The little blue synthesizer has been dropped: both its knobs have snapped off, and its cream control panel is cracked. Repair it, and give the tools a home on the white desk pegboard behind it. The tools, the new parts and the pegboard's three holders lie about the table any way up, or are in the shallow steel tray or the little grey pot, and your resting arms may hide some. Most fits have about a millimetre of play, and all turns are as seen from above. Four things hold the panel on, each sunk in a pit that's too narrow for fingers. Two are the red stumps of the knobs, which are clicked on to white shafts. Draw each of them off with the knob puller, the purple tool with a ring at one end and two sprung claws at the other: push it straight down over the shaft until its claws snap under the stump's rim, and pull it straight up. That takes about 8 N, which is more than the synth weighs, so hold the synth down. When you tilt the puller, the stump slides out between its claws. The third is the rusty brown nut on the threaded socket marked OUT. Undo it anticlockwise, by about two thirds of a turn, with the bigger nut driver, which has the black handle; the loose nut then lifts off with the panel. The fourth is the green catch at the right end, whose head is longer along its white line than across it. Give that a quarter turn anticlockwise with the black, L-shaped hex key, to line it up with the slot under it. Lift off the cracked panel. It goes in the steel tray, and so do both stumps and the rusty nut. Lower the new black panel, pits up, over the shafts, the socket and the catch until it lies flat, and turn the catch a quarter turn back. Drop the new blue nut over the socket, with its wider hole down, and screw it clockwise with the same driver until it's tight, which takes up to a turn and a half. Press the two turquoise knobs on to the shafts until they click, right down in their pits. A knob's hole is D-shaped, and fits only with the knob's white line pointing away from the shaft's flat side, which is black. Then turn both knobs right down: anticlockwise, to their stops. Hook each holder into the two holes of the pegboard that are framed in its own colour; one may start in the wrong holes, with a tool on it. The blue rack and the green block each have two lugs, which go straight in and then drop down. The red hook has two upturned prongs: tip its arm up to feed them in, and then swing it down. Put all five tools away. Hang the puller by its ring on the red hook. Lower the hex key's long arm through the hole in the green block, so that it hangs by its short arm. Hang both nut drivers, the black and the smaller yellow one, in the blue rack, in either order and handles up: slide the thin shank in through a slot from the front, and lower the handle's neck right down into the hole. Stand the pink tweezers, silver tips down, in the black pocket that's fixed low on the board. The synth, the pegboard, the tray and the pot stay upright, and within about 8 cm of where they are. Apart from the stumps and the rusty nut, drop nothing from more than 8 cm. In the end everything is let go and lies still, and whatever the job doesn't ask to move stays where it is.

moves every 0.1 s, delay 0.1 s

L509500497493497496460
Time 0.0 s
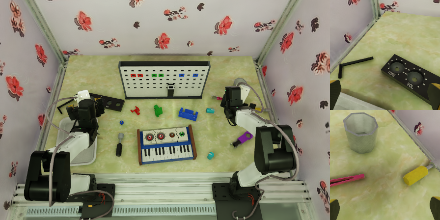C560 R596723389548564560585482451093 L413713380460541582591510539093

L518500493486493493460
L530496494483491490465
L536493494483489489486
L524501490484488492493
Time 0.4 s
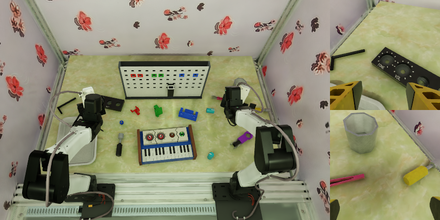C560 R596723389548564560585482451093 L421711382464552577592506539044

L523511485483487493500
L524513483483487494500
L529508487485488494500
L532504489486488494500
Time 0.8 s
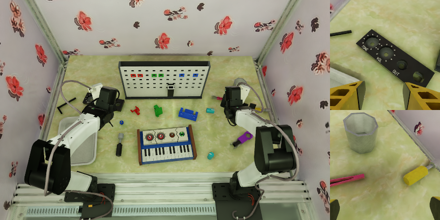C560 R596723389548564560585482451093 L433713381466567567590502543041

L531505488486488494500
L530506488486488495500
L531508487486488495500
L533509487486489494500
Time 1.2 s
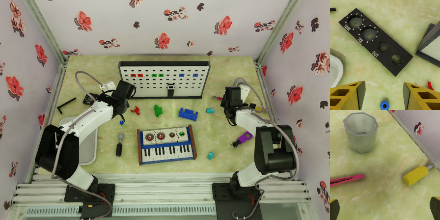C560 R596723389548564560585482451093 L446714381468576556587500550041

L534509487486490494500
L536511488485490493500
L534512488484490493500
L531512488485491493500
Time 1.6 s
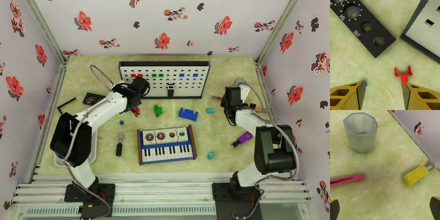C560 R596723389548564560585482451093 L460716382472584546583497556041

L519509486487493496500
L514508486488493497500
L512508488488494497500
L514508491489495498500
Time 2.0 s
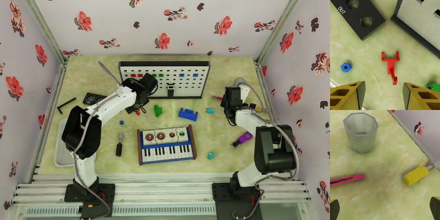C560 R596723389548564560585482451093 L468719382477590537579495561041

L512509490489496498500
L510507489490496499500
L506506489491497500500
L504506491492497500500
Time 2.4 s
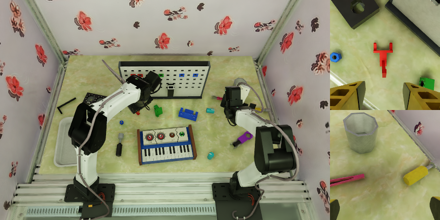C560 R596723389548564560585482451093 L473721382481593532576494565041

L503507492491496500500
L503507494491496500500
L502507495491496500500
L498505493492497501500
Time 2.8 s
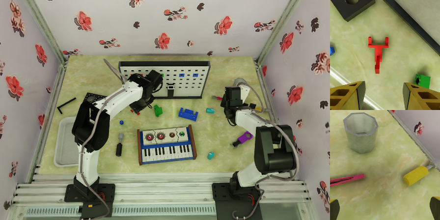C560 R596723389548564560585482451093 L475722383483594528574493567041

L495504491493498503500
L494502490494498503500
L494502491494498504500
L494502492494498504500
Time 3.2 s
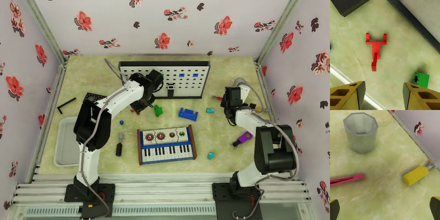C560 R596723389548564560585482451093 L477723383485595526574493567041

L494502492495499504500
L494502492495499503500
L494502492496500503500
L496501495497500502500
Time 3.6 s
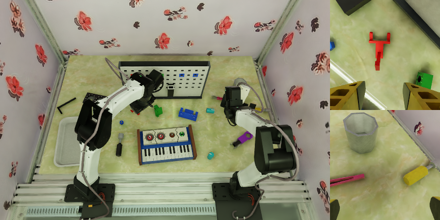C560 R596723389548564560585482451093 L476724381483596523573497568041

L498500498
hold
hold
hold
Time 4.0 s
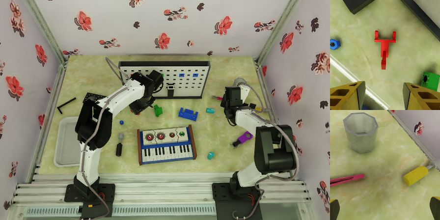C560 R596723389548564560585482451093 L475724380481596521573499568041

L499508504
L498516507502501499500
L497523509
L496526509
L498522508
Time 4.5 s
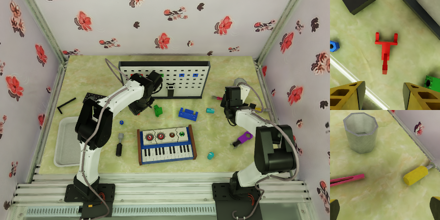C560 R596723389548564560585482451093 L474726381481596521572500569041

L500519508502503499500
L501516507502503499500
L500516507502503499500
L499516505
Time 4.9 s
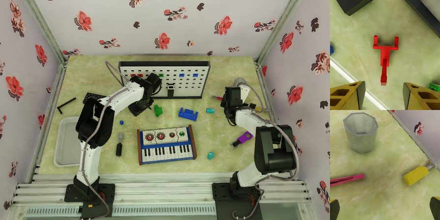C560 R596723389548564560585482451093 L473731382481596521572499569041

L499515504
L499515504501502500500
L499516504
L499514504
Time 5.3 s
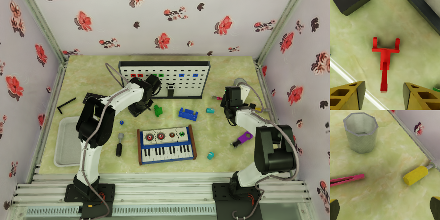C560 R596723389548564560585482451093 L473733382481596521572499569041

L498511503
L499508503
L499507502
L500507502
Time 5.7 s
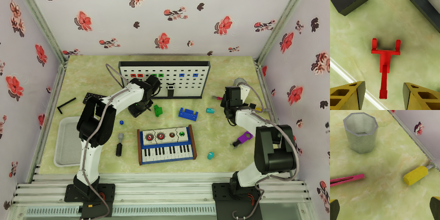C560 R596723389548564560585482451093 L472735383481596520572500570041

L500506502
L500504502
L500502503
L500501502
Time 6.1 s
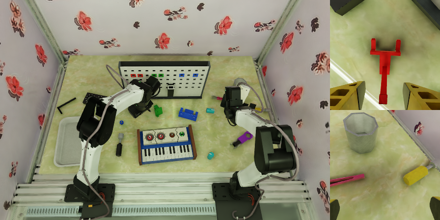C560 R596723389548564560585482451093 L472737383481596521573499568041

hold
hold
hold
hold
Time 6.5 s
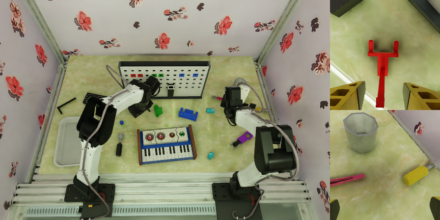C560 R596723389548564560585482451093 L472737383482596522573498568041

L499499499499500500460
L499500499499500500460
L499499499499500500482
L500499499499500500495
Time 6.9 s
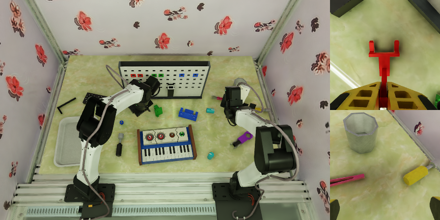C560 R596723389548564560585482451093 L472737383482596522573498568006

L500499499499500500495
L500499499499500500495
L499492498
L498485497
L499478499
L501470501501500500495
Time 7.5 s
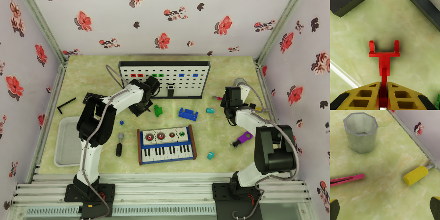C560 R596723389548564560585482451093 L472737383481596521573500568006

L503472503
L502479501
L501484499
L501485500
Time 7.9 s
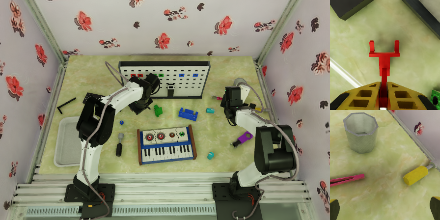C560 R596723389548564560585482451093 L472733383481596520573500568006

L502485501
L502486502
L501487502
L500489502
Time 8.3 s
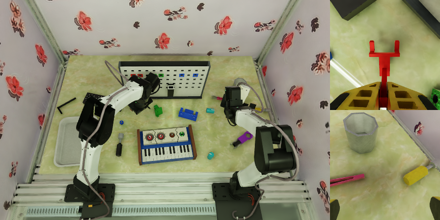C560 R596723389548564560585482451093 L472732383481596520573501568006

L500492502
L500497501
hold
hold
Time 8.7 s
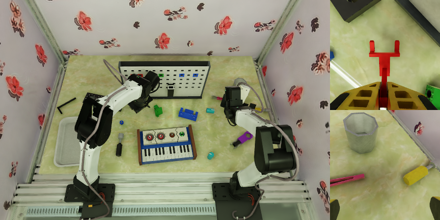C560 R596723389548564560585482451093 L472729384482596522573498568006

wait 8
L501492502504506502495
L502483504508513503495
L503474505511519504495
L505468507513523504495
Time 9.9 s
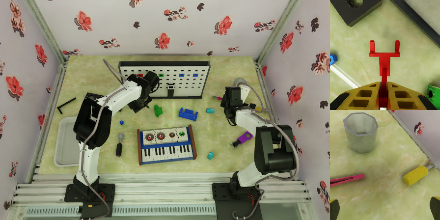C560 R596723389548564560585482451093 L471727383481595525576499565006

L507466510514524505495
L506467511513525505495
L506468512513525506495
L506467513513525506495
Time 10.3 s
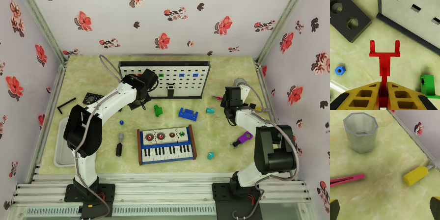C560 R596723389548564560585482451093 L471716384483591539588496547006

L507467515514525506495
L507467516515525505495
L507470517514525505495
L506472518514524505495
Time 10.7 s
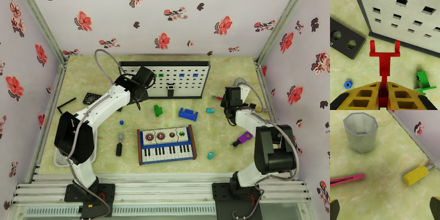C560 R596723389548564560585482451093 L471706386488585551597497526006

L507478518513522505495
L506484517511520504495
L506489518509515502495
L508490519507511500495
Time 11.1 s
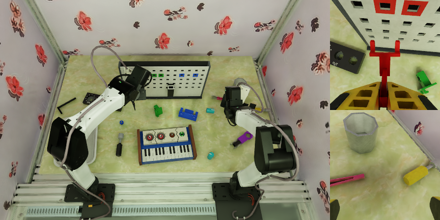C560 R596723389548564560585482451093 L470701388493580559600503508006

L510492518506508498495
L511493517505506496495
L512492519505505495495
L513492522505504495495
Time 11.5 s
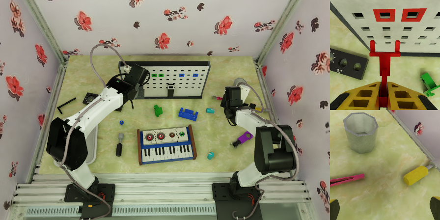C560 R596723389548564560585482451093 L469700389493579561600507503006

L514492521505504495495
L515494519505504495495
L515499516504504495495
L514501516503504495495
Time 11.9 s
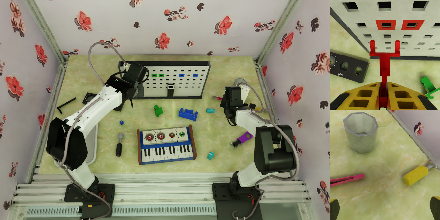C560 R596723389548564560585482451093 L468698391493578562600506503006

L514501516503504495495
L514501515503504495495
L513499514503503496495
L511496510503502496495
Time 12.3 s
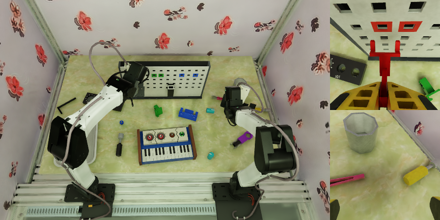C560 R596723389548564560585482451093 L470699393495578562600505501006

L507494507503501497495
L504496503
hold
hold
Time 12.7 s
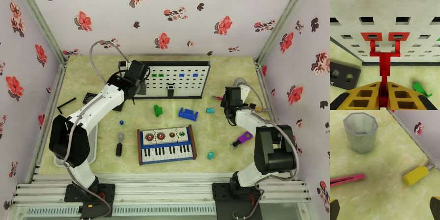C560 R596723389548564560585482451093 L472698395499576565600502500006

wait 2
L500500501
L499500503
L500499503
L499501503
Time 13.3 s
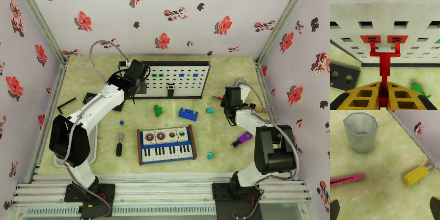C560 R596723389548564560585482451093 L472698396499576565600501500006

L498502501
L498503500
L498503499
L498503499
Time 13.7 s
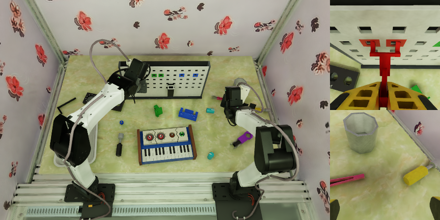C560 R596723389548564560585482451093 L473697396499576566600501500006

L498502501
L498501502
L498500502
L497499501
L497499501
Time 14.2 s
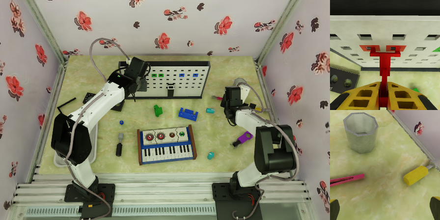C560 R596723389548564560585482451093 L473696398499575566600501500006

L497500501
L498501501497500501496
L498500502
L498499502
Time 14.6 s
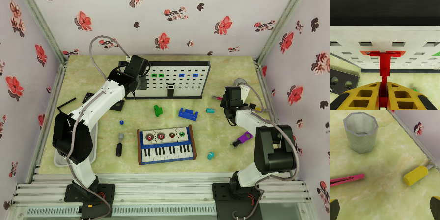C560 R596723389548564560585482451093 L473695399499576565600501500006

L498499501
L498500501
L498500501
L498500502
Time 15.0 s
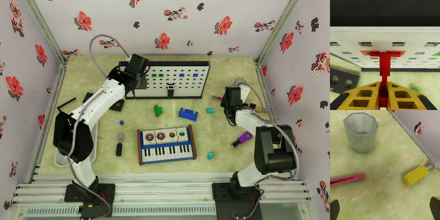C560 R596723389548564560585482451093 L473695399499577564600501500006

L498500502
L498500501
L498500501
L498500501
L498500501
L498500501
L498500501
L498500501
L498500501
L498500501
L498500501
L499500501
L501499502505500500495
L503498504509500500495
L503498504512500500495
L503497504514499500495
L503497504515499500495
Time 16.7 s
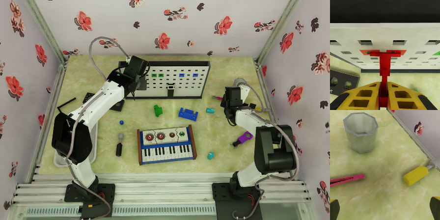C560 R596723389548564560585482451093 L472696399500575566600501499006

L502496504515499500495
L502498502514499500495
L501501501513499501495
L501500501511499501495
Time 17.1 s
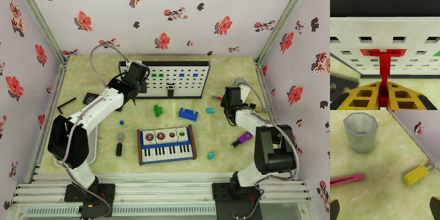C560 R596723389548564560585482451093 L472697399499567574600501500006

L501498501508499501495
L502496503510499500495
L502495504513499499495
L502495503515499499495
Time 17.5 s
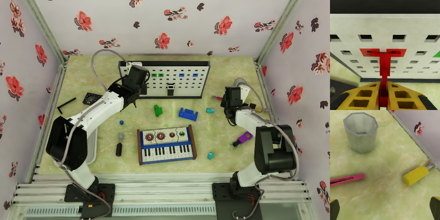C560 R596723389548564560585482451093 L472698400499563578600502500006

L502495502515500499495
L502495501514500499495
L503494501514500499495
L503494500514499499495
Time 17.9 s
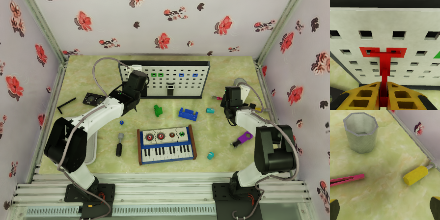C560 R596723389548564560585482451093 L472699400498554584600502501006

L503494499514500499495
L502496498513500499495
L502497496511500500495
L502499495509500500495
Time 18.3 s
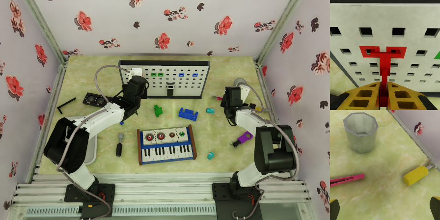C560 R596723389548564560585482451093 L472700401498546589600503501006

L502497495506500500495
L502497495504500500495
L502497495503500500495
L502497495503500499495
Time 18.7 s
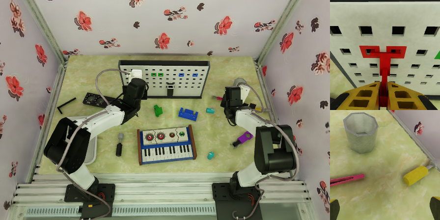C560 R596723389548564560585482451093 L472701401498543590600503501006

L502496495503500499495
L502497495503500499495
L501496495
L500496496
L501496496
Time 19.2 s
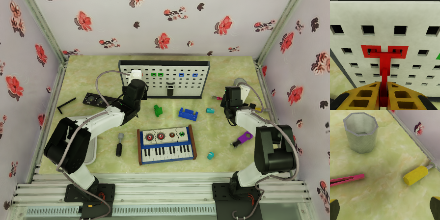C560 R596723389548564560585482451093 L472701401497541591600503502006

L502496496
L503496497
L503497498
L503498498
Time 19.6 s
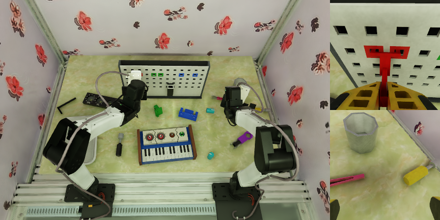C560 R596723389548564560585482451093 L471700400496540591600503503006

L503498498
L503498498
L502498498
L502498499
L502498499
L502499499
L502499499
L502499499
L502499499
L502499500
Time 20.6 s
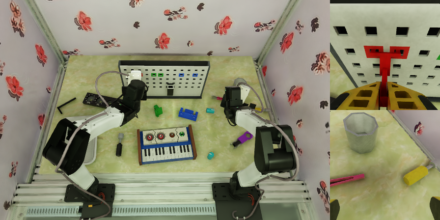C560 R596723389548564560585482451093 L471700400497541591600503502006

L502499500
L502499500
L502499500
L502499500
L502499500
L502499500
L501497502507500499495
L500496504514500498495
L500497505519500498495
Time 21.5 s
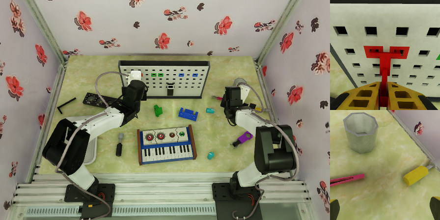C560 R596723389548564560585482451093 L471700400497539592600502502006

L500497506521500499495
L499497508522499500495
L499498510523499500495
L498503511522499501495
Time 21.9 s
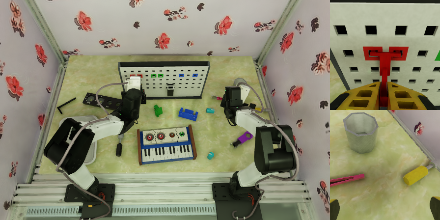C560 R596723389548564560585482451093 L471701399500524597600501500006

L495508510520499502495
L495506509515498501535
L494505508510498501535
L494505507505498501524
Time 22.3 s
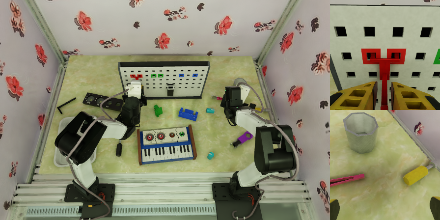C560 R596723389548564560585482451093 L472701400500507600600501500027

L493514505500498503500
L493523505497498505500
L493526505495497505500
L493525498495497505500
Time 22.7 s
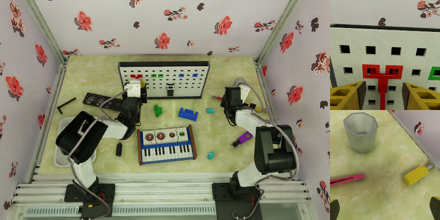C560 R596723389548564560585482451093 L472697401500500600600498500039

L493520491496497504500
L494511486497498502500
L496503489
L497497490
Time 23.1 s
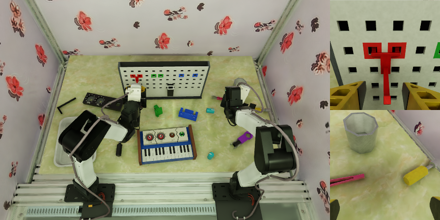C560 R596723389548564560585482451093 L471704399501505600600503499039

L496493491502497499500
L495491490502497498500
L495490489502497498500
L495489489502497498500
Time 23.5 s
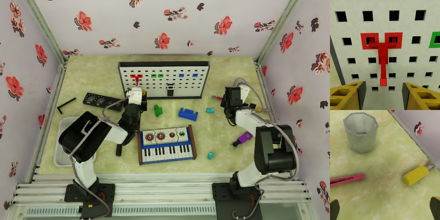C560 R596723389548564560585482451093 L472706396501506600600504498039

L495488490502497498500
L495490494502497498500
L494491497502497498500
L494492498502497498500
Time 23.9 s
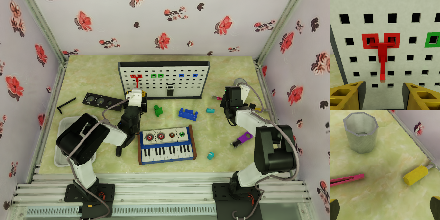C560 R596723389548564560585482451093 L473705393502506600600504498039

L494492498501497498500
L494493498501497498500
L495493499501497499500
L497498499
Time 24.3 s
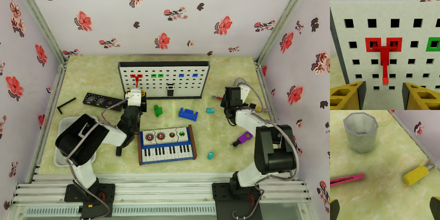C560 R596723389548564560585482451093 L472703393500504600600503500039

L498501499
L500502499
L501502500
L501502500
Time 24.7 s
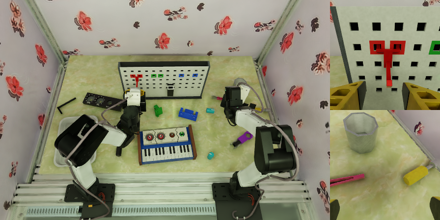C560 R596723389548564560585482451093 L471703393498504600600503501039

L501502500
hold
hold
hold
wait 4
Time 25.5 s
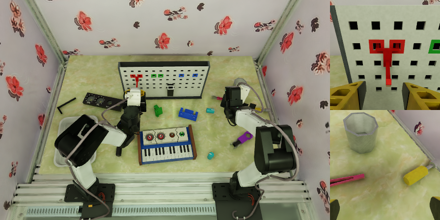C560 R596723389548564560585482451093 L471703393499504600600503501039

hold
hold
hold
R485499504500495501480 L502493496500501499500
R471498508499490502480 L504486492
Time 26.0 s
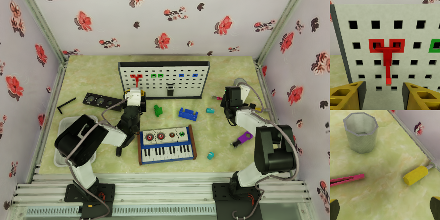C560 R596723389548564560585482451089 L471703393499505600600503501039

R458497512499485503490 L505479489501502499500
R464496511499487503500 L503484491
R463496511498487503500 L488494496
R461497510498486503500 L475503500499499501500
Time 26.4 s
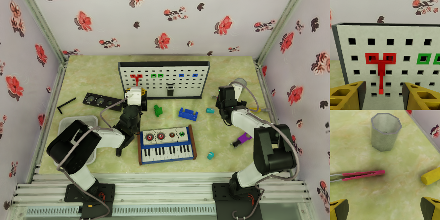C560 R586722391540564566591484461074 L473696390501502600600501499039

R454498510497484503500 L466504501
R450501508497483503500 L467509507500500501500
R450503506496483503500 L475515510500501501500
R450503504496483503500 L481521512499502502500
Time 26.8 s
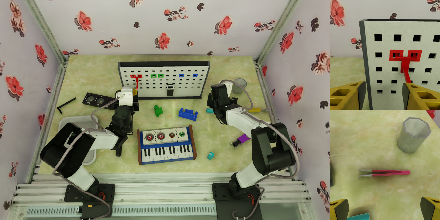C560 R573721393528565570596487474074 L462698390496504600600502504039

R450504502497483502500 L490516509500503501500
R449504501497483502500 L497510505501504501500
R450505500497483502500 L503501503503504500500
R450504499498483503500 L504500503503504500500
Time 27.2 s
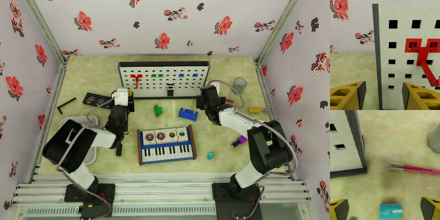C560 R558722393515568572599489490074 L458703392495506600600503505039

R450503498498483503500 L503501503502503500500
R449503497499483503500 L503502502501503500500
R448503497499483503500 L501502502
R447503497500483504500
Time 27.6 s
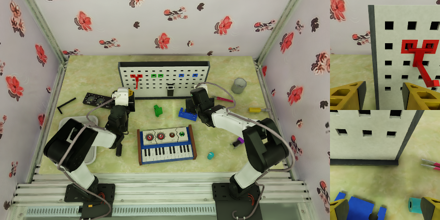C560 R545725390502570571599491506074 L459703392498505600600503502039

R447502497500484504500
R447502496501484505500
R446502495501484505500
R447502495501484505500
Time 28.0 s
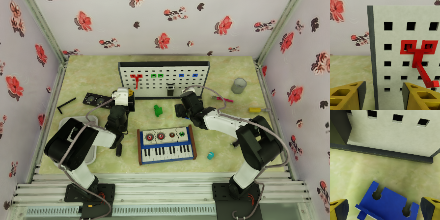C560 R532727387492572569598493519074 L459703393499504600600503501039

R447502494501484505500
R449501493501485505500
R453501493501486505500
R460500496501488505500
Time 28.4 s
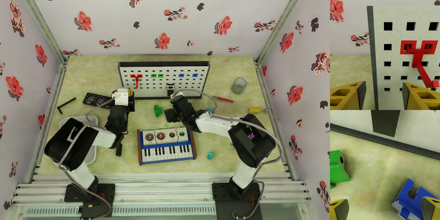C560 R518731382479573565594496535074 L459703393499504600600503501039

R466499498502490504500
R469499499502491504500
R471498499502492503500
R473498499502492503500
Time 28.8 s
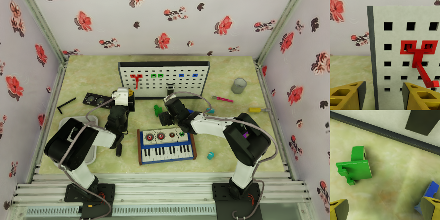C560 R510732380473573563591497542074 L459703393499504600600503501039

R477497500502493503500
R478497500502494503500
R479498501501494503500
R478498500501494503500
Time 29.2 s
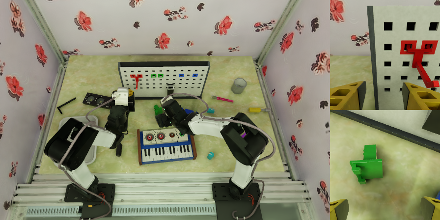C560 R507733378471573561589497546074 L459703393499504600600503501039

R479498500501494503500
R482497501502495503500
R484496502502496503500
R486496503502496503500
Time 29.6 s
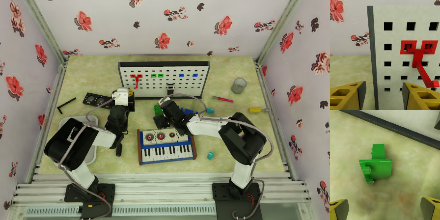C560 R505734377469574560588498548074 L459703393499504600600503501039

R487496503502497503500
R487496503502497503500
R487496503502497503500
R489497503501497502500
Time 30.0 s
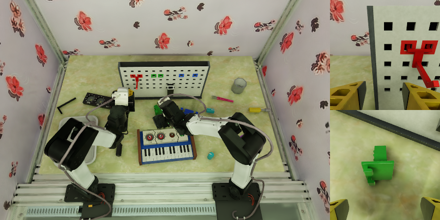C560 R504734377468573560588498548074 L459703393499504600600503501039

R493497502
R496498501
hold
hold
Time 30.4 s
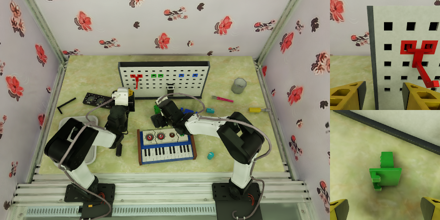C560 R501733378465572560586499550074 L459703393499504600600503501039

hold
R498506507
R496511514501501501500
R495516518
R496516517
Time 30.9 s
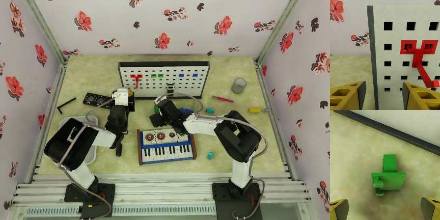C560 R499735380465572560586499551074 L459703393499504600600503501039

R498509515
R499505515
R501503514
R501505513
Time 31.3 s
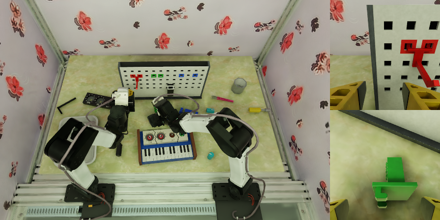C560 R497739382464572560586500552074 L459703393499505600600503501039

R503506511
R504506510
R504506511500502500500
R504506511
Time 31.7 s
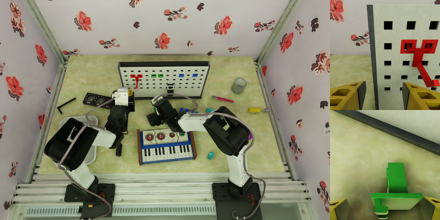C560 R496741384464571560586500552074 L459703393499505600600503501039

R504505509
R505503507
R506501506
R506500506
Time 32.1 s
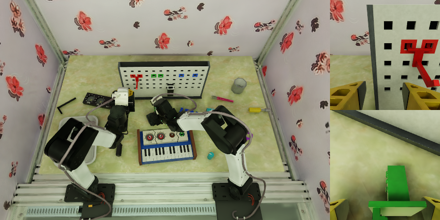C560 R495742385464571560586500552074 L459703393499505600600503501039

R506501505
R506501505
R506501505
R504501503
R502501501
hold
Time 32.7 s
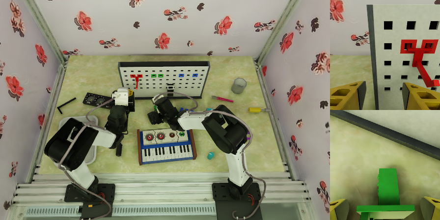C560 R497742387465571561586500550074 L459703393499505600600503501039

hold
hold
R500501499499500499460
R500501499499500499460
R500501499499500499460
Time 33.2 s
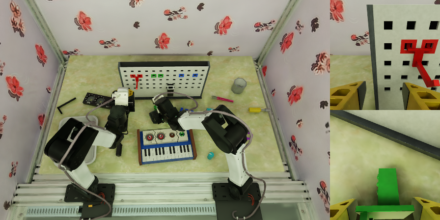C560 R497742387465571561587500550048 L459703393499505600600503501039

R500501499499500499461
R500501498499500499462
R501501498499500499462
R502495497
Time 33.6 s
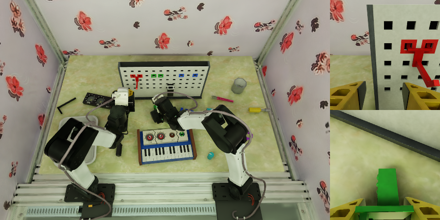C560 R496742388465571561587500550039 L459703393499505600600503501039

R503489496
R502479498
R501471499500500500490
R501472499
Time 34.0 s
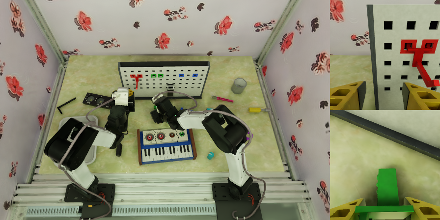C560 R497742387466573560586499550039 L459703393499505600600503501039

R500473499
R500477500503500503490
R500480500502500502490
R500480500503500503490
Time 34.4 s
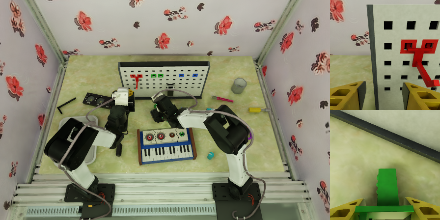C560 R497740387467573559586499550039 L459703393499505600600503501039

R500480500503500503490
R499481500503500503490
R500490499
R501500498
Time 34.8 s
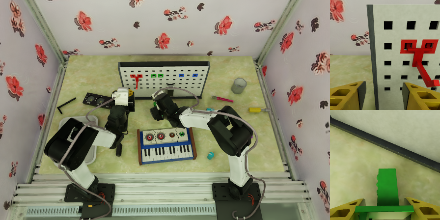C560 R496735388465571561586500550039 L459703393499505600600503501039

R502506497
R502507497
R502507497
R502506498
R501505499
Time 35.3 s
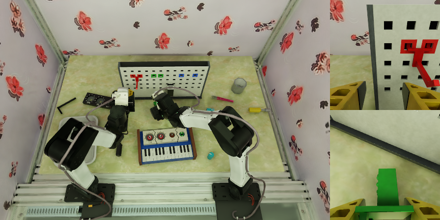C560 R496734387464571561586500550039 L459703393499505600600503501039

R500503500
R500503499
R500503500
R500503500
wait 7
R500497492495493501490 L507497493500504507515
R500493484491486502490 L513494486500509514515
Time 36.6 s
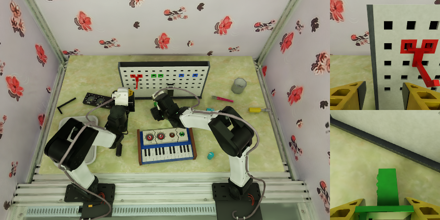C560 R496734387464571561586500551039 L459703393499505600600503501043

R504485478488479502490 L518492476501512520508
R508475475487475503490 L525488470502514523500
R508463473488474504490 L531491464502515524500
R506459469489474505490 L532496462501514525500
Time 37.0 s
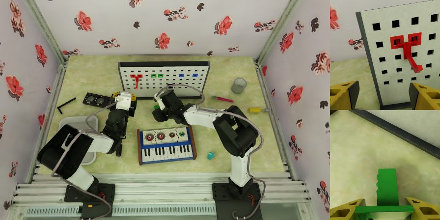C560 R498735383457576548579507561039 L461702387505505600599516495054

R501466474492479504490 L522499472501510520500
R501465474493480505490 L520501472501508519500
R503464474493480505490 L521503470501508519500
R505464477494483505490 L521502470501507517500
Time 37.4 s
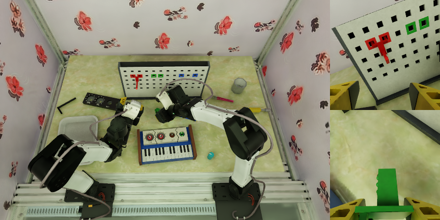C560 R500729375446580528564517575039 L471701376519507598591537480054

R505460477494482506490 L519501469502507518500
R505459475494481506490 L518502469502506519500
R505462475494483506490 L516504471501505518500
R506462473494482506490 L518504470502506519500
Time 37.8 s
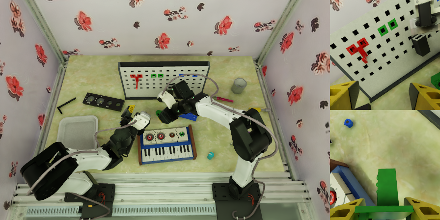C560 R502723370441579514552524582039 L479701365529509595581550470054

R507462470493481506490 L519506470502506520500
R507464473493482506490 L516507473501505518500
R508465473493482506490 L515507476502505518500
R508468473493483505490 L513505480502504517500
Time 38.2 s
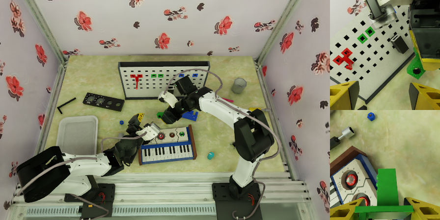C560 R504717365437578500538531587039 L487703356538513592569562463054

R507470473492484505490 L514503482503505516500
R506475477493487504490 L510499488503503512500
R506480478492487504490 L509494492503503510500
R506484479492488504490 L510491494503503508500
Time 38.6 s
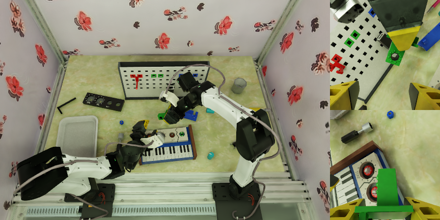C560 R505712361436576489526534590039 L491707350542519589555572458054

R506486481491488503490 L512489494503504507500
R505489482491490503490 L513488494504504506500
R505490483491490503490 L512488495503504506500
R505490484492493503490 L511488496503503504500
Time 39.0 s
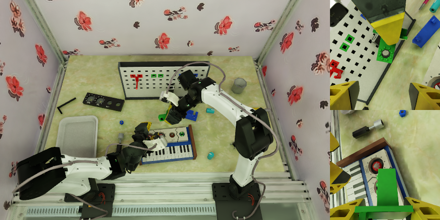C560 R506710359436574481516537591039 L494708348544522587547577457054

R504490486492489503490 L512487498503503504500
R503490488492486504490 L513486498504504505500
R502491489492486504490 L513486498504505505500
R504492486492490504490 L511487498503504504500
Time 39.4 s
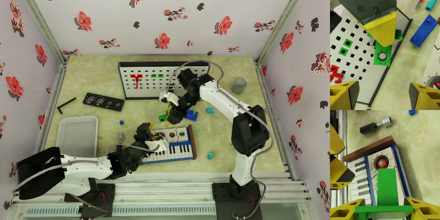C560 R506709358437573475509539592039 L495707347544524586542579456054

R505490485492494503490 L510489498502503502500
R504488487493496503490 L509489498502503500500
R503489489493498502490 L509488498502503499500
R502490490493499502490 L509488498502503498500
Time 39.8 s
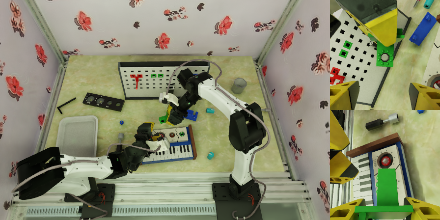C560 R507709357438572469500540592039 L495707347544525586538582457054

R502492491493499501490 L509488498502502498500
R502495492494500500490 L508488498502502498500
R502497495496500500490 L506491499
R502500496 L502496500
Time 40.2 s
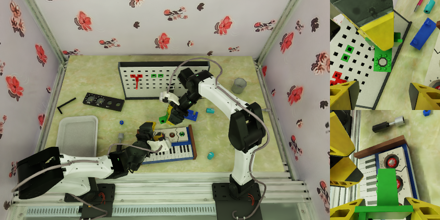C560 R507707355437569465499544590039 L497705347546523586538582458054

R501500498
hold
hold
hold
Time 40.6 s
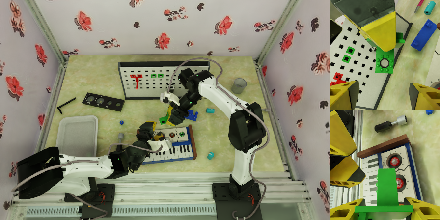C560 R507707355437569464499546589039 L498705347546523586538582458054

L502501506
L504503512500499500500
L504502512
L503502510
L502500505
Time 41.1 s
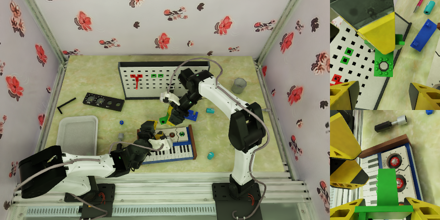C560 R507707355437569464499546589039 L499705348546524585537582457054

L501500504
L501500505
L501500505
L504501509
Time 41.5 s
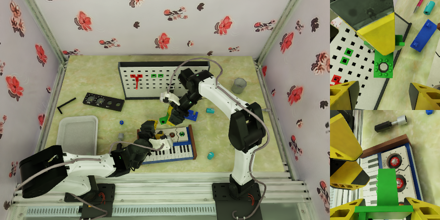C560 R507707355437569464499546589039 L499705349546524585537582457054

L507500512501500499500
L508501513
L507501512
L506501508
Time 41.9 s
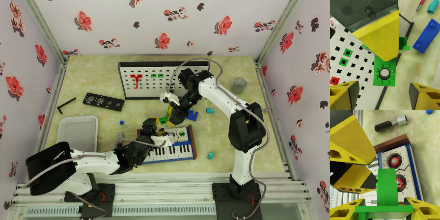C560 R507707354437569464499546589039 L500706352545523586538583458054

L505500507
L505500506
L504501507
L504503507
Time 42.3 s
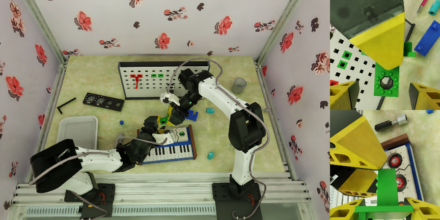C560 R507707354437569464499546589039 L502706355546523586538582458054

L504503507
L503503505
L502501503
L501501502
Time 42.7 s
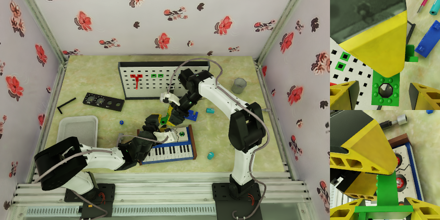C560 R507707354437569464499546589039 L503707357546523586538582458054

hold
hold
hold
hold
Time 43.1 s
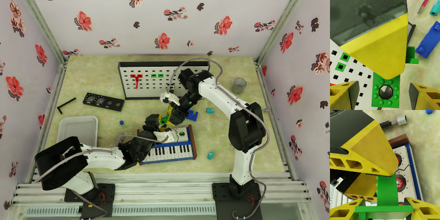C560 R507707355437569464499546589039 L503707357546522586538582458054

hold
hold
hold
hold
L500500500500500501460
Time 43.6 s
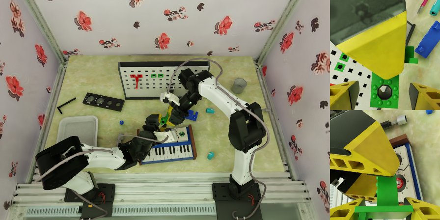C560 R507707355437569464499546589039 L503707357546523586538582458054

L500500500500500501460
L500500500500500501465
L500499500500500501477
L500499500500500501477
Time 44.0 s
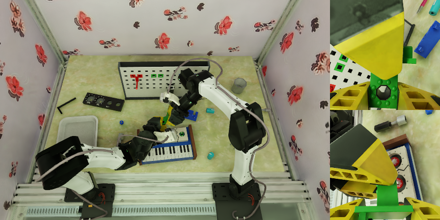C560 R507707355437569464499546589039 L503707357547523585537583458024

L500499500500500501477
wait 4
R501500500500500499518
R501500500500500499518
R501500500500500499517
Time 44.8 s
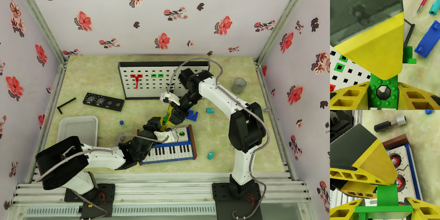C560 R507707355437569464499546589048 L503707357546523585537583458024

L498502498
L497503498
L498502498
R505494500498500500500 L498502498
R510489500497500500500 L498502498
R513485502 L497503499
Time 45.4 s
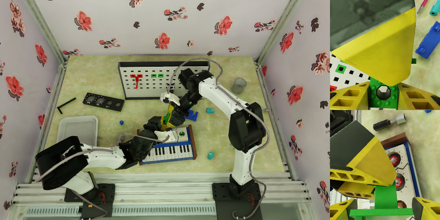C560 R508707355438569464500546589056 L504707358547523586536583458024

R515482506 L497504499
R515482508 L498504499
R514483508500498501500 L498504499
R510491504 L499502499
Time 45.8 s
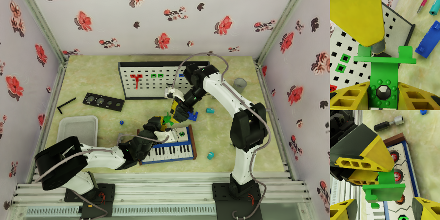C560 R512701357437569466501545589056 L503707357546523585536583458024

R506499501498498500500
R503505499497498499500
R502505500497498500500
R502505501497499500500
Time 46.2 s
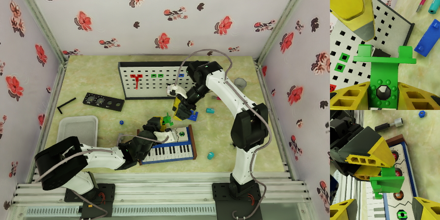C560 R513698358437569466500544590056 L503707357546524585536583458024

R501505501497499500500
R501505502
R500503501
hold
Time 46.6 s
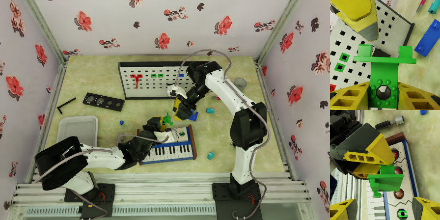C560 R514700358437569464499545589056 L503707357546524585536583458024

hold
hold
hold
hold
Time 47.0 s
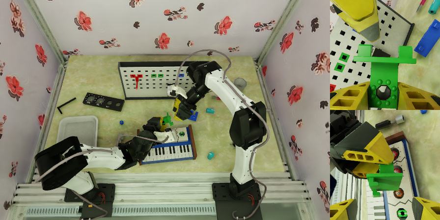C560 R514700358438569464499546589056 L503707357546524585536583458024

R514495501501505497500 L498501503495494499490
R528492501503509493500 L496503505490489498490
R529491500503509492500 L495503505490489498490
R537490496504509491500 L496496509490486496490
R541490494505509491500 L495495511489485494490
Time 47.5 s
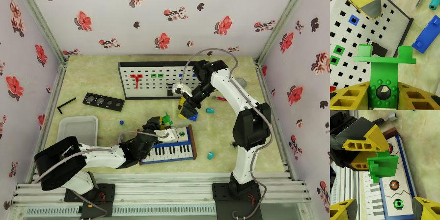C560 R520699360437571469506544589056 L502709358542529586541578453024

R540495494503508491500 L496494511490486495490
R543497496504509491500 L495495513489485494490
R544500497505508490500 L492497514488483495490
R540502496505507491500 L493498513490485496490
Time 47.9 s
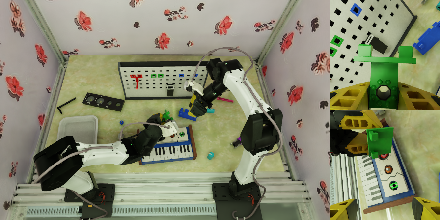C560 R530696361438574477516542589056 L502708360536535587550571451024

R540504495505509490500 L491500517488483495490
R541507493504511490500 L489505519486481495490
R531506494504508491500 L489506523483479494490
R519503498505505493500 L489507524482478494490
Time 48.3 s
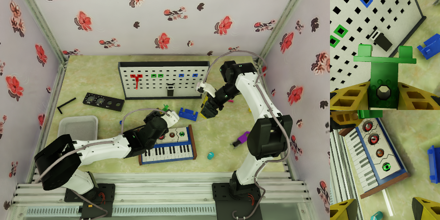C560 R542697361440579483528540587056 L502704364529541587563560451024

R507502500505501495500 L488511523481478495490
R504502499504501496500 L488513522481479495490
R503502499504501496500 L488515520480480495490
R503502499504501496500 L489516519479481495490
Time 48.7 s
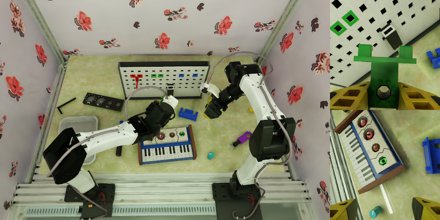C560 R546698361442580486533538586056 L500702374515552584581542459024

R502501500504501497500 L490516518479481494490
R501500502503501498500 L491516517479482494490
L490518515478482494490
L490518514478482494490
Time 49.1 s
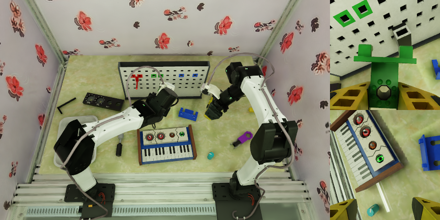C560 R547698361444582490535534587056 L499702382507564577592526470024

L490518513477482494490
L490518511477482494490
L491517510478482494490
L491517508478482495490
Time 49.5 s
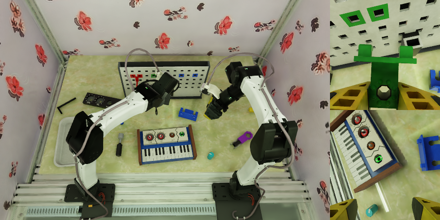C560 R547698361445583490535534587056 L498702389503575566598510485024

L492517506480484495490
L493517504482486496490
L492518502485490499490
L493517502488494502490
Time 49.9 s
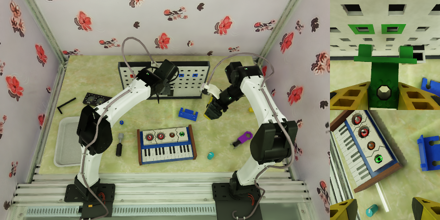C560 R547698361445583490535534587056 L497701395502582557600497500024

L493517499490497504490
L494517500492499505490
L494516502493500505490
L495515504494500505490
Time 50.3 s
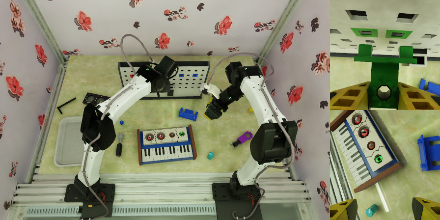C560 R547698361445583490535534587056 L497702396502584554600495504024

L495514506494501506490
L495514506494501506490
L495514505495501506490
L494516501494501506490
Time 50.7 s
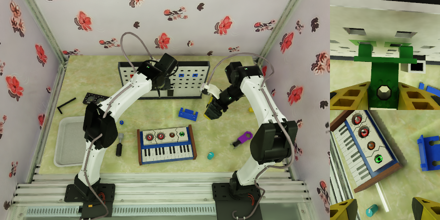C560 R547698361445583490535534587056 L497701399502584554600494505024

L494516499494502506490
L495515498494502506490
L495515498495502506490
L495515498495502506490
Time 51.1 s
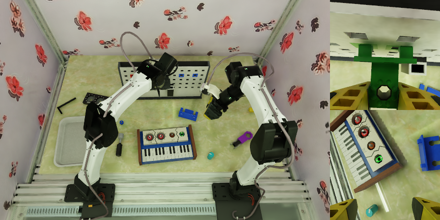C560 R547698361445583490535534587056 L497702400502585553600494505024

L495515498495502506490
L495513498495502506490
L496508499497501505490
L497503499498501503490
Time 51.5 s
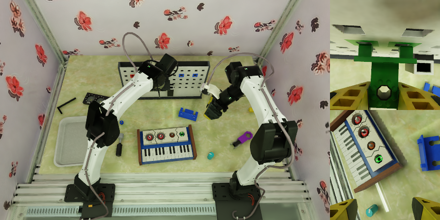C560 R547698361445583490535534587056 L496705399499587550600498505024

L498499499
hold
hold
hold
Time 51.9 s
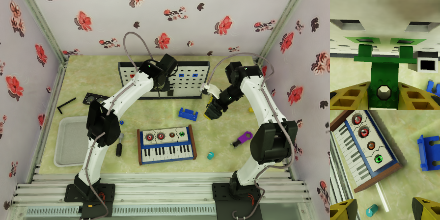C560 R547698361445583490535534587056 L496706399498587549600500503024

hold
L500499502
L500499503
L500500503
L500502502
L499503501
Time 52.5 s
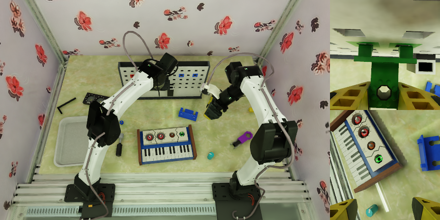C560 R547698361445583490535534587056 L496705400499587549600499504024

L500502500
hold
hold
L499502500
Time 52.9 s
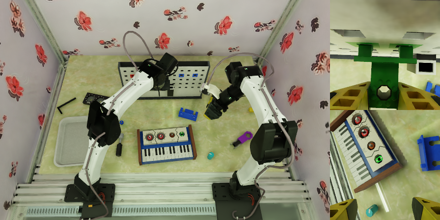C560 R547698361445583490535534587056 L496705400499587549600500504024

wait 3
L499501501
L499501503
L499501503
L499500502
L499499502
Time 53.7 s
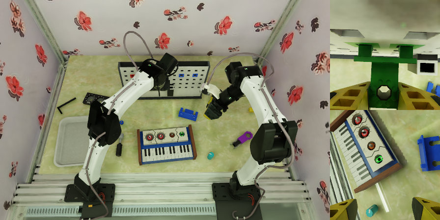C560 R547698361445583490535534587056 L496705400498587549600500504024

L499499502
L499499504
L499499505
L499500505
L500500504
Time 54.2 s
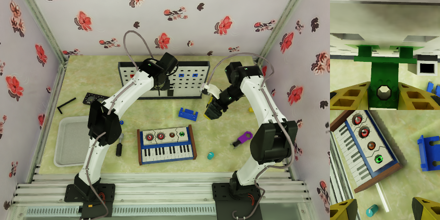C560 R547698361445583490535534587056 L496705400498587549600500503024

L500500502
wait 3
L501500503
L501500507
L501500506
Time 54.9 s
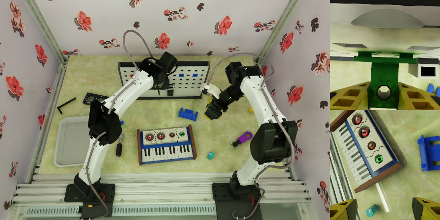C560 R547698361445583490535534587056 L495705402498587549600500504024

L500500502
L498502500498499500490
L495505498494498502490
L498506498494499505490
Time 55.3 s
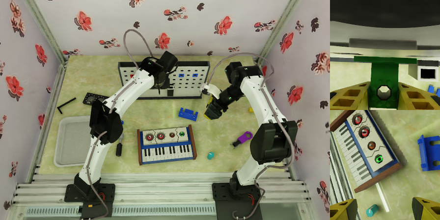C560 R547698361445583490535534587056 L496705402497588548600501504024

L501508498496500507490
L501508499498500505490
L501506499500500504490
L500507500
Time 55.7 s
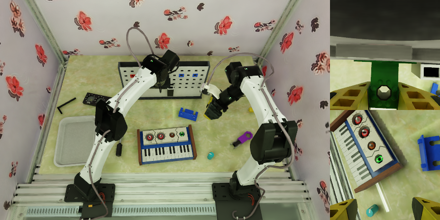C560 R547698361445583490535534587056 L495706402494589544600505504024

L502506503500499497490
L504505505501499491490
L506505504501499490490
L505506502500499488490
L502506501499499486490
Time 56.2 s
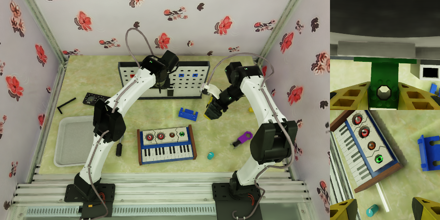C560 R547698361445583490535534587056 L495706402496589545600503504024

L502506501499499488490
L502505501499499491490
L502506500498499498490
L502506499498500504490
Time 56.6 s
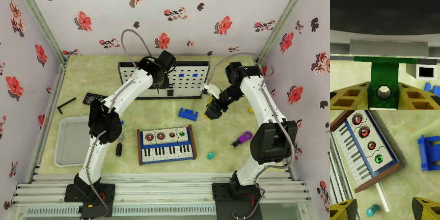C560 R547698361445583490535534587056 L496706402501589546600497503024

L502505499498500504490
L501506499498500503490
L501506500
L501506500
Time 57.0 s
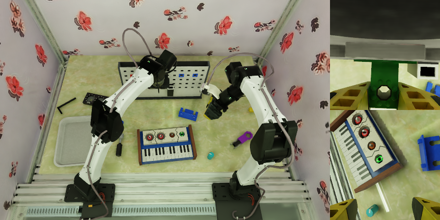C560 R547698361445583490535534587056 L496706402500590545600499503024

L502506500
L502506500
L501505500
L501505500
L501505500
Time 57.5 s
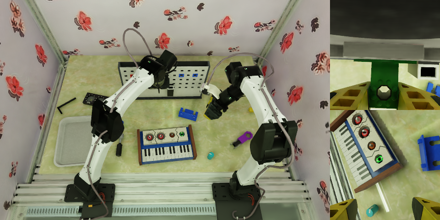C560 R547698361445583490535534587056 L496706402499589545600500503024

L501505500
L501505500
L501505500
L501505500
L501504500
L501504500
L501504500
L501502500
L500500501
L500500500500500500528
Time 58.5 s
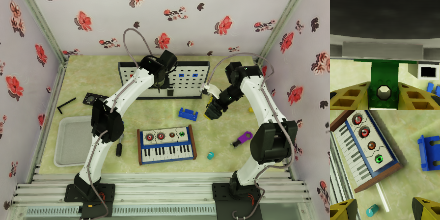C560 R547698361445583490535534587056 L496706402498589545600500504024

L500500500500500500528
L500500500500500500524
L499495498
L498495497
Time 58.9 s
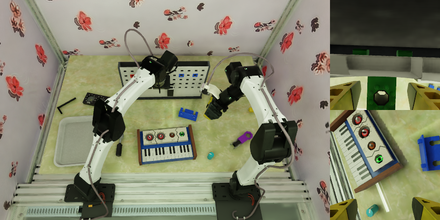C560 R547698361445583490535534587056 L496708402498589545600500504050

L498495497
L497488491
L496481486499500501500
L497473484499500500500
L497464484501499499500
L500467487
L501475489
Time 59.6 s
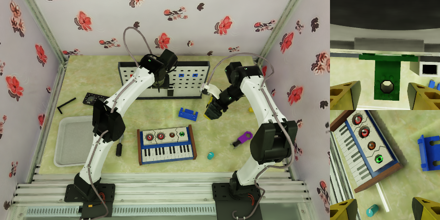C560 R547698361445583490535534587056 L495704401497590544600501504051

L500480491
L499480493
L499479494503499498500
L500480495503499498500
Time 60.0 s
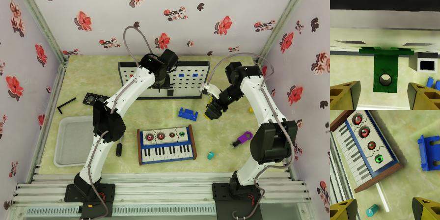C560 R547698361445583490535534587056 L495704400497590543600502504051

L500480497503499498500
L499481498503499498500
L498485499503500498500
L498492499
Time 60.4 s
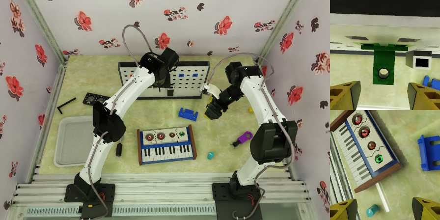C560 R547698361445583490535534587056 L496700399498590544600500504051

hold
L499508500
L499512501
L500509501
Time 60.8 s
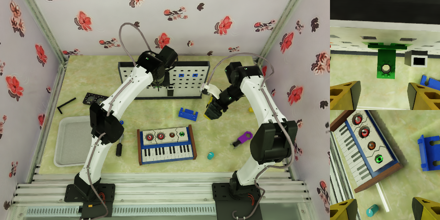C560 R547698361445583490535534587056 L495697398499589545600499504051

L501504503
L501503503
L502503503
L501503503
L501503503
L501503503
L501503502
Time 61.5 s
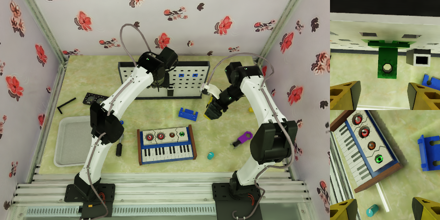C560 R547698361445583490535534587056 L495698397498589545600500504051

L501502502
L501502501
L501502501
L501502500
L501502501
L501502501
L501502501
L501502500
hold
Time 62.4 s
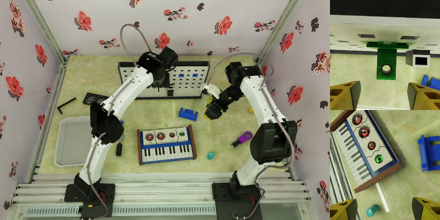C560 R547698361445583490535534587056 L495698398499589545600500504051

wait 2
R500507509499497492481
R499515518498495484481
R497522528499493479489
R499525532500493477500
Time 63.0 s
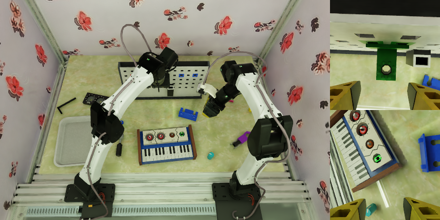C560 R545701364450585485533534588038 L495699398498589545600500504051

R501527531502494476500
R501530531503494476500
R504522522503496481500
R503521520504496483500
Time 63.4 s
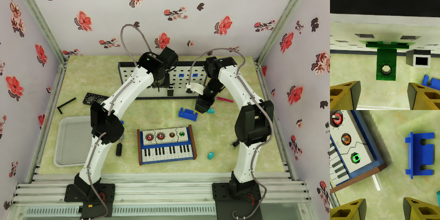C560 R542710371467592481531530590038 L495699398498589545600500504051

R504519520505497485500
R501520521506497486500
R500518520505497488500
R500515520506498490500
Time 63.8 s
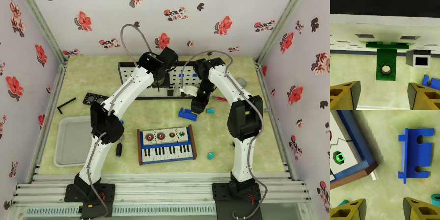C560 R540718374481596478530527591038 L495699398498589545600500504051

R500511520507499492500
R500509518507499493500
R500508518507499494500
R499508518507499494500
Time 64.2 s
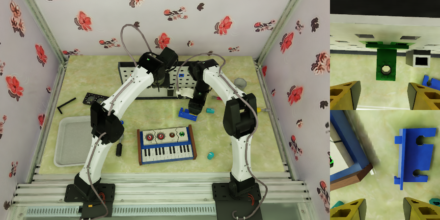C560 R539723375488596476529526592038 L495699398498589545600500504051

R499508518507499494500
R499507518507499495500
R499508518506499495500
R500507518506500496500
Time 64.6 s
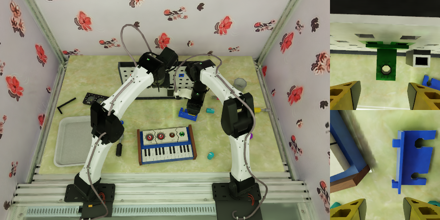C560 R538724376492597477528524593038 L495699398498589545600500504051

R501507517506500496500
R501507515506500497500
R501507515505500497500
R501507515505500497500
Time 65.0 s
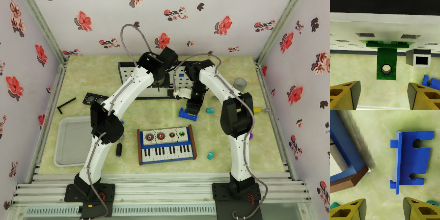C560 R538724377493597478528524593038 L495699398498589545600500504051

R501507515505500497500
R500507513505500498500
R500506511504500499500
R499505508503500500500
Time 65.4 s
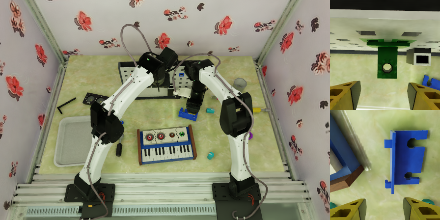C560 R539725378495598480528521594038 L495699398498589545600500504051

R499504505
R499503503
hold
hold
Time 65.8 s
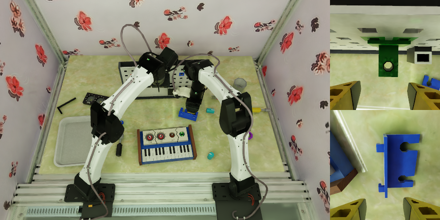C560 R538726381495598483528518594038 L495699398498589545600500504051

R501500498
R501499498
R501499498
R501499498
R501499498
R501499498
R501499498
R501499498
R500508499500500500500
R498518500501500500500
R499525498
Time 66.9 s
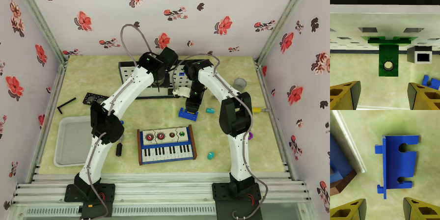C560 R538727381495598483528518594038 L495699398498589545600500504051

R500527497
R499518498
R499509500
R498504500
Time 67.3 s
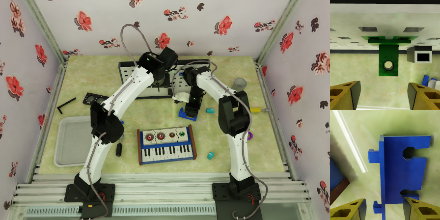C560 R538736380495598481528519594038 L496699398499589545600500504051

R499504498501501500500
R499502496
R500503495
R500504493
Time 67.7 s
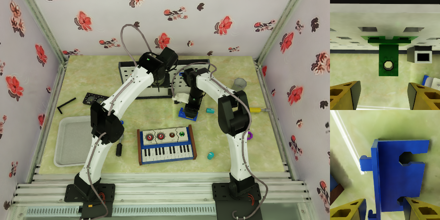C560 R538739380495598483529518594038 L496699398499589545600500504051

R500504492
R499501493
R499498495
R499495496
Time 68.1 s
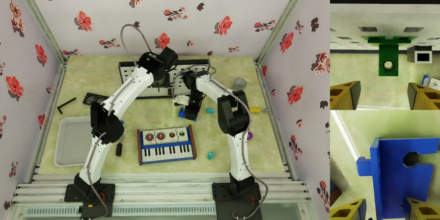C560 R539741379495598482530519594038 L496699398499589545600500504051

R499494496
R499494495
R499494495
R499493496
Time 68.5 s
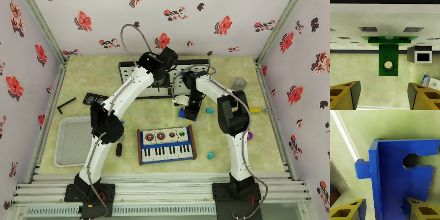C560 R538742379495598482530519594038 L496699398499589545600500504051

R499494496
R500494496
R500494497
R500494499
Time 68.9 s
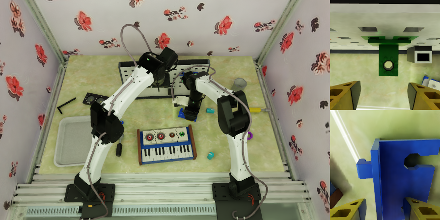C560 R538742379495598482529518594038 L496699398499589545600500504051

R500494501
R500495501
R500495501
R500495501
R500496501
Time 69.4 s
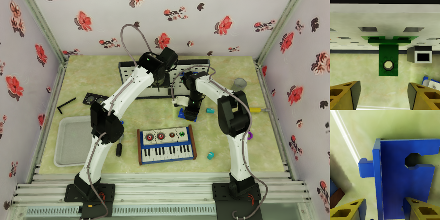C560 R538741378495598482529518594038 L496699398499589545600500504051

R501497500
hold
hold
R501499500499500500462
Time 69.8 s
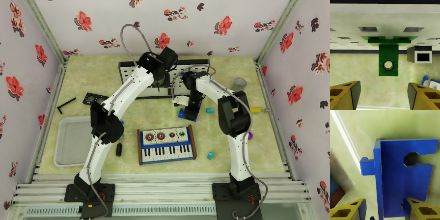C560 R538740378495598483529518594038 L496699398499589545600500504051

R501499500499500500462
R500499501500500500485
R500499501500500500489
R500500502500500500489
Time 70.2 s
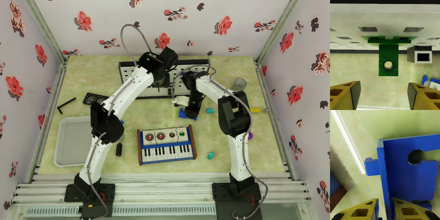C560 R538740378495598482529518594013 L496699398499589545600500504051

R500500502500500500489
R499492501
R500486499
R500481500
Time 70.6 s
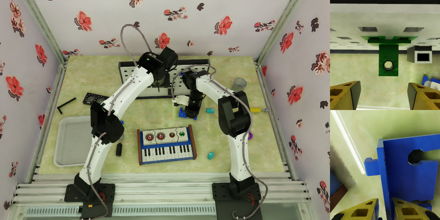C560 R538739378495598482529518594013 L496699398499589545600500504051

R499477501501500500490
R499482501
R500488499
R501494498
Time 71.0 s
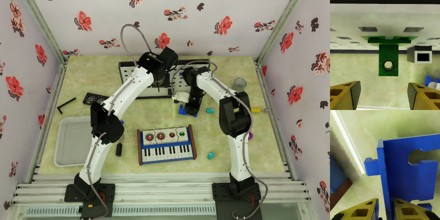C560 R538734379495598483529518594013 L496699398499589545600500504051

R500497499
R500498500
R500498500
R499498501
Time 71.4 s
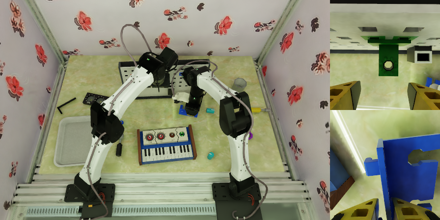C560 R538734378495598482529518594013 L496699398499589545600500504051

R499498501
R500498500
hold
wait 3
R500502500
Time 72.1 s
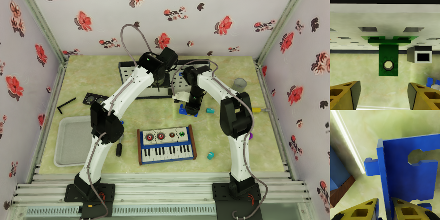C560 R538732379495598483529517594013 L496699398499589545600500504051

R500502500
R500498498500508499490 L499491499505506503485
R499494497500516498490 L498483498509512505485
R499490496500523498490 L496475494513518508492
R498489495499526498490 L497462492517521509500
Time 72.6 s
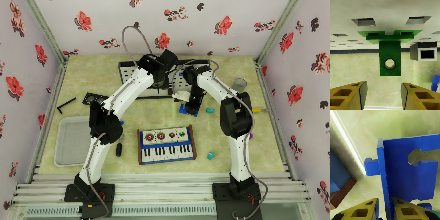C560 R538731379494599484537517591013 L495701397498590544600503499036

R499490494499528498490 L500455491520522509500
R498492493498529498490 L501458492521522510500
R497493492497529498490 L501466491520521512500
R497493491496529499490 L500471491520520513500
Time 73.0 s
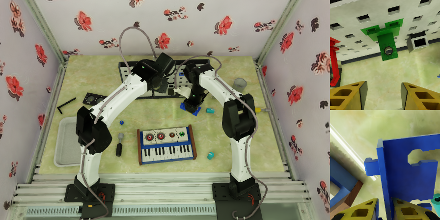C560 R537727379493599488560514579012 L494693392502583555597511479036

R497494491496529499490 L502473490520520514500
R496493492496530500490 L503472489521519514500
R495493492496530500490 L504471488521518514500
R494493492496530500490 L505472488522517513500
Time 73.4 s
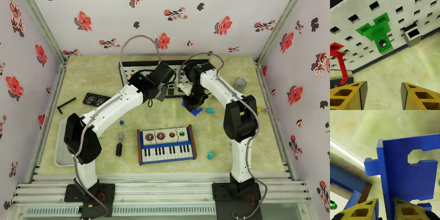C560 R537724378492599490577513562012 L494691387504577563590525463036

R494493492496530501490 L505474487522517513500
R493493493497530501490 L505476486522516514500
R494493494497530501490 L507477485522515514500
R493494494496530501490 L509478485523514514500
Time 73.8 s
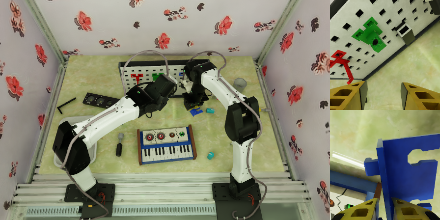C560 R536721377490599492592513537012 L496689380508569572576543452036

R493496494496530501490 L509481484523513514500
R493496494496530502490 L509482484523512514500
R493494495496530502490 L510482483523511513500
R493494496496529502490 L511483483524510513500
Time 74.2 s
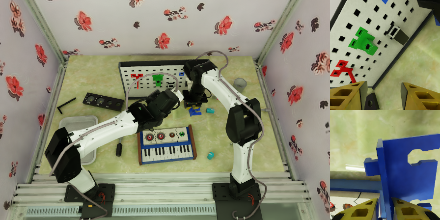C560 R534717376487599494599513506012 L501690372512557581557563447036

R493495497496529502490 L511484482524509513500
R492495497496529502490 L511486482524508513500
R492494497496530503490 L512487483524506513500
R491492497496530503490 L512488483523506513500
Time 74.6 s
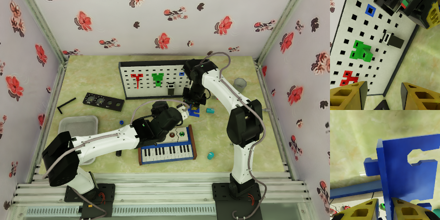C560 R532715375485599495597513478012 L505693365516545588537580452036

R492493498496530503490 L513490483523505513500
R491494498496529503490 L513495483523504514500
R491494499496529503490 L514501484522502515500
R491494499496529503490 L515508485521501517500
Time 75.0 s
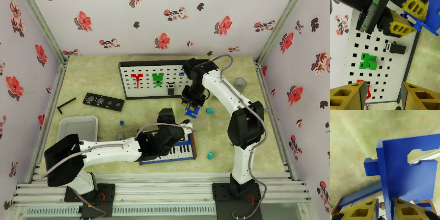C560 R531713375483599496588513455012 L510694359519533593522591464036

R491493500496530504490 L514511488520500517500
R491493500496530504490 L513511489520500517500
R493495501498522504490 L507502494515498511500
R493496501498520504490 L506500496514498510500
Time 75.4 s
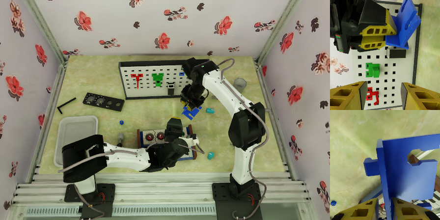C560 R529711374481598498570512429012 L517702353520520596498598481036

R493497502498519503490 L506499498514498509500
R493499502498518503490 L506505497512498510500
R492500502498516503490 L503510497510498511500
R493500502499514504490 L501505498508497509500
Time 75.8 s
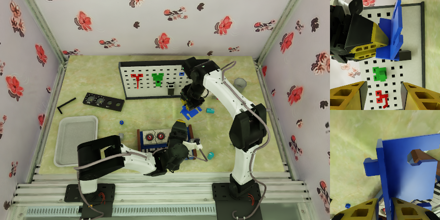C560 R528709373480598499557511419012 L520705353519512597488599491036

R493500502499513504490 L499503499507497507500
R494500503500511503490 L499505499505498507500
R493501504500510503490 L499505498504498506500
R493503504500508503490 L499505498504498505500
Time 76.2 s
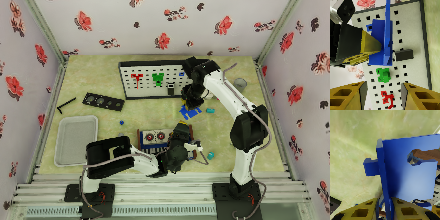C560 R527708372479598499545509411012 L521707354518507598478597497036

R493501503499514504490 L499504498503498504500
R492500503498519504490 L498502498502498502500
R493500503499516504490 L498499497
R493502504500510503490 L498499497
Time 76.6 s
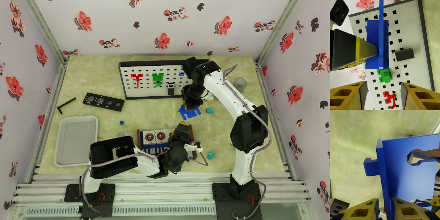C560 R527707372478598500533507406012 L521708354518506598474596499036

R494504504501505503490 L498499497
R494505505501503503490 L498499497
R494505505501502503490 L498500498
R494504505501501503490 L498501499
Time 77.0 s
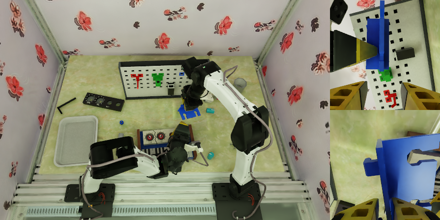C560 R526707372477597500527507404012 L521708353517505598474597499036

R495504504 L499502500
R497503503 L499502500
R498502502 L500502500
hold
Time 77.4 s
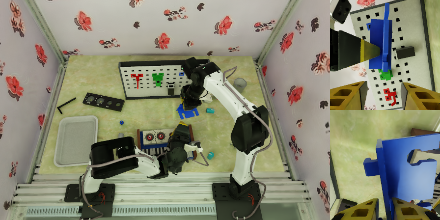C560 R525707373475597502526508404012 L521708353516505599474597499036

hold
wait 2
L501501507
L501501514501500501500
L501501514
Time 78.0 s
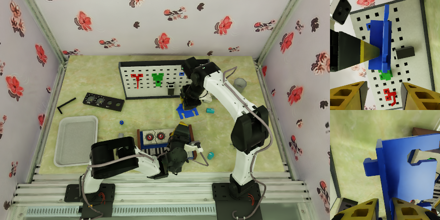C560 R525707373475597502526509404012 L521708353516505599474596499036

L502498511
L504494507
L506493504500502497500
L506493504500502497500
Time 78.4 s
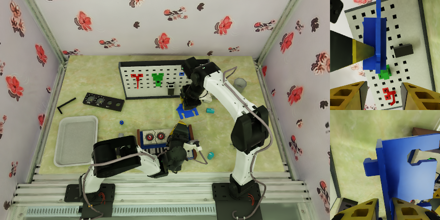C560 R525707373475597502526509404012 L520710355514505599471596499036

L506494504500502497500
L507494511501502498500
L507495516502503498500
L506497515502502499500
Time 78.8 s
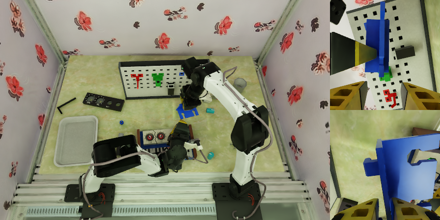C560 R525707373475597502526509404012 L521709357515504599473596500036

L505501512
L506500509
L506499509
L504499508
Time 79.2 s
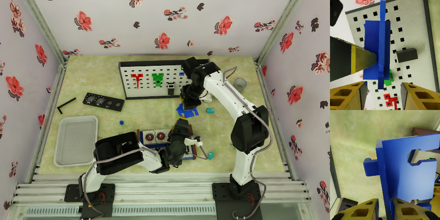C560 R525707373475597502526509404012 L521709361515504599473596501036

L503499508
L503499508
L503499509
L503499507
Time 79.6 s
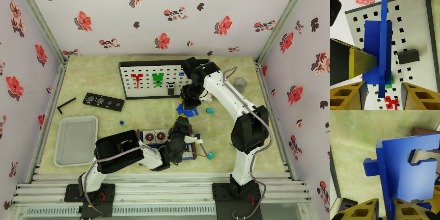C560 R525707373475597502526509404012 L522709363516503599473596501036

L503500504
L503501501
L503501501
L503501501
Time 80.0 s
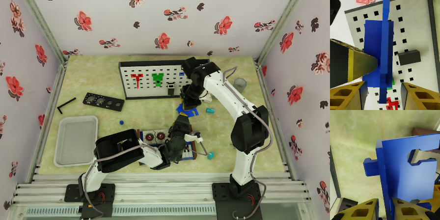C560 R525707373475597502526509404012 L522708365516503599474596501036

L502500501
hold
hold
hold
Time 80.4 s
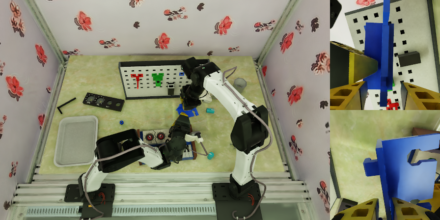C560 R525708373475597502526508404012 L522709365516503599473596501036

hold
L500500500500500500464
L500500500500500500464
L500500500500500500485
L500500500500499500495
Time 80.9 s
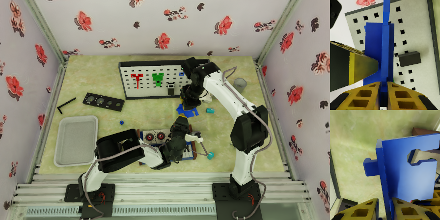C560 R525708373475597502526508404012 L522709365516503599473596502006

L500500500500499500495
L500500500500500500495
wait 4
R500499500501500500518
R500499500501500500518
R500499500500500500515
hold
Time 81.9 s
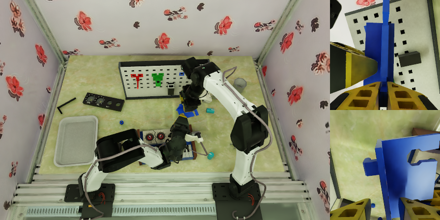C560 R525708373475597502526508404029 L523709365516503599473596502006

hold
hold
R503494498
R506488496498500499500
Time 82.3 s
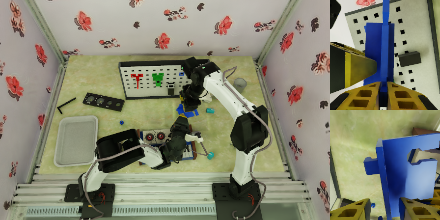C560 R525707373475597502526508404029 L523709365516503599473596502006

R507482496
R508479496
R508481497
R508483498499499499500
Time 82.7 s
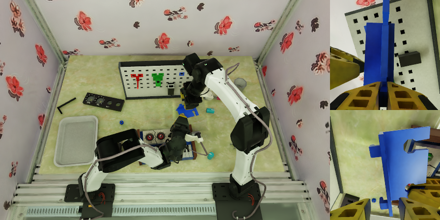C560 R525701373475597502526509404029 L523709365516503599473596502006

R507491499
R507500499
R506504499497500499500
R505504501
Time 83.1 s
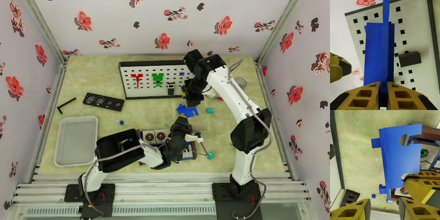C560 R526697372475597503527510404029 L523709365516503599473596502006

R504504502
R503504503
R502503502
R501502501
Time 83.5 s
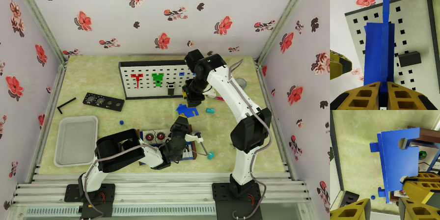C560 R527697372475597502526508404029 L523709365516503599473596502006

hold
hold
hold
R510494499504494499500
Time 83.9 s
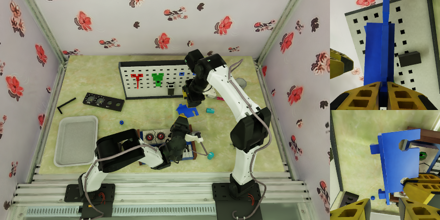C560 R527698373475597501527508404029 L523709365516503599473596502006

R521489498508487498500
R534486497511483498500
R544483494512482498500
R541482493512483499500
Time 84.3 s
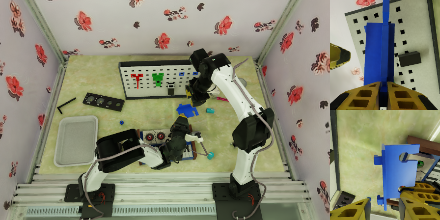C560 R533697373475597502536511407029 L523709365516503599473596502006

R538484494513483499500 L505496513500504497495
R536490494512482498500 L511492526499510494495
R536494495512482498500 L516488536499514491495
R534496496513482498500 L517489541498517489495
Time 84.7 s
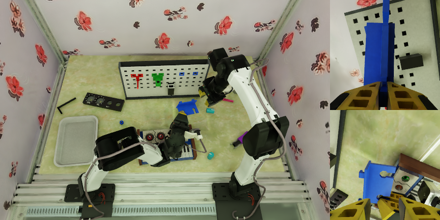C560 R547693372475597507548519414029 L522708370519503598476597502006

R531498496514481498500 L518491539497521488495
R523499498514482499500 L518496532497521490495
R512497502513486500500 L513499531497519490495
R502495505511491500500 L511500528497518491495
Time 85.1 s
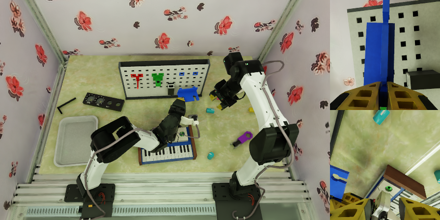C560 R558695369476597508560521423029 L523704385531501595488599503006

R497494506509494501500 L509500525497516492495
R497494505508497501500 L507499521498513493495
R497494504507498501500 L508498517498510494495
R497494504507498501500 L509498513499508496495
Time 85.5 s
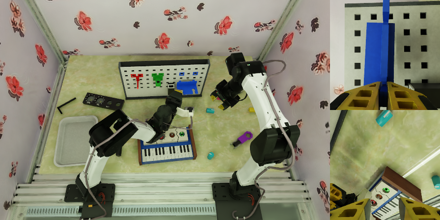C560 R558695369476597510564524427029 L522704394541500591496600502006

R498495503506499501500 L509499510499507497495
R498497503504499501500 L508499509499505498495
R499499502 L506500509499504499495
L505500508
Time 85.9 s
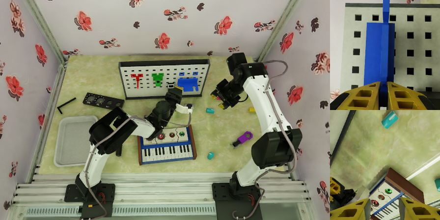C560 R558693370475596515565528429029 L522704398545499589499600501006

L505501508
L505501509
L504500508
L504500505
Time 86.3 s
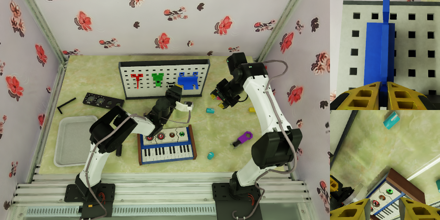C560 R558693371474595516565529430029 L523704400546500589499600501006

L504500503
L505500501
L505499501
L505499501
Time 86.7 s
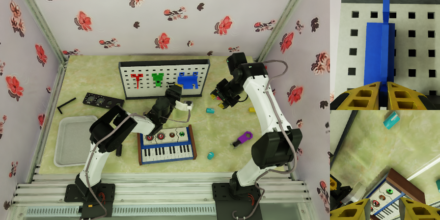C560 R558693371474595515565529430029 L522704401546500589499600501006

L505499501
L504500501
L502501500
hold
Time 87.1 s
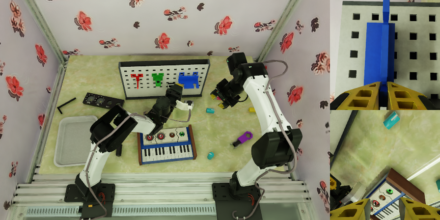C560 R558693371474595515565529430029 L523704401547500588499600501006

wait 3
L500500503501499500495
L500500505
L500500505
L499498503
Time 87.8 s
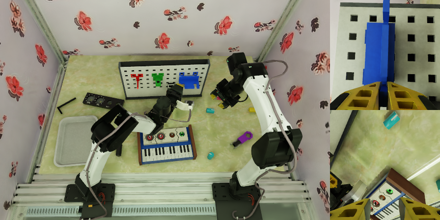C560 R558693371474595515565529430029 L524704402547500588499600501006

L499497502
L499497501
L499497501
L499498501
L499498501
L499498501
L499498501
L499499501
hold
L501499500
L502499500
L502499500
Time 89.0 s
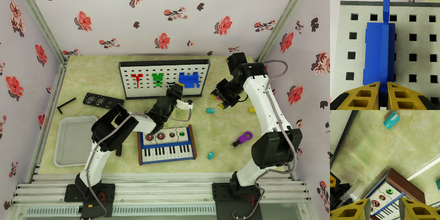C560 R558693371474595515565529430029 L524704402547499588500600501006

L502500499
L502501499
L501502499
L501502499
L501502499
L501502499
L501502499
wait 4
L498501503500498500495
L497501505
L496501506
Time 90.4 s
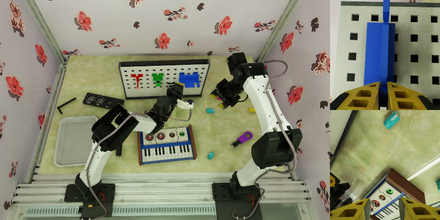C560 R558693371474595515565529430029 L524704403547499588499600501006

L496500505
L497499503
L497499503
L497499502
L498499504
L498499505
L498499504
L498499504
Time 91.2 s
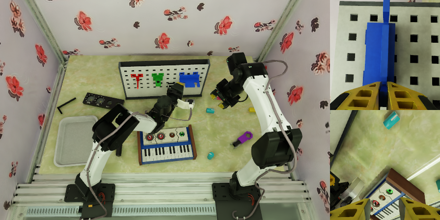C560 R558693371474595515565529430029 L525704403547499588499600502006

L498500504
L498499504
L498499504
L498500504
L498499504
L498499504
L498500504
L498500504
L498499504
L498499504
L498499504
L495499502
L492498501
L492499501500498500495
L492499501
L492499501
L492499501
L492499501
L492499501
L492499501
L494499501
L496498502
L498499503
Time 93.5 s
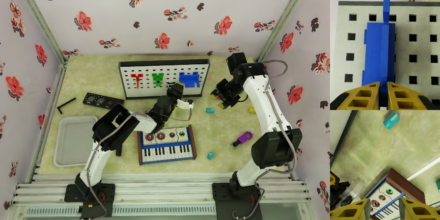C560 R558693371474595515565529430029 L524704403547499588499600502006

L499499504
L499498504
L499498503
L499498503
L499499504
L499499504
L499498503
L499498503
L499498503
L499498503
L499498503
L499498503
L499499503
L499499503
L497497502
L495495501
L495495501
L495495501
L495496501
L495496501
L495496501
L495495501
L496496502
L496497503
L497498504
L498499504
L498499504
L498498504
L498499504
L498498504
L498499504
L498498504
L498499504
L498499504
L498498504
L498498504
L498499504
L498499504
L498498504
L499498501
L500498498
L501499496
L502499493
L502498493
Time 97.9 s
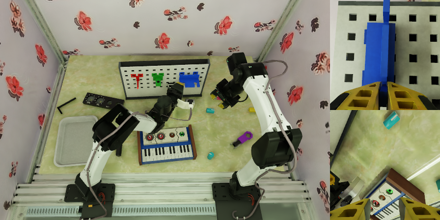C560 R558693371474595515565529430029 L525704403547499588499600502006

L502499494
L503499494
L503498494
L502499496
L501499498
L501499498
L501498498
L501499498
L501498498
L501498498
L501499498
L501499498
L501499498
L501499498
L501499498
L501499498
L501499499
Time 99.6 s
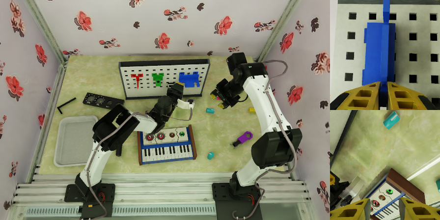C560 R558693371474595515565529430029 L524704403545499589499600502006

hold
hold
hold
L500499499
L499498499
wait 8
L500498500
L501498500
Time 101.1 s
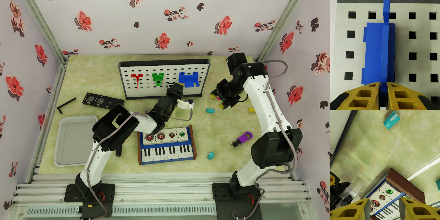C560 R558693371474595515565529430029 L524704403545499589498600501006

L501498500
L501498500
L501498500
L501498500
L501498500
L501498500
L501498500
L501498500
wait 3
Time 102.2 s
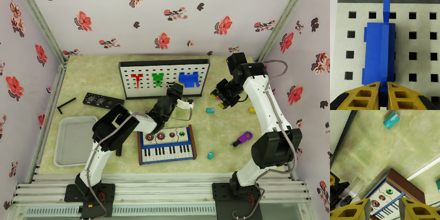C560 R558693371474595515565529430029 L524704403545499589499600501006

L501499499
L502498499
L502499499
L502500499
L502501499
L502501499
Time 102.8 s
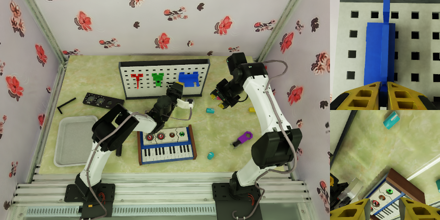C560 R558693371474595515565529430029 L524703403545499589499600502006

L502501499
L502501499
L502501499
L502501499
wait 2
L500501502
L500501504
L500501503
L502501502
L502501502
L502501502
L502501503
L502501505
L502503504
L501502504
L501502503
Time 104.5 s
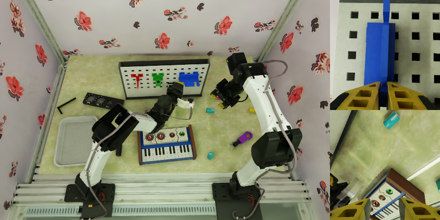C560 R558693371474595515565529430029 L524703404545499589499600501006

L501502503
L501502503
L500502503
L500502503
L500501502
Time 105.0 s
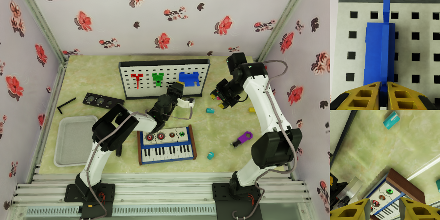C560 R558693371474595515565529430029 L524703404545500589499600501006

hold
hold
hold
hold
hold
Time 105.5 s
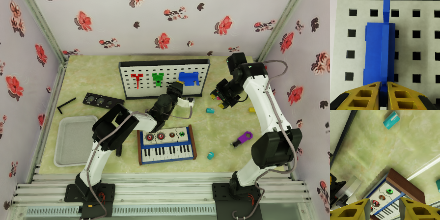C560 R558693371474595515565529430029 L524703405544499590499600501006

hold
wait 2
L500501502
L500501505
L501501505
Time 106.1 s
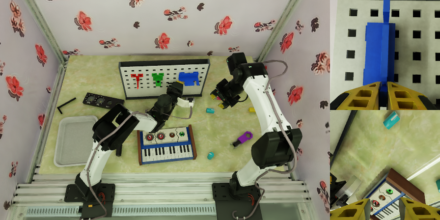C560 R558693371474595515565529430029 L524703405544499590499600502006

L501501504
L501504500496501501495
L501507498493501501495
L502507498492501501495
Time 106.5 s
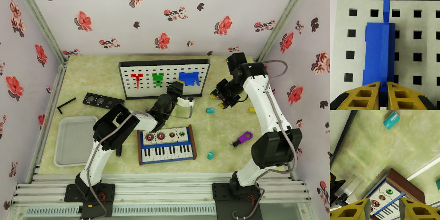C560 R558693371474595515565529430029 L524703406545498589500600502006

L501508498493501504495
L500507498494500507495
L500504498495500506495
L500503498496500506495
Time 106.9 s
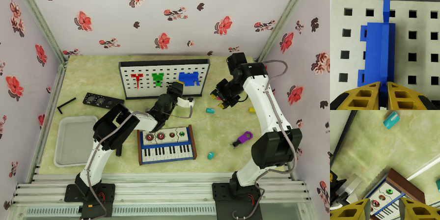C560 R558693371474595515565529430029 L524705406545501589500600499006

L501502498496501503495
L502502498497501499495
L502504498497501497495
L502507498496501494495
L502507498497501495495
L502507498497501496495
L500506499497500501495
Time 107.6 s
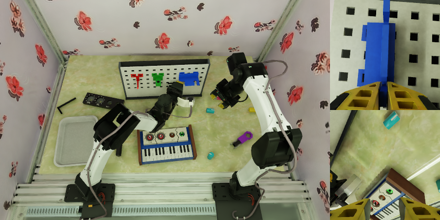C560 R558693371474595515565529430029 L524705406545499589504600499006

L499505499497500506495
L499505499497500506495
L500505499497500506495
L500505498497500505495
L500505498497500505495
L500506499497500505495
L500505499497500505495
L500505499497500505495
L500505499497500505495
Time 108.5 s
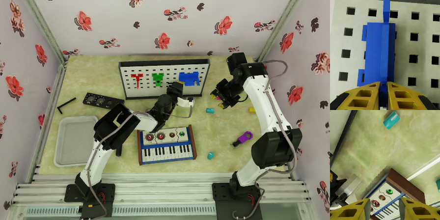C560 R558693371474595515565529430029 L524705406545499589504600499006

L500505499496500504495
L500505499497500503495
L500505500497500503495
L499505500
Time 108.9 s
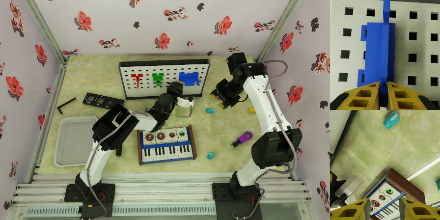C560 R558693371474595515565529430029 L524705405545502589501600497006

L500506500
L500506500
L500505500
L500505500
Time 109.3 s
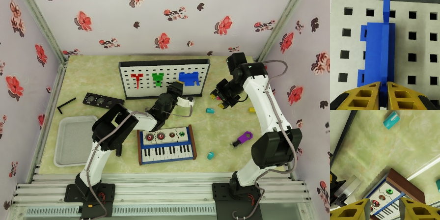C560 R558693371474595515565529430029 L524705405545503589501600497006

L500503500500500500495
L500500501
L499500501500500500535
L500500501500500500535
L500497500501500499524
L501490500503500497500
L501487501504500496500
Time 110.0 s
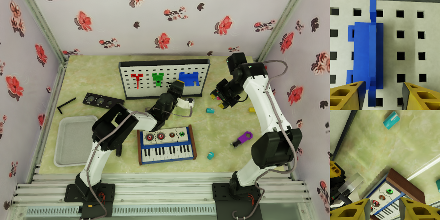C560 R558693371474595515565529430029 L524708405545509589496600492040

L501485501505500495500
L497484494505500495500
L495484489505500495500
L493484486505500495500
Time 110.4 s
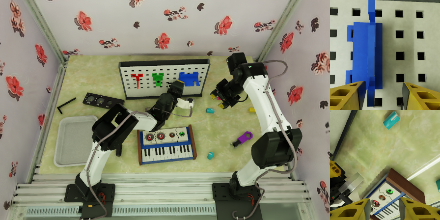C560 R558693371474595515565529430029 L524708405545508589496600492040

L493485487505499495500
L495482487505500495500
L496482487505500495500
L495484485504500496500
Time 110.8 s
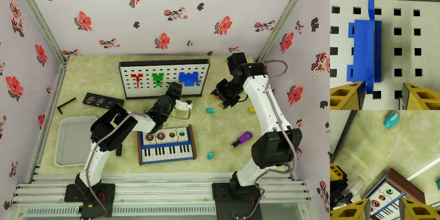C560 R558693371474595515565529430029 L522709403545508589497600493040

L494485486504500496500
L494486485504499496500
L495486487504499496500
L496486489504499496500
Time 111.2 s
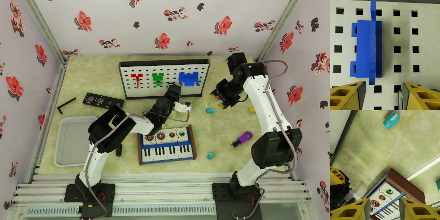C560 R558693371474595515565529430029 L521709400546508589497600493040

L496485492504499496500
L496485494504499496500
L496486495504499496500
L496486495504499496500
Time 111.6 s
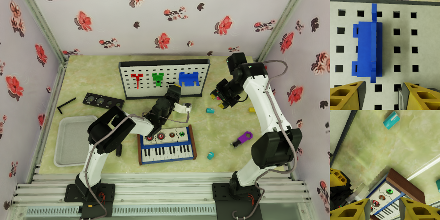C560 R558693371474595515565529430029 L521708399546508589497600493040

L497487495504499496500
L497487496504499496500
L499490497503499497500
L500495498
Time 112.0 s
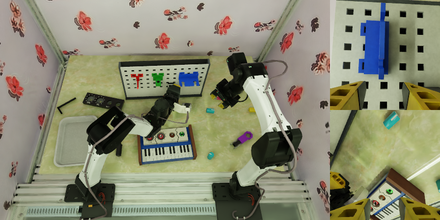C560 R558693371474595515565529430029 L520706398546504589499600496040

hold
hold
L499503500
L500503500
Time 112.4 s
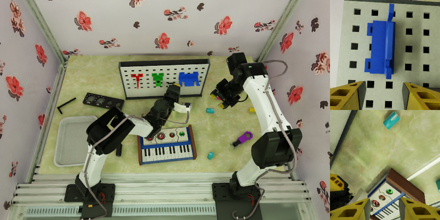C560 R558693371474595515565529430029 L520704398545502589501600497040

L500502500
hold
hold
R506501506498508498512
R513501511496516497512
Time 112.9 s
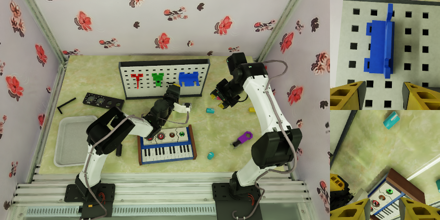C560 R558693371474595515565529429032 L520704398545502589501600497040

R520506520495522496506
R528510526494526495500
R534516528494526494500
R535519528494525494500
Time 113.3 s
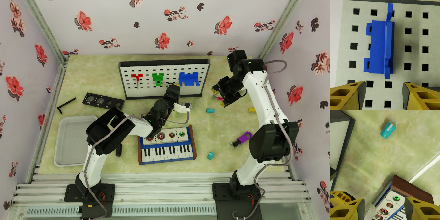C560 R562696377479597514552524418041 L520704398545502589501600497040

R530516523496521495500
R529516525498520495500
R530518528499519495500
R530519530499519495500
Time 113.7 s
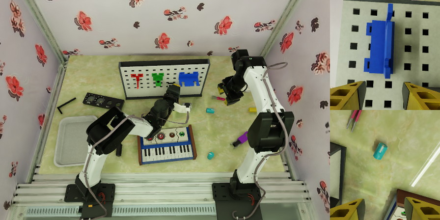C560 R569703381484598509537515408041 L520704398545502589501600497040

R531523531498519495500
R532524531498520494500
R531523530498519494500
R531525529498520494500
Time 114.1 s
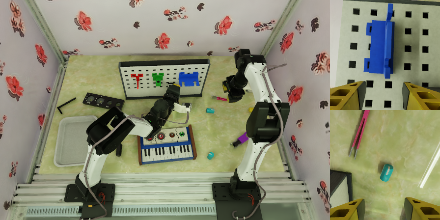C560 R577712390489599507520509402041 L520704398545502589501600497040

R531526528498520494500
R529524525498519494500
R526522522498519494500
R523519518498517495500
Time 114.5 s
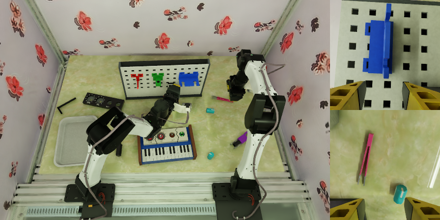C560 R584721398493600504503504400041 L520705398545503589500600496040

R520516515498516495500
R519514512498514495500
R517511509498512495500
R515509507498511496500
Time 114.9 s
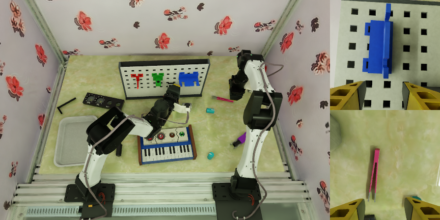C560 R588727402495600502491502400041 L520705398545503589500600496040

R513508505498510496500
R512509504498510496500
R512509503497509496500
R512510503497509496500
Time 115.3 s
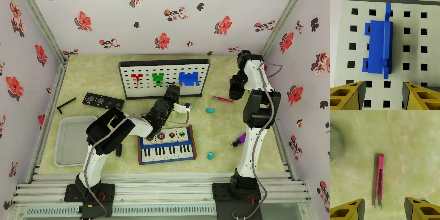C560 R589729404496600502484501401041 L520705398545503589500600496040

R512508503497508497500
R511506499497507497500
R510503498497505497500
R509502497497504497500
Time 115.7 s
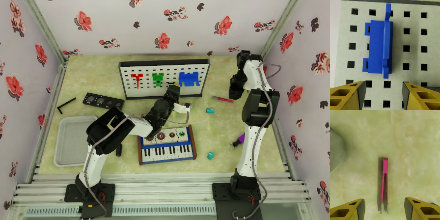C560 R590731406497600502479501402041 L520705398545503589500600496040

R509502496497503497500
R509502496497503497500
R507503494497503497500
R505502495497502498500
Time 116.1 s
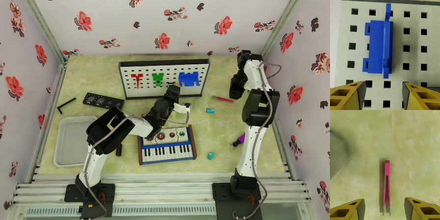C560 R591731406499600501477501403041 L520705398545503589500600496040

R502501496
R500501497
hold
hold
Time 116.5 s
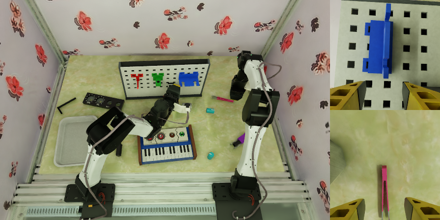C560 R592731405500600499475499403041 L520705398545503589500600496040

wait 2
R500508503501499500500
R500517505502500500500
R500524505
R501529504
R501524506503499500500
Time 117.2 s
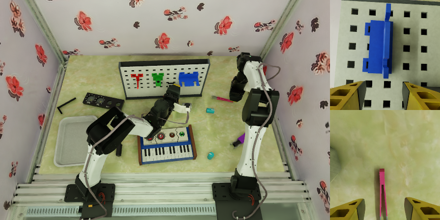C560 R592734404500600498475498403041 L520705398545503589500600496040

R501520508504499500500
R501517508504499500500
R501517507503499500500
R501516506
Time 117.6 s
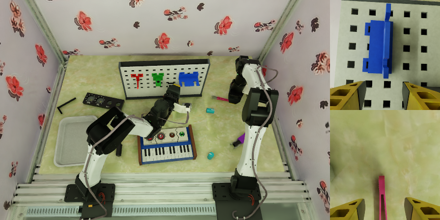C560 R592739404500600498475498403041 L520705398545503589500600496040

R501516505
R501516503
R500517502
R501514503
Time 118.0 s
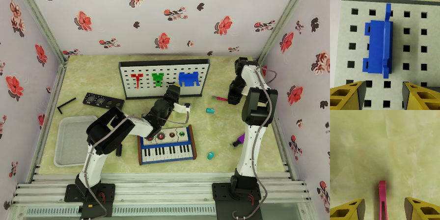C560 R592742404500600498475498403041 L520705398545503589500600496040

R501510505
R501507506
R501507505
R500507504
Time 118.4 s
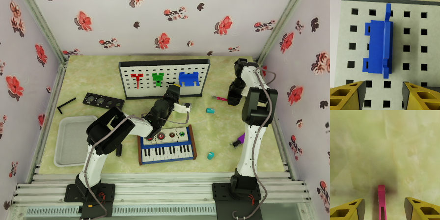C560 R592743404500600498475498403041 L520705398545503589500600496040

R500507504
R500506503
R500504502
R500502502
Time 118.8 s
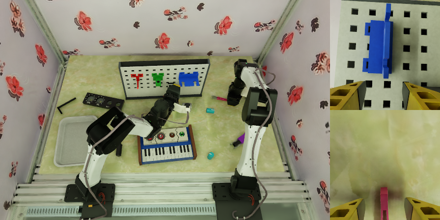C560 R592745405500600500475500403041 L520705398545503589500600496040

hold
hold
hold
hold
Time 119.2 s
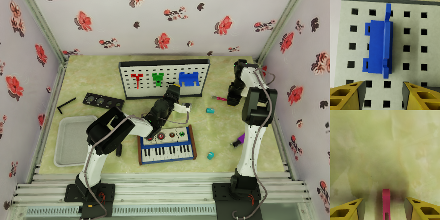C560 R593745405500600500475500403041 L520705398545503589500600496040

R500500499499500501460
R500500499499500501460
R500499500499500501483
R500499500500500500495
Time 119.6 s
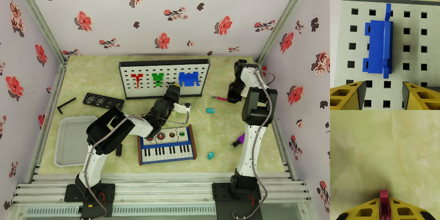C560 R593745405500600500476500403007 L520705398545503589500600496040

R500499500500500500495
R499499499500500500495
R499491497499500500494
R499484495
R499476497
R500470500
R500474500
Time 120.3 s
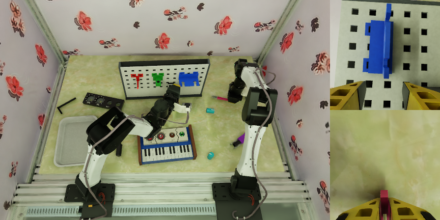C560 R593743405500600500476500403007 L520705398545503589500600496040

R499483497
R499492492
R499493494
R499493496
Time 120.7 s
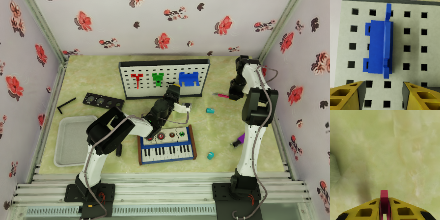C560 R593739406500600500476500403007 L520705398545503589500600496040

R499493497
R499493498
R499493499
R499493501
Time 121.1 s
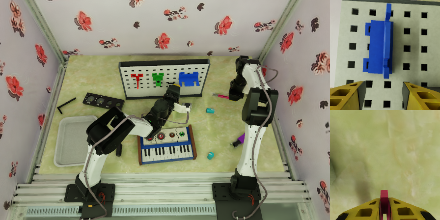C560 R593739405500600498476498403007 L520705398545503589500600496040

R500493501
R500494502
R500495501
R500495501
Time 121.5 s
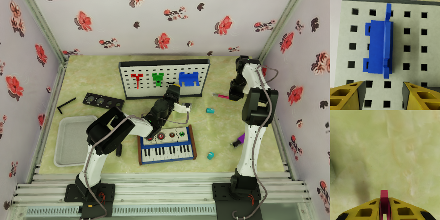C560 R593739405500600498476498403007 L520705398545503589500600496040

R500495501
R500495501
R500495501
R500496501
R500497501
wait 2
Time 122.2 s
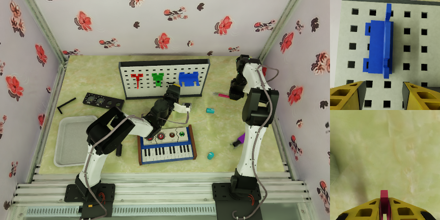C560 R593738405500600499476499403007 L520705398545503589500600497040

hold
R497495502503497496494 L490491494
R495488504506494491494 L479482489499501501500
R495483505508491488494 L471478484
R491482506510489486494 L466483482498501503500
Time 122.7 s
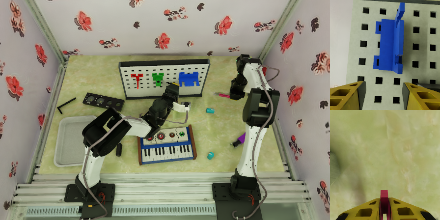C560 R593735404503600501478501403007 L518698396545500589502600498040

R488485506511488486494 L463495484496502504500
R488489505510488485494 L463507484494502506500
R488489506511488485494 L461511485494503506500
R487488507511489485494 L461511485495504505500
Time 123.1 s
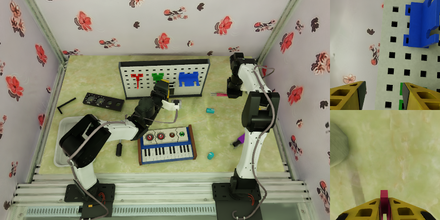C560 R589729403512599508488510401007 L507688391544497590504600501040

R487487507511489485494 L461512486495504505500
R485486507512489485494 L460515488495504505500
R484486506512490485494 L461517489495504504500
R483486505511490486494 L461520490495505504500
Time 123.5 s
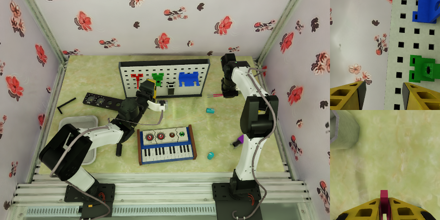C560 R583723401524595519504518402007 L492683388545497589504600502040

R482485506512490486494 L462522492495505504500
R481486505512490486494 L462524493496505504500
R481486504512490485494 L462524494496505503500
R479485505512490485494 L464528497496505503500
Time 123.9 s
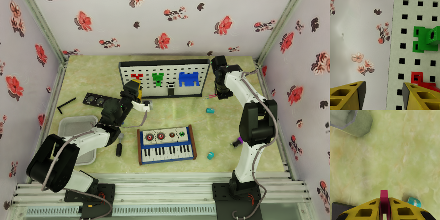C560 R577719399531591528516524404007 L478683387544496590504600502040

R479484505512491486494 L465526500498505502500
R479484505512491486494 L466525502500505502500
R487489506510494489494 L480520499500505501500
R487490506510495489494 L487531503497505502500
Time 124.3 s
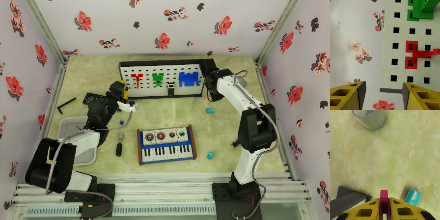C560 R569714397537585539530529409007 L463686388543498590502600502040

R485489505510494489494 L489541507493505502500
R479487503511493488494 L483552512491504502500
R481488504511493490494 L483546511492502502500
R477484504512492488494 L490537512491505500500
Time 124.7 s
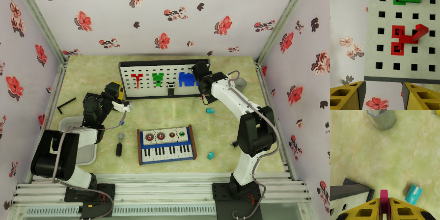C560 R562710396541578547541531414007 L456695392544502590501600498040

R472482503514491486494 L495530514490508498500
R475485504512492488494 L498523513491508498500
R472483503514491487494 L500510509486509496500
R472481503515491486494 L505501501479512494500
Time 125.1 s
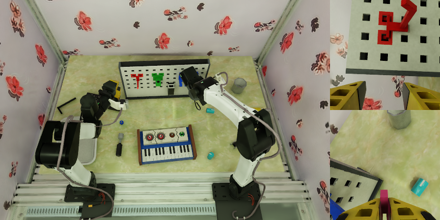C560 R553706394542570558554532422007 L453698397547505588501600494040

R478484504513493488494 L505501498479510494500
R471481504514491488494 L507492498477511493500
R469479504516490487494 L511496498471512492500
R476483504514493489494 L509506498473510493500
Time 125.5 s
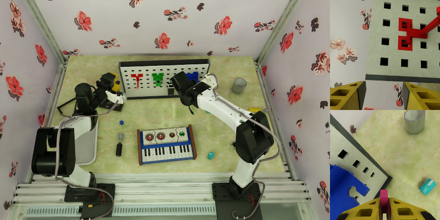C560 R545701393542560568565531431007 L454689400555510583503599486040

R472481504515492489494 L509502497471510493500
R471480505516492489494 L511502497469511492500
R476483505514493490494 L509504498472510493500
R471482503514491489494 L511501499471511492500
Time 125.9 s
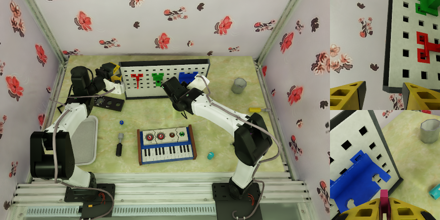C560 R538697393540551576575530441007 L456681402562519576504596473040

R469479504516490488494 L513509500465512492500
R466478505517488486494 L514507505462513491500
R463477505518486486494 L513508505461514491500
R465475508519486486494 L511519501460513491500
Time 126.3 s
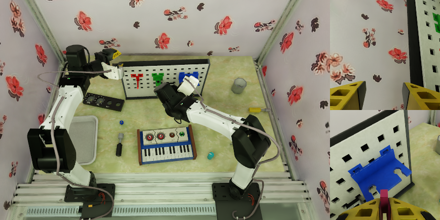C560 R529695392535539585586524454007 L460666405570525567505592461040

R466472510519486486494 L509528499460513491500
R470470512520486487494 L506534498465511493500
R472470513520486488494 L504534500470510494500
R478480514517487487494 L502534497476508495500
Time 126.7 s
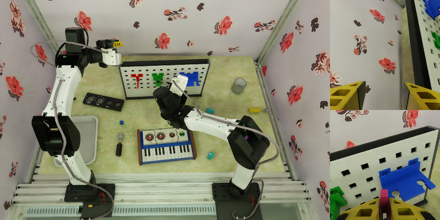C560 R520690394524523594595512472007 L463661409578534553504581442040

R479488514514487486494 L501532495481506496500
R483498518509491490494 L501531493484504496500
R485506521506494494494 L501528495486503496500
R490508523504496498494 L501526497487503497500
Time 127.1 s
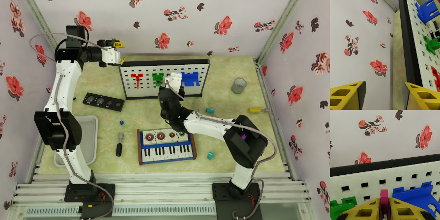C560 R515684397515509598599499485007 L463663409580538546503575434040

R491504524505497502494 L501526497488503497500
R490499519505497504494 L500524499489502497500
R489497517506497505494 L500516499493501498500
R490499516505498505494 L500508498496501499500
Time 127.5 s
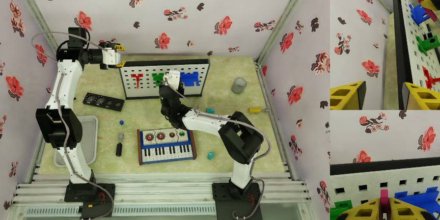C560 R515686402515509599599495486007 L463668409582539541503569428040

R490501517505498505494 L501504498
R491502515505498505494 L500504499
R492504513504498505494 L500503501
R492505513504498505494 L500503501
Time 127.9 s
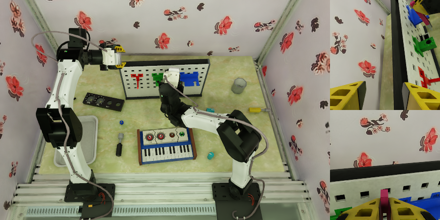C560 R515686404514508599599495486007 L463669408583540540503567426040

R492505513505498505494 L500502501
R492505511504499505494
R492504509504498505494
R492501508505498505494
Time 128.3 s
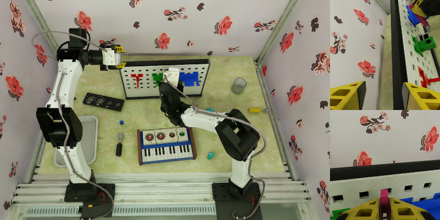C560 R515687406514508599599495486007 L463669408583540539503567426040

R492501508505498505494
R492501508505499505494
R494500506504499504494
R496496504504499504494
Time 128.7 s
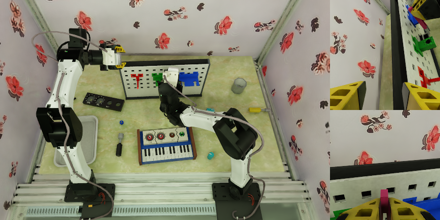C560 R513689407514508599599496486007 L463669408583540539503567426040

R498493502504499504494
R499493501503500503494
R499497501
hold
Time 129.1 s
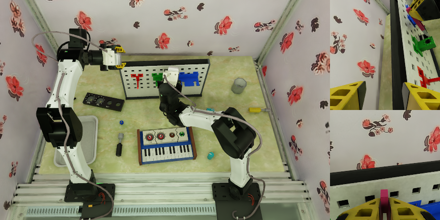C560 R513687408513505599599500487007 L463669408583540539503567426040

R500502500
R501503499
R501502499
R500502499
R500502499
R500502499
R500502499
R500502499
R501502500501501500494
R502501501503502501494
R503503502503502500494
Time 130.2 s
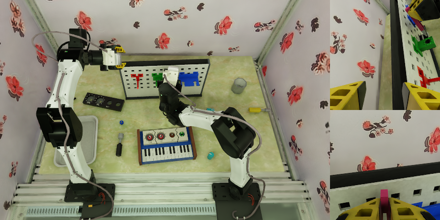C560 R512687408513504599599500487007 L463669408583540539503567426040

R503506502503502499494
R504504501503502500494
R505503500502502500494
R505502499
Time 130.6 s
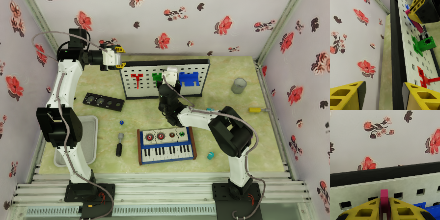C560 R512688409513502599599500487007 L463669408583540539503567426040

R506503499
R506504499
R506504499
R505504499
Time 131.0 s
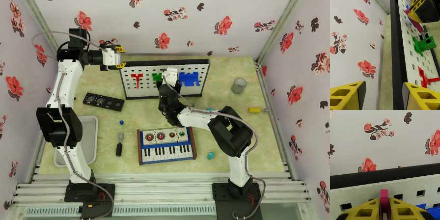C560 R512687409513501599599500487007 L463669408583540539503567426040

R505504499
R503502500
R502502500
hold
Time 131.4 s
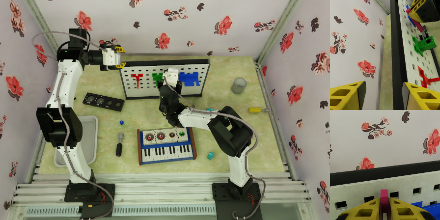C560 R513688409514501599599500486007 L463669408583540539503567426040

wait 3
R500503500
R501504500500501500494
R501506500
R500507500
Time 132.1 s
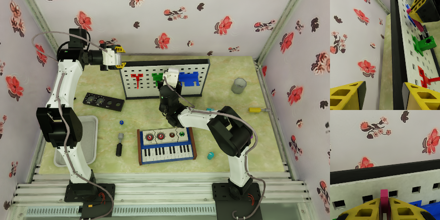C560 R513689409515501599599500485007 L463669408583540539503567426040

R500507500
R500507500
R499507500
R499505500
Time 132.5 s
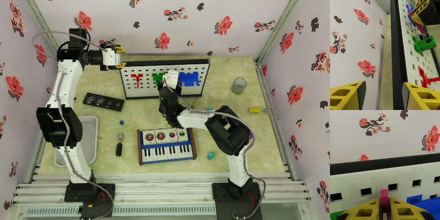C560 R513692409516501599599500484007 L463669408583540539503567426040

R500502500
hold
hold
hold
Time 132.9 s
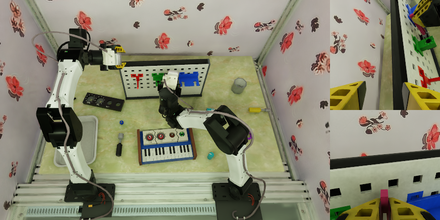C560 R513693409516501599599500484007 L463669408583540539503567426040

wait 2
R500506500
R500513500
R499518500
R499520500
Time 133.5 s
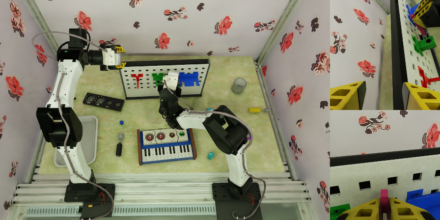C560 R514694409516501599599500484007 L463669408583540539503567426040

R499513500
R499508500
R499506500
R499508500
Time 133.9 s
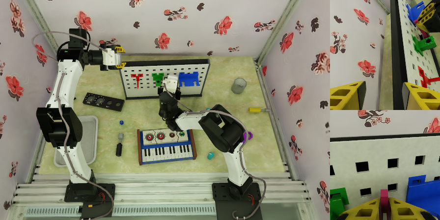C560 R514700409516501599599500484007 L463669408583540539503567426040

R499507500
R499508500
R499508500
R499509500
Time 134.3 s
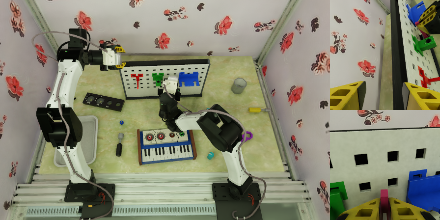C560 R514702409516501599599500484007 L463669408583540539503567426040

R499507500
R499504500
hold
hold
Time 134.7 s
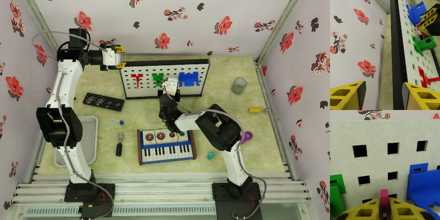C560 R514704409516501599599500484007 L463669408583540539503567426040

hold
hold
hold
hold
hold
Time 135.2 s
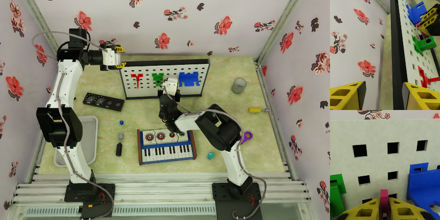C560 R514704409516501599599500484007 L463669408583540539503567426040

hold
hold
R500500500
R500500500500500500517
R500500500500500500517
R500500500500500500514
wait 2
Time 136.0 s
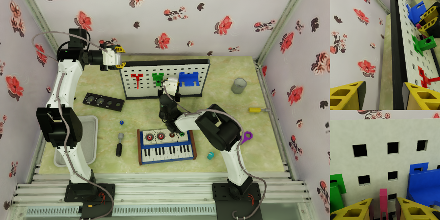C560 R514704409516501599599500484022 L463669408583540539503567426040

hold
R498500493
R496500487
R496500487
R496497486
R496494485
R496492485
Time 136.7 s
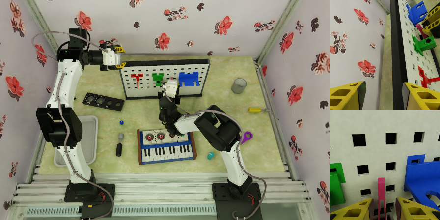C560 R514706407517502599599499483023 L463669408583540539503567426040

R497490488
R497487489502500502500
R497486489502499503500
R496485487502499503500
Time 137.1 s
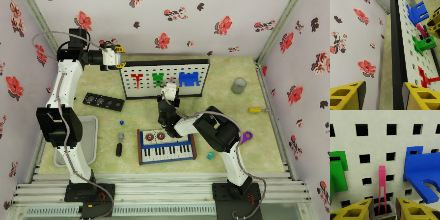C560 R513708404517503599599497483023 L463669408583540539503567426040

R495483486502499503500
R496480489503499504500
R498478492504500504500
R499477495504500505500
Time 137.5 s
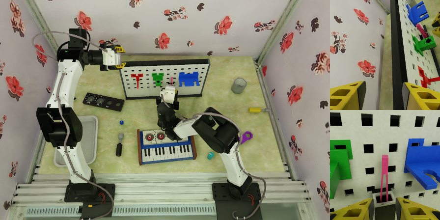C560 R512710401516504599599495484023 L463669408583540539503567426040

R500477495504500504500
R499478495503500504500
R499479495503500504500
R499481496503500504500
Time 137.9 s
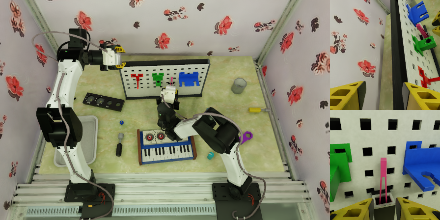C560 R512709401516503599599496484023 L463669408583540539503567426040

R499489497
R499498499
R500503500
R500503500
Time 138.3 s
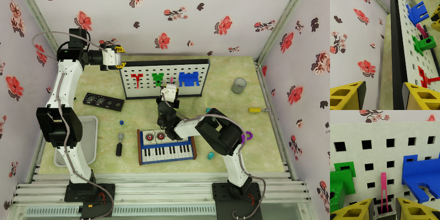C560 R512703400516501599599500484023 L463669408583540539503567426040

R500503500
R500502500
R499502500
R499502500
R499502500
R499502501
R500502501
R504499500494496494535
R508496500488493489535
R514491499482489485519
R516487500480487484500
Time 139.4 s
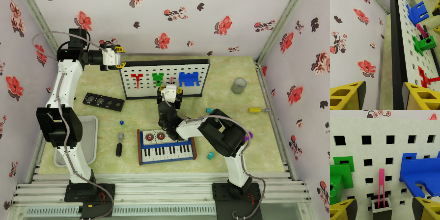C560 R513703399513505599599494487057 L463669408583540540503567426040

R523494501478487482500
R525507499475486479500
R526517496472485477500
R527518494472484476500
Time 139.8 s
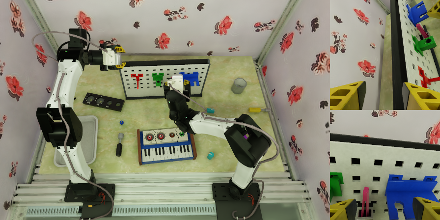C560 R520694399505519598598482499058 L463669408583540540503567426040

R529515493473484477500
R530510493474484479500
R532505494476485481500
R533502493478484482500
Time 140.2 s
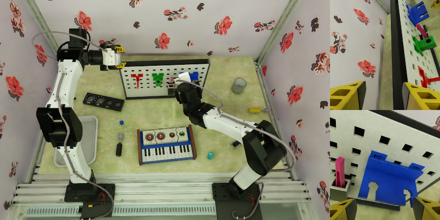C560 R531698398500542591592464517058 L463669408583540540503567426040

R534503492479484483500
R535504491479484483500
R536504492479484483500
R537504492479484483500
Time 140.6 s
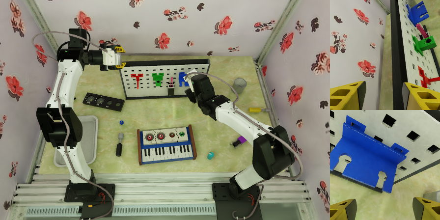C560 R542700397499558582584456532058 L463669408583540540503567426040

R539505491479484484500
R540507490479483484500
R540511490479483484500
R540515490478483483500
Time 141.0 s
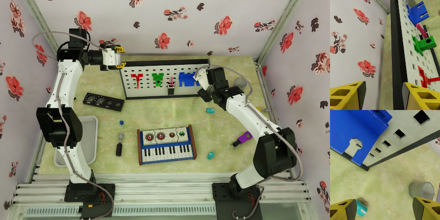C560 R555701396502572570573451548058 L463669408583540540503567426040

R540519491477483483500
R540523491476483483500
R528519491481487488500
R528519491482487489500
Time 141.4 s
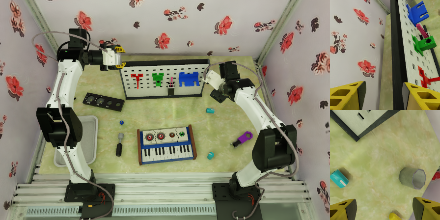C560 R569704395508582557559450564058 L463669408583540540503567426040

R530518492482487488500
R527515495485489491500
R531517494483489489500
R534519493481488488500
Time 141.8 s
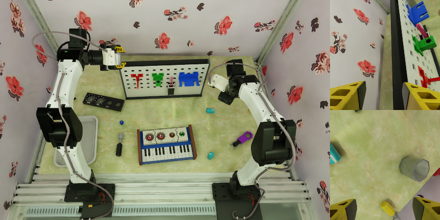C560 R579709394514588545545454576058 L463669408583540540503567426040

R527515495484490490500
R532519493482490488500
R536520492480489486500
R543523493478489484500
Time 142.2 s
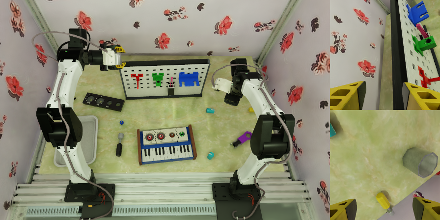C560 R587713394519592535534460585058 L463669408583540540503567426040

R548526491476488483500
R546527489475488482500
R543525488476487483500
R532518489480490487500
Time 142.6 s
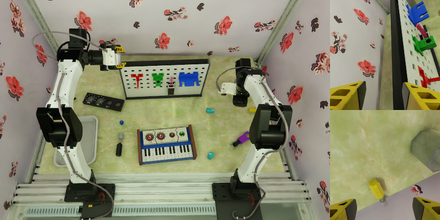C560 R598719394529593524522469592058 L463669408583540540503567426040

R528516489482491488500
R525514491483492489500
R525515491483492490500
R523514491484494491500
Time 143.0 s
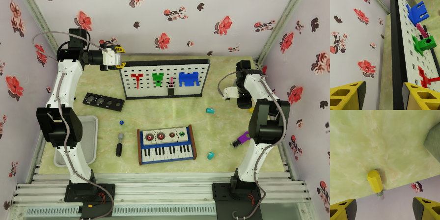C560 R605724394539591516511479597058 L463669408583540540503567426040

R521513490485495493500
R517511491486496494500
R516511491487496495500
R515511490487496495500
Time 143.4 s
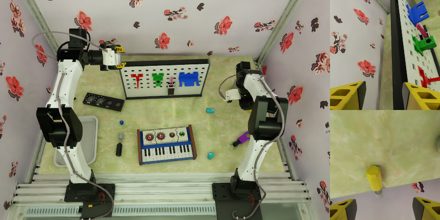C560 R609727394544589511505486599058 L463669408583540540503567426040

R515512489486496496500
R515513490486497496500
R513511490488498497500
R511508489489498497500
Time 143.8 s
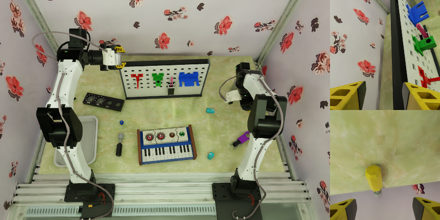C560 R611729394547588508501491600058 L463669408583540540503567426040

R509505489490499498500
R508505489491499498500
R508506489491500499500
R507506489491500499500
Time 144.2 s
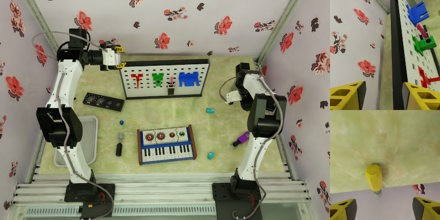C560 R612730394549587507499493600058 L463669408583540540503567426040

R506505490492500499500
R504503491494500500500
R501501494496499500500
R500500497
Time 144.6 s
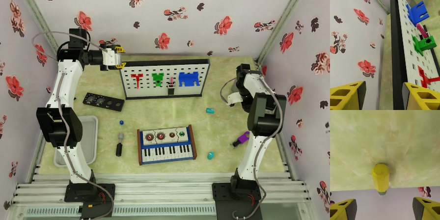C560 R614732392550587502499498600058 L463669408583540540503567426040

hold
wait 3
R505507502
R510514503502500500500
R513521503
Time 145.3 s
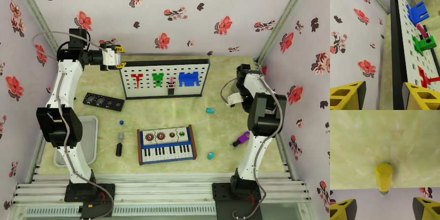C560 R615732391550587500499501600058 L463669408583540540503567426040

R513524503
R509522502
R506519503
R505516504
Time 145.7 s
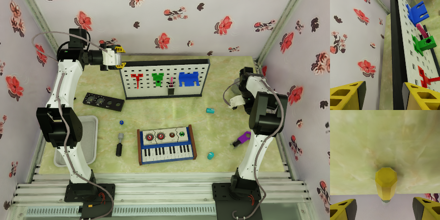C560 R618737391550587499499501600058 L463669408583540540503567426040

R505515504
R505515502
R504515501501500500500
R504515501
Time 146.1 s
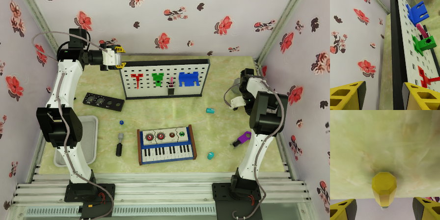C560 R620739391550587500499501600058 L463669408583540540503567426040

R504516500
R504513500
R503510500
R501508501
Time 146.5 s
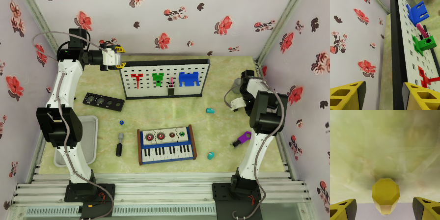C560 R621741391550587499499501600058 L463669408583540540503567426040

R500508501
R500508500
R500507500
R500504501
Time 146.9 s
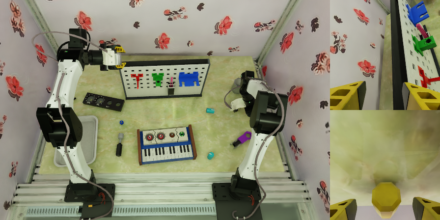C560 R621743391550587500499501600058 L463669408583540540503567426040

R500502502
hold
hold
hold
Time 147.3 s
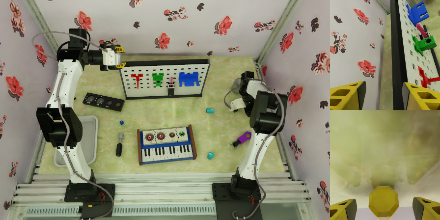C560 R621743391550587501499499600058 L463669408583540540503567426040

hold
R499500499499500501460
R499500499499500501460
R500500499499500501461
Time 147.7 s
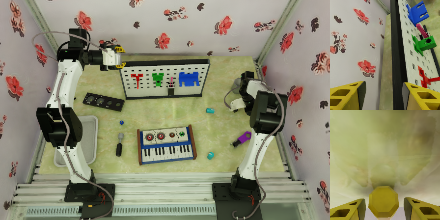C560 R621743391550587501499499600032 L463669408583540540503567426040

R499500499499500501477
R499500499499500501477
R499500499499500501477
R500492499
R500484498499500500490
R500477499
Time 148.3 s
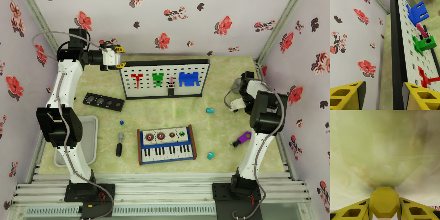C560 R621743391550587500499500600024 L463669408583540540503567426040

R500469503501500499490
R500472504
R500476504503500499490
R500480502503500499490
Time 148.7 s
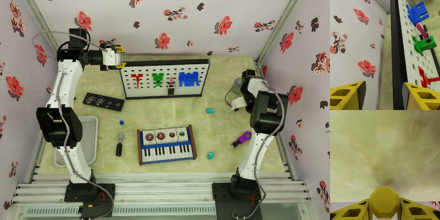C560 R622741391549587498499503600024 L463669408583540540503567426040

R500480503504500499490
R500480504504500499490
R500480505504500499490
R500481505504500499490
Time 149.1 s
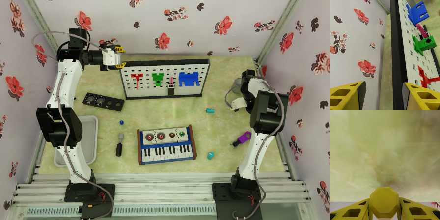C560 R621741390549587497499504600024 L463669408583540540503567426040

R500483505505500499490
R500489503503500499490
R500496501
R499502500
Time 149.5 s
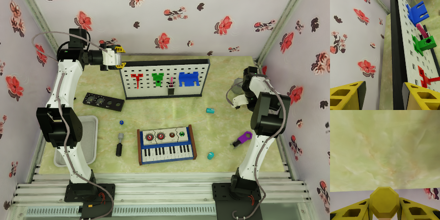C560 R622735391550587501499499600024 L463669408583540540503567426040

R499503500
R500503500
R500503500
R500503500
R500503500
R500503500
R500503500
R500503500
R501503500
R491496499502502507490
R481489497504505515490
R471482497506507523490
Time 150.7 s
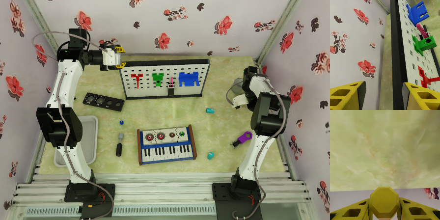C560 R621735391548588501500499600024 L463669408583540540503567426040

R464476497509509527490
R457469497511510528490
R453465496512511529490
R450465497511511529490
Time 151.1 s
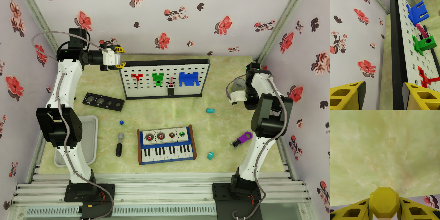C560 R612731391529596504507494600024 L463669408583540540503567426040

R447467497511510528490
R456474497508508523490
R455475497508508522490
R451474497508508522490
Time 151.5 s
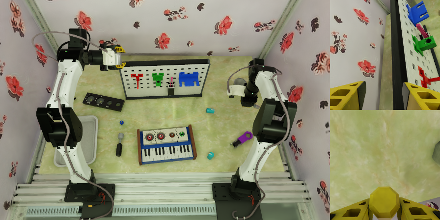C560 R602723390509599510519488597024 L463669408583540540503567426040

R454476498508507521490
R451474497508506521490
R450475495508507523490
R453480494506506521490
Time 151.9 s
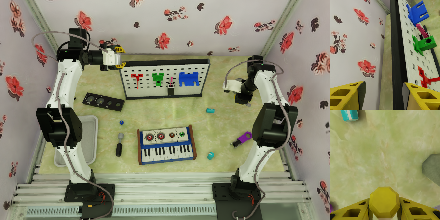C560 R593717391497598517526484595024 L463669408583540540503567426040

R450479495507506522490
R449477498509507523490
R453478500509506522490
R451475504511506523490
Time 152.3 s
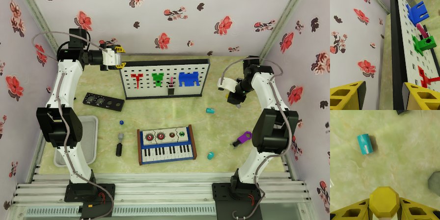C560 R579712388481596521535486593024 L463669408583540540503567426040

R450472508512507524490
R454475508512506522490
R452472509513506523490
R451470510514506525490
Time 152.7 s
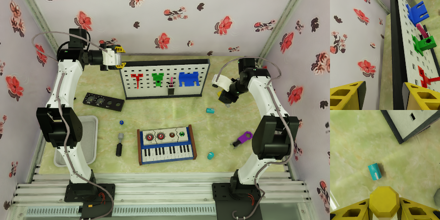C560 R568707388468590529544487589024 L463669408583540540503567426040

R458473510513505522490
R456470511513505524490
R454468512514506526490
R452467511515507529490
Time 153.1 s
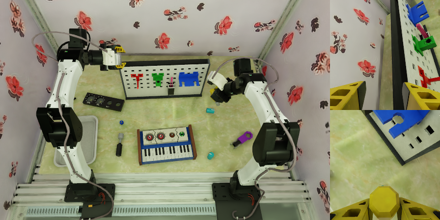C560 R559704389459583536551488585024 L463669408583540540503567426040

R453465512516507530490
R464466513515505525490
R469467514514504524490
R471470513514504525490
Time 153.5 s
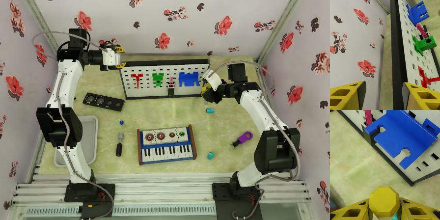C560 R548701390446570547561495579024 L463669408583540540503567426040

R474474511512503522490
R477475512511502519490
R483472516512500515490
R486475516511498511490
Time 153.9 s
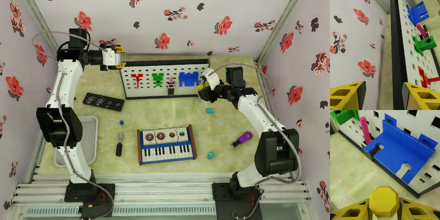C560 R544700392442562552567501574024 L463669408583540540503567426040

R488480514509497508490
R489484511508496507490
R490484513508496506490
R490481516509496506490
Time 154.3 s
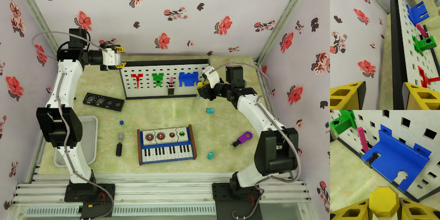C560 R543699394440559555569502573024 L463669408583540540503567426040

R490480518509496506490
R491480516509496506490
R491480512509496506490
R491480510509496506490
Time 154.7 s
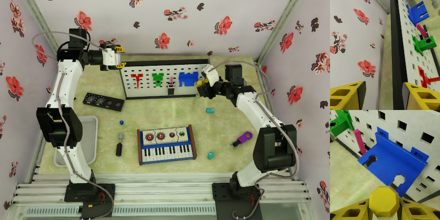C560 R543699397440559554569503573024 L463669408583540540503567426040

R490480509509496506490
R490480509509496506490
R491480509509496506490
R492482509509496505490
R494486508507497504490
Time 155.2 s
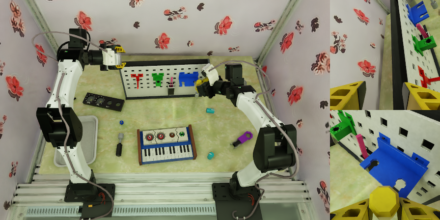C560 R542698397438557555568503574024 L463669408583540540503567426040

R496490506505498502490
R498495504503499501490
R500498502
hold
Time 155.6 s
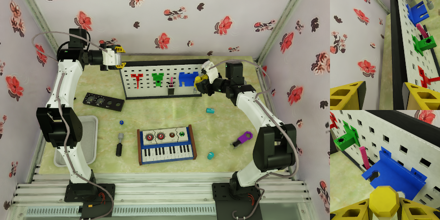C560 R540694399435551556565501576024 L463669408583540540503567426040

R501502500
R501502499
R501502499
R501502499
R501502499
hold
R501502499
hold
R500501502
R500501504
R501501505
R501501505
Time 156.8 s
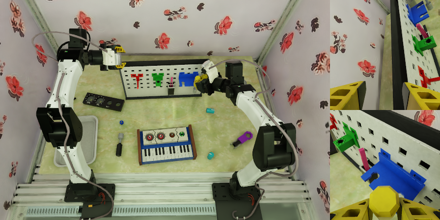C560 R540694400434551556565500576024 L463669408583540540503567426040

R501501503
R501500502
hold
hold
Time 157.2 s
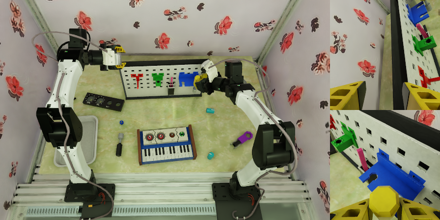C560 R540694401434551556565501576024 L463669408583540540503567426040

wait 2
R501500502
R501501503
R501502504
R501502504
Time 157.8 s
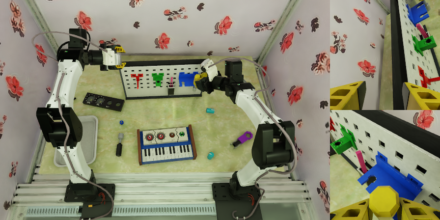C560 R539693402434550556565500576024 L463669408583540540503567426040

R501502506
R501502507
R501502505
R501502502
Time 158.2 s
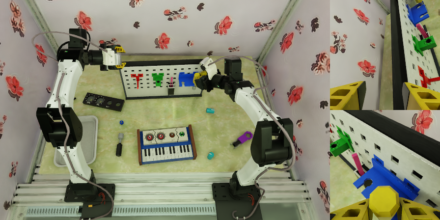C560 R539693404434550556565500576024 L463669408583540540503567426040

R502502499
R502502499
R502502499
R502502499
R502502499
R502501499
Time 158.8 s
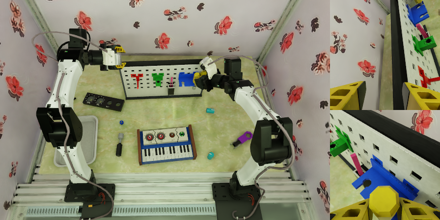C560 R539694404434551556565500576024 L463669408583540540503567426040

R501501500
hold
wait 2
R499500503
R499500506
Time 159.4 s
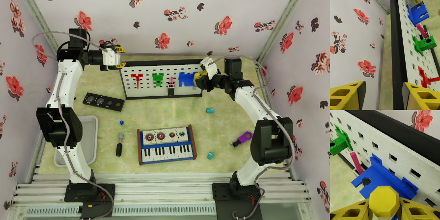C560 R540694404435551556565501576024 L463669408583540540503567426040

R499500506
R499501506
R498502506501500500490
R499504505
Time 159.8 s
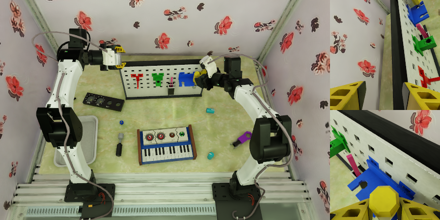C560 R539694406435551556565500576024 L463669408583540540503567426040

R499506503
R499503502
R499501502
R499501502
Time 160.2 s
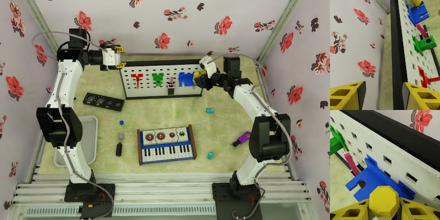C560 R539695407435552555565501576024 L463669408583540540503567426040

R499501502
R499501502
R499501502
R499502501
R499503500
R500504499
R500504499
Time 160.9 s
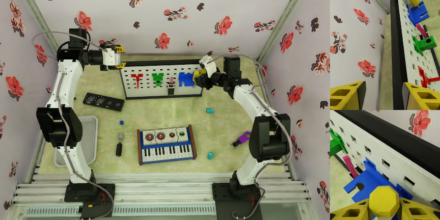C560 R539695407435550557565500576024 L463669408583540540503567426040

R499502499
hold
hold
hold
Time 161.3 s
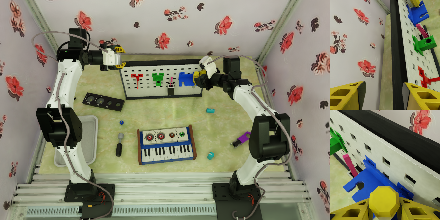C560 R539695407435550557565500576024 L463669408583540540503567426040

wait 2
R500502500
R500504501
R500506501
R500507501
R500508501
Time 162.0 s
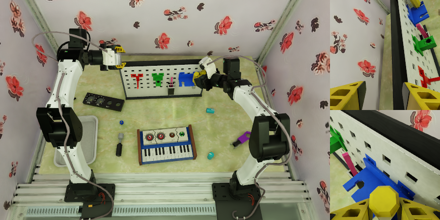C560 R539697407435550556565500576024 L463669408583540540503567426040

R501509501
R501507501
R501505501
R500505500
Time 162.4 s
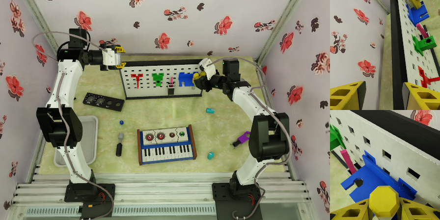C560 R539698407435550557565499576024 L463669408583540540503567426040

R500505500
R500505500
R500505500
R500505500
R501505500
R501505500
R501505500
R501505500
R501505500
R501505500
R500505500
R501505500
R501505500
R501503500
R500500500500500500490
R500500500500500500517
R500500500500500500517
R500500500500500500515
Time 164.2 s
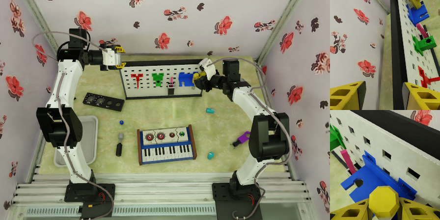C560 R539698407434550557565499576032 L463669408583540540503567426040

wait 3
R504497496
R509495493499500500500
R508494492
R510491490
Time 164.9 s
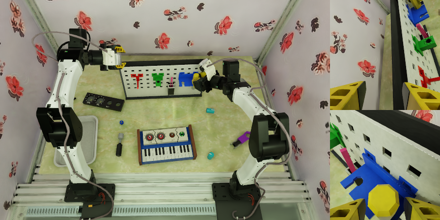C560 R540699407435550557565499576039 L463669408583540540503567426040

R509489487
R508487485
R506486485
R507481484
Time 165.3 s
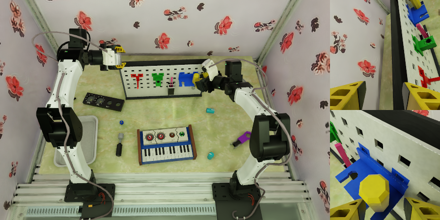C560 R542699407436551557566499575039 L463669408583540540503567426040

R509480482
R508482484
R504484485
R501488487
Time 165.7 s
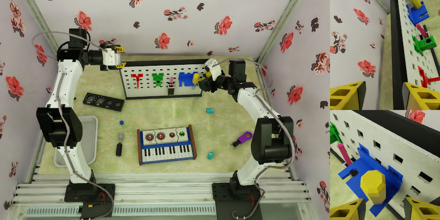C560 R545697406436550558567498575039 L463669408583540540503567426040

R500490488
R500489488
R500489489
R500490490
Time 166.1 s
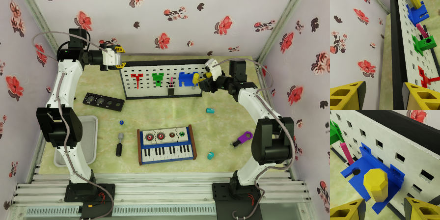C560 R545696404435551557566499575039 L463669408583540540503567426040

R500493493
R500499496
R500502499
R500503500
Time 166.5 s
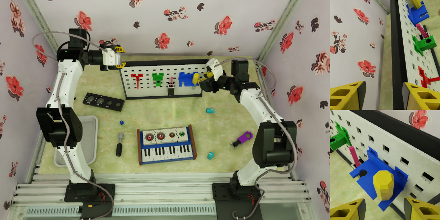C560 R545693402434550556565500576039 L463669408583540540503567426040

hold
hold
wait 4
R505500499500509499527
R510500497498517499527
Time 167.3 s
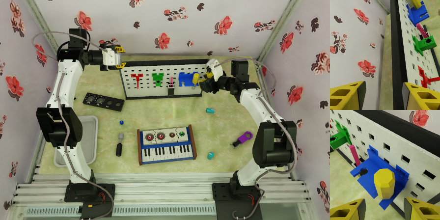C560 R545694402434550556565500576039 L463669408583540540503567426040

R514499492498525499514
R517491492500529499500
R517492490501530500500
R520495489501531501500
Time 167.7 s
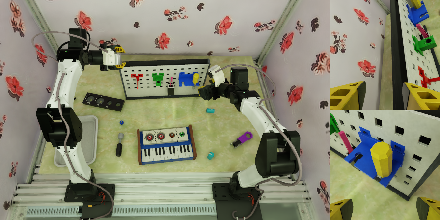C560 R549698396447556564578503562066 L463669408583540540503567426040

R524502487500532501500
R526504485500532501500
R528505483501533501500
R530505481502533500500
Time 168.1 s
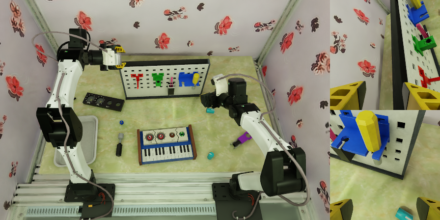C560 R555702387465560572591505540066 L463669408583540540503567426040

R531507480502533500500
R532507479502532500500
R526503487503525501500
R526505485502525501500
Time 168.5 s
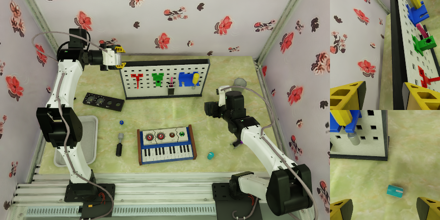C560 R562707378485562577599504515066 L463669408583540540503567426040

R526510481501526500500
R522509483500522500500
R525512479500523499500
R528514476499526499500
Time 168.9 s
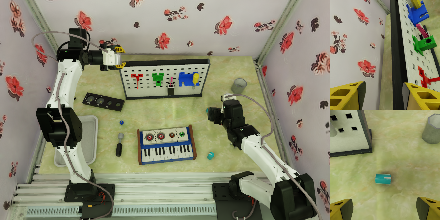C560 R566711372497563578600505499066 L463669408583540540503567426040

R524513478499522499500
R526514477499524499500
R529515475499526499500
R524513478499522498500
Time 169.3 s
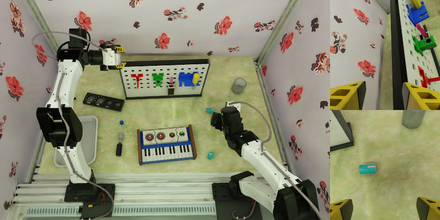C560 R573716365512565575598505479066 L463669408583540540503567426040

R526514476499523498500
R528515475499526498500
R531519471498529498500
R532520470498530498500
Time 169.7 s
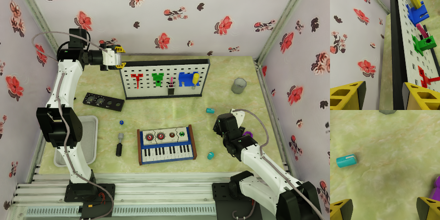C560 R578722358525568569592505461066 L463669408583540540503567426040

R526513478499524497500
R525513480498523496500
R524513482498522496500
R522512482498521495500
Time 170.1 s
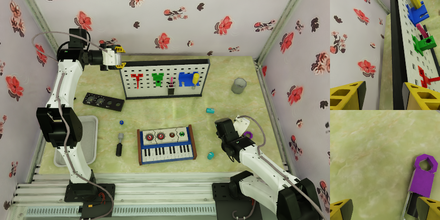C560 R583728352537571560582505443066 L463669408583540540503567426040

R521510483499520495500
R520507485499519495500
R519506487499517494500
R518504489499515494500
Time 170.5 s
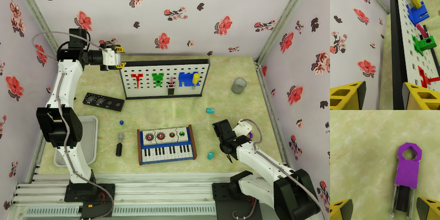C560 R586732348545573551572504431066 L463669408583540540503567426040

R517501491500513494500
R516499493500513494500
R516500493500514494500
R517500494499516493500
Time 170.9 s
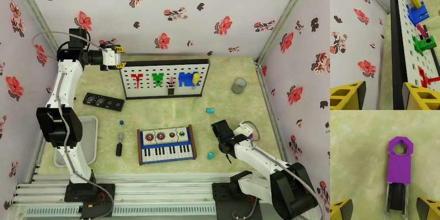C560 R588735346549574546565503424066 L463669408583540540503567426040

R515496497500513493500
R512491500502509493500
R511488501503506494500
R510488501502505493500
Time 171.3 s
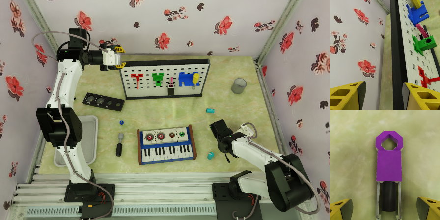C560 R589737345553575540559502419066 L463669408583540540503567426040

R510488501502504493500
R509488501502504493500
R508489501502503494500
R507493501501502495500
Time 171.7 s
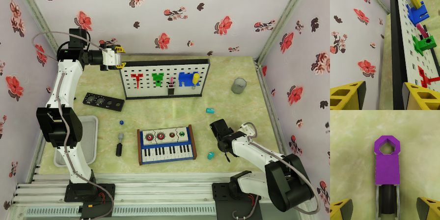C560 R590736345555573539556502417066 L463669408583540540503567426040

R505496500500501496500
R503498500
hold
hold
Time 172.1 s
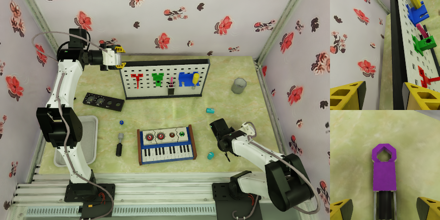C560 R592734345559571539555500417066 L463669408583540540503567426040

hold
hold
R503506507501500501500
R508511513503499502500
R510516516503499502500
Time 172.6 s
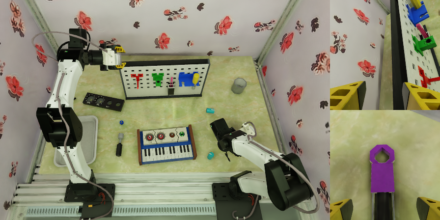C560 R593735345560571537554499416066 L463669408583540540503567426040

R508518515503497502500
R503518511501495502500
R501516510501495503500
R500514509502495503500
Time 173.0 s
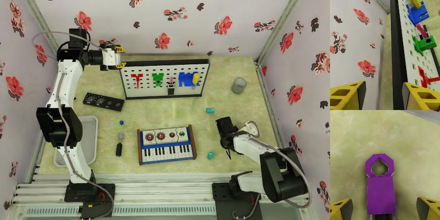C560 R598738348562570536552499414066 L463669408583540540503567426040

R500515507501495503500
R499514505501495503500
R499513505500496503500
R499513504500496503500
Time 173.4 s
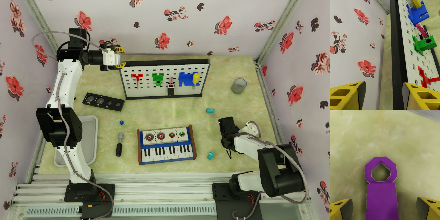C560 R600740349562569537552498415066 L463669408583540540503567426040

R500513502499496503500
R499512502500496503500
R497510501500496503500
R495509501501496503500
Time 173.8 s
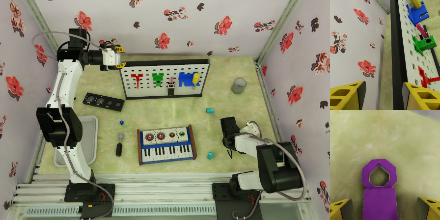C560 R601742350562570536552497415066 L463669408583540540503567426040

R495508501501496503500
R495508500500496503500
R495508500500496503500
R496506501500497502500
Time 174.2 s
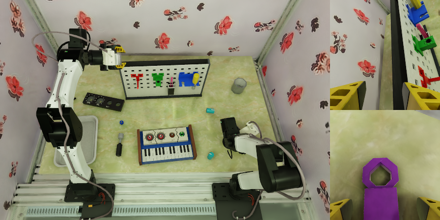C560 R601743350561570537554498416066 L463669408583540540503567426040

R497504501
R498501502
hold
hold
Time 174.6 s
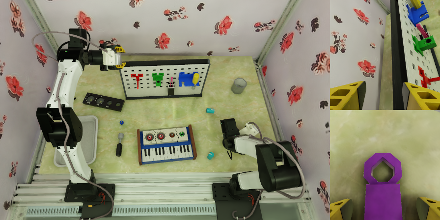C560 R600744350559571538555499417066 L463669408583540540503567426040

hold
hold
R500500499500500500460
R500500499500500500460
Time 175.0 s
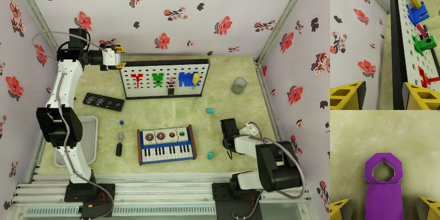C560 R600744350559571538556499417056 L463669408583540540503567426040

R500500499500500500460
R500500499500500500469
R500500500500500500469
R500500500500500500469
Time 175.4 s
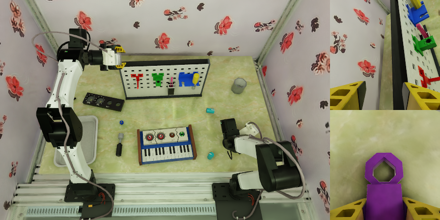C560 R600744350559571538556499417032 L463669408583540540503567426040

R500493497499500500490
R501486495497500499490
R501478498498500500490
R501472502500500500490
R500477505
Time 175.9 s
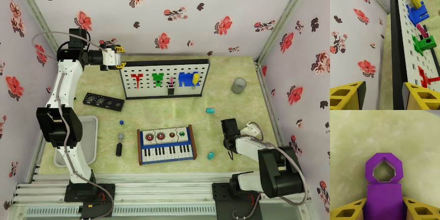C560 R600742349559572538556498417032 L463669408583540540503567426040

R500484504
R501491502
R501492502
R500491504
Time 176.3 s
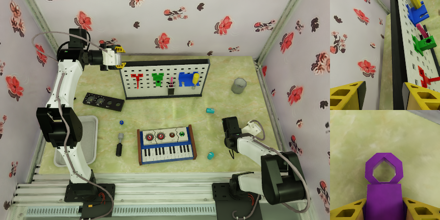C560 R600739349559572538556498417032 L463669408583540540503567426040

R500491505
R500491505
R500494504
R501497502
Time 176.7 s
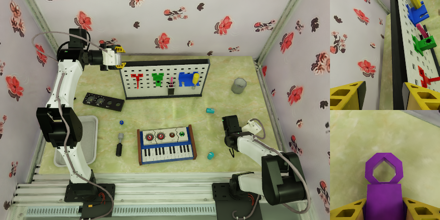C560 R600737350558572538556499417032 L463669408583540540503567426040

hold
hold
hold
hold
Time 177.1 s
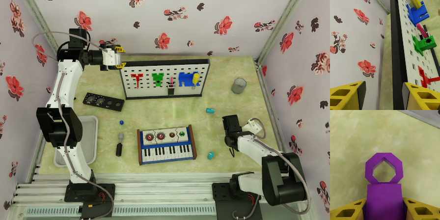C560 R600737350559572538556498417032 L463669408583540540503567426040

hold
R497496500502496499490 L512501491497504500530
R493493500503491498490 L524502482494508500530
R491491499503487497490 L533504473491511500516
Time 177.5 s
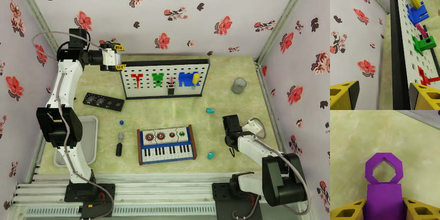C560 R600736350559571538556498417032 L463669408583540539503567426054

R492497496501488497490 L533502474492511500500
R489500494499487497490 L533504472491512500500
R487500495500486496490 L532505470491513500500
R484498495501484496490 L535507466491514500500
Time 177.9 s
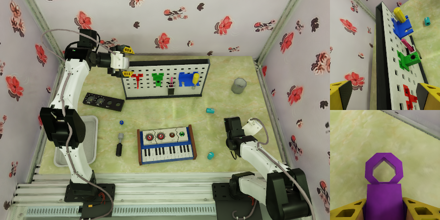C560 R599731351556567549565501424032 L473670401586544528494562422069

R487501494500487497490 L530508471491513499500
R487499494500487496490 L529510469490513500500
R485499493499486496490 L528511467490513500500
R482498492499484495490 L532511462490515500500
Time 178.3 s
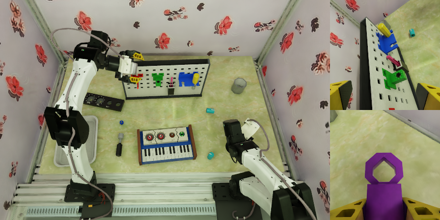C560 R595727351551563559574503433032 L482671393587546515484557420069

R487502492499488496490 L525509469491512499500
R487502492498488495490 L523510467491512499500
R485502491498487494490 L522512465490513500500
R481498492500485494490 L526515458488515500500
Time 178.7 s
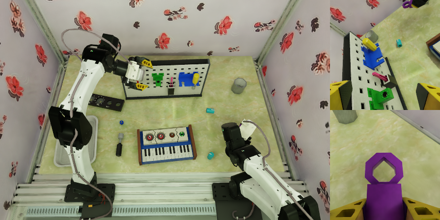C560 R590723350544560567583502444032 L490673385588547503474554420069

R488500493500489495490 L521513464489512500500
R489500493500490494490 L519515464488512500500
R487499493500489493490 L518517462488512501500
R480496494501486493490 L523518455487514501500
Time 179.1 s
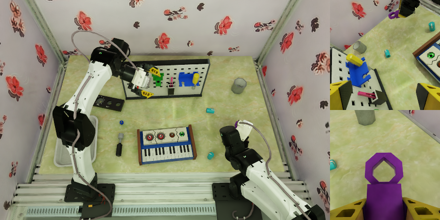C560 R584720349535557574590502456032 L497675376587548491464550421069

R487497495501491494490 L519515462488511500500
R487495496502491495490 L517512461489511500500
R485491497504490495490 L515510460489511501500
R478487497505487495490 L519510453489513501500
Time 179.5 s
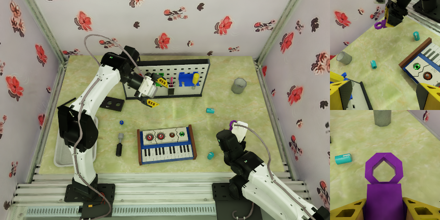C560 R578718348527554580595500468032 L503679366585549478455545423069

R484489499504491496490 L515506459490510500500
R482485499505490497490 L513506458489510501500
R477481500506488497490 L512503457489509501500
R474478499507487497490 L513501456490510501500
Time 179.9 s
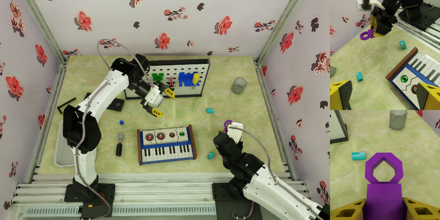C560 R572715347518551584598497481032 L509684356581549467446539426069

R469475499508485497490 L508498464491507500500
R466473498509483497490 L501493477493504499500
R474478499507487498490 L496491485494501499500
R471476499508486499490 L496490487495501499500
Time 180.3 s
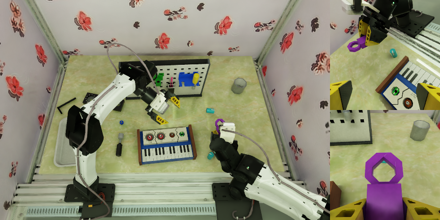C560 R562709345503546589600494500032 L513686349577549459440535428069

R466473500509484499490 L496491487495501499500
R469476500508486501490 L495491488495500499500
R466473500509484502490 L496492489496500499500
R461472499509482502490 L497494492
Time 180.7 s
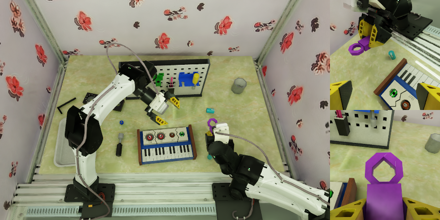C560 R555705344492543590598489514032 L512685348577547458440534427069

R453469497510476502490 L499497496
R449468496510474502490
R450470496510473502490 L500502500
R450471495510472502490 L500502501
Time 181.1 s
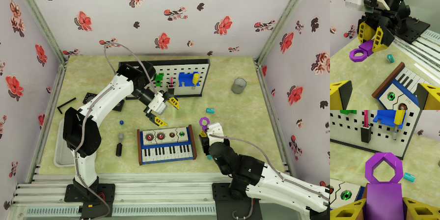C560 R546700343476538589593483532032 L512683346578546457440533427069

R459475496508478503490 L501502501
R462476496508478503490 L501502501
R465477496508479504490 L500502501
R466477495508479505490
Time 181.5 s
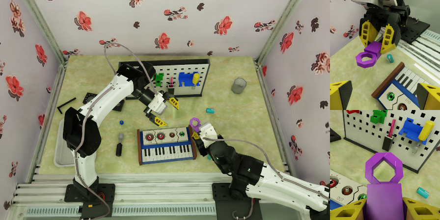C560 R538698341460536584584476549032 L512683346578546457440533427069

R472478497507484506490
R474480496506485505490
R475481497506485505490
R476481497506485505490
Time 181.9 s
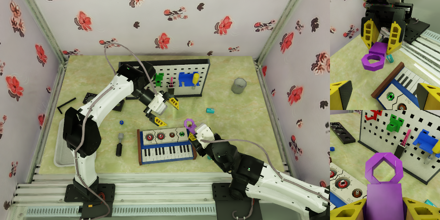C560 R533696340450534580576473559032 L512683346578546457440533427069

R476480497507485506490
R477480497506486507490
R478481499508484505490
R479484501509482503490
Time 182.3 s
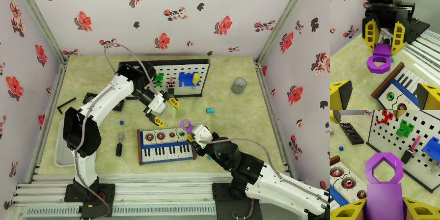C560 R530695340443534575569470566032 L512683346578546457440533427069

R480484500509484504490
R481485497507487505490
R482486495506489506490
R485487496504492506490
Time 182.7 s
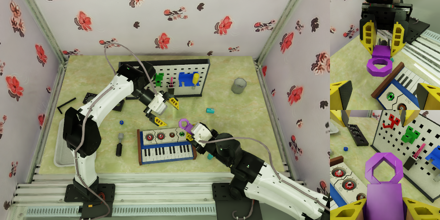C560 R529695341438533572563465570032 L512683346578546457440533427069

R487488498504494507490
R488488499504495507490
R490488500504497507490
R493491500503498505490
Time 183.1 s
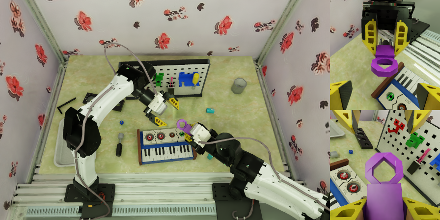C560 R527693340434531569559465573032 L512683346578546457440533427069

R495494500502499504490
R497496500
R499498500
hold
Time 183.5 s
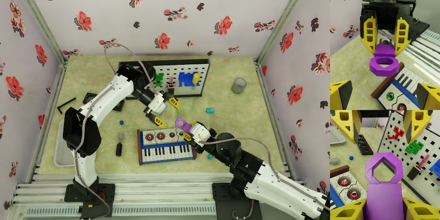C560 R525691340432527569560466572032 L512683346578546457440533427069

hold
hold
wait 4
L505502498
L510504495
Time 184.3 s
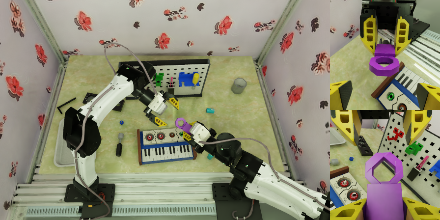C560 R525691340432526569560466572032 L512683346578546457440533427069

L509504495
L508500496
L504496498
L502495499
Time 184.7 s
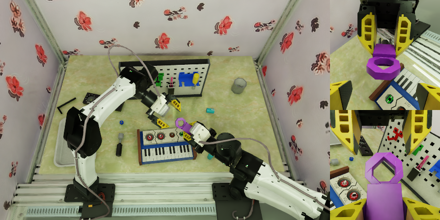C560 R525691340432526569560466572032 L514685345578546457440531426069

L501495498
L501495498
L506498496503501499500
L512499495504501498500
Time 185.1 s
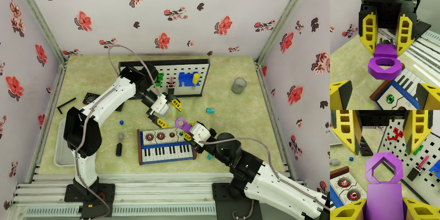C560 R525691340432526569560466572032 L514685345578546457440531426069

L514501493504501498500
L513501494503500499500
L509499497
L507498498
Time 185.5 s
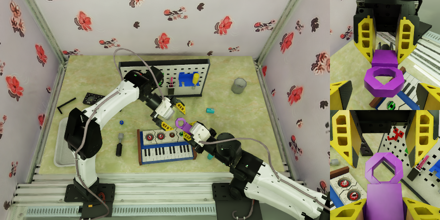C560 R525691340432526569560466572032 L519687343577546456439533428069

L506499498
L505499497
L506500496
L505500496501500499500
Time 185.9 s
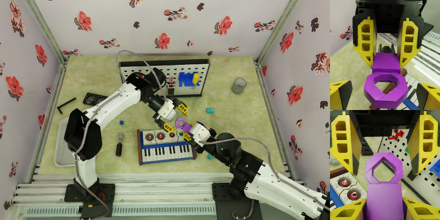C560 R525691340432527569560466572032 L520688342577546456440533427069

L504499496
L503497498
L501497499
L500496499
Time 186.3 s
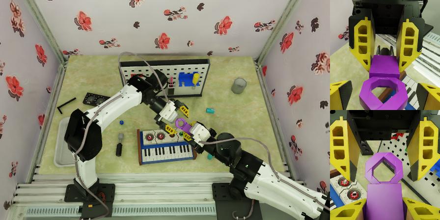C560 R525691340432527569560466572032 L522689341577546456439532427069

L500496499
L499496499
L500496499
L499496499
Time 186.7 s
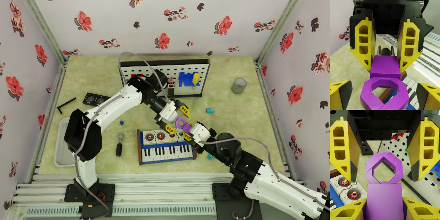C560 R525691340432527569560466572032 L522689341577546456440532427069

L500497499
hold
hold
hold
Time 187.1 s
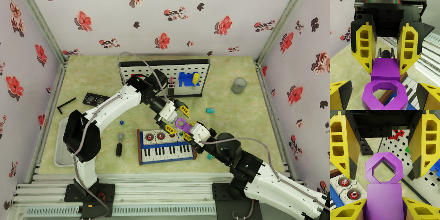C560 R525691340432527569560466572032 L522688341578546457440533427069

hold
L500501501500500501460
L500501501500500501460
L500500501500500501460
L500500501500500500461
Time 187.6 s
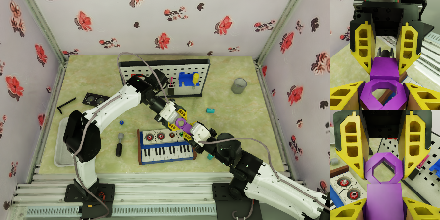C560 R526691341433527569560466572032 L522688340578546457440533427040

L500500501500500500461
L501500501500500500461
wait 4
R500500500500500500518
R500500500500500500518
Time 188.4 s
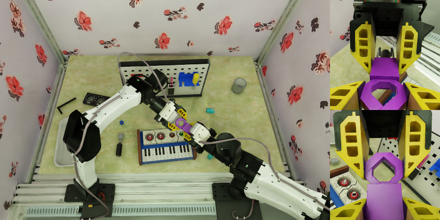C560 R526691341433527569560466572032 L522688341578546457440533427040

R500500500500500500516
hold
hold
hold
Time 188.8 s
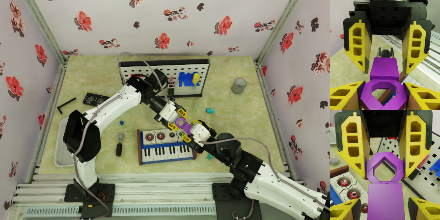C560 R526691341433527569560466572048 L522688341577547458440534428040

R505501495499500499500
R511501490499501498500
R510503491498501497500
R511502489498501497500
R512503492498502497500
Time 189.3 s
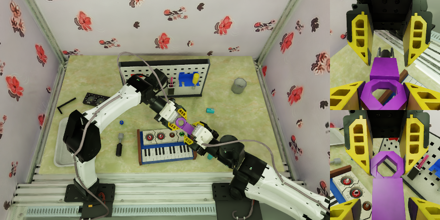C560 R527690338431526568559466573048 L522688341577547458440534428040

R512502492498502497500
R513495491499502499500
R514491489500502500500
R511491492
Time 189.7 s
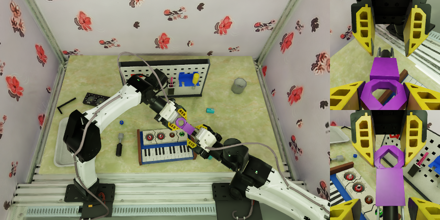C560 R530691335431527567559466574048 L522688341577547458440534428040

R508491497
R506494501
R505494501
R504493501
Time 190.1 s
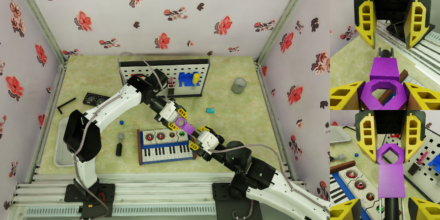C560 R532690333431527567559466574048 L522688341577547457440533427040

R503492501
R503492501
R502495501
R501499501
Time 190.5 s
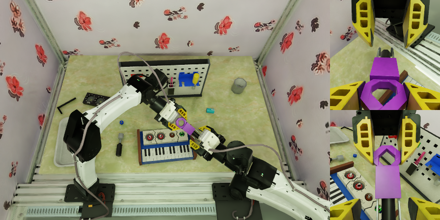C560 R532689333432527568560466573048 L522688341578546457440533427040

hold
hold
hold
L498502501495496506490
L497505502491492511490
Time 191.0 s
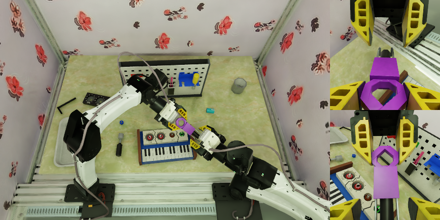C560 R533688333433527569560466572048 L522688341578546457440533427040

L496506502487488516490
L494509501485486519490
L493511501484484521490
L491512502484484522490
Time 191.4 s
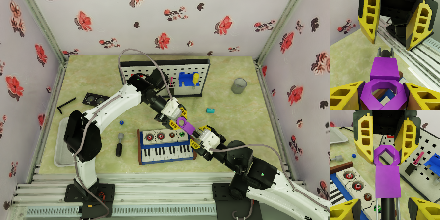C560 R533688333433527569560466572048 L522688341577548458444518419040

L490512502485483523490
L490511503485483522490
L490512502485482522490
L489512502485482522490
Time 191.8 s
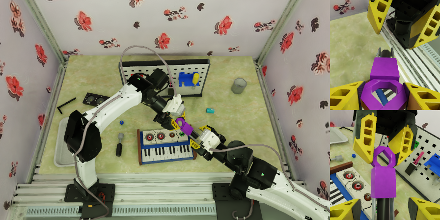C560 R533688333433527569560466572048 L521689341574554460455495411040

L489511503486481522490
L489510503487481522490
L488510503487481522490
L488510503487481522490
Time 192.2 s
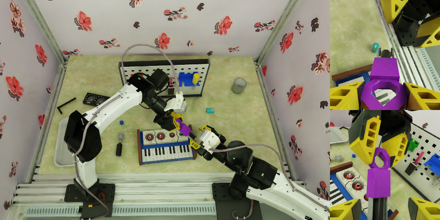C560 R533688333433527569560466572048 L520691341571559462470477407040

L487510503488480521490
L487511503488480521490
L486512503488479521490
L486510503489479521490
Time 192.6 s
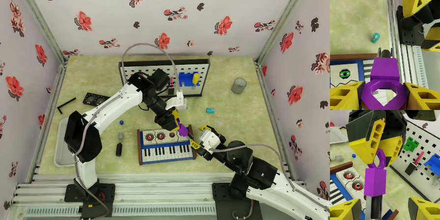C560 R533688333433527569560466572048 L518692342567565465491460409040

L486509504490479521490
L485508504490479520490
L485508504491478520490
L484509504491478520490
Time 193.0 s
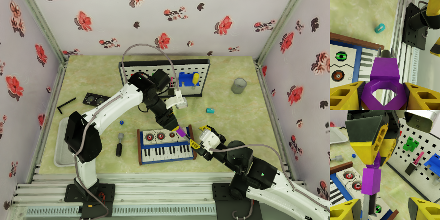C560 R533688333433527569560466572048 L516695342562572467518447417040

L484508504491478520490
L484507504492477520490
R496501499501493494460 L484507505493477519490
R493503497501487488460 L483507504493477520490
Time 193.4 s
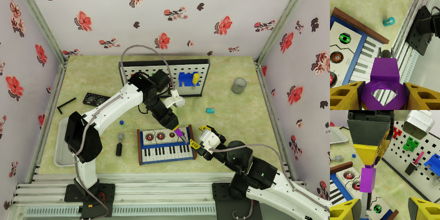C560 R532688333432527569560466572039 L513696342557577470542442430040

R491505499503483483472 L482507505493477519490
R490505499504481482493 L482505505494477518490
R492505496504484485500 L484505505497482515490
R492505495504485487500 L485504504499485513490
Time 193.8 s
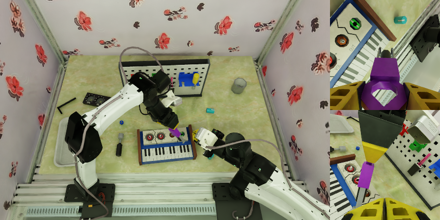C560 R531690335430535562548458577000 L511698342552581472562442447040

R493504495504487488500 L486503504500487512490
R494505498504488489500 L486502503500488512490
R495506500503489488500 L485502503500488512490
R497504499503492491500 L486501504501491510490
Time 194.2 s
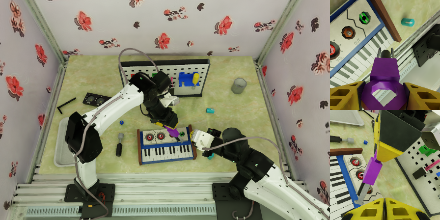C560 R529692335428541556534451580000 L510699342548583474572445459040

R498500498502494494500 L488500504503494508490
R499498497502496497500 L489500504504496506490
R500497497501497498500 L490500504505497506490
R500497498 L490500504505498505490
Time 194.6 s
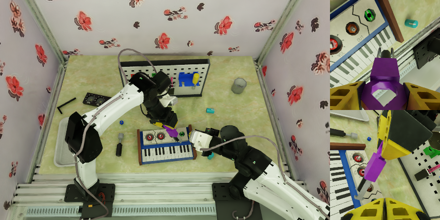C560 R528694335428544553528448581000 L509699342547584474576446464040

R500497498 L490500504505499505490
R500497499 L491499503504499504490
L492498502504500503490
L495497501503500502490
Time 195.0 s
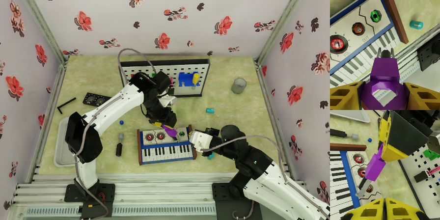C560 R528692335427544552526447581000 L508700343544587477579450464040

L497496500
L498496499
L500497499
hold
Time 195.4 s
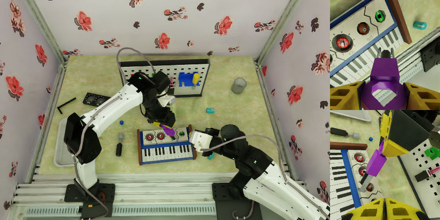C560 R528693335427545552525447581000 L507700344542588479580453463040

hold
R497506503501495495500 L498501500497493503490
R494513506503491489500 L495502501495487506490
R490519507504487484500 L493504501494481510490
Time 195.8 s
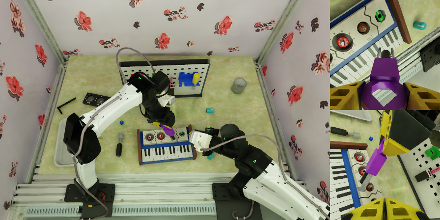C560 R528694335428547551523447581000 L506699343542588479581453465040

R488522505506484482500 L491504502494478511490
R487521504507482481500 L490504502494476512490
R487522504508481481500 L489504502494475512490
R487524505507481481500 L488504502494474513490
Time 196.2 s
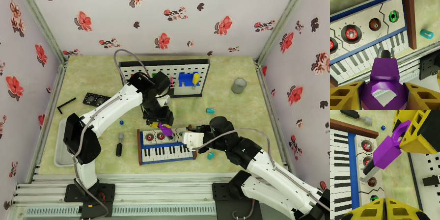C560 R524701338432559543501442582000 L504700344537591482590460485040

R488526504507481481500 L488504502494473513490
R488527504506481480500 L487504502495473513490
R489525504507481481500 L487504502496473513490
R489526503507481480500 L487503502496473513490
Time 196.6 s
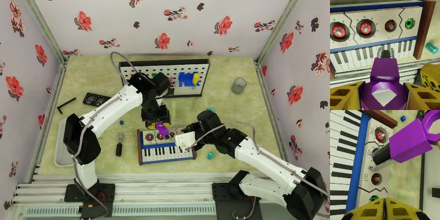C560 R520710342439571534476442578000 L501701344531594485595470510040

R492529502507482478500 L487504502497473513490
R493528503507482477500 L486504503497472512490
R495528503506482477500 L486504504498472512490
R497526502506483477500 L485503503498472512490
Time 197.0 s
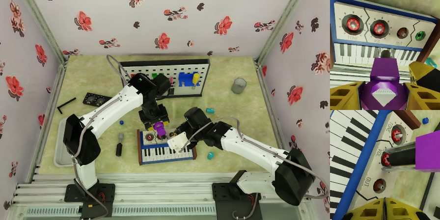C560 R516718344447581527451445568000 L499702345525596488592481534040

R499526500505483478500 L484504502499472513490
R501522498505484480500 L483504502499472513490
R502519498504486482500 L483504502500471513490
R505514496503490486500 L482504503500471512490
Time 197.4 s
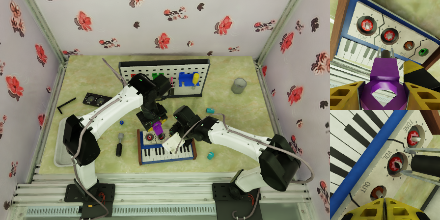C560 R513723346457587524433452556000 L496702346518598492582490557040

R506510494501494490500 L481505502500471512490
R507513494500497493500 L481505501501471512490
R506517494500498494500 L480506500501472513490
R506521494500499495500 L481507500501473512490
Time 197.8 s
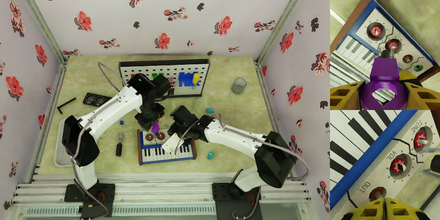C560 R512725347461589524427454551000 L493702347513599496567494574040

R506525494499499495500 L482508500500474512490
R506525493499499495500 L484511500500479510490
R506524493499499495500 L486514500500483508490
R506520493500499496500 L488516499500489507490
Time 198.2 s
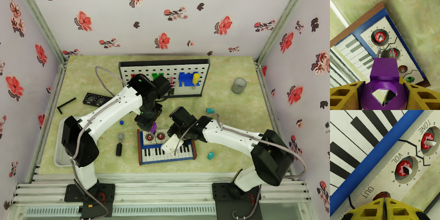C560 R512728347462589523426455551000 L490702348507600500546497589040

R506518493500499496500 L490517499500493506490
R506517493500499496500 L493516501501496505490
R506516493500500496500 L495514502501498504490
R507518492499500495500 L496511503501498503490
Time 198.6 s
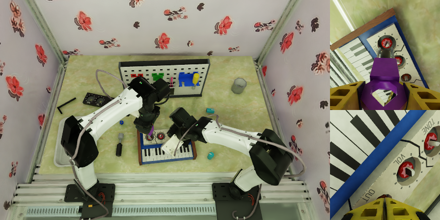C560 R512729347461589523426455550000 L488705346503600498540500592040

R508520491499500495500 L497509503502499503490
R508519491499499495500 L497509503502499503490
R508517491499499495500 L496508503501499503490
R507515492499499495500 L496508503501499503490
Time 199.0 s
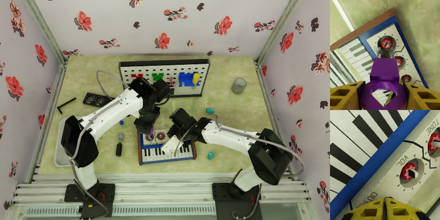C560 R512730347461589523426455550000 L488706346503600499540500592040

R507515492499500496500 L497506503
R507515492499500496500 L498505502
R507515493499500496500 L499503502
R506512494499499496500 L499503501
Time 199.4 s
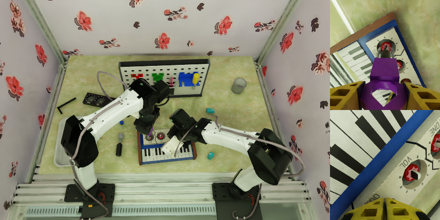C560 R512731346462589523426455550000 L488707347501600500540500592040

R504508496500500497500 L500502500
R504508496499500497500
R505508495498500497500
R506508495498500497500
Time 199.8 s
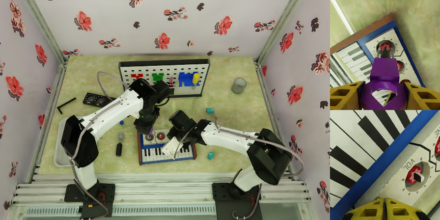C560 R512732346462589524425455549000 L487707347501600500539500592040

R506508495498500497500
R506508495497500497500
R506508495497500497500
R506508495497500497500
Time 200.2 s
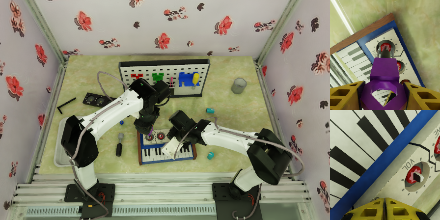C560 R512732346462589525425455549000 L487707347501600500539500592040

R506508495497500497500
R506508495497500497500
R506506496498500497500 L499503501
R505505497498500497500 L498506503
R507507495497500497500 L498508503
R509510494496500496500 L498509502
R509510494496500496500 L499507502
R509510494496500496500 L500505502
R509510494496500496500 L500503503
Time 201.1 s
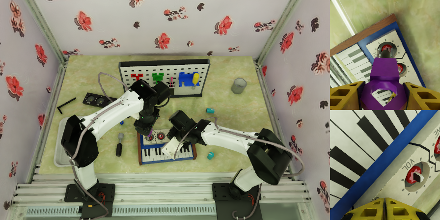C560 R512732346462589525425455549000 L487709347500600499539501592040

R509510494496500496500 L500502502
R509510494496500496500 L499502502
R509510494497500496500 L499502502
R509510494497500496500 L499502502
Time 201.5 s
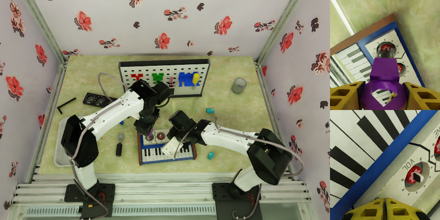C560 R512732346462589525425455549000 L487709347500600500539500592040

R509510494496500496500 L499501502
R509510494496500496500 L500501501
R508510494496500496500
R509510494496500496500
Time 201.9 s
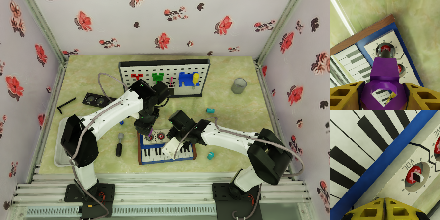C560 R512732346462589525425455549000 L487710347501600500539500592040

R509510494496500496500
R509510494496500496500
R509510494496500496500
R509510494496500495500
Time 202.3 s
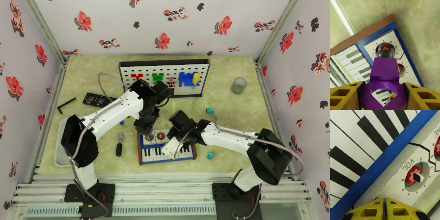C560 R512732346462589525425455549000 L487710347501600500540500592040

R509510494496500496500
R508510494496500496500
R508509494497500496500
R508510494497500496500
R509510494496500496500 L500502500
R509510494496500496500 L501503500500499499490
R509510494496500496500 L501505500
R508510494496500496500 L501505501
R509510494496500496500 L501504501
R509510494496500496500 L501505501
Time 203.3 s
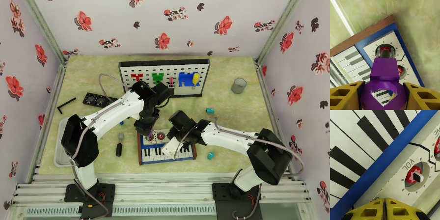C560 R512732346462589525425455549000 L487711347500600500540500592040

R509510494496500496500 L501507500
R509510494496500496500 L500508500
R509510494496500495500 L500505500
R509510494496500495500 L500505500
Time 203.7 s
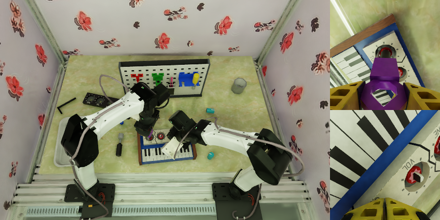C560 R512732346462589525425455549000 L487713347501600499540500592040

R508510494497500496500 L500505500
R508509494497500496500 L500505500
R508509494497500496500 L500505500
R508510494496500496500 L500505501
R509510494496500496500 L500505500
R509510494496500496500 L501505500
R508510494496500496500 L500505501
R509510494496500496500 L501505500
R509510494496500496500 L501505500
R509510493496500496500 L500505500
R509510494496500496500 L500505501
R509510494496500496500 L501505500
R509510494496500496500 L500505500
R509510494496500496500 L500505501
R509510494496500496500 L499495499499499501490
R509510494496500495500 L497485497498500502490
R509510494496500495500 L497478497
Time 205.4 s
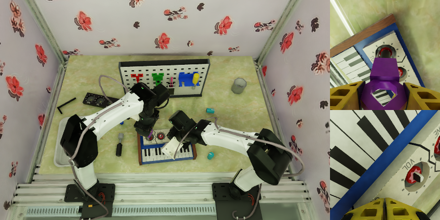C560 R512732346462589525425455549000 L487713347501600500540500592040

R508510494496500496500 L496472496
R508509494497500496500 L497467497500499500490
R508509494497500496500 L498461497
R508510494496500496500 L497468497
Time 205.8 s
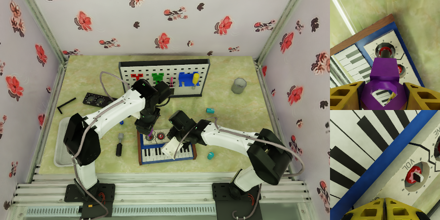C560 R512732346462589525425455549000 L488709348500600499540501592040

R508510494496500496500 L496479496
R509510494496500496500 L493489493
R508510494496500496500 L494490493
R509510493496500496500 L495490495
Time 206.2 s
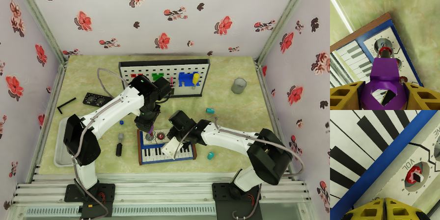C560 R512732346462589525425455549000 L488705348501600500540500592040

R509510494496500496500 L495490495
R509510494496500496500 L497491496
R509510493496500496500 L498493497
R509510494496500496500 L499495498
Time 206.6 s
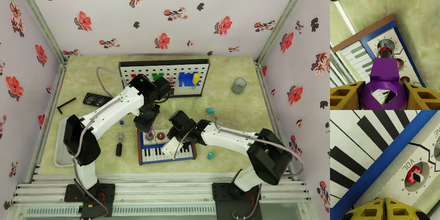C560 R512732346462589525425455549000 L487704347500600499540501592040

R509510493496500496500 L499496499
R509510494496500496500 L500496500
R509510494496500496500 L501496500
R509510494496500496500 L501497500
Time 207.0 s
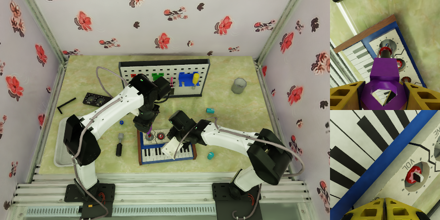C560 R512732346462589525425455549000 L487703347499600498540502592040

R509510494496500495500 L500497500
R509510494496500495500 L500498500
R509510494496500496500
R508509494497500496500
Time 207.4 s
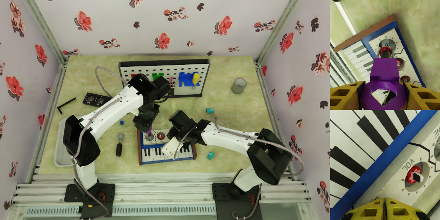C560 R512732346462589525425455549000 L487702347500600499539501592040

R508509494497500496500
R508510494496500496500
R508510494496500496500
R509510494496500496500 L486502503
R508510494496500496500 L471502507
R509510493496500496500 L459504509500499500490
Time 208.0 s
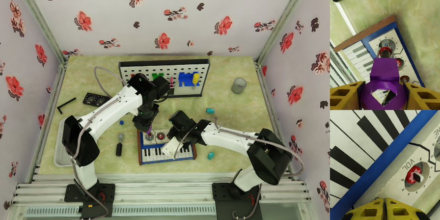C560 R512732346462589525425455549000 L486702347500600499539501592040

R509510494496500496500 L456505509
R509510493496500496500 L459508507501504499490
R509510493496500496500 L460509507501505499490
R509510494496500496500 L475508507501506499490
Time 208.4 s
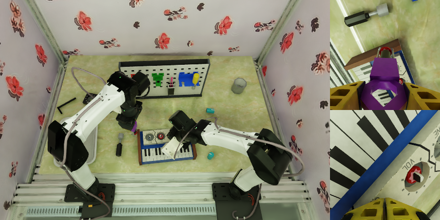C560 R512732346462589525425455549000 L471701349500600498533502595040

R509510494496500496500 L475507508502506499490
R509510494496500496500 L472509509502506499490
R509510494496500496500 L463510508501505499490
R509510494496500496500 L472508508501505499490
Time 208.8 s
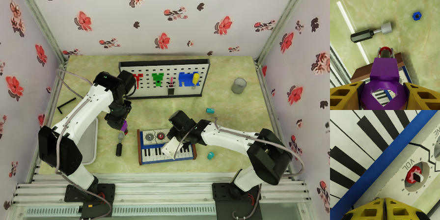C560 R512732346462589525425455549000 L459702350500600498532502595040

R509510494496500496500 L473508508502506499490
R509510494496500495500 L471510507502507499490
R509510494496500496500 L463510508502506499490
R508510494496500496500 L473508508502505499490
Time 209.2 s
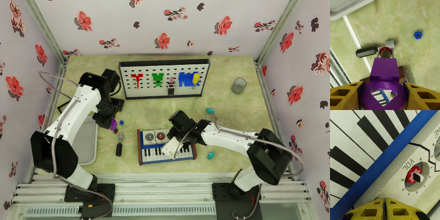C560 R512732346462589525425455549000 L447703350500600499531501595040

R508509494497500496500 L474509509502506500490
R508510494496500496500 L471511509502507500490
R509510494496500496500 L461512509501506500490
R509510494496500496500 L471510508502505500490
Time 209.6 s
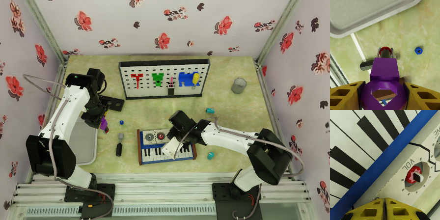C560 R512732346462589525425455549000 L436704351500600499531501595040

R508510494496500496500 L472510509502507500490
R509510494496500496500 L470512510503507500490
R509510494496500496500 L460514511503506500490
R509510494496500496500 L469513510503505500490
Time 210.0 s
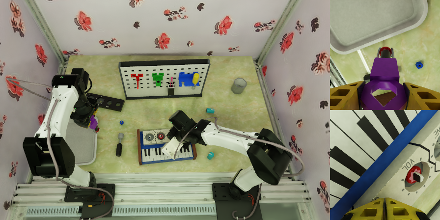C560 R512732346462589525425455549000 L425705352501600500530500595040

R509510494496500496500 L471516511502507501490
R509510494496500495500 L469521512501507502490
R509510494496500496500 L461525512501505503490
R508510494496500496500 L465526511500504503490
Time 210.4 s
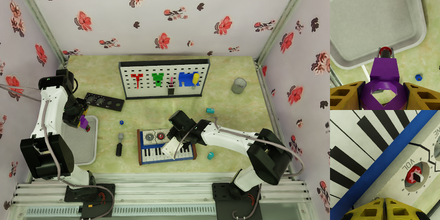C560 R512732346462589525425455549000 L417706353500600502530498595040

R508509494497500496500 L484525509502505511490
R508510494496500496500 L501524506504506518490
R509510494496500496500 L510522503507505524490
R509510494496500496500 L509514504511502527490
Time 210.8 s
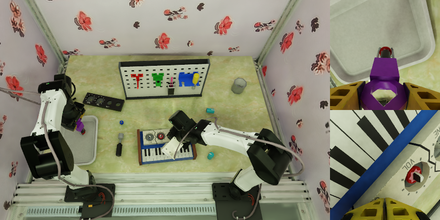C560 R512732346462589525425455549000 L411712353495600501532501595040

R509510494496500496500 L504510507514498528490
R509510494496500496500 L503511508515496529490
R509510494496500496500 L503512507515495529490
R509510494496500496500 L504511506515495529490
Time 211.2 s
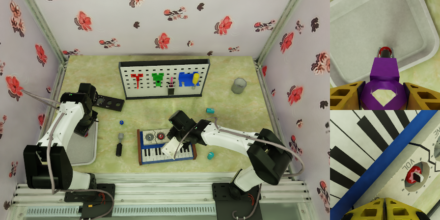C560 R512732346462589525425455549000 L419717349470595509538503592040

R509510494496500496500 L503508506515495529490
R509510494496500495500 L501507506515495527490
R509510494496501495500 L498506506513495523490
R508510494496500496500 L497508505510495519490
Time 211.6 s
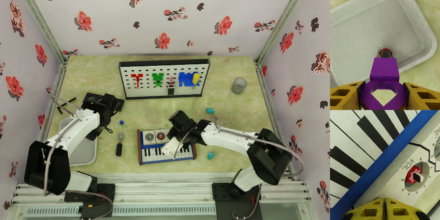C560 R512732346462589525425455549000 L423719348452586518538502593040

R508509494497500496500 L497508505508496516490
R508509494497500496500 L498508504507498514490
R508510494496500496500 L499508503506498513490
R508510494496500496500 L499509502505499512490
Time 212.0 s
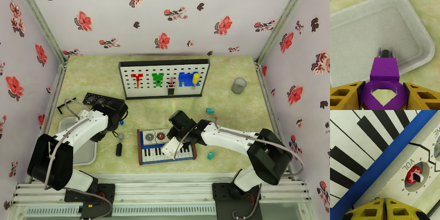C560 R512732346462589525425455549000 L425721348441578522534500594040

R509510494496500496500 L500509502504499512490
R509510494496500496500 L498508501503500511490
R509510494496500496500 L496506501502500510490
R509510494496500496500 L494505501501500509490
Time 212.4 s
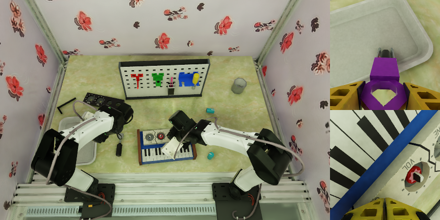C560 R512732346462589525425455549000 L427722349437574523533498594040

R509510494496500496500 L493505501500501509490
R509510494496500495500 L494505500500501508490
R509510494496500495500 L494504500499502508490
R508510494496500496500 L495504501500502506490
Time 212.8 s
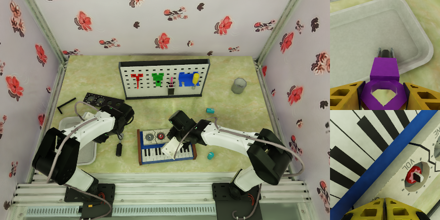C560 R512732346462589525425455549000 L426723348435572524532498595040

R508509494497500496500 L497502502501501504490
R508509494497500496500 L499500502
R508510494496500496500 L500500502
R508510494496500496500
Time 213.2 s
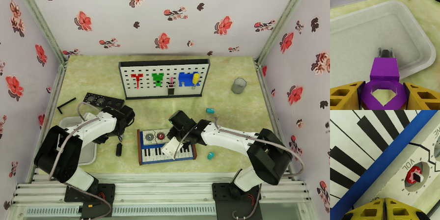C560 R512732346462589525425455549000 L425723349432569524533500594040

R508510494496500496500
R509510494496500496500
R509510494496500496500
R509510493496500496500
R509510493496500496500
R509510494496500496500 L511483497497500497490
R509510494496500496500 L522466495495500494490
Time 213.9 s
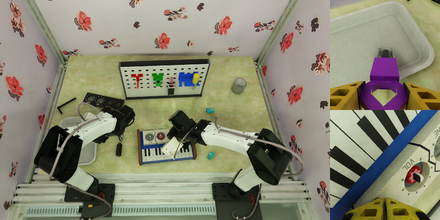C560 R512732346462589525425455549000 L425723349432569525534499594040

R509510494496500496500 L534460499494500490490
R509510494496500495500 L538465499493499487490
R509510494496500496500 L536475495490498487490
R508510494496500496500 L524487490490498490490
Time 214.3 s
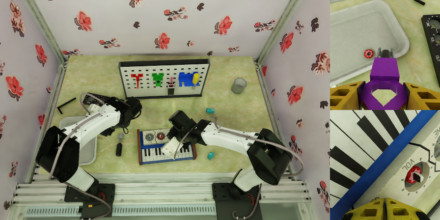C560 R512732346462589525425455549000 L436712354439574528536494593040

R508509494497500496500 L527488490490498489490
R508510494496500496500 L532488491490499487490
R509510494496500496500 L542484495491500484490
R509510494496500496500 L532488493492500487490
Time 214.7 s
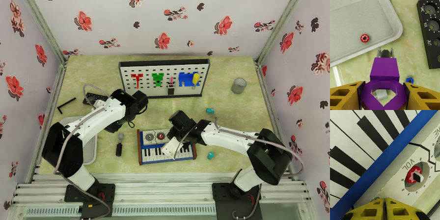C560 R512732346462589525425455549000 L446708355447581526536494593040

R509510494496500496500 L532491490490499486490
R509510494496500496500 L535493488489499486490
R509510494496500496500 L545491491489500483490
R509510494496500495500 L536493489490500486490
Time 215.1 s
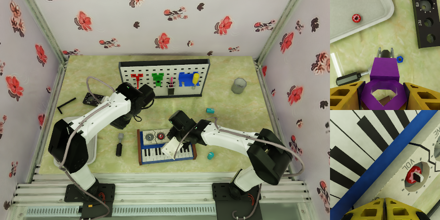C560 R512732346462589525425455549000 L456705356458588523536492593040

R509510494496500496500 L536495486489500486490
R508510494496500496500 L538496484488500485490
R508509494497500496500 L547496485488501483490
R508510494496500496500 L536496486489500486490
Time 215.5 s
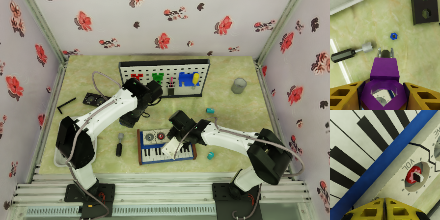C560 R512732346462589525425455549000 L466704356467592520536493593040

R509510494496500496500 L536497483488500486490
R509510494496500496500 L539497481487500486490
R509510494496500496500 L548497480487501484490
R509510494496500496500 L551497480487501483490
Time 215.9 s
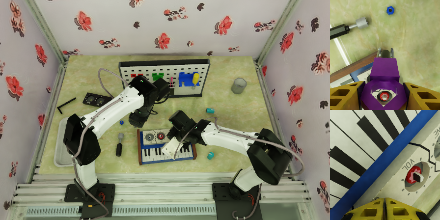C560 R512732346462589525425455549000 L479704355480597515537494592040

R509510494496500496500 L546497480487501485490
R509510494496501496500 L540497482488500487490
R509510494496500496500 L534496482489500488490
R509510494496500496500 L525496483490500490490
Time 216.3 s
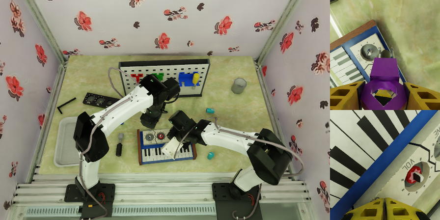C560 R512732346462589525425455549000 L492705353491599509539495592040

R509510493496500496500 L521497485491500491490
R509510494496500496500 L520498487492500492490
R509510494496500495500 L520499489493500492490
R509510494496500496500 L520498489494500492490
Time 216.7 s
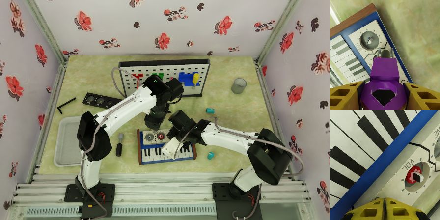C560 R512732346462589525425455549000 L496706352495600506539497592040

R508510494496500496500 L517499491494500493490
R508510494496500496500 L514501492495500493490
R508510494496500496500 L512503493495500494490
R508510494496500496500 L512503493495500494490
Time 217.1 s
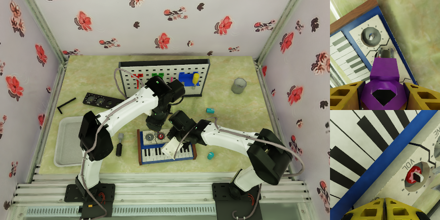C560 R512732346462589525425455549000 L497707351495600504539498592040

R508510494496500496500 L511503492495500494490
R509510494496500496500 L511502492495500494490
R509510494496500496500 L511501492495500494490
R509510494496500496500 L511500492495500494490
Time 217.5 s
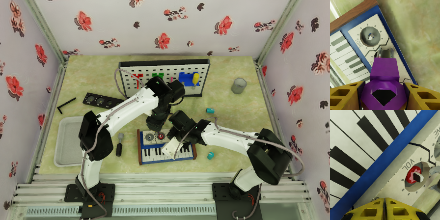C560 R512732346462589525425455549000 L497708351496600504539498592040

R509510494496500496500 L510500492495500494490
R509510494496500496500 L509500493496500495490
R509510494496500496500 L507499495497500496490
R509510494496501495500 L504499496
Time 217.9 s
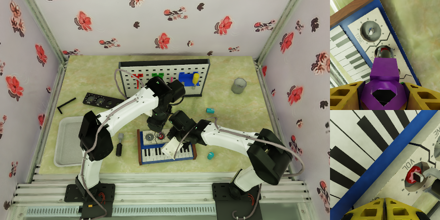C560 R512732346462589525425455549000 L499708350499600501539499592040

R509510494496500495500 L502500498
R508510494496500496500
R508509494497500496500
R508509494497500496500
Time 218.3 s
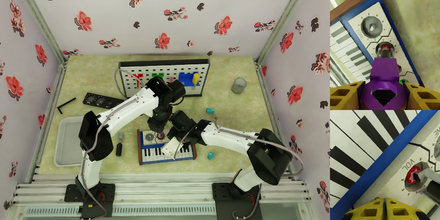C560 R512732346462589525425455549000 L500708349501600500539500592040

R508510494496500496500
R509510494496500496500 L501502500
R509510494496500496500
R508510494496500496500
R509510494496500496500
R509510494496500496500
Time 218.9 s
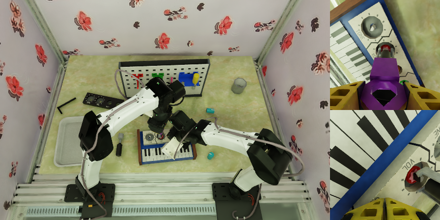C560 R512732346462589525425455549000 L500708349501600500539500592040

R509510494496500496500
R509510494496500496500
R509510494496500495500
R509510494496501495500
R508510494496500496500
R508509494497500496500
R508509494497500496500
R508510494496500496500
R509510494496500496500
R510501496497500497500
R512493499498500499500
R517492500
R520492499498500498500
R519492499
R516494498 L495500500
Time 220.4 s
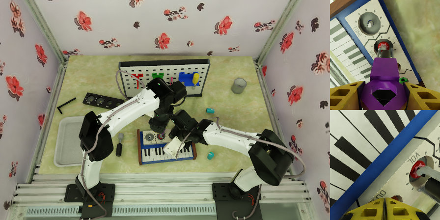C560 R515732347463590525425456549000 L502708349502600501540498592040

R514496497 L494500501
R514497497 L494500501
R512499497 L495500500
R510500497 L496499499
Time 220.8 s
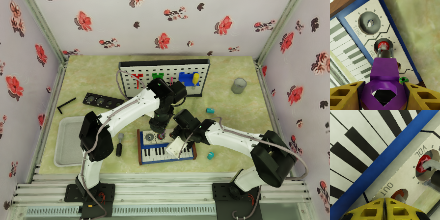C560 R517732347463590525424456548000 L502709349502600501540498592040

R509502497 L496500499
R508504497498501499500 L496499499
R509505496497501498500 L496499499
R509507496497501498500 L496499499
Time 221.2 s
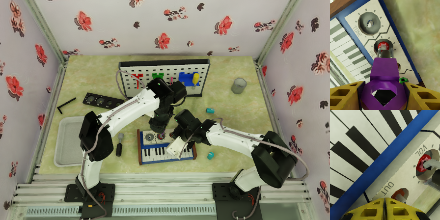C560 R517732347462589525425455548000 L501709349502600501540498592040

R509507496497501498500 L497500498
R510507496496501497500 L498499498
R510508496496501497500
R510508496496501497500
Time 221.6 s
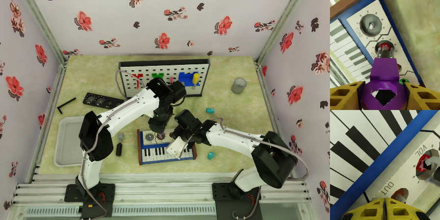C560 R517732347462589525425454548000 L501709349501600500540499592040

R509507496496501497500
R510507496496501497500
R510507496496501497500
R509507496496501497500
R509507496496501497500
R509507496496501497500
R509507496496501497500
R509507496496501497500
R509507496496501497500
R509507496496501497500
R509507496496501497500
R507506496497501497500 L499502501
R505505496498500497500 L498505502
R505505496498500498500 L498505502
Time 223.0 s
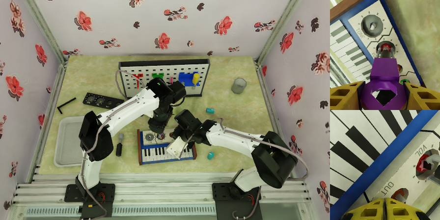C560 R517732347462589525425454548000 L500709348500600499540500592040

R507508495497500497500 L500503503
R510510493496501496500 L501500503
R510510493495501496500 L502500503
R510510493495501496500 L502500503
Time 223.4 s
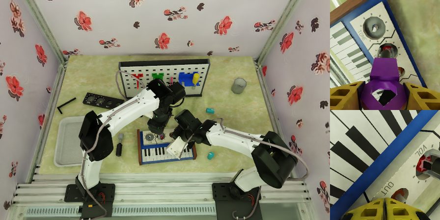C560 R517732347462589525425454548000 L500710348499600499539502592040

R510510493496501496500 L502499503
R509510494496501496500 L502498503
R510510494496501496500 L502498502
R510510493496501496500 L502498502
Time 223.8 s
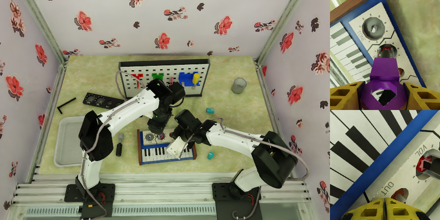C560 R517732347462589525425454548000 L500710348500600499539501592040

R510510493496501496500 L502498501
R510510493496501496500
R510510493496501496500
R510510493496501496500
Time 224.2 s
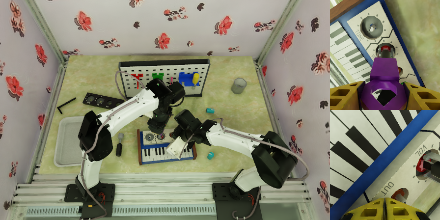C560 R517732347462589525425454548000 L500710349501600500539500592040

R510510493496501496500
R510510493496501496500
R510510493495501496500
R510510493495501496500
R510510493496501496500 L501502500501500499490
R510510494496501496500 L502504500
R510510494496501496500 L502507500
R510510493496501496500 L502508501
R510510493496501496500 L501510501
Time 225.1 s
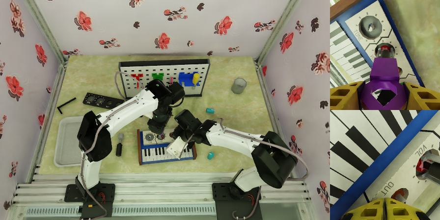C560 R517732347462589525425454547000 L500711349502600500539499592040

R510510493496501496500 L501511501
R510510493496501496500 L501512500
R510510493496501496500 L501511501
R510510493496501496500 L502511501
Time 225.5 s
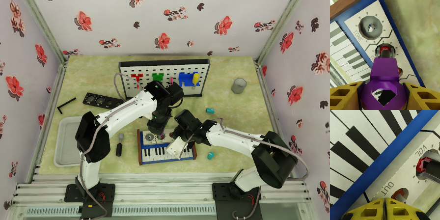C560 R517732347462589525425454547000 L500711349503600501539498592040

R510510493495501496500 L501511501
R510510493496501496500 L502511501
R510510493496501496500 L501510501
R510510493496501496500 L501509501
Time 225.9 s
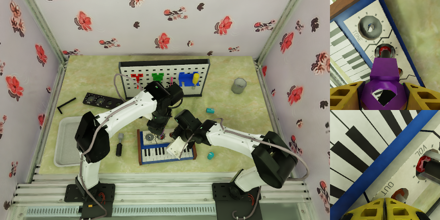C560 R517732347462589525425454547000 L500712349503600501539498592040

R510510493496501496500 L501507501
R510510493495501496500 L501505501
R510510493496501496500 L501505501
R510510493496501496500 L501505501
R510510493496501496500 L501505501
R510510493496501496500 L501504502
R510510493496501496500 L501504502
R510510493496501496500 L501504501
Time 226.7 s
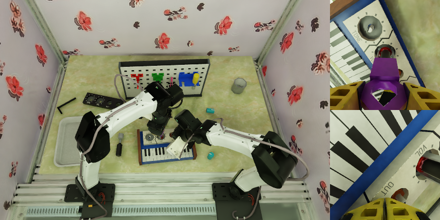C560 R517732347462589525425454547000 L500713349503600501539498592040

R510510493495501496500 L501504501
R510510493495501496500 L501504501
R510510493496501496500 L500504501
R509510494496501496500 L501504501
R509510494496501496500 L499495499499500502490
R510510493496501496500 L497485497
R510510493496501496500 L496478497
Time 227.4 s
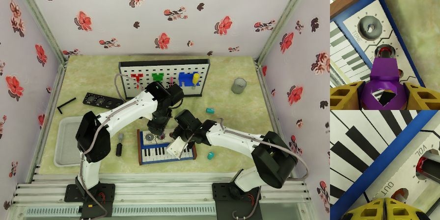C560 R517732347462589525425454547000 L500713349503600501539498592040

R510510493496501496500 L495471496499500502490
R510510493496501496500 L497465497
R510510493496501496500 L498460498501500499490
R510510493496501496500 L497461497503500498490
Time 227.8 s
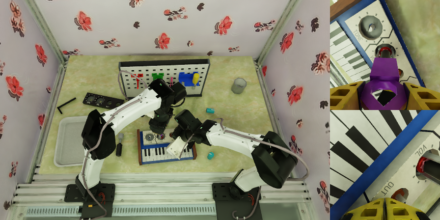C560 R517732347462589525425454547000 L501711349499600498539503592040

R510510493495501496500 L495468495503500497490
R510511493495500495500 L495473494502500497490
R510510492495500495500 L495472494502500497490
R510510492495500495500 L495472494502500497490
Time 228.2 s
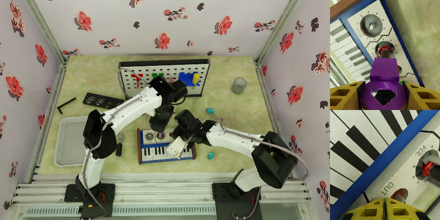C560 R517732347462588526425453547000 L501709350499600498539502592040

R510510492495501495500 L495472494502500497490
R510510493495501495500 L495472494502500497490
R510510492495501495500 L495474495502500497490
R510511492494500495500 L495478495502500498490
R511513491494500495500 L496481495
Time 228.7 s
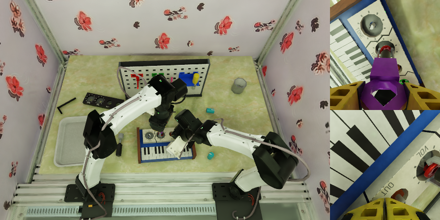C560 R517731348461588527425452547000 L501707350499600498539502592040

R510512492494500495500 L497487496
R509509492495500495500 L497510496497500503490
R509509492495500495500 L501530499494500507490
R509510492495501495500 L504534502494500507490
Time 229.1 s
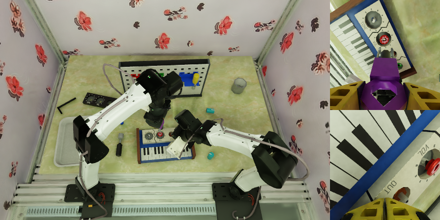C560 R517732347462589527425454547000 L499694348506600505539493592040

R510510493495501495500 L504530502495500505490
R510509493495500495500 L505519503498500502490
R510510492495500496500 L506507504
R509509492495500496500 L506500505502500498490
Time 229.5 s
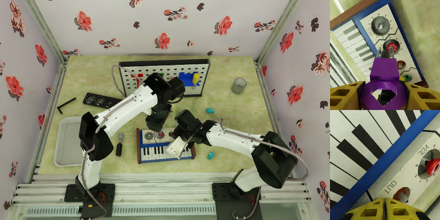C560 R517732347462589527425454547000 L498702348499600499540501592040

R509509492495500496500 L505499504
R509510492495501495500 L503499502
R510509493495501495500 L502498502
R510510493495500495500 L502497502
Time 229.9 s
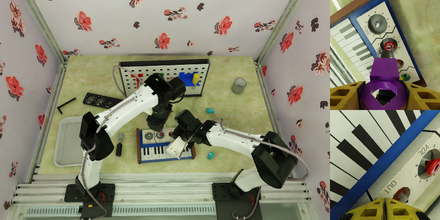C560 R517732347462589527425454547000 L499703348500600499540501592040

R510509493495500496500 L502497501
R509509492495500496500 L501498501
R509510492495500495500
R509510492495500495500
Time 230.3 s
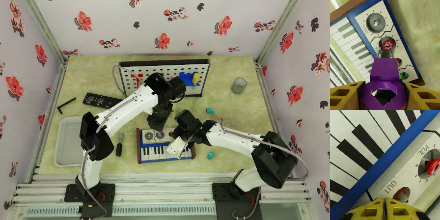C560 R517732347462589527425454547000 L500702349501600500540499592040

R509509492495501495500
R510509493495501495500 L500503502501500499490
R510509493495500495500 L501507504
R510510493495500496500 L500507504
R509509492495500496500 L498510503
R509509492495500495500 L496512502499501501490
R509510492495500495500 L495512501
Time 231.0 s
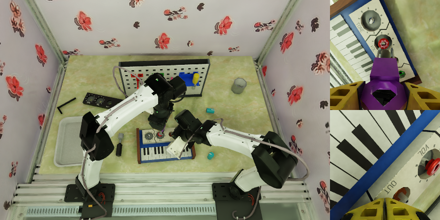C560 R517732347462589527425454547000 L501703350503600502540497592040

R510510493495501495500 L494512501
R510509493495501495500 L494513501
R509510492495500495500 L493512501
R509509492495500496500 L494508501
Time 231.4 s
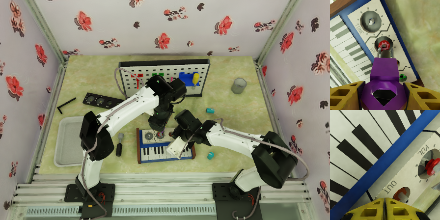C560 R517732347462589527425454547000 L501706350502600501540498592040

R510509492495500496500 L495503501
R510509493495501496500 L495501501
R510510492495500495500 L494501500
R509510492495500495500 L494500500
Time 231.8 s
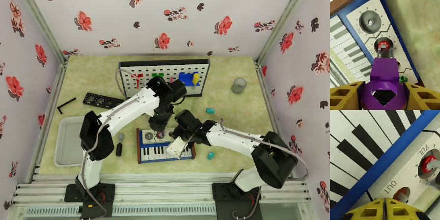C560 R517732347462589527425454547000 L501708350501600501540499592040

R509510492495500495500 L496497500
R510509493495501495500 L498495500
R510510493495501495500 L499495499
R510509493495500495500 L499495499
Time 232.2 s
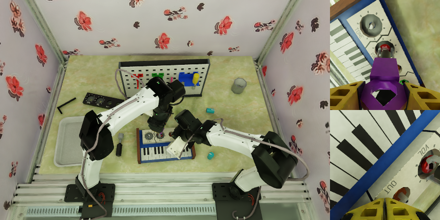C560 R517732347462589527425454547000 L500709350501600500541500591040

R509510492495500496500 L499496499
R509510492495500496500
R509510492495501495500
R510510493495501495500
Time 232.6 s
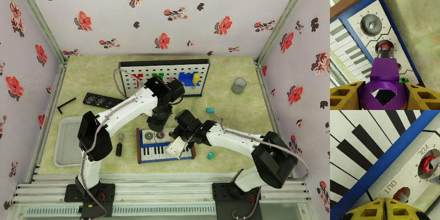C560 R517732347462589527425454547000 L500708350502600501541498591040

R510510493495501495500
R510509492495500496500 L500504500499501501490
R509509492495500496500 L499506500
R509510492495500496500 L499509500
R509510492495500495500 L499510500
R510510493495501495500 L500506501
R510509493495501495500 L500504501
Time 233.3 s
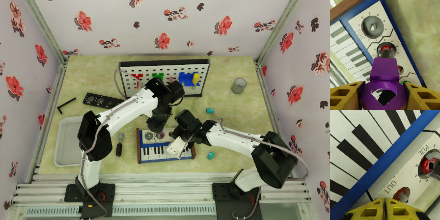C560 R517732347462589527425454547000 L499710349501600500541500591040

R510510493495501495500 L500502500
R510509493495500495500 L500502500
R509509493495500496500 L500502501
R509509492495500496500 L500502501
R509509492495500496500 L500502500
R509509492495500495500
R510509493495501495500
R510510492495501495500
R510509493495501495500
R509510492495500495500
R509509492495500496500
R509509492495500496500
R510509493495500496500
R510510493495501495500 L500503501499499501490
R510510493495501495500 L501505501
R509510492495500495500 L501506501
R510510492495500495500 L501508501
R509509492495500496500 L501510502
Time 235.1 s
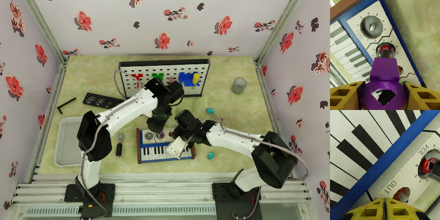C560 R517732347462589527425454547000 L499710350501600500542499591040

R510510492495500495500 L501511502
R510510493495501495500 L501512501
R510509493495501495500 L500512501
R510509493495501495500 L501510500
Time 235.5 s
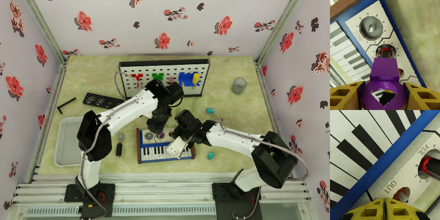C560 R517732347462589527425454547000 L499712350501600500541499591040

R509509492495500496500 L501510500
R509509492495500496500 L501510501
R509510492495500496500 L501510501
R510510492495500495500 L501509501
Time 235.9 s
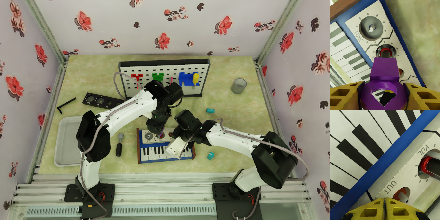C560 R517732347462589527425454547000 L499712349502600501541499591040

R510510493495501495500 L501509501
R510510493495501495500 L501509501
R510509493495501495500 L501509501
R510509492495500496500 L501509501
R509509492495500496500 L501509501
R509510492495500495500 L501509501
R509510492495500495500 L501509501
R510510493495501495500 L501509501
R510510493495501495500 L501509501
R510509493495500496500 L501509501
R510509492495500496500 L501509501
R509510492495500495500 L501508501
R509510492495500495500 L501507501500500501490
R509509492495501495500 L502510501
R510509493495501496500 L502512500499500502490
R510509493495500496500 L502512500
R510509493495500496500 L502509500
R509510492495500495500 L501509501
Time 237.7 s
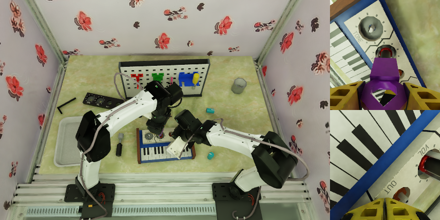C560 R517732347462589527425454547000 L499713349502600501541499591040

R509510492495500495500 L501509501
R509510492495500495500 L501509501
R509509492495501495500 L502509500
R509509492495500495500 L502509500
R510509493495500496500 L501509501
R510509493495500496500 L501509501
R509509492495501496500 L501509501
R509510492495500495500 L502509500
R509510492495500495500 L502509500
R510509493495501495500 L501509500
R510509493495500495500 L501509501
R510509493495500495500 L501509501
R509510492495500496500 L499498499498500503490
R509510492495500496500 L497486497498500503490
R509510492495500495500 L497480496498500503490
R509510492495501495500 L497473496498500503490
R509509492495501495500 L498472497498500503490
R510509493495500495500 L500472498499500502490
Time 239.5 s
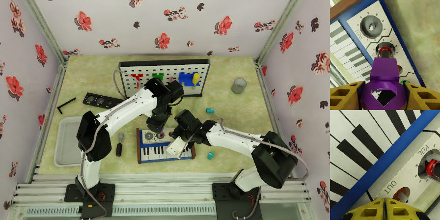C560 R517732347462589527425454547000 L499708350502600501541498591040

R510509493495500496500 L498483497498500503490
R510510492495500496500 L495492495497500504490
R509510492495500495500 L494497494496499505490
R509510492495500495500 L495498495497500504490
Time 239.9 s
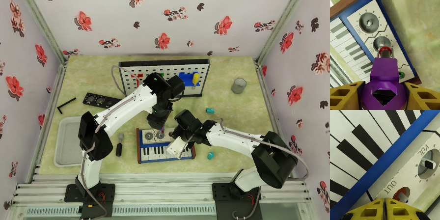C560 R517732347462589527425454547000 L500703351503600502541497591040

R509510492495501495500 L497497496498500503490
R510509493495501495500 L497496496498500503490
R510509493495500495500 L497496497
R510509492495500496500 L497498498
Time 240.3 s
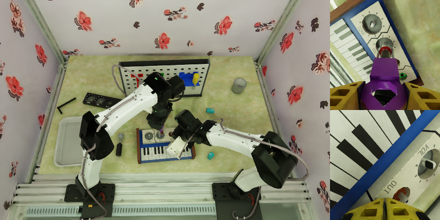C560 R517732347462589527425454547000 L500703350502600500541499591040

R509509492495500496500 L497500498
R509510492495500496500
R509510492495500495500
R510510493495501495500
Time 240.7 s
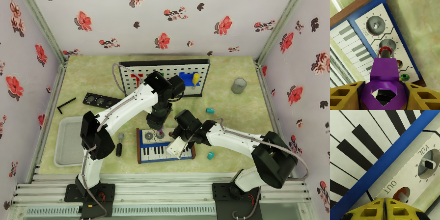C560 R517732347462589527425454547000 L499702349500600499541501591040

R510509493495501495500
R510510493495501495500
R509509492495500496500
R508501493496500497500 L486497501501502500490
R507493494497500498500 L471495501500504500490
R506486495498500498500 L459492499500506500490
R507480496499500499500 L452488499502506498490
R507474496 L453485498504507496490
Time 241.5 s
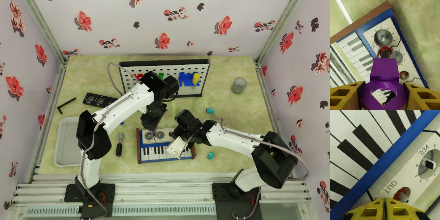C560 R517732347462589526425454547000 L493704349496600495542506591040

R504468499501500501500 L454488497504508496490
R499468503502500503500 L472493500505508496490
R495468507504500505500 L472497501505508496490
R492470509505500506500 L469499502505508496490
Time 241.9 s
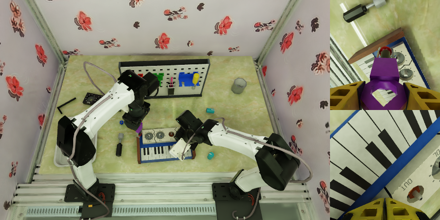C560 R521731344467592521422461549000 L476701348497600495545506589040

R491470510506500506500 L460499500505508497490
R490470510506500507500 L471496503505506496490
R490470511507500507500 L472497502506507496490
R491474510506500506500 L469500502505508497490
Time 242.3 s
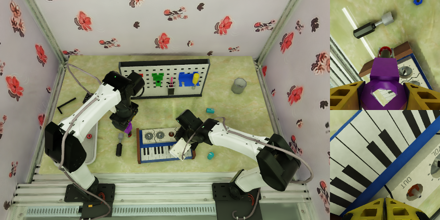C560 R521729344467592522423460549000 L465701347498600495547506588040

R494484506504500504500 L460503499505507498490
R498495502 L456502501506507497490
L457502501506508497490
L457503502506509498490
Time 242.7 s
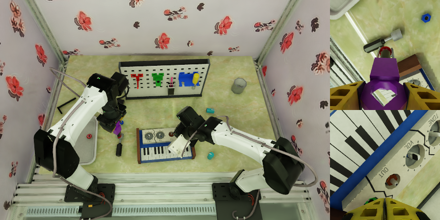C560 R519724346462589526425454547000 L452703346498600494549506587040

L458505502506510498490
L457507502506511499490
L457507502507511499490
L457507503508511500490
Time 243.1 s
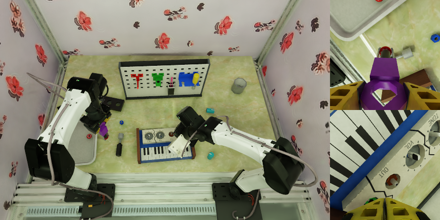C560 R519724346462589526425454547000 L439704345500600494551506586040

L457508504508512500490
L457509505508512501490
L470507506508511501490
L470509505507511503490
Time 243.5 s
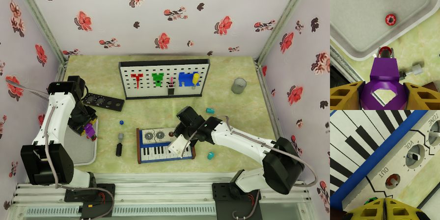C560 R519724346462589526425454547000 L425707344501600495554504584040

L467511505507512504490
L459515504507511505490
L466511505507509505490
L485510503512509511490
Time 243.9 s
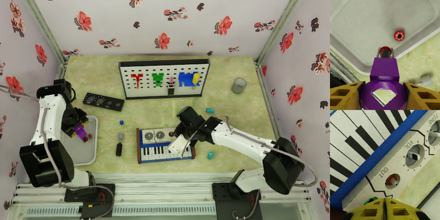C560 R519724346462589526425454547000 L414711343501600496558503581040

L501510500516508516490
L508510496520506521490
L506506499523502523490
L502505503525498524490
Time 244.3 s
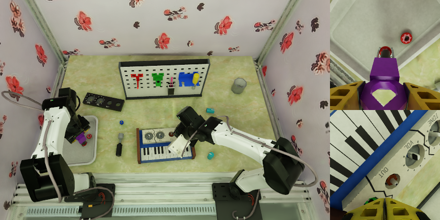C560 R519724346462589526425454547000 L416715339489599504566504575040

L501506504525495524490
L501506503526494523490
L500504504527494523490
L500503504528493522490
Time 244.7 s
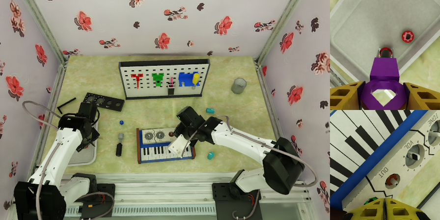C560 R519724346462589526425454547000 L420719334469593519569508572040

L500501505528493520490
L497498507525492516490
L496497507523492511490
L497497508521492508490
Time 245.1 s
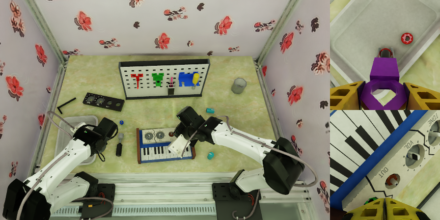C560 R519724346462589526425454547000 L423722332455583532569510571040

L499500506518494506490
L500501505515495505490
L500502503514496505490
L500502503513497505490
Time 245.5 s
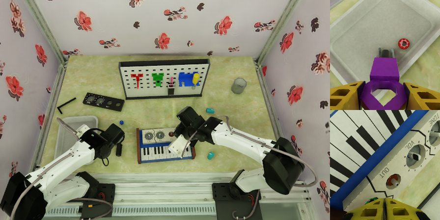C560 R519724346463589526425454547000 L425723332449576540566505575040

L499502502512497505490
L496500502510497504490
L494499503508497504490
L493498502507498503490
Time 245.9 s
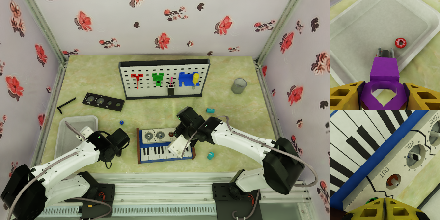C560 R519724346463589526425455547000 L426724332447573543565503576040

L493499502506499504490
L493498502506500504490
L493499502505500504490
L495498502505500502490
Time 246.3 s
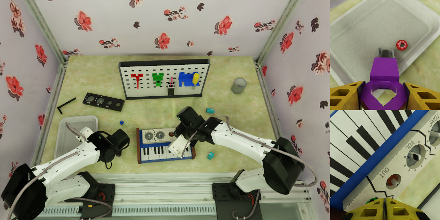C560 R519724346463589526425455547000 L425724332445571543564503577040

L498497503504500501490
L500498504504500499490
L501499503
L502500502
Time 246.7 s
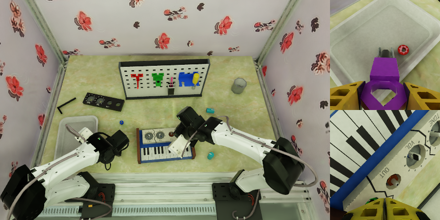C560 R519724346463589526425455547000 L424723333443569546564502577040

hold
hold
hold
hold
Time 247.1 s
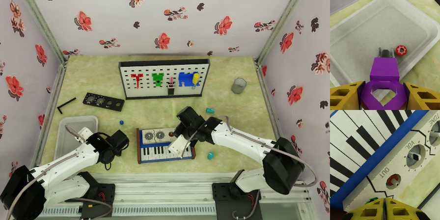C560 R519724346463589526425455547000 L424723333444569546564500577040

R496496503501504506540 L507488502496503494490
R493492505502508512540 L514475505493506489490
R491490506502509513540 L517471506492507487490
R487487508502511516523 L521470507489510486490
R485487508501512518516 L523475505486513487490
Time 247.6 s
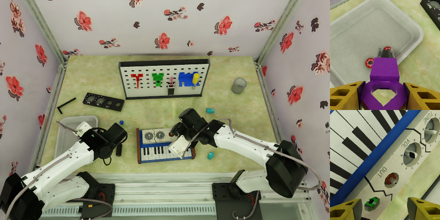C560 R518723346458586530430449550052 L428716337453573550566492575040

R485488507501512519505 L525476506485513487490
R484486507501512519500 L530476510487514486490
R481484509501513520500 L534479512486514486490
R481484510501513520500 L536481512487514486490
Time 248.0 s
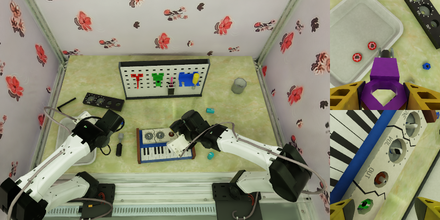C560 R517721348451579537443439556062 L435706341466581548571488569040

R481484510501513520500 L539482515488514485490
R481483510502513520500 L540483516489514484490
R481481510502513520500 L541484517489514483490
R481480512503513520500 L543485518490514482490
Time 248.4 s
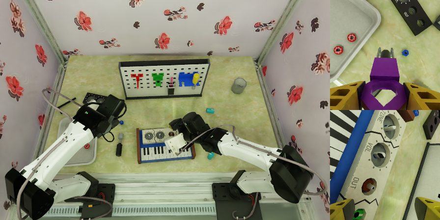C560 R513720349444572542460432561062 L444700348481587545576484563040

R481480513503514521500 L546487519490514482490
R482480513503514521500 L546488519490514482490
R481480513503515521500 L547491520491514481490
R481480514503515521500 L548492521491514480490
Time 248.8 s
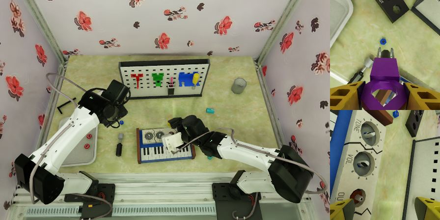C560 R510717350440562550477427564062 L455696356496592539579479557040

R481482514503514520500 L545493519492514480490
R482485515502515521500 L548495521492514479490
R482486515502516522500 L549497523493515477490
R484486514502514520500 L546497522495514478490
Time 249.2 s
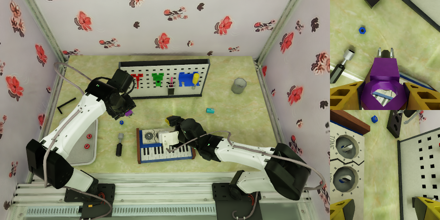C560 R506714353438552559496423564062 L465697361511594531581473552040

R482484515502515522500 L547501524496515476490
R482482516502517524500 L549503526496516474490
R484485513502514520500 L543500523498514477490
R486485513502514521500 L537507521498513478490
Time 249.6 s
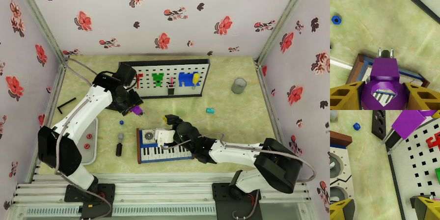C560 R501713355438542567516423562062 L474701367526594521581467548040

R487484514502515521500 L531510517498513479490
R487486513502514520500 L526513516498512480490
R486486513502515522500 L522510512498510484490
R485483515502517525500 L519504506499509487490
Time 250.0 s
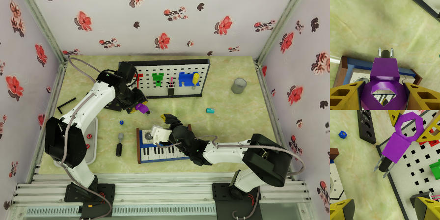C560 R498713357442534574532426559062 L478706371537591516580460544040

R483481516503518528500 L517497504500507489490
R482478516503518529500 L515496504501506489490
R485474515504515526500 L514496504500505490490
R487473514504514525500 L514496504500505490490
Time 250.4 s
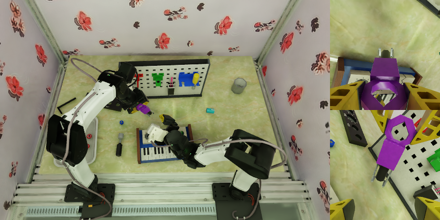C560 R495714360448525582551432553062 L480707372540590515580457542040

R488477513504513523500 L512497502500504492490
R487482511503512521500 L510497501500503493490
R487486509502511520500 L508497500500503495490
R488488508502510519500 L505498499499502497490
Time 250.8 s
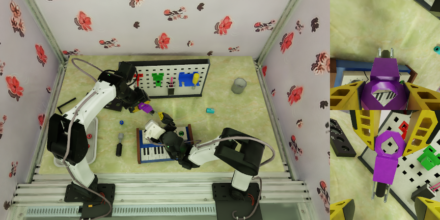C560 R493712362454517587565439546062 L482707373546588514579453540040

R489488507501508517500 L502499499
R491490506501505513500
R493489504501504511500
R493491504501502509500 L499498500
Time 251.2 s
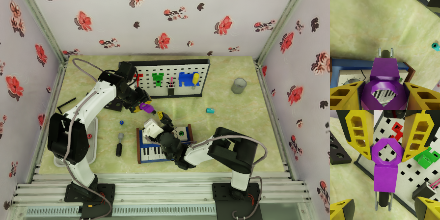C560 R492711363458512590573445541062 L483707372548587512578451539040

R493492503501502508500 L499498500
R492493503501501507500 L499498500
R493494502501501506500 L499498500
R496497501501501504500
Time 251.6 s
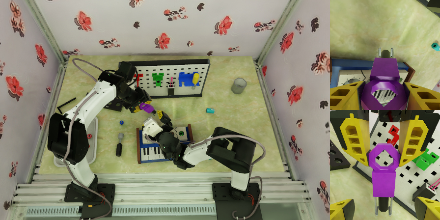C560 R490709364459510591576449540062 L483707372548587513578451539040

R498499500
hold
L499501499
L499501499
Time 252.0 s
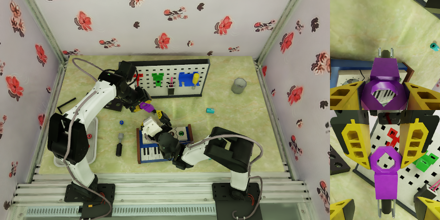C560 R490709364460508591578451539062 L483706373548587513578451538040

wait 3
R499501507
R497501513
R497501512
R499502508
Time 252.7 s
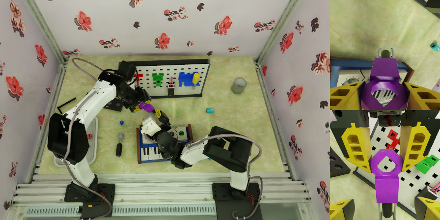C560 R488708365460507591579451538062 L483706373548587513578451539040

R501503505
R501503504
R501504504
R501503504
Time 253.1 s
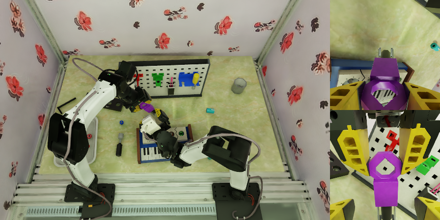C560 R488708366460507592579452538062 L483706373548587513578451539040

R498504508
R495505512
R493505515
R494505514499499497500
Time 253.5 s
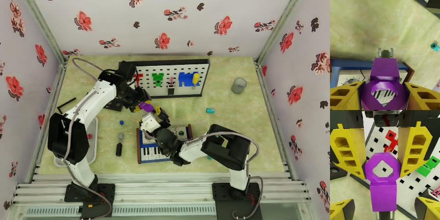C560 R488708369460507592579452538062 L483706373548587513578451539040

R496505509499499497500
R496505507499499496500
R496507506499499496500
R496508507499499496500
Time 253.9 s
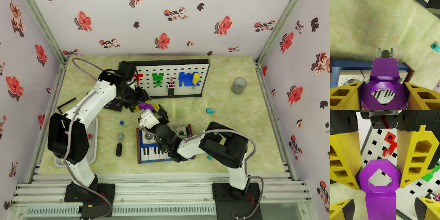C560 R487707372460506592580453538062 L483706373548587513578451539040

R497508508499500496500
R497507508499500496500
R497506506499500496500
R498506503499500496500
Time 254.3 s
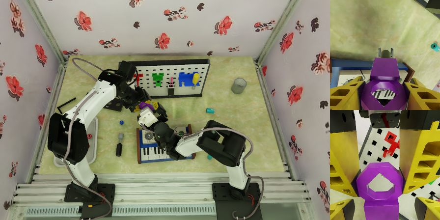C560 R485708375460506592580453537062 L483706373548587513578451539040

R499507501499499496500
R500507500499499496500
R500507500499499496500
R500507500499500496500
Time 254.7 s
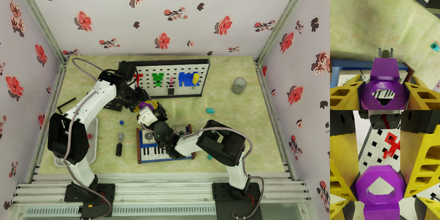C560 R485708375460506592580453538062 L483706373548587513578451539040

R500506500499500496500
R501505500499500497500
R501502500
hold
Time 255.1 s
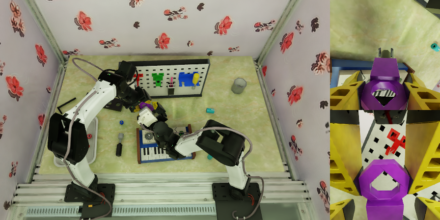C560 R485710375460508591578451538062 L483706373548587513578451539040

hold
hold
hold
R500498500500500501460
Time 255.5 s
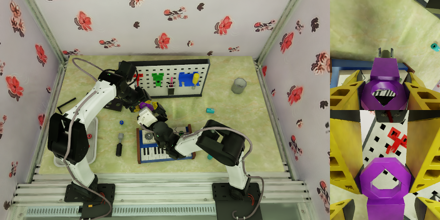C560 R485710375460509591578450539062 L483706373548587513578451539040

R500498500500500501460
R500498500500500501460
R500498500500500500469
R500498500500500500469
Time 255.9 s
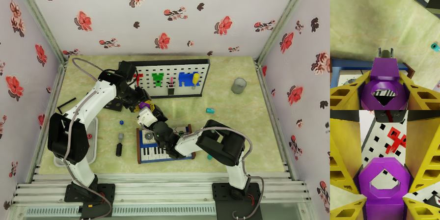C560 R485710376460509591578450538032 L483706373548587513578451539040

R500499500500500500469
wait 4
L500500500500500499518
L500500500500500499518
L500500499500500500517
R500496500
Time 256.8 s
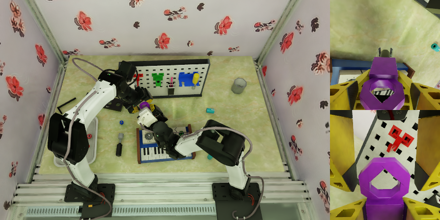C560 R485711375460510591577450539032 L483706373548587513578451539056

R500495500
R500494500
R500494500 L496495497
R500494500 L492490495498500501500
R500495500 L490483495
R500495500 L488477495
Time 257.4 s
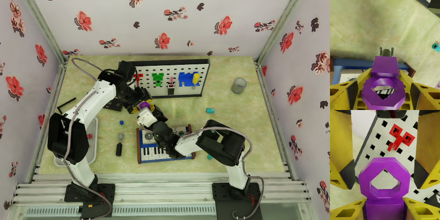C560 R485711375460510591577449539032 L482706372547587512578452540057

R500495500 L489475496
R500495500 L489475496502502499500
R500495500 L493479496503503499500
R499495500 L496484495503504499500
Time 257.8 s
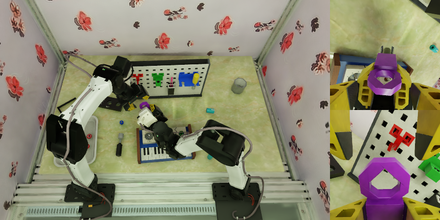C560 R485711375460510591577449539032 L479701373546588512578453542057

R499496500 L499487494503504499500
R500497500 L500487495503503498500
R500497500 L501487496503503498500
R500498500 L501487497503503498500
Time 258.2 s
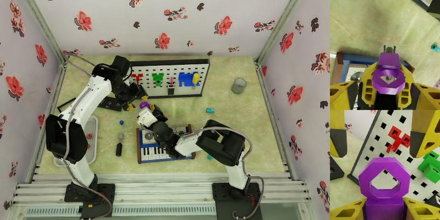C560 R485710375460509591577450539032 L478701372546588511578454542057

L501487497503503498500
L501490498503502498500
L500495499
hold
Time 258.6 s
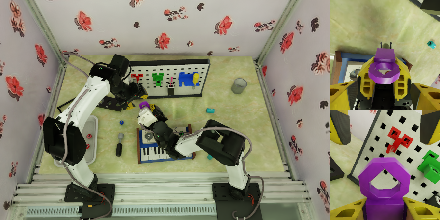C560 R485710375460509591578450539032 L478697372548587513579451538057

L500503501
L500503501
L500503500
L500503500
L500503500
L500503500
L500503500
L500503500
L500503500
R498499502500504505490 L485499500498500501500
R497498505499508509490 L471495501497500502500
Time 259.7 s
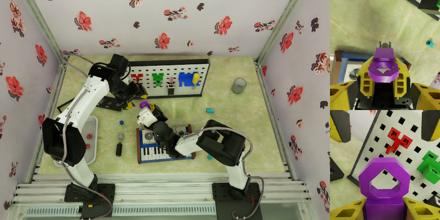C560 R485710375460509591578450539032 L478697372548587513578451538057

R496498506499510511490 L466493501497501502500
R495503509498512513490 L463491501
R492514510496512513490 L464494499499504501500
R491522508495511510490 L468497498499504500500
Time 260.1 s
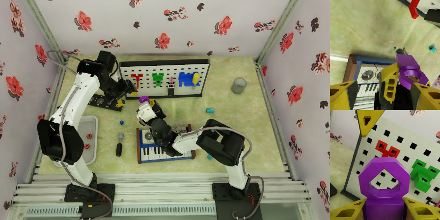C560 R484703378466503594585459532032 L468695373546587514578452541057

R489524509495511511490 L465499498500504500500
R489524511495512512490 L464499497500504500500
R489524510495511510490 L467500497500504499500
R490526509495510509490 L468503495500504499500
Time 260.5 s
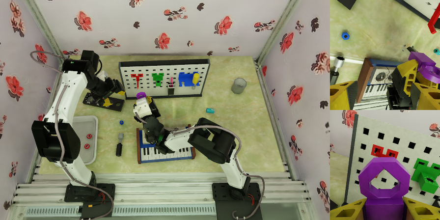C560 R480703383476499597594474523032 L453695374546588514578453541057

R491527507495509508490 L473505493500505499500
R490529507495508506490 L476507492500504499500
R491531505494507504490 L480508491499504499500
R493532502494505501490 L489508490498504499500
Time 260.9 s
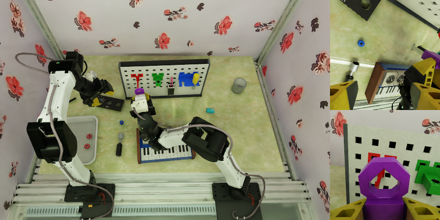C560 R478702387483496599598486516032 L444695374546587516578452539057

R492533502494506502490 L497504492498504499500
R491534504494507502490 L502503492498503499500
R490536504493506501490 L503503493497502499500
R492536503493505500490 L503503493497501499500
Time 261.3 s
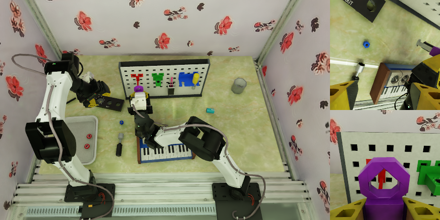C560 R476701389490495599599497510032 L440696373546587516579452537057

R495536504493505499490 L502503493497501499500
R495536504494504497490 L502502494497501499500
R496536505494503495490 L502501496
R497537506494502493490 L501500498
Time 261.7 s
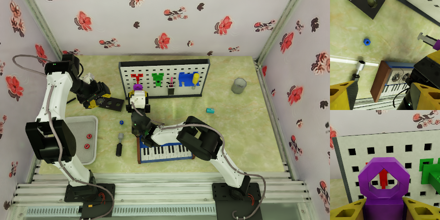C560 R475701391493495600600505507032 L441697372547587514579452538057

R497536504494501492490
R496535502494501492490
R497536502494501492490
R497536502494501492490
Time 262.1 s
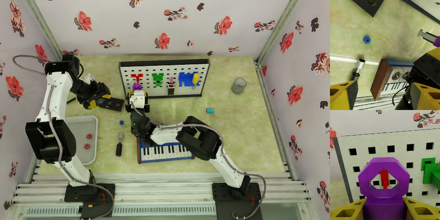C560 R474701391494495600600505507032 L441697371547587513579452538057

R497536501494501492490
R497536501494501492490
R499533501494501492490
R500522500496501494490
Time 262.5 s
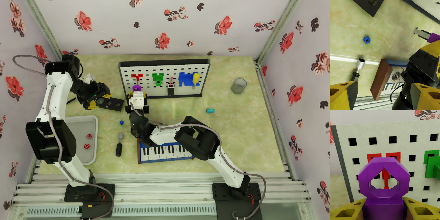C560 R474706392494498600600502506032 L441697371547587513579452538057

R501508500498501497490
hold
R500498499
R500497500
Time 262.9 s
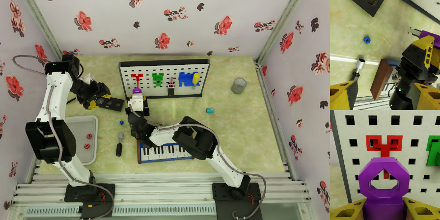C560 R474710392494501600600497506032 L441697371547587513579452538057

R499497500
R499497500
R500498499
hold
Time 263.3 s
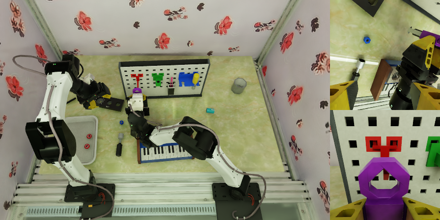C560 R474710392495501600600498505032 L441697371547587513579452538057

hold
R501500503
R501501505
R500501504
R500502507
R501503509
R501503511
R500503512
R499503509
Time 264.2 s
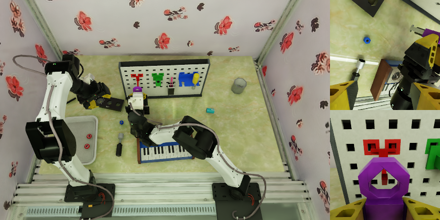C560 R474709394496500600600499504032 L441697372547587513579452538057

R498504506
R498506504
R498506504
R498506503
R498506503
R498505503
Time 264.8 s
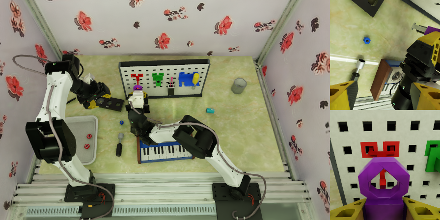C560 R475709395496500600600499504032 L441697372547587513579452538057

R498503502
R498501501
hold
hold
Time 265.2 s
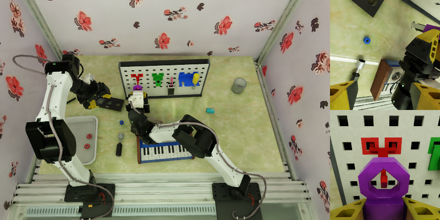C560 R474710396495501600600498505032 L441697372547587513579452538057

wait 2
R500502503
R500504507
R500505510
R501506511
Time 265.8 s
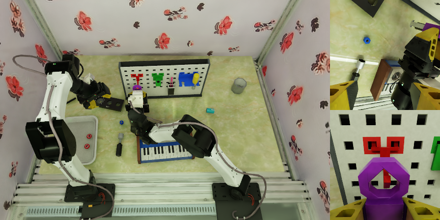C560 R474711397495501600600498505032 L441697372547587513579452538057

R501504511
R500502510
R499500506
R500501505
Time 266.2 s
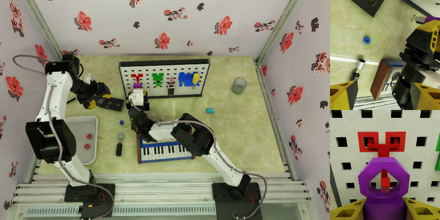C560 R474712400495501600600498505032 L441697372547587513579452538057

R500502505501500501490
R500505504
R501508503
R501504501
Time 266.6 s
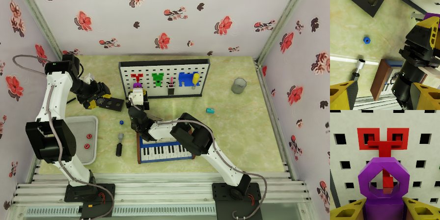C560 R474714401495501600600498505032 L441697372547587513579452538057

hold
hold
hold
hold
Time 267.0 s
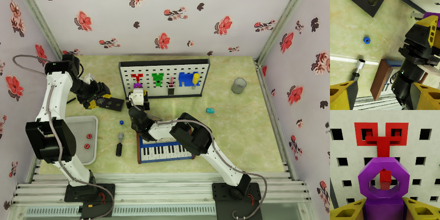C560 R474715402495501600600498505032 L441697372547587513579452538057

hold
hold
hold
hold
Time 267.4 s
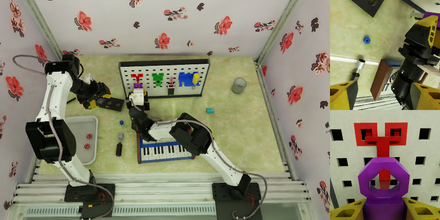C560 R474715402495500600600499505032 L441697372547587513579452538057

R500499499500500500535
R500499499500500499535
R500499500500500499529
hold
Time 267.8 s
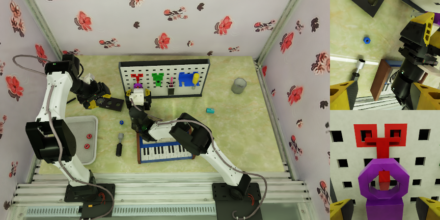C560 R474714402495500600600499505065 L441697372547587513579452538057

hold
hold
hold
R500498493
R500496487
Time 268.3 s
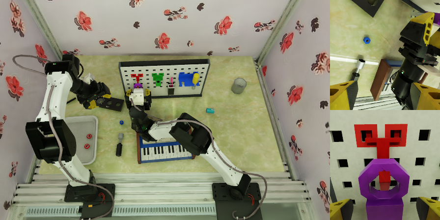C560 R474714402495500600600499505065 L441697372547587513579452538057

R502495484499501500500
R503494485
R502488485
R504483487501502503500
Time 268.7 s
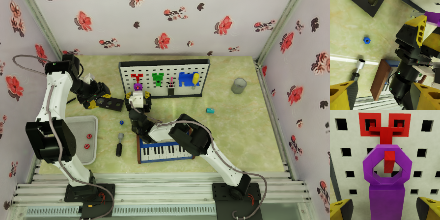C560 R473717400494502600600496506065 L441697372547587513579452538057

R506480487501502503500
R506478487501502504500
R506475487502502504500
R505475488502502504500
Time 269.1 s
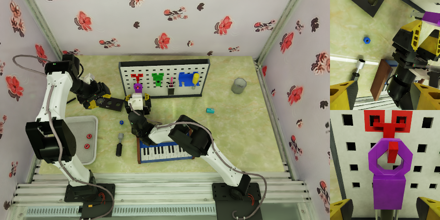C560 R473717397493503600600495507065 L441697372547587513579452538057

R506478490502503504500
R506480492501503504500
R507481494501503504500
R507481495501503504500
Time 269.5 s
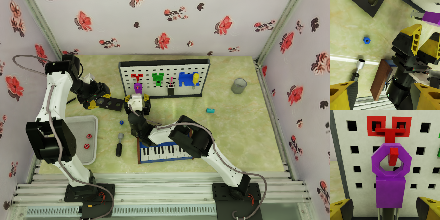C560 R473716395493502600600495507065 L441697372547587513579452538057

R507482495501502503500
R506482495501502503500
R504484496501502503500
R502489497501501503500
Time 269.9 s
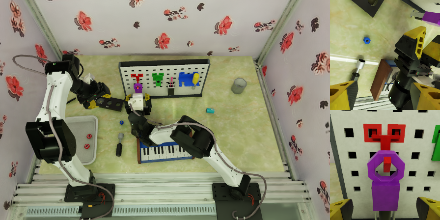C560 R474713395494501600600497506065 L441697372547587513579452538057

R501499498
R501504499
R501504500
R500503500
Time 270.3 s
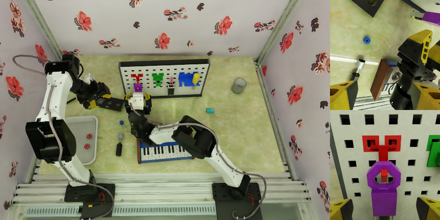C560 R474711394495501600600498505065 L441697372547587513579452538057

R500502501
R499502501
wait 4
R504491491 L501504498501504505500
R508480482500499501500 L502507495501507511500
R510474478 L501509494501508514500
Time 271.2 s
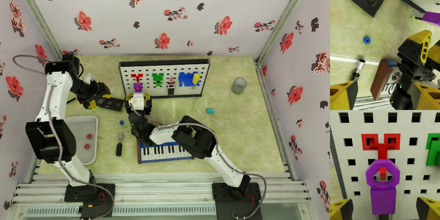C560 R475711394495501600600498505065 L441697372547587513579452538057

R520469483502499504500 L505516489501511516500
R532473491502500504500 L505523485502512517500
R534485497 L503523485502510515500
R533493504 L503525484504510516500
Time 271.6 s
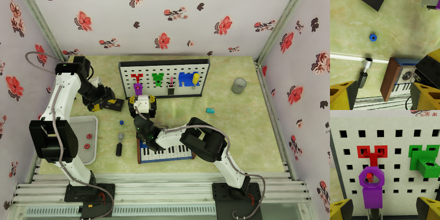C560 R481705386493501600600499507065 L445702368537593505588463530057

R536498511 L504526485506510516500
R534500512 L504525486506509515500
R530505516502499502500 L505528486506509515500
R524508519502499502500 L504530487506509515500
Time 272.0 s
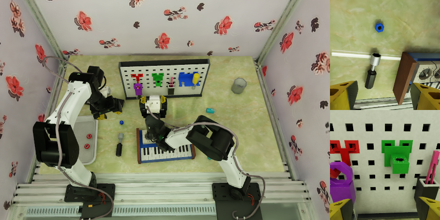C560 R493708389496502600600497504065 L449711361527596500594473520057

R521511519501499501500 L504530487506508515500
R513510513 L502527489506507514500
R505510507 L500522493506506513500
R499509502500497498500 L498518495506504512500
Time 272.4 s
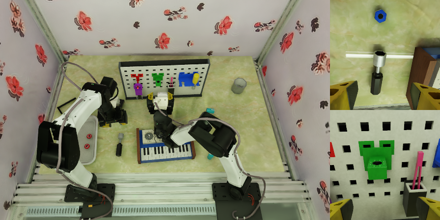C560 R500709393498500600600500502065 L452721355517598497598483510057

R498510502499497498500 L498515496506503511500
R499511502499498498500 L497513497505502509500
R499511502499498497500 L496511497504502508500
R500511502499499497500 L495509498504502508500
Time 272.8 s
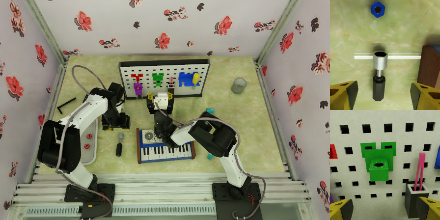C560 R499708393496500600600501504065 L454726353509600498600491503057

R501510502499499497500 L495510497503502508500
R501506501 L496511496502502508500
L496511495502501507500
L495511495501501507500
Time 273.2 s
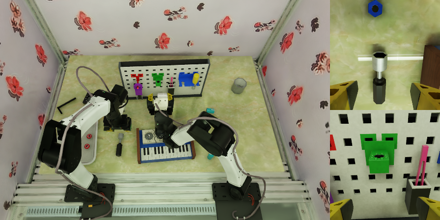C560 R499711394495501600600499505065 L454728352506600499600494499057

L494510496501500506500
L493508498501500506500
L493508498501499505500
L493508498501499505500
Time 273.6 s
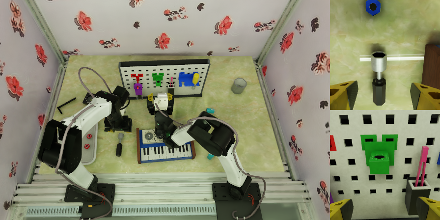C560 R499711394495500600600499505065 L455729352504600499600496498057

L494507498501499505500
L493507497501499505500
L494506498501499504500
L496503499501499503500
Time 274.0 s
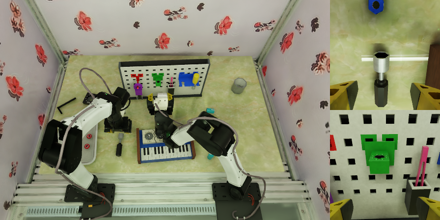C560 R499711394495500600600499505065 L454730351501600499600499498057

hold
hold
hold
hold
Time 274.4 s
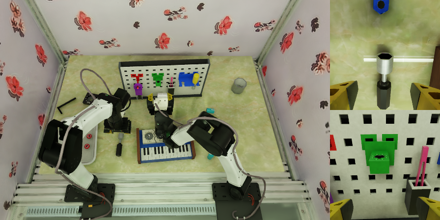C560 R499711394495500600600499505065 L453731351499600500600501499057

hold
L500508502
L500517505502500499500
L500524504
L500525503
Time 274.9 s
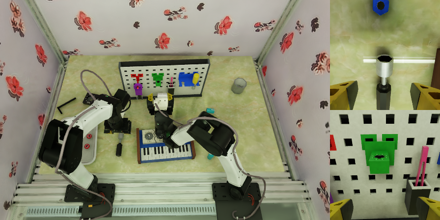C560 R499711394495500600600499505065 L453733351499600501600501499057

L500519505
L501514506
L500512505
L499513503
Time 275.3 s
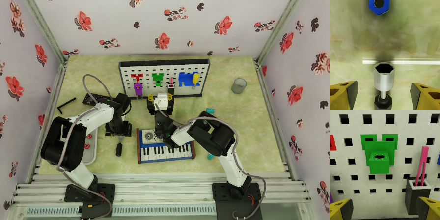C560 R499711394495500600600499505065 L453739351500600502600500499057

L499511502
L499511502499500500500
L499511501
L498512500
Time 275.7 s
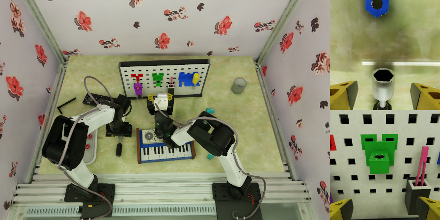C560 R499711394495500600600499505065 L453742351500600502600500499057

L498509499498500500500
L498506500
L499504501
L499503501
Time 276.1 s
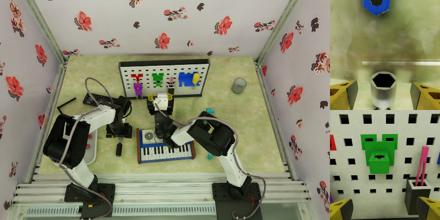C560 R499711394495500600600499505065 L453744351500600501600500499057

L499503501
L498503501
L499502500
hold
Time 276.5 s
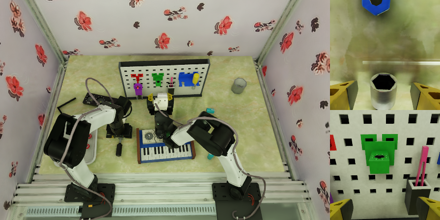C560 R499711394495500600600499505065 L453744351499600501600501499057

hold
hold
hold
hold
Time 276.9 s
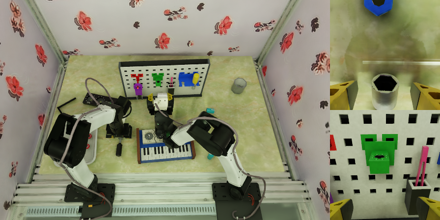C560 R499711394495500600600499505065 L453744351499600500600501499057

L501500500500501499460
L502500500500501499460
L501500500500500499462
L501500500500500500476
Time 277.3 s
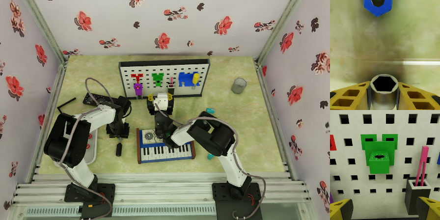C560 R499711394495500600600499505065 L453744351499600501600501498025

L501500500500500500476
L501500500500500500476
L499492498499500501490
L498485496498499501490
L499477497
L500470499500499500490
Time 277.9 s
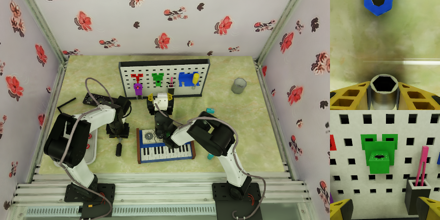C560 R499711394495500600600499505065 L453744351499600500600501498025

L500474500
L499479497
L498485496
L498487496
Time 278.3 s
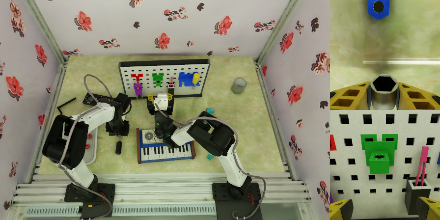C560 R499711394495500600600499505065 L453740352499600500600501498025

L499487497
L499487498
L499488499
L499492499
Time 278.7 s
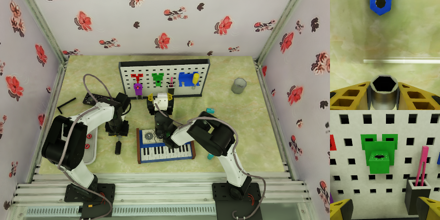C560 R499711394495500600600499505065 L453738351499600500600501498025

L499497499
hold
hold
hold
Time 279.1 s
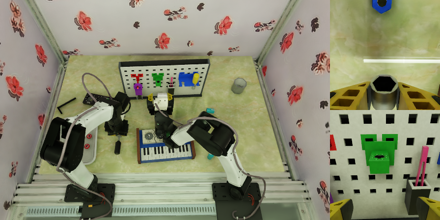C560 R499711394495500600600499505065 L452737351499600500600501498025

hold
R505498486497499500489 L507493497496498497490
R510497472494498500489 L513485494492496493490
R515494462491498500493 L518480491488495490490
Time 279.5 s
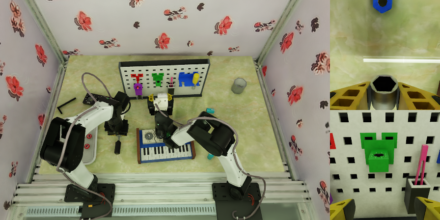C560 R500713393495502600600497505058 L453735351500600499600500499025

R512480457492497503500 L524479489486494488490
R512473457493498505500 L528481487483494487490
R515478458492499504500 L531483487482494487490
R515484457491500503500 L534484489482494488490
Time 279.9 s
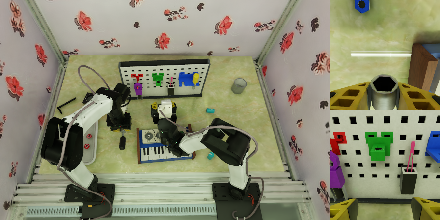C560 R503708380488509599599500512055 L460726352512599494599488505025

R515487457490501502500 L537482489483494488490
R514488457490501501500 L539482489483494488490
R514488457490501500500 L542482489483494488490
R515489457489502499500 L543483490483494488490
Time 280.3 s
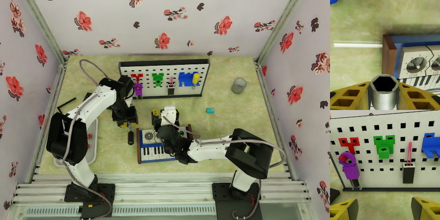C560 R503701368484515598599506515055 L468719353523596487597478512025

R515491458489502498500 L543484491483494488490
R512488459489503498500 L543485491483494488490
R509481460490503499500 L543486491483494487490
R509478460490503500500 L542487492483494487490
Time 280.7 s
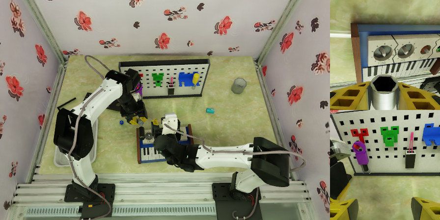C560 R502698353479526594598509519055 L481711354537591479592467521025

R510478460489504499500 L541489493484494487490
R512479461489505498500 L540491495484494487490
R512480462489505498500 L539493495484494486490
R512484465487507498500 L534499495484494487490
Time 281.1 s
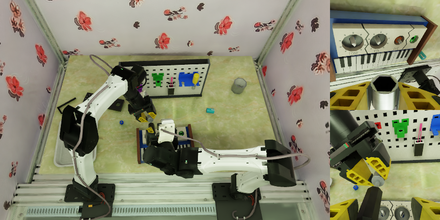C560 R498691341475536590597515521055 L490706355547584474587460529025

R512490470487508497500 L529503495484494488490
R512493475487508497500 L525505497486495489490
R516497483491506496500 L521507499490497491490
R523503495494506494500 L517507501493498493490
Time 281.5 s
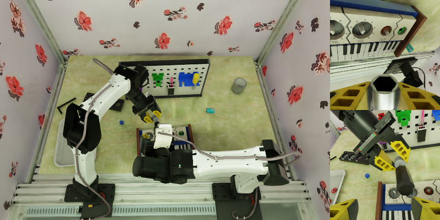C560 R494684329476547585596524514055 L497704354557575468580456540025

R526507503496505493500 L514508501495500494490
R524507506498504493500 L513509501496500495490
R522506507499504494500 L512509501497501496490
R524506509500504494500 L511509501497501496490
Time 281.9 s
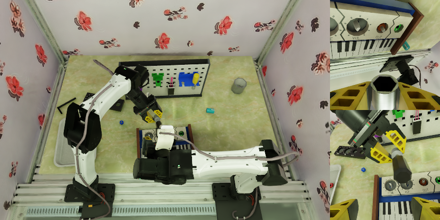C560 R496686328478553582597523511055 L498703354560573467579455543025

R524505509500504494500 L510508500497501497490
R524504508500503494500 L507505499498501497490
R523501508500503495500 L504502499
R522499507501503496500
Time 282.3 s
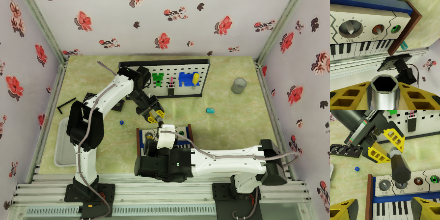C560 R499690330482555582598520508055 L501705355562571465577454544025

R519496506501502497500 L499502498
R518494504502502498500 L498502498
R517493504502502498500 L498502498
R517493504502501497500 L499501499
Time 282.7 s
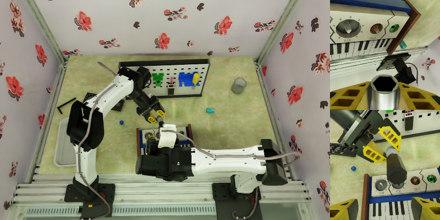C560 R500691330483556581598519507055 L501705354562570465577453544025

R516493504502501497500
R514493503502501498500
R510496502502501497500
R507499502502501496500
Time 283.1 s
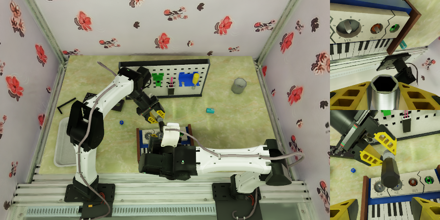C560 R502689331483555581598521507055 L501706354562570465577454544025

R504500502502501496500
R502500502
hold
hold
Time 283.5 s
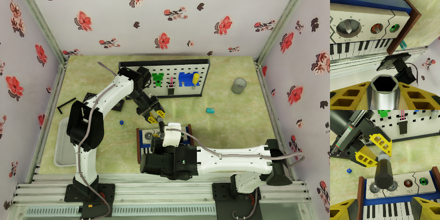C560 R504689331485555582598517506055 L501706354562570465577454544025

hold
R498501500
R498501500
R498501500
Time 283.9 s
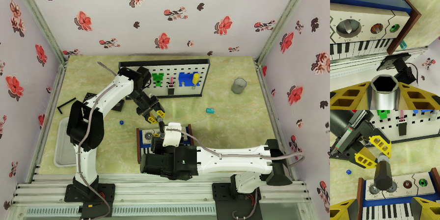C560 R504689331485554583598517506055 L501706354562570465577454544025

R498501500
hold
hold
hold
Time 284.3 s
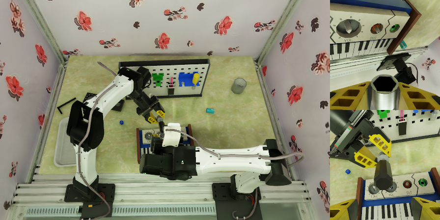C560 R504689331486554583599516506055 L501706354562570465577454544025

hold
R498502505
R498506510
R497506509
R496507504
R495506499
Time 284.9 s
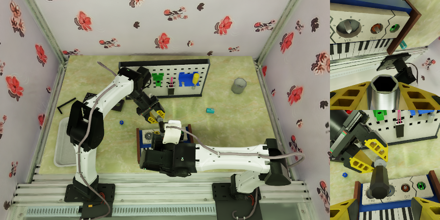C560 R505689334488554583599515504055 L501706354562570465577454544025

R496506498
R497506498
R497506498
R494506504
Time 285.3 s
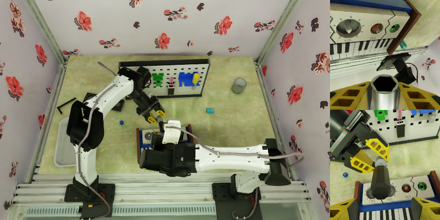C560 R505690334488554583599515505055 L501706354562570465577454544025

R492506509498498503500
R493507513498499503500
R494508513498499502500
R494504508499498502500
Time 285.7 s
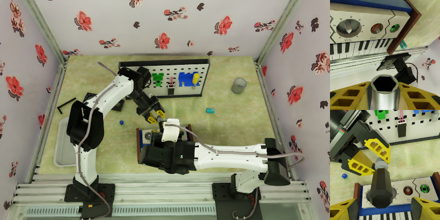C560 R504692337487554583599516505055 L501706354562570465577454544025

R493504506499498502500
R494505505
R495505506
R497507507
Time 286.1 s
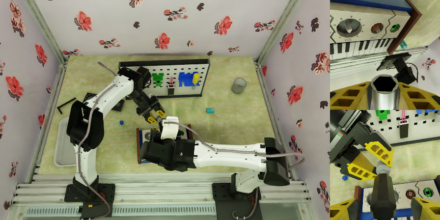C560 R503693340486554583598516505055 L501706354562570464577454544025

R497507507498499500500
R497507505
R496504503
R496504500
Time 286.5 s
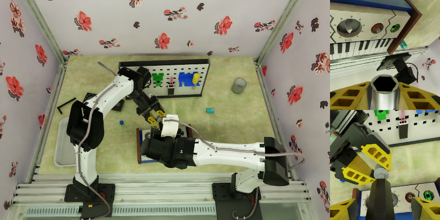C560 R503694342487554583599516505055 L501706354562570464577454544025

R496504500
R497504499
R497504499
R498503500
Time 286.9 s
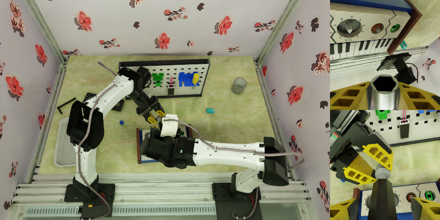C560 R503695342486555583599516506054 L501706354562570464577454544025

R499502500
hold
hold
hold
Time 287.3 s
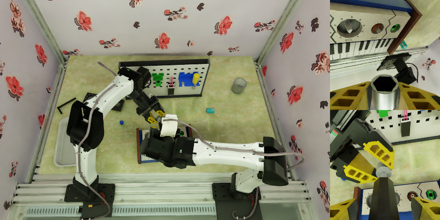C560 R502695342486555582598517506054 L501706354562570464577454544025

hold
R500500500501500500460
R500500500501500500460
R500500500500500500465
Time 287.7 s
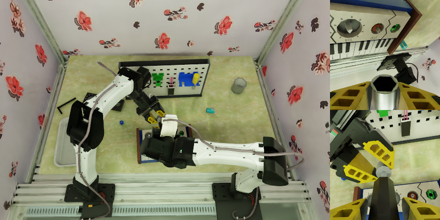C560 R502696342485555582598517506030 L501706354562570464577454544025

R500499500500500499477
R500499500500500499477
R500499500500500499477
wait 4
L500500500500500500518
L500499500500500500518
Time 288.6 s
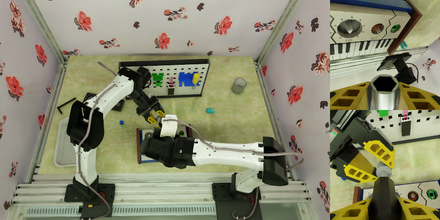C560 R502696342485555582598517506024 L501706354562570464577454544025

L500499500500500500516
R501495500
R500493500
R500494500
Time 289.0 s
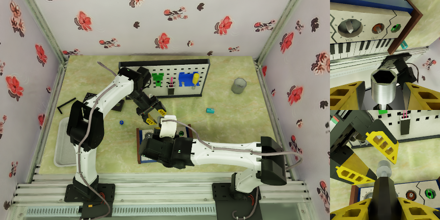C560 R502697342487556582599514506024 L501706354562570464577454544041

R500494500 L495495502500500501500
R500495500 L489490504499500501500
R501496500 L485485507
R501496500 L484482510
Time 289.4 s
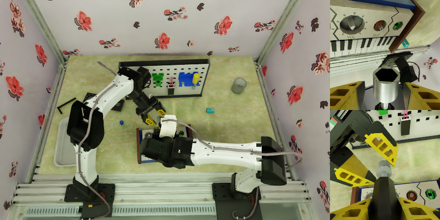C560 R502697342487556582599515506024 L500705353561570463578455544041

R501497500 L483483512
R501497500 L484484512501499500500
R501498500 L489490508
L492494505
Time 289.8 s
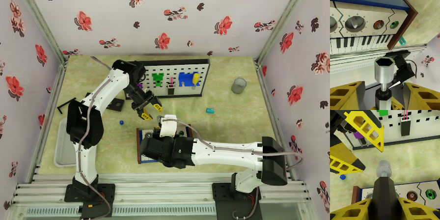C560 R502696342486556582599515506024 L496700357562570464577454544041

L496497503
L497498504
L498498504
L498499505
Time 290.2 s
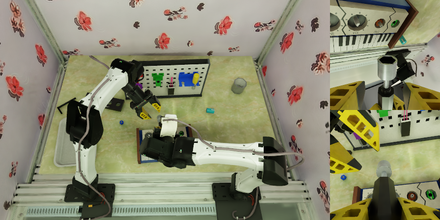C560 R502695342486556582599516506024 L495699357562570463577454544041

L498499504
L498500504
L498500502
hold
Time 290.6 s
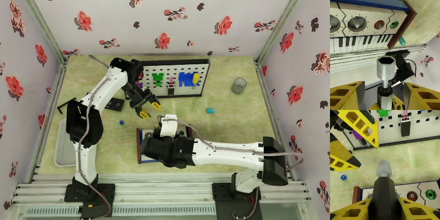C560 R502695342486556582599516506024 L494698358562570464577454544041

hold
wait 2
R503504499493505500490 L491498502508502502500
R507507498486510501490 L482495504516504505500
R507506499482515503490 L470491504523506506500
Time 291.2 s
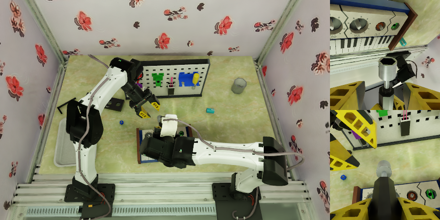C560 R503695342487557581598517504024 L493699358560572465578455542041

R507510500479517504490 L463486503528507506500
R509516499478518503490 L457484504531508505500
R511518499477519503490 L455487507533509504500
R511518498477519503490 L456493510533509505500
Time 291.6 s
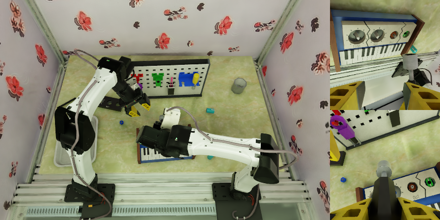C560 R503694344493569572596524485024 L482696358553581478584453529041

R511518498477519504490 L459497512533510505500
R512519498477519504490 L467500510532510505500
R511519498477519504490 L472502507531511504500
R510520497477519503490 L484501507525508503500
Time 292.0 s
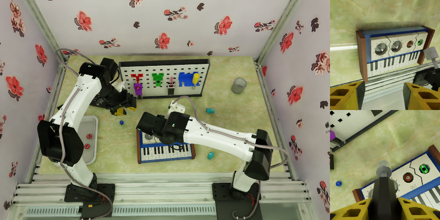C560 R506696347500581559589527463024 L468696358548588494588453511041

R509520496476519503490 L493498510519506501500
R510520496476519503490 L500496513514503500500
R510519495476519504490 L501496511511502499500
R510519494476518504490 L501497509509501499500
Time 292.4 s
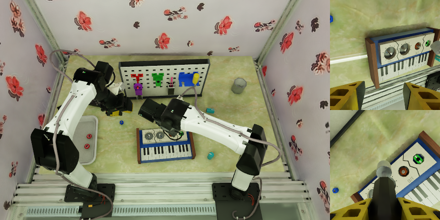C560 R508699350503590543578525443024 L465697358545589501589455501041

R508519493475518504490 L501497507508501499500
R507518493475518504490 L501496506507500499500
R506518492475518504490 L501495505506500499500
R506517490476518503490 L501496504504500499500
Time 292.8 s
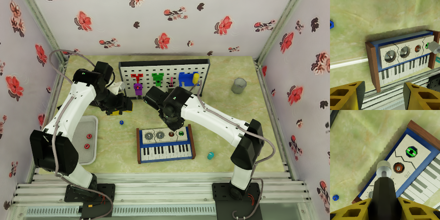C560 R511702352502597526565519426024 L465697359546589505589454498041

R505515489476517503490 L501499502
R502514489479515503490
R501512490481513502490
R500514489484509501490
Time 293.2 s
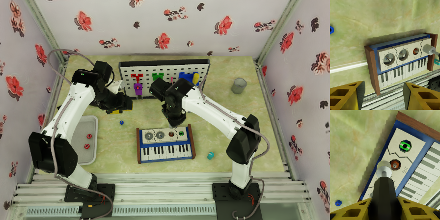C560 R512704354499599512552511415024 L465696360546588508589454497041

R499515489487506500490
R499516489489504499490
R500519488490503498490
R501521489491503497490
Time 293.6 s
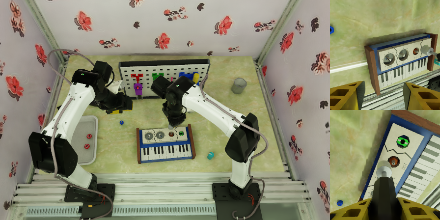C560 R512705354496600507548508412024 L465696360546588508589454497041

R502523489491503497490
R500520491492503497490
R499517492493502498490
R499514493493502499490
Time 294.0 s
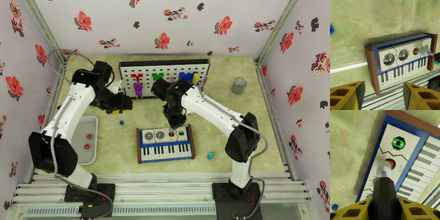C560 R513707352498600505547505412024 L465696360546588508589454497041

R499514492493502498490
R499514492493502498490
R499513492493502498490
R500512493493502498490
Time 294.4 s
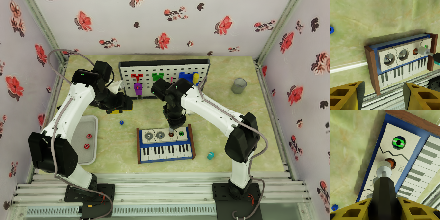C560 R513708352498600504547505412024 L465696360546588508589454497041

R501509494495501498490
R502505495497501499490
R502501496
R502499498
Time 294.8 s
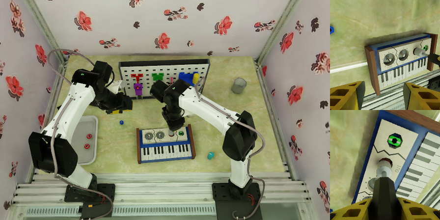C560 R512711351499600499545500411024 L465696360546588508589454497041

R501498499
R501498499
R501498499
R501498500
R501498499
R501498499
R501498499
R501498500
R501498500
R501498500
hold
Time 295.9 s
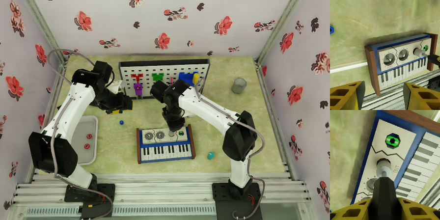C560 R512711350499600498545499411024 L465696360546588508589454497041

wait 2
R500500501
R501502501
R501502501
R501502501
R500502501
R500502501
R500501502
R499500502
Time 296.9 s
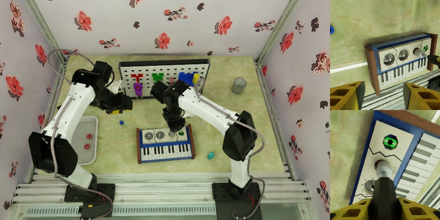C560 R513712350500600497545498411024 L465696360546588508589454497041

R499499503
R499499503
R498499503
R498499502
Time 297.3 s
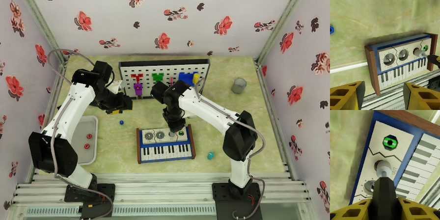C560 R513712350500600498545498411024 L465696360546588508589454497041

R499499502
hold
hold
hold
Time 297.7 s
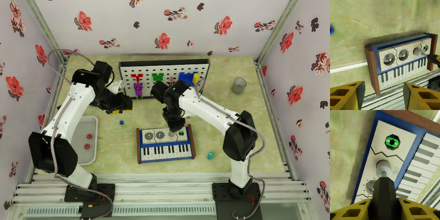C560 R513712351499600499545499411024 L465696360546588508589454497041

hold
R500499500
R499499501
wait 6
R499502501
R499504501
R500506500
R500508500
R500508500
R501508499
R501507499
R501506498
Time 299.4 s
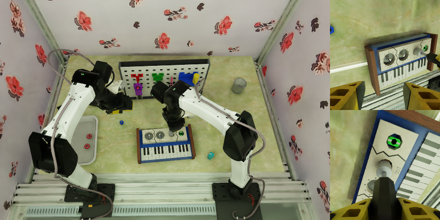C560 R512713351498600499545500411024 L465696360546588508589454497041

R501506498
R501506498
R501506498
R501506499
R501506499
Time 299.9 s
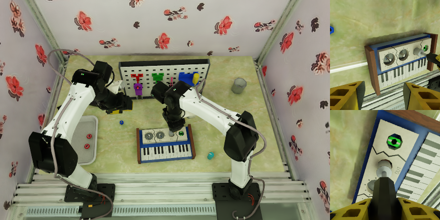C560 R512713351498600500545501411024 L465696360546588507589454497041

R501505499
R501505499
R501505499
R501505499
R501505499
R501505499
R501505499
R503505498498500498490
R505505497498500497490
R505505497498483497490
R505505497498465497490
R504505497498451497490
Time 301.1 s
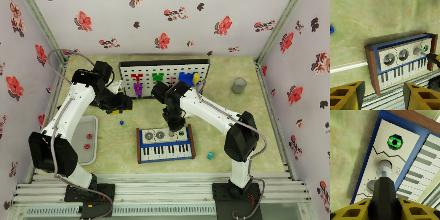C560 R513713351498600500551501414024 L465696360546588507589454497041

R503504498498443498490
R503502498498457498490
R503502498498472497490
R503502498498468498490
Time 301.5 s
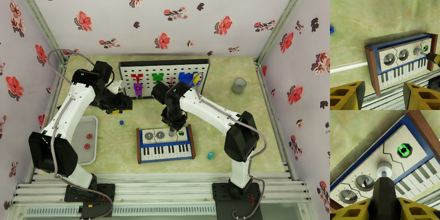C560 R513713351498600500583501445024 L465696360546588507589454497041

R503502498498458498490
R503502498498447498490
R502502498498442498490
R502502498498456498490
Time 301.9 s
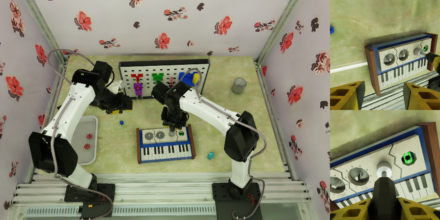C560 R513714350499600499597501474024 L465696360546588507589454497041

R502501498498472498490
R503501498498486498490
R502501499498493498490
R502501499498496498490
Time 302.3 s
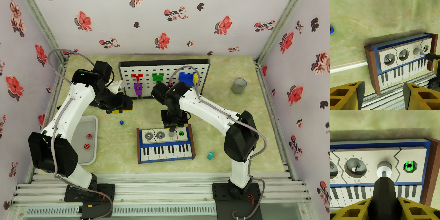C560 R514714350499600499600501509024 L465696360546588507589454497041

R502501499498498498490
R502501499498499498490
R502501499
R502501499
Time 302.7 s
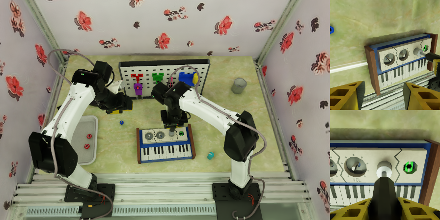C560 R514714351499600499599501513024 L465696360546588507589454497041

R502501498
R503501498
R503501498
R503501498
R501503499
R499505500500500499490
R500508499
R500511498499500498490
R500511498499478498490
R500511498499457498490
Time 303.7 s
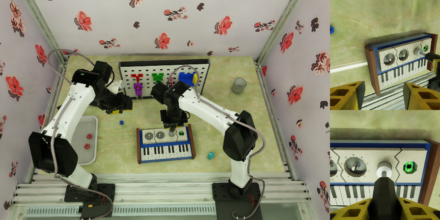C560 R513714351499600498599501514024 L465696360546588507589454497041

R500511498499439499490
R500510498499429499490
R500511498499424499490
R499511498499422499490
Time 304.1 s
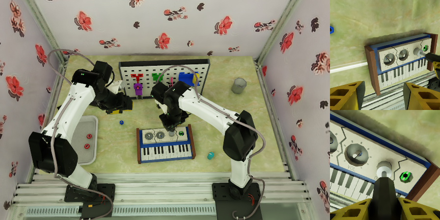C560 R514714351500600499579501562024 L465696360546588507589454497041

R499511498499420499490
R499511498499420500490
R499511498498419500490
R499511497498419500490
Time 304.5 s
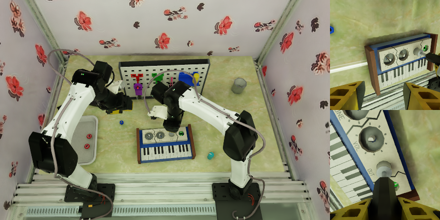C560 R514713352500600499517501599024 L465696360546588507589454497041

R498512497498418500490
R498512496498419499490
R498512495498419499490
R499511495498419499490
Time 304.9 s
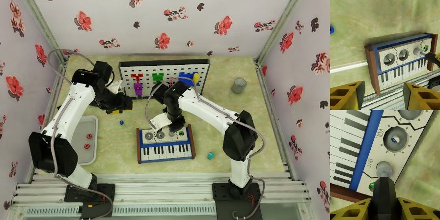C560 R513714352500600499444501583024 L465696360546588507589454497041

R500506495498441500490
R501506496498462500490
R501506495498480499490
R500506494498489499490
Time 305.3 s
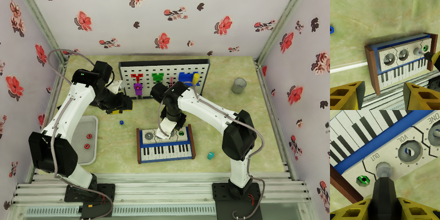C560 R513715352500600499411501545024 L465696360546588507589454497041

R500506494498493499490
R501506494498495499490
R501506495498496499490
R500506494498497499490
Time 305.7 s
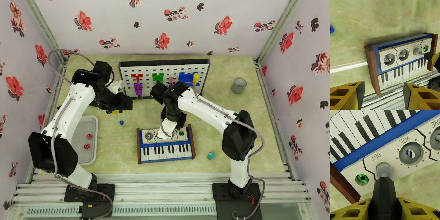C560 R513715352500600499408501538024 L465696360546588507589454497041

R500506494498497499490
R500506494498497499490
R500506494
R500506494
R501506494
R500502496500499500490
R500498498501501501490
R500498498501500501527
R500498498501500501527
R499498497501500501523
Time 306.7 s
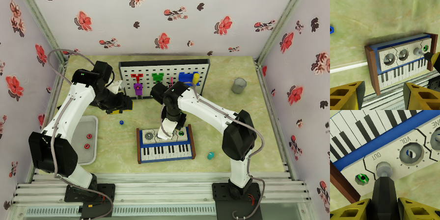C560 R513715352501600499407501538038 L465696360546588507589454497041

R497497498
R496497498
R496497498
R496496499502523503500
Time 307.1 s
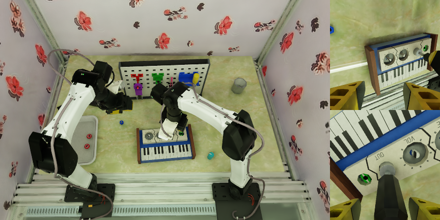C560 R514716352502600499407503538049 L465696360546588507589454497041

R496495500502546503500
R495494502503564503500
R495494502503574503500
R495494502503578503500
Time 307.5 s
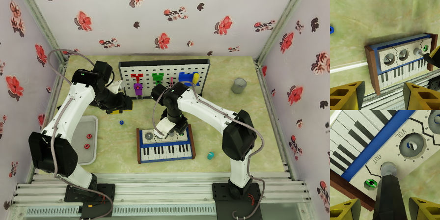C560 R515716352503600498429503570049 L465696360546588507589454497041

R495494502503581503500
R495494502503582503500
R495494503503583503500
R495494503503583503500
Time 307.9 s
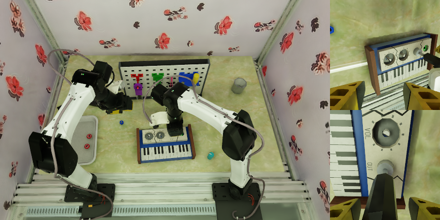C560 R515716351503600498496502600049 L465696360546588507589454497041

R495494503503583503500
R495494503503583503500
R495494503503583503500
R494494502503584503500
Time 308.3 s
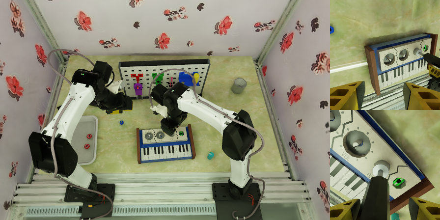C560 R515716351503600498567499574049 L465696360546588507589454497041

R494494502503584503500
R494494502503584503500
R495494503503584503500
R495494503503584503500
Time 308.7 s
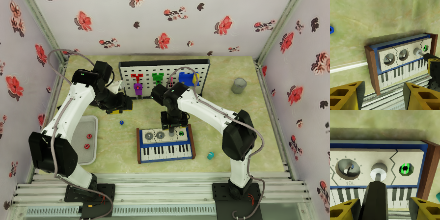C560 R515716351503600498599497514049 L465696360546588507589454497041

R495494503503583503500
R495494503503583503500
R495494503503583503500
R495494503503561503460
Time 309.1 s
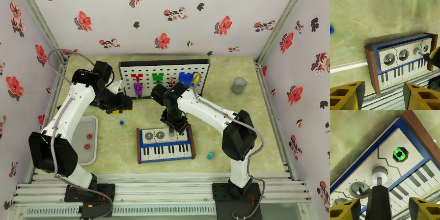C560 R515716350503600498574496433049 L465696360546588507589454497041

R495494502503539504460
R495494502502521504470
R496494503502511503476
R496494503502506503476
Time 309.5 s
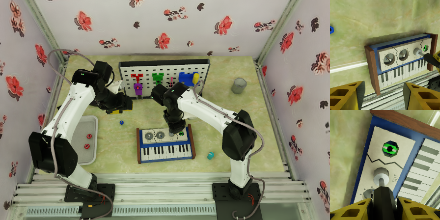C560 R514716350503600498543497410025 L465696360546588507589454497041

R495493502503504503476
R495494502502480503490
R496494503502456503490
R496494503502436503490
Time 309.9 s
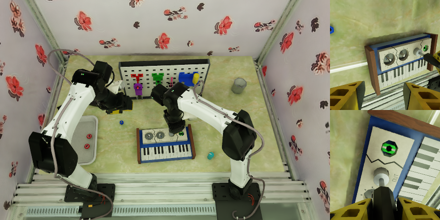C560 R514716350503600498545497411025 L465696360546588507589454497041

R496494503501424503490
R496494502501419503490
R496494501500416503490
R496494501500415502490
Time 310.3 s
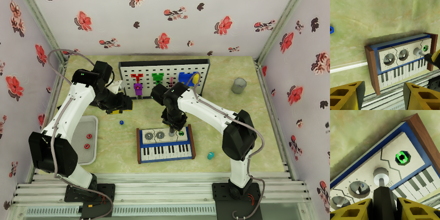C560 R515716351503600500590497456025 L465696360546588507589454497041

R497495500499414502490
R498495499499414501490
R498495498499413501490
R499495497499413500490
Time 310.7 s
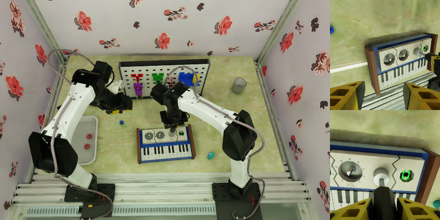C560 R514716353502600502595498531025 L465696360546588507589454497041

R500496496499413499490
R501496496499412499490
R502496495499412498490
R503496495499412497490
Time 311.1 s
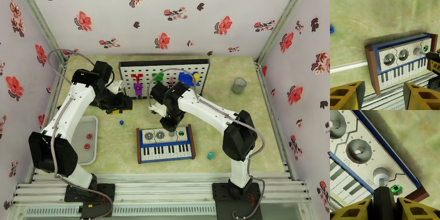C560 R513715353499600502546499589025 L465696360546588507589454497041

R504497495499411497490
R505497496500412496490
R506497497500411496490
R507497498501411496490
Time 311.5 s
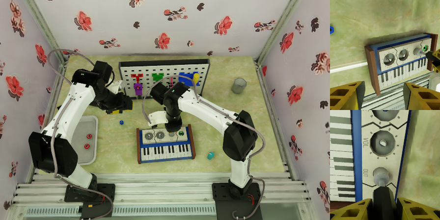C560 R512715353497600500470499595025 L465696360546588507589454497041

R507497499501412496490
R507498498501439496490
R507498500501467497490
R508492499501485496490
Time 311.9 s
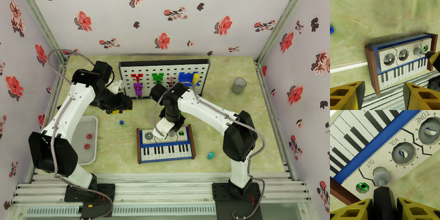C560 R511715351497600499416498555025 L465696360546588507589454497041

R510486498500491496490
R510480499500493496490
R510474499500494496490
R506470500501495497490
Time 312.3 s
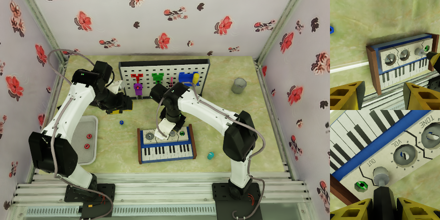C560 R512714351499600499413500550025 L465696360546588507589454497041

R503471502501495499490
R503480501500495499490
R505490498499495498490
R505496498499496497490
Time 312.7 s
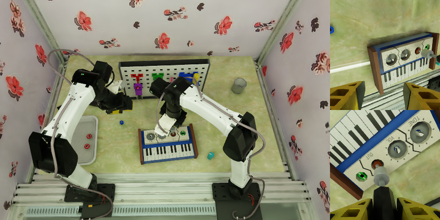C560 R512706352498600501413498549025 L465696360546588507589454497041

R504497499499496498490
R502497500500496498490
R502497501500496498490
R501497501500497499490
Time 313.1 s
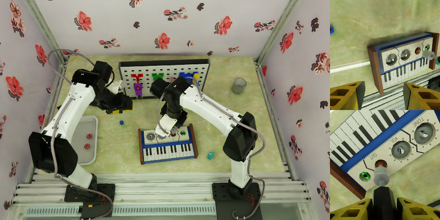C560 R513706351499600500412499548025 L465696360546588507589454497041

hold
R501502500
R500502501
R500502501
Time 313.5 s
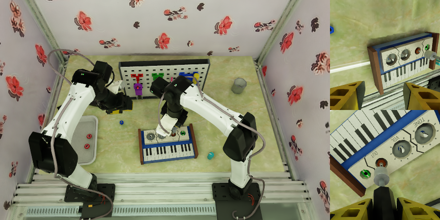C560 R513705351500600500411500546025 L465696360546588507589454497041

R499502501
hold
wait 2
R513498508500506500490
R526496516501511500490
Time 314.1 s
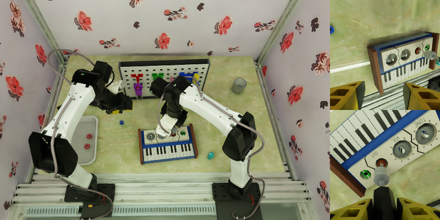C560 R513705351500600500411500545025 L465696360546588507589454497041

R534495520501515500490
R540494518501517501490
R542494513501517501490
R539492510502516502490
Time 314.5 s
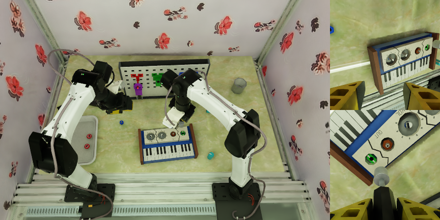C560 R523706359502600499418502558025 L465696360546588507589454497041

R539490510504517503490
R539492509504518503490
R536494507504517502490
R536496508505518503490
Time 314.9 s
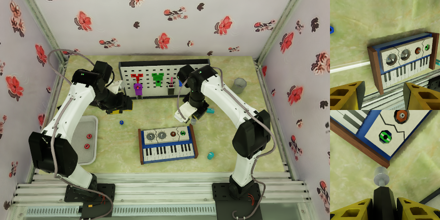C560 R537705363502600498429503571025 L465696360546588507589454497041

R537499507506518503490
R534499507506517503490
R535499506507518503490
R535501506507518502490
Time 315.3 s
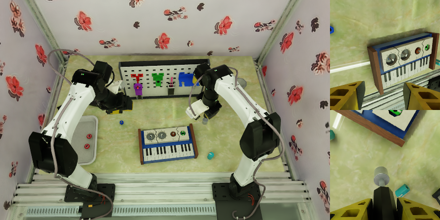C560 R550707364502600497443504582025 L465696360546588507589454497041

R533502504507517502490
R534504502508518502490
R535506501508518502490
R532505500508517502490
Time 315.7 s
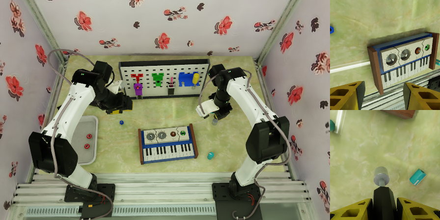C560 R562709364502600497458503591025 L465696360546588507589454497041

R533507500508517501490
R533510498508518501490
R530510497508517501490
R531511496508518500490
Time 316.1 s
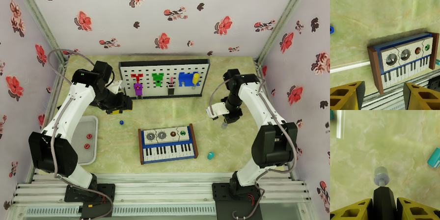C560 R574713361502600497474503597025 L465696360546588507589454497041

R529512495508517500490
R528512494508517500490
R524513495507514499490
R518512498508512499490
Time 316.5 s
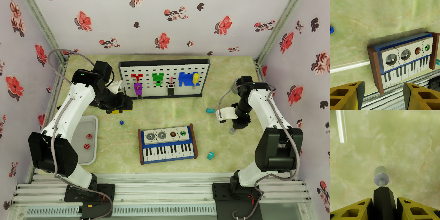C560 R584718357502600497491503600025 L465696360546588507589454497041

R511509500507508499490
R506508503507506499490
R503507505507504499490
R502506505507503500490
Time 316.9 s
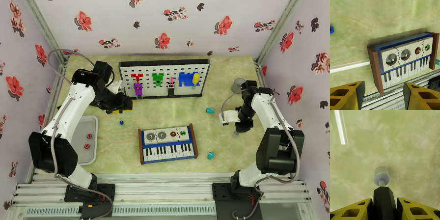C560 R587722356502600497497503600025 L465696360546588507589454497041

R501506504507503500490
R501506505506503500490
R500505504506503500490
R500505504506502500490
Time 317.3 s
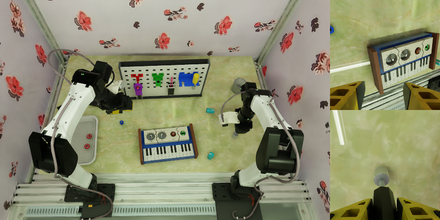C560 R588724356502600498498502600025 L465696360546588507589454497041

R500507503505502500490
R500507503505502500490
R500506503505502500490
R500505503505502500490
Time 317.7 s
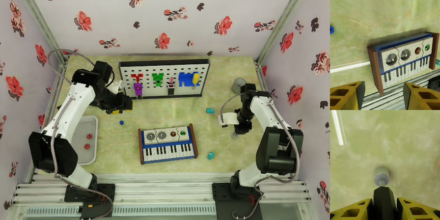C560 R588726356502600499498501600025 L465696360546588507589454497041

R500503503505502500490
R500502503505502500490
R500502503504502500490
R501502503504502500490
R500502503505502500490
R500502503504502500490
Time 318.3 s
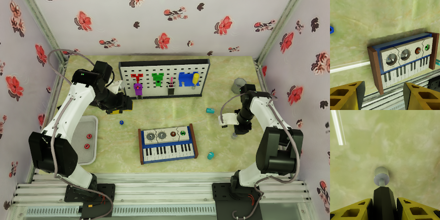C560 R588727356502600499498501600025 L465696360546588507589454497041

R500502504503502500490
R501502504
R501502503
R501502503
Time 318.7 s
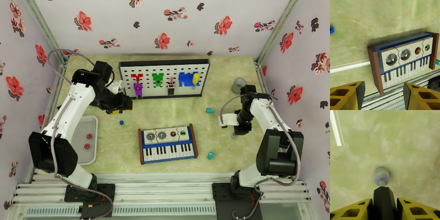C560 R588727355502600501499499600025 L465696360546588507589454497041

R501502503
R501502502
R500501502
R500501502
R500501502
R500501502
R500501502
R500501502
R500501502
R500501502
R500501502
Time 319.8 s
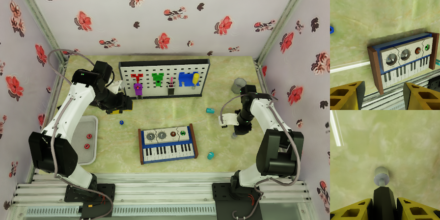C560 R588727356502600502500498600025 L465696360546588507589454497041

hold
hold
R500501498
R500501496
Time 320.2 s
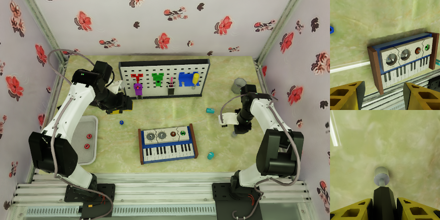C560 R588727357503600504500496600025 L465696360546588507589454497041

R499501496
R499501496
R500501496498500500535 L486501506503506504479
R500501497498500500535 L472502512505512507479
R500501497499500500528 L473501512505512506488
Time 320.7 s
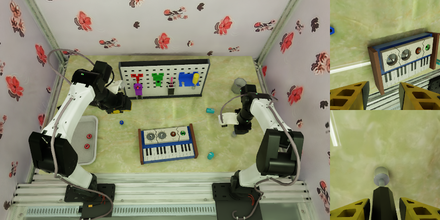C560 R588727357503600503500496600044 L464696361546588508589454495027

R499488497 L469503513505513507500
R498478496 L466506512506515508500
R498470495500500500500 L461507514506516509500
R498462498 L456510516506515509500
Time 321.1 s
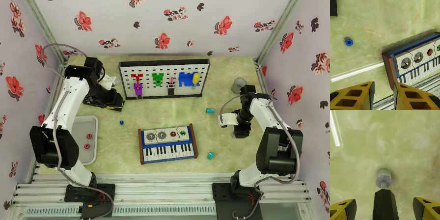C560 R588728356502600502500498600058 L455698366544590508589458485021

R498458500503500500500 L457511516506515509500
R497458499503500500500 L459512515505515509500
R497468495 L459513515505515509500
R497477493 L458513515504515508500
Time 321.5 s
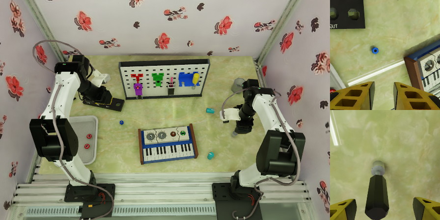C560 R588719359503600504500496600058 L442701373540591510589464474021

R497484492 L459513514504515508500
R497485493 L459513515504514508500
R498485495 L459514514504514508500
R498485495 L460514514503514508500
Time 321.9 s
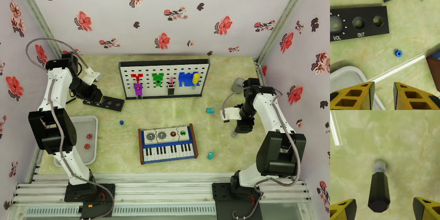C560 R588718358503600503500497600058 L430706379536593511588470463021

R499486497 L459515515503513508500
R499490498 L459516515503513507500
R499496499 L460516514503513507500
L460517515503513507500
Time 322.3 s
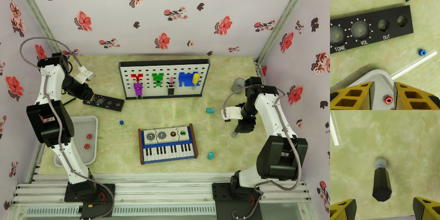C560 R588714357503600505501495600058 L418711385533594511585476454021

L460518516503514508500
L461518516503513507500
L460519515503513508500
L459519515503514508500
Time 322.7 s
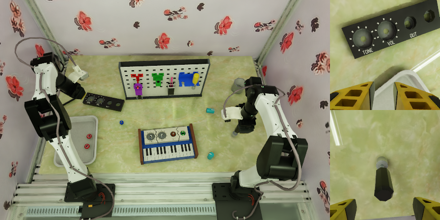C560 R588714356503600504501496600058 L406716391530595512582481445021

L460519516504514508500
L462520516504514508500
L466520513503513508500
L470518513503513507500
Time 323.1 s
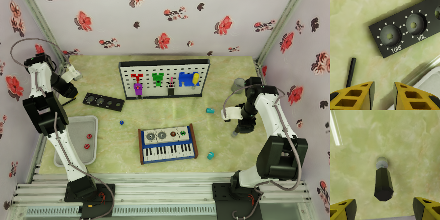C560 R588714356503600504501496600058 L395722396527595514576488437021

L474516511503511507500
L478513509503510506500
L482512506502509506500
L484511506502508506500
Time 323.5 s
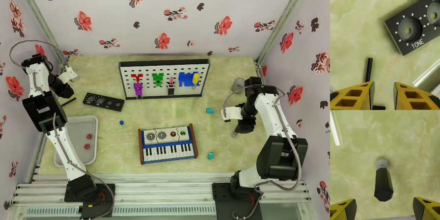C560 R588714357503600504501496600058 L389726400525596515571493430021

L485511505502507506500
L486511505501507505500
L485511505501506505500
L485512505501506505500
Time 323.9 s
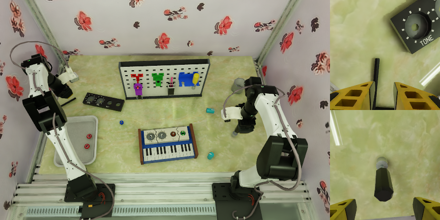C560 R588714357503600504501496600058 L387728401523596517567497426021

L486511503501505505500
L488508502500504504500
L490506502500503504500
L491506501500502504500
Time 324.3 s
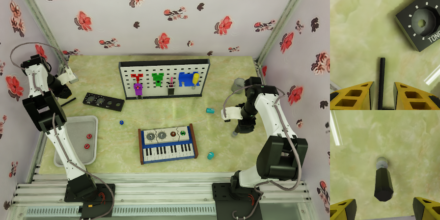C560 R588714357503600504501496600058 L385730402523596517564498423021

L493506499499502503500
L493506499499502503500
L493506498498502503500
L494506499
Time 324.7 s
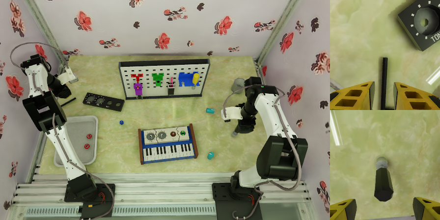C560 R588714357503600504501496600058 L384730403521596517563500422021

L495504499
L498501499
L500498499
L501498500
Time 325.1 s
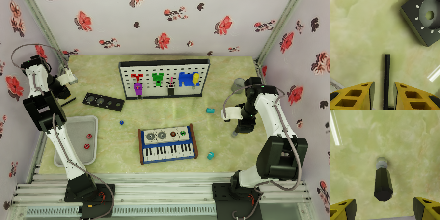C560 R588714357503600504501496600058 L383732403520597516562500422021

L501498499
L502499499
L502500498
L502500498
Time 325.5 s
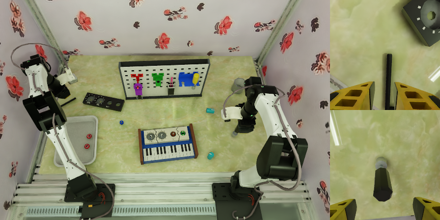C560 R588714357503600505501495600058 L382731403519597517562501422021

L502500498
L502500498
L502501498
L501501499
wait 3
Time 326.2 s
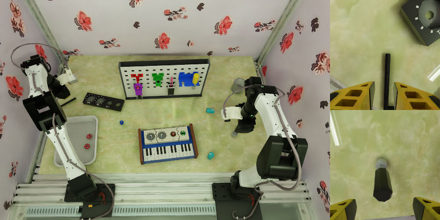C560 R588714357503600505501495600058 L382731403519597516562500422021

L503506502
L504511503
L504511503
L502511502
L501509503
L501508504
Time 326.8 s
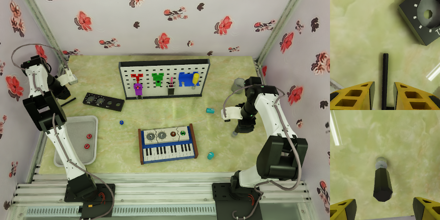C560 R588714357503600504501495600058 L383732402520597515562499422021

L501507505
L501507505
L502512506
L504517507503500501500
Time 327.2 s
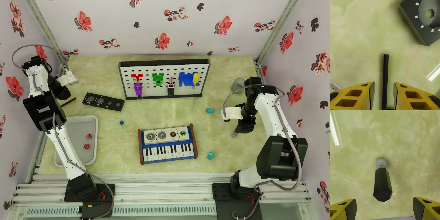C560 R588714357503600504501495600058 L383733402520597515562499422021

L505519506
L505516506502499500500
L502504510504499501500
L501502510504499501500
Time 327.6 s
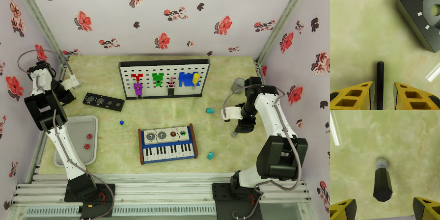C560 R588714357503600504501495600058 L384740402520597514562498422021

L503504506
L504506504
L504504504
L503504504
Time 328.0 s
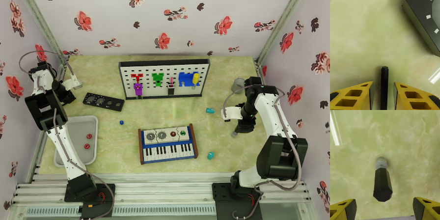C560 R588714357503600504501495600058 L384742403520597516562500422021

L504505504
L504506503500499499500
L504504503
L503501503
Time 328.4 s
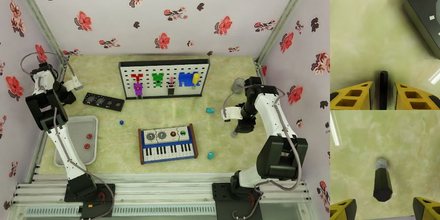C560 R588714357503600504501495600058 L385744403520597516562500422021

L502500503
L502500503
L502500503
L503500503
L502500503
L502500503
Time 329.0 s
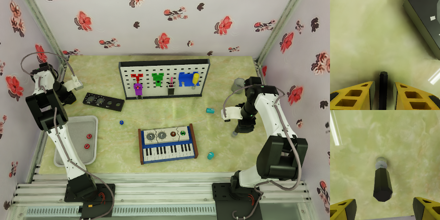C560 R588714357503600504501495600058 L385744403520597516563500422021

L502500503
L502500503
L502500503
L502500502
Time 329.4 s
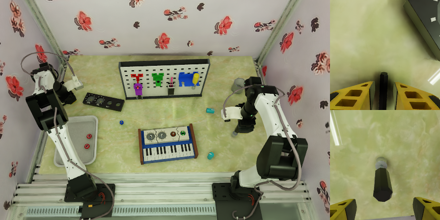C560 R588714357503600504501495600058 L385744404520597516563500422021

hold
hold
hold
L500500501500500500480
L500500501500500500480
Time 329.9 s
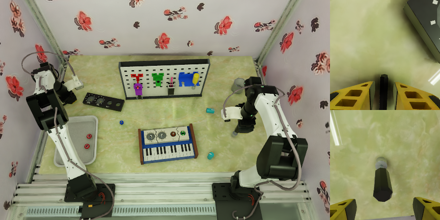C560 R588714357503600504501495600058 L386744404520597516563500422021

L499500500500500500493
L499500499500500500494
L499500499500500500494
L500493497499500500494
L500485495
L500478497
L499471498
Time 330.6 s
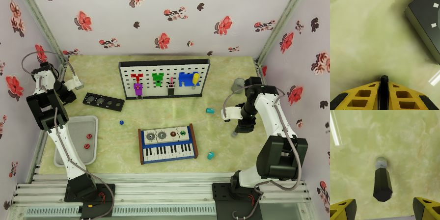C560 R588714357503600504501495600058 L386744404520597516563500422008

L500474497
L502482492
L503490488496500499494
L503492488496500499494
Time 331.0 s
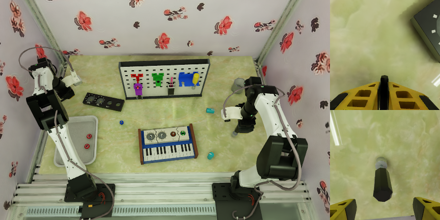C560 R588714357503600505501495600058 L385739407519596519563503422008

L503492490497500499494
L502492490497500499494
L502492492
L501492494
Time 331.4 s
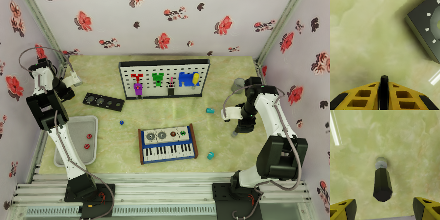C560 R588714357503600505501495600058 L385739405520597517563501422008

L499492497
L498492499
L498492500
L498492501
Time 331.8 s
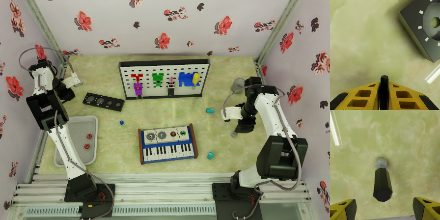C560 R588714357503600505501495600058 L386739404521597514563498422008

L498492501
L498492501
L498494501
L499497500
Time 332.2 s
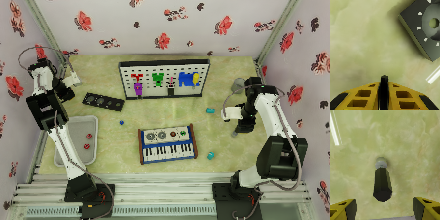C560 R588714357503600505501495600058 L386738404521597515563499422008

hold
L500503500
L500503500
L500502500
L499502500
L499502500
L499502500
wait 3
R495496498504496499480 L511495493496498498494
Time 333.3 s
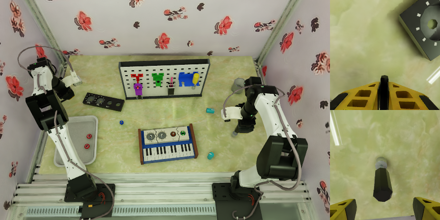C560 R588714357503600505501495600058 L386737404520597516563499422008

R489492495508493498480 L523489485492496496494
R485488493512490497489 L532482477488494494494
R489490492511492498500 L530481480490495494494
R487490489511492497500 L533478480491495495494
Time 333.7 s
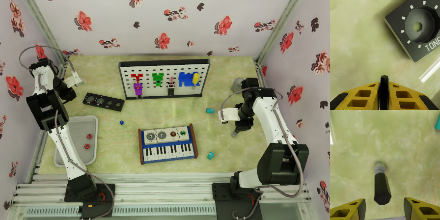C560 R584712356503599511494489599039 L390735401523597510564493424008

R483492486511492497500 L536480476491494495494
R477491482512490496500 L541481472489493494494
R485492488510494497500 L533484480492494495494
R485492487510496497500 L533484482493494495494
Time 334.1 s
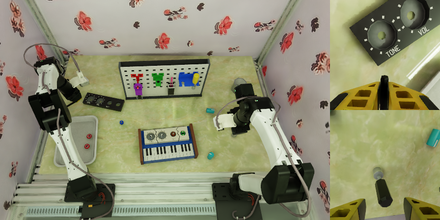C560 R578709352503598521483480597039 L399731395525597504566486427008

R481494485511496497500 L535486479493494494494
R473492480513494496500 L541484474491494493494
R483492486511498498500 L535485482493495494494
R483492488511500498500 L536484482494495494494
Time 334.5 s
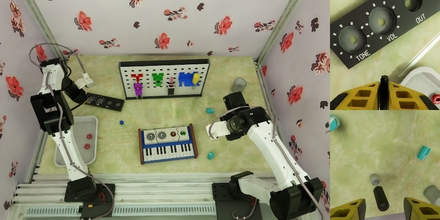C560 R568705346502594533470469590039 L409727389528596499569479430008

R481494486511500498500 L537486479493494494494
R471493480513496497500 L542485473492494493494
R483494486510500499500 L534486481494495494494
R486494487510503499500 L535486481494494494494
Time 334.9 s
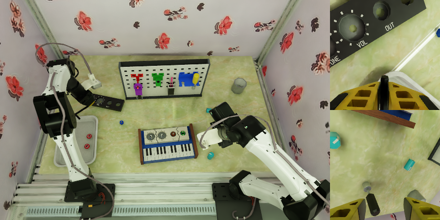C560 R559702342500591542461462584039 L417724384530595495570474433008

R486495486510503498500 L536487479493494494494
R475493481512499498500 L542487474491494494494
R485494487510502499500 L535487480493495494494
R486493490510504499500 L535486480493494494494
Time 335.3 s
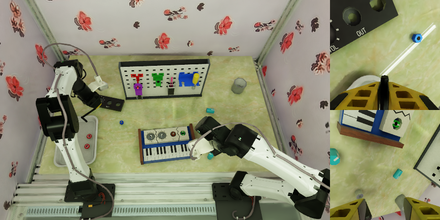C560 R548699336495586550454454576039 L427721379533594492571470436008

R482491490511503500500 L535487478492493494494
R473488486513499500500 L540487473491494494494
R480487491511501502500 L536488478492495494494
R480485493512502502500 L536488477492494494494
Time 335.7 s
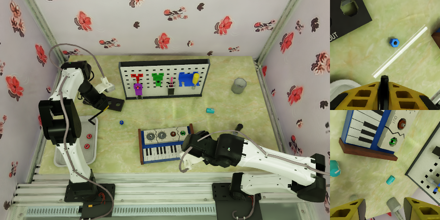C560 R539699329493583556448449569039 L437718374536593489572466439008

R477485492513501502500 L536488477491493494494
R470484488514498502500 L540488473491494494494
R478487493512499502500 L535488479492495494494
R478485494513499502500 L535488478492494494494
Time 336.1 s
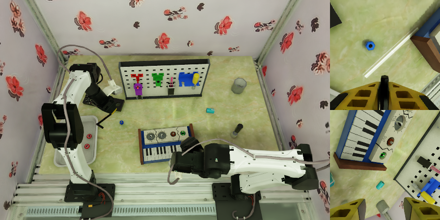C560 R527696323488577563443443559039 L448715367539591485572460443008

R475484493514498502500 L535488478491493494494
R467484489515495502500 L540488474490493494494
R476486494513497502500 L534488479492494494494
R476486495514497503500 L536489479492494494494
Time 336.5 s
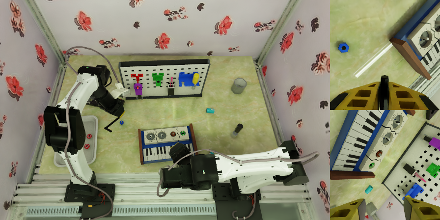C560 R518694318484571569439438549039 L458713362542589482572455447008

R471484494515496504500 L537489478491493494494
R464484491516493504500 L544489476491493494494
R473486496513496505500 L534490483493494494494
R475486498513495505500 L534490485494493493494
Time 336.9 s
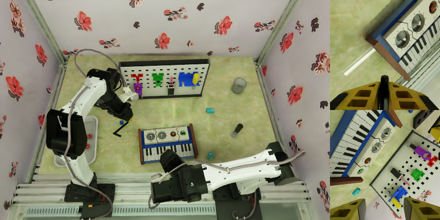C560 R509693313479563574434434538039 L468710354545586477572450452008

R474485498514494504500 L537490486494493493494
R468486495515491503500 L544490483493493492494
R475488497513494503500 L538490487495495492494
R481489501512494502500 L537490488494493492494
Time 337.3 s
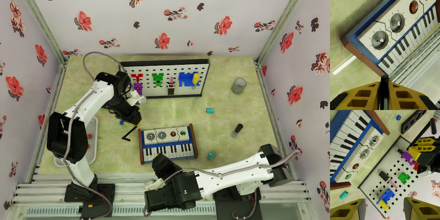C560 R502692311473556578432431526039 L478708348548584473572445457008

R485489503512494501500 L538490488493492491494
R487491503512494500500 L542490486493493491494
R490494502511495499500 L539490486493494491494
R494497503509497499500 L533492489493493492494
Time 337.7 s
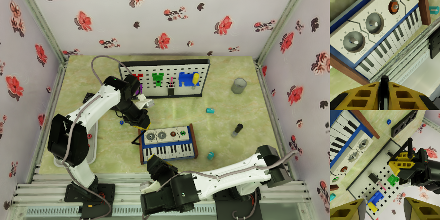C560 R497690310468551580431430517039 L488707343552580471571440464008

R498499503507498500500 L528494491492493493494
R500500504506500500500 L525495491492494493494
R501500504505500500500 L523495492493495494494
R501498504505501501500 L520496493494496494494
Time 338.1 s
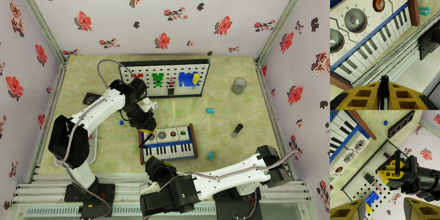C560 R496690310467549580429430513039 L494707340555577468572437471007

R501498504505501501500 L518495494495496494494
R501499503504501501500 L517495495496497494494
R501499502 L517494495496497494494
L518494495496497494494
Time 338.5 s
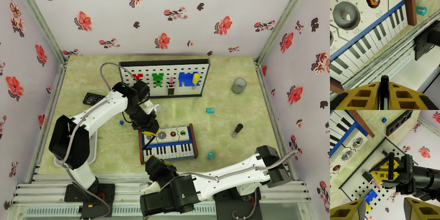C560 R496690311467547582430430511039 L496707338557575466572435476007

L516494496497498494494
L513494497498498494494
L511493499499499494494
L510493500499499495494
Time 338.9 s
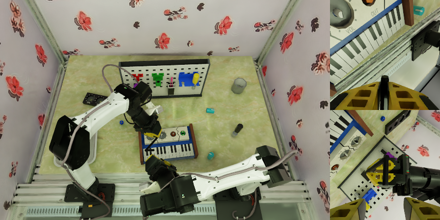C560 R496690311467545583430429510039 L498708336558574466572434480007

L510493500499500495494
L510493500499500495494
L508494501500500495494
L506495502500500496494
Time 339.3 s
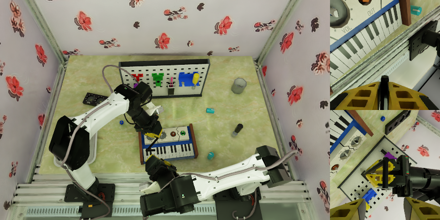C560 R496690311467545583430429510039 L499707336559572465571432481008

L504497502
L502498501
hold
hold
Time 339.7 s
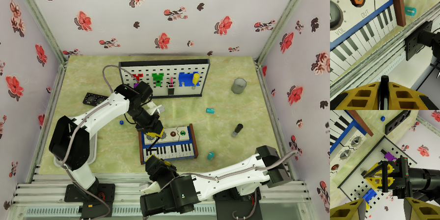C560 R496690311467545583430429510039 L501706336562571465569430481007

hold
R499503506
R497506512
R497505511
R496499508
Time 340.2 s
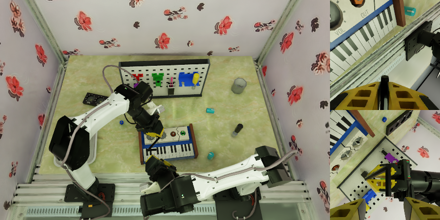C560 R496692312467545583428431509039 L501706336562571465569430481007

R497495504498500503500
R498495503498501503500
R499496503498501503500
R499495503498501503500
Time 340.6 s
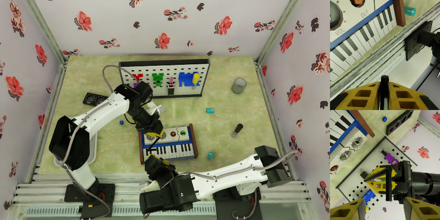C560 R496692313467545583428431508039 L501706336562571465569430481007

R496498508498500504500
R492500511498500504500
R492504513498499503500
R492507511
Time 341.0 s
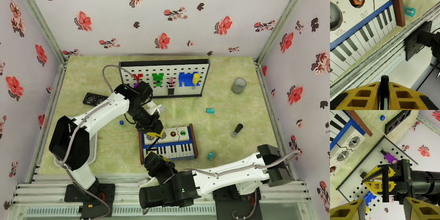C560 R495692315467545583430429510039 L501706336562571465569430481007

R494507507
R494505505
R494504505
R495504506
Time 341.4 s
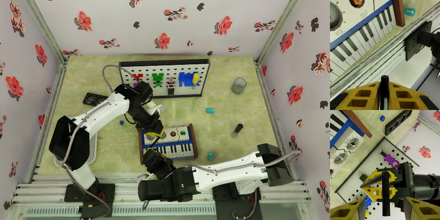C560 R494694318466545582431429510039 L501706336562570465569430481007

R496505506500499500500
R496505506
R497504505500499499500
R497503503
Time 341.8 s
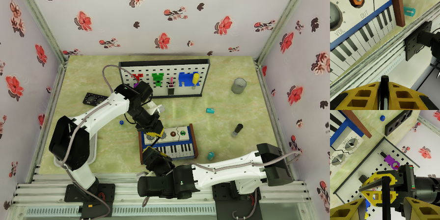C560 R493695321466545583430429510039 L501706336562570465569430481007

R498502501
R498502499
R498503499
R498503500
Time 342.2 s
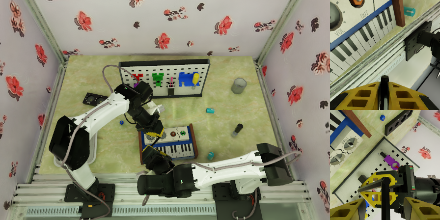C560 R493695321466545583430430509039 L501706336562570465569430481007

R499503500
R499503500
R500502500
hold
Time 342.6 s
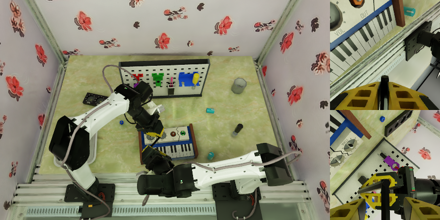C560 R492695321465545582430429510039 L501706336562570465569430481007

hold
R500501500500500500461
R500501500500500500461
R500501500500500500484
R500501500500500500494
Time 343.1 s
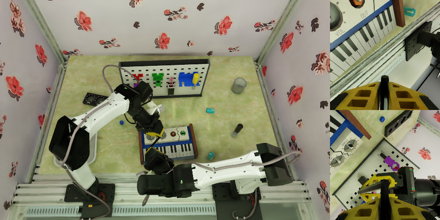C560 R492695321465545582430429510008 L501706336562571465569430480007

R500501500500500500493
R500501500500500500493
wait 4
L500500500500500500518
L500500500500500500518
L500500500500500500514
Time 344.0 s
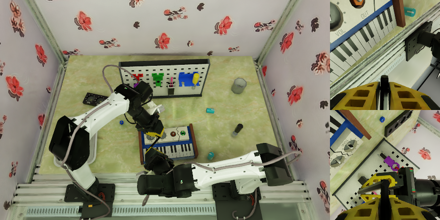C560 R492696321465546582430429510008 L501706336562571465569430480017

R500498501
R500497501
R500497501
R500497500 L494495502499500501500
R500497500 L488491504
R500497500 L484487505
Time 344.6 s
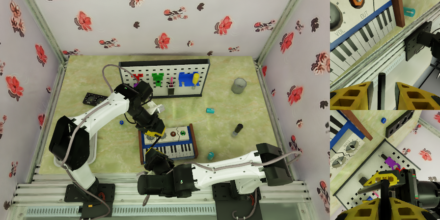C560 R492696321465546582430430510008 L501705336562571465569430480024

R500497500 L481487505
R500497500 L482487505
R500497500 L483487506499502500500
R500497501 L488494503
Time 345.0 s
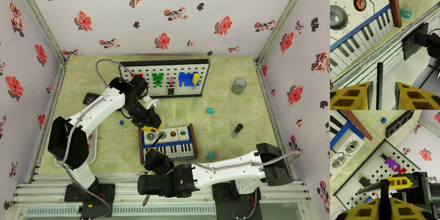C560 R492696321465546582430430510008 L497699340562571467569430481024

R500498500 L491501499498502501500
R500497500 L495506496497502501500
R500497500 L496506497497502501500
R500498500 L496506498497502501500
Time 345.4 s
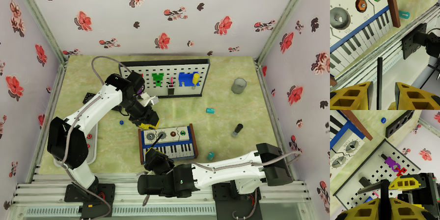C560 R492696321465546582430430510008 L495697340563571468569430480024

R500498500 L497506498497501501500
R500498500 L498506499
L498505500
L499505500
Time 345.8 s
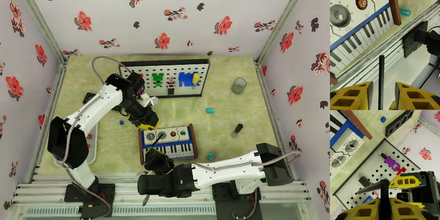C560 R492696321465546582430429510008 L495697340562571466569430480024

L499503500
L500502499
L500501498
hold
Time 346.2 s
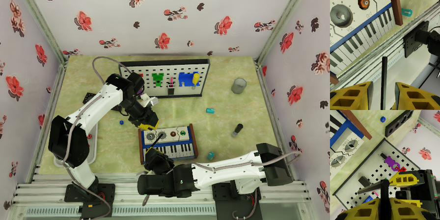C560 R492696321465545582430429510008 L494698340562571466569430480024

hold
hold
hold
hold
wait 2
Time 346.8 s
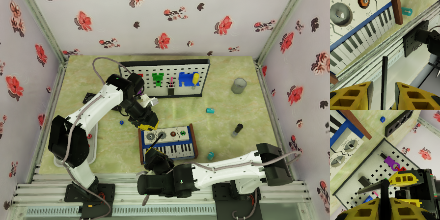C560 R492696321465545582430429510008 L494698340562571465569430481024

hold
R504499502500506504493 L489498507507499502500
R508498504499511509493 L478497515513497504500
R511498507499516513493 L469497520519496506500
R512501509498518515493 L464496522524497507500
R514504510498519516493 L464498520526498507500
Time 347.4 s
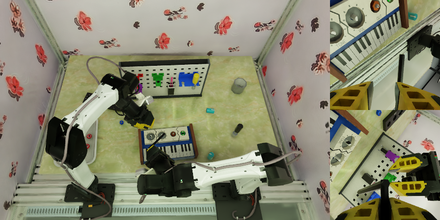C560 R494693322469543585439422517008 L489699342561574471572433481024

R515507511498519516493 L465502520526498507500
R517507513497520516493 L475503518521499506500
R518507515497521516493 L486500516517500504500
R519507516498521516493 L495498515513501503500
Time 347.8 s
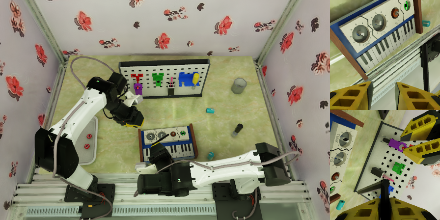C560 R498692325477541588459414530008 L479700344558580483576440475024

R520509516498521516493 L497497513511501502500
R522510517498521516493 L497496512511501502500
R522510517498520516493 L497496511510501502500
R522510517498520516493 L498496510509501501500
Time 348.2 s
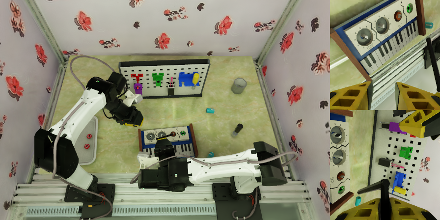C560 R503693330487541590484409539008 L479700345556581486577442472024

R522511517498520516493 L499496507507501501500
R523511517498520516493 L500497505504500500500
R523512517497520516493 L500498502
R523513516497520516493 L500498501
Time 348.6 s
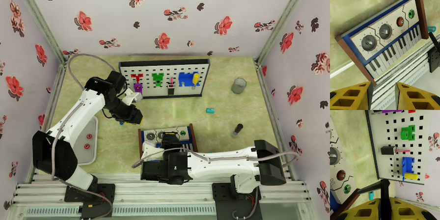C560 R509693334495542591507409542008 L478699347555583491577445468024

R523515515496520515493
R523516513495519515493
R522518513495519515493
R522518512494519516493
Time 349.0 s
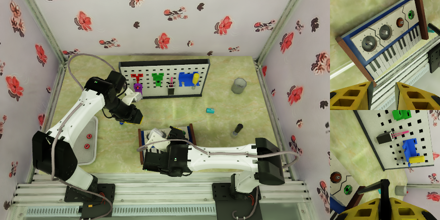C560 R515694340507543590536415539008 L478699347555583491577445468024

R522519511494519516493
R522520509494519516493
R521520508493519515493
R521520507493519515493
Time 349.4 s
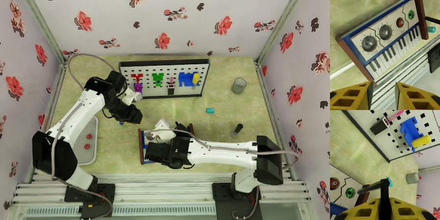C560 R520696345514547587556424533008 L478699347555583491577445468024

R520520506493519515493
R517519505494518515493
R515519503494518515493
R512517502494516514493
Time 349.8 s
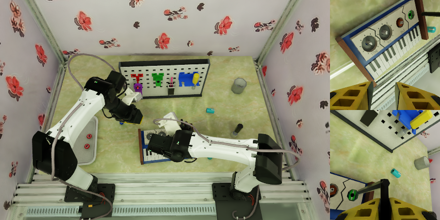C560 R525699348520553582574437522008 L478699347555583491577445468024

R509516501495514512493
R506517500495510508493
R504518499496506504493
R503519498496504501493
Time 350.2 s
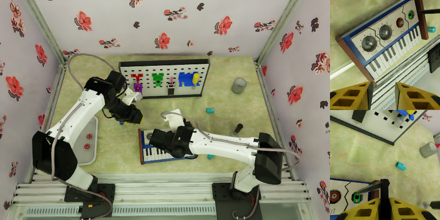C560 R527701349523558578586450511008 L478699347555583491577445468024

R503521498496502499493
R504523498495502498493
R505526498495501496493
R505526498495501496493
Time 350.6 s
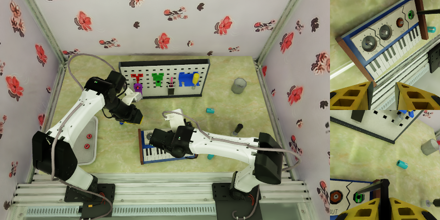C560 R527702349523559578587453510008 L478699347555583491577445468024

R505525497495501496493
R504522498496501496493
R504520498496501496493
R505520498496500496493
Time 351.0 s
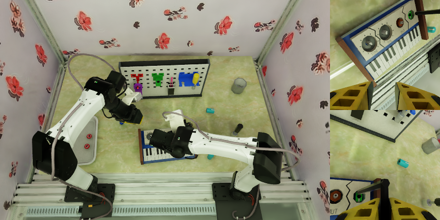C560 R527703349524559577587452510008 L478699348555583491577445468024

R505520498496500496493
R504516498496500497493
R501509499497500498493
R500504499
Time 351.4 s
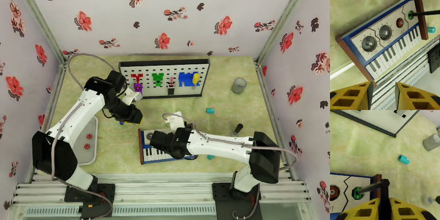C560 R528707349525560576586450510008 L478699348556583491577445468024

hold
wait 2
R500502499500499498493
R499503498
R499503499
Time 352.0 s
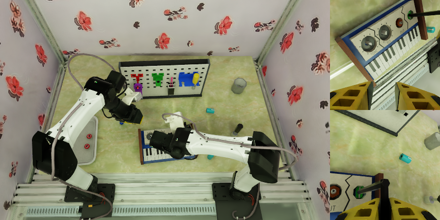C560 R528709349526561575586451511008 L478699348556583491577445468024

R499501499
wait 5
R500502500
R501505501
R500506501
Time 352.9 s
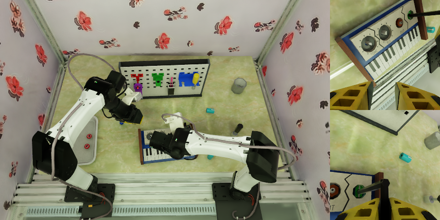C560 R528710349526561574586450511008 L478699348556583491577445468024

R499506501
R499508500
R500510500
R500508500
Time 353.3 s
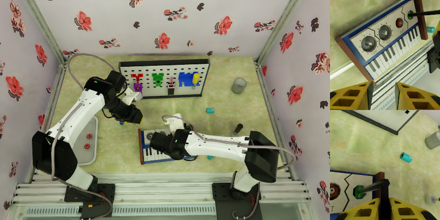C560 R528712349526561575586450511008 L478699348556583491577445468024

R500505500
R499502500
R499502500
R499502500
R499502500
R500502500
R500502499
R500502499
R500502499
R501502500
R500502500
hold
R500502499
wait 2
R499500501500493502493
R497498503501487504493
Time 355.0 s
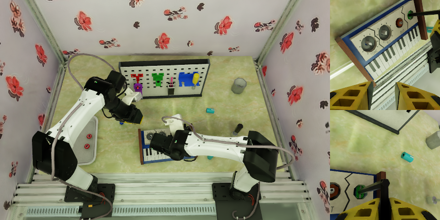C560 R528713349526560576585449511008 L478699348556583491577445468024

R497498503500482504493
R496498503499479504493
R495497504498477503493
R496498503498476502493
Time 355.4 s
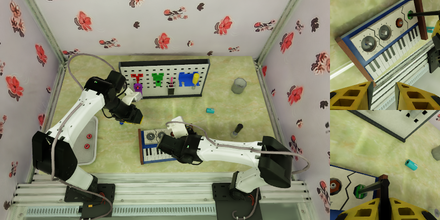C560 R529713349512559580583450524008 L478699348556583491577445468024

R495498503498475501493
R494498503498474500493
R494498502498473500493
R494498501499473500493
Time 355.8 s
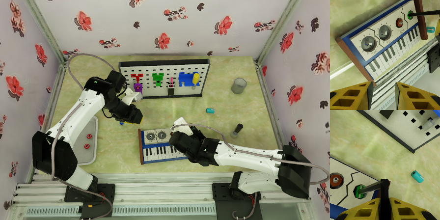C560 R530713350494560580576451542008 L478699348556583491577445468024

R494498501499472500493
R494498500499472500493
R494498499500472500493
R494498499500472500493
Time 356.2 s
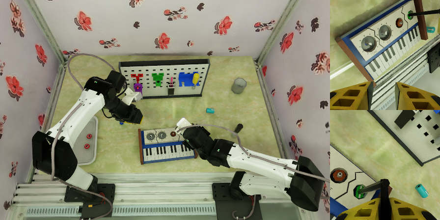C560 R531713351476561576565451559008 L478699348556583491577445468024

R493498498501471500493
R493498497501471500493
R494498497501471500493
R494498496501471501493
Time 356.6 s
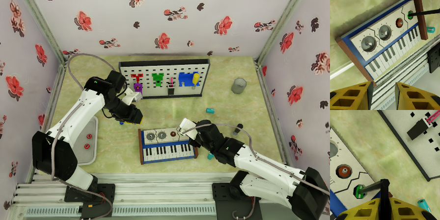C560 R531713352460561568549452573008 L478699348556583491577445468024

R494498496502471501493
R494498495502471501493
R494498495502472501493
R494496495503472501493
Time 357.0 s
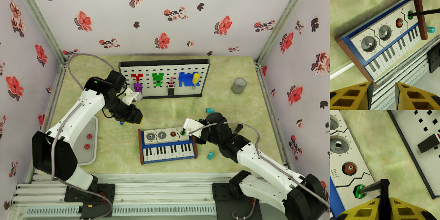C560 R531713353445561557532452582008 L478699348556583491577445468024

R495494495502472501493
R495494495502473501493
R495495495501473500493
R495495495501473500493
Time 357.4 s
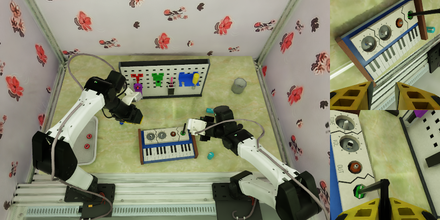C560 R531713354433560543513452587008 L478699348556583491577445468024

R496495495501473500493
R497496494501474501493
R497495495503477501493
R498495497504479500493
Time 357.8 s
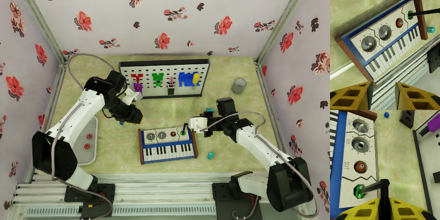C560 R531713355426560529495452588008 L478699348556583491577445468024

R498496499504481499493
R499497499504486499493
R499498498504491499493
R499498498504495499493
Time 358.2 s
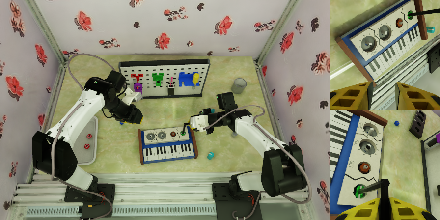C560 R530713356422560516481452586008 L478699348556583491577445468024

R500498499502497499493
R500498499
R500498500
R500498500
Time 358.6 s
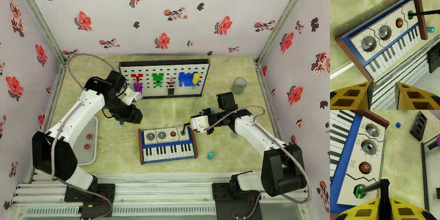C560 R530713355421560515478450584008 L478699348556583491577445468024

R501498500
R501498500
R500498500
R500498500
R500498500
R500498500
R500498500
R500499499500503500493
R499500498499508500493
R500500499500507500493
R499499499500506500493
R499495499501503500493
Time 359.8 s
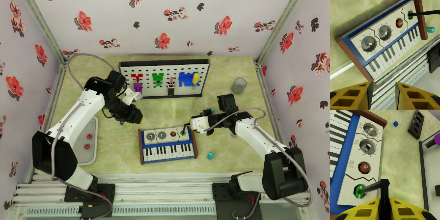C560 R531713355421559518482450584008 L478699348556583491577445468024

R499491499503502500493
R499488498505501500493
R499484498506501501493
R499485499505501501493
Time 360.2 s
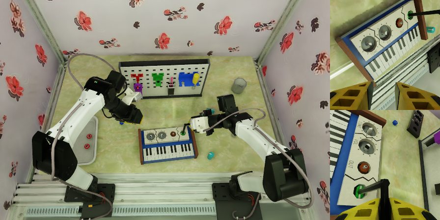C560 R531713355422559519483450585008 L478699348556583491577445468024

R500485500505502501493
R500485500504502502493
R500485500504501502493
R500485500504501502493
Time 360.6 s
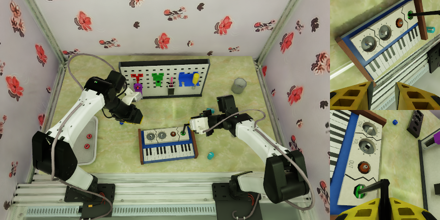C560 R531713355422560520482449584008 L478699348556583491577445468024

R500485500504501502493
R499486500504501502493
R499489501503500501493
R499493502
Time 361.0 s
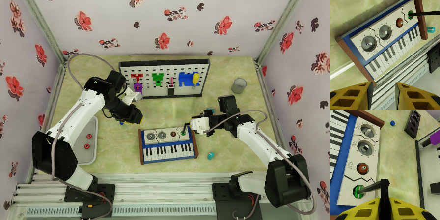C560 R531710355422559523484447583008 L478699348556583491577445468024

R498496501
R497496501
R497496501
R497496501
R497496501
R498496500
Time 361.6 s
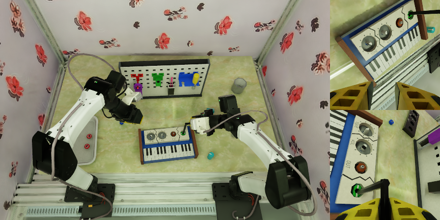C560 R531710355423559524484446582008 L478699348556583491577445468024

R498498500
R498500499
R499501498
hold
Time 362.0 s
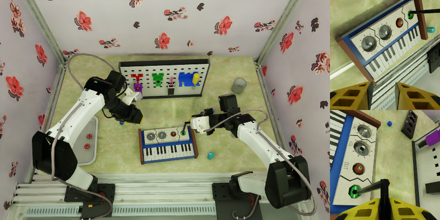C560 R531709355422558524484445582008 L478699348556583491577445468024

hold
hold
hold
R501493497498500499493 L503501500503507504540
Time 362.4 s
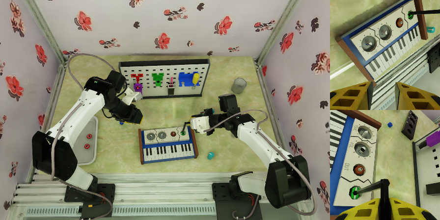C560 R531709355422558523484445582008 L478699348556583491577445468024

R501486495496500499493 L505502499505513508540
R504475492496500499493 L509505501507519511533
R508471488497500499493 L511513498506522514513
R516471477 L510521497505522515507
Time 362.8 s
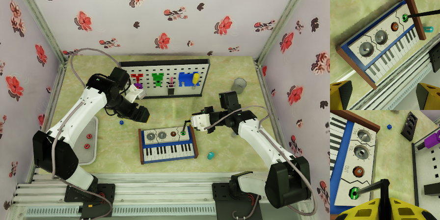C560 R531704355422559521483448584008 L482696349554584493574449456072

R521472468498500500493 L508523497504520515500
R523477468 L506521498504517514500
R526481467500500500493 L508522499505518514500
R529484466501500500493 L510524499505519514500
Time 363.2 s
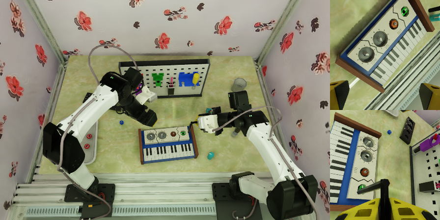C560 R536695348422559522484447583008 L487699349545589490569459440076

R524489471 L508522499504516513500
R513493478 L510525500504517514500
R503498485 L512527501506519515500
R501500491 L517530502507522516500
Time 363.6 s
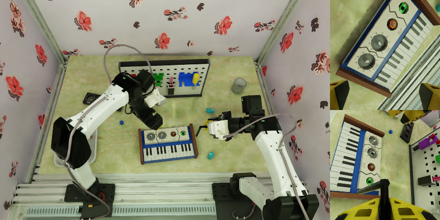C560 R543691342422558524484445582008 L493703349536593490562468428076

R501499495 L518532501507523517500
R501499496 L516533503508523517500
R502498497 L514532503509523517500
R502498497 L505526502506517514500
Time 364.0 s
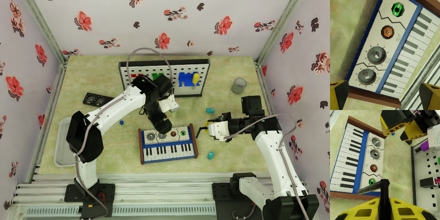C560 R543692341422558522483446582008 L501709349525596490548479415076

R501498498 L504525503506517513500
R500498499 L503524504506516513500
L505524504506516513500
L504525501505516513500
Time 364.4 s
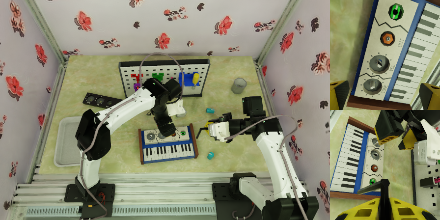C560 R543691340422558523484446582008 L505713350517598494537488408076

L501523501505515512500
L499521502505514512500
L499520502505513511500
L498518502503510510500
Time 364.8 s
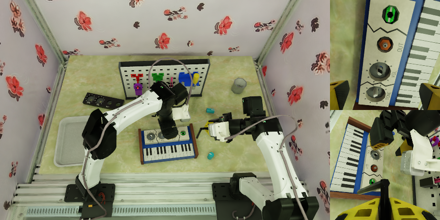C560 R543691340422558523484446582008 L508716350512599496527492404076

L498519501503510510500
L499519502503511510500
L499519501503511510500
L498518500502509509500
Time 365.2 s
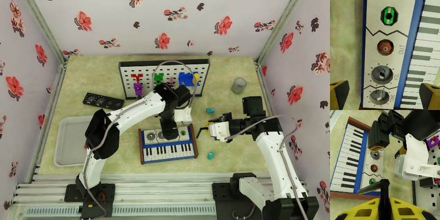C560 R543691340422558523484446582008 L509718350508600498520496402076

L496515500502507509500
L496514501502505508500
L496514501501505508500
L495514501501504508500
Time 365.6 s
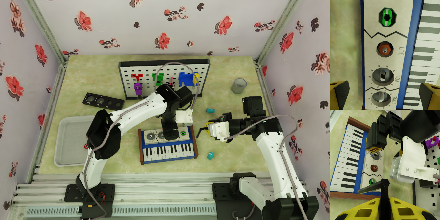C560 R543691340422558523484446582008 L510718350507600499517498401076

L495514501501504508500
L494513499500503507500
L495508498500502505500
L495503498500501503500
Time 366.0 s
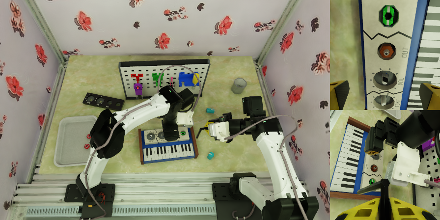C560 R543691340422558523484446582008 L510721351502600500514500401076

L496501498
L496501497
L497501497
L498501498
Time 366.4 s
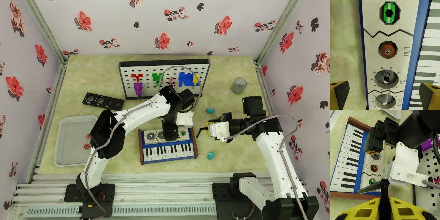C560 R543691340422558523484446582008 L509722351501600501513501401076

L499501498
L499501498
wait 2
L500506500
L500512501
L501511501
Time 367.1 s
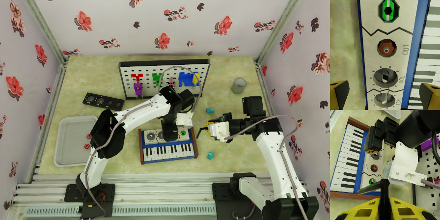C560 R543691340422558523484446582008 L508722350500600500513500401076

L503508503
L506504505502500497500
L506504505502500497500
L506503505502500497500
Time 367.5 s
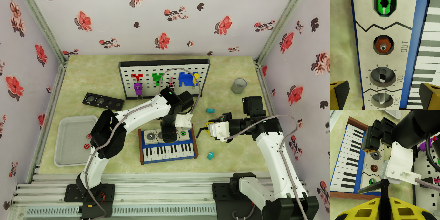C560 R543691340422558523484446582008 L507724349498600499513499401076

L506501505502500497500
L506507505502500497500
L505514503
L502519502
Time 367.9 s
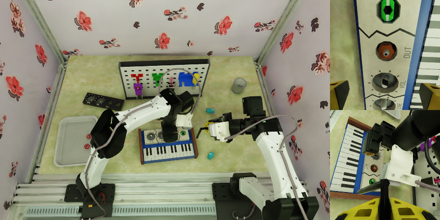C560 R543691340422558523484446582008 L508725350500600500513500401076

L502518501
L502513502
L502511502
L502510502
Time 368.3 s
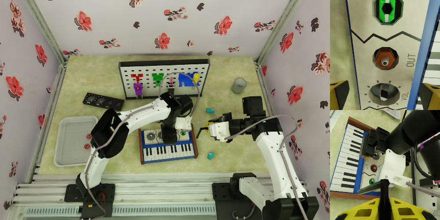C560 R543691340422558523484446582008 L508730350500600500513500401076

L501511501
L501508501
L500508500499500500500
L500509500
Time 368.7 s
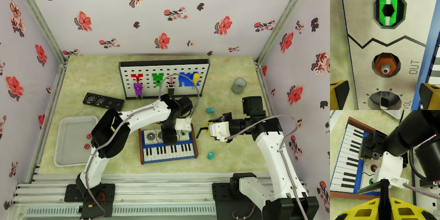C560 R543691340422558523484446582008 L509733350501600501513501401076

L498510499
L498508499
L499505500
L500502501
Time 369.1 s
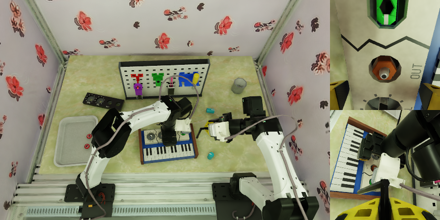C560 R543691340422558523484446582008 L508735350500600501513501401076

L500502501
L499502501
L499502500
hold
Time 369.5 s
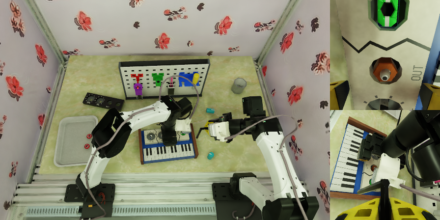C560 R543691340422558523484446582008 L508735350501600501513501401076

hold
hold
hold
L500500500499500501460
L500500500499500501460
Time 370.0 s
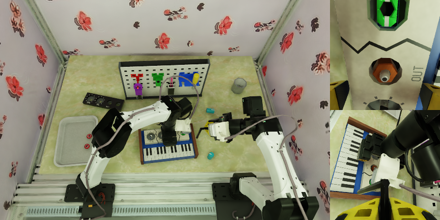C560 R543691340422558523484446582008 L508736350500600501513501401076

L500500500499500500460
L500500500500500500460
L500500500500500500460
L500495499
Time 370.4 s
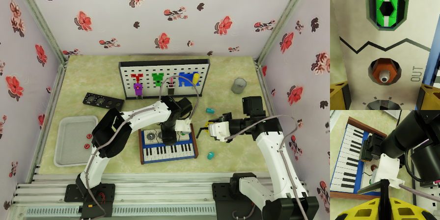C560 R543691340422558523484446582008 L508736350500600500513500401064

L499491499
L499487499
L499483499
L499478499
L499475499
L499474499
L499474500
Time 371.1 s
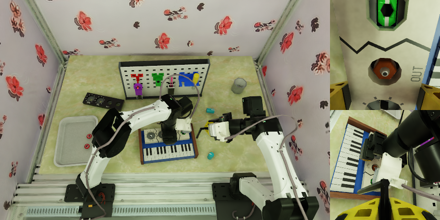C560 R543691340422558523484446582008 L508733350500600500513500401064

L499477500
L499481499
L499485499
L499486499
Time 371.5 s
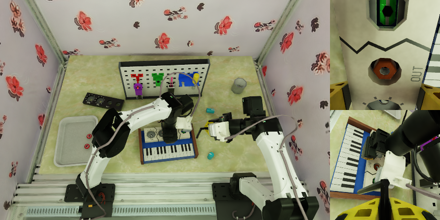C560 R543691340422558523484446582008 L509731350500600500513500401064

L500486500
L500486500
L500487500
L500489500
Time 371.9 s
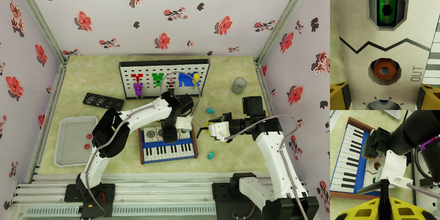C560 R543691340422558523484446582008 L508730350499600500513500401064

L500491500
L501491501
L501492501
L501493501
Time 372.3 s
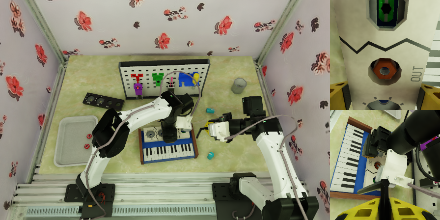C560 R543691340422558523484446582008 L508729350499600499513499401064

L501494500
L501495500
L500498500
hold
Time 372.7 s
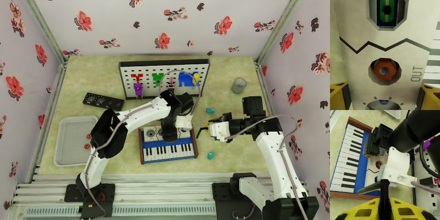C560 R543691340422558523484446582008 L508727350500600500513500401064

hold
hold
L500502500
hold
L500502500
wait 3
L490499501500492500490
L480495502500483499490
L467494501501477499490
L460492503502473498490
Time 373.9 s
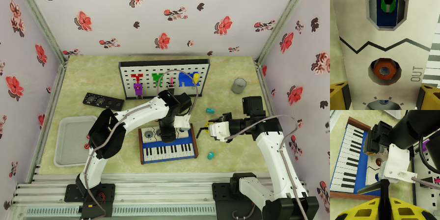C560 R543691340422558523484446582008 L504727349499600499519500402064

L472494504502479498490
L474498504502481498490
L471502504502481498490
L466504501501481499490
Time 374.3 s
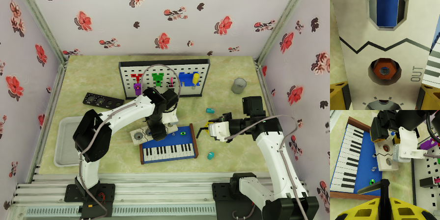C560 R543691340422558523484446582008 L494724350500600500538500407064

L462501502502481498490
L463501505503482498490
L461503503502482498490
L475503504502487498490
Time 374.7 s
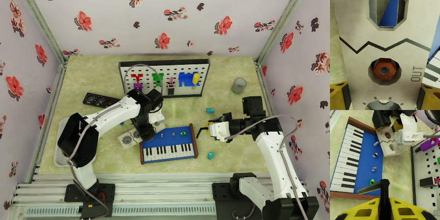C560 R543691340422558523484446582008 L479724349499600499555500417064

L474505504502487498490
L471506504502487498490
L462507501502485499490
L472504503502488499490
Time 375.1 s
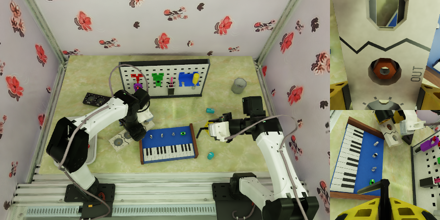C560 R543691340422558523484446582008 L468724348500600500566500425064

L473505503502489499490
L470506504502488499490
L461509501501486499490
L470506503501489499490
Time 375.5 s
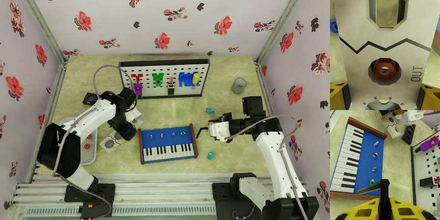C560 R543691340422558523484446582008 L457725348500600500576500435064

L473506503502491499490
L471507503502492499490
L462510501501490499490
L470508502501492499490
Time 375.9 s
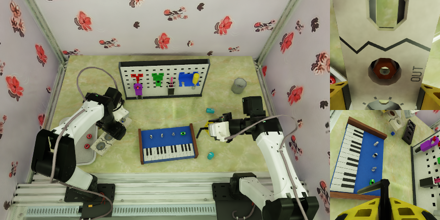C560 R543691340422558523484446582008 L445726348500600501585501447064

L472508503502493499490
L470509504502492499490
L462510503502489499490
L471508504502492500490
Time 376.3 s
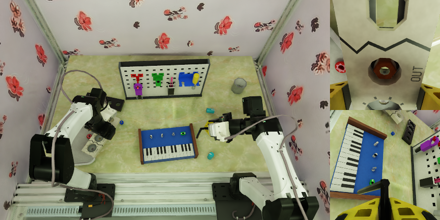C560 R543691340422558523484446582008 L433727348500600501591501459064

L473509503502493500490
L470510504502492500490
L460512503502488500490
L456513503501485500490
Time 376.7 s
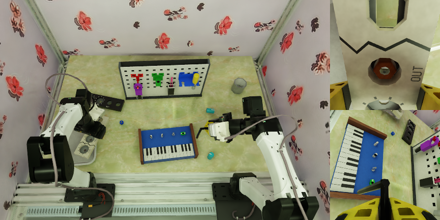C560 R543691340422558523484446582008 L422729347499600501596501471064

L458515503501485500490
L466517503500488499490
L467520503499486499490
L469521503499484499490
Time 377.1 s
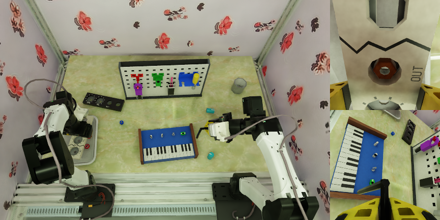C560 R543691340422558523484446582008 L409730347499600503600502490064

L476518504500487499490
L481517506501488499490
L485516508501487500490
L490520507501490499490
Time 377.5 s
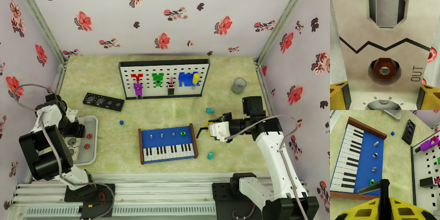C560 R543691340422558523484446582008 L402733346498600502600501502064

L494523506500493499490
L497520505500496499490
L499521502499497499490
L500520501499497499490
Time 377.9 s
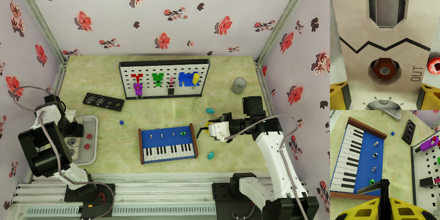C560 R543691340422558523484446582008 L399736347498600503600502508064

L500520501
L500520501
L500520501
L501520500
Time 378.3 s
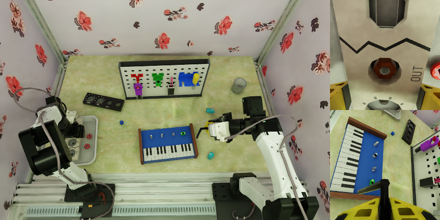C560 R543691340422558523484446582008 L399739347498600503600502509064

L501519499
L501517500
L500515500
L500513501
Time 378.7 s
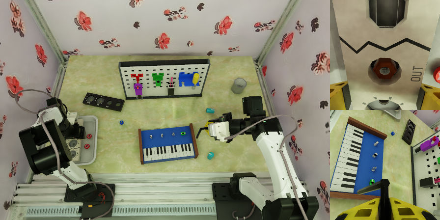C560 R543691340422558523484446582008 L399741347498600503600502509064

L501513500498499498490
L501513499498499498490
L501512499498499498490
L501509500
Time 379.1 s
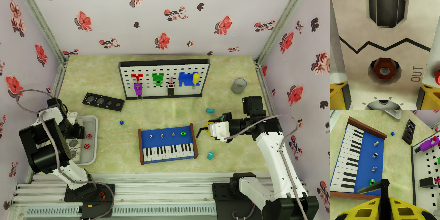C560 R543691340422558523484446582008 L399742347498600502600502509064

L501505500
L500503501
L501502500
L501502500
L501502499
L501502499
L502502499
L502502500
L502502500
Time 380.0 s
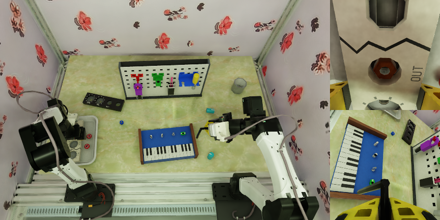C560 R543691340422558523484446582008 L399743347499600501599501510064

L502502500
L502502500
L501502500500499499514
L501502500500499499513
L501501500500500499512
L500498499
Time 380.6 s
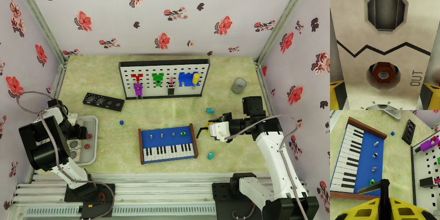C560 R543691340422558523484446582008 L399744347500600502599500511076

L500498499
L499498499
L499491497499501501500
L499484496
L499479496
L499473496
L497468500
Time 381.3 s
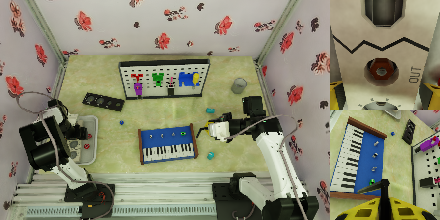C560 R543691340422558523484446582008 L400744346501600500599499511076

L496466503501501503500
L497473501
L498480499
L498484497
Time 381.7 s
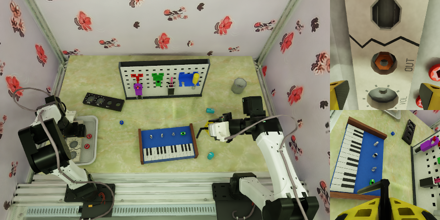C560 R543691340422558523484446582008 L400739348501600501599499511076

L497485498
L496485500
L496485500501501503500
L496487501501501503500
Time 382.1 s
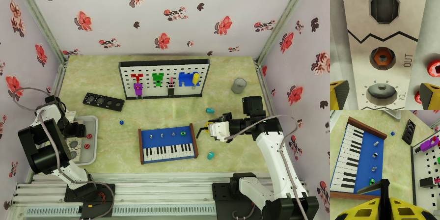C560 R543691340422558523484446582008 L400737347501600501599499511076

L498491499
L498497498
L498500498
L498500499
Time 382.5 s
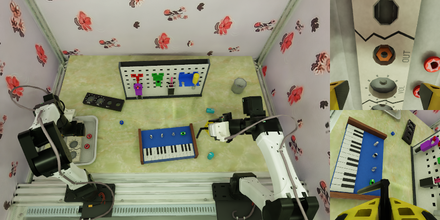C560 R543691340422558523484446582008 L400735347500600502599500511076

hold
hold
hold
hold
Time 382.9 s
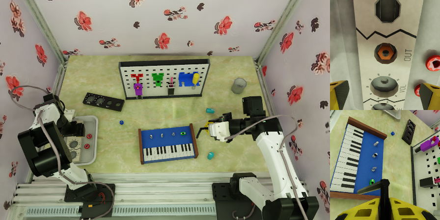C560 R543691340422558523484446582008 L399735347499600501599501511076

L503497504500508500517
L505493507499517500517
L508491512499523500509
L511492514498527499500
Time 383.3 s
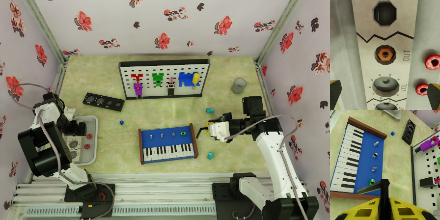C560 R543691340422558523484446582008 L399733348498600502600502503092

L514495515497528499500
L515499515496528498500
L517502517495528498500
L517502519495528498500
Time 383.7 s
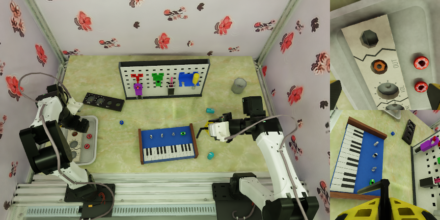C560 R543691340422558523484446582008 L402728355498600504597503476092

L518502522495528498500
L519502523495528499500
L520504523495528499500
L520505523495528499500
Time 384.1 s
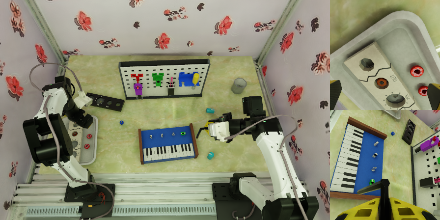C560 R543691340422558523484446582008 L407726364498600504586504450092

L520506524494527499500
L520507525494527499500
L520508524494527499500
L520509523494528499500
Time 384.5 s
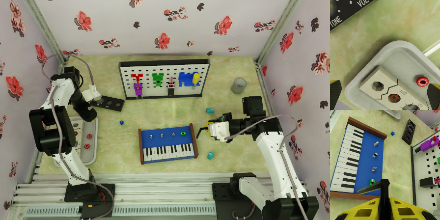C560 R543691340422558523484446582008 L412724375498600505569505428092

L520510522494528499500
L520511522494528499500
L519513521494528499500
L519514520493528499500
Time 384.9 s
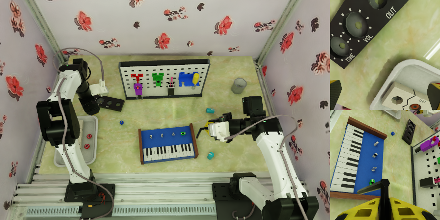C560 R543691340422558523484446582008 L417723384498600505547505412092

L518516519493528499500
L518517517493528499500
L513517507493521499500
L512517505493520499500
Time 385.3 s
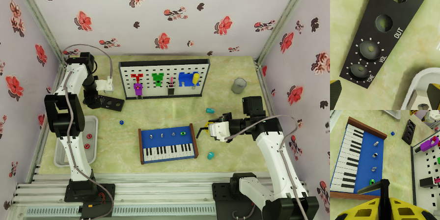C560 R543691340422558523484446582008 L421724393499600505523505403092

L511517504493519499500
L512518507494518499500
L512519505494518499500
L511520502494516499500
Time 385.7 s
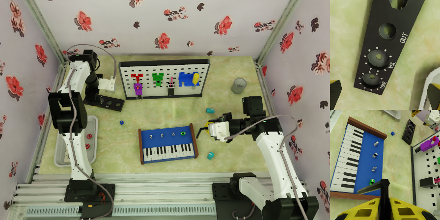C560 R543691340422558523484446582008 L423724397499600505505505400092

L509519502494515499500
L509519501494514499500
L509520501494515499500
L509521500494516499500
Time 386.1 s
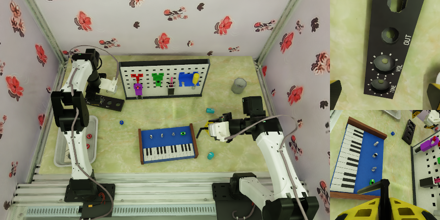C560 R543691340422558523484446582008 L425725400499600505491505400092

L508520499494512499500
L507519497494508499500
L506518496494505499500
L506517495494503499500
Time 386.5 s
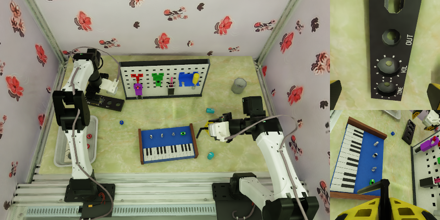C560 R543691340422558523484446582008 L425726401499600505481504402092

L506517495494502499500
L506517495494501499500
L505515495495501499500
L503509496497500499500
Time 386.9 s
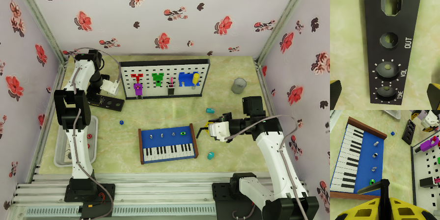C560 R543691340422558523484446582008 L426729400499600502479501402092

L501503498
L501501498
L501501498
L500501498
L501501498
L500501498
L500501498
L500501498
hold
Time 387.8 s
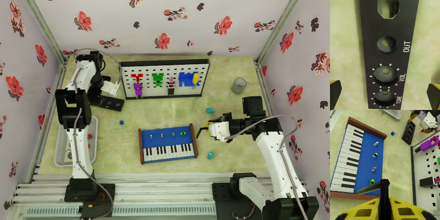C560 R543691340422558523484446583008 L426731400499600500479500402092

hold
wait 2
L501508503
L501517505502500500500
L501516506
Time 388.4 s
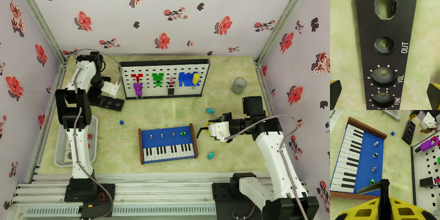C560 R543691340422558523484446583008 L426732399499600499479498402092

L501518508504500500500
L501517512505500500500
L502516512505500499500
L502514513505500499500
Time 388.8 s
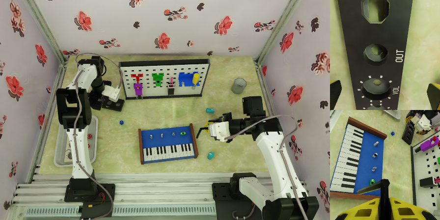C560 R543691340422558523484446583008 L426737397499600497479496402092

L502514512505500499500
L502516510504500499500
L502514510503500499500
L502513511503500499500
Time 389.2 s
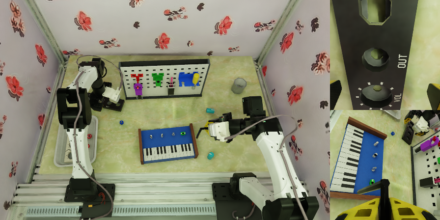C560 R543691340422558523484446583008 L426739397499600497479497402092

L502514510503500499500
L502515509503500499500
L502513508
L502510509503500499500
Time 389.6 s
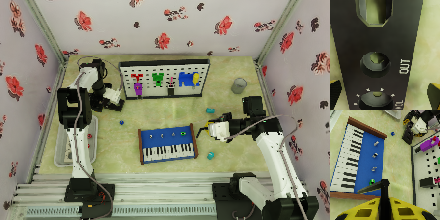C560 R543691340422558523484446583008 L426742397499600497479497402092

L502507510503500499500
L502507509503500499500
L502507509
L502506509
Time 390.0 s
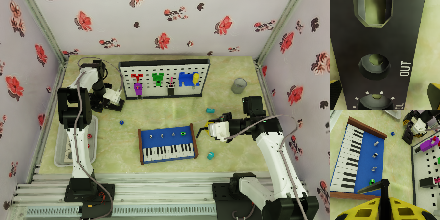C560 R543691340422558523484446583008 L426743397499600498479497402092

L502506507
L502503505
L501500504
L501500502
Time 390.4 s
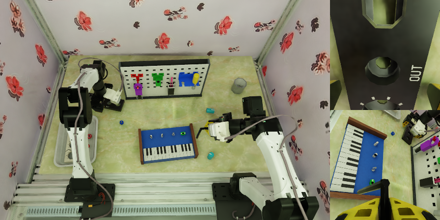C560 R543691340422558523484446583008 L427744399499600500479499402092

hold
hold
hold
L500499500500500500460
L500499500500500501460
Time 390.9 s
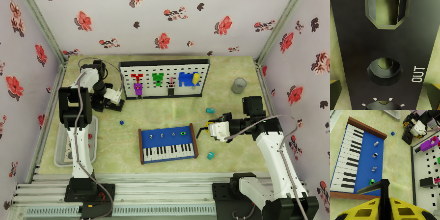C560 R543691340422558523484446583008 L427744399500600500479500402083

L500499500500500501460
L500499500500500500460
L500499500500500500460
L500499500500500500460
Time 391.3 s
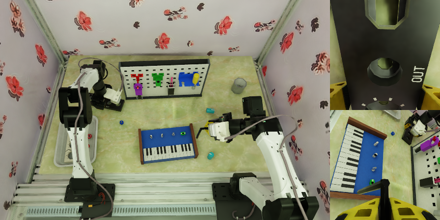C560 R543691340422558523484446583008 L427744399500600500479500402064

L500492498499500500490
L499485496498500500490
L499477497
L499471499500500500490
L499475498
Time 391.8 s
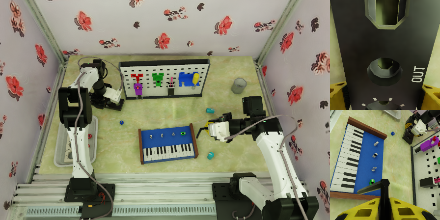C560 R543691340422558523484446583008 L427742400500600500479500402064

L499482496
L499484495
L499484497
L499484498
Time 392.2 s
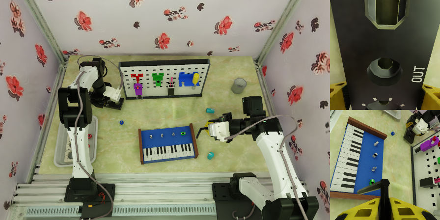C560 R543691340422558523484446583008 L427741400500600499479499402064

L499484498
L499485499
L499487500
L499488500
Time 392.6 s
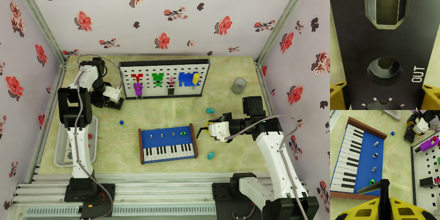C560 R543691340422558523484446583008 L427740399500600498479498402064

L499489501
L499491502
L499494502
L499498501
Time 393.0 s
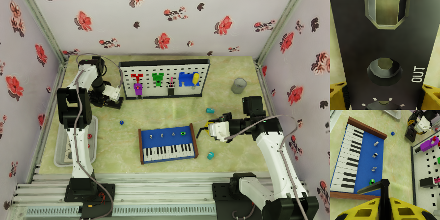C560 R543691340422558523484446583008 L427737399500600499479499402064

hold
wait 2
L510487486500499500490
L521472472499498500490
L530469464499497500490
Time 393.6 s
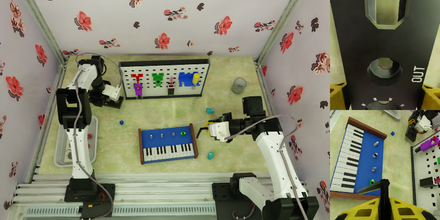C560 R543691340422558523484446583008 L427737399500600500479499402064

L537473464499496500490
L536486466497494500490
L534497466495492500490
L533500467494491501490
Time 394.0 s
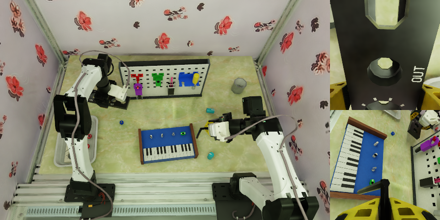C560 R543691340422558523484446583008 L438723390500600504480504402064

L533498468495492501490
L535497469496492501490
L535497469497492501490
L534499469497491501490
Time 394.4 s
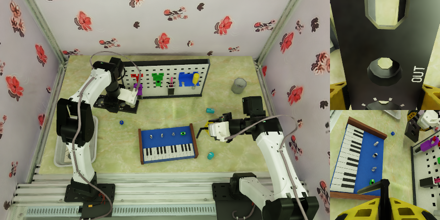C560 R543691340422558523484446583008 L449720382500600502484502401064

L535501470496491501490
L535502471496491501490
L535503472496491502490
L535504472497491502490
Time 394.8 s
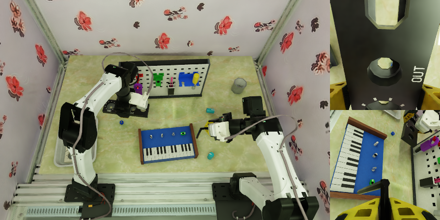C560 R543691340422558523484446583008 L464717373501600502489502401064

L535505472497491502490
L535504474498491502490
L535506475498491502490
L536506476498491502490
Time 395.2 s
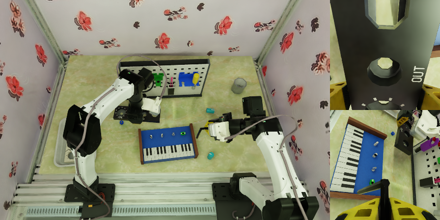C560 R543691340422558523484446583008 L477716365501600501494501400064

L537506479499491501490
L539508482499491501490
L540512484499490501490
L542517485499490502490
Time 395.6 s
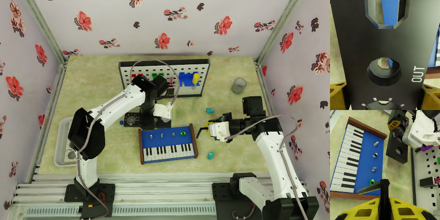C560 R543691340422558523484446583008 L487715358502600502498502400064

L529521490497492503490
L527526492497492503490
L525527495498491503490
L528527495498492502490
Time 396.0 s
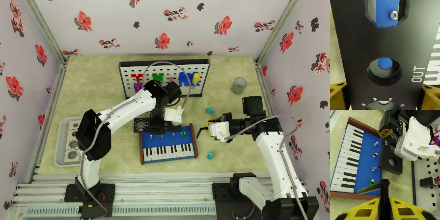C560 R543691340422558523484446583008 L498715353503600502504502400064

L530526495499493502490
L524524498500494502490
L519525502500495501490
L515526504500496501490
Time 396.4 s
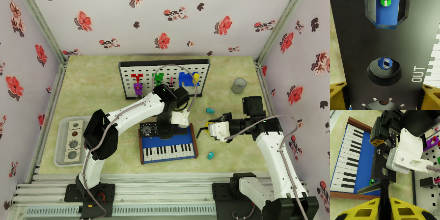C560 R543691340422558523484446583008 L504718350501600500509500400064

L514528505500496501490
L515528505500497501490
L514526504
L512526504
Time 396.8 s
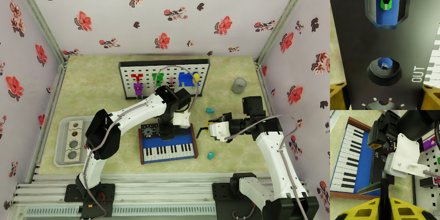C560 R543691340422558523484446583008 L505720350501600500512500401064

L510527504
L508529504
L507530503
L506529502
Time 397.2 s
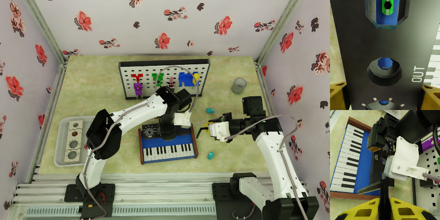C560 R543691340422558523484446583008 L507721350502600501513501401064

L506526502
L506526502
L505526501
L504523501
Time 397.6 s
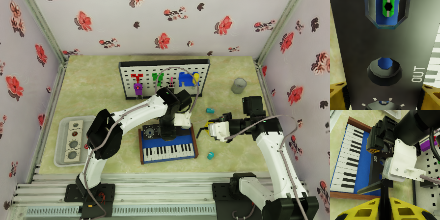C560 R543691340422558523484446583008 L507724350502600501513500401064

L503514501
L502504502
L501499502
hold
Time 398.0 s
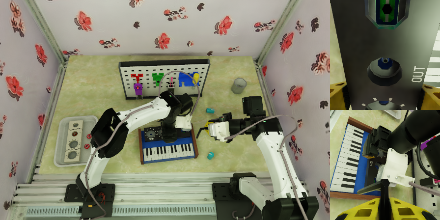C560 R543691340422558523484446583008 L508729350500600500513500401064

L498498500
L498498500
L498498500
L498498499
L498498499
L499498499
L499498499
L499498499
L499500499
L499502500
L499502500
L499502500
hold
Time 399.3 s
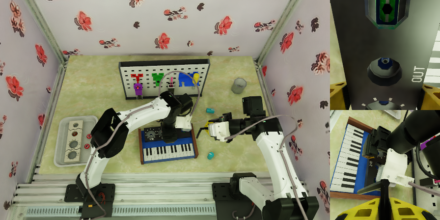C560 R543691340422558523484446583008 L508729350500600499513499401064

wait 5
L501499502
L501499502
hold
L501502501
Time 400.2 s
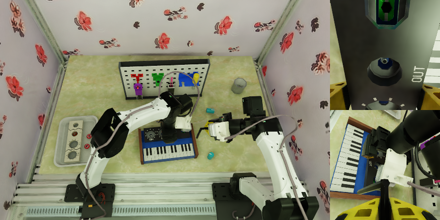C560 R543691340422558523484446583008 L508730350500600499513499401064

L500505501
L500507501
L500507501
L501508501
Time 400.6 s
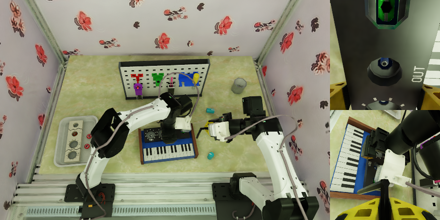C560 R543691340422558523484446583008 L508731350500600499513499401064

L501509501
L501508501
L501506501
L501504501
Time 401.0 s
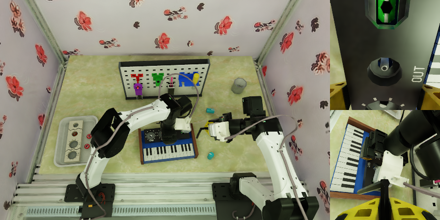C560 R543691340422558523484446583008 L508733350501600500513500401064

L500504500
L500504500
L500504500
L500504500
L500504500
L500504500
L500503500
L500503500
L500503500
L500502500
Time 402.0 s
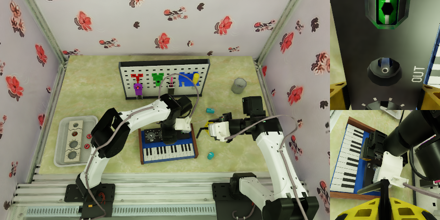C560 R543691340422558523484446583008 L508733350501600500513500401064

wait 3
L500503501
L501506501
L501506501
L500509500
L499512499
L499513500
L500508500
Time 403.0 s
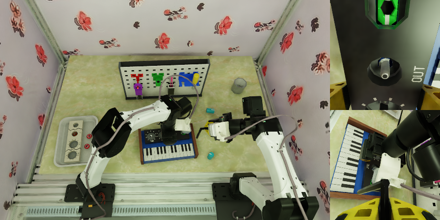C560 R543691340422558523484446583008 L508736350500600500513500401064

L500502501
L499502500
L499502500
L499503500
L499502500
L499502500
L499503500
L499502500
L499502500
L499502500
L499502500
L499502500
L499502500
L499502500
L499501500
L500500501
L500500500500500500514
L500500500500500500513
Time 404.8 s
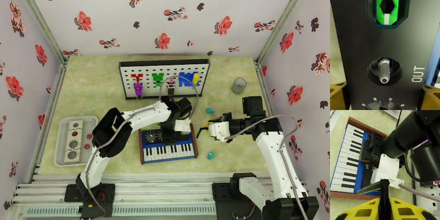C560 R543691340422558523484446583008 L508736350500600500513500401064

L500500501500500500512
L499499500
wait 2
L498493499
L497486498499500501500
L497480498
L497475498
L498469499
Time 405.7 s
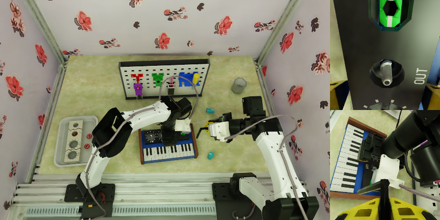C560 R543691340422558523484446583008 L508736351500600500513500401076

L499465500
L498470499
L496477497
L493483495
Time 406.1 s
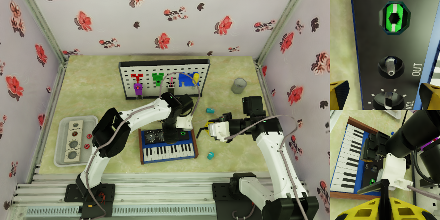C560 R543691340422558523484446583008 L510732352502600501513501401076

L494484495
L495484496
L496484497
L496485497
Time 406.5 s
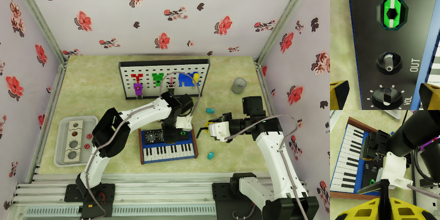C560 R543691340422558523484446583008 L509731351500600500513500401076

L497488497
L497492497
L498493499
L500494500
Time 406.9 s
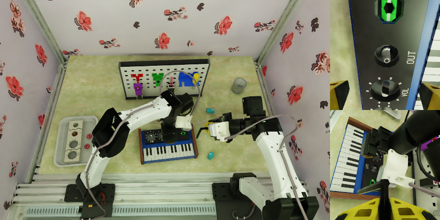C560 R543691340422558523484446583008 L508729350499600499513499401076

L502495501
L502497501
hold
hold
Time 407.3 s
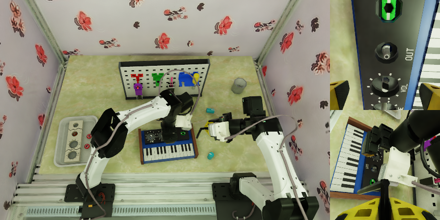C560 R543691340422558523484446583008 L508727351500600500513500401076

hold
L490493506501497498500
L479484512501494497500
L470477516501491496500
L474485511499493498500
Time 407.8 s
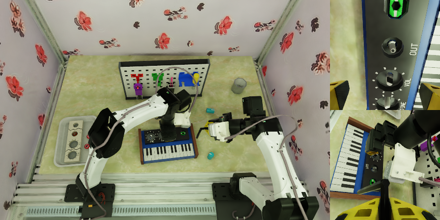C560 R543691340422558523484446583008 L507725352501600501515501401076

L472491505498494499500
L469496503497494499500
L466494503497493498500
R494504513501501499493 L462491507499492496500
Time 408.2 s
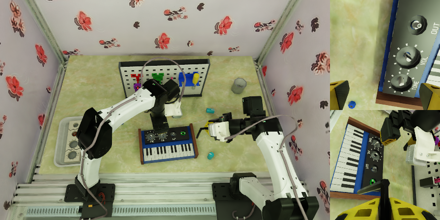C560 R543691340422558523484446583008 L497716358506600505526503404076

R487508526502502498493 L461493507500491496500
R483512538502504498493 L462497505500492496500
R481516539502506498493 L463502504501492496500
R482519536502507499493 L463506503501492495500
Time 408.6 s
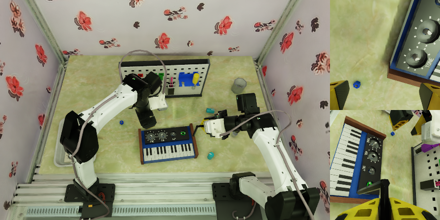C560 R540693344422559521482447583008 L484711361508599507538504407076

R483518530503507500493 L467508502501493495500
R487513526503507501493 L477508504502495495500
R488513523502506501493 L492508505502499496500
R489513519502505501493 L502509504502501497500
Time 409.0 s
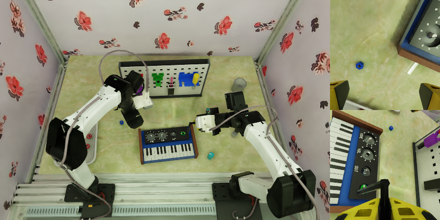C560 R534700351423560522485450585008 L469711360508599509549503413076

R489514515501504501493 L506509504501502497500
R492511513502504500493 L506509503501502497500
R495509512503504500493 L506509503501502497500
R498508511504503500493 L506509503501502497500
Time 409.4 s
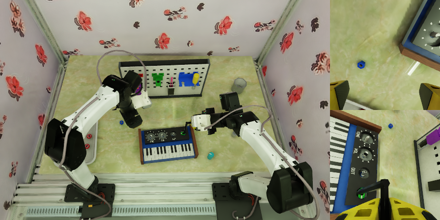C560 R531704353423560522487452587008 L469711361509599509549504413076

R499508509504503500493 L505507503
R499509508503502500493 L504503503
R499509508503502500493 L502502502
R499510507502502499493
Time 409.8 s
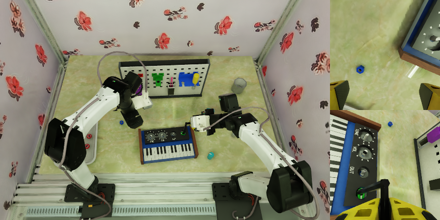C560 R531706353424560523488452587008 L470713361512599510548503413076

R499508507502502499493 L500502499
R499505507503502500493
R499503507503502500493
R499502506503501500493
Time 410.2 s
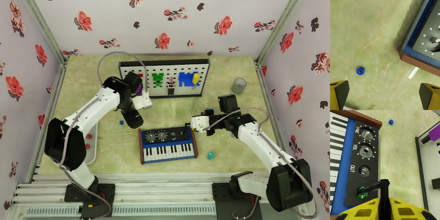C560 R531708353424561523488452587008 L470713362512599510548503412076

R499501507503501500493
R499501507503501500493
R499502505503501499493
R499501504
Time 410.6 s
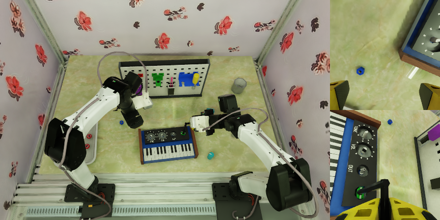C560 R531708354424560524489451587008 L470713362512599510548503412076

R500501502
hold
hold
hold
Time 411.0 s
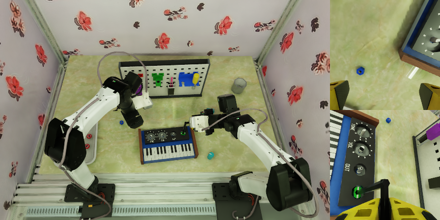C560 R531709355424560526489450586008 L470713362512599510548503412076

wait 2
R501502500
R501503500
R501503500
R501502501
hold
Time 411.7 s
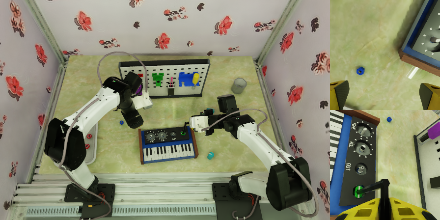C560 R531709355425561525489450586008 L470713362512599510548503412076

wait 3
R500502500
R500504500
R500505500501500501493
R500505501
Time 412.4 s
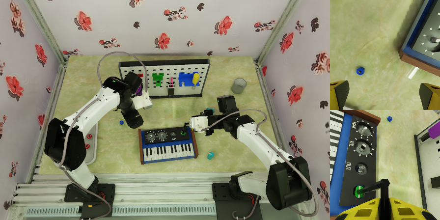C560 R531710355425561525489450586008 L470713362512599510548503412076

R500507500
R500508500
R500506500
R500503501
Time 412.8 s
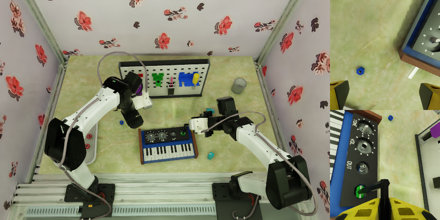C560 R531712355424560526489450586008 L470713362512599510548503412076

R500503500
R500503500
R500503500
R500503500
R500503500
R500503500
R500503500
R500503500
R500503500
R500503500
R500503500
R500503500
R500503500
R500503500
R501501502500507499493
R503500503502515498493
R505500503502521498493
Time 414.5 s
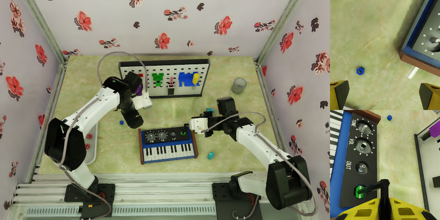C560 R531713355424559526490450586008 L470713362512599510548503412076

R505499503501525497493
R506500504499527498493
R507500504499528499493
R507500504499528500493
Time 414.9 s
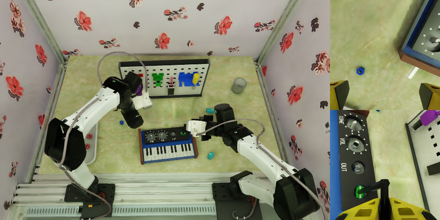C560 R531712354432560542507448585008 L470713362512599510548503412076

R508500503499529500493
R508500503499529500493
R509500503499529501493
R509500503500529501493
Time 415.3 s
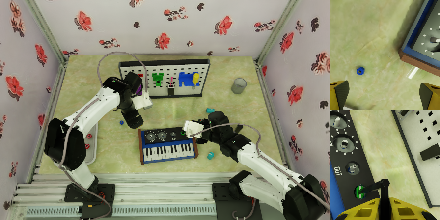C560 R531712353444560556525448581008 L470713362512599510548503412076

R510500502500529501493
R510500502500529501493
R510500501500529501493
R509500501500529500493
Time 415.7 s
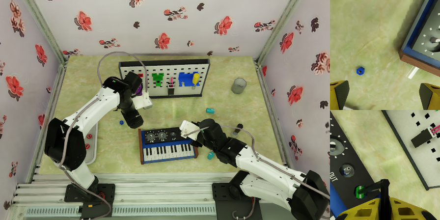C560 R530712352456560567541447575008 L470713362512599510548503412076

R509500501499529500493
R509498501499528500493
R508497500499528500493
R508498499500527500493
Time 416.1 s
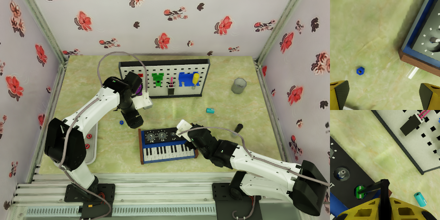C560 R530712351474559576559448561008 L470713362512599510548503412076

R508498498500527499493
R508500497499527499493
R508501497499526499493
R509502496499526499493
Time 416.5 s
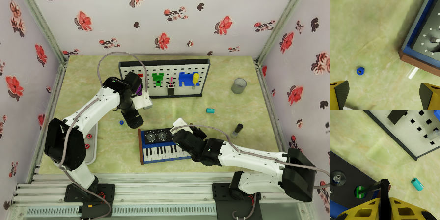C560 R529712350490560579570447549008 L470713362512599510548503412076

R509501496499526499493
R508501495499526499493
R508501495499525499493
R508501494500525499493
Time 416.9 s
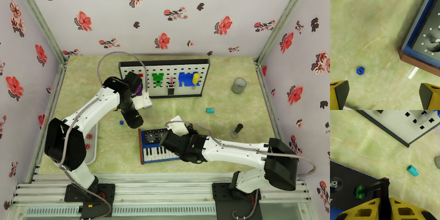C560 R529712350511560579580447529008 L470713362512599510548503412076

R509500494499525499493
R507500495500523500493
R505500496500521501493
R503500497501519502493
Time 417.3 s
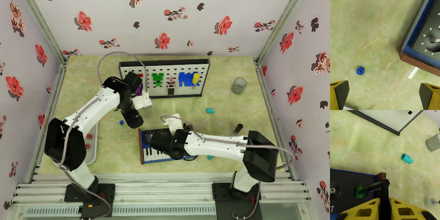C560 R528712350527561575585448511008 L470713362512599510548503412076

R503500497501514501493
R503500497501509500493
R503500498501505500493
R502499499500503499493
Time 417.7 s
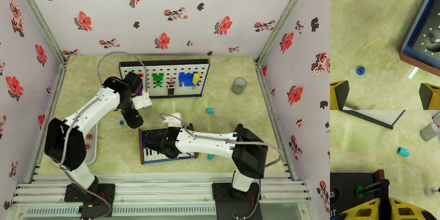C560 R528712349535560572586450500008 L470713362512599510548503412076

hold
hold
hold
R502499499
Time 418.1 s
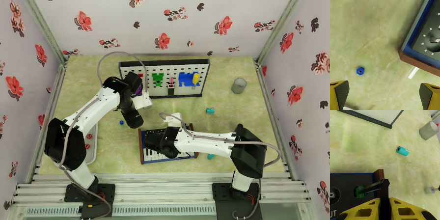C560 R528713349536560571587450499008 L470713362512599510548503412076

R502499499
R502499499
R502499499
R502499499
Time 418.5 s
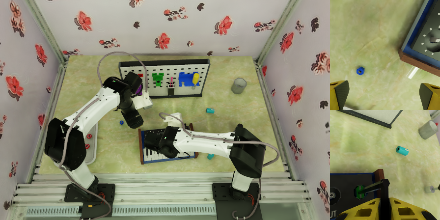C560 R528713349536560571586450498008 L470713362512599510548503412076

R502499499
R501500500500496500493
R500500501500492500493
R501500501500492500493
R500500501500493500493
R500496501501495501493
R500493501501496503493
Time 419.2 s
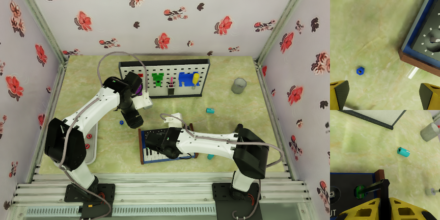C560 R528713349534560572587450501008 L470713362512599510548503412076

R500489501502496505493
R500486501503497506493
R500486501503497506493
R500486502503497505493
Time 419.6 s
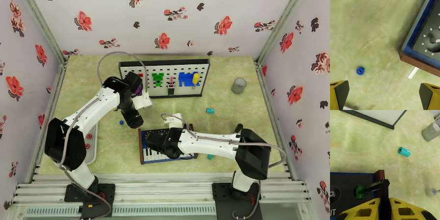C560 R528712349533561572587451502008 L470713362512599510548503412076

R499486503504497504493
R499486503504497504493
R499486503504497503493
R499486503504497503493
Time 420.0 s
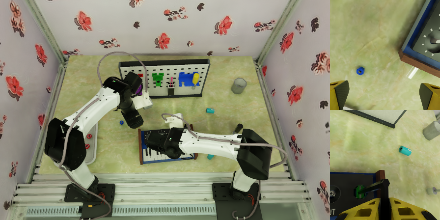C560 R528712348532562571588452503008 L470713362512599510548503412076

R499487504505497503493
R499487505506498503493
R498488506506499502493
R498490506506500501493
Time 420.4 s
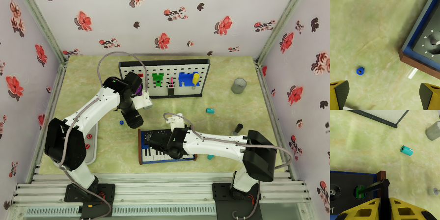C560 R529711348528564571589454506008 L470713362512599510548503412076

R499492506505501500493
R499492506505501500493
R499493505505501500493
R499493505505501500493
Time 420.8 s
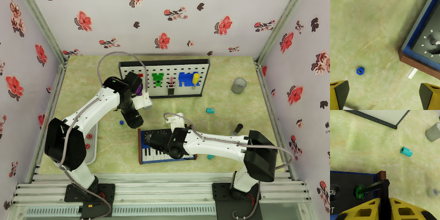C560 R529711348528563572588454506008 L470713362512599510548503412076

R499495504503501501493
R499496503
R498498502
R498498501
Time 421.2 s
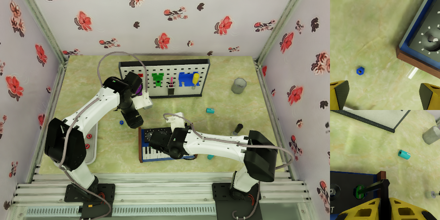C560 R529710349529561574588453505008 L470713362512599510548503412076

R498498501
R498498501
R498499500
hold
hold
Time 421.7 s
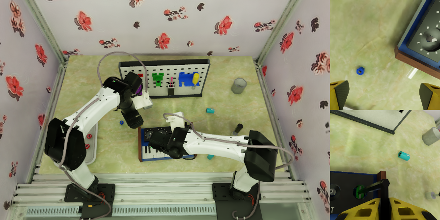C560 R528709349528561574588453504008 L470713362512599510548503412076

hold
hold
hold
hold
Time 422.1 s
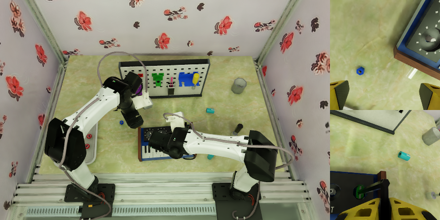C560 R528709349528560574589454504008 L470713362512599510548503412076

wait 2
R500503500499500499493
R500505500499500498493
R499508500499500497493
R499511500498500495493
R500510500498500495493
R500509500498500496493
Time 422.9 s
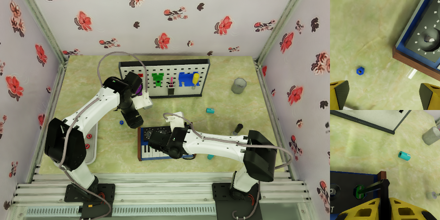C560 R528709349529560574589454503008 L470713362512599510548503412076

R501508500498499496493
R502507499498499496493
R501507499498499496493
R501507499498499496493
R501507499499499496493
R501506499499499497493
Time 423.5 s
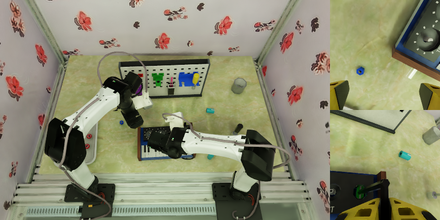C560 R528710349529560574588453503008 L470713362512599510548503412076

R502505499498499497493
R504509496495500496493
R504510495495499496493
R504510495495499496493
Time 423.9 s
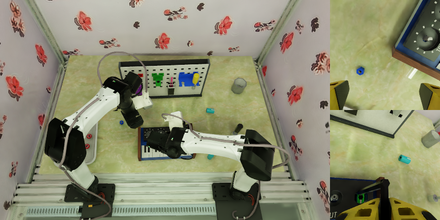C560 R527709351529558576589454501008 L470713362512599510548503412076

R504509495495499497493
R504508495495499497493
R503504498498497498493
R501500501500495500493
R501500501500495500493
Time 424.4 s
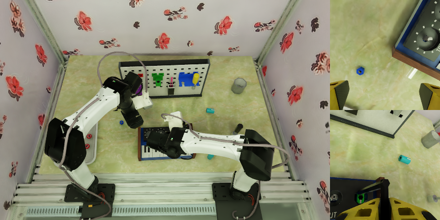C560 R527709351529558577588453502008 L470713362512599510548503412076

R501500500500497501493
R501496500501498503493
R502493499501499505493
R502489499502499507493
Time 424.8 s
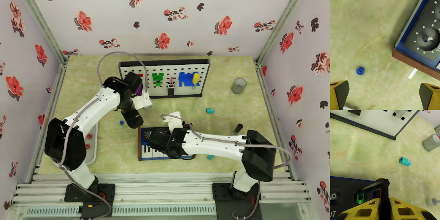C560 R527709351527557577587452505008 L470713362512599510548503412076

R502486499503500508493
R501485500503500508493
R501488501503500507493
R501491501503500505493
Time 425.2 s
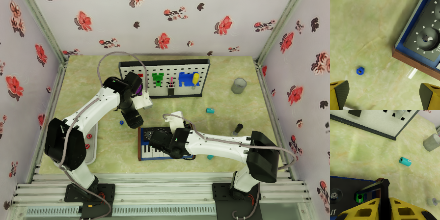C560 R527708350525558577589454506008 L470713362512599510548503412076

R501492501503500505493
R501492501503500505493
R501492501503500505493
R500492501502500504493
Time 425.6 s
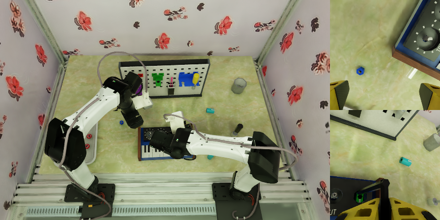C560 R528707350524558578589455506008 L470713362512599510548503412076

R499495502502500503493
R499498501
hold
hold
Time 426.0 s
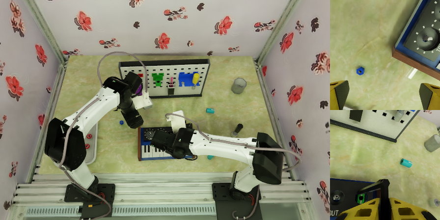C560 R527706350522558578590458505008 L470713362512599510548503412076

hold
R501493500500500499493 L490497489
R502486499499500499493 L480495478
R501482499 L476492473
R494475504497498501493 L474488472503500498500
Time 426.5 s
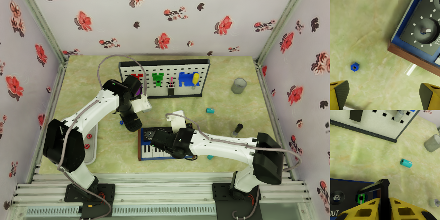C560 R527705350522558579591458505008 L468715357511599508548502412076

R488471508495497501493 L471491470503501498500
R486473510494496500493 L472497469
R481476515493493498493 L482497480
R476483519491489496493 L492495490
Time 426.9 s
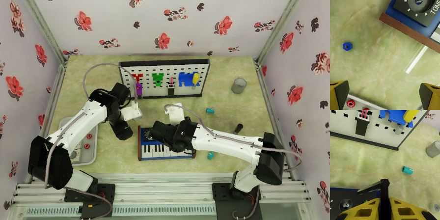C560 R524697353518559579592462507008 L460714349511599509549503413076

R471485523490487494493 L497495496
R476494517491489495493 L498495496
R473495519493487495493 L498495496
R471494523494485496493 L498495496
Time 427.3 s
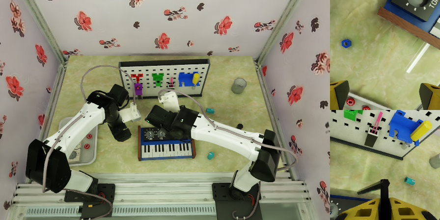C560 R518689360513563577590461517008 L459714347511599510548503412076

R465488531496484498493 L498495496
R463485536498483499493 L499496497
R463484538499481499493 L500498497
R464485539500481499493 L501500497
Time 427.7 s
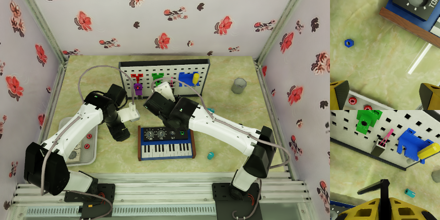C560 R513686367507565576586458528008 L458713347512599512548505412076

R467484541502481498493 L501500497
R468483543503482498493
R470483542504483498493
R472483541505484499493
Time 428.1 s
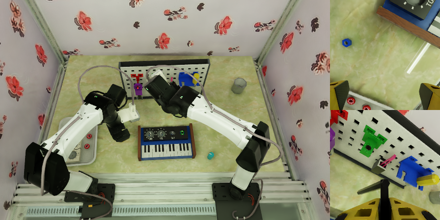C560 R508680380499564577578453540008 L458713347512599510547503412076

R475484538505486500493
R477488529504488501493
R478493526503491503493
R479497524501493504493
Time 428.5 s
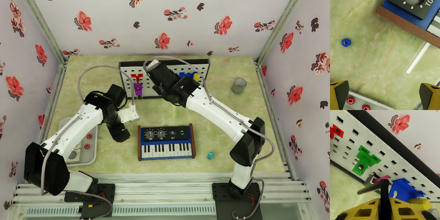C560 R506676389495561579572448545008 L458713346512599510547503412076

R480499525501495505493
R481499525501496505493
R482499519501496505493
R481497518501496506493
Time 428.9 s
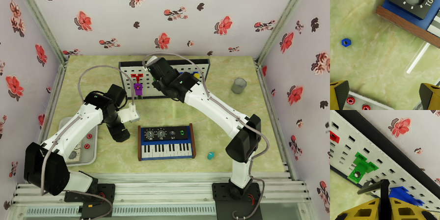C560 R505677394494561579571447547008 L458713346512599510547503412076

R482497517502496506493
R483497518502497506493
R484499516501497505493
R483501515501497506493
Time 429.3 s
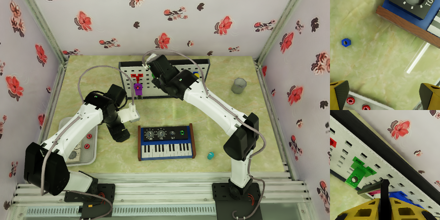C560 R504676397494561579570447547008 L458713346512599510547503412076

R484504513501497505493
R485504512501497505493
R484504511501497505493
R484504511501497505493
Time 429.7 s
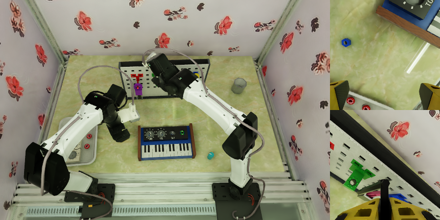C560 R504676398493561579570447547008 L458713346512599510547503412076

R484505510500497505493
R484505510500497505493
R484505510500497505493
R486502509501497505493
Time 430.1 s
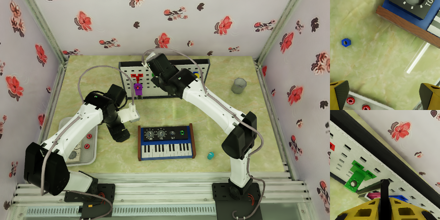C560 R503678399493561579570447548008 L458713346512599510547503412076

R490496506502498504493
R492496505502499504493
R492496505502499505493
R493496504502500505493
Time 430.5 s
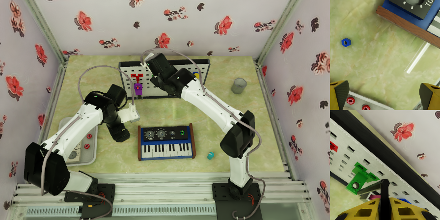C560 R502679400492562578569447549008 L458713346512599510547503412076

R494496505502500504493
R494496504502500504493
R494496504502500504493
R494496504502500504493
R494496504502500504493
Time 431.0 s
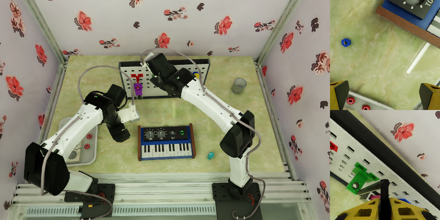C560 R502678400491562578569447549008 L458713346512599510547503412076

R494496504502500504493
R494496504502500504493
R494496504502500504493
R494496504502500504493
R494496504502500504493
R494497503502500504493
R494498502502500503493
R492499502502500504493
R490499503503500505493
R490499503502500505493
R490499503502500505493
R490499503503500505493
R490499503502500505493
R490499503502500505493
R490499503502500505493
R490499503502500505493
R490499503502500505493
R490499503502500505493
R490499503502500505493
R490499503502500505493
R490499503502500505493
R490499503502500505493
R490499503502500505493
R490499503502500505493
R492499503502500504493
R495498503502500503493
R493499503502500504493
R491499504503500505493
R491499504503500505493
R491499504503500505493
R491499504503500505493
R492499504503500505493
R491499504503500505493
R491499504503500505493
R491499504503500505493
R492499504503500505493
R492499504503500505493
R491499504503500505493
R492499504503500505493
R491499504502500505493
R492499504502500505493
R492499504503500505493
R491499504503500505493
R493500504502500504493
R494500503502500504493
R493501504503500505493
R492503504503500505493
R492505504503500505493
R492508504503500505493
R492511504503500505493
R492513503502500504493
R493516502500499503493
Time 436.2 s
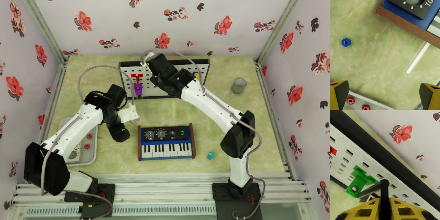C560 R502678400491560579570447548008 L458713346512599510547503412076

R493516501
R494516500
R495517499
R496517499
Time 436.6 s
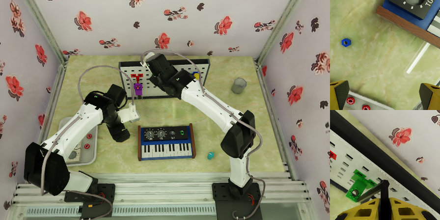C560 R501678401490558581571448547008 L458713346512599510547503412076

R496517498
R497517497
R497517497
R497517497
R497517497
R497517497
R497517497
R497517497
R497517497
R497517497
R497517497
R495500500500499502493
R494483503502499504493
R495486503507495507493
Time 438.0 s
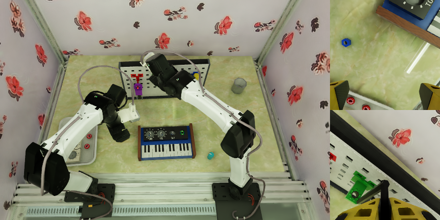C560 R500678402489557581572448546008 L458713346512599510547503412076

R499491500510492508493
R510503493507494501493
R514498489505496498493
R513494489503497497493
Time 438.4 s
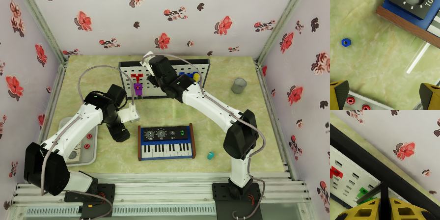C560 R496678405478549584575453547008 L458713346512599510547503412076

R515497486502498496493
R517498485501498495493
R518495485500499495493
R517492486500500495493
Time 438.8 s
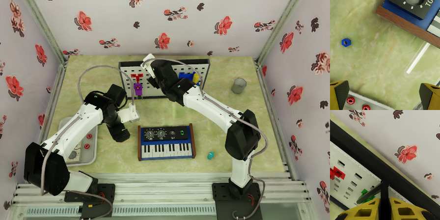C560 R496681405474546585574453548008 L458713346512599510547503412076

R517491486500500495493
R517492486499500495493
R518493485499500494493
R518494485499501494493
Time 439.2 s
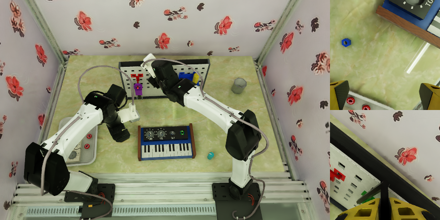C560 R495680405473545585574453548008 L458713346512599510547503412076

R517494487499501495493
R513497491498501495493
R510504494497502495493
R507511496496502495493
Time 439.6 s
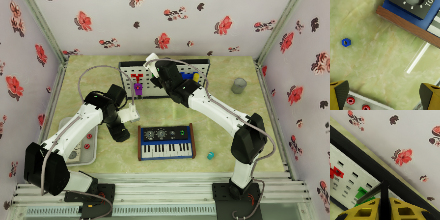C560 R498676402473544586573451548008 L458713346512599510547503412076

R505511498497502496493
R502507499498501497493
R500504500
R499503501
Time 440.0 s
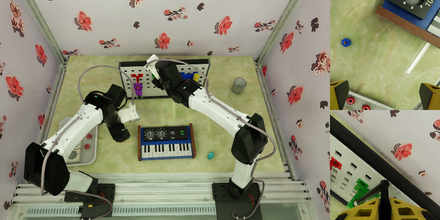C560 R500678401476547585572450548008 L458713346512599510547503412076

R498501501
R498500501
R498500501
R498500501
R498500501
R498500501
R498500501
R498500501
R498500501
R497500499
R495500498
R496500498
R498500500
hold
R498500500
R498500500
R498500500
R498500500
R498500500
R498500500
R498500500
R498500500
R498500499
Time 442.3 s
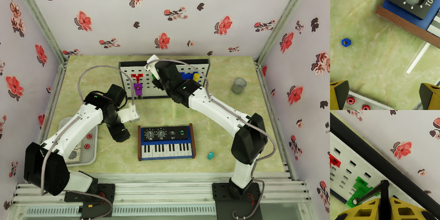C560 R501678401477548585571449548008 L458713346512599510547503412076

hold
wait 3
R499501500501499501493
R499503500
R499505500
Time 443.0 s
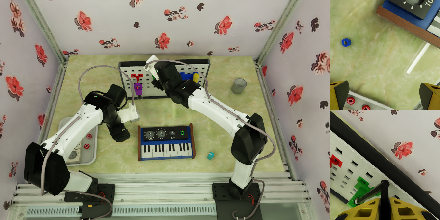C560 R500678401477548585571449548008 L458713346512599510547503412076

R499508500
R500513499
R500516498
R500516498
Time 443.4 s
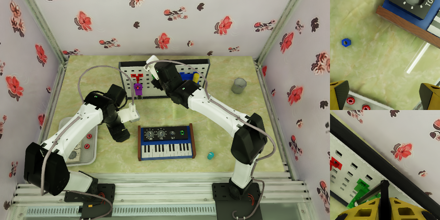C560 R500678402476546585572449547008 L458713346512599510547503412076

R501514498
R501514498
R501514499
R501514498
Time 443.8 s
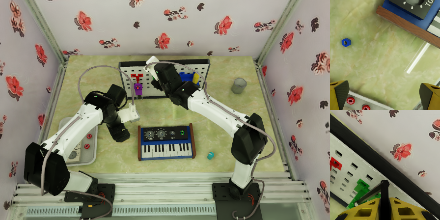C560 R500679401477545586572449546008 L458713346512599510547503412076

R501514498
R501514499
R500514499
R499513499497498499493
R499513498497498499493
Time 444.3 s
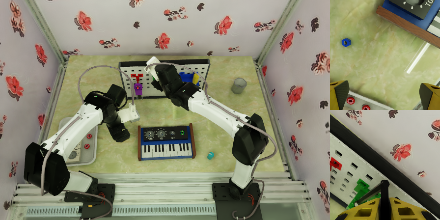C560 R500679401476544586573449546008 L458713346512599510547503412076

R499513499497498498493
R498513498497498498493
R498513498497498498493
R499513499497498498493
R499513499497499498493
R499513499497499498493
R499513498497499498493
R500513499497499498493
R500504499498499499493
R500496499
R501493500
R502491501
R501494500497499499493
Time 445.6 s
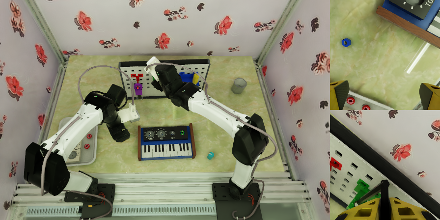C560 R500679401476544586573449546008 L458713346512599510547503412076

R502497500
R502497500
R503497500
R503497500
R503496500
R503497500
R503496500
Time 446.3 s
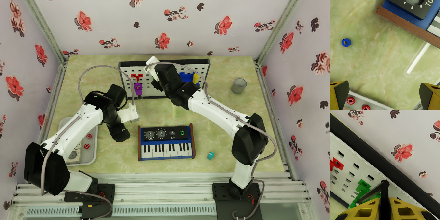C560 R499679401475545586572449547008 L458713346512599510547503412076

R503497500
R502497500
R502497501
R501496501
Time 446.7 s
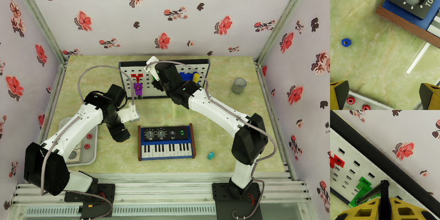C560 R500679401475548584571450549008 L458713346512599510547503412076

R500496501
R500496501
R500496501
R500497501
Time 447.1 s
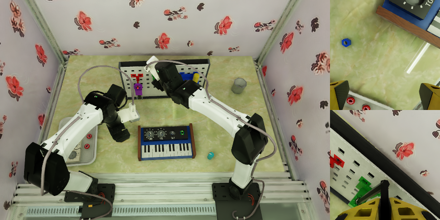C560 R500679401475548584571450549008 L458713346512599510547503412076

R500497501
R500497501
R500497501
R499499500
R499502499
R499504499
R499506499
R499509499
R499512499
R499513499
R500511499
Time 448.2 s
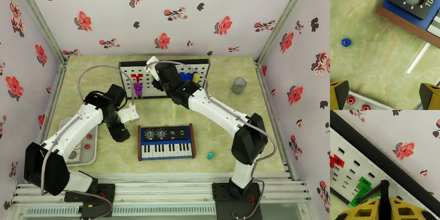C560 R500679401475547584571450549008 L458713346512599510547503412076

R499509499
R500507499
R500507499
R500507499
R500507499
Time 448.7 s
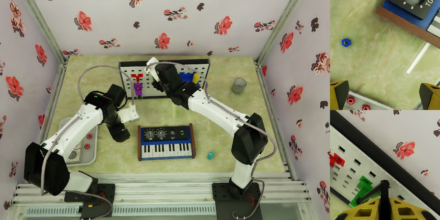C560 R500681401475547585571450549008 L458713346512599510547503412076

R500505499
R499501499
R500499498
R500499499
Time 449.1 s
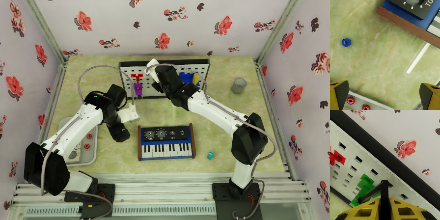C560 R500683401475547585571450549008 L458713346512599510547503412076

hold
R500498499
R500498499
R500505501
R500513502501500501493
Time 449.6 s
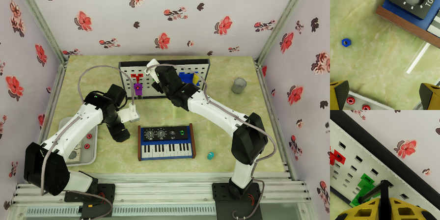C560 R500683401475547585572450549008 L458713347512599510547503412076

R499520502
R498522501
R497521501
R497523501
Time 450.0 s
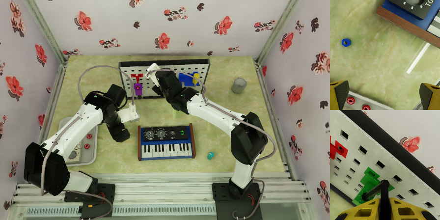C560 R500688401476547585572450548008 L458713347512599510547503412076

R497523502
R497523502
R497520502
R497520502
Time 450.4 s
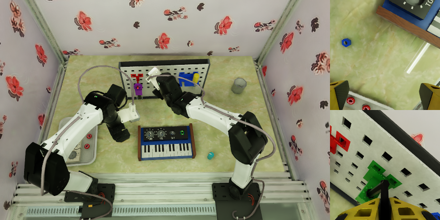C560 R500694401475545585573450548008 L458713347512599510547503412076

R497518502
R497518501
R497517501
R498517501499500498493
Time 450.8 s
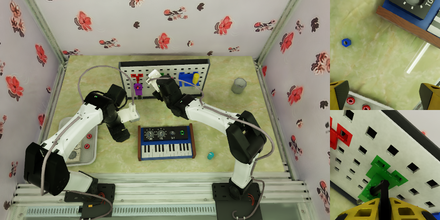C560 R500697401475545586573450547008 L458713347512599510547503412076

R498517501
R499518501498500497493
R499516501498500497493
R499513501
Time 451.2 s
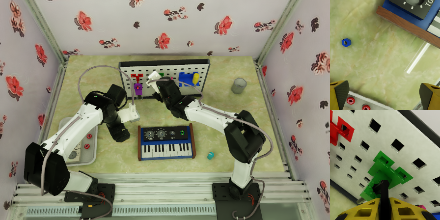C560 R500699401475545586573450548008 L458713347512599510547503412076

R499511501
R500511501
R500511501
R500509501
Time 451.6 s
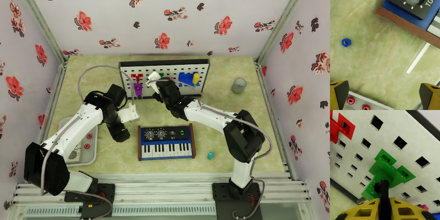C560 R500700401475546585572450548008 L458713347512599510547503412076

R500505500
hold
R501502500
R501502500
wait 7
R500501500
R500500500
R500500500500500500535
R500500501500500500535
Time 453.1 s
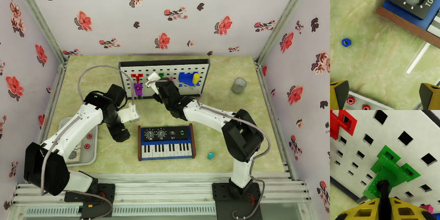C560 R500702401476547585572450548013 L458713347512599510547503412076

R500500500500500500524
hold
R498497499
R499497500
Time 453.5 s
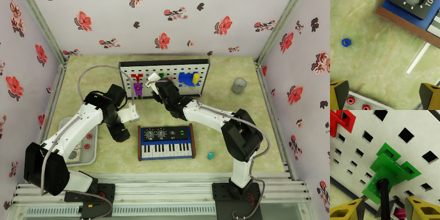C560 R500703401477547585572449548041 L458713347512599510547503412076

R501495494
R503493489
R504491485
R502484487
R502472484502500504500
R503466480503500504500
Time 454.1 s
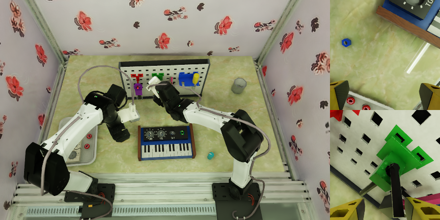C560 R501706399478550584570449549041 L458713347512599510547503412076

R504471482502500504500
R504479485501500503500
R504487491
R504492493
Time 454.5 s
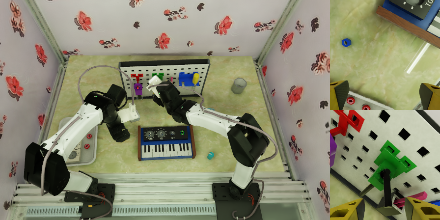C560 R501700396476546585571449548041 L458713347512599510547503412076

R503491493
R503490493
R502490494
R501492496
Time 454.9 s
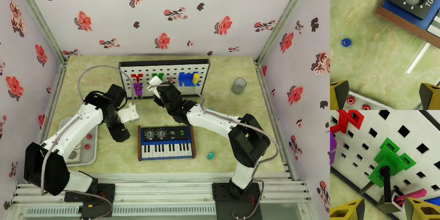C560 R502700395476547585571449548041 L458713347512599510547503412076

R501496498
hold
hold
hold
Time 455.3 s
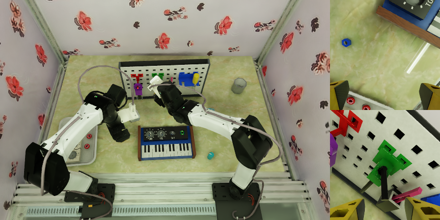C560 R502698394476547585572450548041 L458713347512599510547503412076

hold
hold
L496506514499501502476
L493511527498502504476
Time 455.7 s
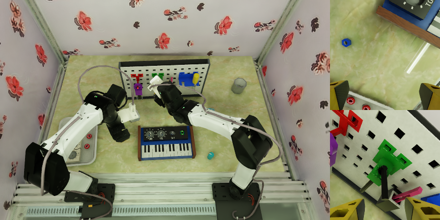C560 R502698394476547585572450548041 L458713347512599510548503412071

L490517539497503506487
L492516531497504506500
L492519530498505506500
L492520529499505505500
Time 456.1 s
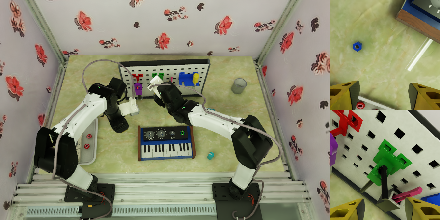C560 R502698394476547585572450548041 L456717356509599506548501412053

L490524530498504505500
L490524527498504505500
L493516518499504504500
L495513515499504503500
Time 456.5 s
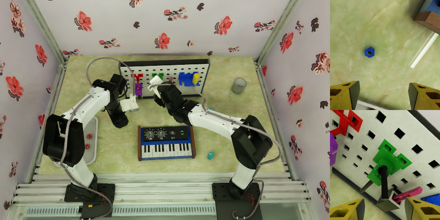C560 R502698394476547585572450548041 L454723364505600503546501411053

L496513512499503503500
L495516512498503503500
L495516510497503504500
L495514509498503504500
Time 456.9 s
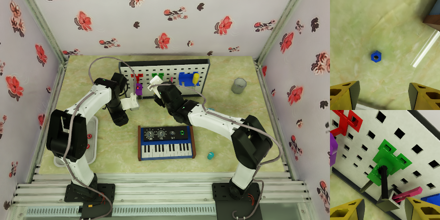C560 R502698394476547585572450548041 L453726367504600503545501411053

L495513509498503503500
L495513508498502503500
L495514508498502503500
L495512507498502503500
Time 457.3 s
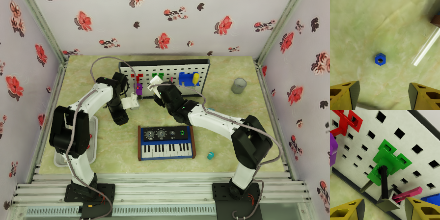C560 R502698394476547585572450548041 L453728369503600502544500410053

L496509504498502502500
L496507503498502502500
L496507502498502502500
L497507501498502502500
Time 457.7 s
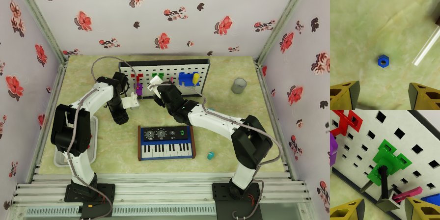C560 R502698394476547585572450548041 L453729370502600501544500410053

L496508500498502502500
L497507500
L497504500
L499502500
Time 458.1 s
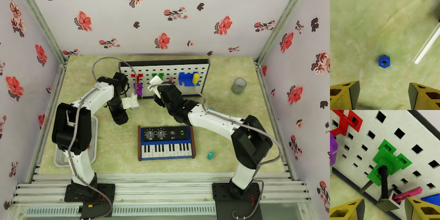C560 R502698394476547585572450548041 L452730370501600500542499409053

hold
hold
hold
L500509502501498500500
L500518504501497500500
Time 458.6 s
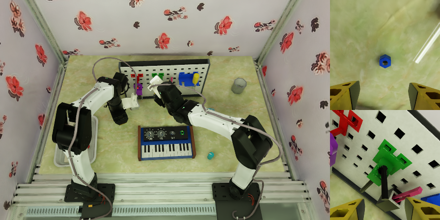C560 R502698394476547585572450548041 L452730370501600500542500409053

L499525502501497500500
L498528498499496500500
L498522496499496500500
L499518497499496500500
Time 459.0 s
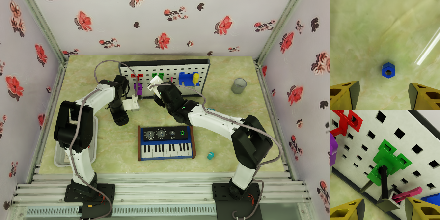C560 R502698394476547585572450548041 L452736372501600501542501409053

L499516497499496500500
L499516495499496500500
L498514494498496500500
L498513493498496500500
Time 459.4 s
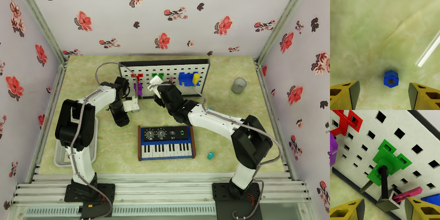C560 R502698394476547585572450548041 L452740372501600502543502410053

L498513493498496500500
L498515491497496501500
L498513491497497501500
L498510492497497500500
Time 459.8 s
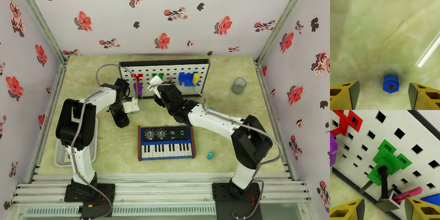C560 R502698394476547585572450548041 L452742372501600502543501410053

L499507493498497500500
L499506493498497500500
L499506492498497500500
L498506491497497500500
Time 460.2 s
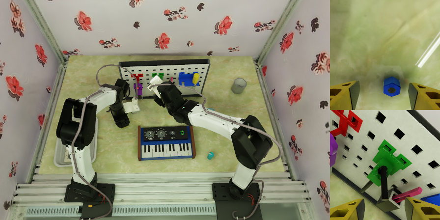C560 R502698394476547585572450548041 L452743372501600502543502410053

L499504493498497500500
L500502496
L500501498
hold
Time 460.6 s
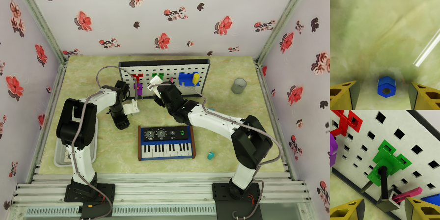C560 R502698394476547585572450548041 L451744371500600500546500411053

hold
hold
L500499500500501500460
L500499500500501500460
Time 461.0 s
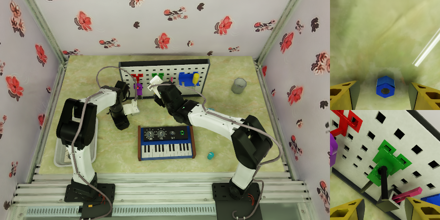C560 R502698394476547585572450548041 L451745370500600500546500411043

L500499500500501500467
L500499500500501500484
L500499500500501500484
L500499500500500500484
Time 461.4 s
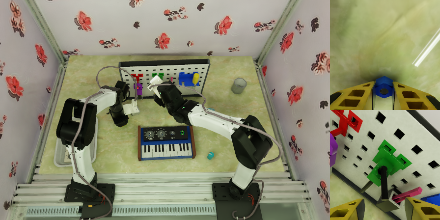C560 R502698394476547585572450548041 L451745370500600500546500411017

L499492498499500500490
L498485496498500501490
L499478498499500501490
L499470501500500500490
L500472503
L500477501
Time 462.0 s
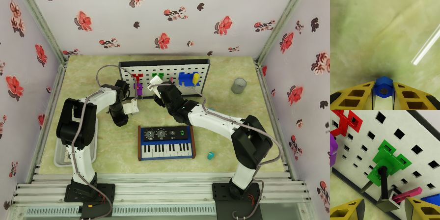C560 R502698394476547585572450548041 L451742370500600498546499411017

L500482499
L500484498
L500484500
L500484500
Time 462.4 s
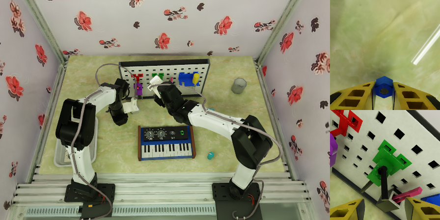C560 R502698394476547585572450548041 L451741370500600498546499411017

L500486501
L500491501
L500497500
hold
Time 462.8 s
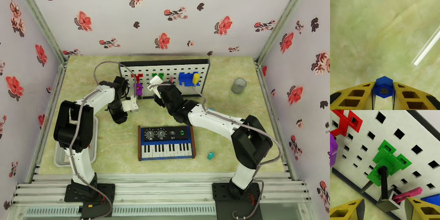C560 R502698394476547585572450548041 L451737371500600500546500411017

hold
hold
hold
R511497499497501499500 L512493496499499501490
R523493499495501499500 L524486490
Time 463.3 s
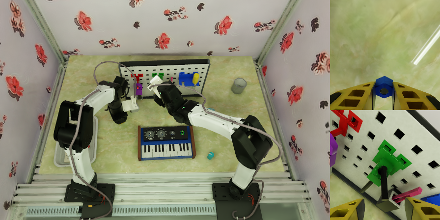C560 R502698394476547585572450548041 L451737370500600499546499411017

R533490497493501498500 L533479486498498501490
R531490497494501498500 L528484485498498501490
R533495495494501497500 L528484485498496501490
R534503493492500496500 L530485485498495501490
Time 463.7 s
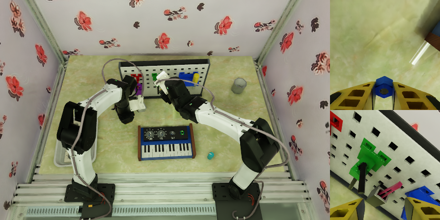C560 R509693395477547585574452547041 L459732368500600499545499411017

R540507492491500496500 L538483484499495501490
R533511492491500496500 L530489487499496501490
R533515489491499495500 L528493486498495501490
R533520488490498495500 L529495485497494502490
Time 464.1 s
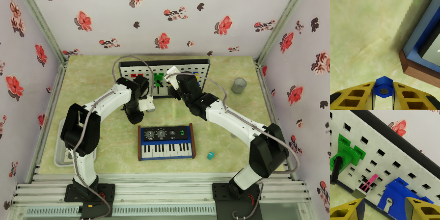C560 R519688396478548585576453546041 L471726365500600500546500411017

R541521488490499495500 L537493485498494502490
R533519489491499496500 L531499487498496502490
R531517489491499497500 L529505486496495503490
R531519488491498497500 L529508485495494504490
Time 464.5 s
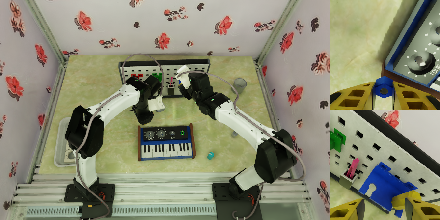C560 R529688396480550584576454546041 L481721362502600502547501412017

R539521488490499497500 L537506485496494504490
R530521488491499497500 L529507486497496503490
R528520488491498497500 L529508486497496504490
R529522487491497498500 L529509487496495504490
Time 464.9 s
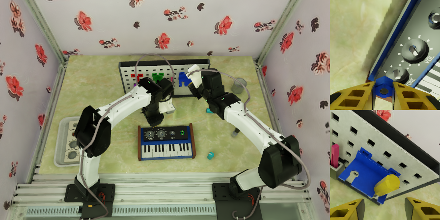C560 R539687396482552583577455545041 L492719358501600501549500413017

R537524488490498498500 L538508488497495504490
R529522488491499498500 L530510487497496504490
R526524488491499499500 L528513487497496504490
R524528487490499499500 L524515490498495504490
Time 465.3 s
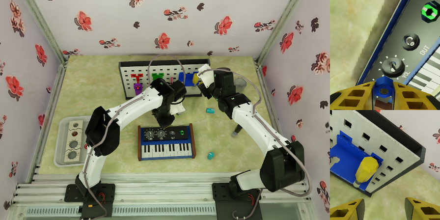C560 R550688397483554583578456545041 L503718356502600501550500414017

R529530487489500499500 L526517492498495503490
R527527488490501499500 L525517490499496503490
R517524487491499499500 L518516492498496503490
R508522487492498500500 L513519495499496503490
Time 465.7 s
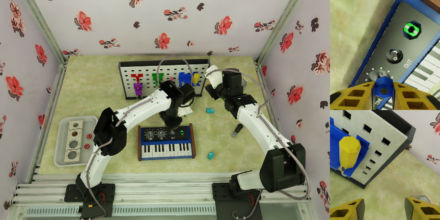C560 R558691397485556581579457544041 L511719354502600501552500415017

R503520487493498500500 L509522497499497503490
R501519487493498500500 L508525497499498503490
R501518487493498499500 L508524497499498503490
R502517488493498499500 L506525498499499503490
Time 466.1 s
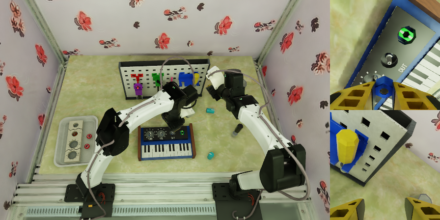C560 R559692396485557581579458545041 L513720353501600500554500416017

R502517488493499499500 L505527498499499503490
R502515490494499500500 L504528498499499503490
R501511493496499500500 L504531498499499503490
R501506496 L504529498
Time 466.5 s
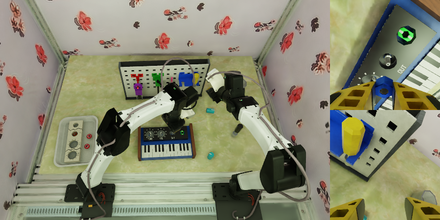C560 R559696394484561578578460547041 L512721353500600500555499416017

R500502498 L505526499
R500499500 L506523500
L506522500
L505522499
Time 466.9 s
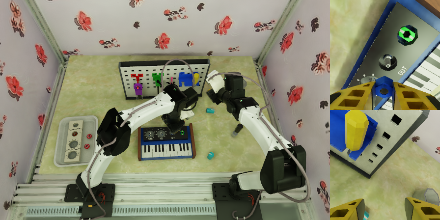C560 R560697393484562577578460549041 L512723353500600499555499416017

L505522499
L504519499
L503512500
L502504502
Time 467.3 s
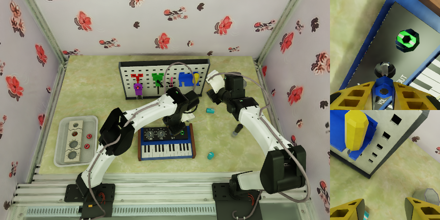C560 R560697393484562577578460549041 L513728352498600498555500416017

hold
hold
L499499499
L499499499
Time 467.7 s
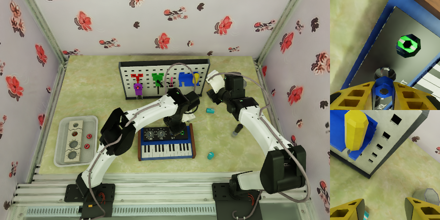C560 R560697393484562577578460549041 L514728353499600499555500417017

L499499499
L499499499
L499499499
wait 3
L499500499
L499501499500501500490
hold
hold
L502498502
L502498502
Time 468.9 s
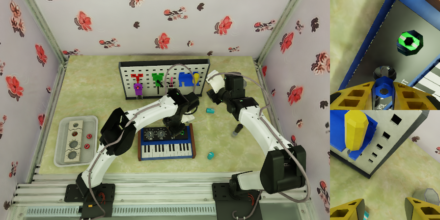C560 R560697393484562577578460549041 L513729352497600498555500417017

L502498502
L502498502
L501498501
L501498501
L501498500
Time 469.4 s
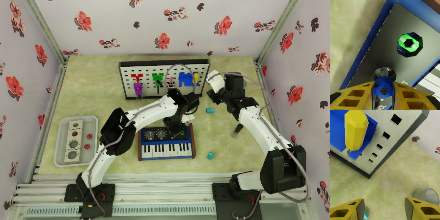C560 R560697393484562577578460549041 L513729352498600499555500417017

L500498500
L500498500
L500498500
L500498500
L500498500
L500498500
L500498500
L500501500
L500504500
L500504500
L501504501
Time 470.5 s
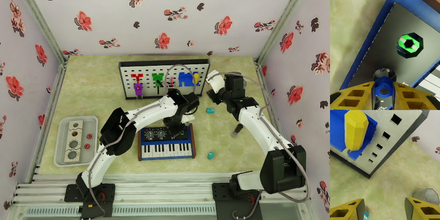C560 R560697393484562577578460549041 L513730352498600499555500416017

L501504501
L501503501
hold
hold
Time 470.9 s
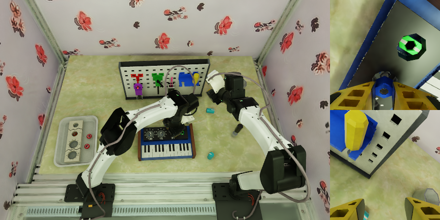C560 R560697393484562577578460549041 L513732352498600499555500416017

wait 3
L501499501500500500514
L501499501500500500513
L501500501500500500511
hold
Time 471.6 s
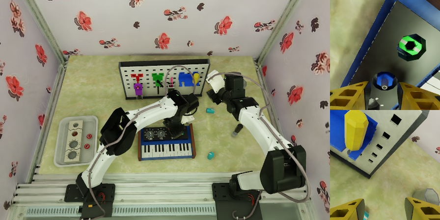C560 R560697393484562577578460549041 L513732352498600499555500416029

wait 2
L499494499
L497488498499500501500
L497483498
L496478497
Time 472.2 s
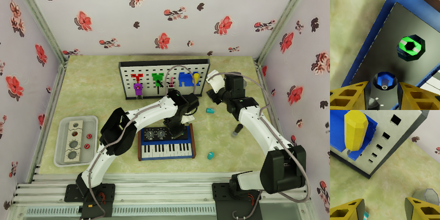C560 R560696393484562577578460548041 L513731353498600499555500416029

L495478496
L494478496498500503500
L494484495498500503500
L492492494497500503500
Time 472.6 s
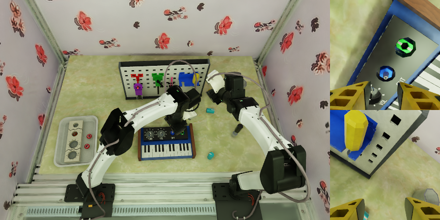C560 R560696393484562577578460548041 L516724354501600501555501416029

L490499493497500505500
L491500493497500504500
L492500494497500504500
L492500494497500503500
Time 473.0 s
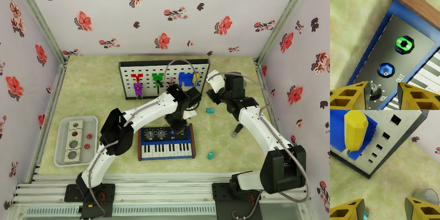C560 R560696393484562577578460548041 L515723354500600501555501416029

L494500495498500503500
L496499497
L497499498
hold
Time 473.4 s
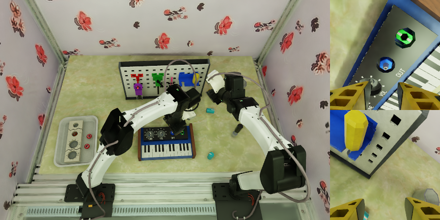C560 R560696393484562577578460548041 L513723352498600499555500416029

hold
hold
hold
R503502492493496497517
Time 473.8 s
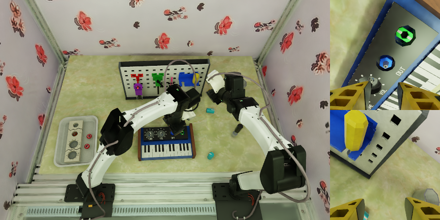C560 R560696393484562577578460548041 L513723352497600498555500416029

R506504484486492495517
R512506475480488492509
R514513468475485490500
R517524460471483489500
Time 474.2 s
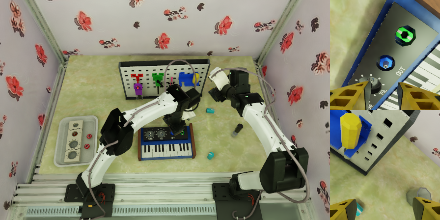C560 R563692392483566574574459553058 L513723352497600499555500416029

R518530454469483489500
R520532449470483489500
R521530447471482490500
R522530446471482490500
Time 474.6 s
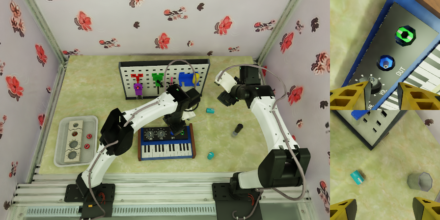C560 R572695385485580557562463569058 L513723352497600499555500416029

R522529446471482491500
R521529446471482491500
R520528447472482491500
R511522456477486494500
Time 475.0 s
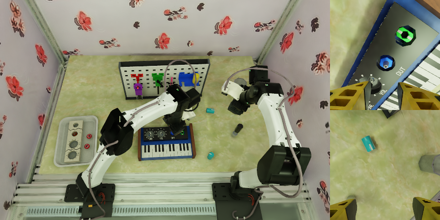C560 R580699376488590541550469581058 L513723352497600499555500416029

R511521459478487494500
R511519462478488494500
R513519463478490494500
R508516468481492496500
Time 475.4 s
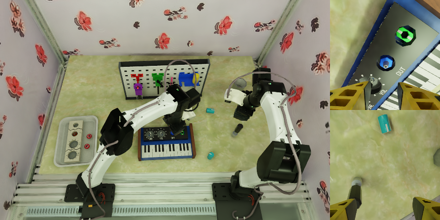C560 R585703369491595528538477590058 L513723352497600499555500416029

R506514469482493496500
R505513470482493497500
R506514470482494497500
R505513470482494497500
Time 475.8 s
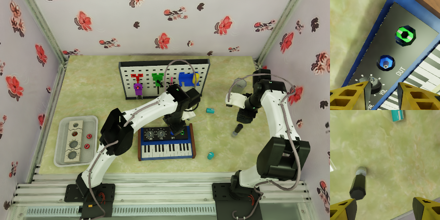C560 R588706366494598520530483594058 L513723352497600499555500416029

R504511471483494497500
R502512471482494497500
R501513471481493497500
R500512472481493497500
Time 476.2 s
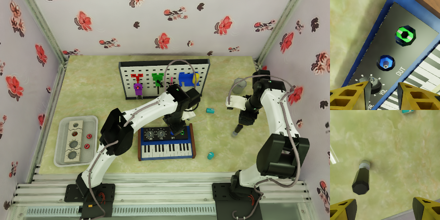C560 R590709364497599513525488596058 L513723352497600499555500416029

R499509474483495498500
R498506475485496499500
R497504476487498500500
R496504476487498501500
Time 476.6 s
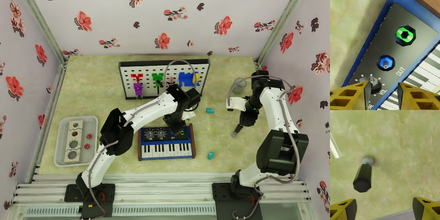C560 R591710363499600509522491597058 L513723352497600499555500416029

R496504476487498501500
R496504478488498501500
R496503481490499501500
R497501485493499501500
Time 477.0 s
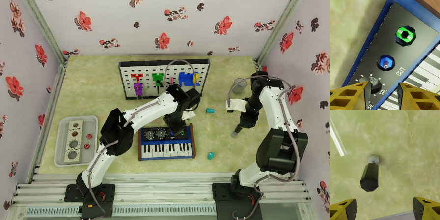C560 R591711361499600504521496598058 L513723352497600499555500416029

R497500489495500501500
R498500493
R499500497
hold
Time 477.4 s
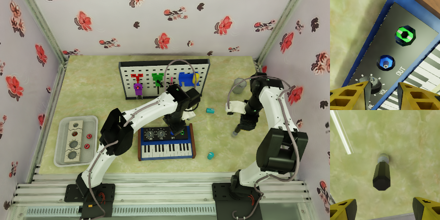C560 R590711357499600498520503598058 L513723352497600499555500416029

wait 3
R501509503502501499500
R501518505503501499500
R501525504503501499500
R501528503504501499500
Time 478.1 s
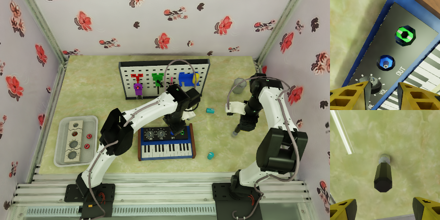C560 R590713357498600497520503598058 L513723352497600499555500416029

R501522505504501499500
R501518506505501499500
R501515507505501498500
R501515505504501499500
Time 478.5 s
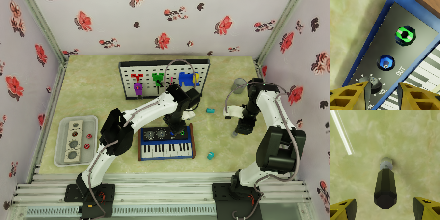C560 R590719356498600497520504598058 L513723352497600499555500416029

R501513505504501499500
R501513504503502499500
R501514502503502499500
R501515501
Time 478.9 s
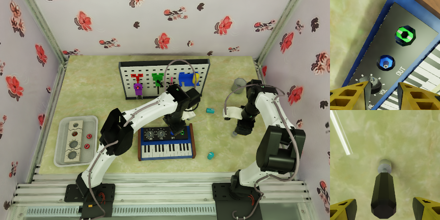C560 R590722357499600498520502598058 L513723352497600499555500416029

R501513501
R501509503
R501506504
R501506503
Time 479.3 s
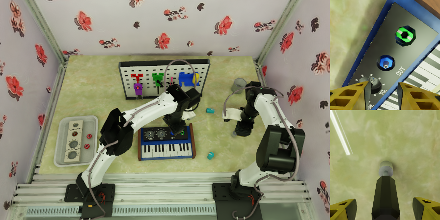C560 R590724356499600498520502598058 L513723352497600499555500416029

R501506502
R501506502
R501504501
R501501502
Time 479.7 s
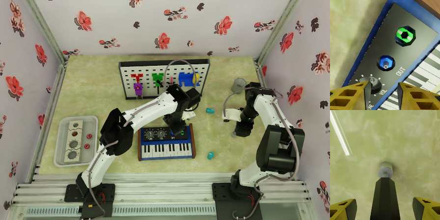C560 R590725356499600498521502598058 L513723352497600499555500416029

hold
hold
hold
hold
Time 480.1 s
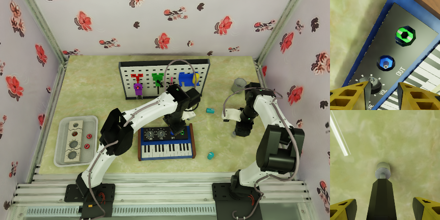C560 R590726357500600500522500598058 L513723352497600499555500416029

hold
hold
hold
hold
hold
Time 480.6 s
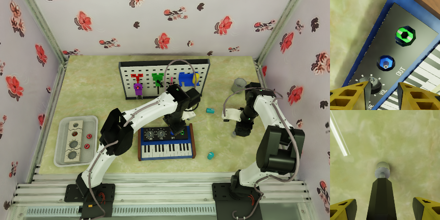C560 R590725357500600500522500598058 L513723352497600499555500416029

hold
R500500499499500500460
R500500499499500500460
R500500499499500500461
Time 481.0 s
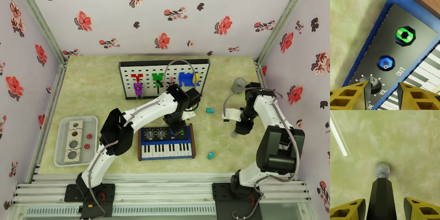C560 R590725357500600500522500598032 L513723352497600499555500416029

R499500499499500500477
R500500499499500500477
R499500499499500500477
R499493497
R499485496498500500490
R500478498
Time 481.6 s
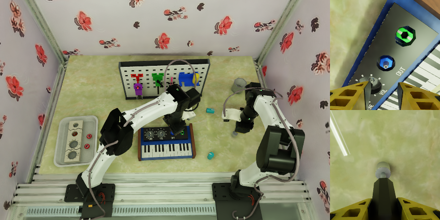C560 R590725357500600500522500598024 L513723352497600499555500416029

R500471502501500500490
R500477503
R499485500
R499491498
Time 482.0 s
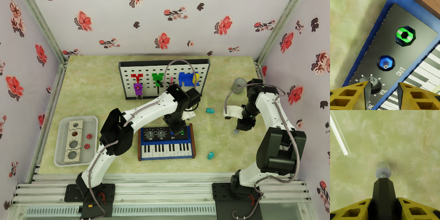C560 R591720357500600500522500598024 L513723352497600499555500416029

R499492500
R500492501
R500492502
R500493502
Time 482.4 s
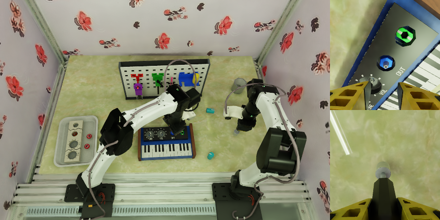C560 R590719356500600499522501598024 L513723352497600499555500416029

R500496501
R499498500
hold
hold
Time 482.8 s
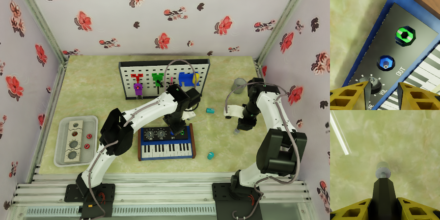C560 R591718357500600500522500598024 L513723352497600499555500416029

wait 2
R494496500500494500490 L488492503500498498500
R489493498499488500490 L476484506500496496500
R485490497499484500490 L465479508500494495500
R481489495499481500490 L458480510500494496500
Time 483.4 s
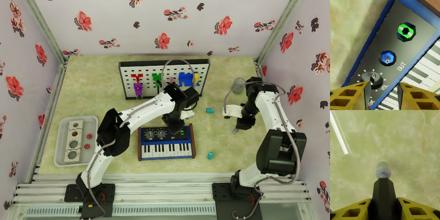C560 R588716357500600500517500599024 L510719353500600501556501417029

R478490495499480500490 L456487510499494497500
R476490495499480501490 L458494507498496498500
R473490496499480500490 L458497506497497498500
R470490496499481500490 L458497506497498497500
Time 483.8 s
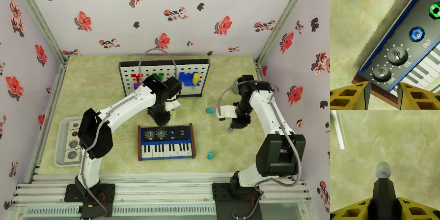C560 R580713356500600500498500600024 L496711357503600504562501422029

R469491496499481500490 L458497506498498497500
R467491496499481500490 L459497505498498496500
R466492496499481500490 L460499505498499496500
R465493496498481500490 L461500506498499496500
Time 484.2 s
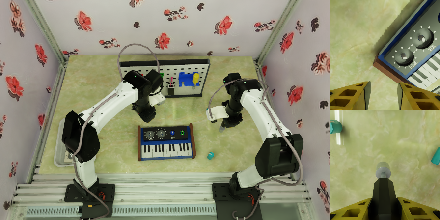C560 R571710356500600501481499598024 L483708360504600506566502425029

R465495496498482500490 L460503506499499496500
R464497497497482499490 L460506506499498496500
R463501498496482499490 L459507505500498496500
R475505499496487498490 L475507503499500496500
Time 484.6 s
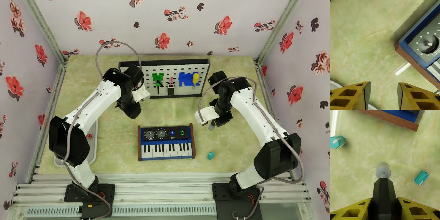C560 R556704355498600504460495592024 L467705363506599509570502429029

R475506499496487498490 L477506495500504497471
R470504498496485498490 L475506487501507498471
R464503499497483499490 L471506482501508498489
R461505499497481498490 L471499478503511500500
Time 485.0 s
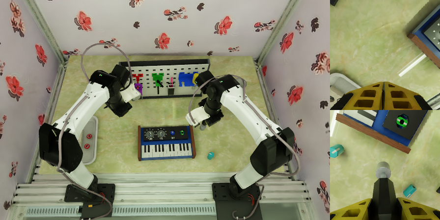C560 R546702355498600504448496585024 L457705362506599512570504428000

R461506499496480498490 L476495475505515501500
R465507500496482498490 L483497475504516501500
R464508500497480498490 L486496473505518503500
R463509499497478498490 L489497471505520504500
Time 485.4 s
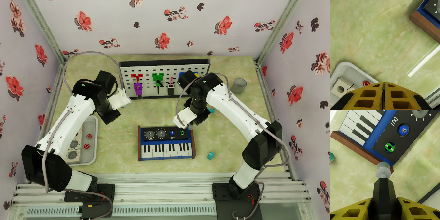C560 R532701354497600504433495574024 L450700354508598520561511421000

R470510499497481498490 L492501475502516504500
R470513499497480498490 L496501473503517505500
R471514499497478497490 L500502470503519507500
R470515501498476498490 L508505466505521509500
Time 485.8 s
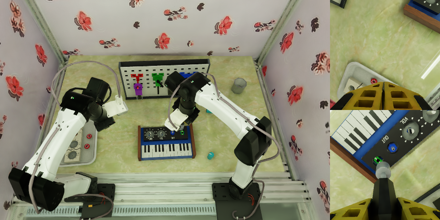C560 R522701354496600504420494560024 L448695347510595529547521414000

R473517502498476498490 L512503467507521509500
R484521502498482498490 L518508471507520509500
R490523504498487499490 L521513476507519509500
R494526503498492499490 L527519482508517508500
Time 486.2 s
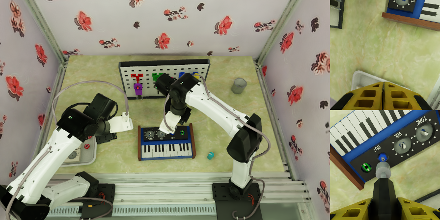C560 R515702353496600503410495544024 L455693336514592537522534408000

R496530502497494498490 L532521489510515506500
R496528502497496498490 L525516499508508503500
R495523503498496499490 L527518505509506502500
R494520504499497500490 L531521507509507501500
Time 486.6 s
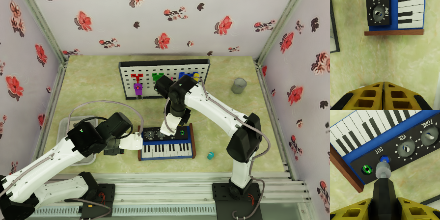C560 R515705353497600502409497541024 L464697329517590540499540408000

R495520503498497499490 L531525504508508502500
R495519503498497499490 L533530507508508502500
R496518502498497499490 L533532511508508502500
R496516502498498499490 L535536511508509502500
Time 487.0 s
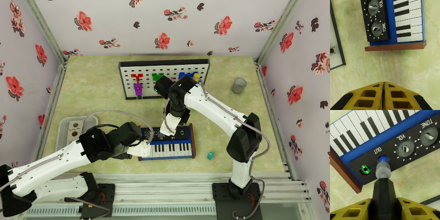C560 R515706353497600503408496540024 L473703328520587545488548413000

R497512501 L535538513509510502500
R497505501 L534539515509511501500
L533540517509512501500
L528542518509511503500
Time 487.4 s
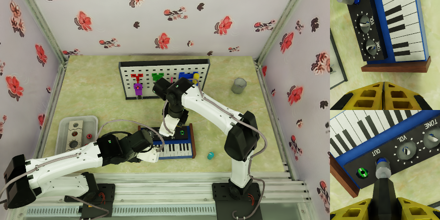C560 R514710354498600502408497538024 L481714330523585547477552418000

L523540517508510503500
L518537515507509504500
L514530513505507503500
L509520510504505501500
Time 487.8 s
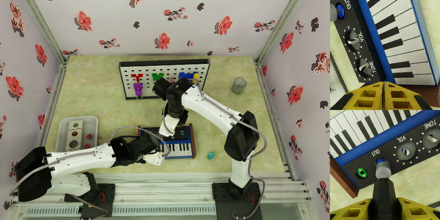C560 R514710354498600501408497538024 L487725333524584549467555423000

L505514508503502501500
L502515506502501500500
L501520505
L498526504
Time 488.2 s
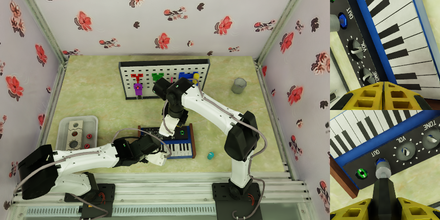C560 R514710354497600501408497538024 L490726335528582551465558426000

L497527502
L497523502
L498520503
L497519503
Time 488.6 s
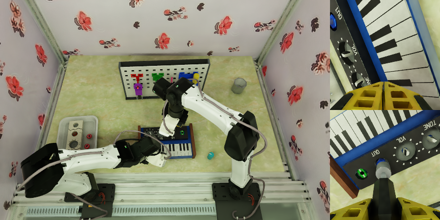C560 R514710354497600501408497538024 L490730335527582551465558426000

L496519502
L496519502500499503500
L495519502500499503500
L494520502500499504500
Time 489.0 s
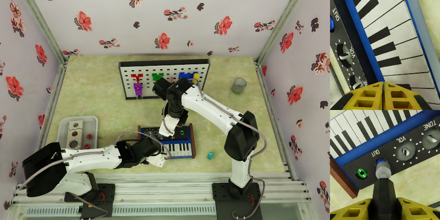C560 R514710354497600501408497538024 L490732335528581551465558427000

L493518502500499503500
L494517502500499503500
L494515502500499503500
L494514502499499503500
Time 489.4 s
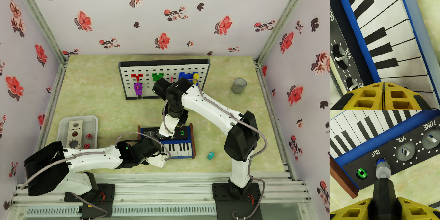C560 R514710354497600501408497538024 L490733335528581551465558427000

L494514502499499504500
L494514502499499504500
L495512501500500503500
L496507501
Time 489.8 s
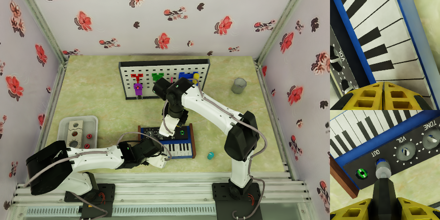C560 R514710354497600501408497538024 L490735335527582551464557427000

L495506500
L495506499
L494506498498499503500
L494506498498499503500
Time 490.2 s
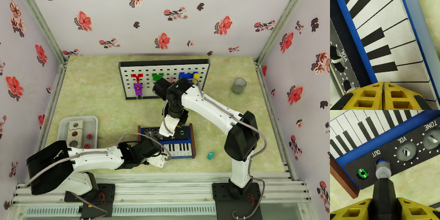C560 R514710354498600501408498538024 L490735336528581552465559428000

L494506497498499503500
L494506497498499503500
L495506497498500503500
L494506497498500503500
L494506497498500503500
R500503500 L495506497498500503500
R500505500 L495505496498500503500
R500505500 L493508495497501504500
R500505499 L492510494496501504500
R500505500 L492510494496501504500
R500505500 L492510494496501504500
R500505500 L492510493496501504500
R500505500 L492510493496501504500
R500504500 L492510493496500504500
R498502501 L492510493496500504500
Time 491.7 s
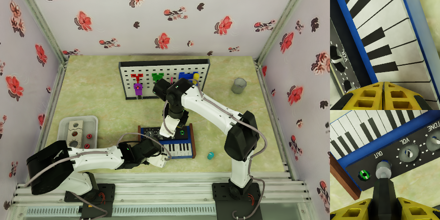C560 R515711353499600500408499538024 L490735336528580553464559428000

R498500502 L492510493496500504500
R497498503 L492510493496501504500
R499498502 L492510493496501504500
R499498501 L492510493496501504500
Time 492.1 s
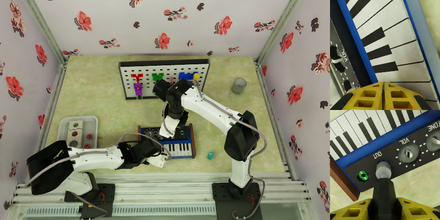C560 R514711354498600500408498538024 L490735336528580553464559428000

R500498500 L492510493496500504500
R500498500 L492510493496500504500
R500498500 L492510493496500504500
R500498500 L492510493496501504500
R500498500 L492510493496501504500
R500501500 L492510493496501504500
R500503501 L492510493496500504500
R500505501 L492510493496500504500
R500506501 L492510493496501504500
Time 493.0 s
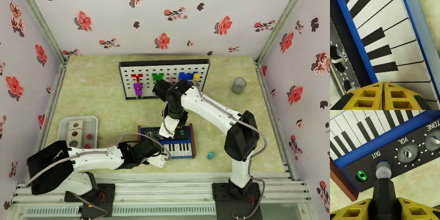C560 R514712354498600501408498538024 L490735336528580553464559428000

R500506500 L492510493496501504500
R501506500 L492510493496501504500
R501506500 L492510493496501504500
R500506500 L492510493496500504500
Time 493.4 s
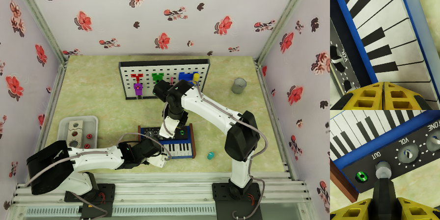C560 R514712354498600501408497538024 L490735336528580553464559428000

R500506501 L492510493496500504500
R500506501 L492510493496501504500
R500506501 L492510493496501504500
R500506501 L492510493496501504500
R500506501 L492510493496500504500
R500506501 L492510493496500504500
R500506500 L492510493496500504500
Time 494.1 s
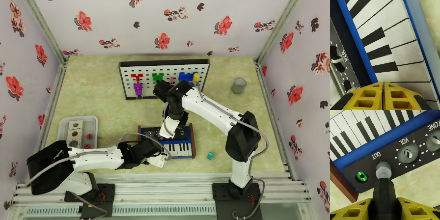C560 R514712354497600501408497538024 L490735336528580553464559428000

R501506500 L492510493496501504500
R501506500 L492509494496501504500
R501506500 L492510493496501504500
R501506500 L492510493496500504500
R502505499498500498490 L492510493496500504500
R503505498497500497490 L492510493496500504500
R503505499497518497490 L492510493496501504500
R502505499496537498490 L492510493496501504500
R502505499496552498490 L492510493496501504500
R502505499496560498490 L492510493496500504500
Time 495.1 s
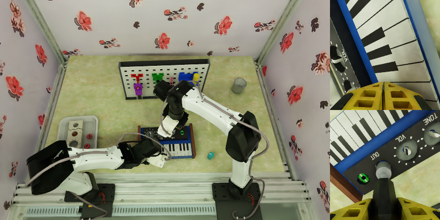C560 R514712354497600502416497554024 L490735336528580553464559428000

R501505499495564498490 L492510493496500504500
R501505498495567499490 L492510493496500504500
R501505499497550498490 L492510493496501504500
R501505499498532497490 L492510493496501504500
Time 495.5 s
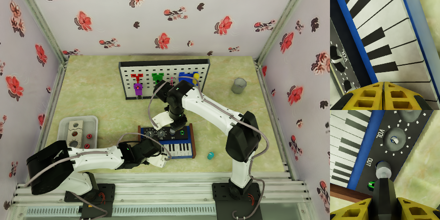C560 R515712354497600502458497591024 L490735336528580553464559428000

R501505499498535497490 L492509493496501504500
R501505499498546497490 L492510493496500504500
R500505499497557498490 L492510493496500504500
R500505499497562498490 L492509493496500504500
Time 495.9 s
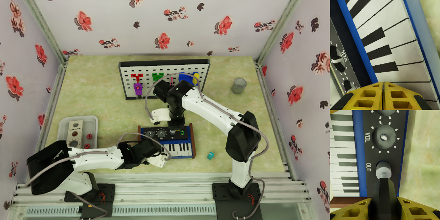C560 R515713354498600502495498600024 L490735336528580553464559428000

R500505500497565498490 L492510493496501504500
R500505500498566498490 L492509494496501504500
R500504501498549498490 L493509494496501504500
R500504501498531498490 L492509493496500504500
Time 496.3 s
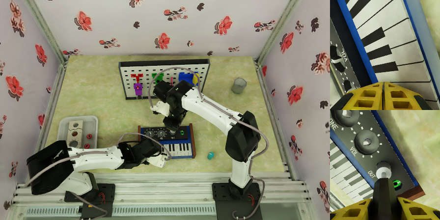C560 R515713353498600502551499586024 L490735336528580553464559428000

R500502501499516498490 L492509493496500504500
R500500501499509498490 L493509494496500504500
R500500501499505498490 L493509494497501504500
R500500501499503498490 L493509494497501504500
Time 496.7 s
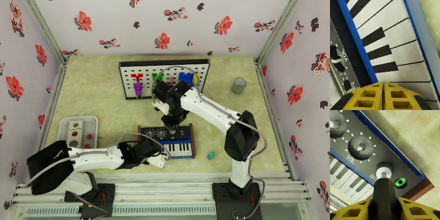C560 R515714353499600501566500575024 L490735336528580553464559428000

L493509494496500504500
R501498500 L492509493496500504500
R501498500 L492509493496500504500
R501498499 L493509494497501504500
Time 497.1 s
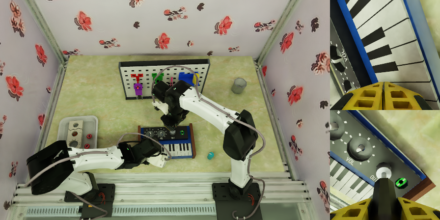C560 R515714353500600500568500573024 L490735336528580553464559428000

R501498499 L493509494497501504500
R501498499 L493509494496501504500
L492509493496500504500
L492509493496500504500
L493509494496500504500
R501502500500500499504 L493509494497501504500
R501504500 L493509494497501504500
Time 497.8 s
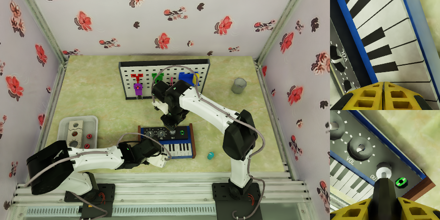C560 R515714353500600500568500573024 L490735336528580553464559428000

R500504500500522498500 L493509494496500504500
R501504500500544499500 L492509493496500504500
R501504500501563499500 L492509494496500504500
R501503500501572499500 L493509494496501504500
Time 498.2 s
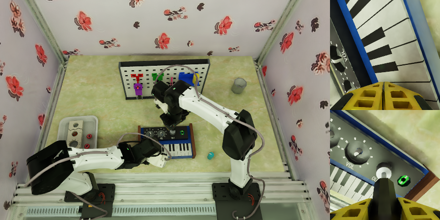C560 R515714353501600500578500563024 L490735336528580553464559428000

R501503500501577499500 L493509494497501504500
R501503500501580500500 L493509494496500504500
R501503500501581500500 L493509494496500504500
R502503500501582500500 L493509494496500504500
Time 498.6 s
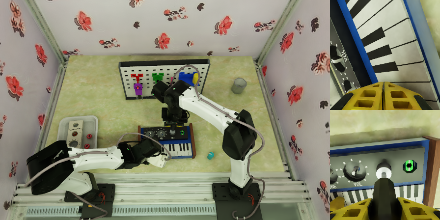C560 R514714353501600500599499489024 L490735336528580553464559428000

R502503500501582500500 L493509494496500504500
R502503500501582500500 L493509494497501504500
R502503500501560499500 L493509494497501504500
R502503500501538499500 L493509494496500504500
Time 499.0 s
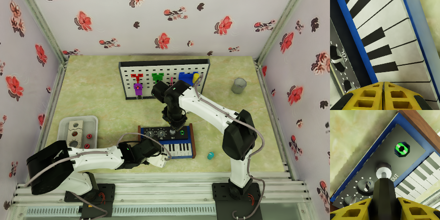C560 R514714353501600500571499429024 L490735336528580553464559428000

R502503500500520499500 L492509493496500504500
R502503500500510499500 L492509493496500504500
R502503500500505499500 L493509494496501504500
R502503500500503499500 L493509494497501504500
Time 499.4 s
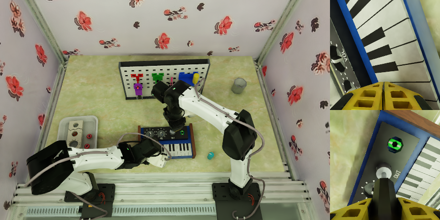C560 R514714353501600500546499411024 L490735336528580553464559428000

R502503500 L493509494496501504500
R502503500 L493509494496500504500
R502503500 L492509494496500504500
R502503500 L493509494496500504500
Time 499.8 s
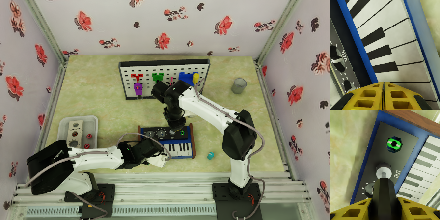C560 R514714353501600500544499410024 L490735336528580553464559428000

R502503500 L493509494496501504500
R502502500 L493509494496500504500
R502502500 L493509494496500504500
R502501501 L493509494496500504500
L493509494496501504500
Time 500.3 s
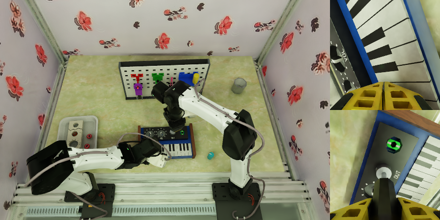C560 R514715352501600500544499410024 L490735336528580553464559428000

L493509494497501504500
L493509494496500504500
R501500500500500500527 L493509494496500504500
R501500500500500499527 L492509494496500504500
R500500501500500500517 L493509494496501504500
R500499501 L493509494496501504500
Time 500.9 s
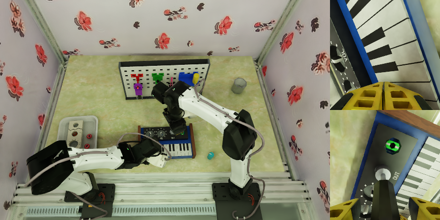C560 R514715352502600499544499410050 L490735336528580553464559428000

L493509494496500504500
L493509494496500504500
R499498502501500503500 L493509494496500504500
R498497504501500505500 L493509494496501504500
R498497503502477505500 L493509494496501504500
R496496504502455505500 L493509494496500504500
R495494504502437505500 L493509494496500504500
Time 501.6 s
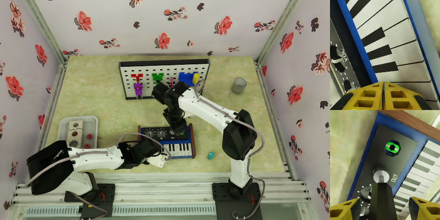C560 R515716352503600499553497415050 L490735336528580553464559428000

R495492504502428506500 L493509494496500504500
R494492505503423506500 L493509494497501504500
R494492504502421505500 L493509494496501504500
R494492504502420505500 L493509494496500504500
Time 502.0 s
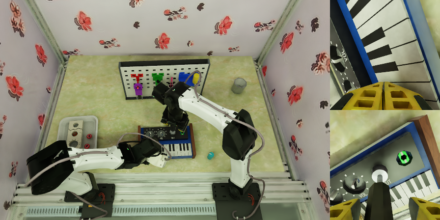C560 R516717352503600499594497467050 L490735336528580553464559428000

R494492504502419505500 L492509493496500504500
R494492504502419505500 L493509494496500504500
R494492504502418505500 L493509494496501504500
R493492504502418505500 L493509494497501504500
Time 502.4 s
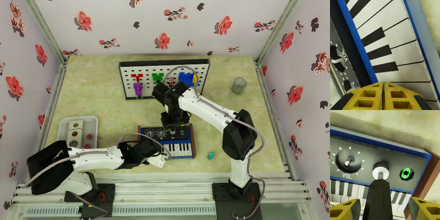C560 R516717352503600499591498542050 L490735336528580553464559428000

R493492504502418505500 L493509494496500504500
R493492504502419505500 L493509494496500504500
R493492504502419505500 L493509494496500504500
R493492504503419505500 L493509494496500504500
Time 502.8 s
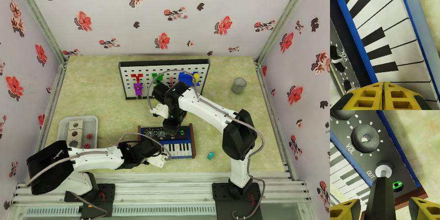C560 R516717353503600499534500594050 L490735336528580553464559428000

R493492504503418505500 L493509494496501504500
R493492503502418505500 L493509494497501504500
R493492503502418505500 L493509494496500504500
R493492503503418505500 L493509494496500504500
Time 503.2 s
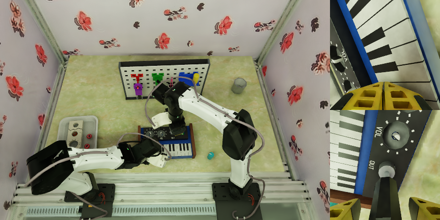C560 R516717353503600499467502595050 L490735336528580553464559428000

R493492503503418505500 L492509494496500504500
R493493503502440506495 L493509494496501504500
R493492503502463506495 L493509494496501504500
R494492503502481506492 L493509494496500504500
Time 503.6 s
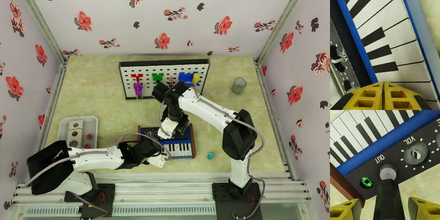C560 R515717353503600499410503543047 L490735336528580553464559428000

R494492503503491506492 L493509494496500504500
R494492503503496506492 L493509494496500504500
R494492503502498506492 L493509494496501504500
R495492502502499505492 L493509494496501504500
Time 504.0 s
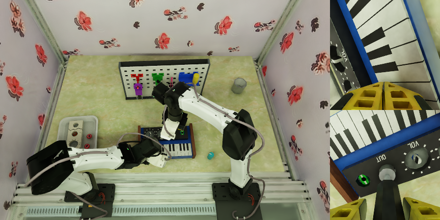C560 R515717353502600499405502533037 L490735336528580553464559428000

R496492501502500504492 L493509494496500504500
R497494500501501503492 L493509494496500504500
R498498499500501502492 L493509494497500504500
R499501499499501501492 L493509494496500504500
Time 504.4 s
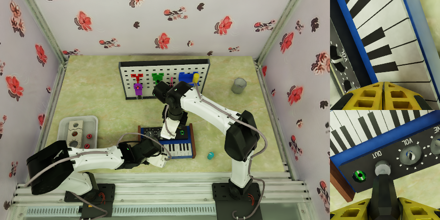C560 R514715354499600502405498531025 L490735336528580553464559428000

R499501499499501501492 L493509494496501504500
R499501499499501501495 L493509494496501504500
R498501499499501501495 L493509494496500504500
R499504498499501500506 L493509494496500504500
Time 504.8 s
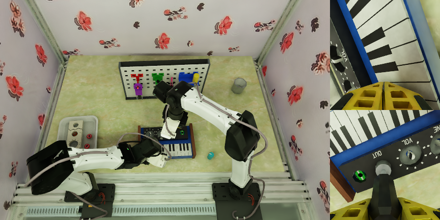C560 R514714354498600502405498531024 L490735336528580553464559428000

R499507498 L493509494496500504500
R499506498498523500500 L493509494496501504500
R499506498497546500500 L493509494496501504500
R498506498496565501500 L493509494496500504500
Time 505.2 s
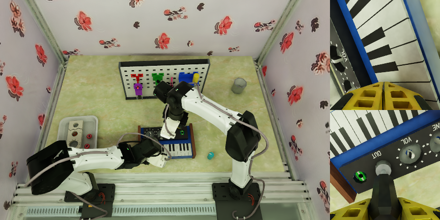C560 R514714354498600502406497535024 L490735336528580553464559428000

R498506498496575501500 L493509494496500504500
R497506498496579501500 L493509494496500504500
R497506498496582501500 L493509494496500504500
R496506499496583501500 L493509494496501504500
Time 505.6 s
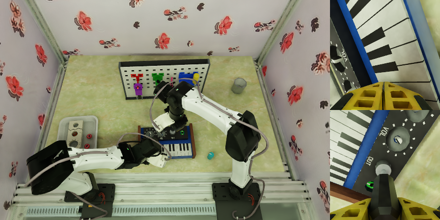C560 R515714354498600502454498589024 L490735336528580553464559428000

R496506499496584501500 L493509494497501504500
R495506499496584501500 L493509494496500504500
R495506500497584501500 L493509494496500504500
R496506501497586501500 L492509493496500504500
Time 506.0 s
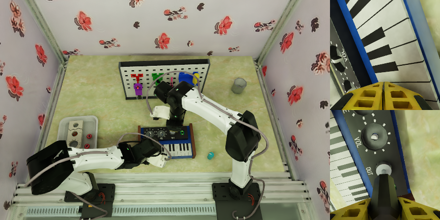C560 R516715353498600501527500596025 L490735336528580553464559428000

R496506501497590500500 L493509494496501504500
R497506501497592500506 L493509494496501504500
R497506502497595500500 L493509494496500504500
R498506502497596500500 L493509494496500504500
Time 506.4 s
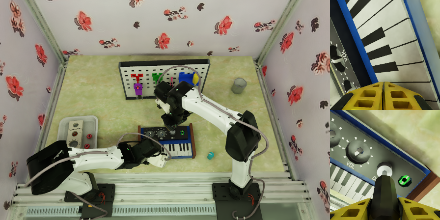C560 R515715353497600500584502554025 L490735336528580553464559428000

R499506502497595499500 L493509494496501504500
R499506502497596499500 L493509494497501504500
R499506502496598499500 L493509494497501504500
R499506502497575499500 L493509494496500504500
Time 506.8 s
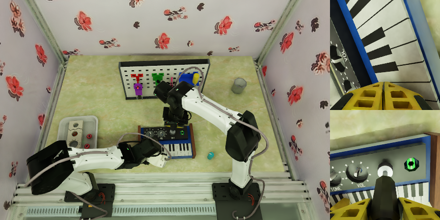C560 R515715352497600500599503490026 L490735336528580553464559428000

R500506502498551498500 L493509494496500504500
R501506502499533498500 L493509494496500504500
R501506502499521498500 L493509494497501504500
R501506502499514498500 L493509494497501504500
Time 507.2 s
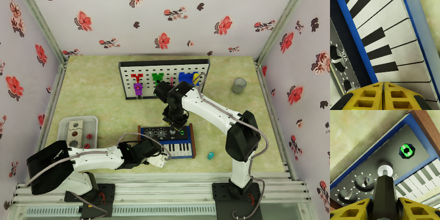C560 R514715352496600500580503441026 L490735336528580553464559428000

R501506502500510498500 L493509494496501504500
R501506502500508498500 L493509494496500504500
R501506502500506498500 L493509494496500504500
R501506502500503498500 L493509494496500504500
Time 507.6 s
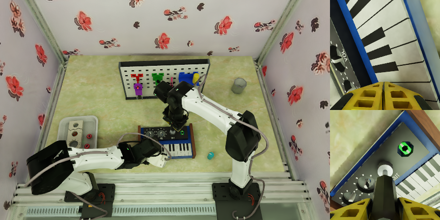C560 R514715352496600500574503433026 L490735336528580553464559428000

R501505501 L493509494497501504500
R500505501 L493509494497501504500
R500505501 L493509494496501504500
R501505501 L493509494496500504500
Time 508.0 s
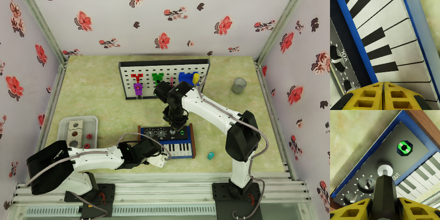C560 R514715352496600500572503431026 L490735336528580553464559428000

R501505501 L493509494496500504500
R501505501 L493509494496500504500
R501505501 L493509494497501504500
R501505500 L493509494497501504500
R501505500 L493509494496501504500
R501505500 L493509494496500504500
R501505500499492498490 L493509494496500504500
R501505500500485498490 L493509494496500504500
R502499499499486497490 L493509494497501504500
R503494498498488496490 L493509494497501504500
R503491498498491495490 L493509494496501504500
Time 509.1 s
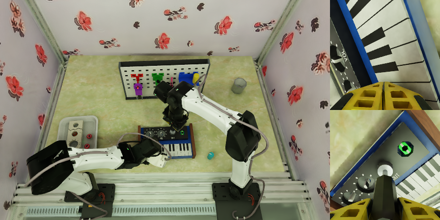C560 R514715352496600500575503434026 L490735336528580553464559428000

R504488497498492494490 L493509494496500504500
R505484497498493494490 L493509494496500504500
R507479497498493495490 L493509494496500504500
R506472498500493496490 L493509494497501504500
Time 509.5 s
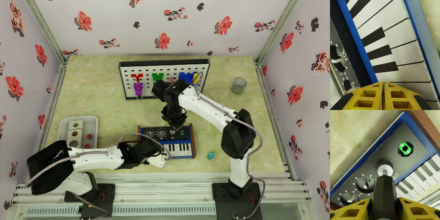C560 R513714353500600497576498435026 L490735336528580553464559428000

R505465499502493498490 L493509494497501504500
R506467498502493499490 L493509494496501504500
R507475497502494499490 L493509494496500504500
R508482495501494498490 L493509494496500504500
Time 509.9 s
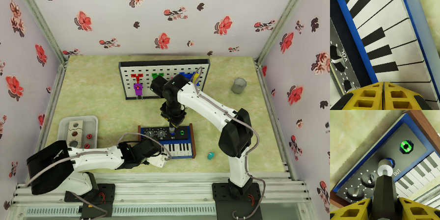C560 R512710354500600497576498435025 L490735336528580553464559428000

R509484494500494497490 L493509494496501504500
R508484495501494497490 L493509494496501504500
R508484495501494498490 L493509494496501504500
R507486496501494498490 L493509494496500504500
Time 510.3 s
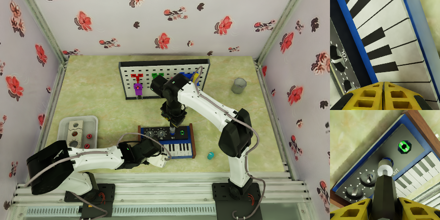C560 R513709354501600497577498436025 L490735336528580553464559428000

R505490495500495499490 L493509494497500504500
R503491497501497500490 L493509494496500504500
R501493498 L493509494496501504500
R500494499 L493509494497501504500
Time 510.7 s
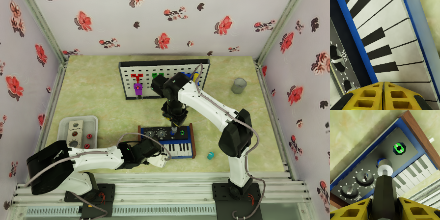C560 R515707353503600496579495439025 L490735336528580553464559428000

R499494500 L493509494496501504500
R499494500 L493509494496500504500
R499495500 L493509494496500504500
R499497500 L493509494496501504500
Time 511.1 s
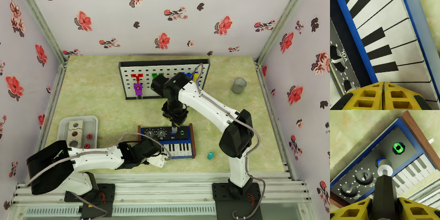C560 R515706353503600497580496440025 L490735336528580553464559428000

R499500501 L493509494497501504500
L493509494496501504500
L493509494496500504500
L493509494496500504500
L493509494496500504500
L493509494496501504500
L493509494497501504500
L493509494496501504500
L493509494496500504500
R514499501 L494500495497500503500
R529496501 L495492497498500503500
R539494500500499501490 L495485498
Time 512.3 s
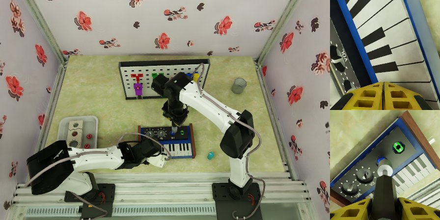C560 R516705352502600498580497440025 L490735336528580553464559428000

R545496506501497503490 L497479499499500502500
R545502510501493503490 L501472500500500499500
R541508511500491503490 L506466501502501496500
R537514515501489504490 L509467502503501494500
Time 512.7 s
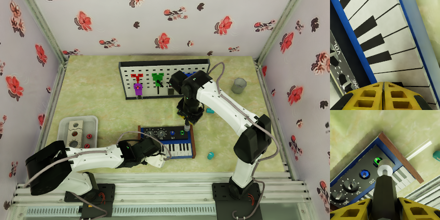C560 R529703353501600498579498439025 L488735335523583550462555426000

R535517517501488505490 L511470503503501493500
R533517518502488505490 L513474504503501493500
R529522518502488505490 L514474505504501493500
R525526516501488505490 L515474505504501492500
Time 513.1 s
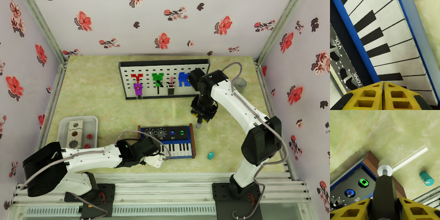C560 R544707358500600498583499445025 L486733335521584550460554425000

R521528514501488505490 L515474505504501492500
R511520511501491505490 L514477505503501493500
R504520509501493505490 L509485503502501495500
R500521507501495504490 L504495501
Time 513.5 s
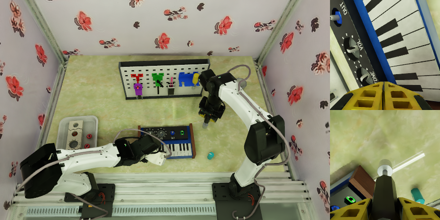C560 R552713361499600498587500451025 L489727336526581552464558427000

R500521505500497504490
R500520504500498503490
R499520504500499503490
R498518502499499503490
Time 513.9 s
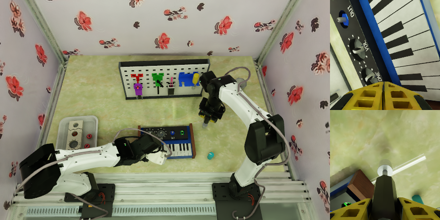C560 R552717362499600499589501454025 L490727336526581552464559428000

R499517502499499503490
R499517502499499503490
R499518500498499503490
R499518500498500503490
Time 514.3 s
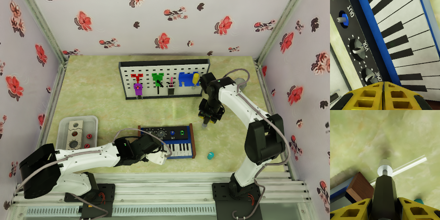C560 R552719363498600500589502454025 L490727336526581552464559428000

R499517500498500503490
R499517500498500502490
R499517500497500502490
R499516500497500502490
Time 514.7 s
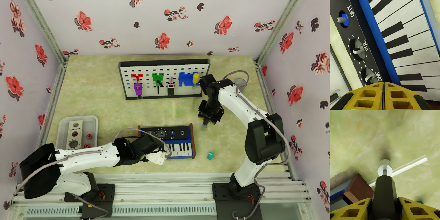C560 R552721363498600500589502454025 L490727336527581552464559428000

R499515499497500502490
R500515499497500502490
R500515498497500502490
R500514498497500502490
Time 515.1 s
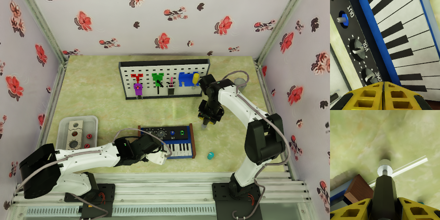C560 R552722363498600501589502454025 L490727336527581552464559428000

R500513499497500502490
R499511499497500502490
R499508500
R499505499
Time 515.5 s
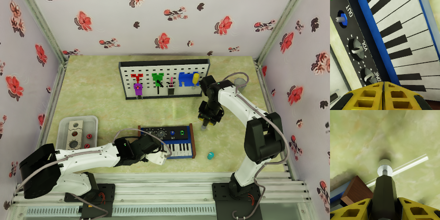C560 R552724363497600499589502454025 L489727336526581552463558428000

hold
hold
hold
R500500500500500499535
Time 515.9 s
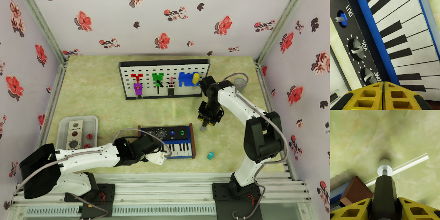C560 R552725363496600498589503454025 L489727336526581552463559428000

R501500500500500499535
R500500500500500499522
hold
hold
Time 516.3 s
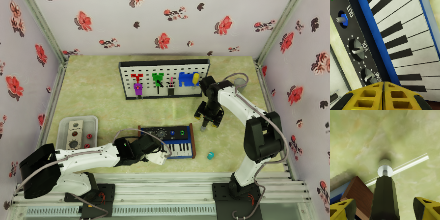C560 R552725363496600498589503454059 L490727336527581552464559428000

hold
R501486500
R503473501
R502467503505497498500
R502467503510493497500
R503474496513489494500
R505474493517486493500
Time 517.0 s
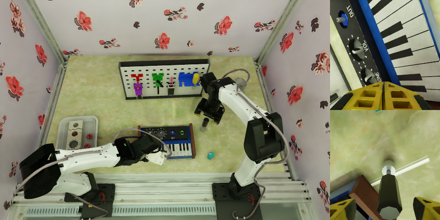C560 R552720365496600502590504456059 L490727336527581552464559428000

R503477490520484493500
R503480494522484493500
R502481498524484493500
R500481502525484494500
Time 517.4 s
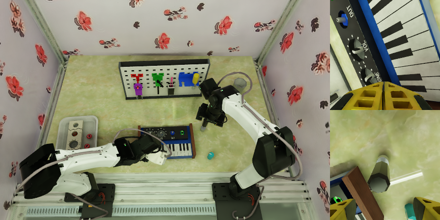C560 R553716359501599515596504471059 L490727336527581552464559428000

R500481503524485494500
R500481505523486495500
R499483508519490496500
R499485508518491497500
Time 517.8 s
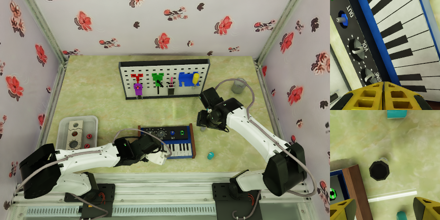C560 R553714356501595531599503487059 L490727336527581552464559428000

R499485508518491497500
R499487506517491497500
R499485506517491497500
R499485509514494498500
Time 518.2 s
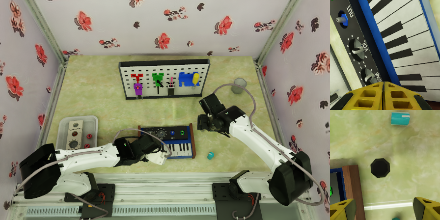C560 R553714355501592539600501495059 L490727336527581552464559428000

R499486509511496499500
R498486510510498500500
R498487509509499501500
R499487508508500501500
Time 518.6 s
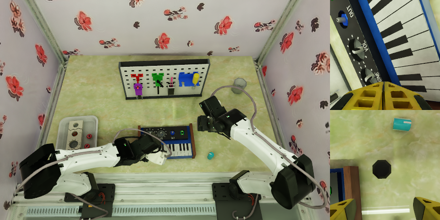C560 R553714355501590543600499500059 L490727336527581552464559428000

R499487507508500501500
R499488506507500501500
R499492504505500500500
R500497503
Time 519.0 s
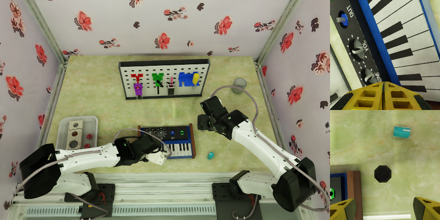C560 R553711356500587549600500501059 L490727336527581552464559428000

hold
hold
hold
hold
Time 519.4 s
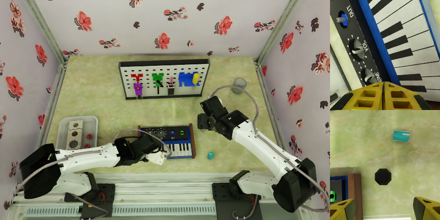C560 R553711357500586550600499501059 L490727336527581552464559428000

R499507506500500501500
R499514513501501501500
R498520515
R498522515
R499517512
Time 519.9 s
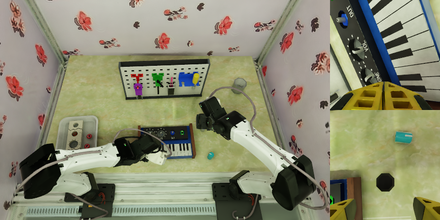C560 R552714359500586551600499501059 L490727336527581552464559428000

R499513511
R499511510
R500512509
R500512507
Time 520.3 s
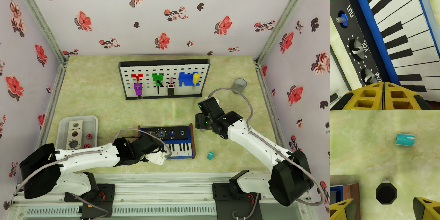C560 R552718362500585552600499501059 L490727336527581552464559428000

R500512505497500501500
R500512504497500501500
R501513504497500501500
R500512503497500501500
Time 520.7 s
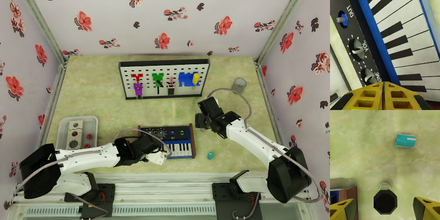C560 R552720363501585552600499500059 L490727336527581552464559428000

R500509502497500501500
R499507501497500502500
R499506500497500502500
R499506500497500502500
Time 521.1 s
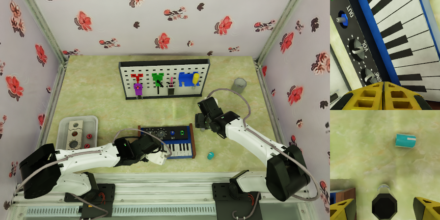C560 R553721364501586552600498500059 L490727336527581552464559428000

R499506500497500502500
R499505500
R499503500
hold
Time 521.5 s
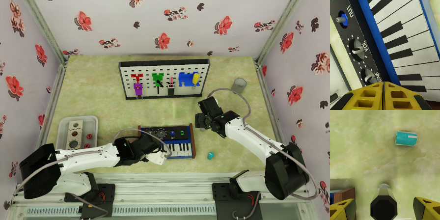C560 R553723364501587550600499500059 L490727336527581552464559428000

hold
hold
hold
hold
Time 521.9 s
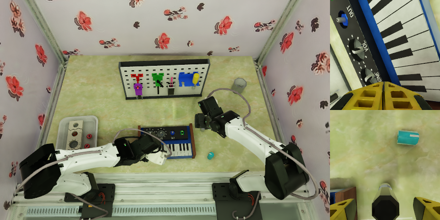C560 R552723364500587549600500500059 L490727336527581552464559428000

R500499500501500499460
R500499500501500499460
R500499500501500500460
R500499500500500499477
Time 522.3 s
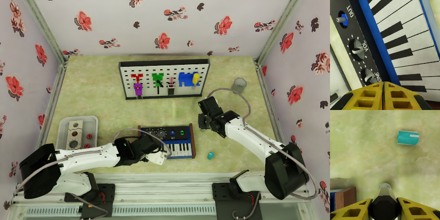C560 R552723364500587549600500500024 L490727336527581552464559428000

R500499500500500499477
R500499500500500500477
R502493498
R503487497498500499490
R501479498499500499490
R500470500500500500490
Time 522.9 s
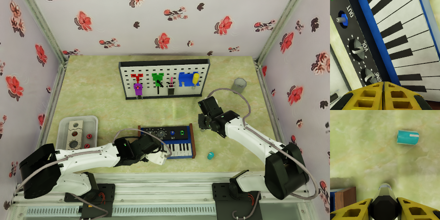C560 R552723364500587549600500500024 L490727336527581552464559428000

R500474501
R501481499
R502488496
R502488497
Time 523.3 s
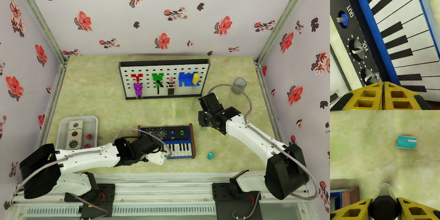C560 R552719365500587549600500500024 L490727336527581552464559428000

R501487498
R501487499
R500488500
R500492500
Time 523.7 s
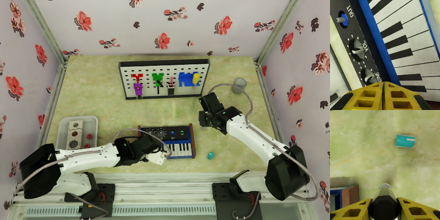C560 R552718364500588548600499500024 L490727336527581552464559428000

R500498499
R501501499
hold
hold
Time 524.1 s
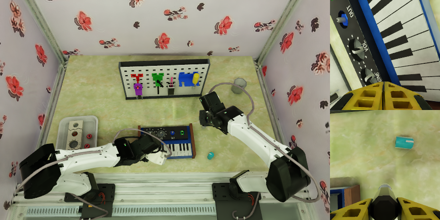C560 R552716364500587549600500500024 L490727336527581552464559428000

hold
R489486509499499500490
R479472517498498499490
R466463528498497499490
R461469531496497499490
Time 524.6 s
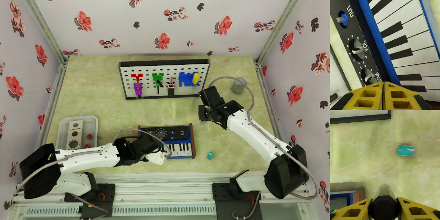C560 R549707369498586551600501501024 L490727336527581552464559428000

R466483525494498497490
R472491521494500497490
R476494518494500497490
R476495521495500498490
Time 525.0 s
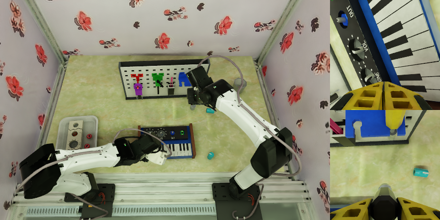C560 R537696380496586551600502506024 L490727336527581552464559428000

R478495524496500498490
R480499522497500498490
R484505514496500498490
R489509511496500498490
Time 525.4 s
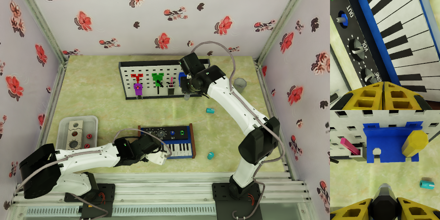C560 R531690388495585552600502506024 L490727336527581552464559428000

R493511512496500498490
R494511513496500498490
R495512513496500498490
R495514511496499498490
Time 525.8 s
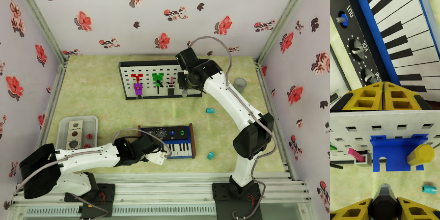C560 R528689392495586552600502507024 L490727336527581552464559428000

R497515510496499498490
R499515508496500498490
R499515509496500499490
R498514510497500499490
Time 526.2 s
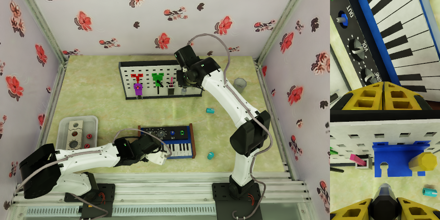C560 R527688394495586551600501507024 L490727336527581552464559428000

R497514512497500499490
R497515510497499499490
R498516507496499499490
R498516504496499499490
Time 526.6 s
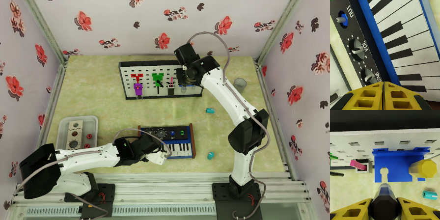C560 R527688396495585552600501507024 L490727336527581552464559428000

R498515504496500499490
R497515504496500499490
R497515504497500499490
R498514502497500499490
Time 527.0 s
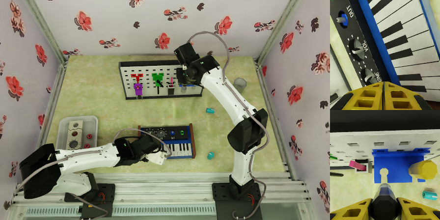C560 R527689397496586551600501507024 L490727336527581552464559428000

R499509501
R500505500
R500503500
R500503500
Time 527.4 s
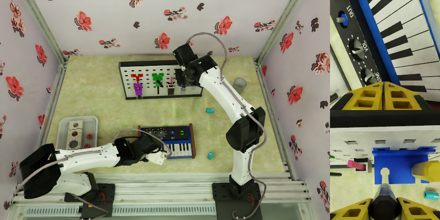C560 R527691397496587549600501507024 L490727336527581552464559428000

R500503500
R500503500
R500503500
R500502500
R500502500
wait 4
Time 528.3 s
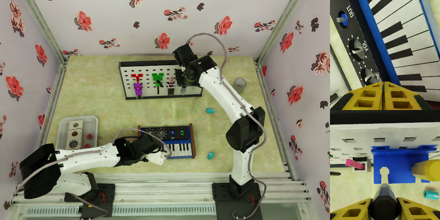C560 R527692397496587549600500507024 L490727336527581552464559428000

hold
R500500503
R500500504
R500499507
R500497508
R499494507
R498490506
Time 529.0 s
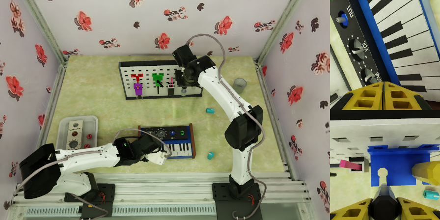C560 R527695398498588547600499506024 L490727336527581552464559428000

R497487504503499501490
R497487504503499501490
R498488503503499501490
R499489502
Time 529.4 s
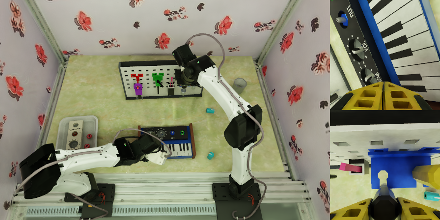C560 R527695399498588547600499506024 L490727336527581552464559428000

R499491502
R500492503
R500495504
R501500504
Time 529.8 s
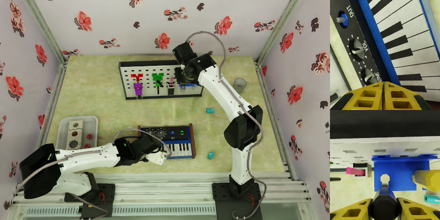C560 R526692400496586550600501507024 L490727336527581552464559428000

R502504505
R501505506
R501504505
R501503502
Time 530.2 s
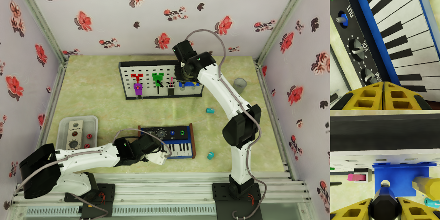C560 R526691402496586551600500507024 L490727336527581552464559428000

R502503499
R501504497
R501503497
R501504497
R502504497
R501503498
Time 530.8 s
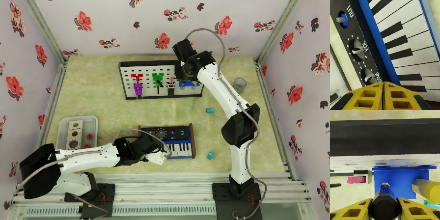C560 R526691403496586551600500507024 L490727336527581552464559428000

R501503498
R501503499
R501502499
hold
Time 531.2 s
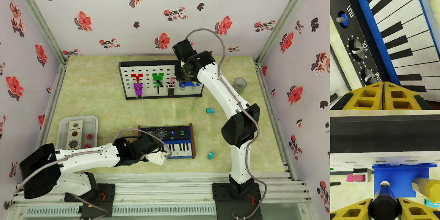C560 R526692403497587550600500507024 L490727336527581552464559428000

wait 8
R500502503
R500501506
R499501506
R498498508
R498494509
R498493508503500502490
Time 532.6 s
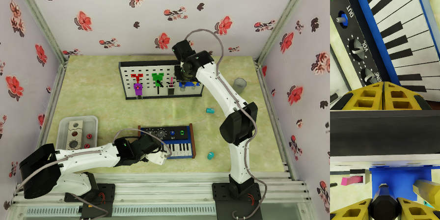C560 R526694404498588548600499507024 L490727336527581552464559428000

R499496506
R499498504502499501490
R499498503
R498498503
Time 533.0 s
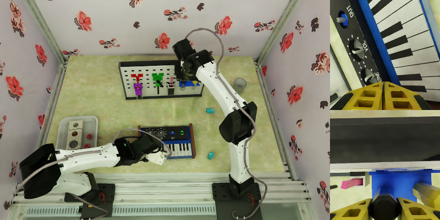C560 R527694405497588548600499507024 L490727336527581552464559428000

R499497504
R499497504
R499497504
R499497504
R499497503
R499497503
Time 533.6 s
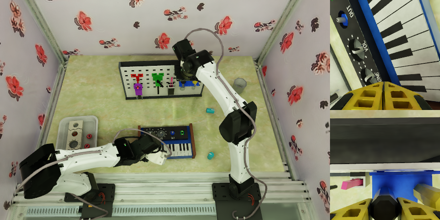C560 R526695405497588548600499508024 L490727336527581552464559428000

R500496501
R500495501
R500495501
R500494500
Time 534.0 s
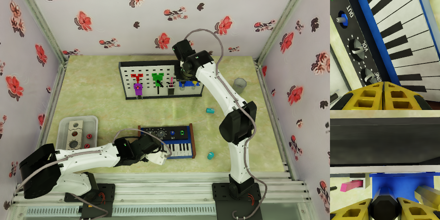C560 R526695406497588548600500507024 L490727336527581552464559428000

R500495500
R500495500
R500495500
R499497501
R499499501501501501490
R499501501
R500503501
R500506500
R500506500
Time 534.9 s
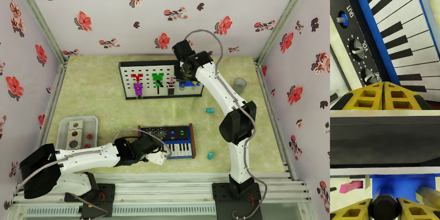C560 R526696406497588548600500507024 L490727336527581552464559428000

R500506500
R500506500
R500506500
R500506500
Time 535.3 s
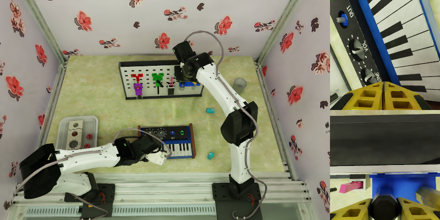C560 R526696406496587550600500507024 L490727336527581552464559428000

R500506500
R500506500
R500506500
R500506500
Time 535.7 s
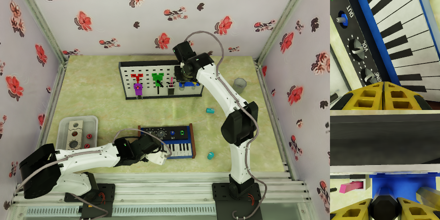C560 R526696406496587550600501507024 L490727336527581552464559428000

R500506500
R500505500
R500505500
R500505500
R500505500
R500505500
R500505500
R500505500
R500505500
R500505500
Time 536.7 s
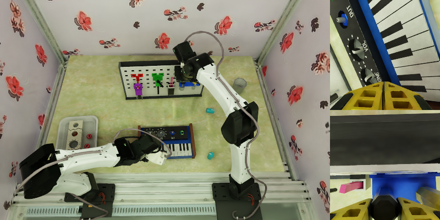C560 R526696406496586550600501507024 L490727336527581552464559428000

R500504500
R500502500
R500500500500500500490
R500500500500500500517
R500500500500500500517
R500500500500500500515
R500496501
R500495501
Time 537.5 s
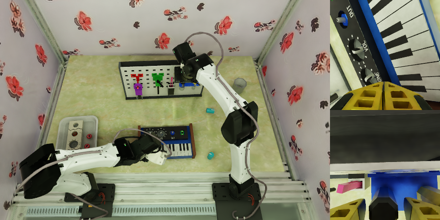C560 R526698406496587549600501507039 L490727336527581552464559428000

R500495501
R499491497
R499486492500499500500
R499481490
R500477487
R501474485
R502474484500500500500
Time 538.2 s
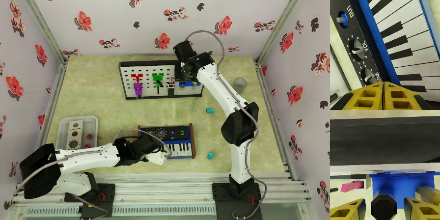C560 R526695405496587550600501506039 L490727336527581552464559428000

R501477485
R501482487
R500484487
R500484488
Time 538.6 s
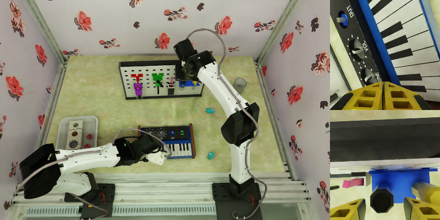C560 R527693405496587549600501506039 L490727336527581552464559428000

R500483489
R500483489
R500483490
R501484493
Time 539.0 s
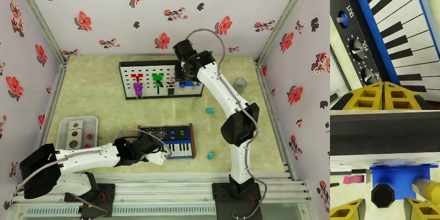C560 R527693403496587548600501506039 L490727336527581552464559428000

R502487496
R501493499
hold
R500504501
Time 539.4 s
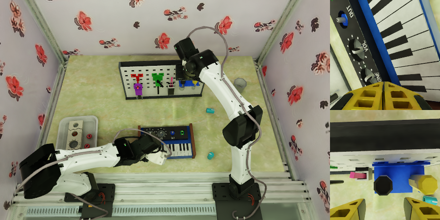C560 R527688401496586551600501506039 L490727336527581552464559428000

R500504501
R500504501
R499504501
R499504501
R500504501
R500504501
R500504501
R499504501
R505504487496494497519
R510504472493488494519
R510503471493488494510
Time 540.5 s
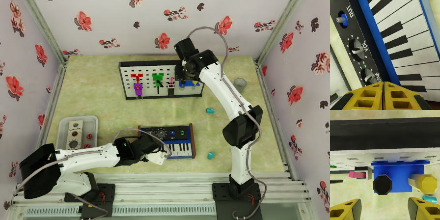C560 R528689400496587549600500507053 L490727336527581552464559428000

R512499464492484494500
R513499459492482494500
R511503463492483494500
R512506461491482494500
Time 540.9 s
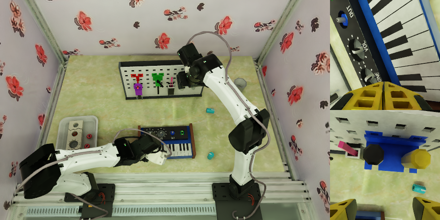C560 R532690391498590543598494519058 L490727336527581552464559428000

R511509460491481494500
R511511461491483495500
R511512459491482496500
R511513458491482496500
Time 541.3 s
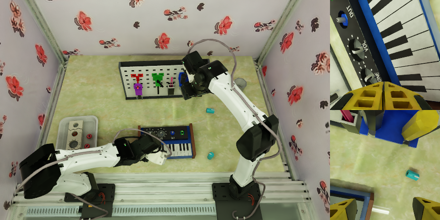C560 R536693381499593536594489533058 L490727336527581552464559428000

R511514458491482497500
R511515459491482497500
R511517458491481498500
R511519458490481498500
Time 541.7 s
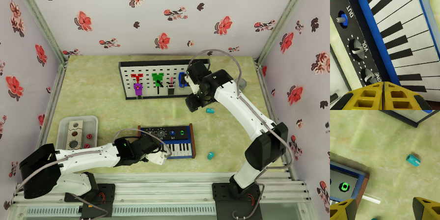C560 R541697371499596529589487545058 L490727336527581552464559428000

R510521459491481499500
R510521460491482499500
R510522460492482500500
R509523463492483501500
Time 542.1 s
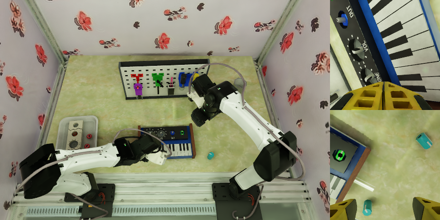C560 R547705357501598519579488560058 L490727336527581552464559428000

R508524463493483501500
R507524465493483502500
R507525465493484502500
R506525467493484503500
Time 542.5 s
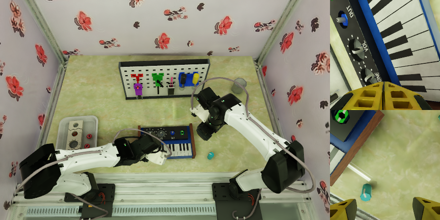C560 R553713345502599511570490571058 L490727336527581552464559428000

R505524469493485503500
R502519476495488503500
R501515480495489503500
R500513482496491503500
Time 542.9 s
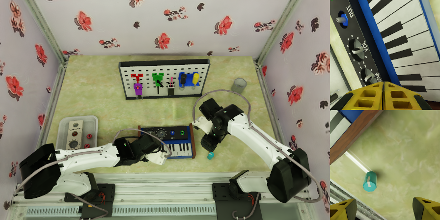C560 R556720337503600506562494578058 L490727336527581552464559428000

R500513482495492503500
R500512483496493503500
R499510486496493503500
R498508487496494503500
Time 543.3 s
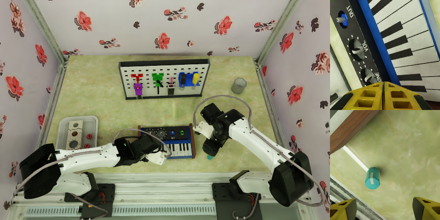C560 R558723333503600504558495581058 L490727336527581552464559428000

R498507488496494503500
R498508487496494503500
R499508486496494503500
R498507487496495503500
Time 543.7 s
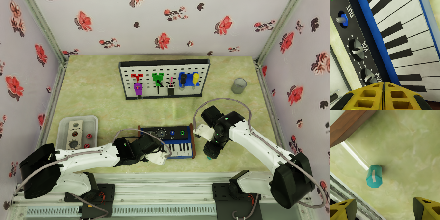C560 R559725332503600503555496583058 L490727336527581552464559428000

R497505490496496503500
R496503492497496504500
R495503492497497504500
R496503492497497503500
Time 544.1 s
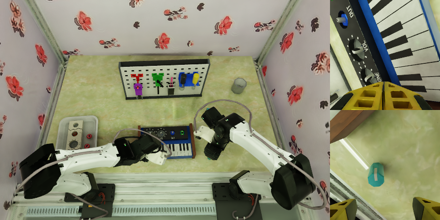C560 R559725331503600503554496584058 L490727336527581552464559428000

R496503492497497503500
R497502494497498503500
R497501496498498502500
R498500498
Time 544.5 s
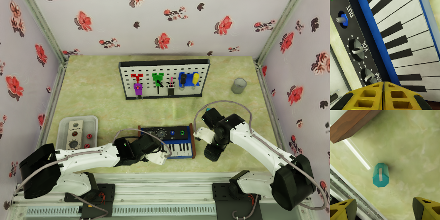C560 R558726329500600501553499585058 L490727336527581552464559428000

hold
hold
hold
hold
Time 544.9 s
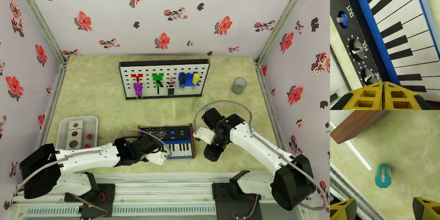C560 R558726329499600500552500585058 L490727336527581552464559428000

R499509501501500500500
R498517503
R498523503
R497523505
R497518506
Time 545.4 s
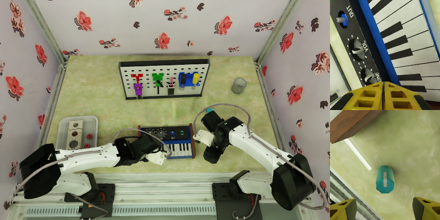C560 R558730328500600500552500586058 L490727336527581552464559428000

R497516506
R498513506
R499513504
R499511503
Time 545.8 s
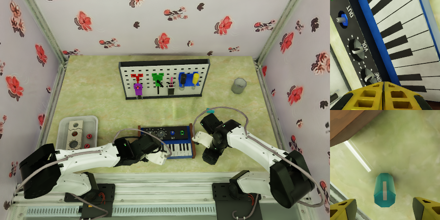C560 R558735328499600501551500586058 L490727336527581552464559428000

R500511502
R500511502499500499500
R501512501
R500509501
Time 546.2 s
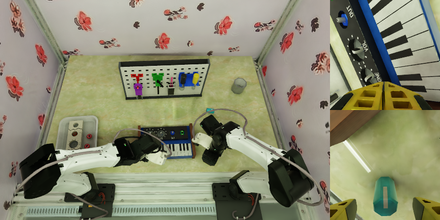C560 R558738328499600501551500586058 L490727336527581552464559428000

R500507501
R500504502
R500503502
R501503501
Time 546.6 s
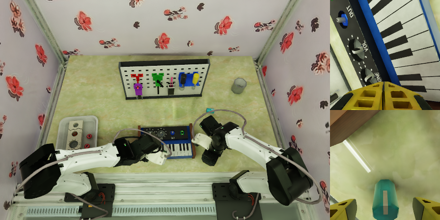C560 R558739328499600501551500586058 L490727336527581552464559428000

R501503501
R501503501
R501502501
hold
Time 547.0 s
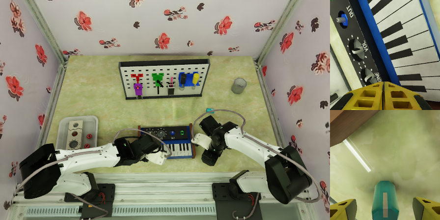C560 R558740328499600500551500586058 L490727336527581552464559428000

hold
hold
hold
R501500499500500499460
R500500500500500499460
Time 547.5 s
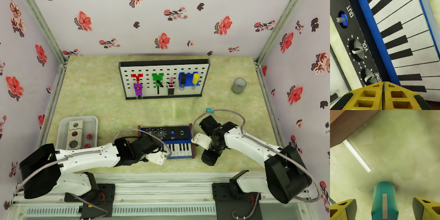C560 R558740329499600500551500586048 L490727336527581552464559428000

R501500500500500499462
R501500500500500500477
R500500500500500500477
R500500500500500500477
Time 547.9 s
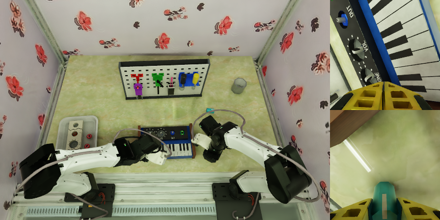C560 R558740329499600500551500586024 L490727336527581552464559428000

R501492498499500500490
R502484496498500499490
R501477498499500500490
R499470501
R498474503
R499482500
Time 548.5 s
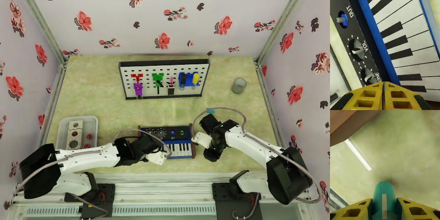C560 R558736329500600499551501586024 L490727336527581552464559428000

R502489497
R502490498
R501490499
R500490499
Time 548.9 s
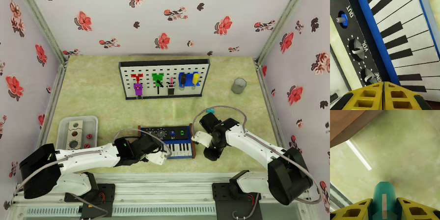C560 R558735329500600499551501586024 L490727336527581552464559428000

R499491500
R499494501
R500497500
hold
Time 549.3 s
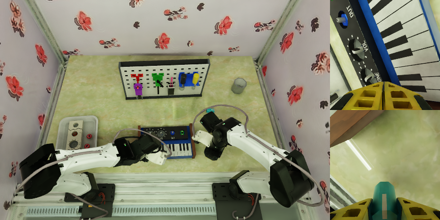C560 R558733329500600499551501586024 L490727336527581552464559428000

hold
hold
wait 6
R497495501500505500490 L490493491500499502500
R494491502500510500490 L480486481499499503500
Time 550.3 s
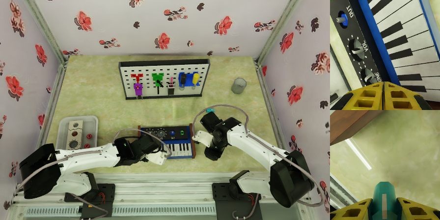C560 R558732328500600499551501586024 L490727336527581552464559428000

R493487501499515499490 L471480473499499504500
R495491498498514499490 L472483477499498505500
R493491497497517498490 L470487475499497504500
R490491498496520498490 L468489472500497503500
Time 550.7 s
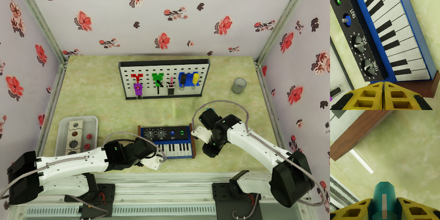C560 R555728330498600502559500581024 L485721329529581550462558428000

R487491500496520498490 L471486471501497500500
R483490503496524498490 L475492482501496501500
R479489503496527497490 L478503494501494505500
R472488505496530498490 L482508501501494506500
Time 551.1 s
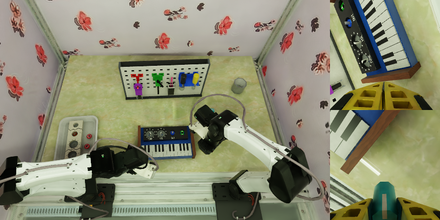C560 R550723332498600502572500570024 L481715321534580549463559428000

R469488506497531498490 L487507502502495505500
R468490507496533497490 L489506502502496504500
R467492507496533497490 L490505502502497504500
R466494508496534497490 L492504502501498504500
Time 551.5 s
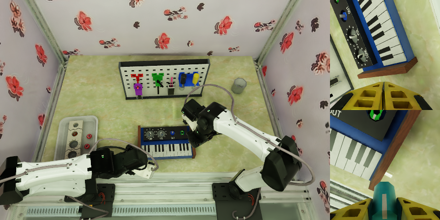C560 R538717336497600502587501550024 L479716321530581550464559427000

R466496508496534497490 L495502502501498502500
R464497509496534496490 L497501501
R464499509496534496490
R464501509496533496490
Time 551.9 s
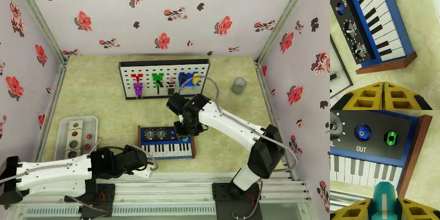C560 R525713340497600502597503524024 L477717321527581552464559427000

R465503508496533496490
R466506508496533496490
R466508508496533495490
R468511507496533495490
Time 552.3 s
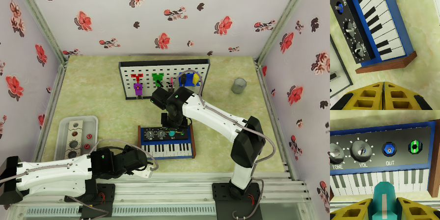C560 R511710345496600502600504495024 L477717321527581552464559427000

R469513507496533495490
R472516506496532495490
R473518506496532495490
R476522505496532495490
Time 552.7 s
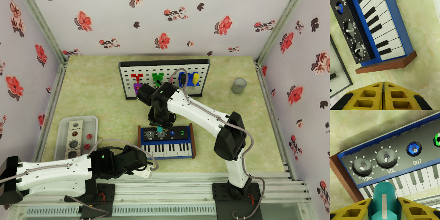C560 R499710349495600502594505468024 L477717321527581552464559427000

R479524504496531495490
R488522500496524495490
R491522500497522495490
R492522500497521495490
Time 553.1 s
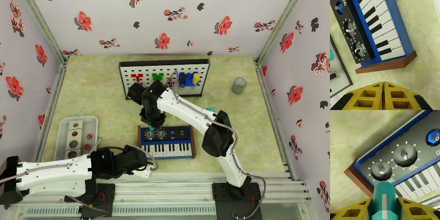C560 R491713352495600502585505447024 L477717321527581552464559427000

R491522500497518496490
R494525499497515495490
R497526498497512495490
R497525499498510496490
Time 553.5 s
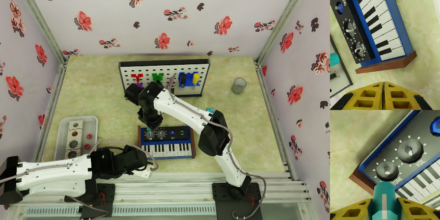C560 R489715352496600502574504433024 L477717321527581552464559427000

R498525498498507496490
R499527498498505496490
R500530498498504495490
R500530497498503495490
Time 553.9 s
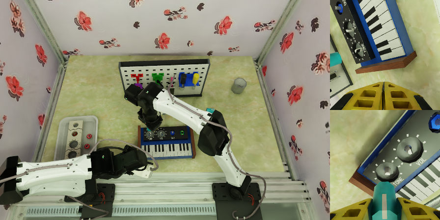C560 R489716352496600502571504430024 L477717321527581552464559427000

R499527498498502496490
R499525498499502496490
R499523498499502496490
R499523498499502496490
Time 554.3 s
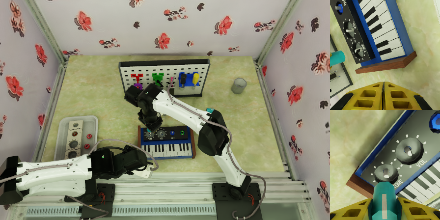C560 R489718352497600501571503429024 L477717321527581552464558427000

R500522499499502496490
R500519499499502496490
R501514500499501497490
R501506501
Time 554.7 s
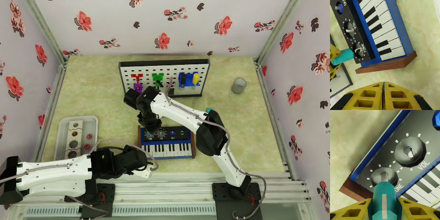C560 R488723351499600499570500428024 L477717321527581552464558427000

hold
R501499501
R501499501
R501499501
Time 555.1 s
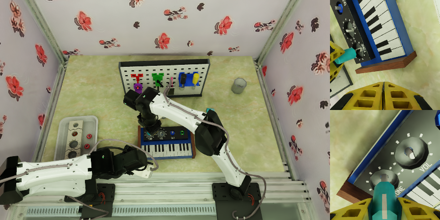C560 R488724351500600499569500428024 L477717321527581552464558427000

hold
R501502501
R501505500
R501505500
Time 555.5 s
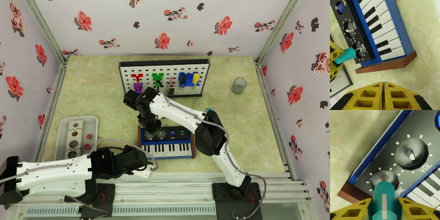C560 R489724352500600500569500428024 L477717321527581552464558427000

R500504500
hold
hold
hold
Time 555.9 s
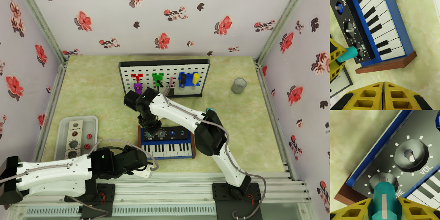C560 R489725351501600499569499428024 L477717321527581552464558427000

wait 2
R500502501
R500503501
R500505501
R500506500
R500507500
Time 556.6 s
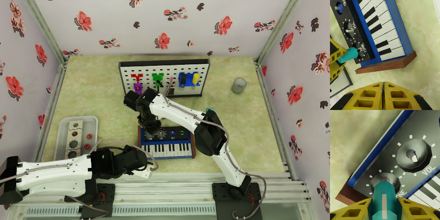C560 R488725352500600500569500428024 L477717321527581552464558427000

R500508501501500500490
R500509500
R500509500
R500505501
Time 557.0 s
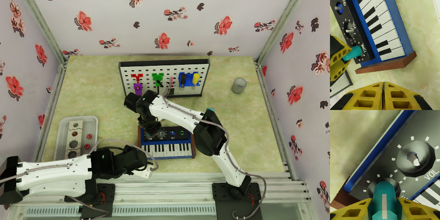C560 R489728351501600500570499428024 L477717321527581552464558427000

hold
hold
hold
hold
hold
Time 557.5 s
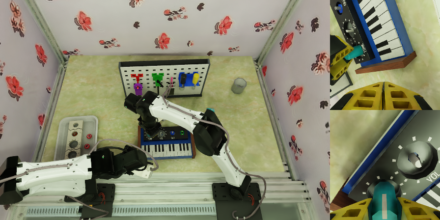C560 R489729351500600500570500428024 L477717321527581552464558427000

hold
hold
hold
R501505500499500499490
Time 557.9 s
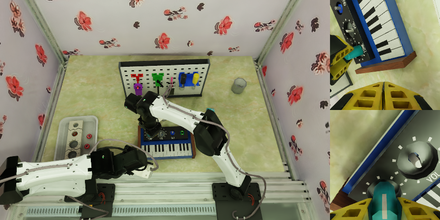C560 R489729351500600500570500428024 L477717321527581552464558427000

R502510499
R504515497498500497490
R507520496497500495490
R508520494495500494490
R510526493494500492490
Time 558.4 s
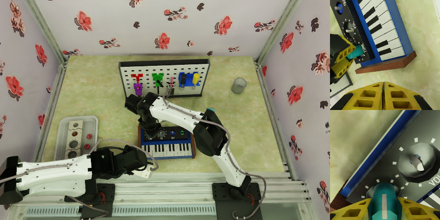C560 R489731351500600501570501428024 L477717321527581552464558427000

R510525493494500492490
R510525493494500492490
R508519495495500494490
R506513496497500496490
R503507498498500497490
R501502499499500499490
R501502499
R501502499
R501502499
R501502499
R501502499
R501502499
R501502499
R501502499
R501502499
R501502499
R501502499
R501502500
R501502499
R501502499499478499490
R501502499499455499490
R501502499499436499490
R501502499499426499490
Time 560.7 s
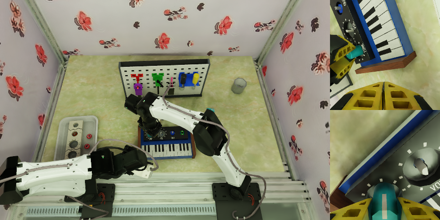C560 R489731352500600501583500444024 L477717321527581552464558427000

R501502499499421499490
R502502499499419499490
R502502499500417498490
R502502499500417498490
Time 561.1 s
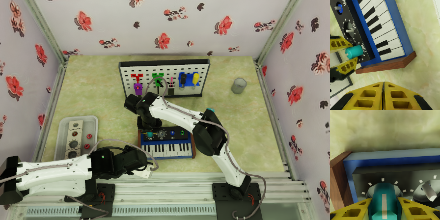C560 R489731352499600500599500512024 L477717321527581552464558427000

R502502499500416498490
R502502499500416498490
R503502499500416498490
R503502500500416498490
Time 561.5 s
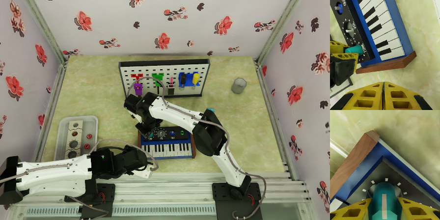C560 R488731352499600501563500578024 L477717321527581552464558427000

R503502500500416498490
R503502500500416498490
R503502500500416498490
R503502500500416498490
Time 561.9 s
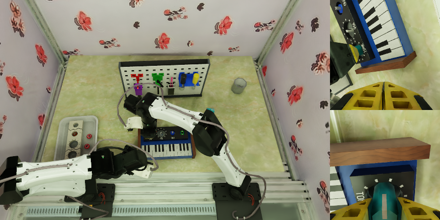C560 R488731352499600500500500600024 L477717321527581552464558427000

R503502501500416498490
R503502501500416498490
R503502501500438499490
R503502501500460499490
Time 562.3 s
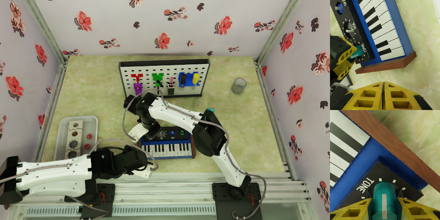C560 R488731352500600500424500565024 L477717321527581552464558427000

R502502501500479499523
R502502501500488499523
R502502501500493500520
R501496500499495502500
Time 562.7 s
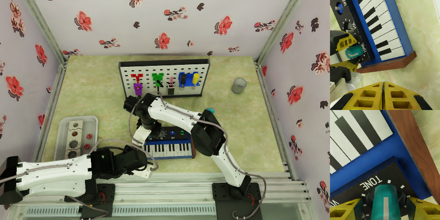C560 R489732352502600500411502546045 L477717321527581552464558427000

R500496499499497502500
R499496498
R500488496
R502479495499499501500
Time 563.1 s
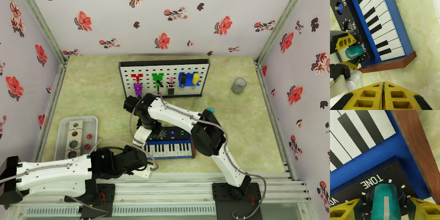C560 R489732352502600501410502543045 L477717321527581552464558427000

R501472497
R500465498500500502500
R498468500500500503500
R501478498
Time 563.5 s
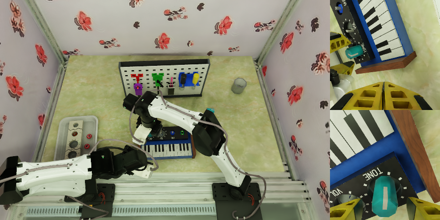C560 R488729353502600501409501542045 L477717321527581552464558427000

R502484497
R501485497
R500485497
R499485498
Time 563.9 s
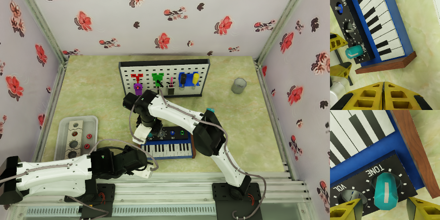C560 R489727352502600500409502542045 L477717321527581552464558427000

R499487498
R499489498
R499491498
R498492499
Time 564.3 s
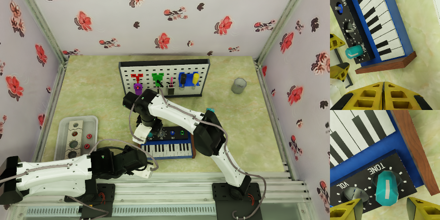C560 R489726352503600500409502542045 L477717321527581552464558427000

R498492500
R498493500
R499494500
R499496500
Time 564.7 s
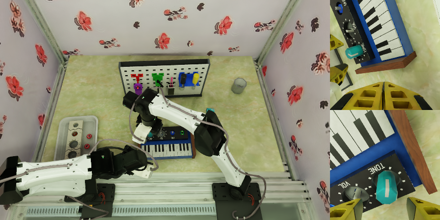C560 R489724352501600500409501542045 L477717321527581552464558427000

hold
hold
hold
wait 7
R504497503498505506513
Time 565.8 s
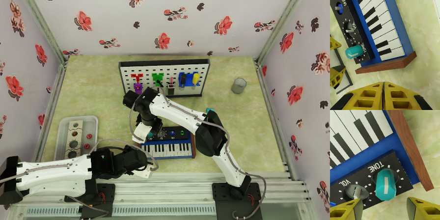C560 R488723352500600500409500542045 L477717321527581552464558427000

R507493505495511513513
R518492508492516517507
R523492514492519521500
R526496517493519521500
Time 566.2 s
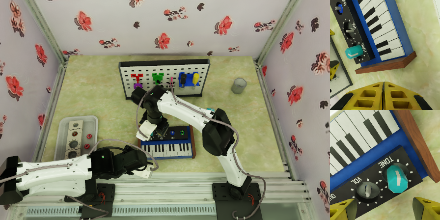C560 R494721352492600494414497551058 L477717321527581552464558427000

R527501516493517520500
R516503513495512516500
R516505514496510516500
R520506515496510516500
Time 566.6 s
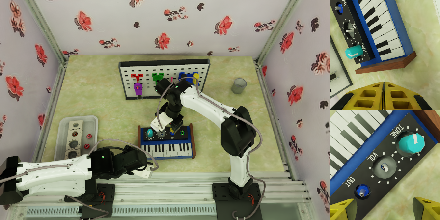C560 R507720356477597489426490567058 L477717321527581552464558427000

R524506513496510515500
R528505518497510515500
R527505517497509515500
R529507516497508515500
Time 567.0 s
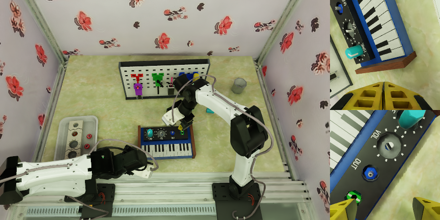C560 R517721360465593487438487578058 L477717321527581552464558427000

R531508516497508515500
R532508516497508515500
R532508516498508515500
R519506511499504512500
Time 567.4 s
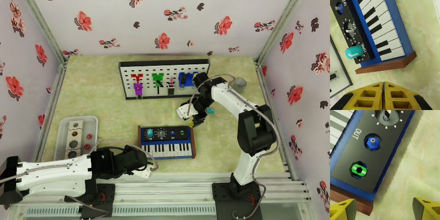C560 R530723366454588487451487586058 L477717321527581552464558427000

R520508510499504511500
R523510510498505512500
R530514511495507513500
R524515508495505510500
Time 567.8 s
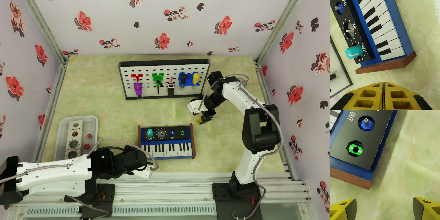C560 R537722370446584490459484590058 L477717321527581552464558427000

R523519506493505511500
R524520506492506512500
R528519508492507513500
R535519512491510514500
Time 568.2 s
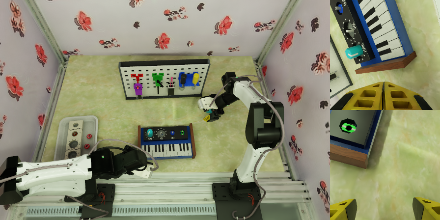C560 R549725375437578494471484594058 L477717321527581552464558427000

R533516514492510515500
R526514511493509515500
R525514510492510516500
R522514509492510516500
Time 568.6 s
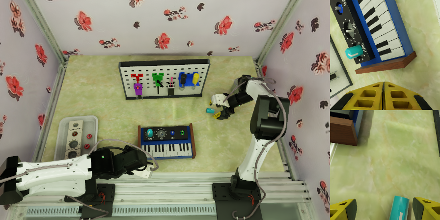C560 R562729381429570499485486598058 L477717321527581552464558427000

R520514509493509515500
R516514506493509514500
R511513504493508514500
R508512503493507513500
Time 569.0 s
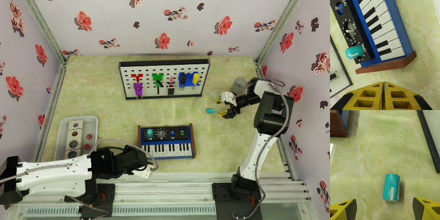C560 R570731385423564504496489599058 L477717321527581552464558427000

R506512502493507512500
R504511501493506510500
R502509499494504509500
R502510499494505509500
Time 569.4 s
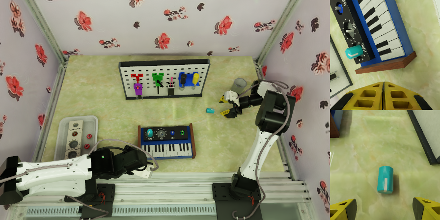C560 R573733388419558508504491600058 L477717321527581552464558427000

R502512498492506509500
R503514498491507510500
R503516498491507510500
R502514498492505508500
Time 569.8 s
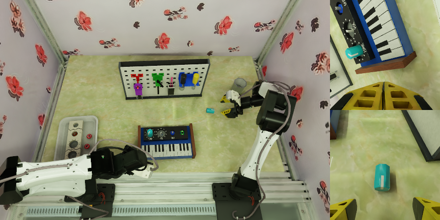C560 R575734388417555510508493599058 L477717321527581552464558427000

R500511498494504507500
R499509498495503506500
R498509497495503506500
R498509497494502505500
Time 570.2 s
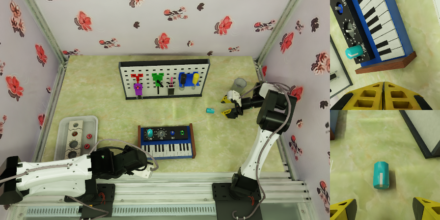C560 R575734389416553511510495599058 L477717321527581552464558427000

R499509497494502505500
R499509497495502504500
R499505497496502503500
R499501498
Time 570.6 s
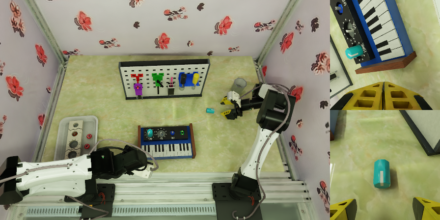C560 R575737389415551511512499599058 L477717321527581552464558427000

R498500497
R499501497
R499501497
R499502497
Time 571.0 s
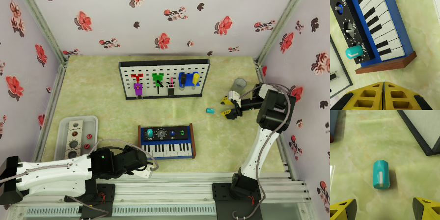C560 R575736389414550511513500599058 L477717321527581552464558427000

R499502497
R499501497
hold
hold
hold
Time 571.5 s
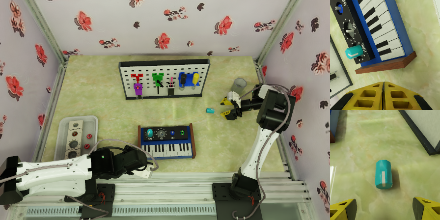C560 R575737388414550511513501599058 L477717321527581552464558427000

hold
R492505503502499500500
R484509505
R485509506503499499500
R483509510505498499500
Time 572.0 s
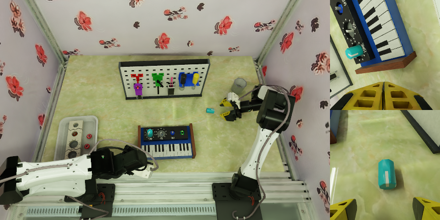C560 R573738387414549510513504599058 L477717321527581552464558427000

R483508512507498498500
R486507511507499499500
R487507510506499499500
R489505512507499499500
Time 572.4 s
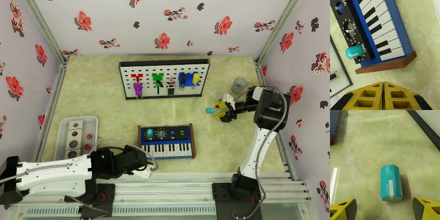C560 R569741386414550508512505599058 L477717321527581552464558427000

R489504512507499499500
R490503510506499499500
R490503509506499499500
R490503509505499499500
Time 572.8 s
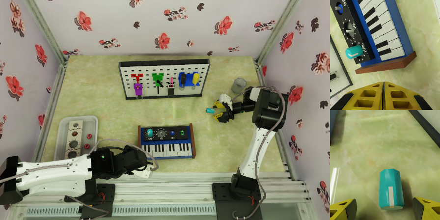C560 R567743387414550508512505599058 L477717321527581552464558427000

R490503509505499499500
R491501509506499499500
R494501509506499499500
R496501508506499499500
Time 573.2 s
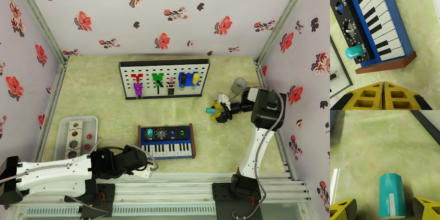C560 R564743387413549508512506599058 L477717321527581552464558427000

R497501508506499498500
R497501508506499498500
R497501508506499498500
R498501507506499498500
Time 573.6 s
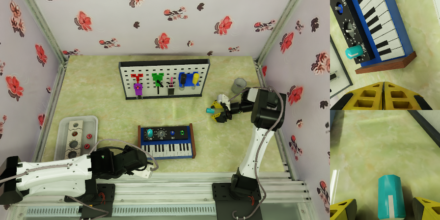C560 R564743387413549508513506599058 L477717321527581552464558427000

R499500505504499498500
R500500503503499498500
R501499502
R501499501
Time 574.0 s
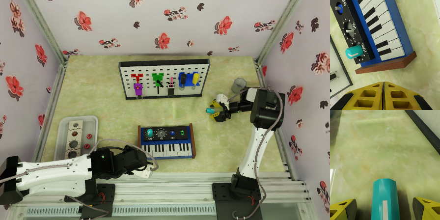C560 R563744389413549510512502599058 L477717321527581552464558427000

hold
hold
hold
hold
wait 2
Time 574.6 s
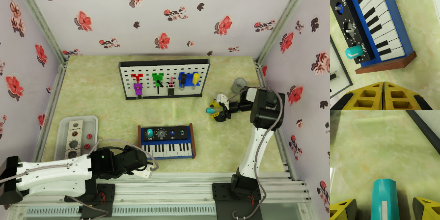C560 R563744389414550509511501599058 L477717321527581552464558427000

hold
hold
R501499500500500500460
R501499500500500500460
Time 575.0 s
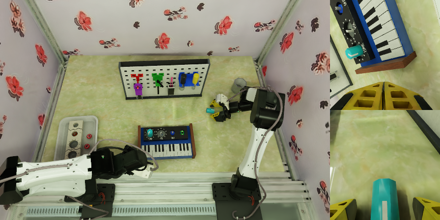C560 R563744389414550509511501599058 L477717321527581552464558427000

R501499500500500500461
R501499500500500501477
R501499500500501501477
R500499500500501501477
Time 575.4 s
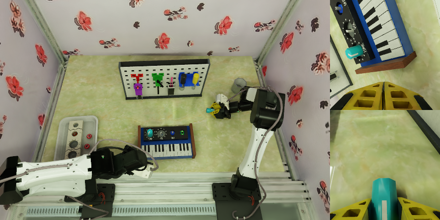C560 R563744389414550509511500599024 L477717321527581552464558427000

R499492499499500501490
R498485498498500501490
R498477499
R499471500500500501490
R499475501
R498482501
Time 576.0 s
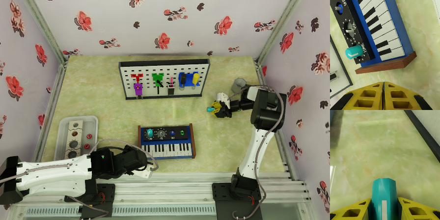C560 R563740389415551509511500599024 L477717321527581552464558427000

R498490500
R498493500498500502490
R498493500
R498493500
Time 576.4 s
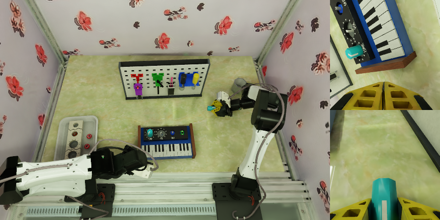C560 R564738389415551510511499599024 L477717321527581552464558427000

R498494500
R498495500
R498496501
R498497501
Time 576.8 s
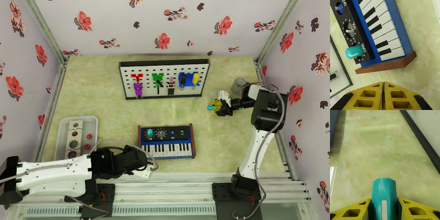C560 R564737389415551509511501599024 L477717321527581552464558427000

R498498501
R498498501
R499498501
hold
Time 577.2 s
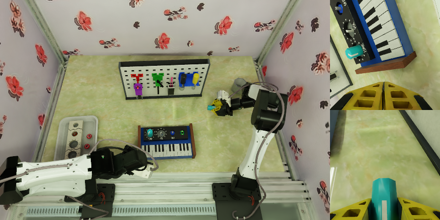C560 R563737389414551509511501599024 L477717321527581552464558427000

hold
hold
hold
hold
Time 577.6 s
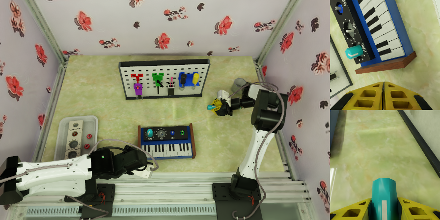C560 R563736389414550509511501599024 L477717321527581552464558427000

R502502497498501492490
R504504495496502484490
R503503492493504476490
R504505489491506471490
R505509488490508470490
R508513488490509469490
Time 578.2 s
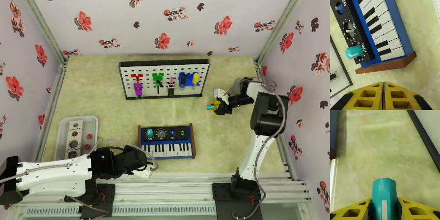C560 R561732386424565507512503599024 L477717321527581552464558427000

R510515487490510469490
R510514487490511469490
R510512486491511470490
R511511485491511470490
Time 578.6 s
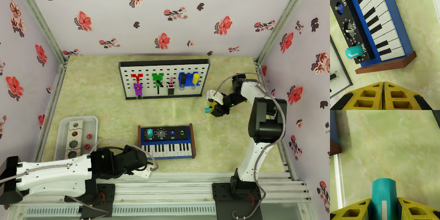C560 R560732382441580503516508598024 L477717321527581552464558427000

R511511482491511470490
R512511478490511469490
R512510476489511469490
R514509475489511469490
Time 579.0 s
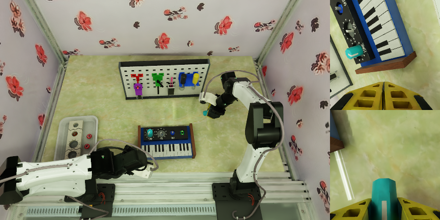C560 R558731378465594500524509597024 L477717321527581552464558427000

R515508476490512468490
R516505479492511468490
R515502483493511468490
R516500486494511467490
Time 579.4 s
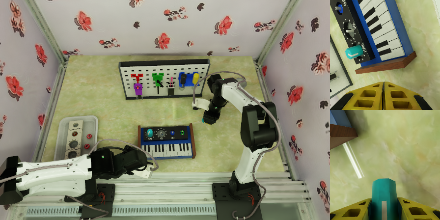C560 R556733369488599490531513594024 L477717321527581552464558427000

R516501488494510467490
R517506487492510467490
R517511487491510467490
R517511488492510467490
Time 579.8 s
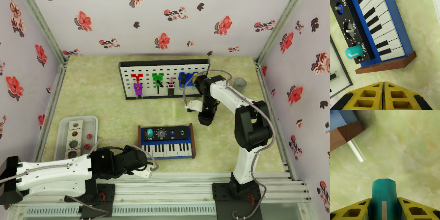C560 R555730366507599487538510592024 L477717321527581552464558427000

R517510492493508469490
R516509494495507471490
R517511498496506476490
R516512499498505479490
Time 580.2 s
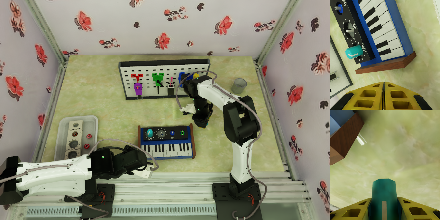C560 R554732363527594478546507589024 L477717321527581552464558427000

R516515500498503483490
R516517500499502486490
R515516501499501488490
R515516501499500489490
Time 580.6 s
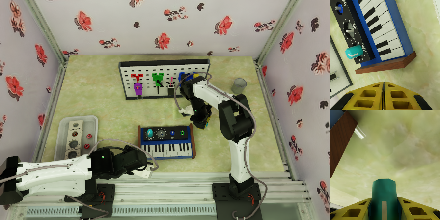C560 R554734362534591475550505586024 L477717321527581552464558427000

R515518501499499489490
R515519501499499490490
R515520501500499490490
R514521501500499490490
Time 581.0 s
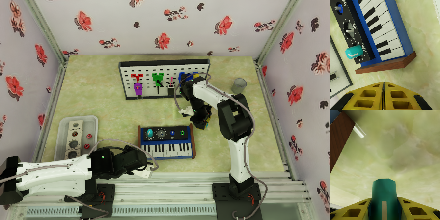C560 R554735362535590474551505586024 L477717321527581552464558427000

R514522501500499490490
R514523502500499491490
R514521502500499491490
R514519502500499491490
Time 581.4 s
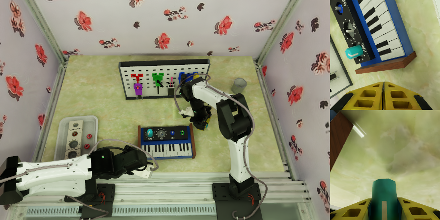C560 R555736362536590473551505586024 L477717321527581552464558427000

R514518502500499491490
R514517502500499491490
R514517502500499491490
R514517502500499491490
R512514502501499492490
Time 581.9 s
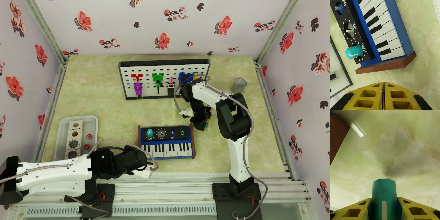C560 R555738362537589473551505586024 L477717321527581552464558427000

R509508503502499494490
R506502503502499497490
R503501502
hold
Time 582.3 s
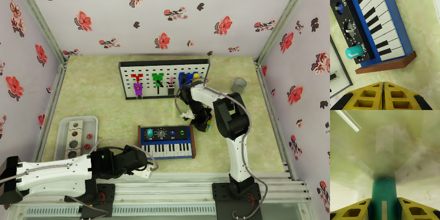C560 R558741362543587474550502586024 L477717321527581552464558427000

hold
hold
hold
R499501500500500500517
R499501500500500500517
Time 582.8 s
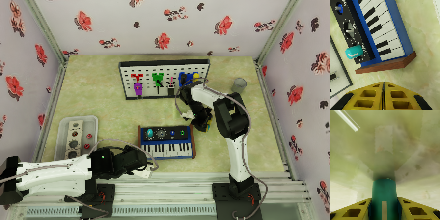C560 R558741362543586474550501587024 L477717321527581552464558427000

R499501500500500500515
hold
R501499498
R501498498
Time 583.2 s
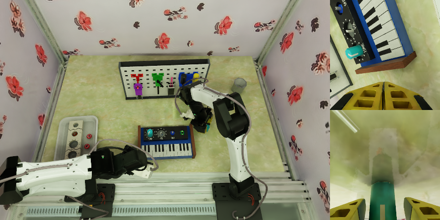C560 R558741363543587475550500587039 L477717321527581552464558427000

R499491498
R497483499497500499500
R492479502498501500500
R488476506499501501500
R488477504502501505519
R489479502503500509519
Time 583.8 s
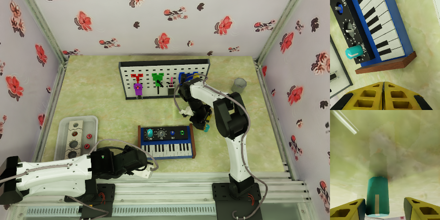C560 R556738366542588477550499586044 L477717321527581552464558427000

R493477497506500516510
R495471497510500522500
R497466497514499526500
R498466504517499529500
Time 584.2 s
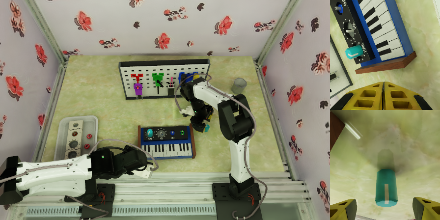C560 R556734363534592479551501586058 L477717321527581552464558427000

R496474506517498527500
R493481507516497526500
R491486508514496522500
R491488509513496519500
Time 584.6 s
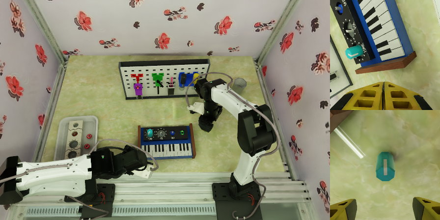C560 R559728361515598489552501585058 L477717321527581552464558427000

R490488511511496515500
R490488511509496511500
R490488511508497509500
R491488509507497508500
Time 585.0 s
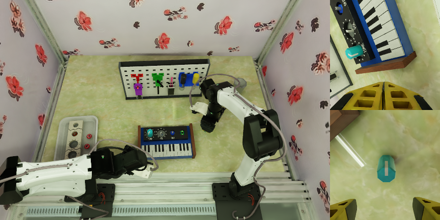C560 R559728361506600494551502586058 L477717321527581552464558427000

R492488509507498507500
R493488508507498507500
R494490507506499506500
R496493505504499504500
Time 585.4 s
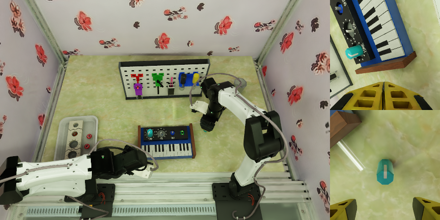C560 R557726363502600497550501587058 L477717321527581552464558427000

R498498502
hold
hold
hold
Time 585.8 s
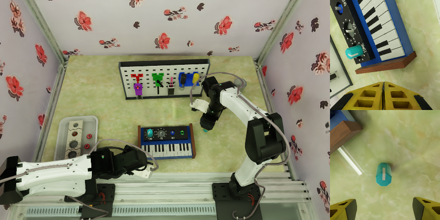C560 R556725363499600500549500587058 L477717321527581552464558427000

hold
R499509502501501500500
R498517504502502500500
R498523503501503500500
R497523504501503500500
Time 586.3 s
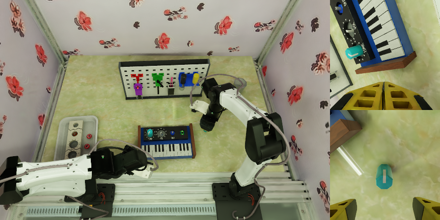C560 R557728363499600500549500587058 L477717321527581552464558427000

R497519504501503499500
R497519503500503499500
R498519502499503499500
R498520501498503499500
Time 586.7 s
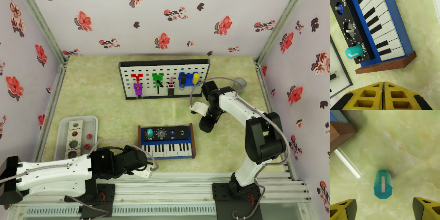C560 R556732364498600503550498587058 L477717321527581552464558427000

R498518500498503498500
R498517499497502498500
R499517499497502498500
R500518498497502498500
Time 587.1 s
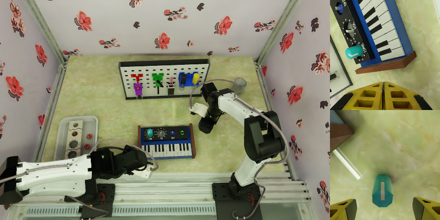C560 R556734364498600503551498586058 L477717321527581552464558427000

R500517497497502498500
R500513498497502498500
R499511499497502498500
R499510499497502498500
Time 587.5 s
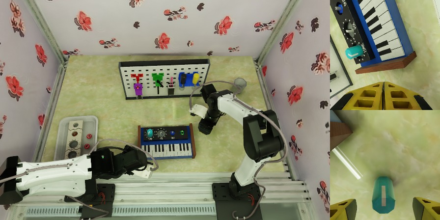C560 R556737364498600502551499586058 L477717321527581552464558427000

R499509499497502498500
R499508499498502498500
R500506500
R500503501
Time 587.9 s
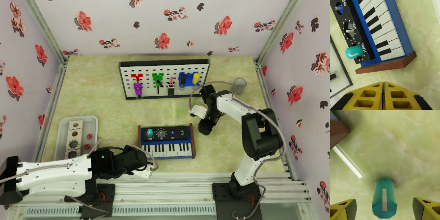C560 R556738363499600500552500586058 L477717321527581552464558427000

hold
hold
hold
hold
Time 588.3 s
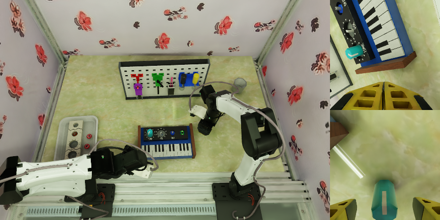C560 R556739363499600500553500585058 L477717321527581552464558427000

hold
hold
R501500500500499500460
R501500500500499500460
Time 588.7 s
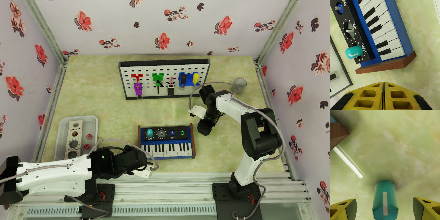C560 R556739363499600500553500585049 L477717321527581552464558427000

R501500500500499500461
R500500500500499500477
R500500500500500500477
R500500500500500500477
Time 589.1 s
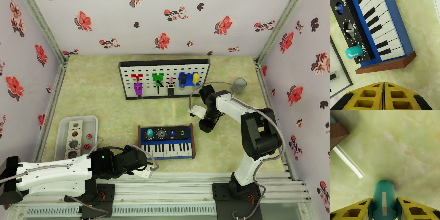C560 R556739363499600500553500585024 L477717321527581552464558427000

R501492498499500500490
R502485497498501500490
R501478499
R500471500500501500490
R501476498
R502482495
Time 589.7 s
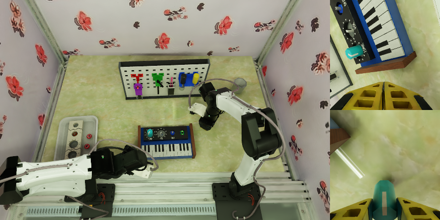C560 R556736365499600500553500585024 L477717321527581552464558427000

R502485494
R502485496
R501485497
R501485497
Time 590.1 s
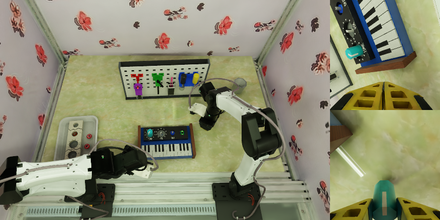C560 R556735364500600499553501585024 L477717321527581552464558427000

R501487498
R501491499
R501497499
hold
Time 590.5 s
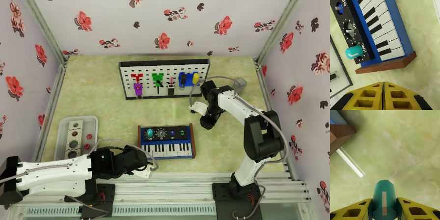C560 R556732364499600500553500585024 L477717321527581552464558427000

hold
hold
hold
R487485495499499500490
R475468490498497499490
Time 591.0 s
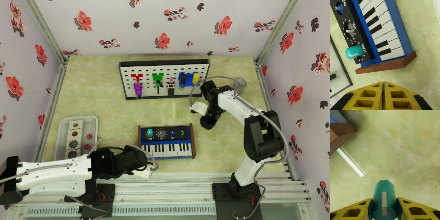C560 R556731363500600500553501585024 L477717321527581552464558427000

R464463489498496500490
R461467487498497500490
R467477485497499499490
R467484484496500499490
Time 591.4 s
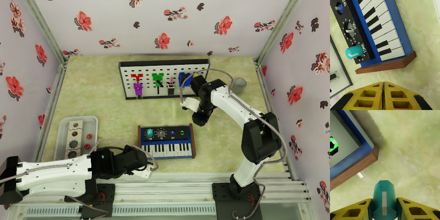C560 R544720362499600502549499587024 L477717321527581552464558427000

R464489486496500499490
R464494488496500498490
R462500489496500498490
R461503489496500498490
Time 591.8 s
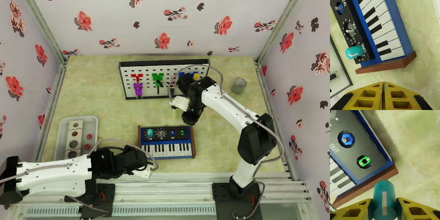C560 R532713359497600503546498589024 L477717321527581552464558427000

R461503490496500498490
R459506491497500498490
R458510492497500498490
R458513492497500498490
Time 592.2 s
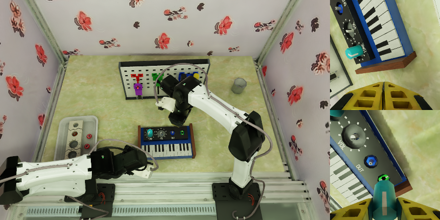C560 R518710357497600503544499590024 L477717321527581552464558427000

R462518493497500498490
R468521494498499498490
R475523495498499498490
R478521497
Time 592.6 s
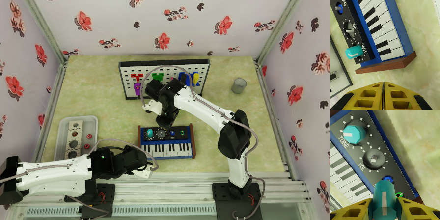C560 R507713354497600502543499590024 L477717321527581552464558427000

R482518500
R485519502
R488520502
R489522502
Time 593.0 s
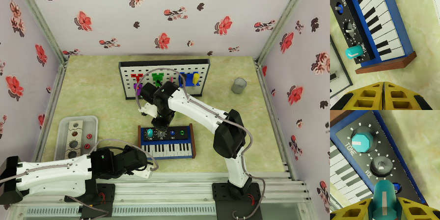C560 R504715353498600501543500591024 L477717321527581552464558427000

R489522503
R491525502499499500490
R493527501
R495530500498498498490
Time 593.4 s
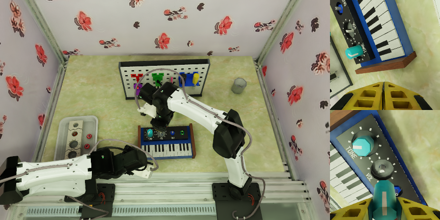C560 R503715353497600502543500590024 L477717321527581552464558427000

R495528500498499498490
R494525501
R494522501
R495521500
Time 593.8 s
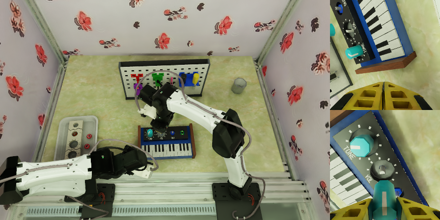C560 R503718353498600501543500590024 L477717321527581552464558427000

R495521500
R495521500
R496518500
R496511500
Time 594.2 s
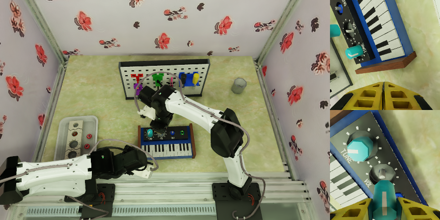C560 R502721353499600500543500590024 L477717321527581552464558427000

R497503500
hold
hold
hold
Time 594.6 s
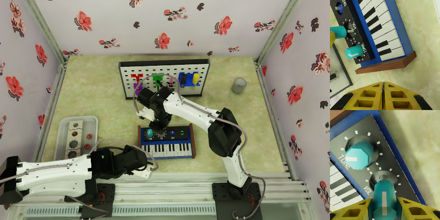C560 R501723353499600500542500591024 L477717321527581552464558427000

hold
R501502499500499500490
R500505498500498500490
R500505498
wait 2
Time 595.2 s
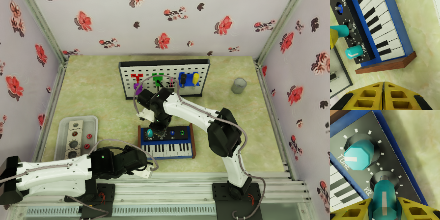C560 R501725353499600500542500591024 L477717321527581552464558427000

hold
hold
hold
hold
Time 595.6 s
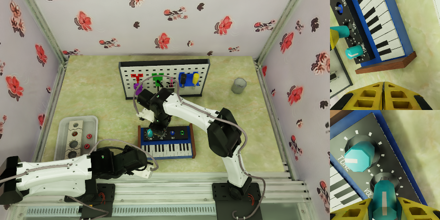C560 R501725353499600500542500591024 L477717321527581552464558427000

hold
hold
hold
hold
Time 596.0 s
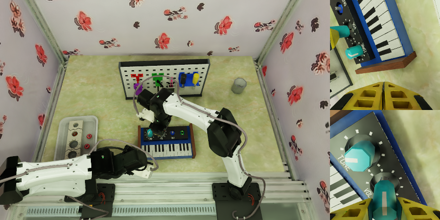C560 R501725353499600500541500591024 L477717321527581552464558427000

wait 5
R501501502
R502504503500501501490
R501506503
R501506503
R501506502
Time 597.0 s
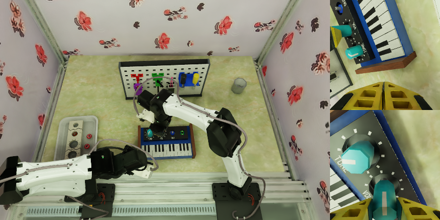C560 R501726353499600500541500591024 L477717321527581552464558427000

R501507502
R501505502
R501503502
R501502501
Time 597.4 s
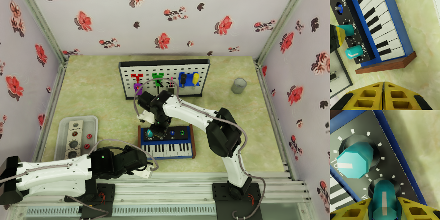C560 R501728353499600501541500591024 L477717321527581552464558427000

R502502501
R502502501
R502502501
R502502500
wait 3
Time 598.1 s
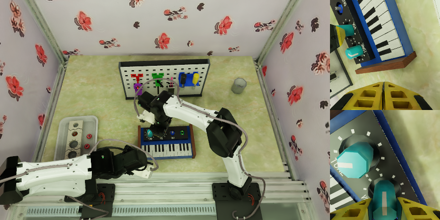C560 R501728353499600501541500591024 L477717321527581552464558427000

hold
R501505499
R501510499
R504514497498500497490
R506519495496500495490
R509524493494500493490
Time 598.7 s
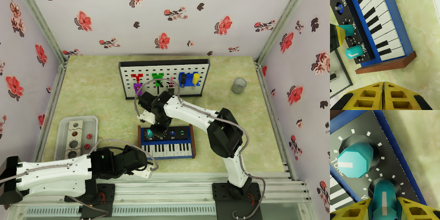C560 R501728353498600502541499591024 L477717321527581552464558427000

R511529491493500492490
R510528492494500492490
R509524492494500492490
R507518494495500494490
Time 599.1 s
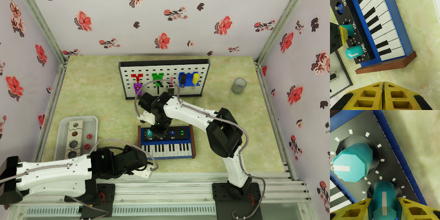C560 R501730353498600502541499591024 L477717321527581552464558427000

R505512496496500496490
R502507498498500497490
R500502500499500499490
R500503500
R500503500
R500503500
R500503499
R500503500
R500503500
R500503500
R500503500
R500503500
R500503500
R500502499
R500502499
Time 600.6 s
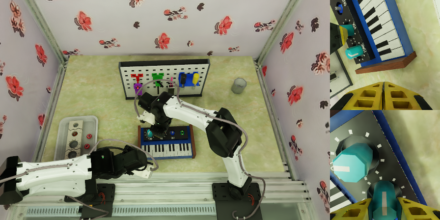C560 R501730353498600501541500591024 L477717321527581552464558427000

R500502499
R500502499500478499490
R500502500500456499490
R501502500501438499490
R501502500501428499490
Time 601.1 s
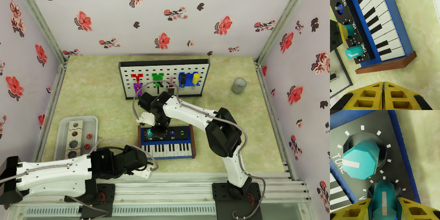C560 R501730353499600500520500598024 L477717321527581552464558427000

R501502500502424499490
R501502501502421499490
R500502501502420499490
R500502501503419499490
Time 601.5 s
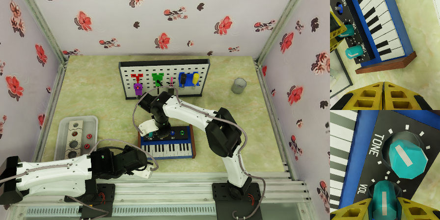C560 R501730353499600500459500591024 L477717321527581552464558427000

R500502501502441500490
R500502502502463500490
R500502502502481500515
R499502502502490500515
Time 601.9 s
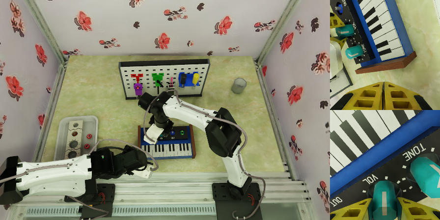C560 R501730352499600499413500549024 L477717321527581552464558427000

R499502502502495500514
R499497501502497501500
R499496500
R500496500
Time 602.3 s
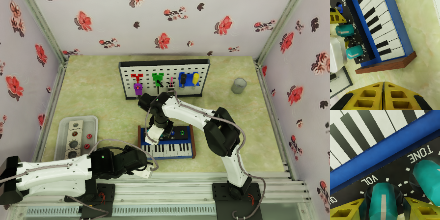C560 R501732353500600499410500544038 L477717321527581552464558427000

R502486498
R503477497500501500500
R502469498
R501462499501501501500
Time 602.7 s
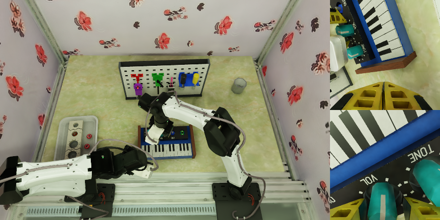C560 R501731353500600500410500543038 L477717321527581552464558427000

R500466500
R503475497
R504479497
R504480497
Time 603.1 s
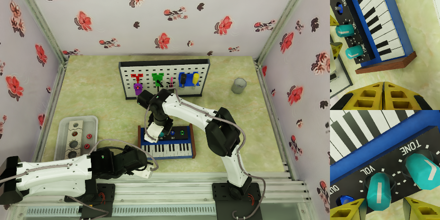C560 R500727354500600500410500543038 L477717321527581552464558427000

R503480498
R502480498
R502482499
R502486499
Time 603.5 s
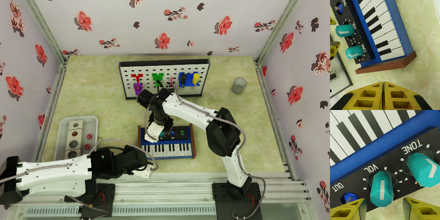C560 R501725354500600500410500543038 L477717321527581552464558427000

R501492499
hold
R500502500
R500503501
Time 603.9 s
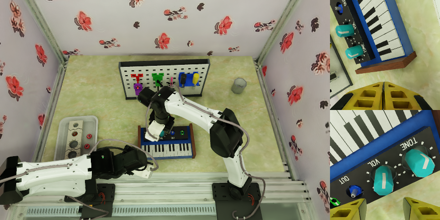C560 R501722353499600501410499543038 L477717321527581552464558427000

R499503501
R499503501
R499503500
R499503501
R499503501
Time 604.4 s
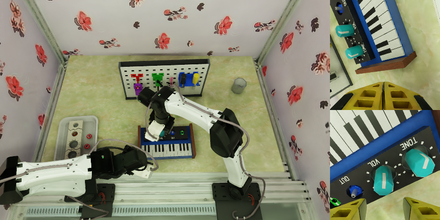C560 R501722353499600501410499544038 L477717321527581552464558427000

R499503500
R499503501
R502498502500508503500 L491493500498495498540
R505492503501516506500 L481486500496489496540
R510489503501522508500 L476482502494482492540
R513484502501525510500 L477481505493478489540
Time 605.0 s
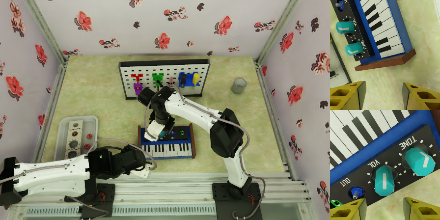C560 R502722353499600501413498550038 L475715321527581552468559425043

R515481504502527511500 L478484508491476488540
R516482504502528511500 L478486509490476488528
R517485504502527511500 L478484511490476487511
R518486504501527511500 L480483511491477486500
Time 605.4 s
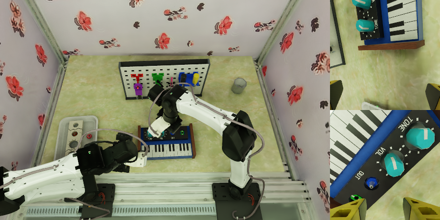C560 R509717353493600503429493570038 L468710325523581554494557418091

R520485504502527512500 L480483513491478486500
R521484504502527512500 L481483513491479486500
R522484504502527512500 L481483515491479485500
R522484505502527512500 L482483515491480485500
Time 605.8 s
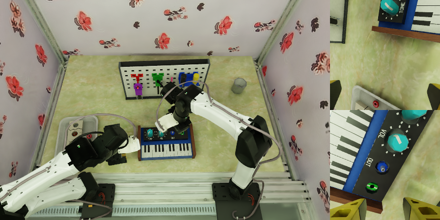C560 R516713353488599506448489585038 L461706331519581555519552417093

R524486505502527512500 L483484516491480484500
R525487505502527511500 L484484516491481484500
R526486505502527511500 L486486517492481484500
R526486505503526512500 L487487518491481485500
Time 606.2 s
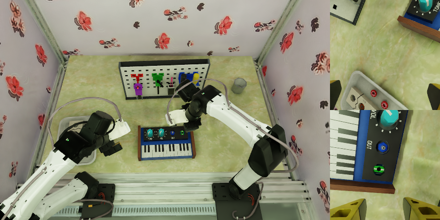C560 R528708354483598511478485596038 L451699339516581556550542425093

R526487505503526512500 L487489518491481485500
R527488505503526512500 L487489519492481484500
R526488506503526511500 L488491517493480483500
R526489507503525511500 L489492516493480483500
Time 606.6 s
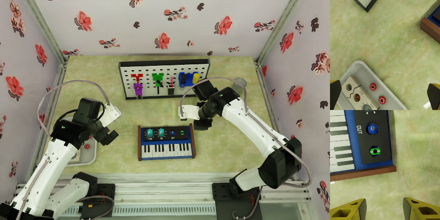C560 R537704354480596517502483599038 L445697346512584553568532434093

R526489507503525511500 L490492516494479483500
R526490506503525511500 L491493516494479483500
R526491505503525511500 L492497514494479484500
R526492505503525511500 L493498513494479484500
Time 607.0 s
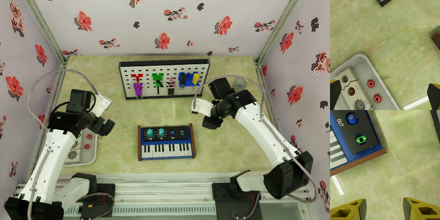C560 R549700355478594525534483593038 L439696352511585551586518453093

R525492505503525511500 L495500510494480485500
R525493505504525510500 L497500508495482486500
R523494505504525510500 L500498505497488489500
R523495506504525510500 L502497503499493492500
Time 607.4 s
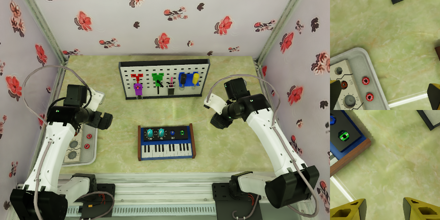C560 R559698355479592532558486580038 L435697355510587548595506470093

R521495508504525510500 L504495502500496494500
R520496509505524510500 L504495502500498495500
R512497508505517508500 L504495502500498495500
R510497509506516507500 L504495502500499495500
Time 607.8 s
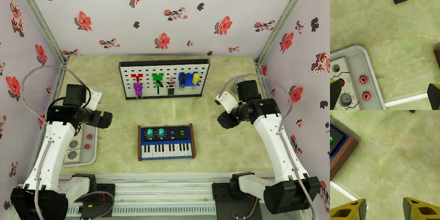C560 R567697355482591537578491562038 L435697355510587548596503474093

R509497510506516507500 L503497502500499496500
R510497511506516507500 L502499501
R507497511506512505500
R506497511507511505500
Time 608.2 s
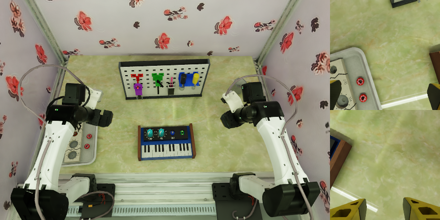C560 R570697354483591539587495550038 L436696356513586549597500475093

R507498510507513505500
R509498510507515505500
R509498510507516505500
R509499511506517505500
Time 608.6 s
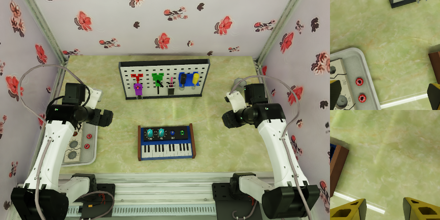C560 R572697354484590541592498539038 L436696356513586549597499475093

R508499511506513504500
R506498511507509502500
R504498511507505500500
R504497511507503500500
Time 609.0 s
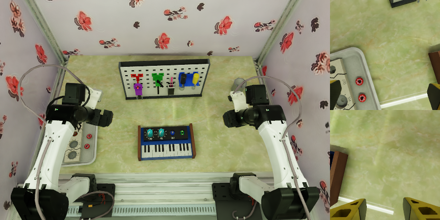C560 R572698354485589542596503529038 L436696356513586548597499475093

R504497511507502499500
R504497511507502499500
R503497510506501499500
R503496509505501499500
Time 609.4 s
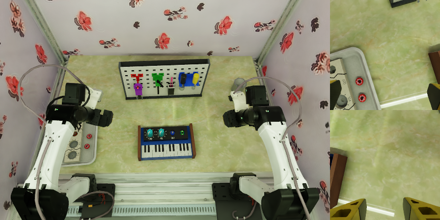C560 R573698355485588544596502527038 L436696356513587548597499475093

R502497507504501499500
R501499503
hold
hold
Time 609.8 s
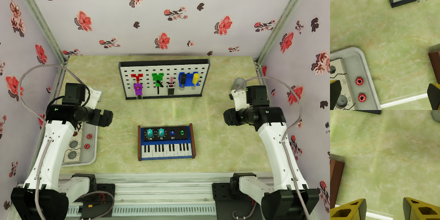C560 R573697357486587548596500526038 L436696356513587548597499475093

hold
hold
hold
hold
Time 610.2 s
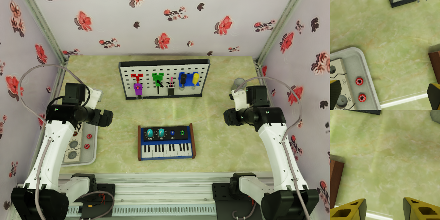C560 R574697357487586548597500526038 L436696356513587548597499475093

hold
hold
hold
hold
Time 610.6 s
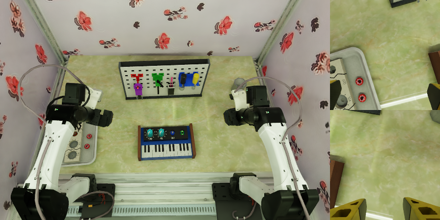C560 R574697357487586548597500526038 L436696356513587548597499475093

hold
hold
hold
hold
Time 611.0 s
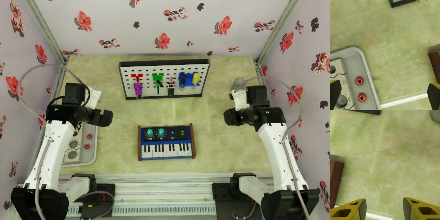C560 R574697357487586548597500526038 L436696356513587548597499475093

done
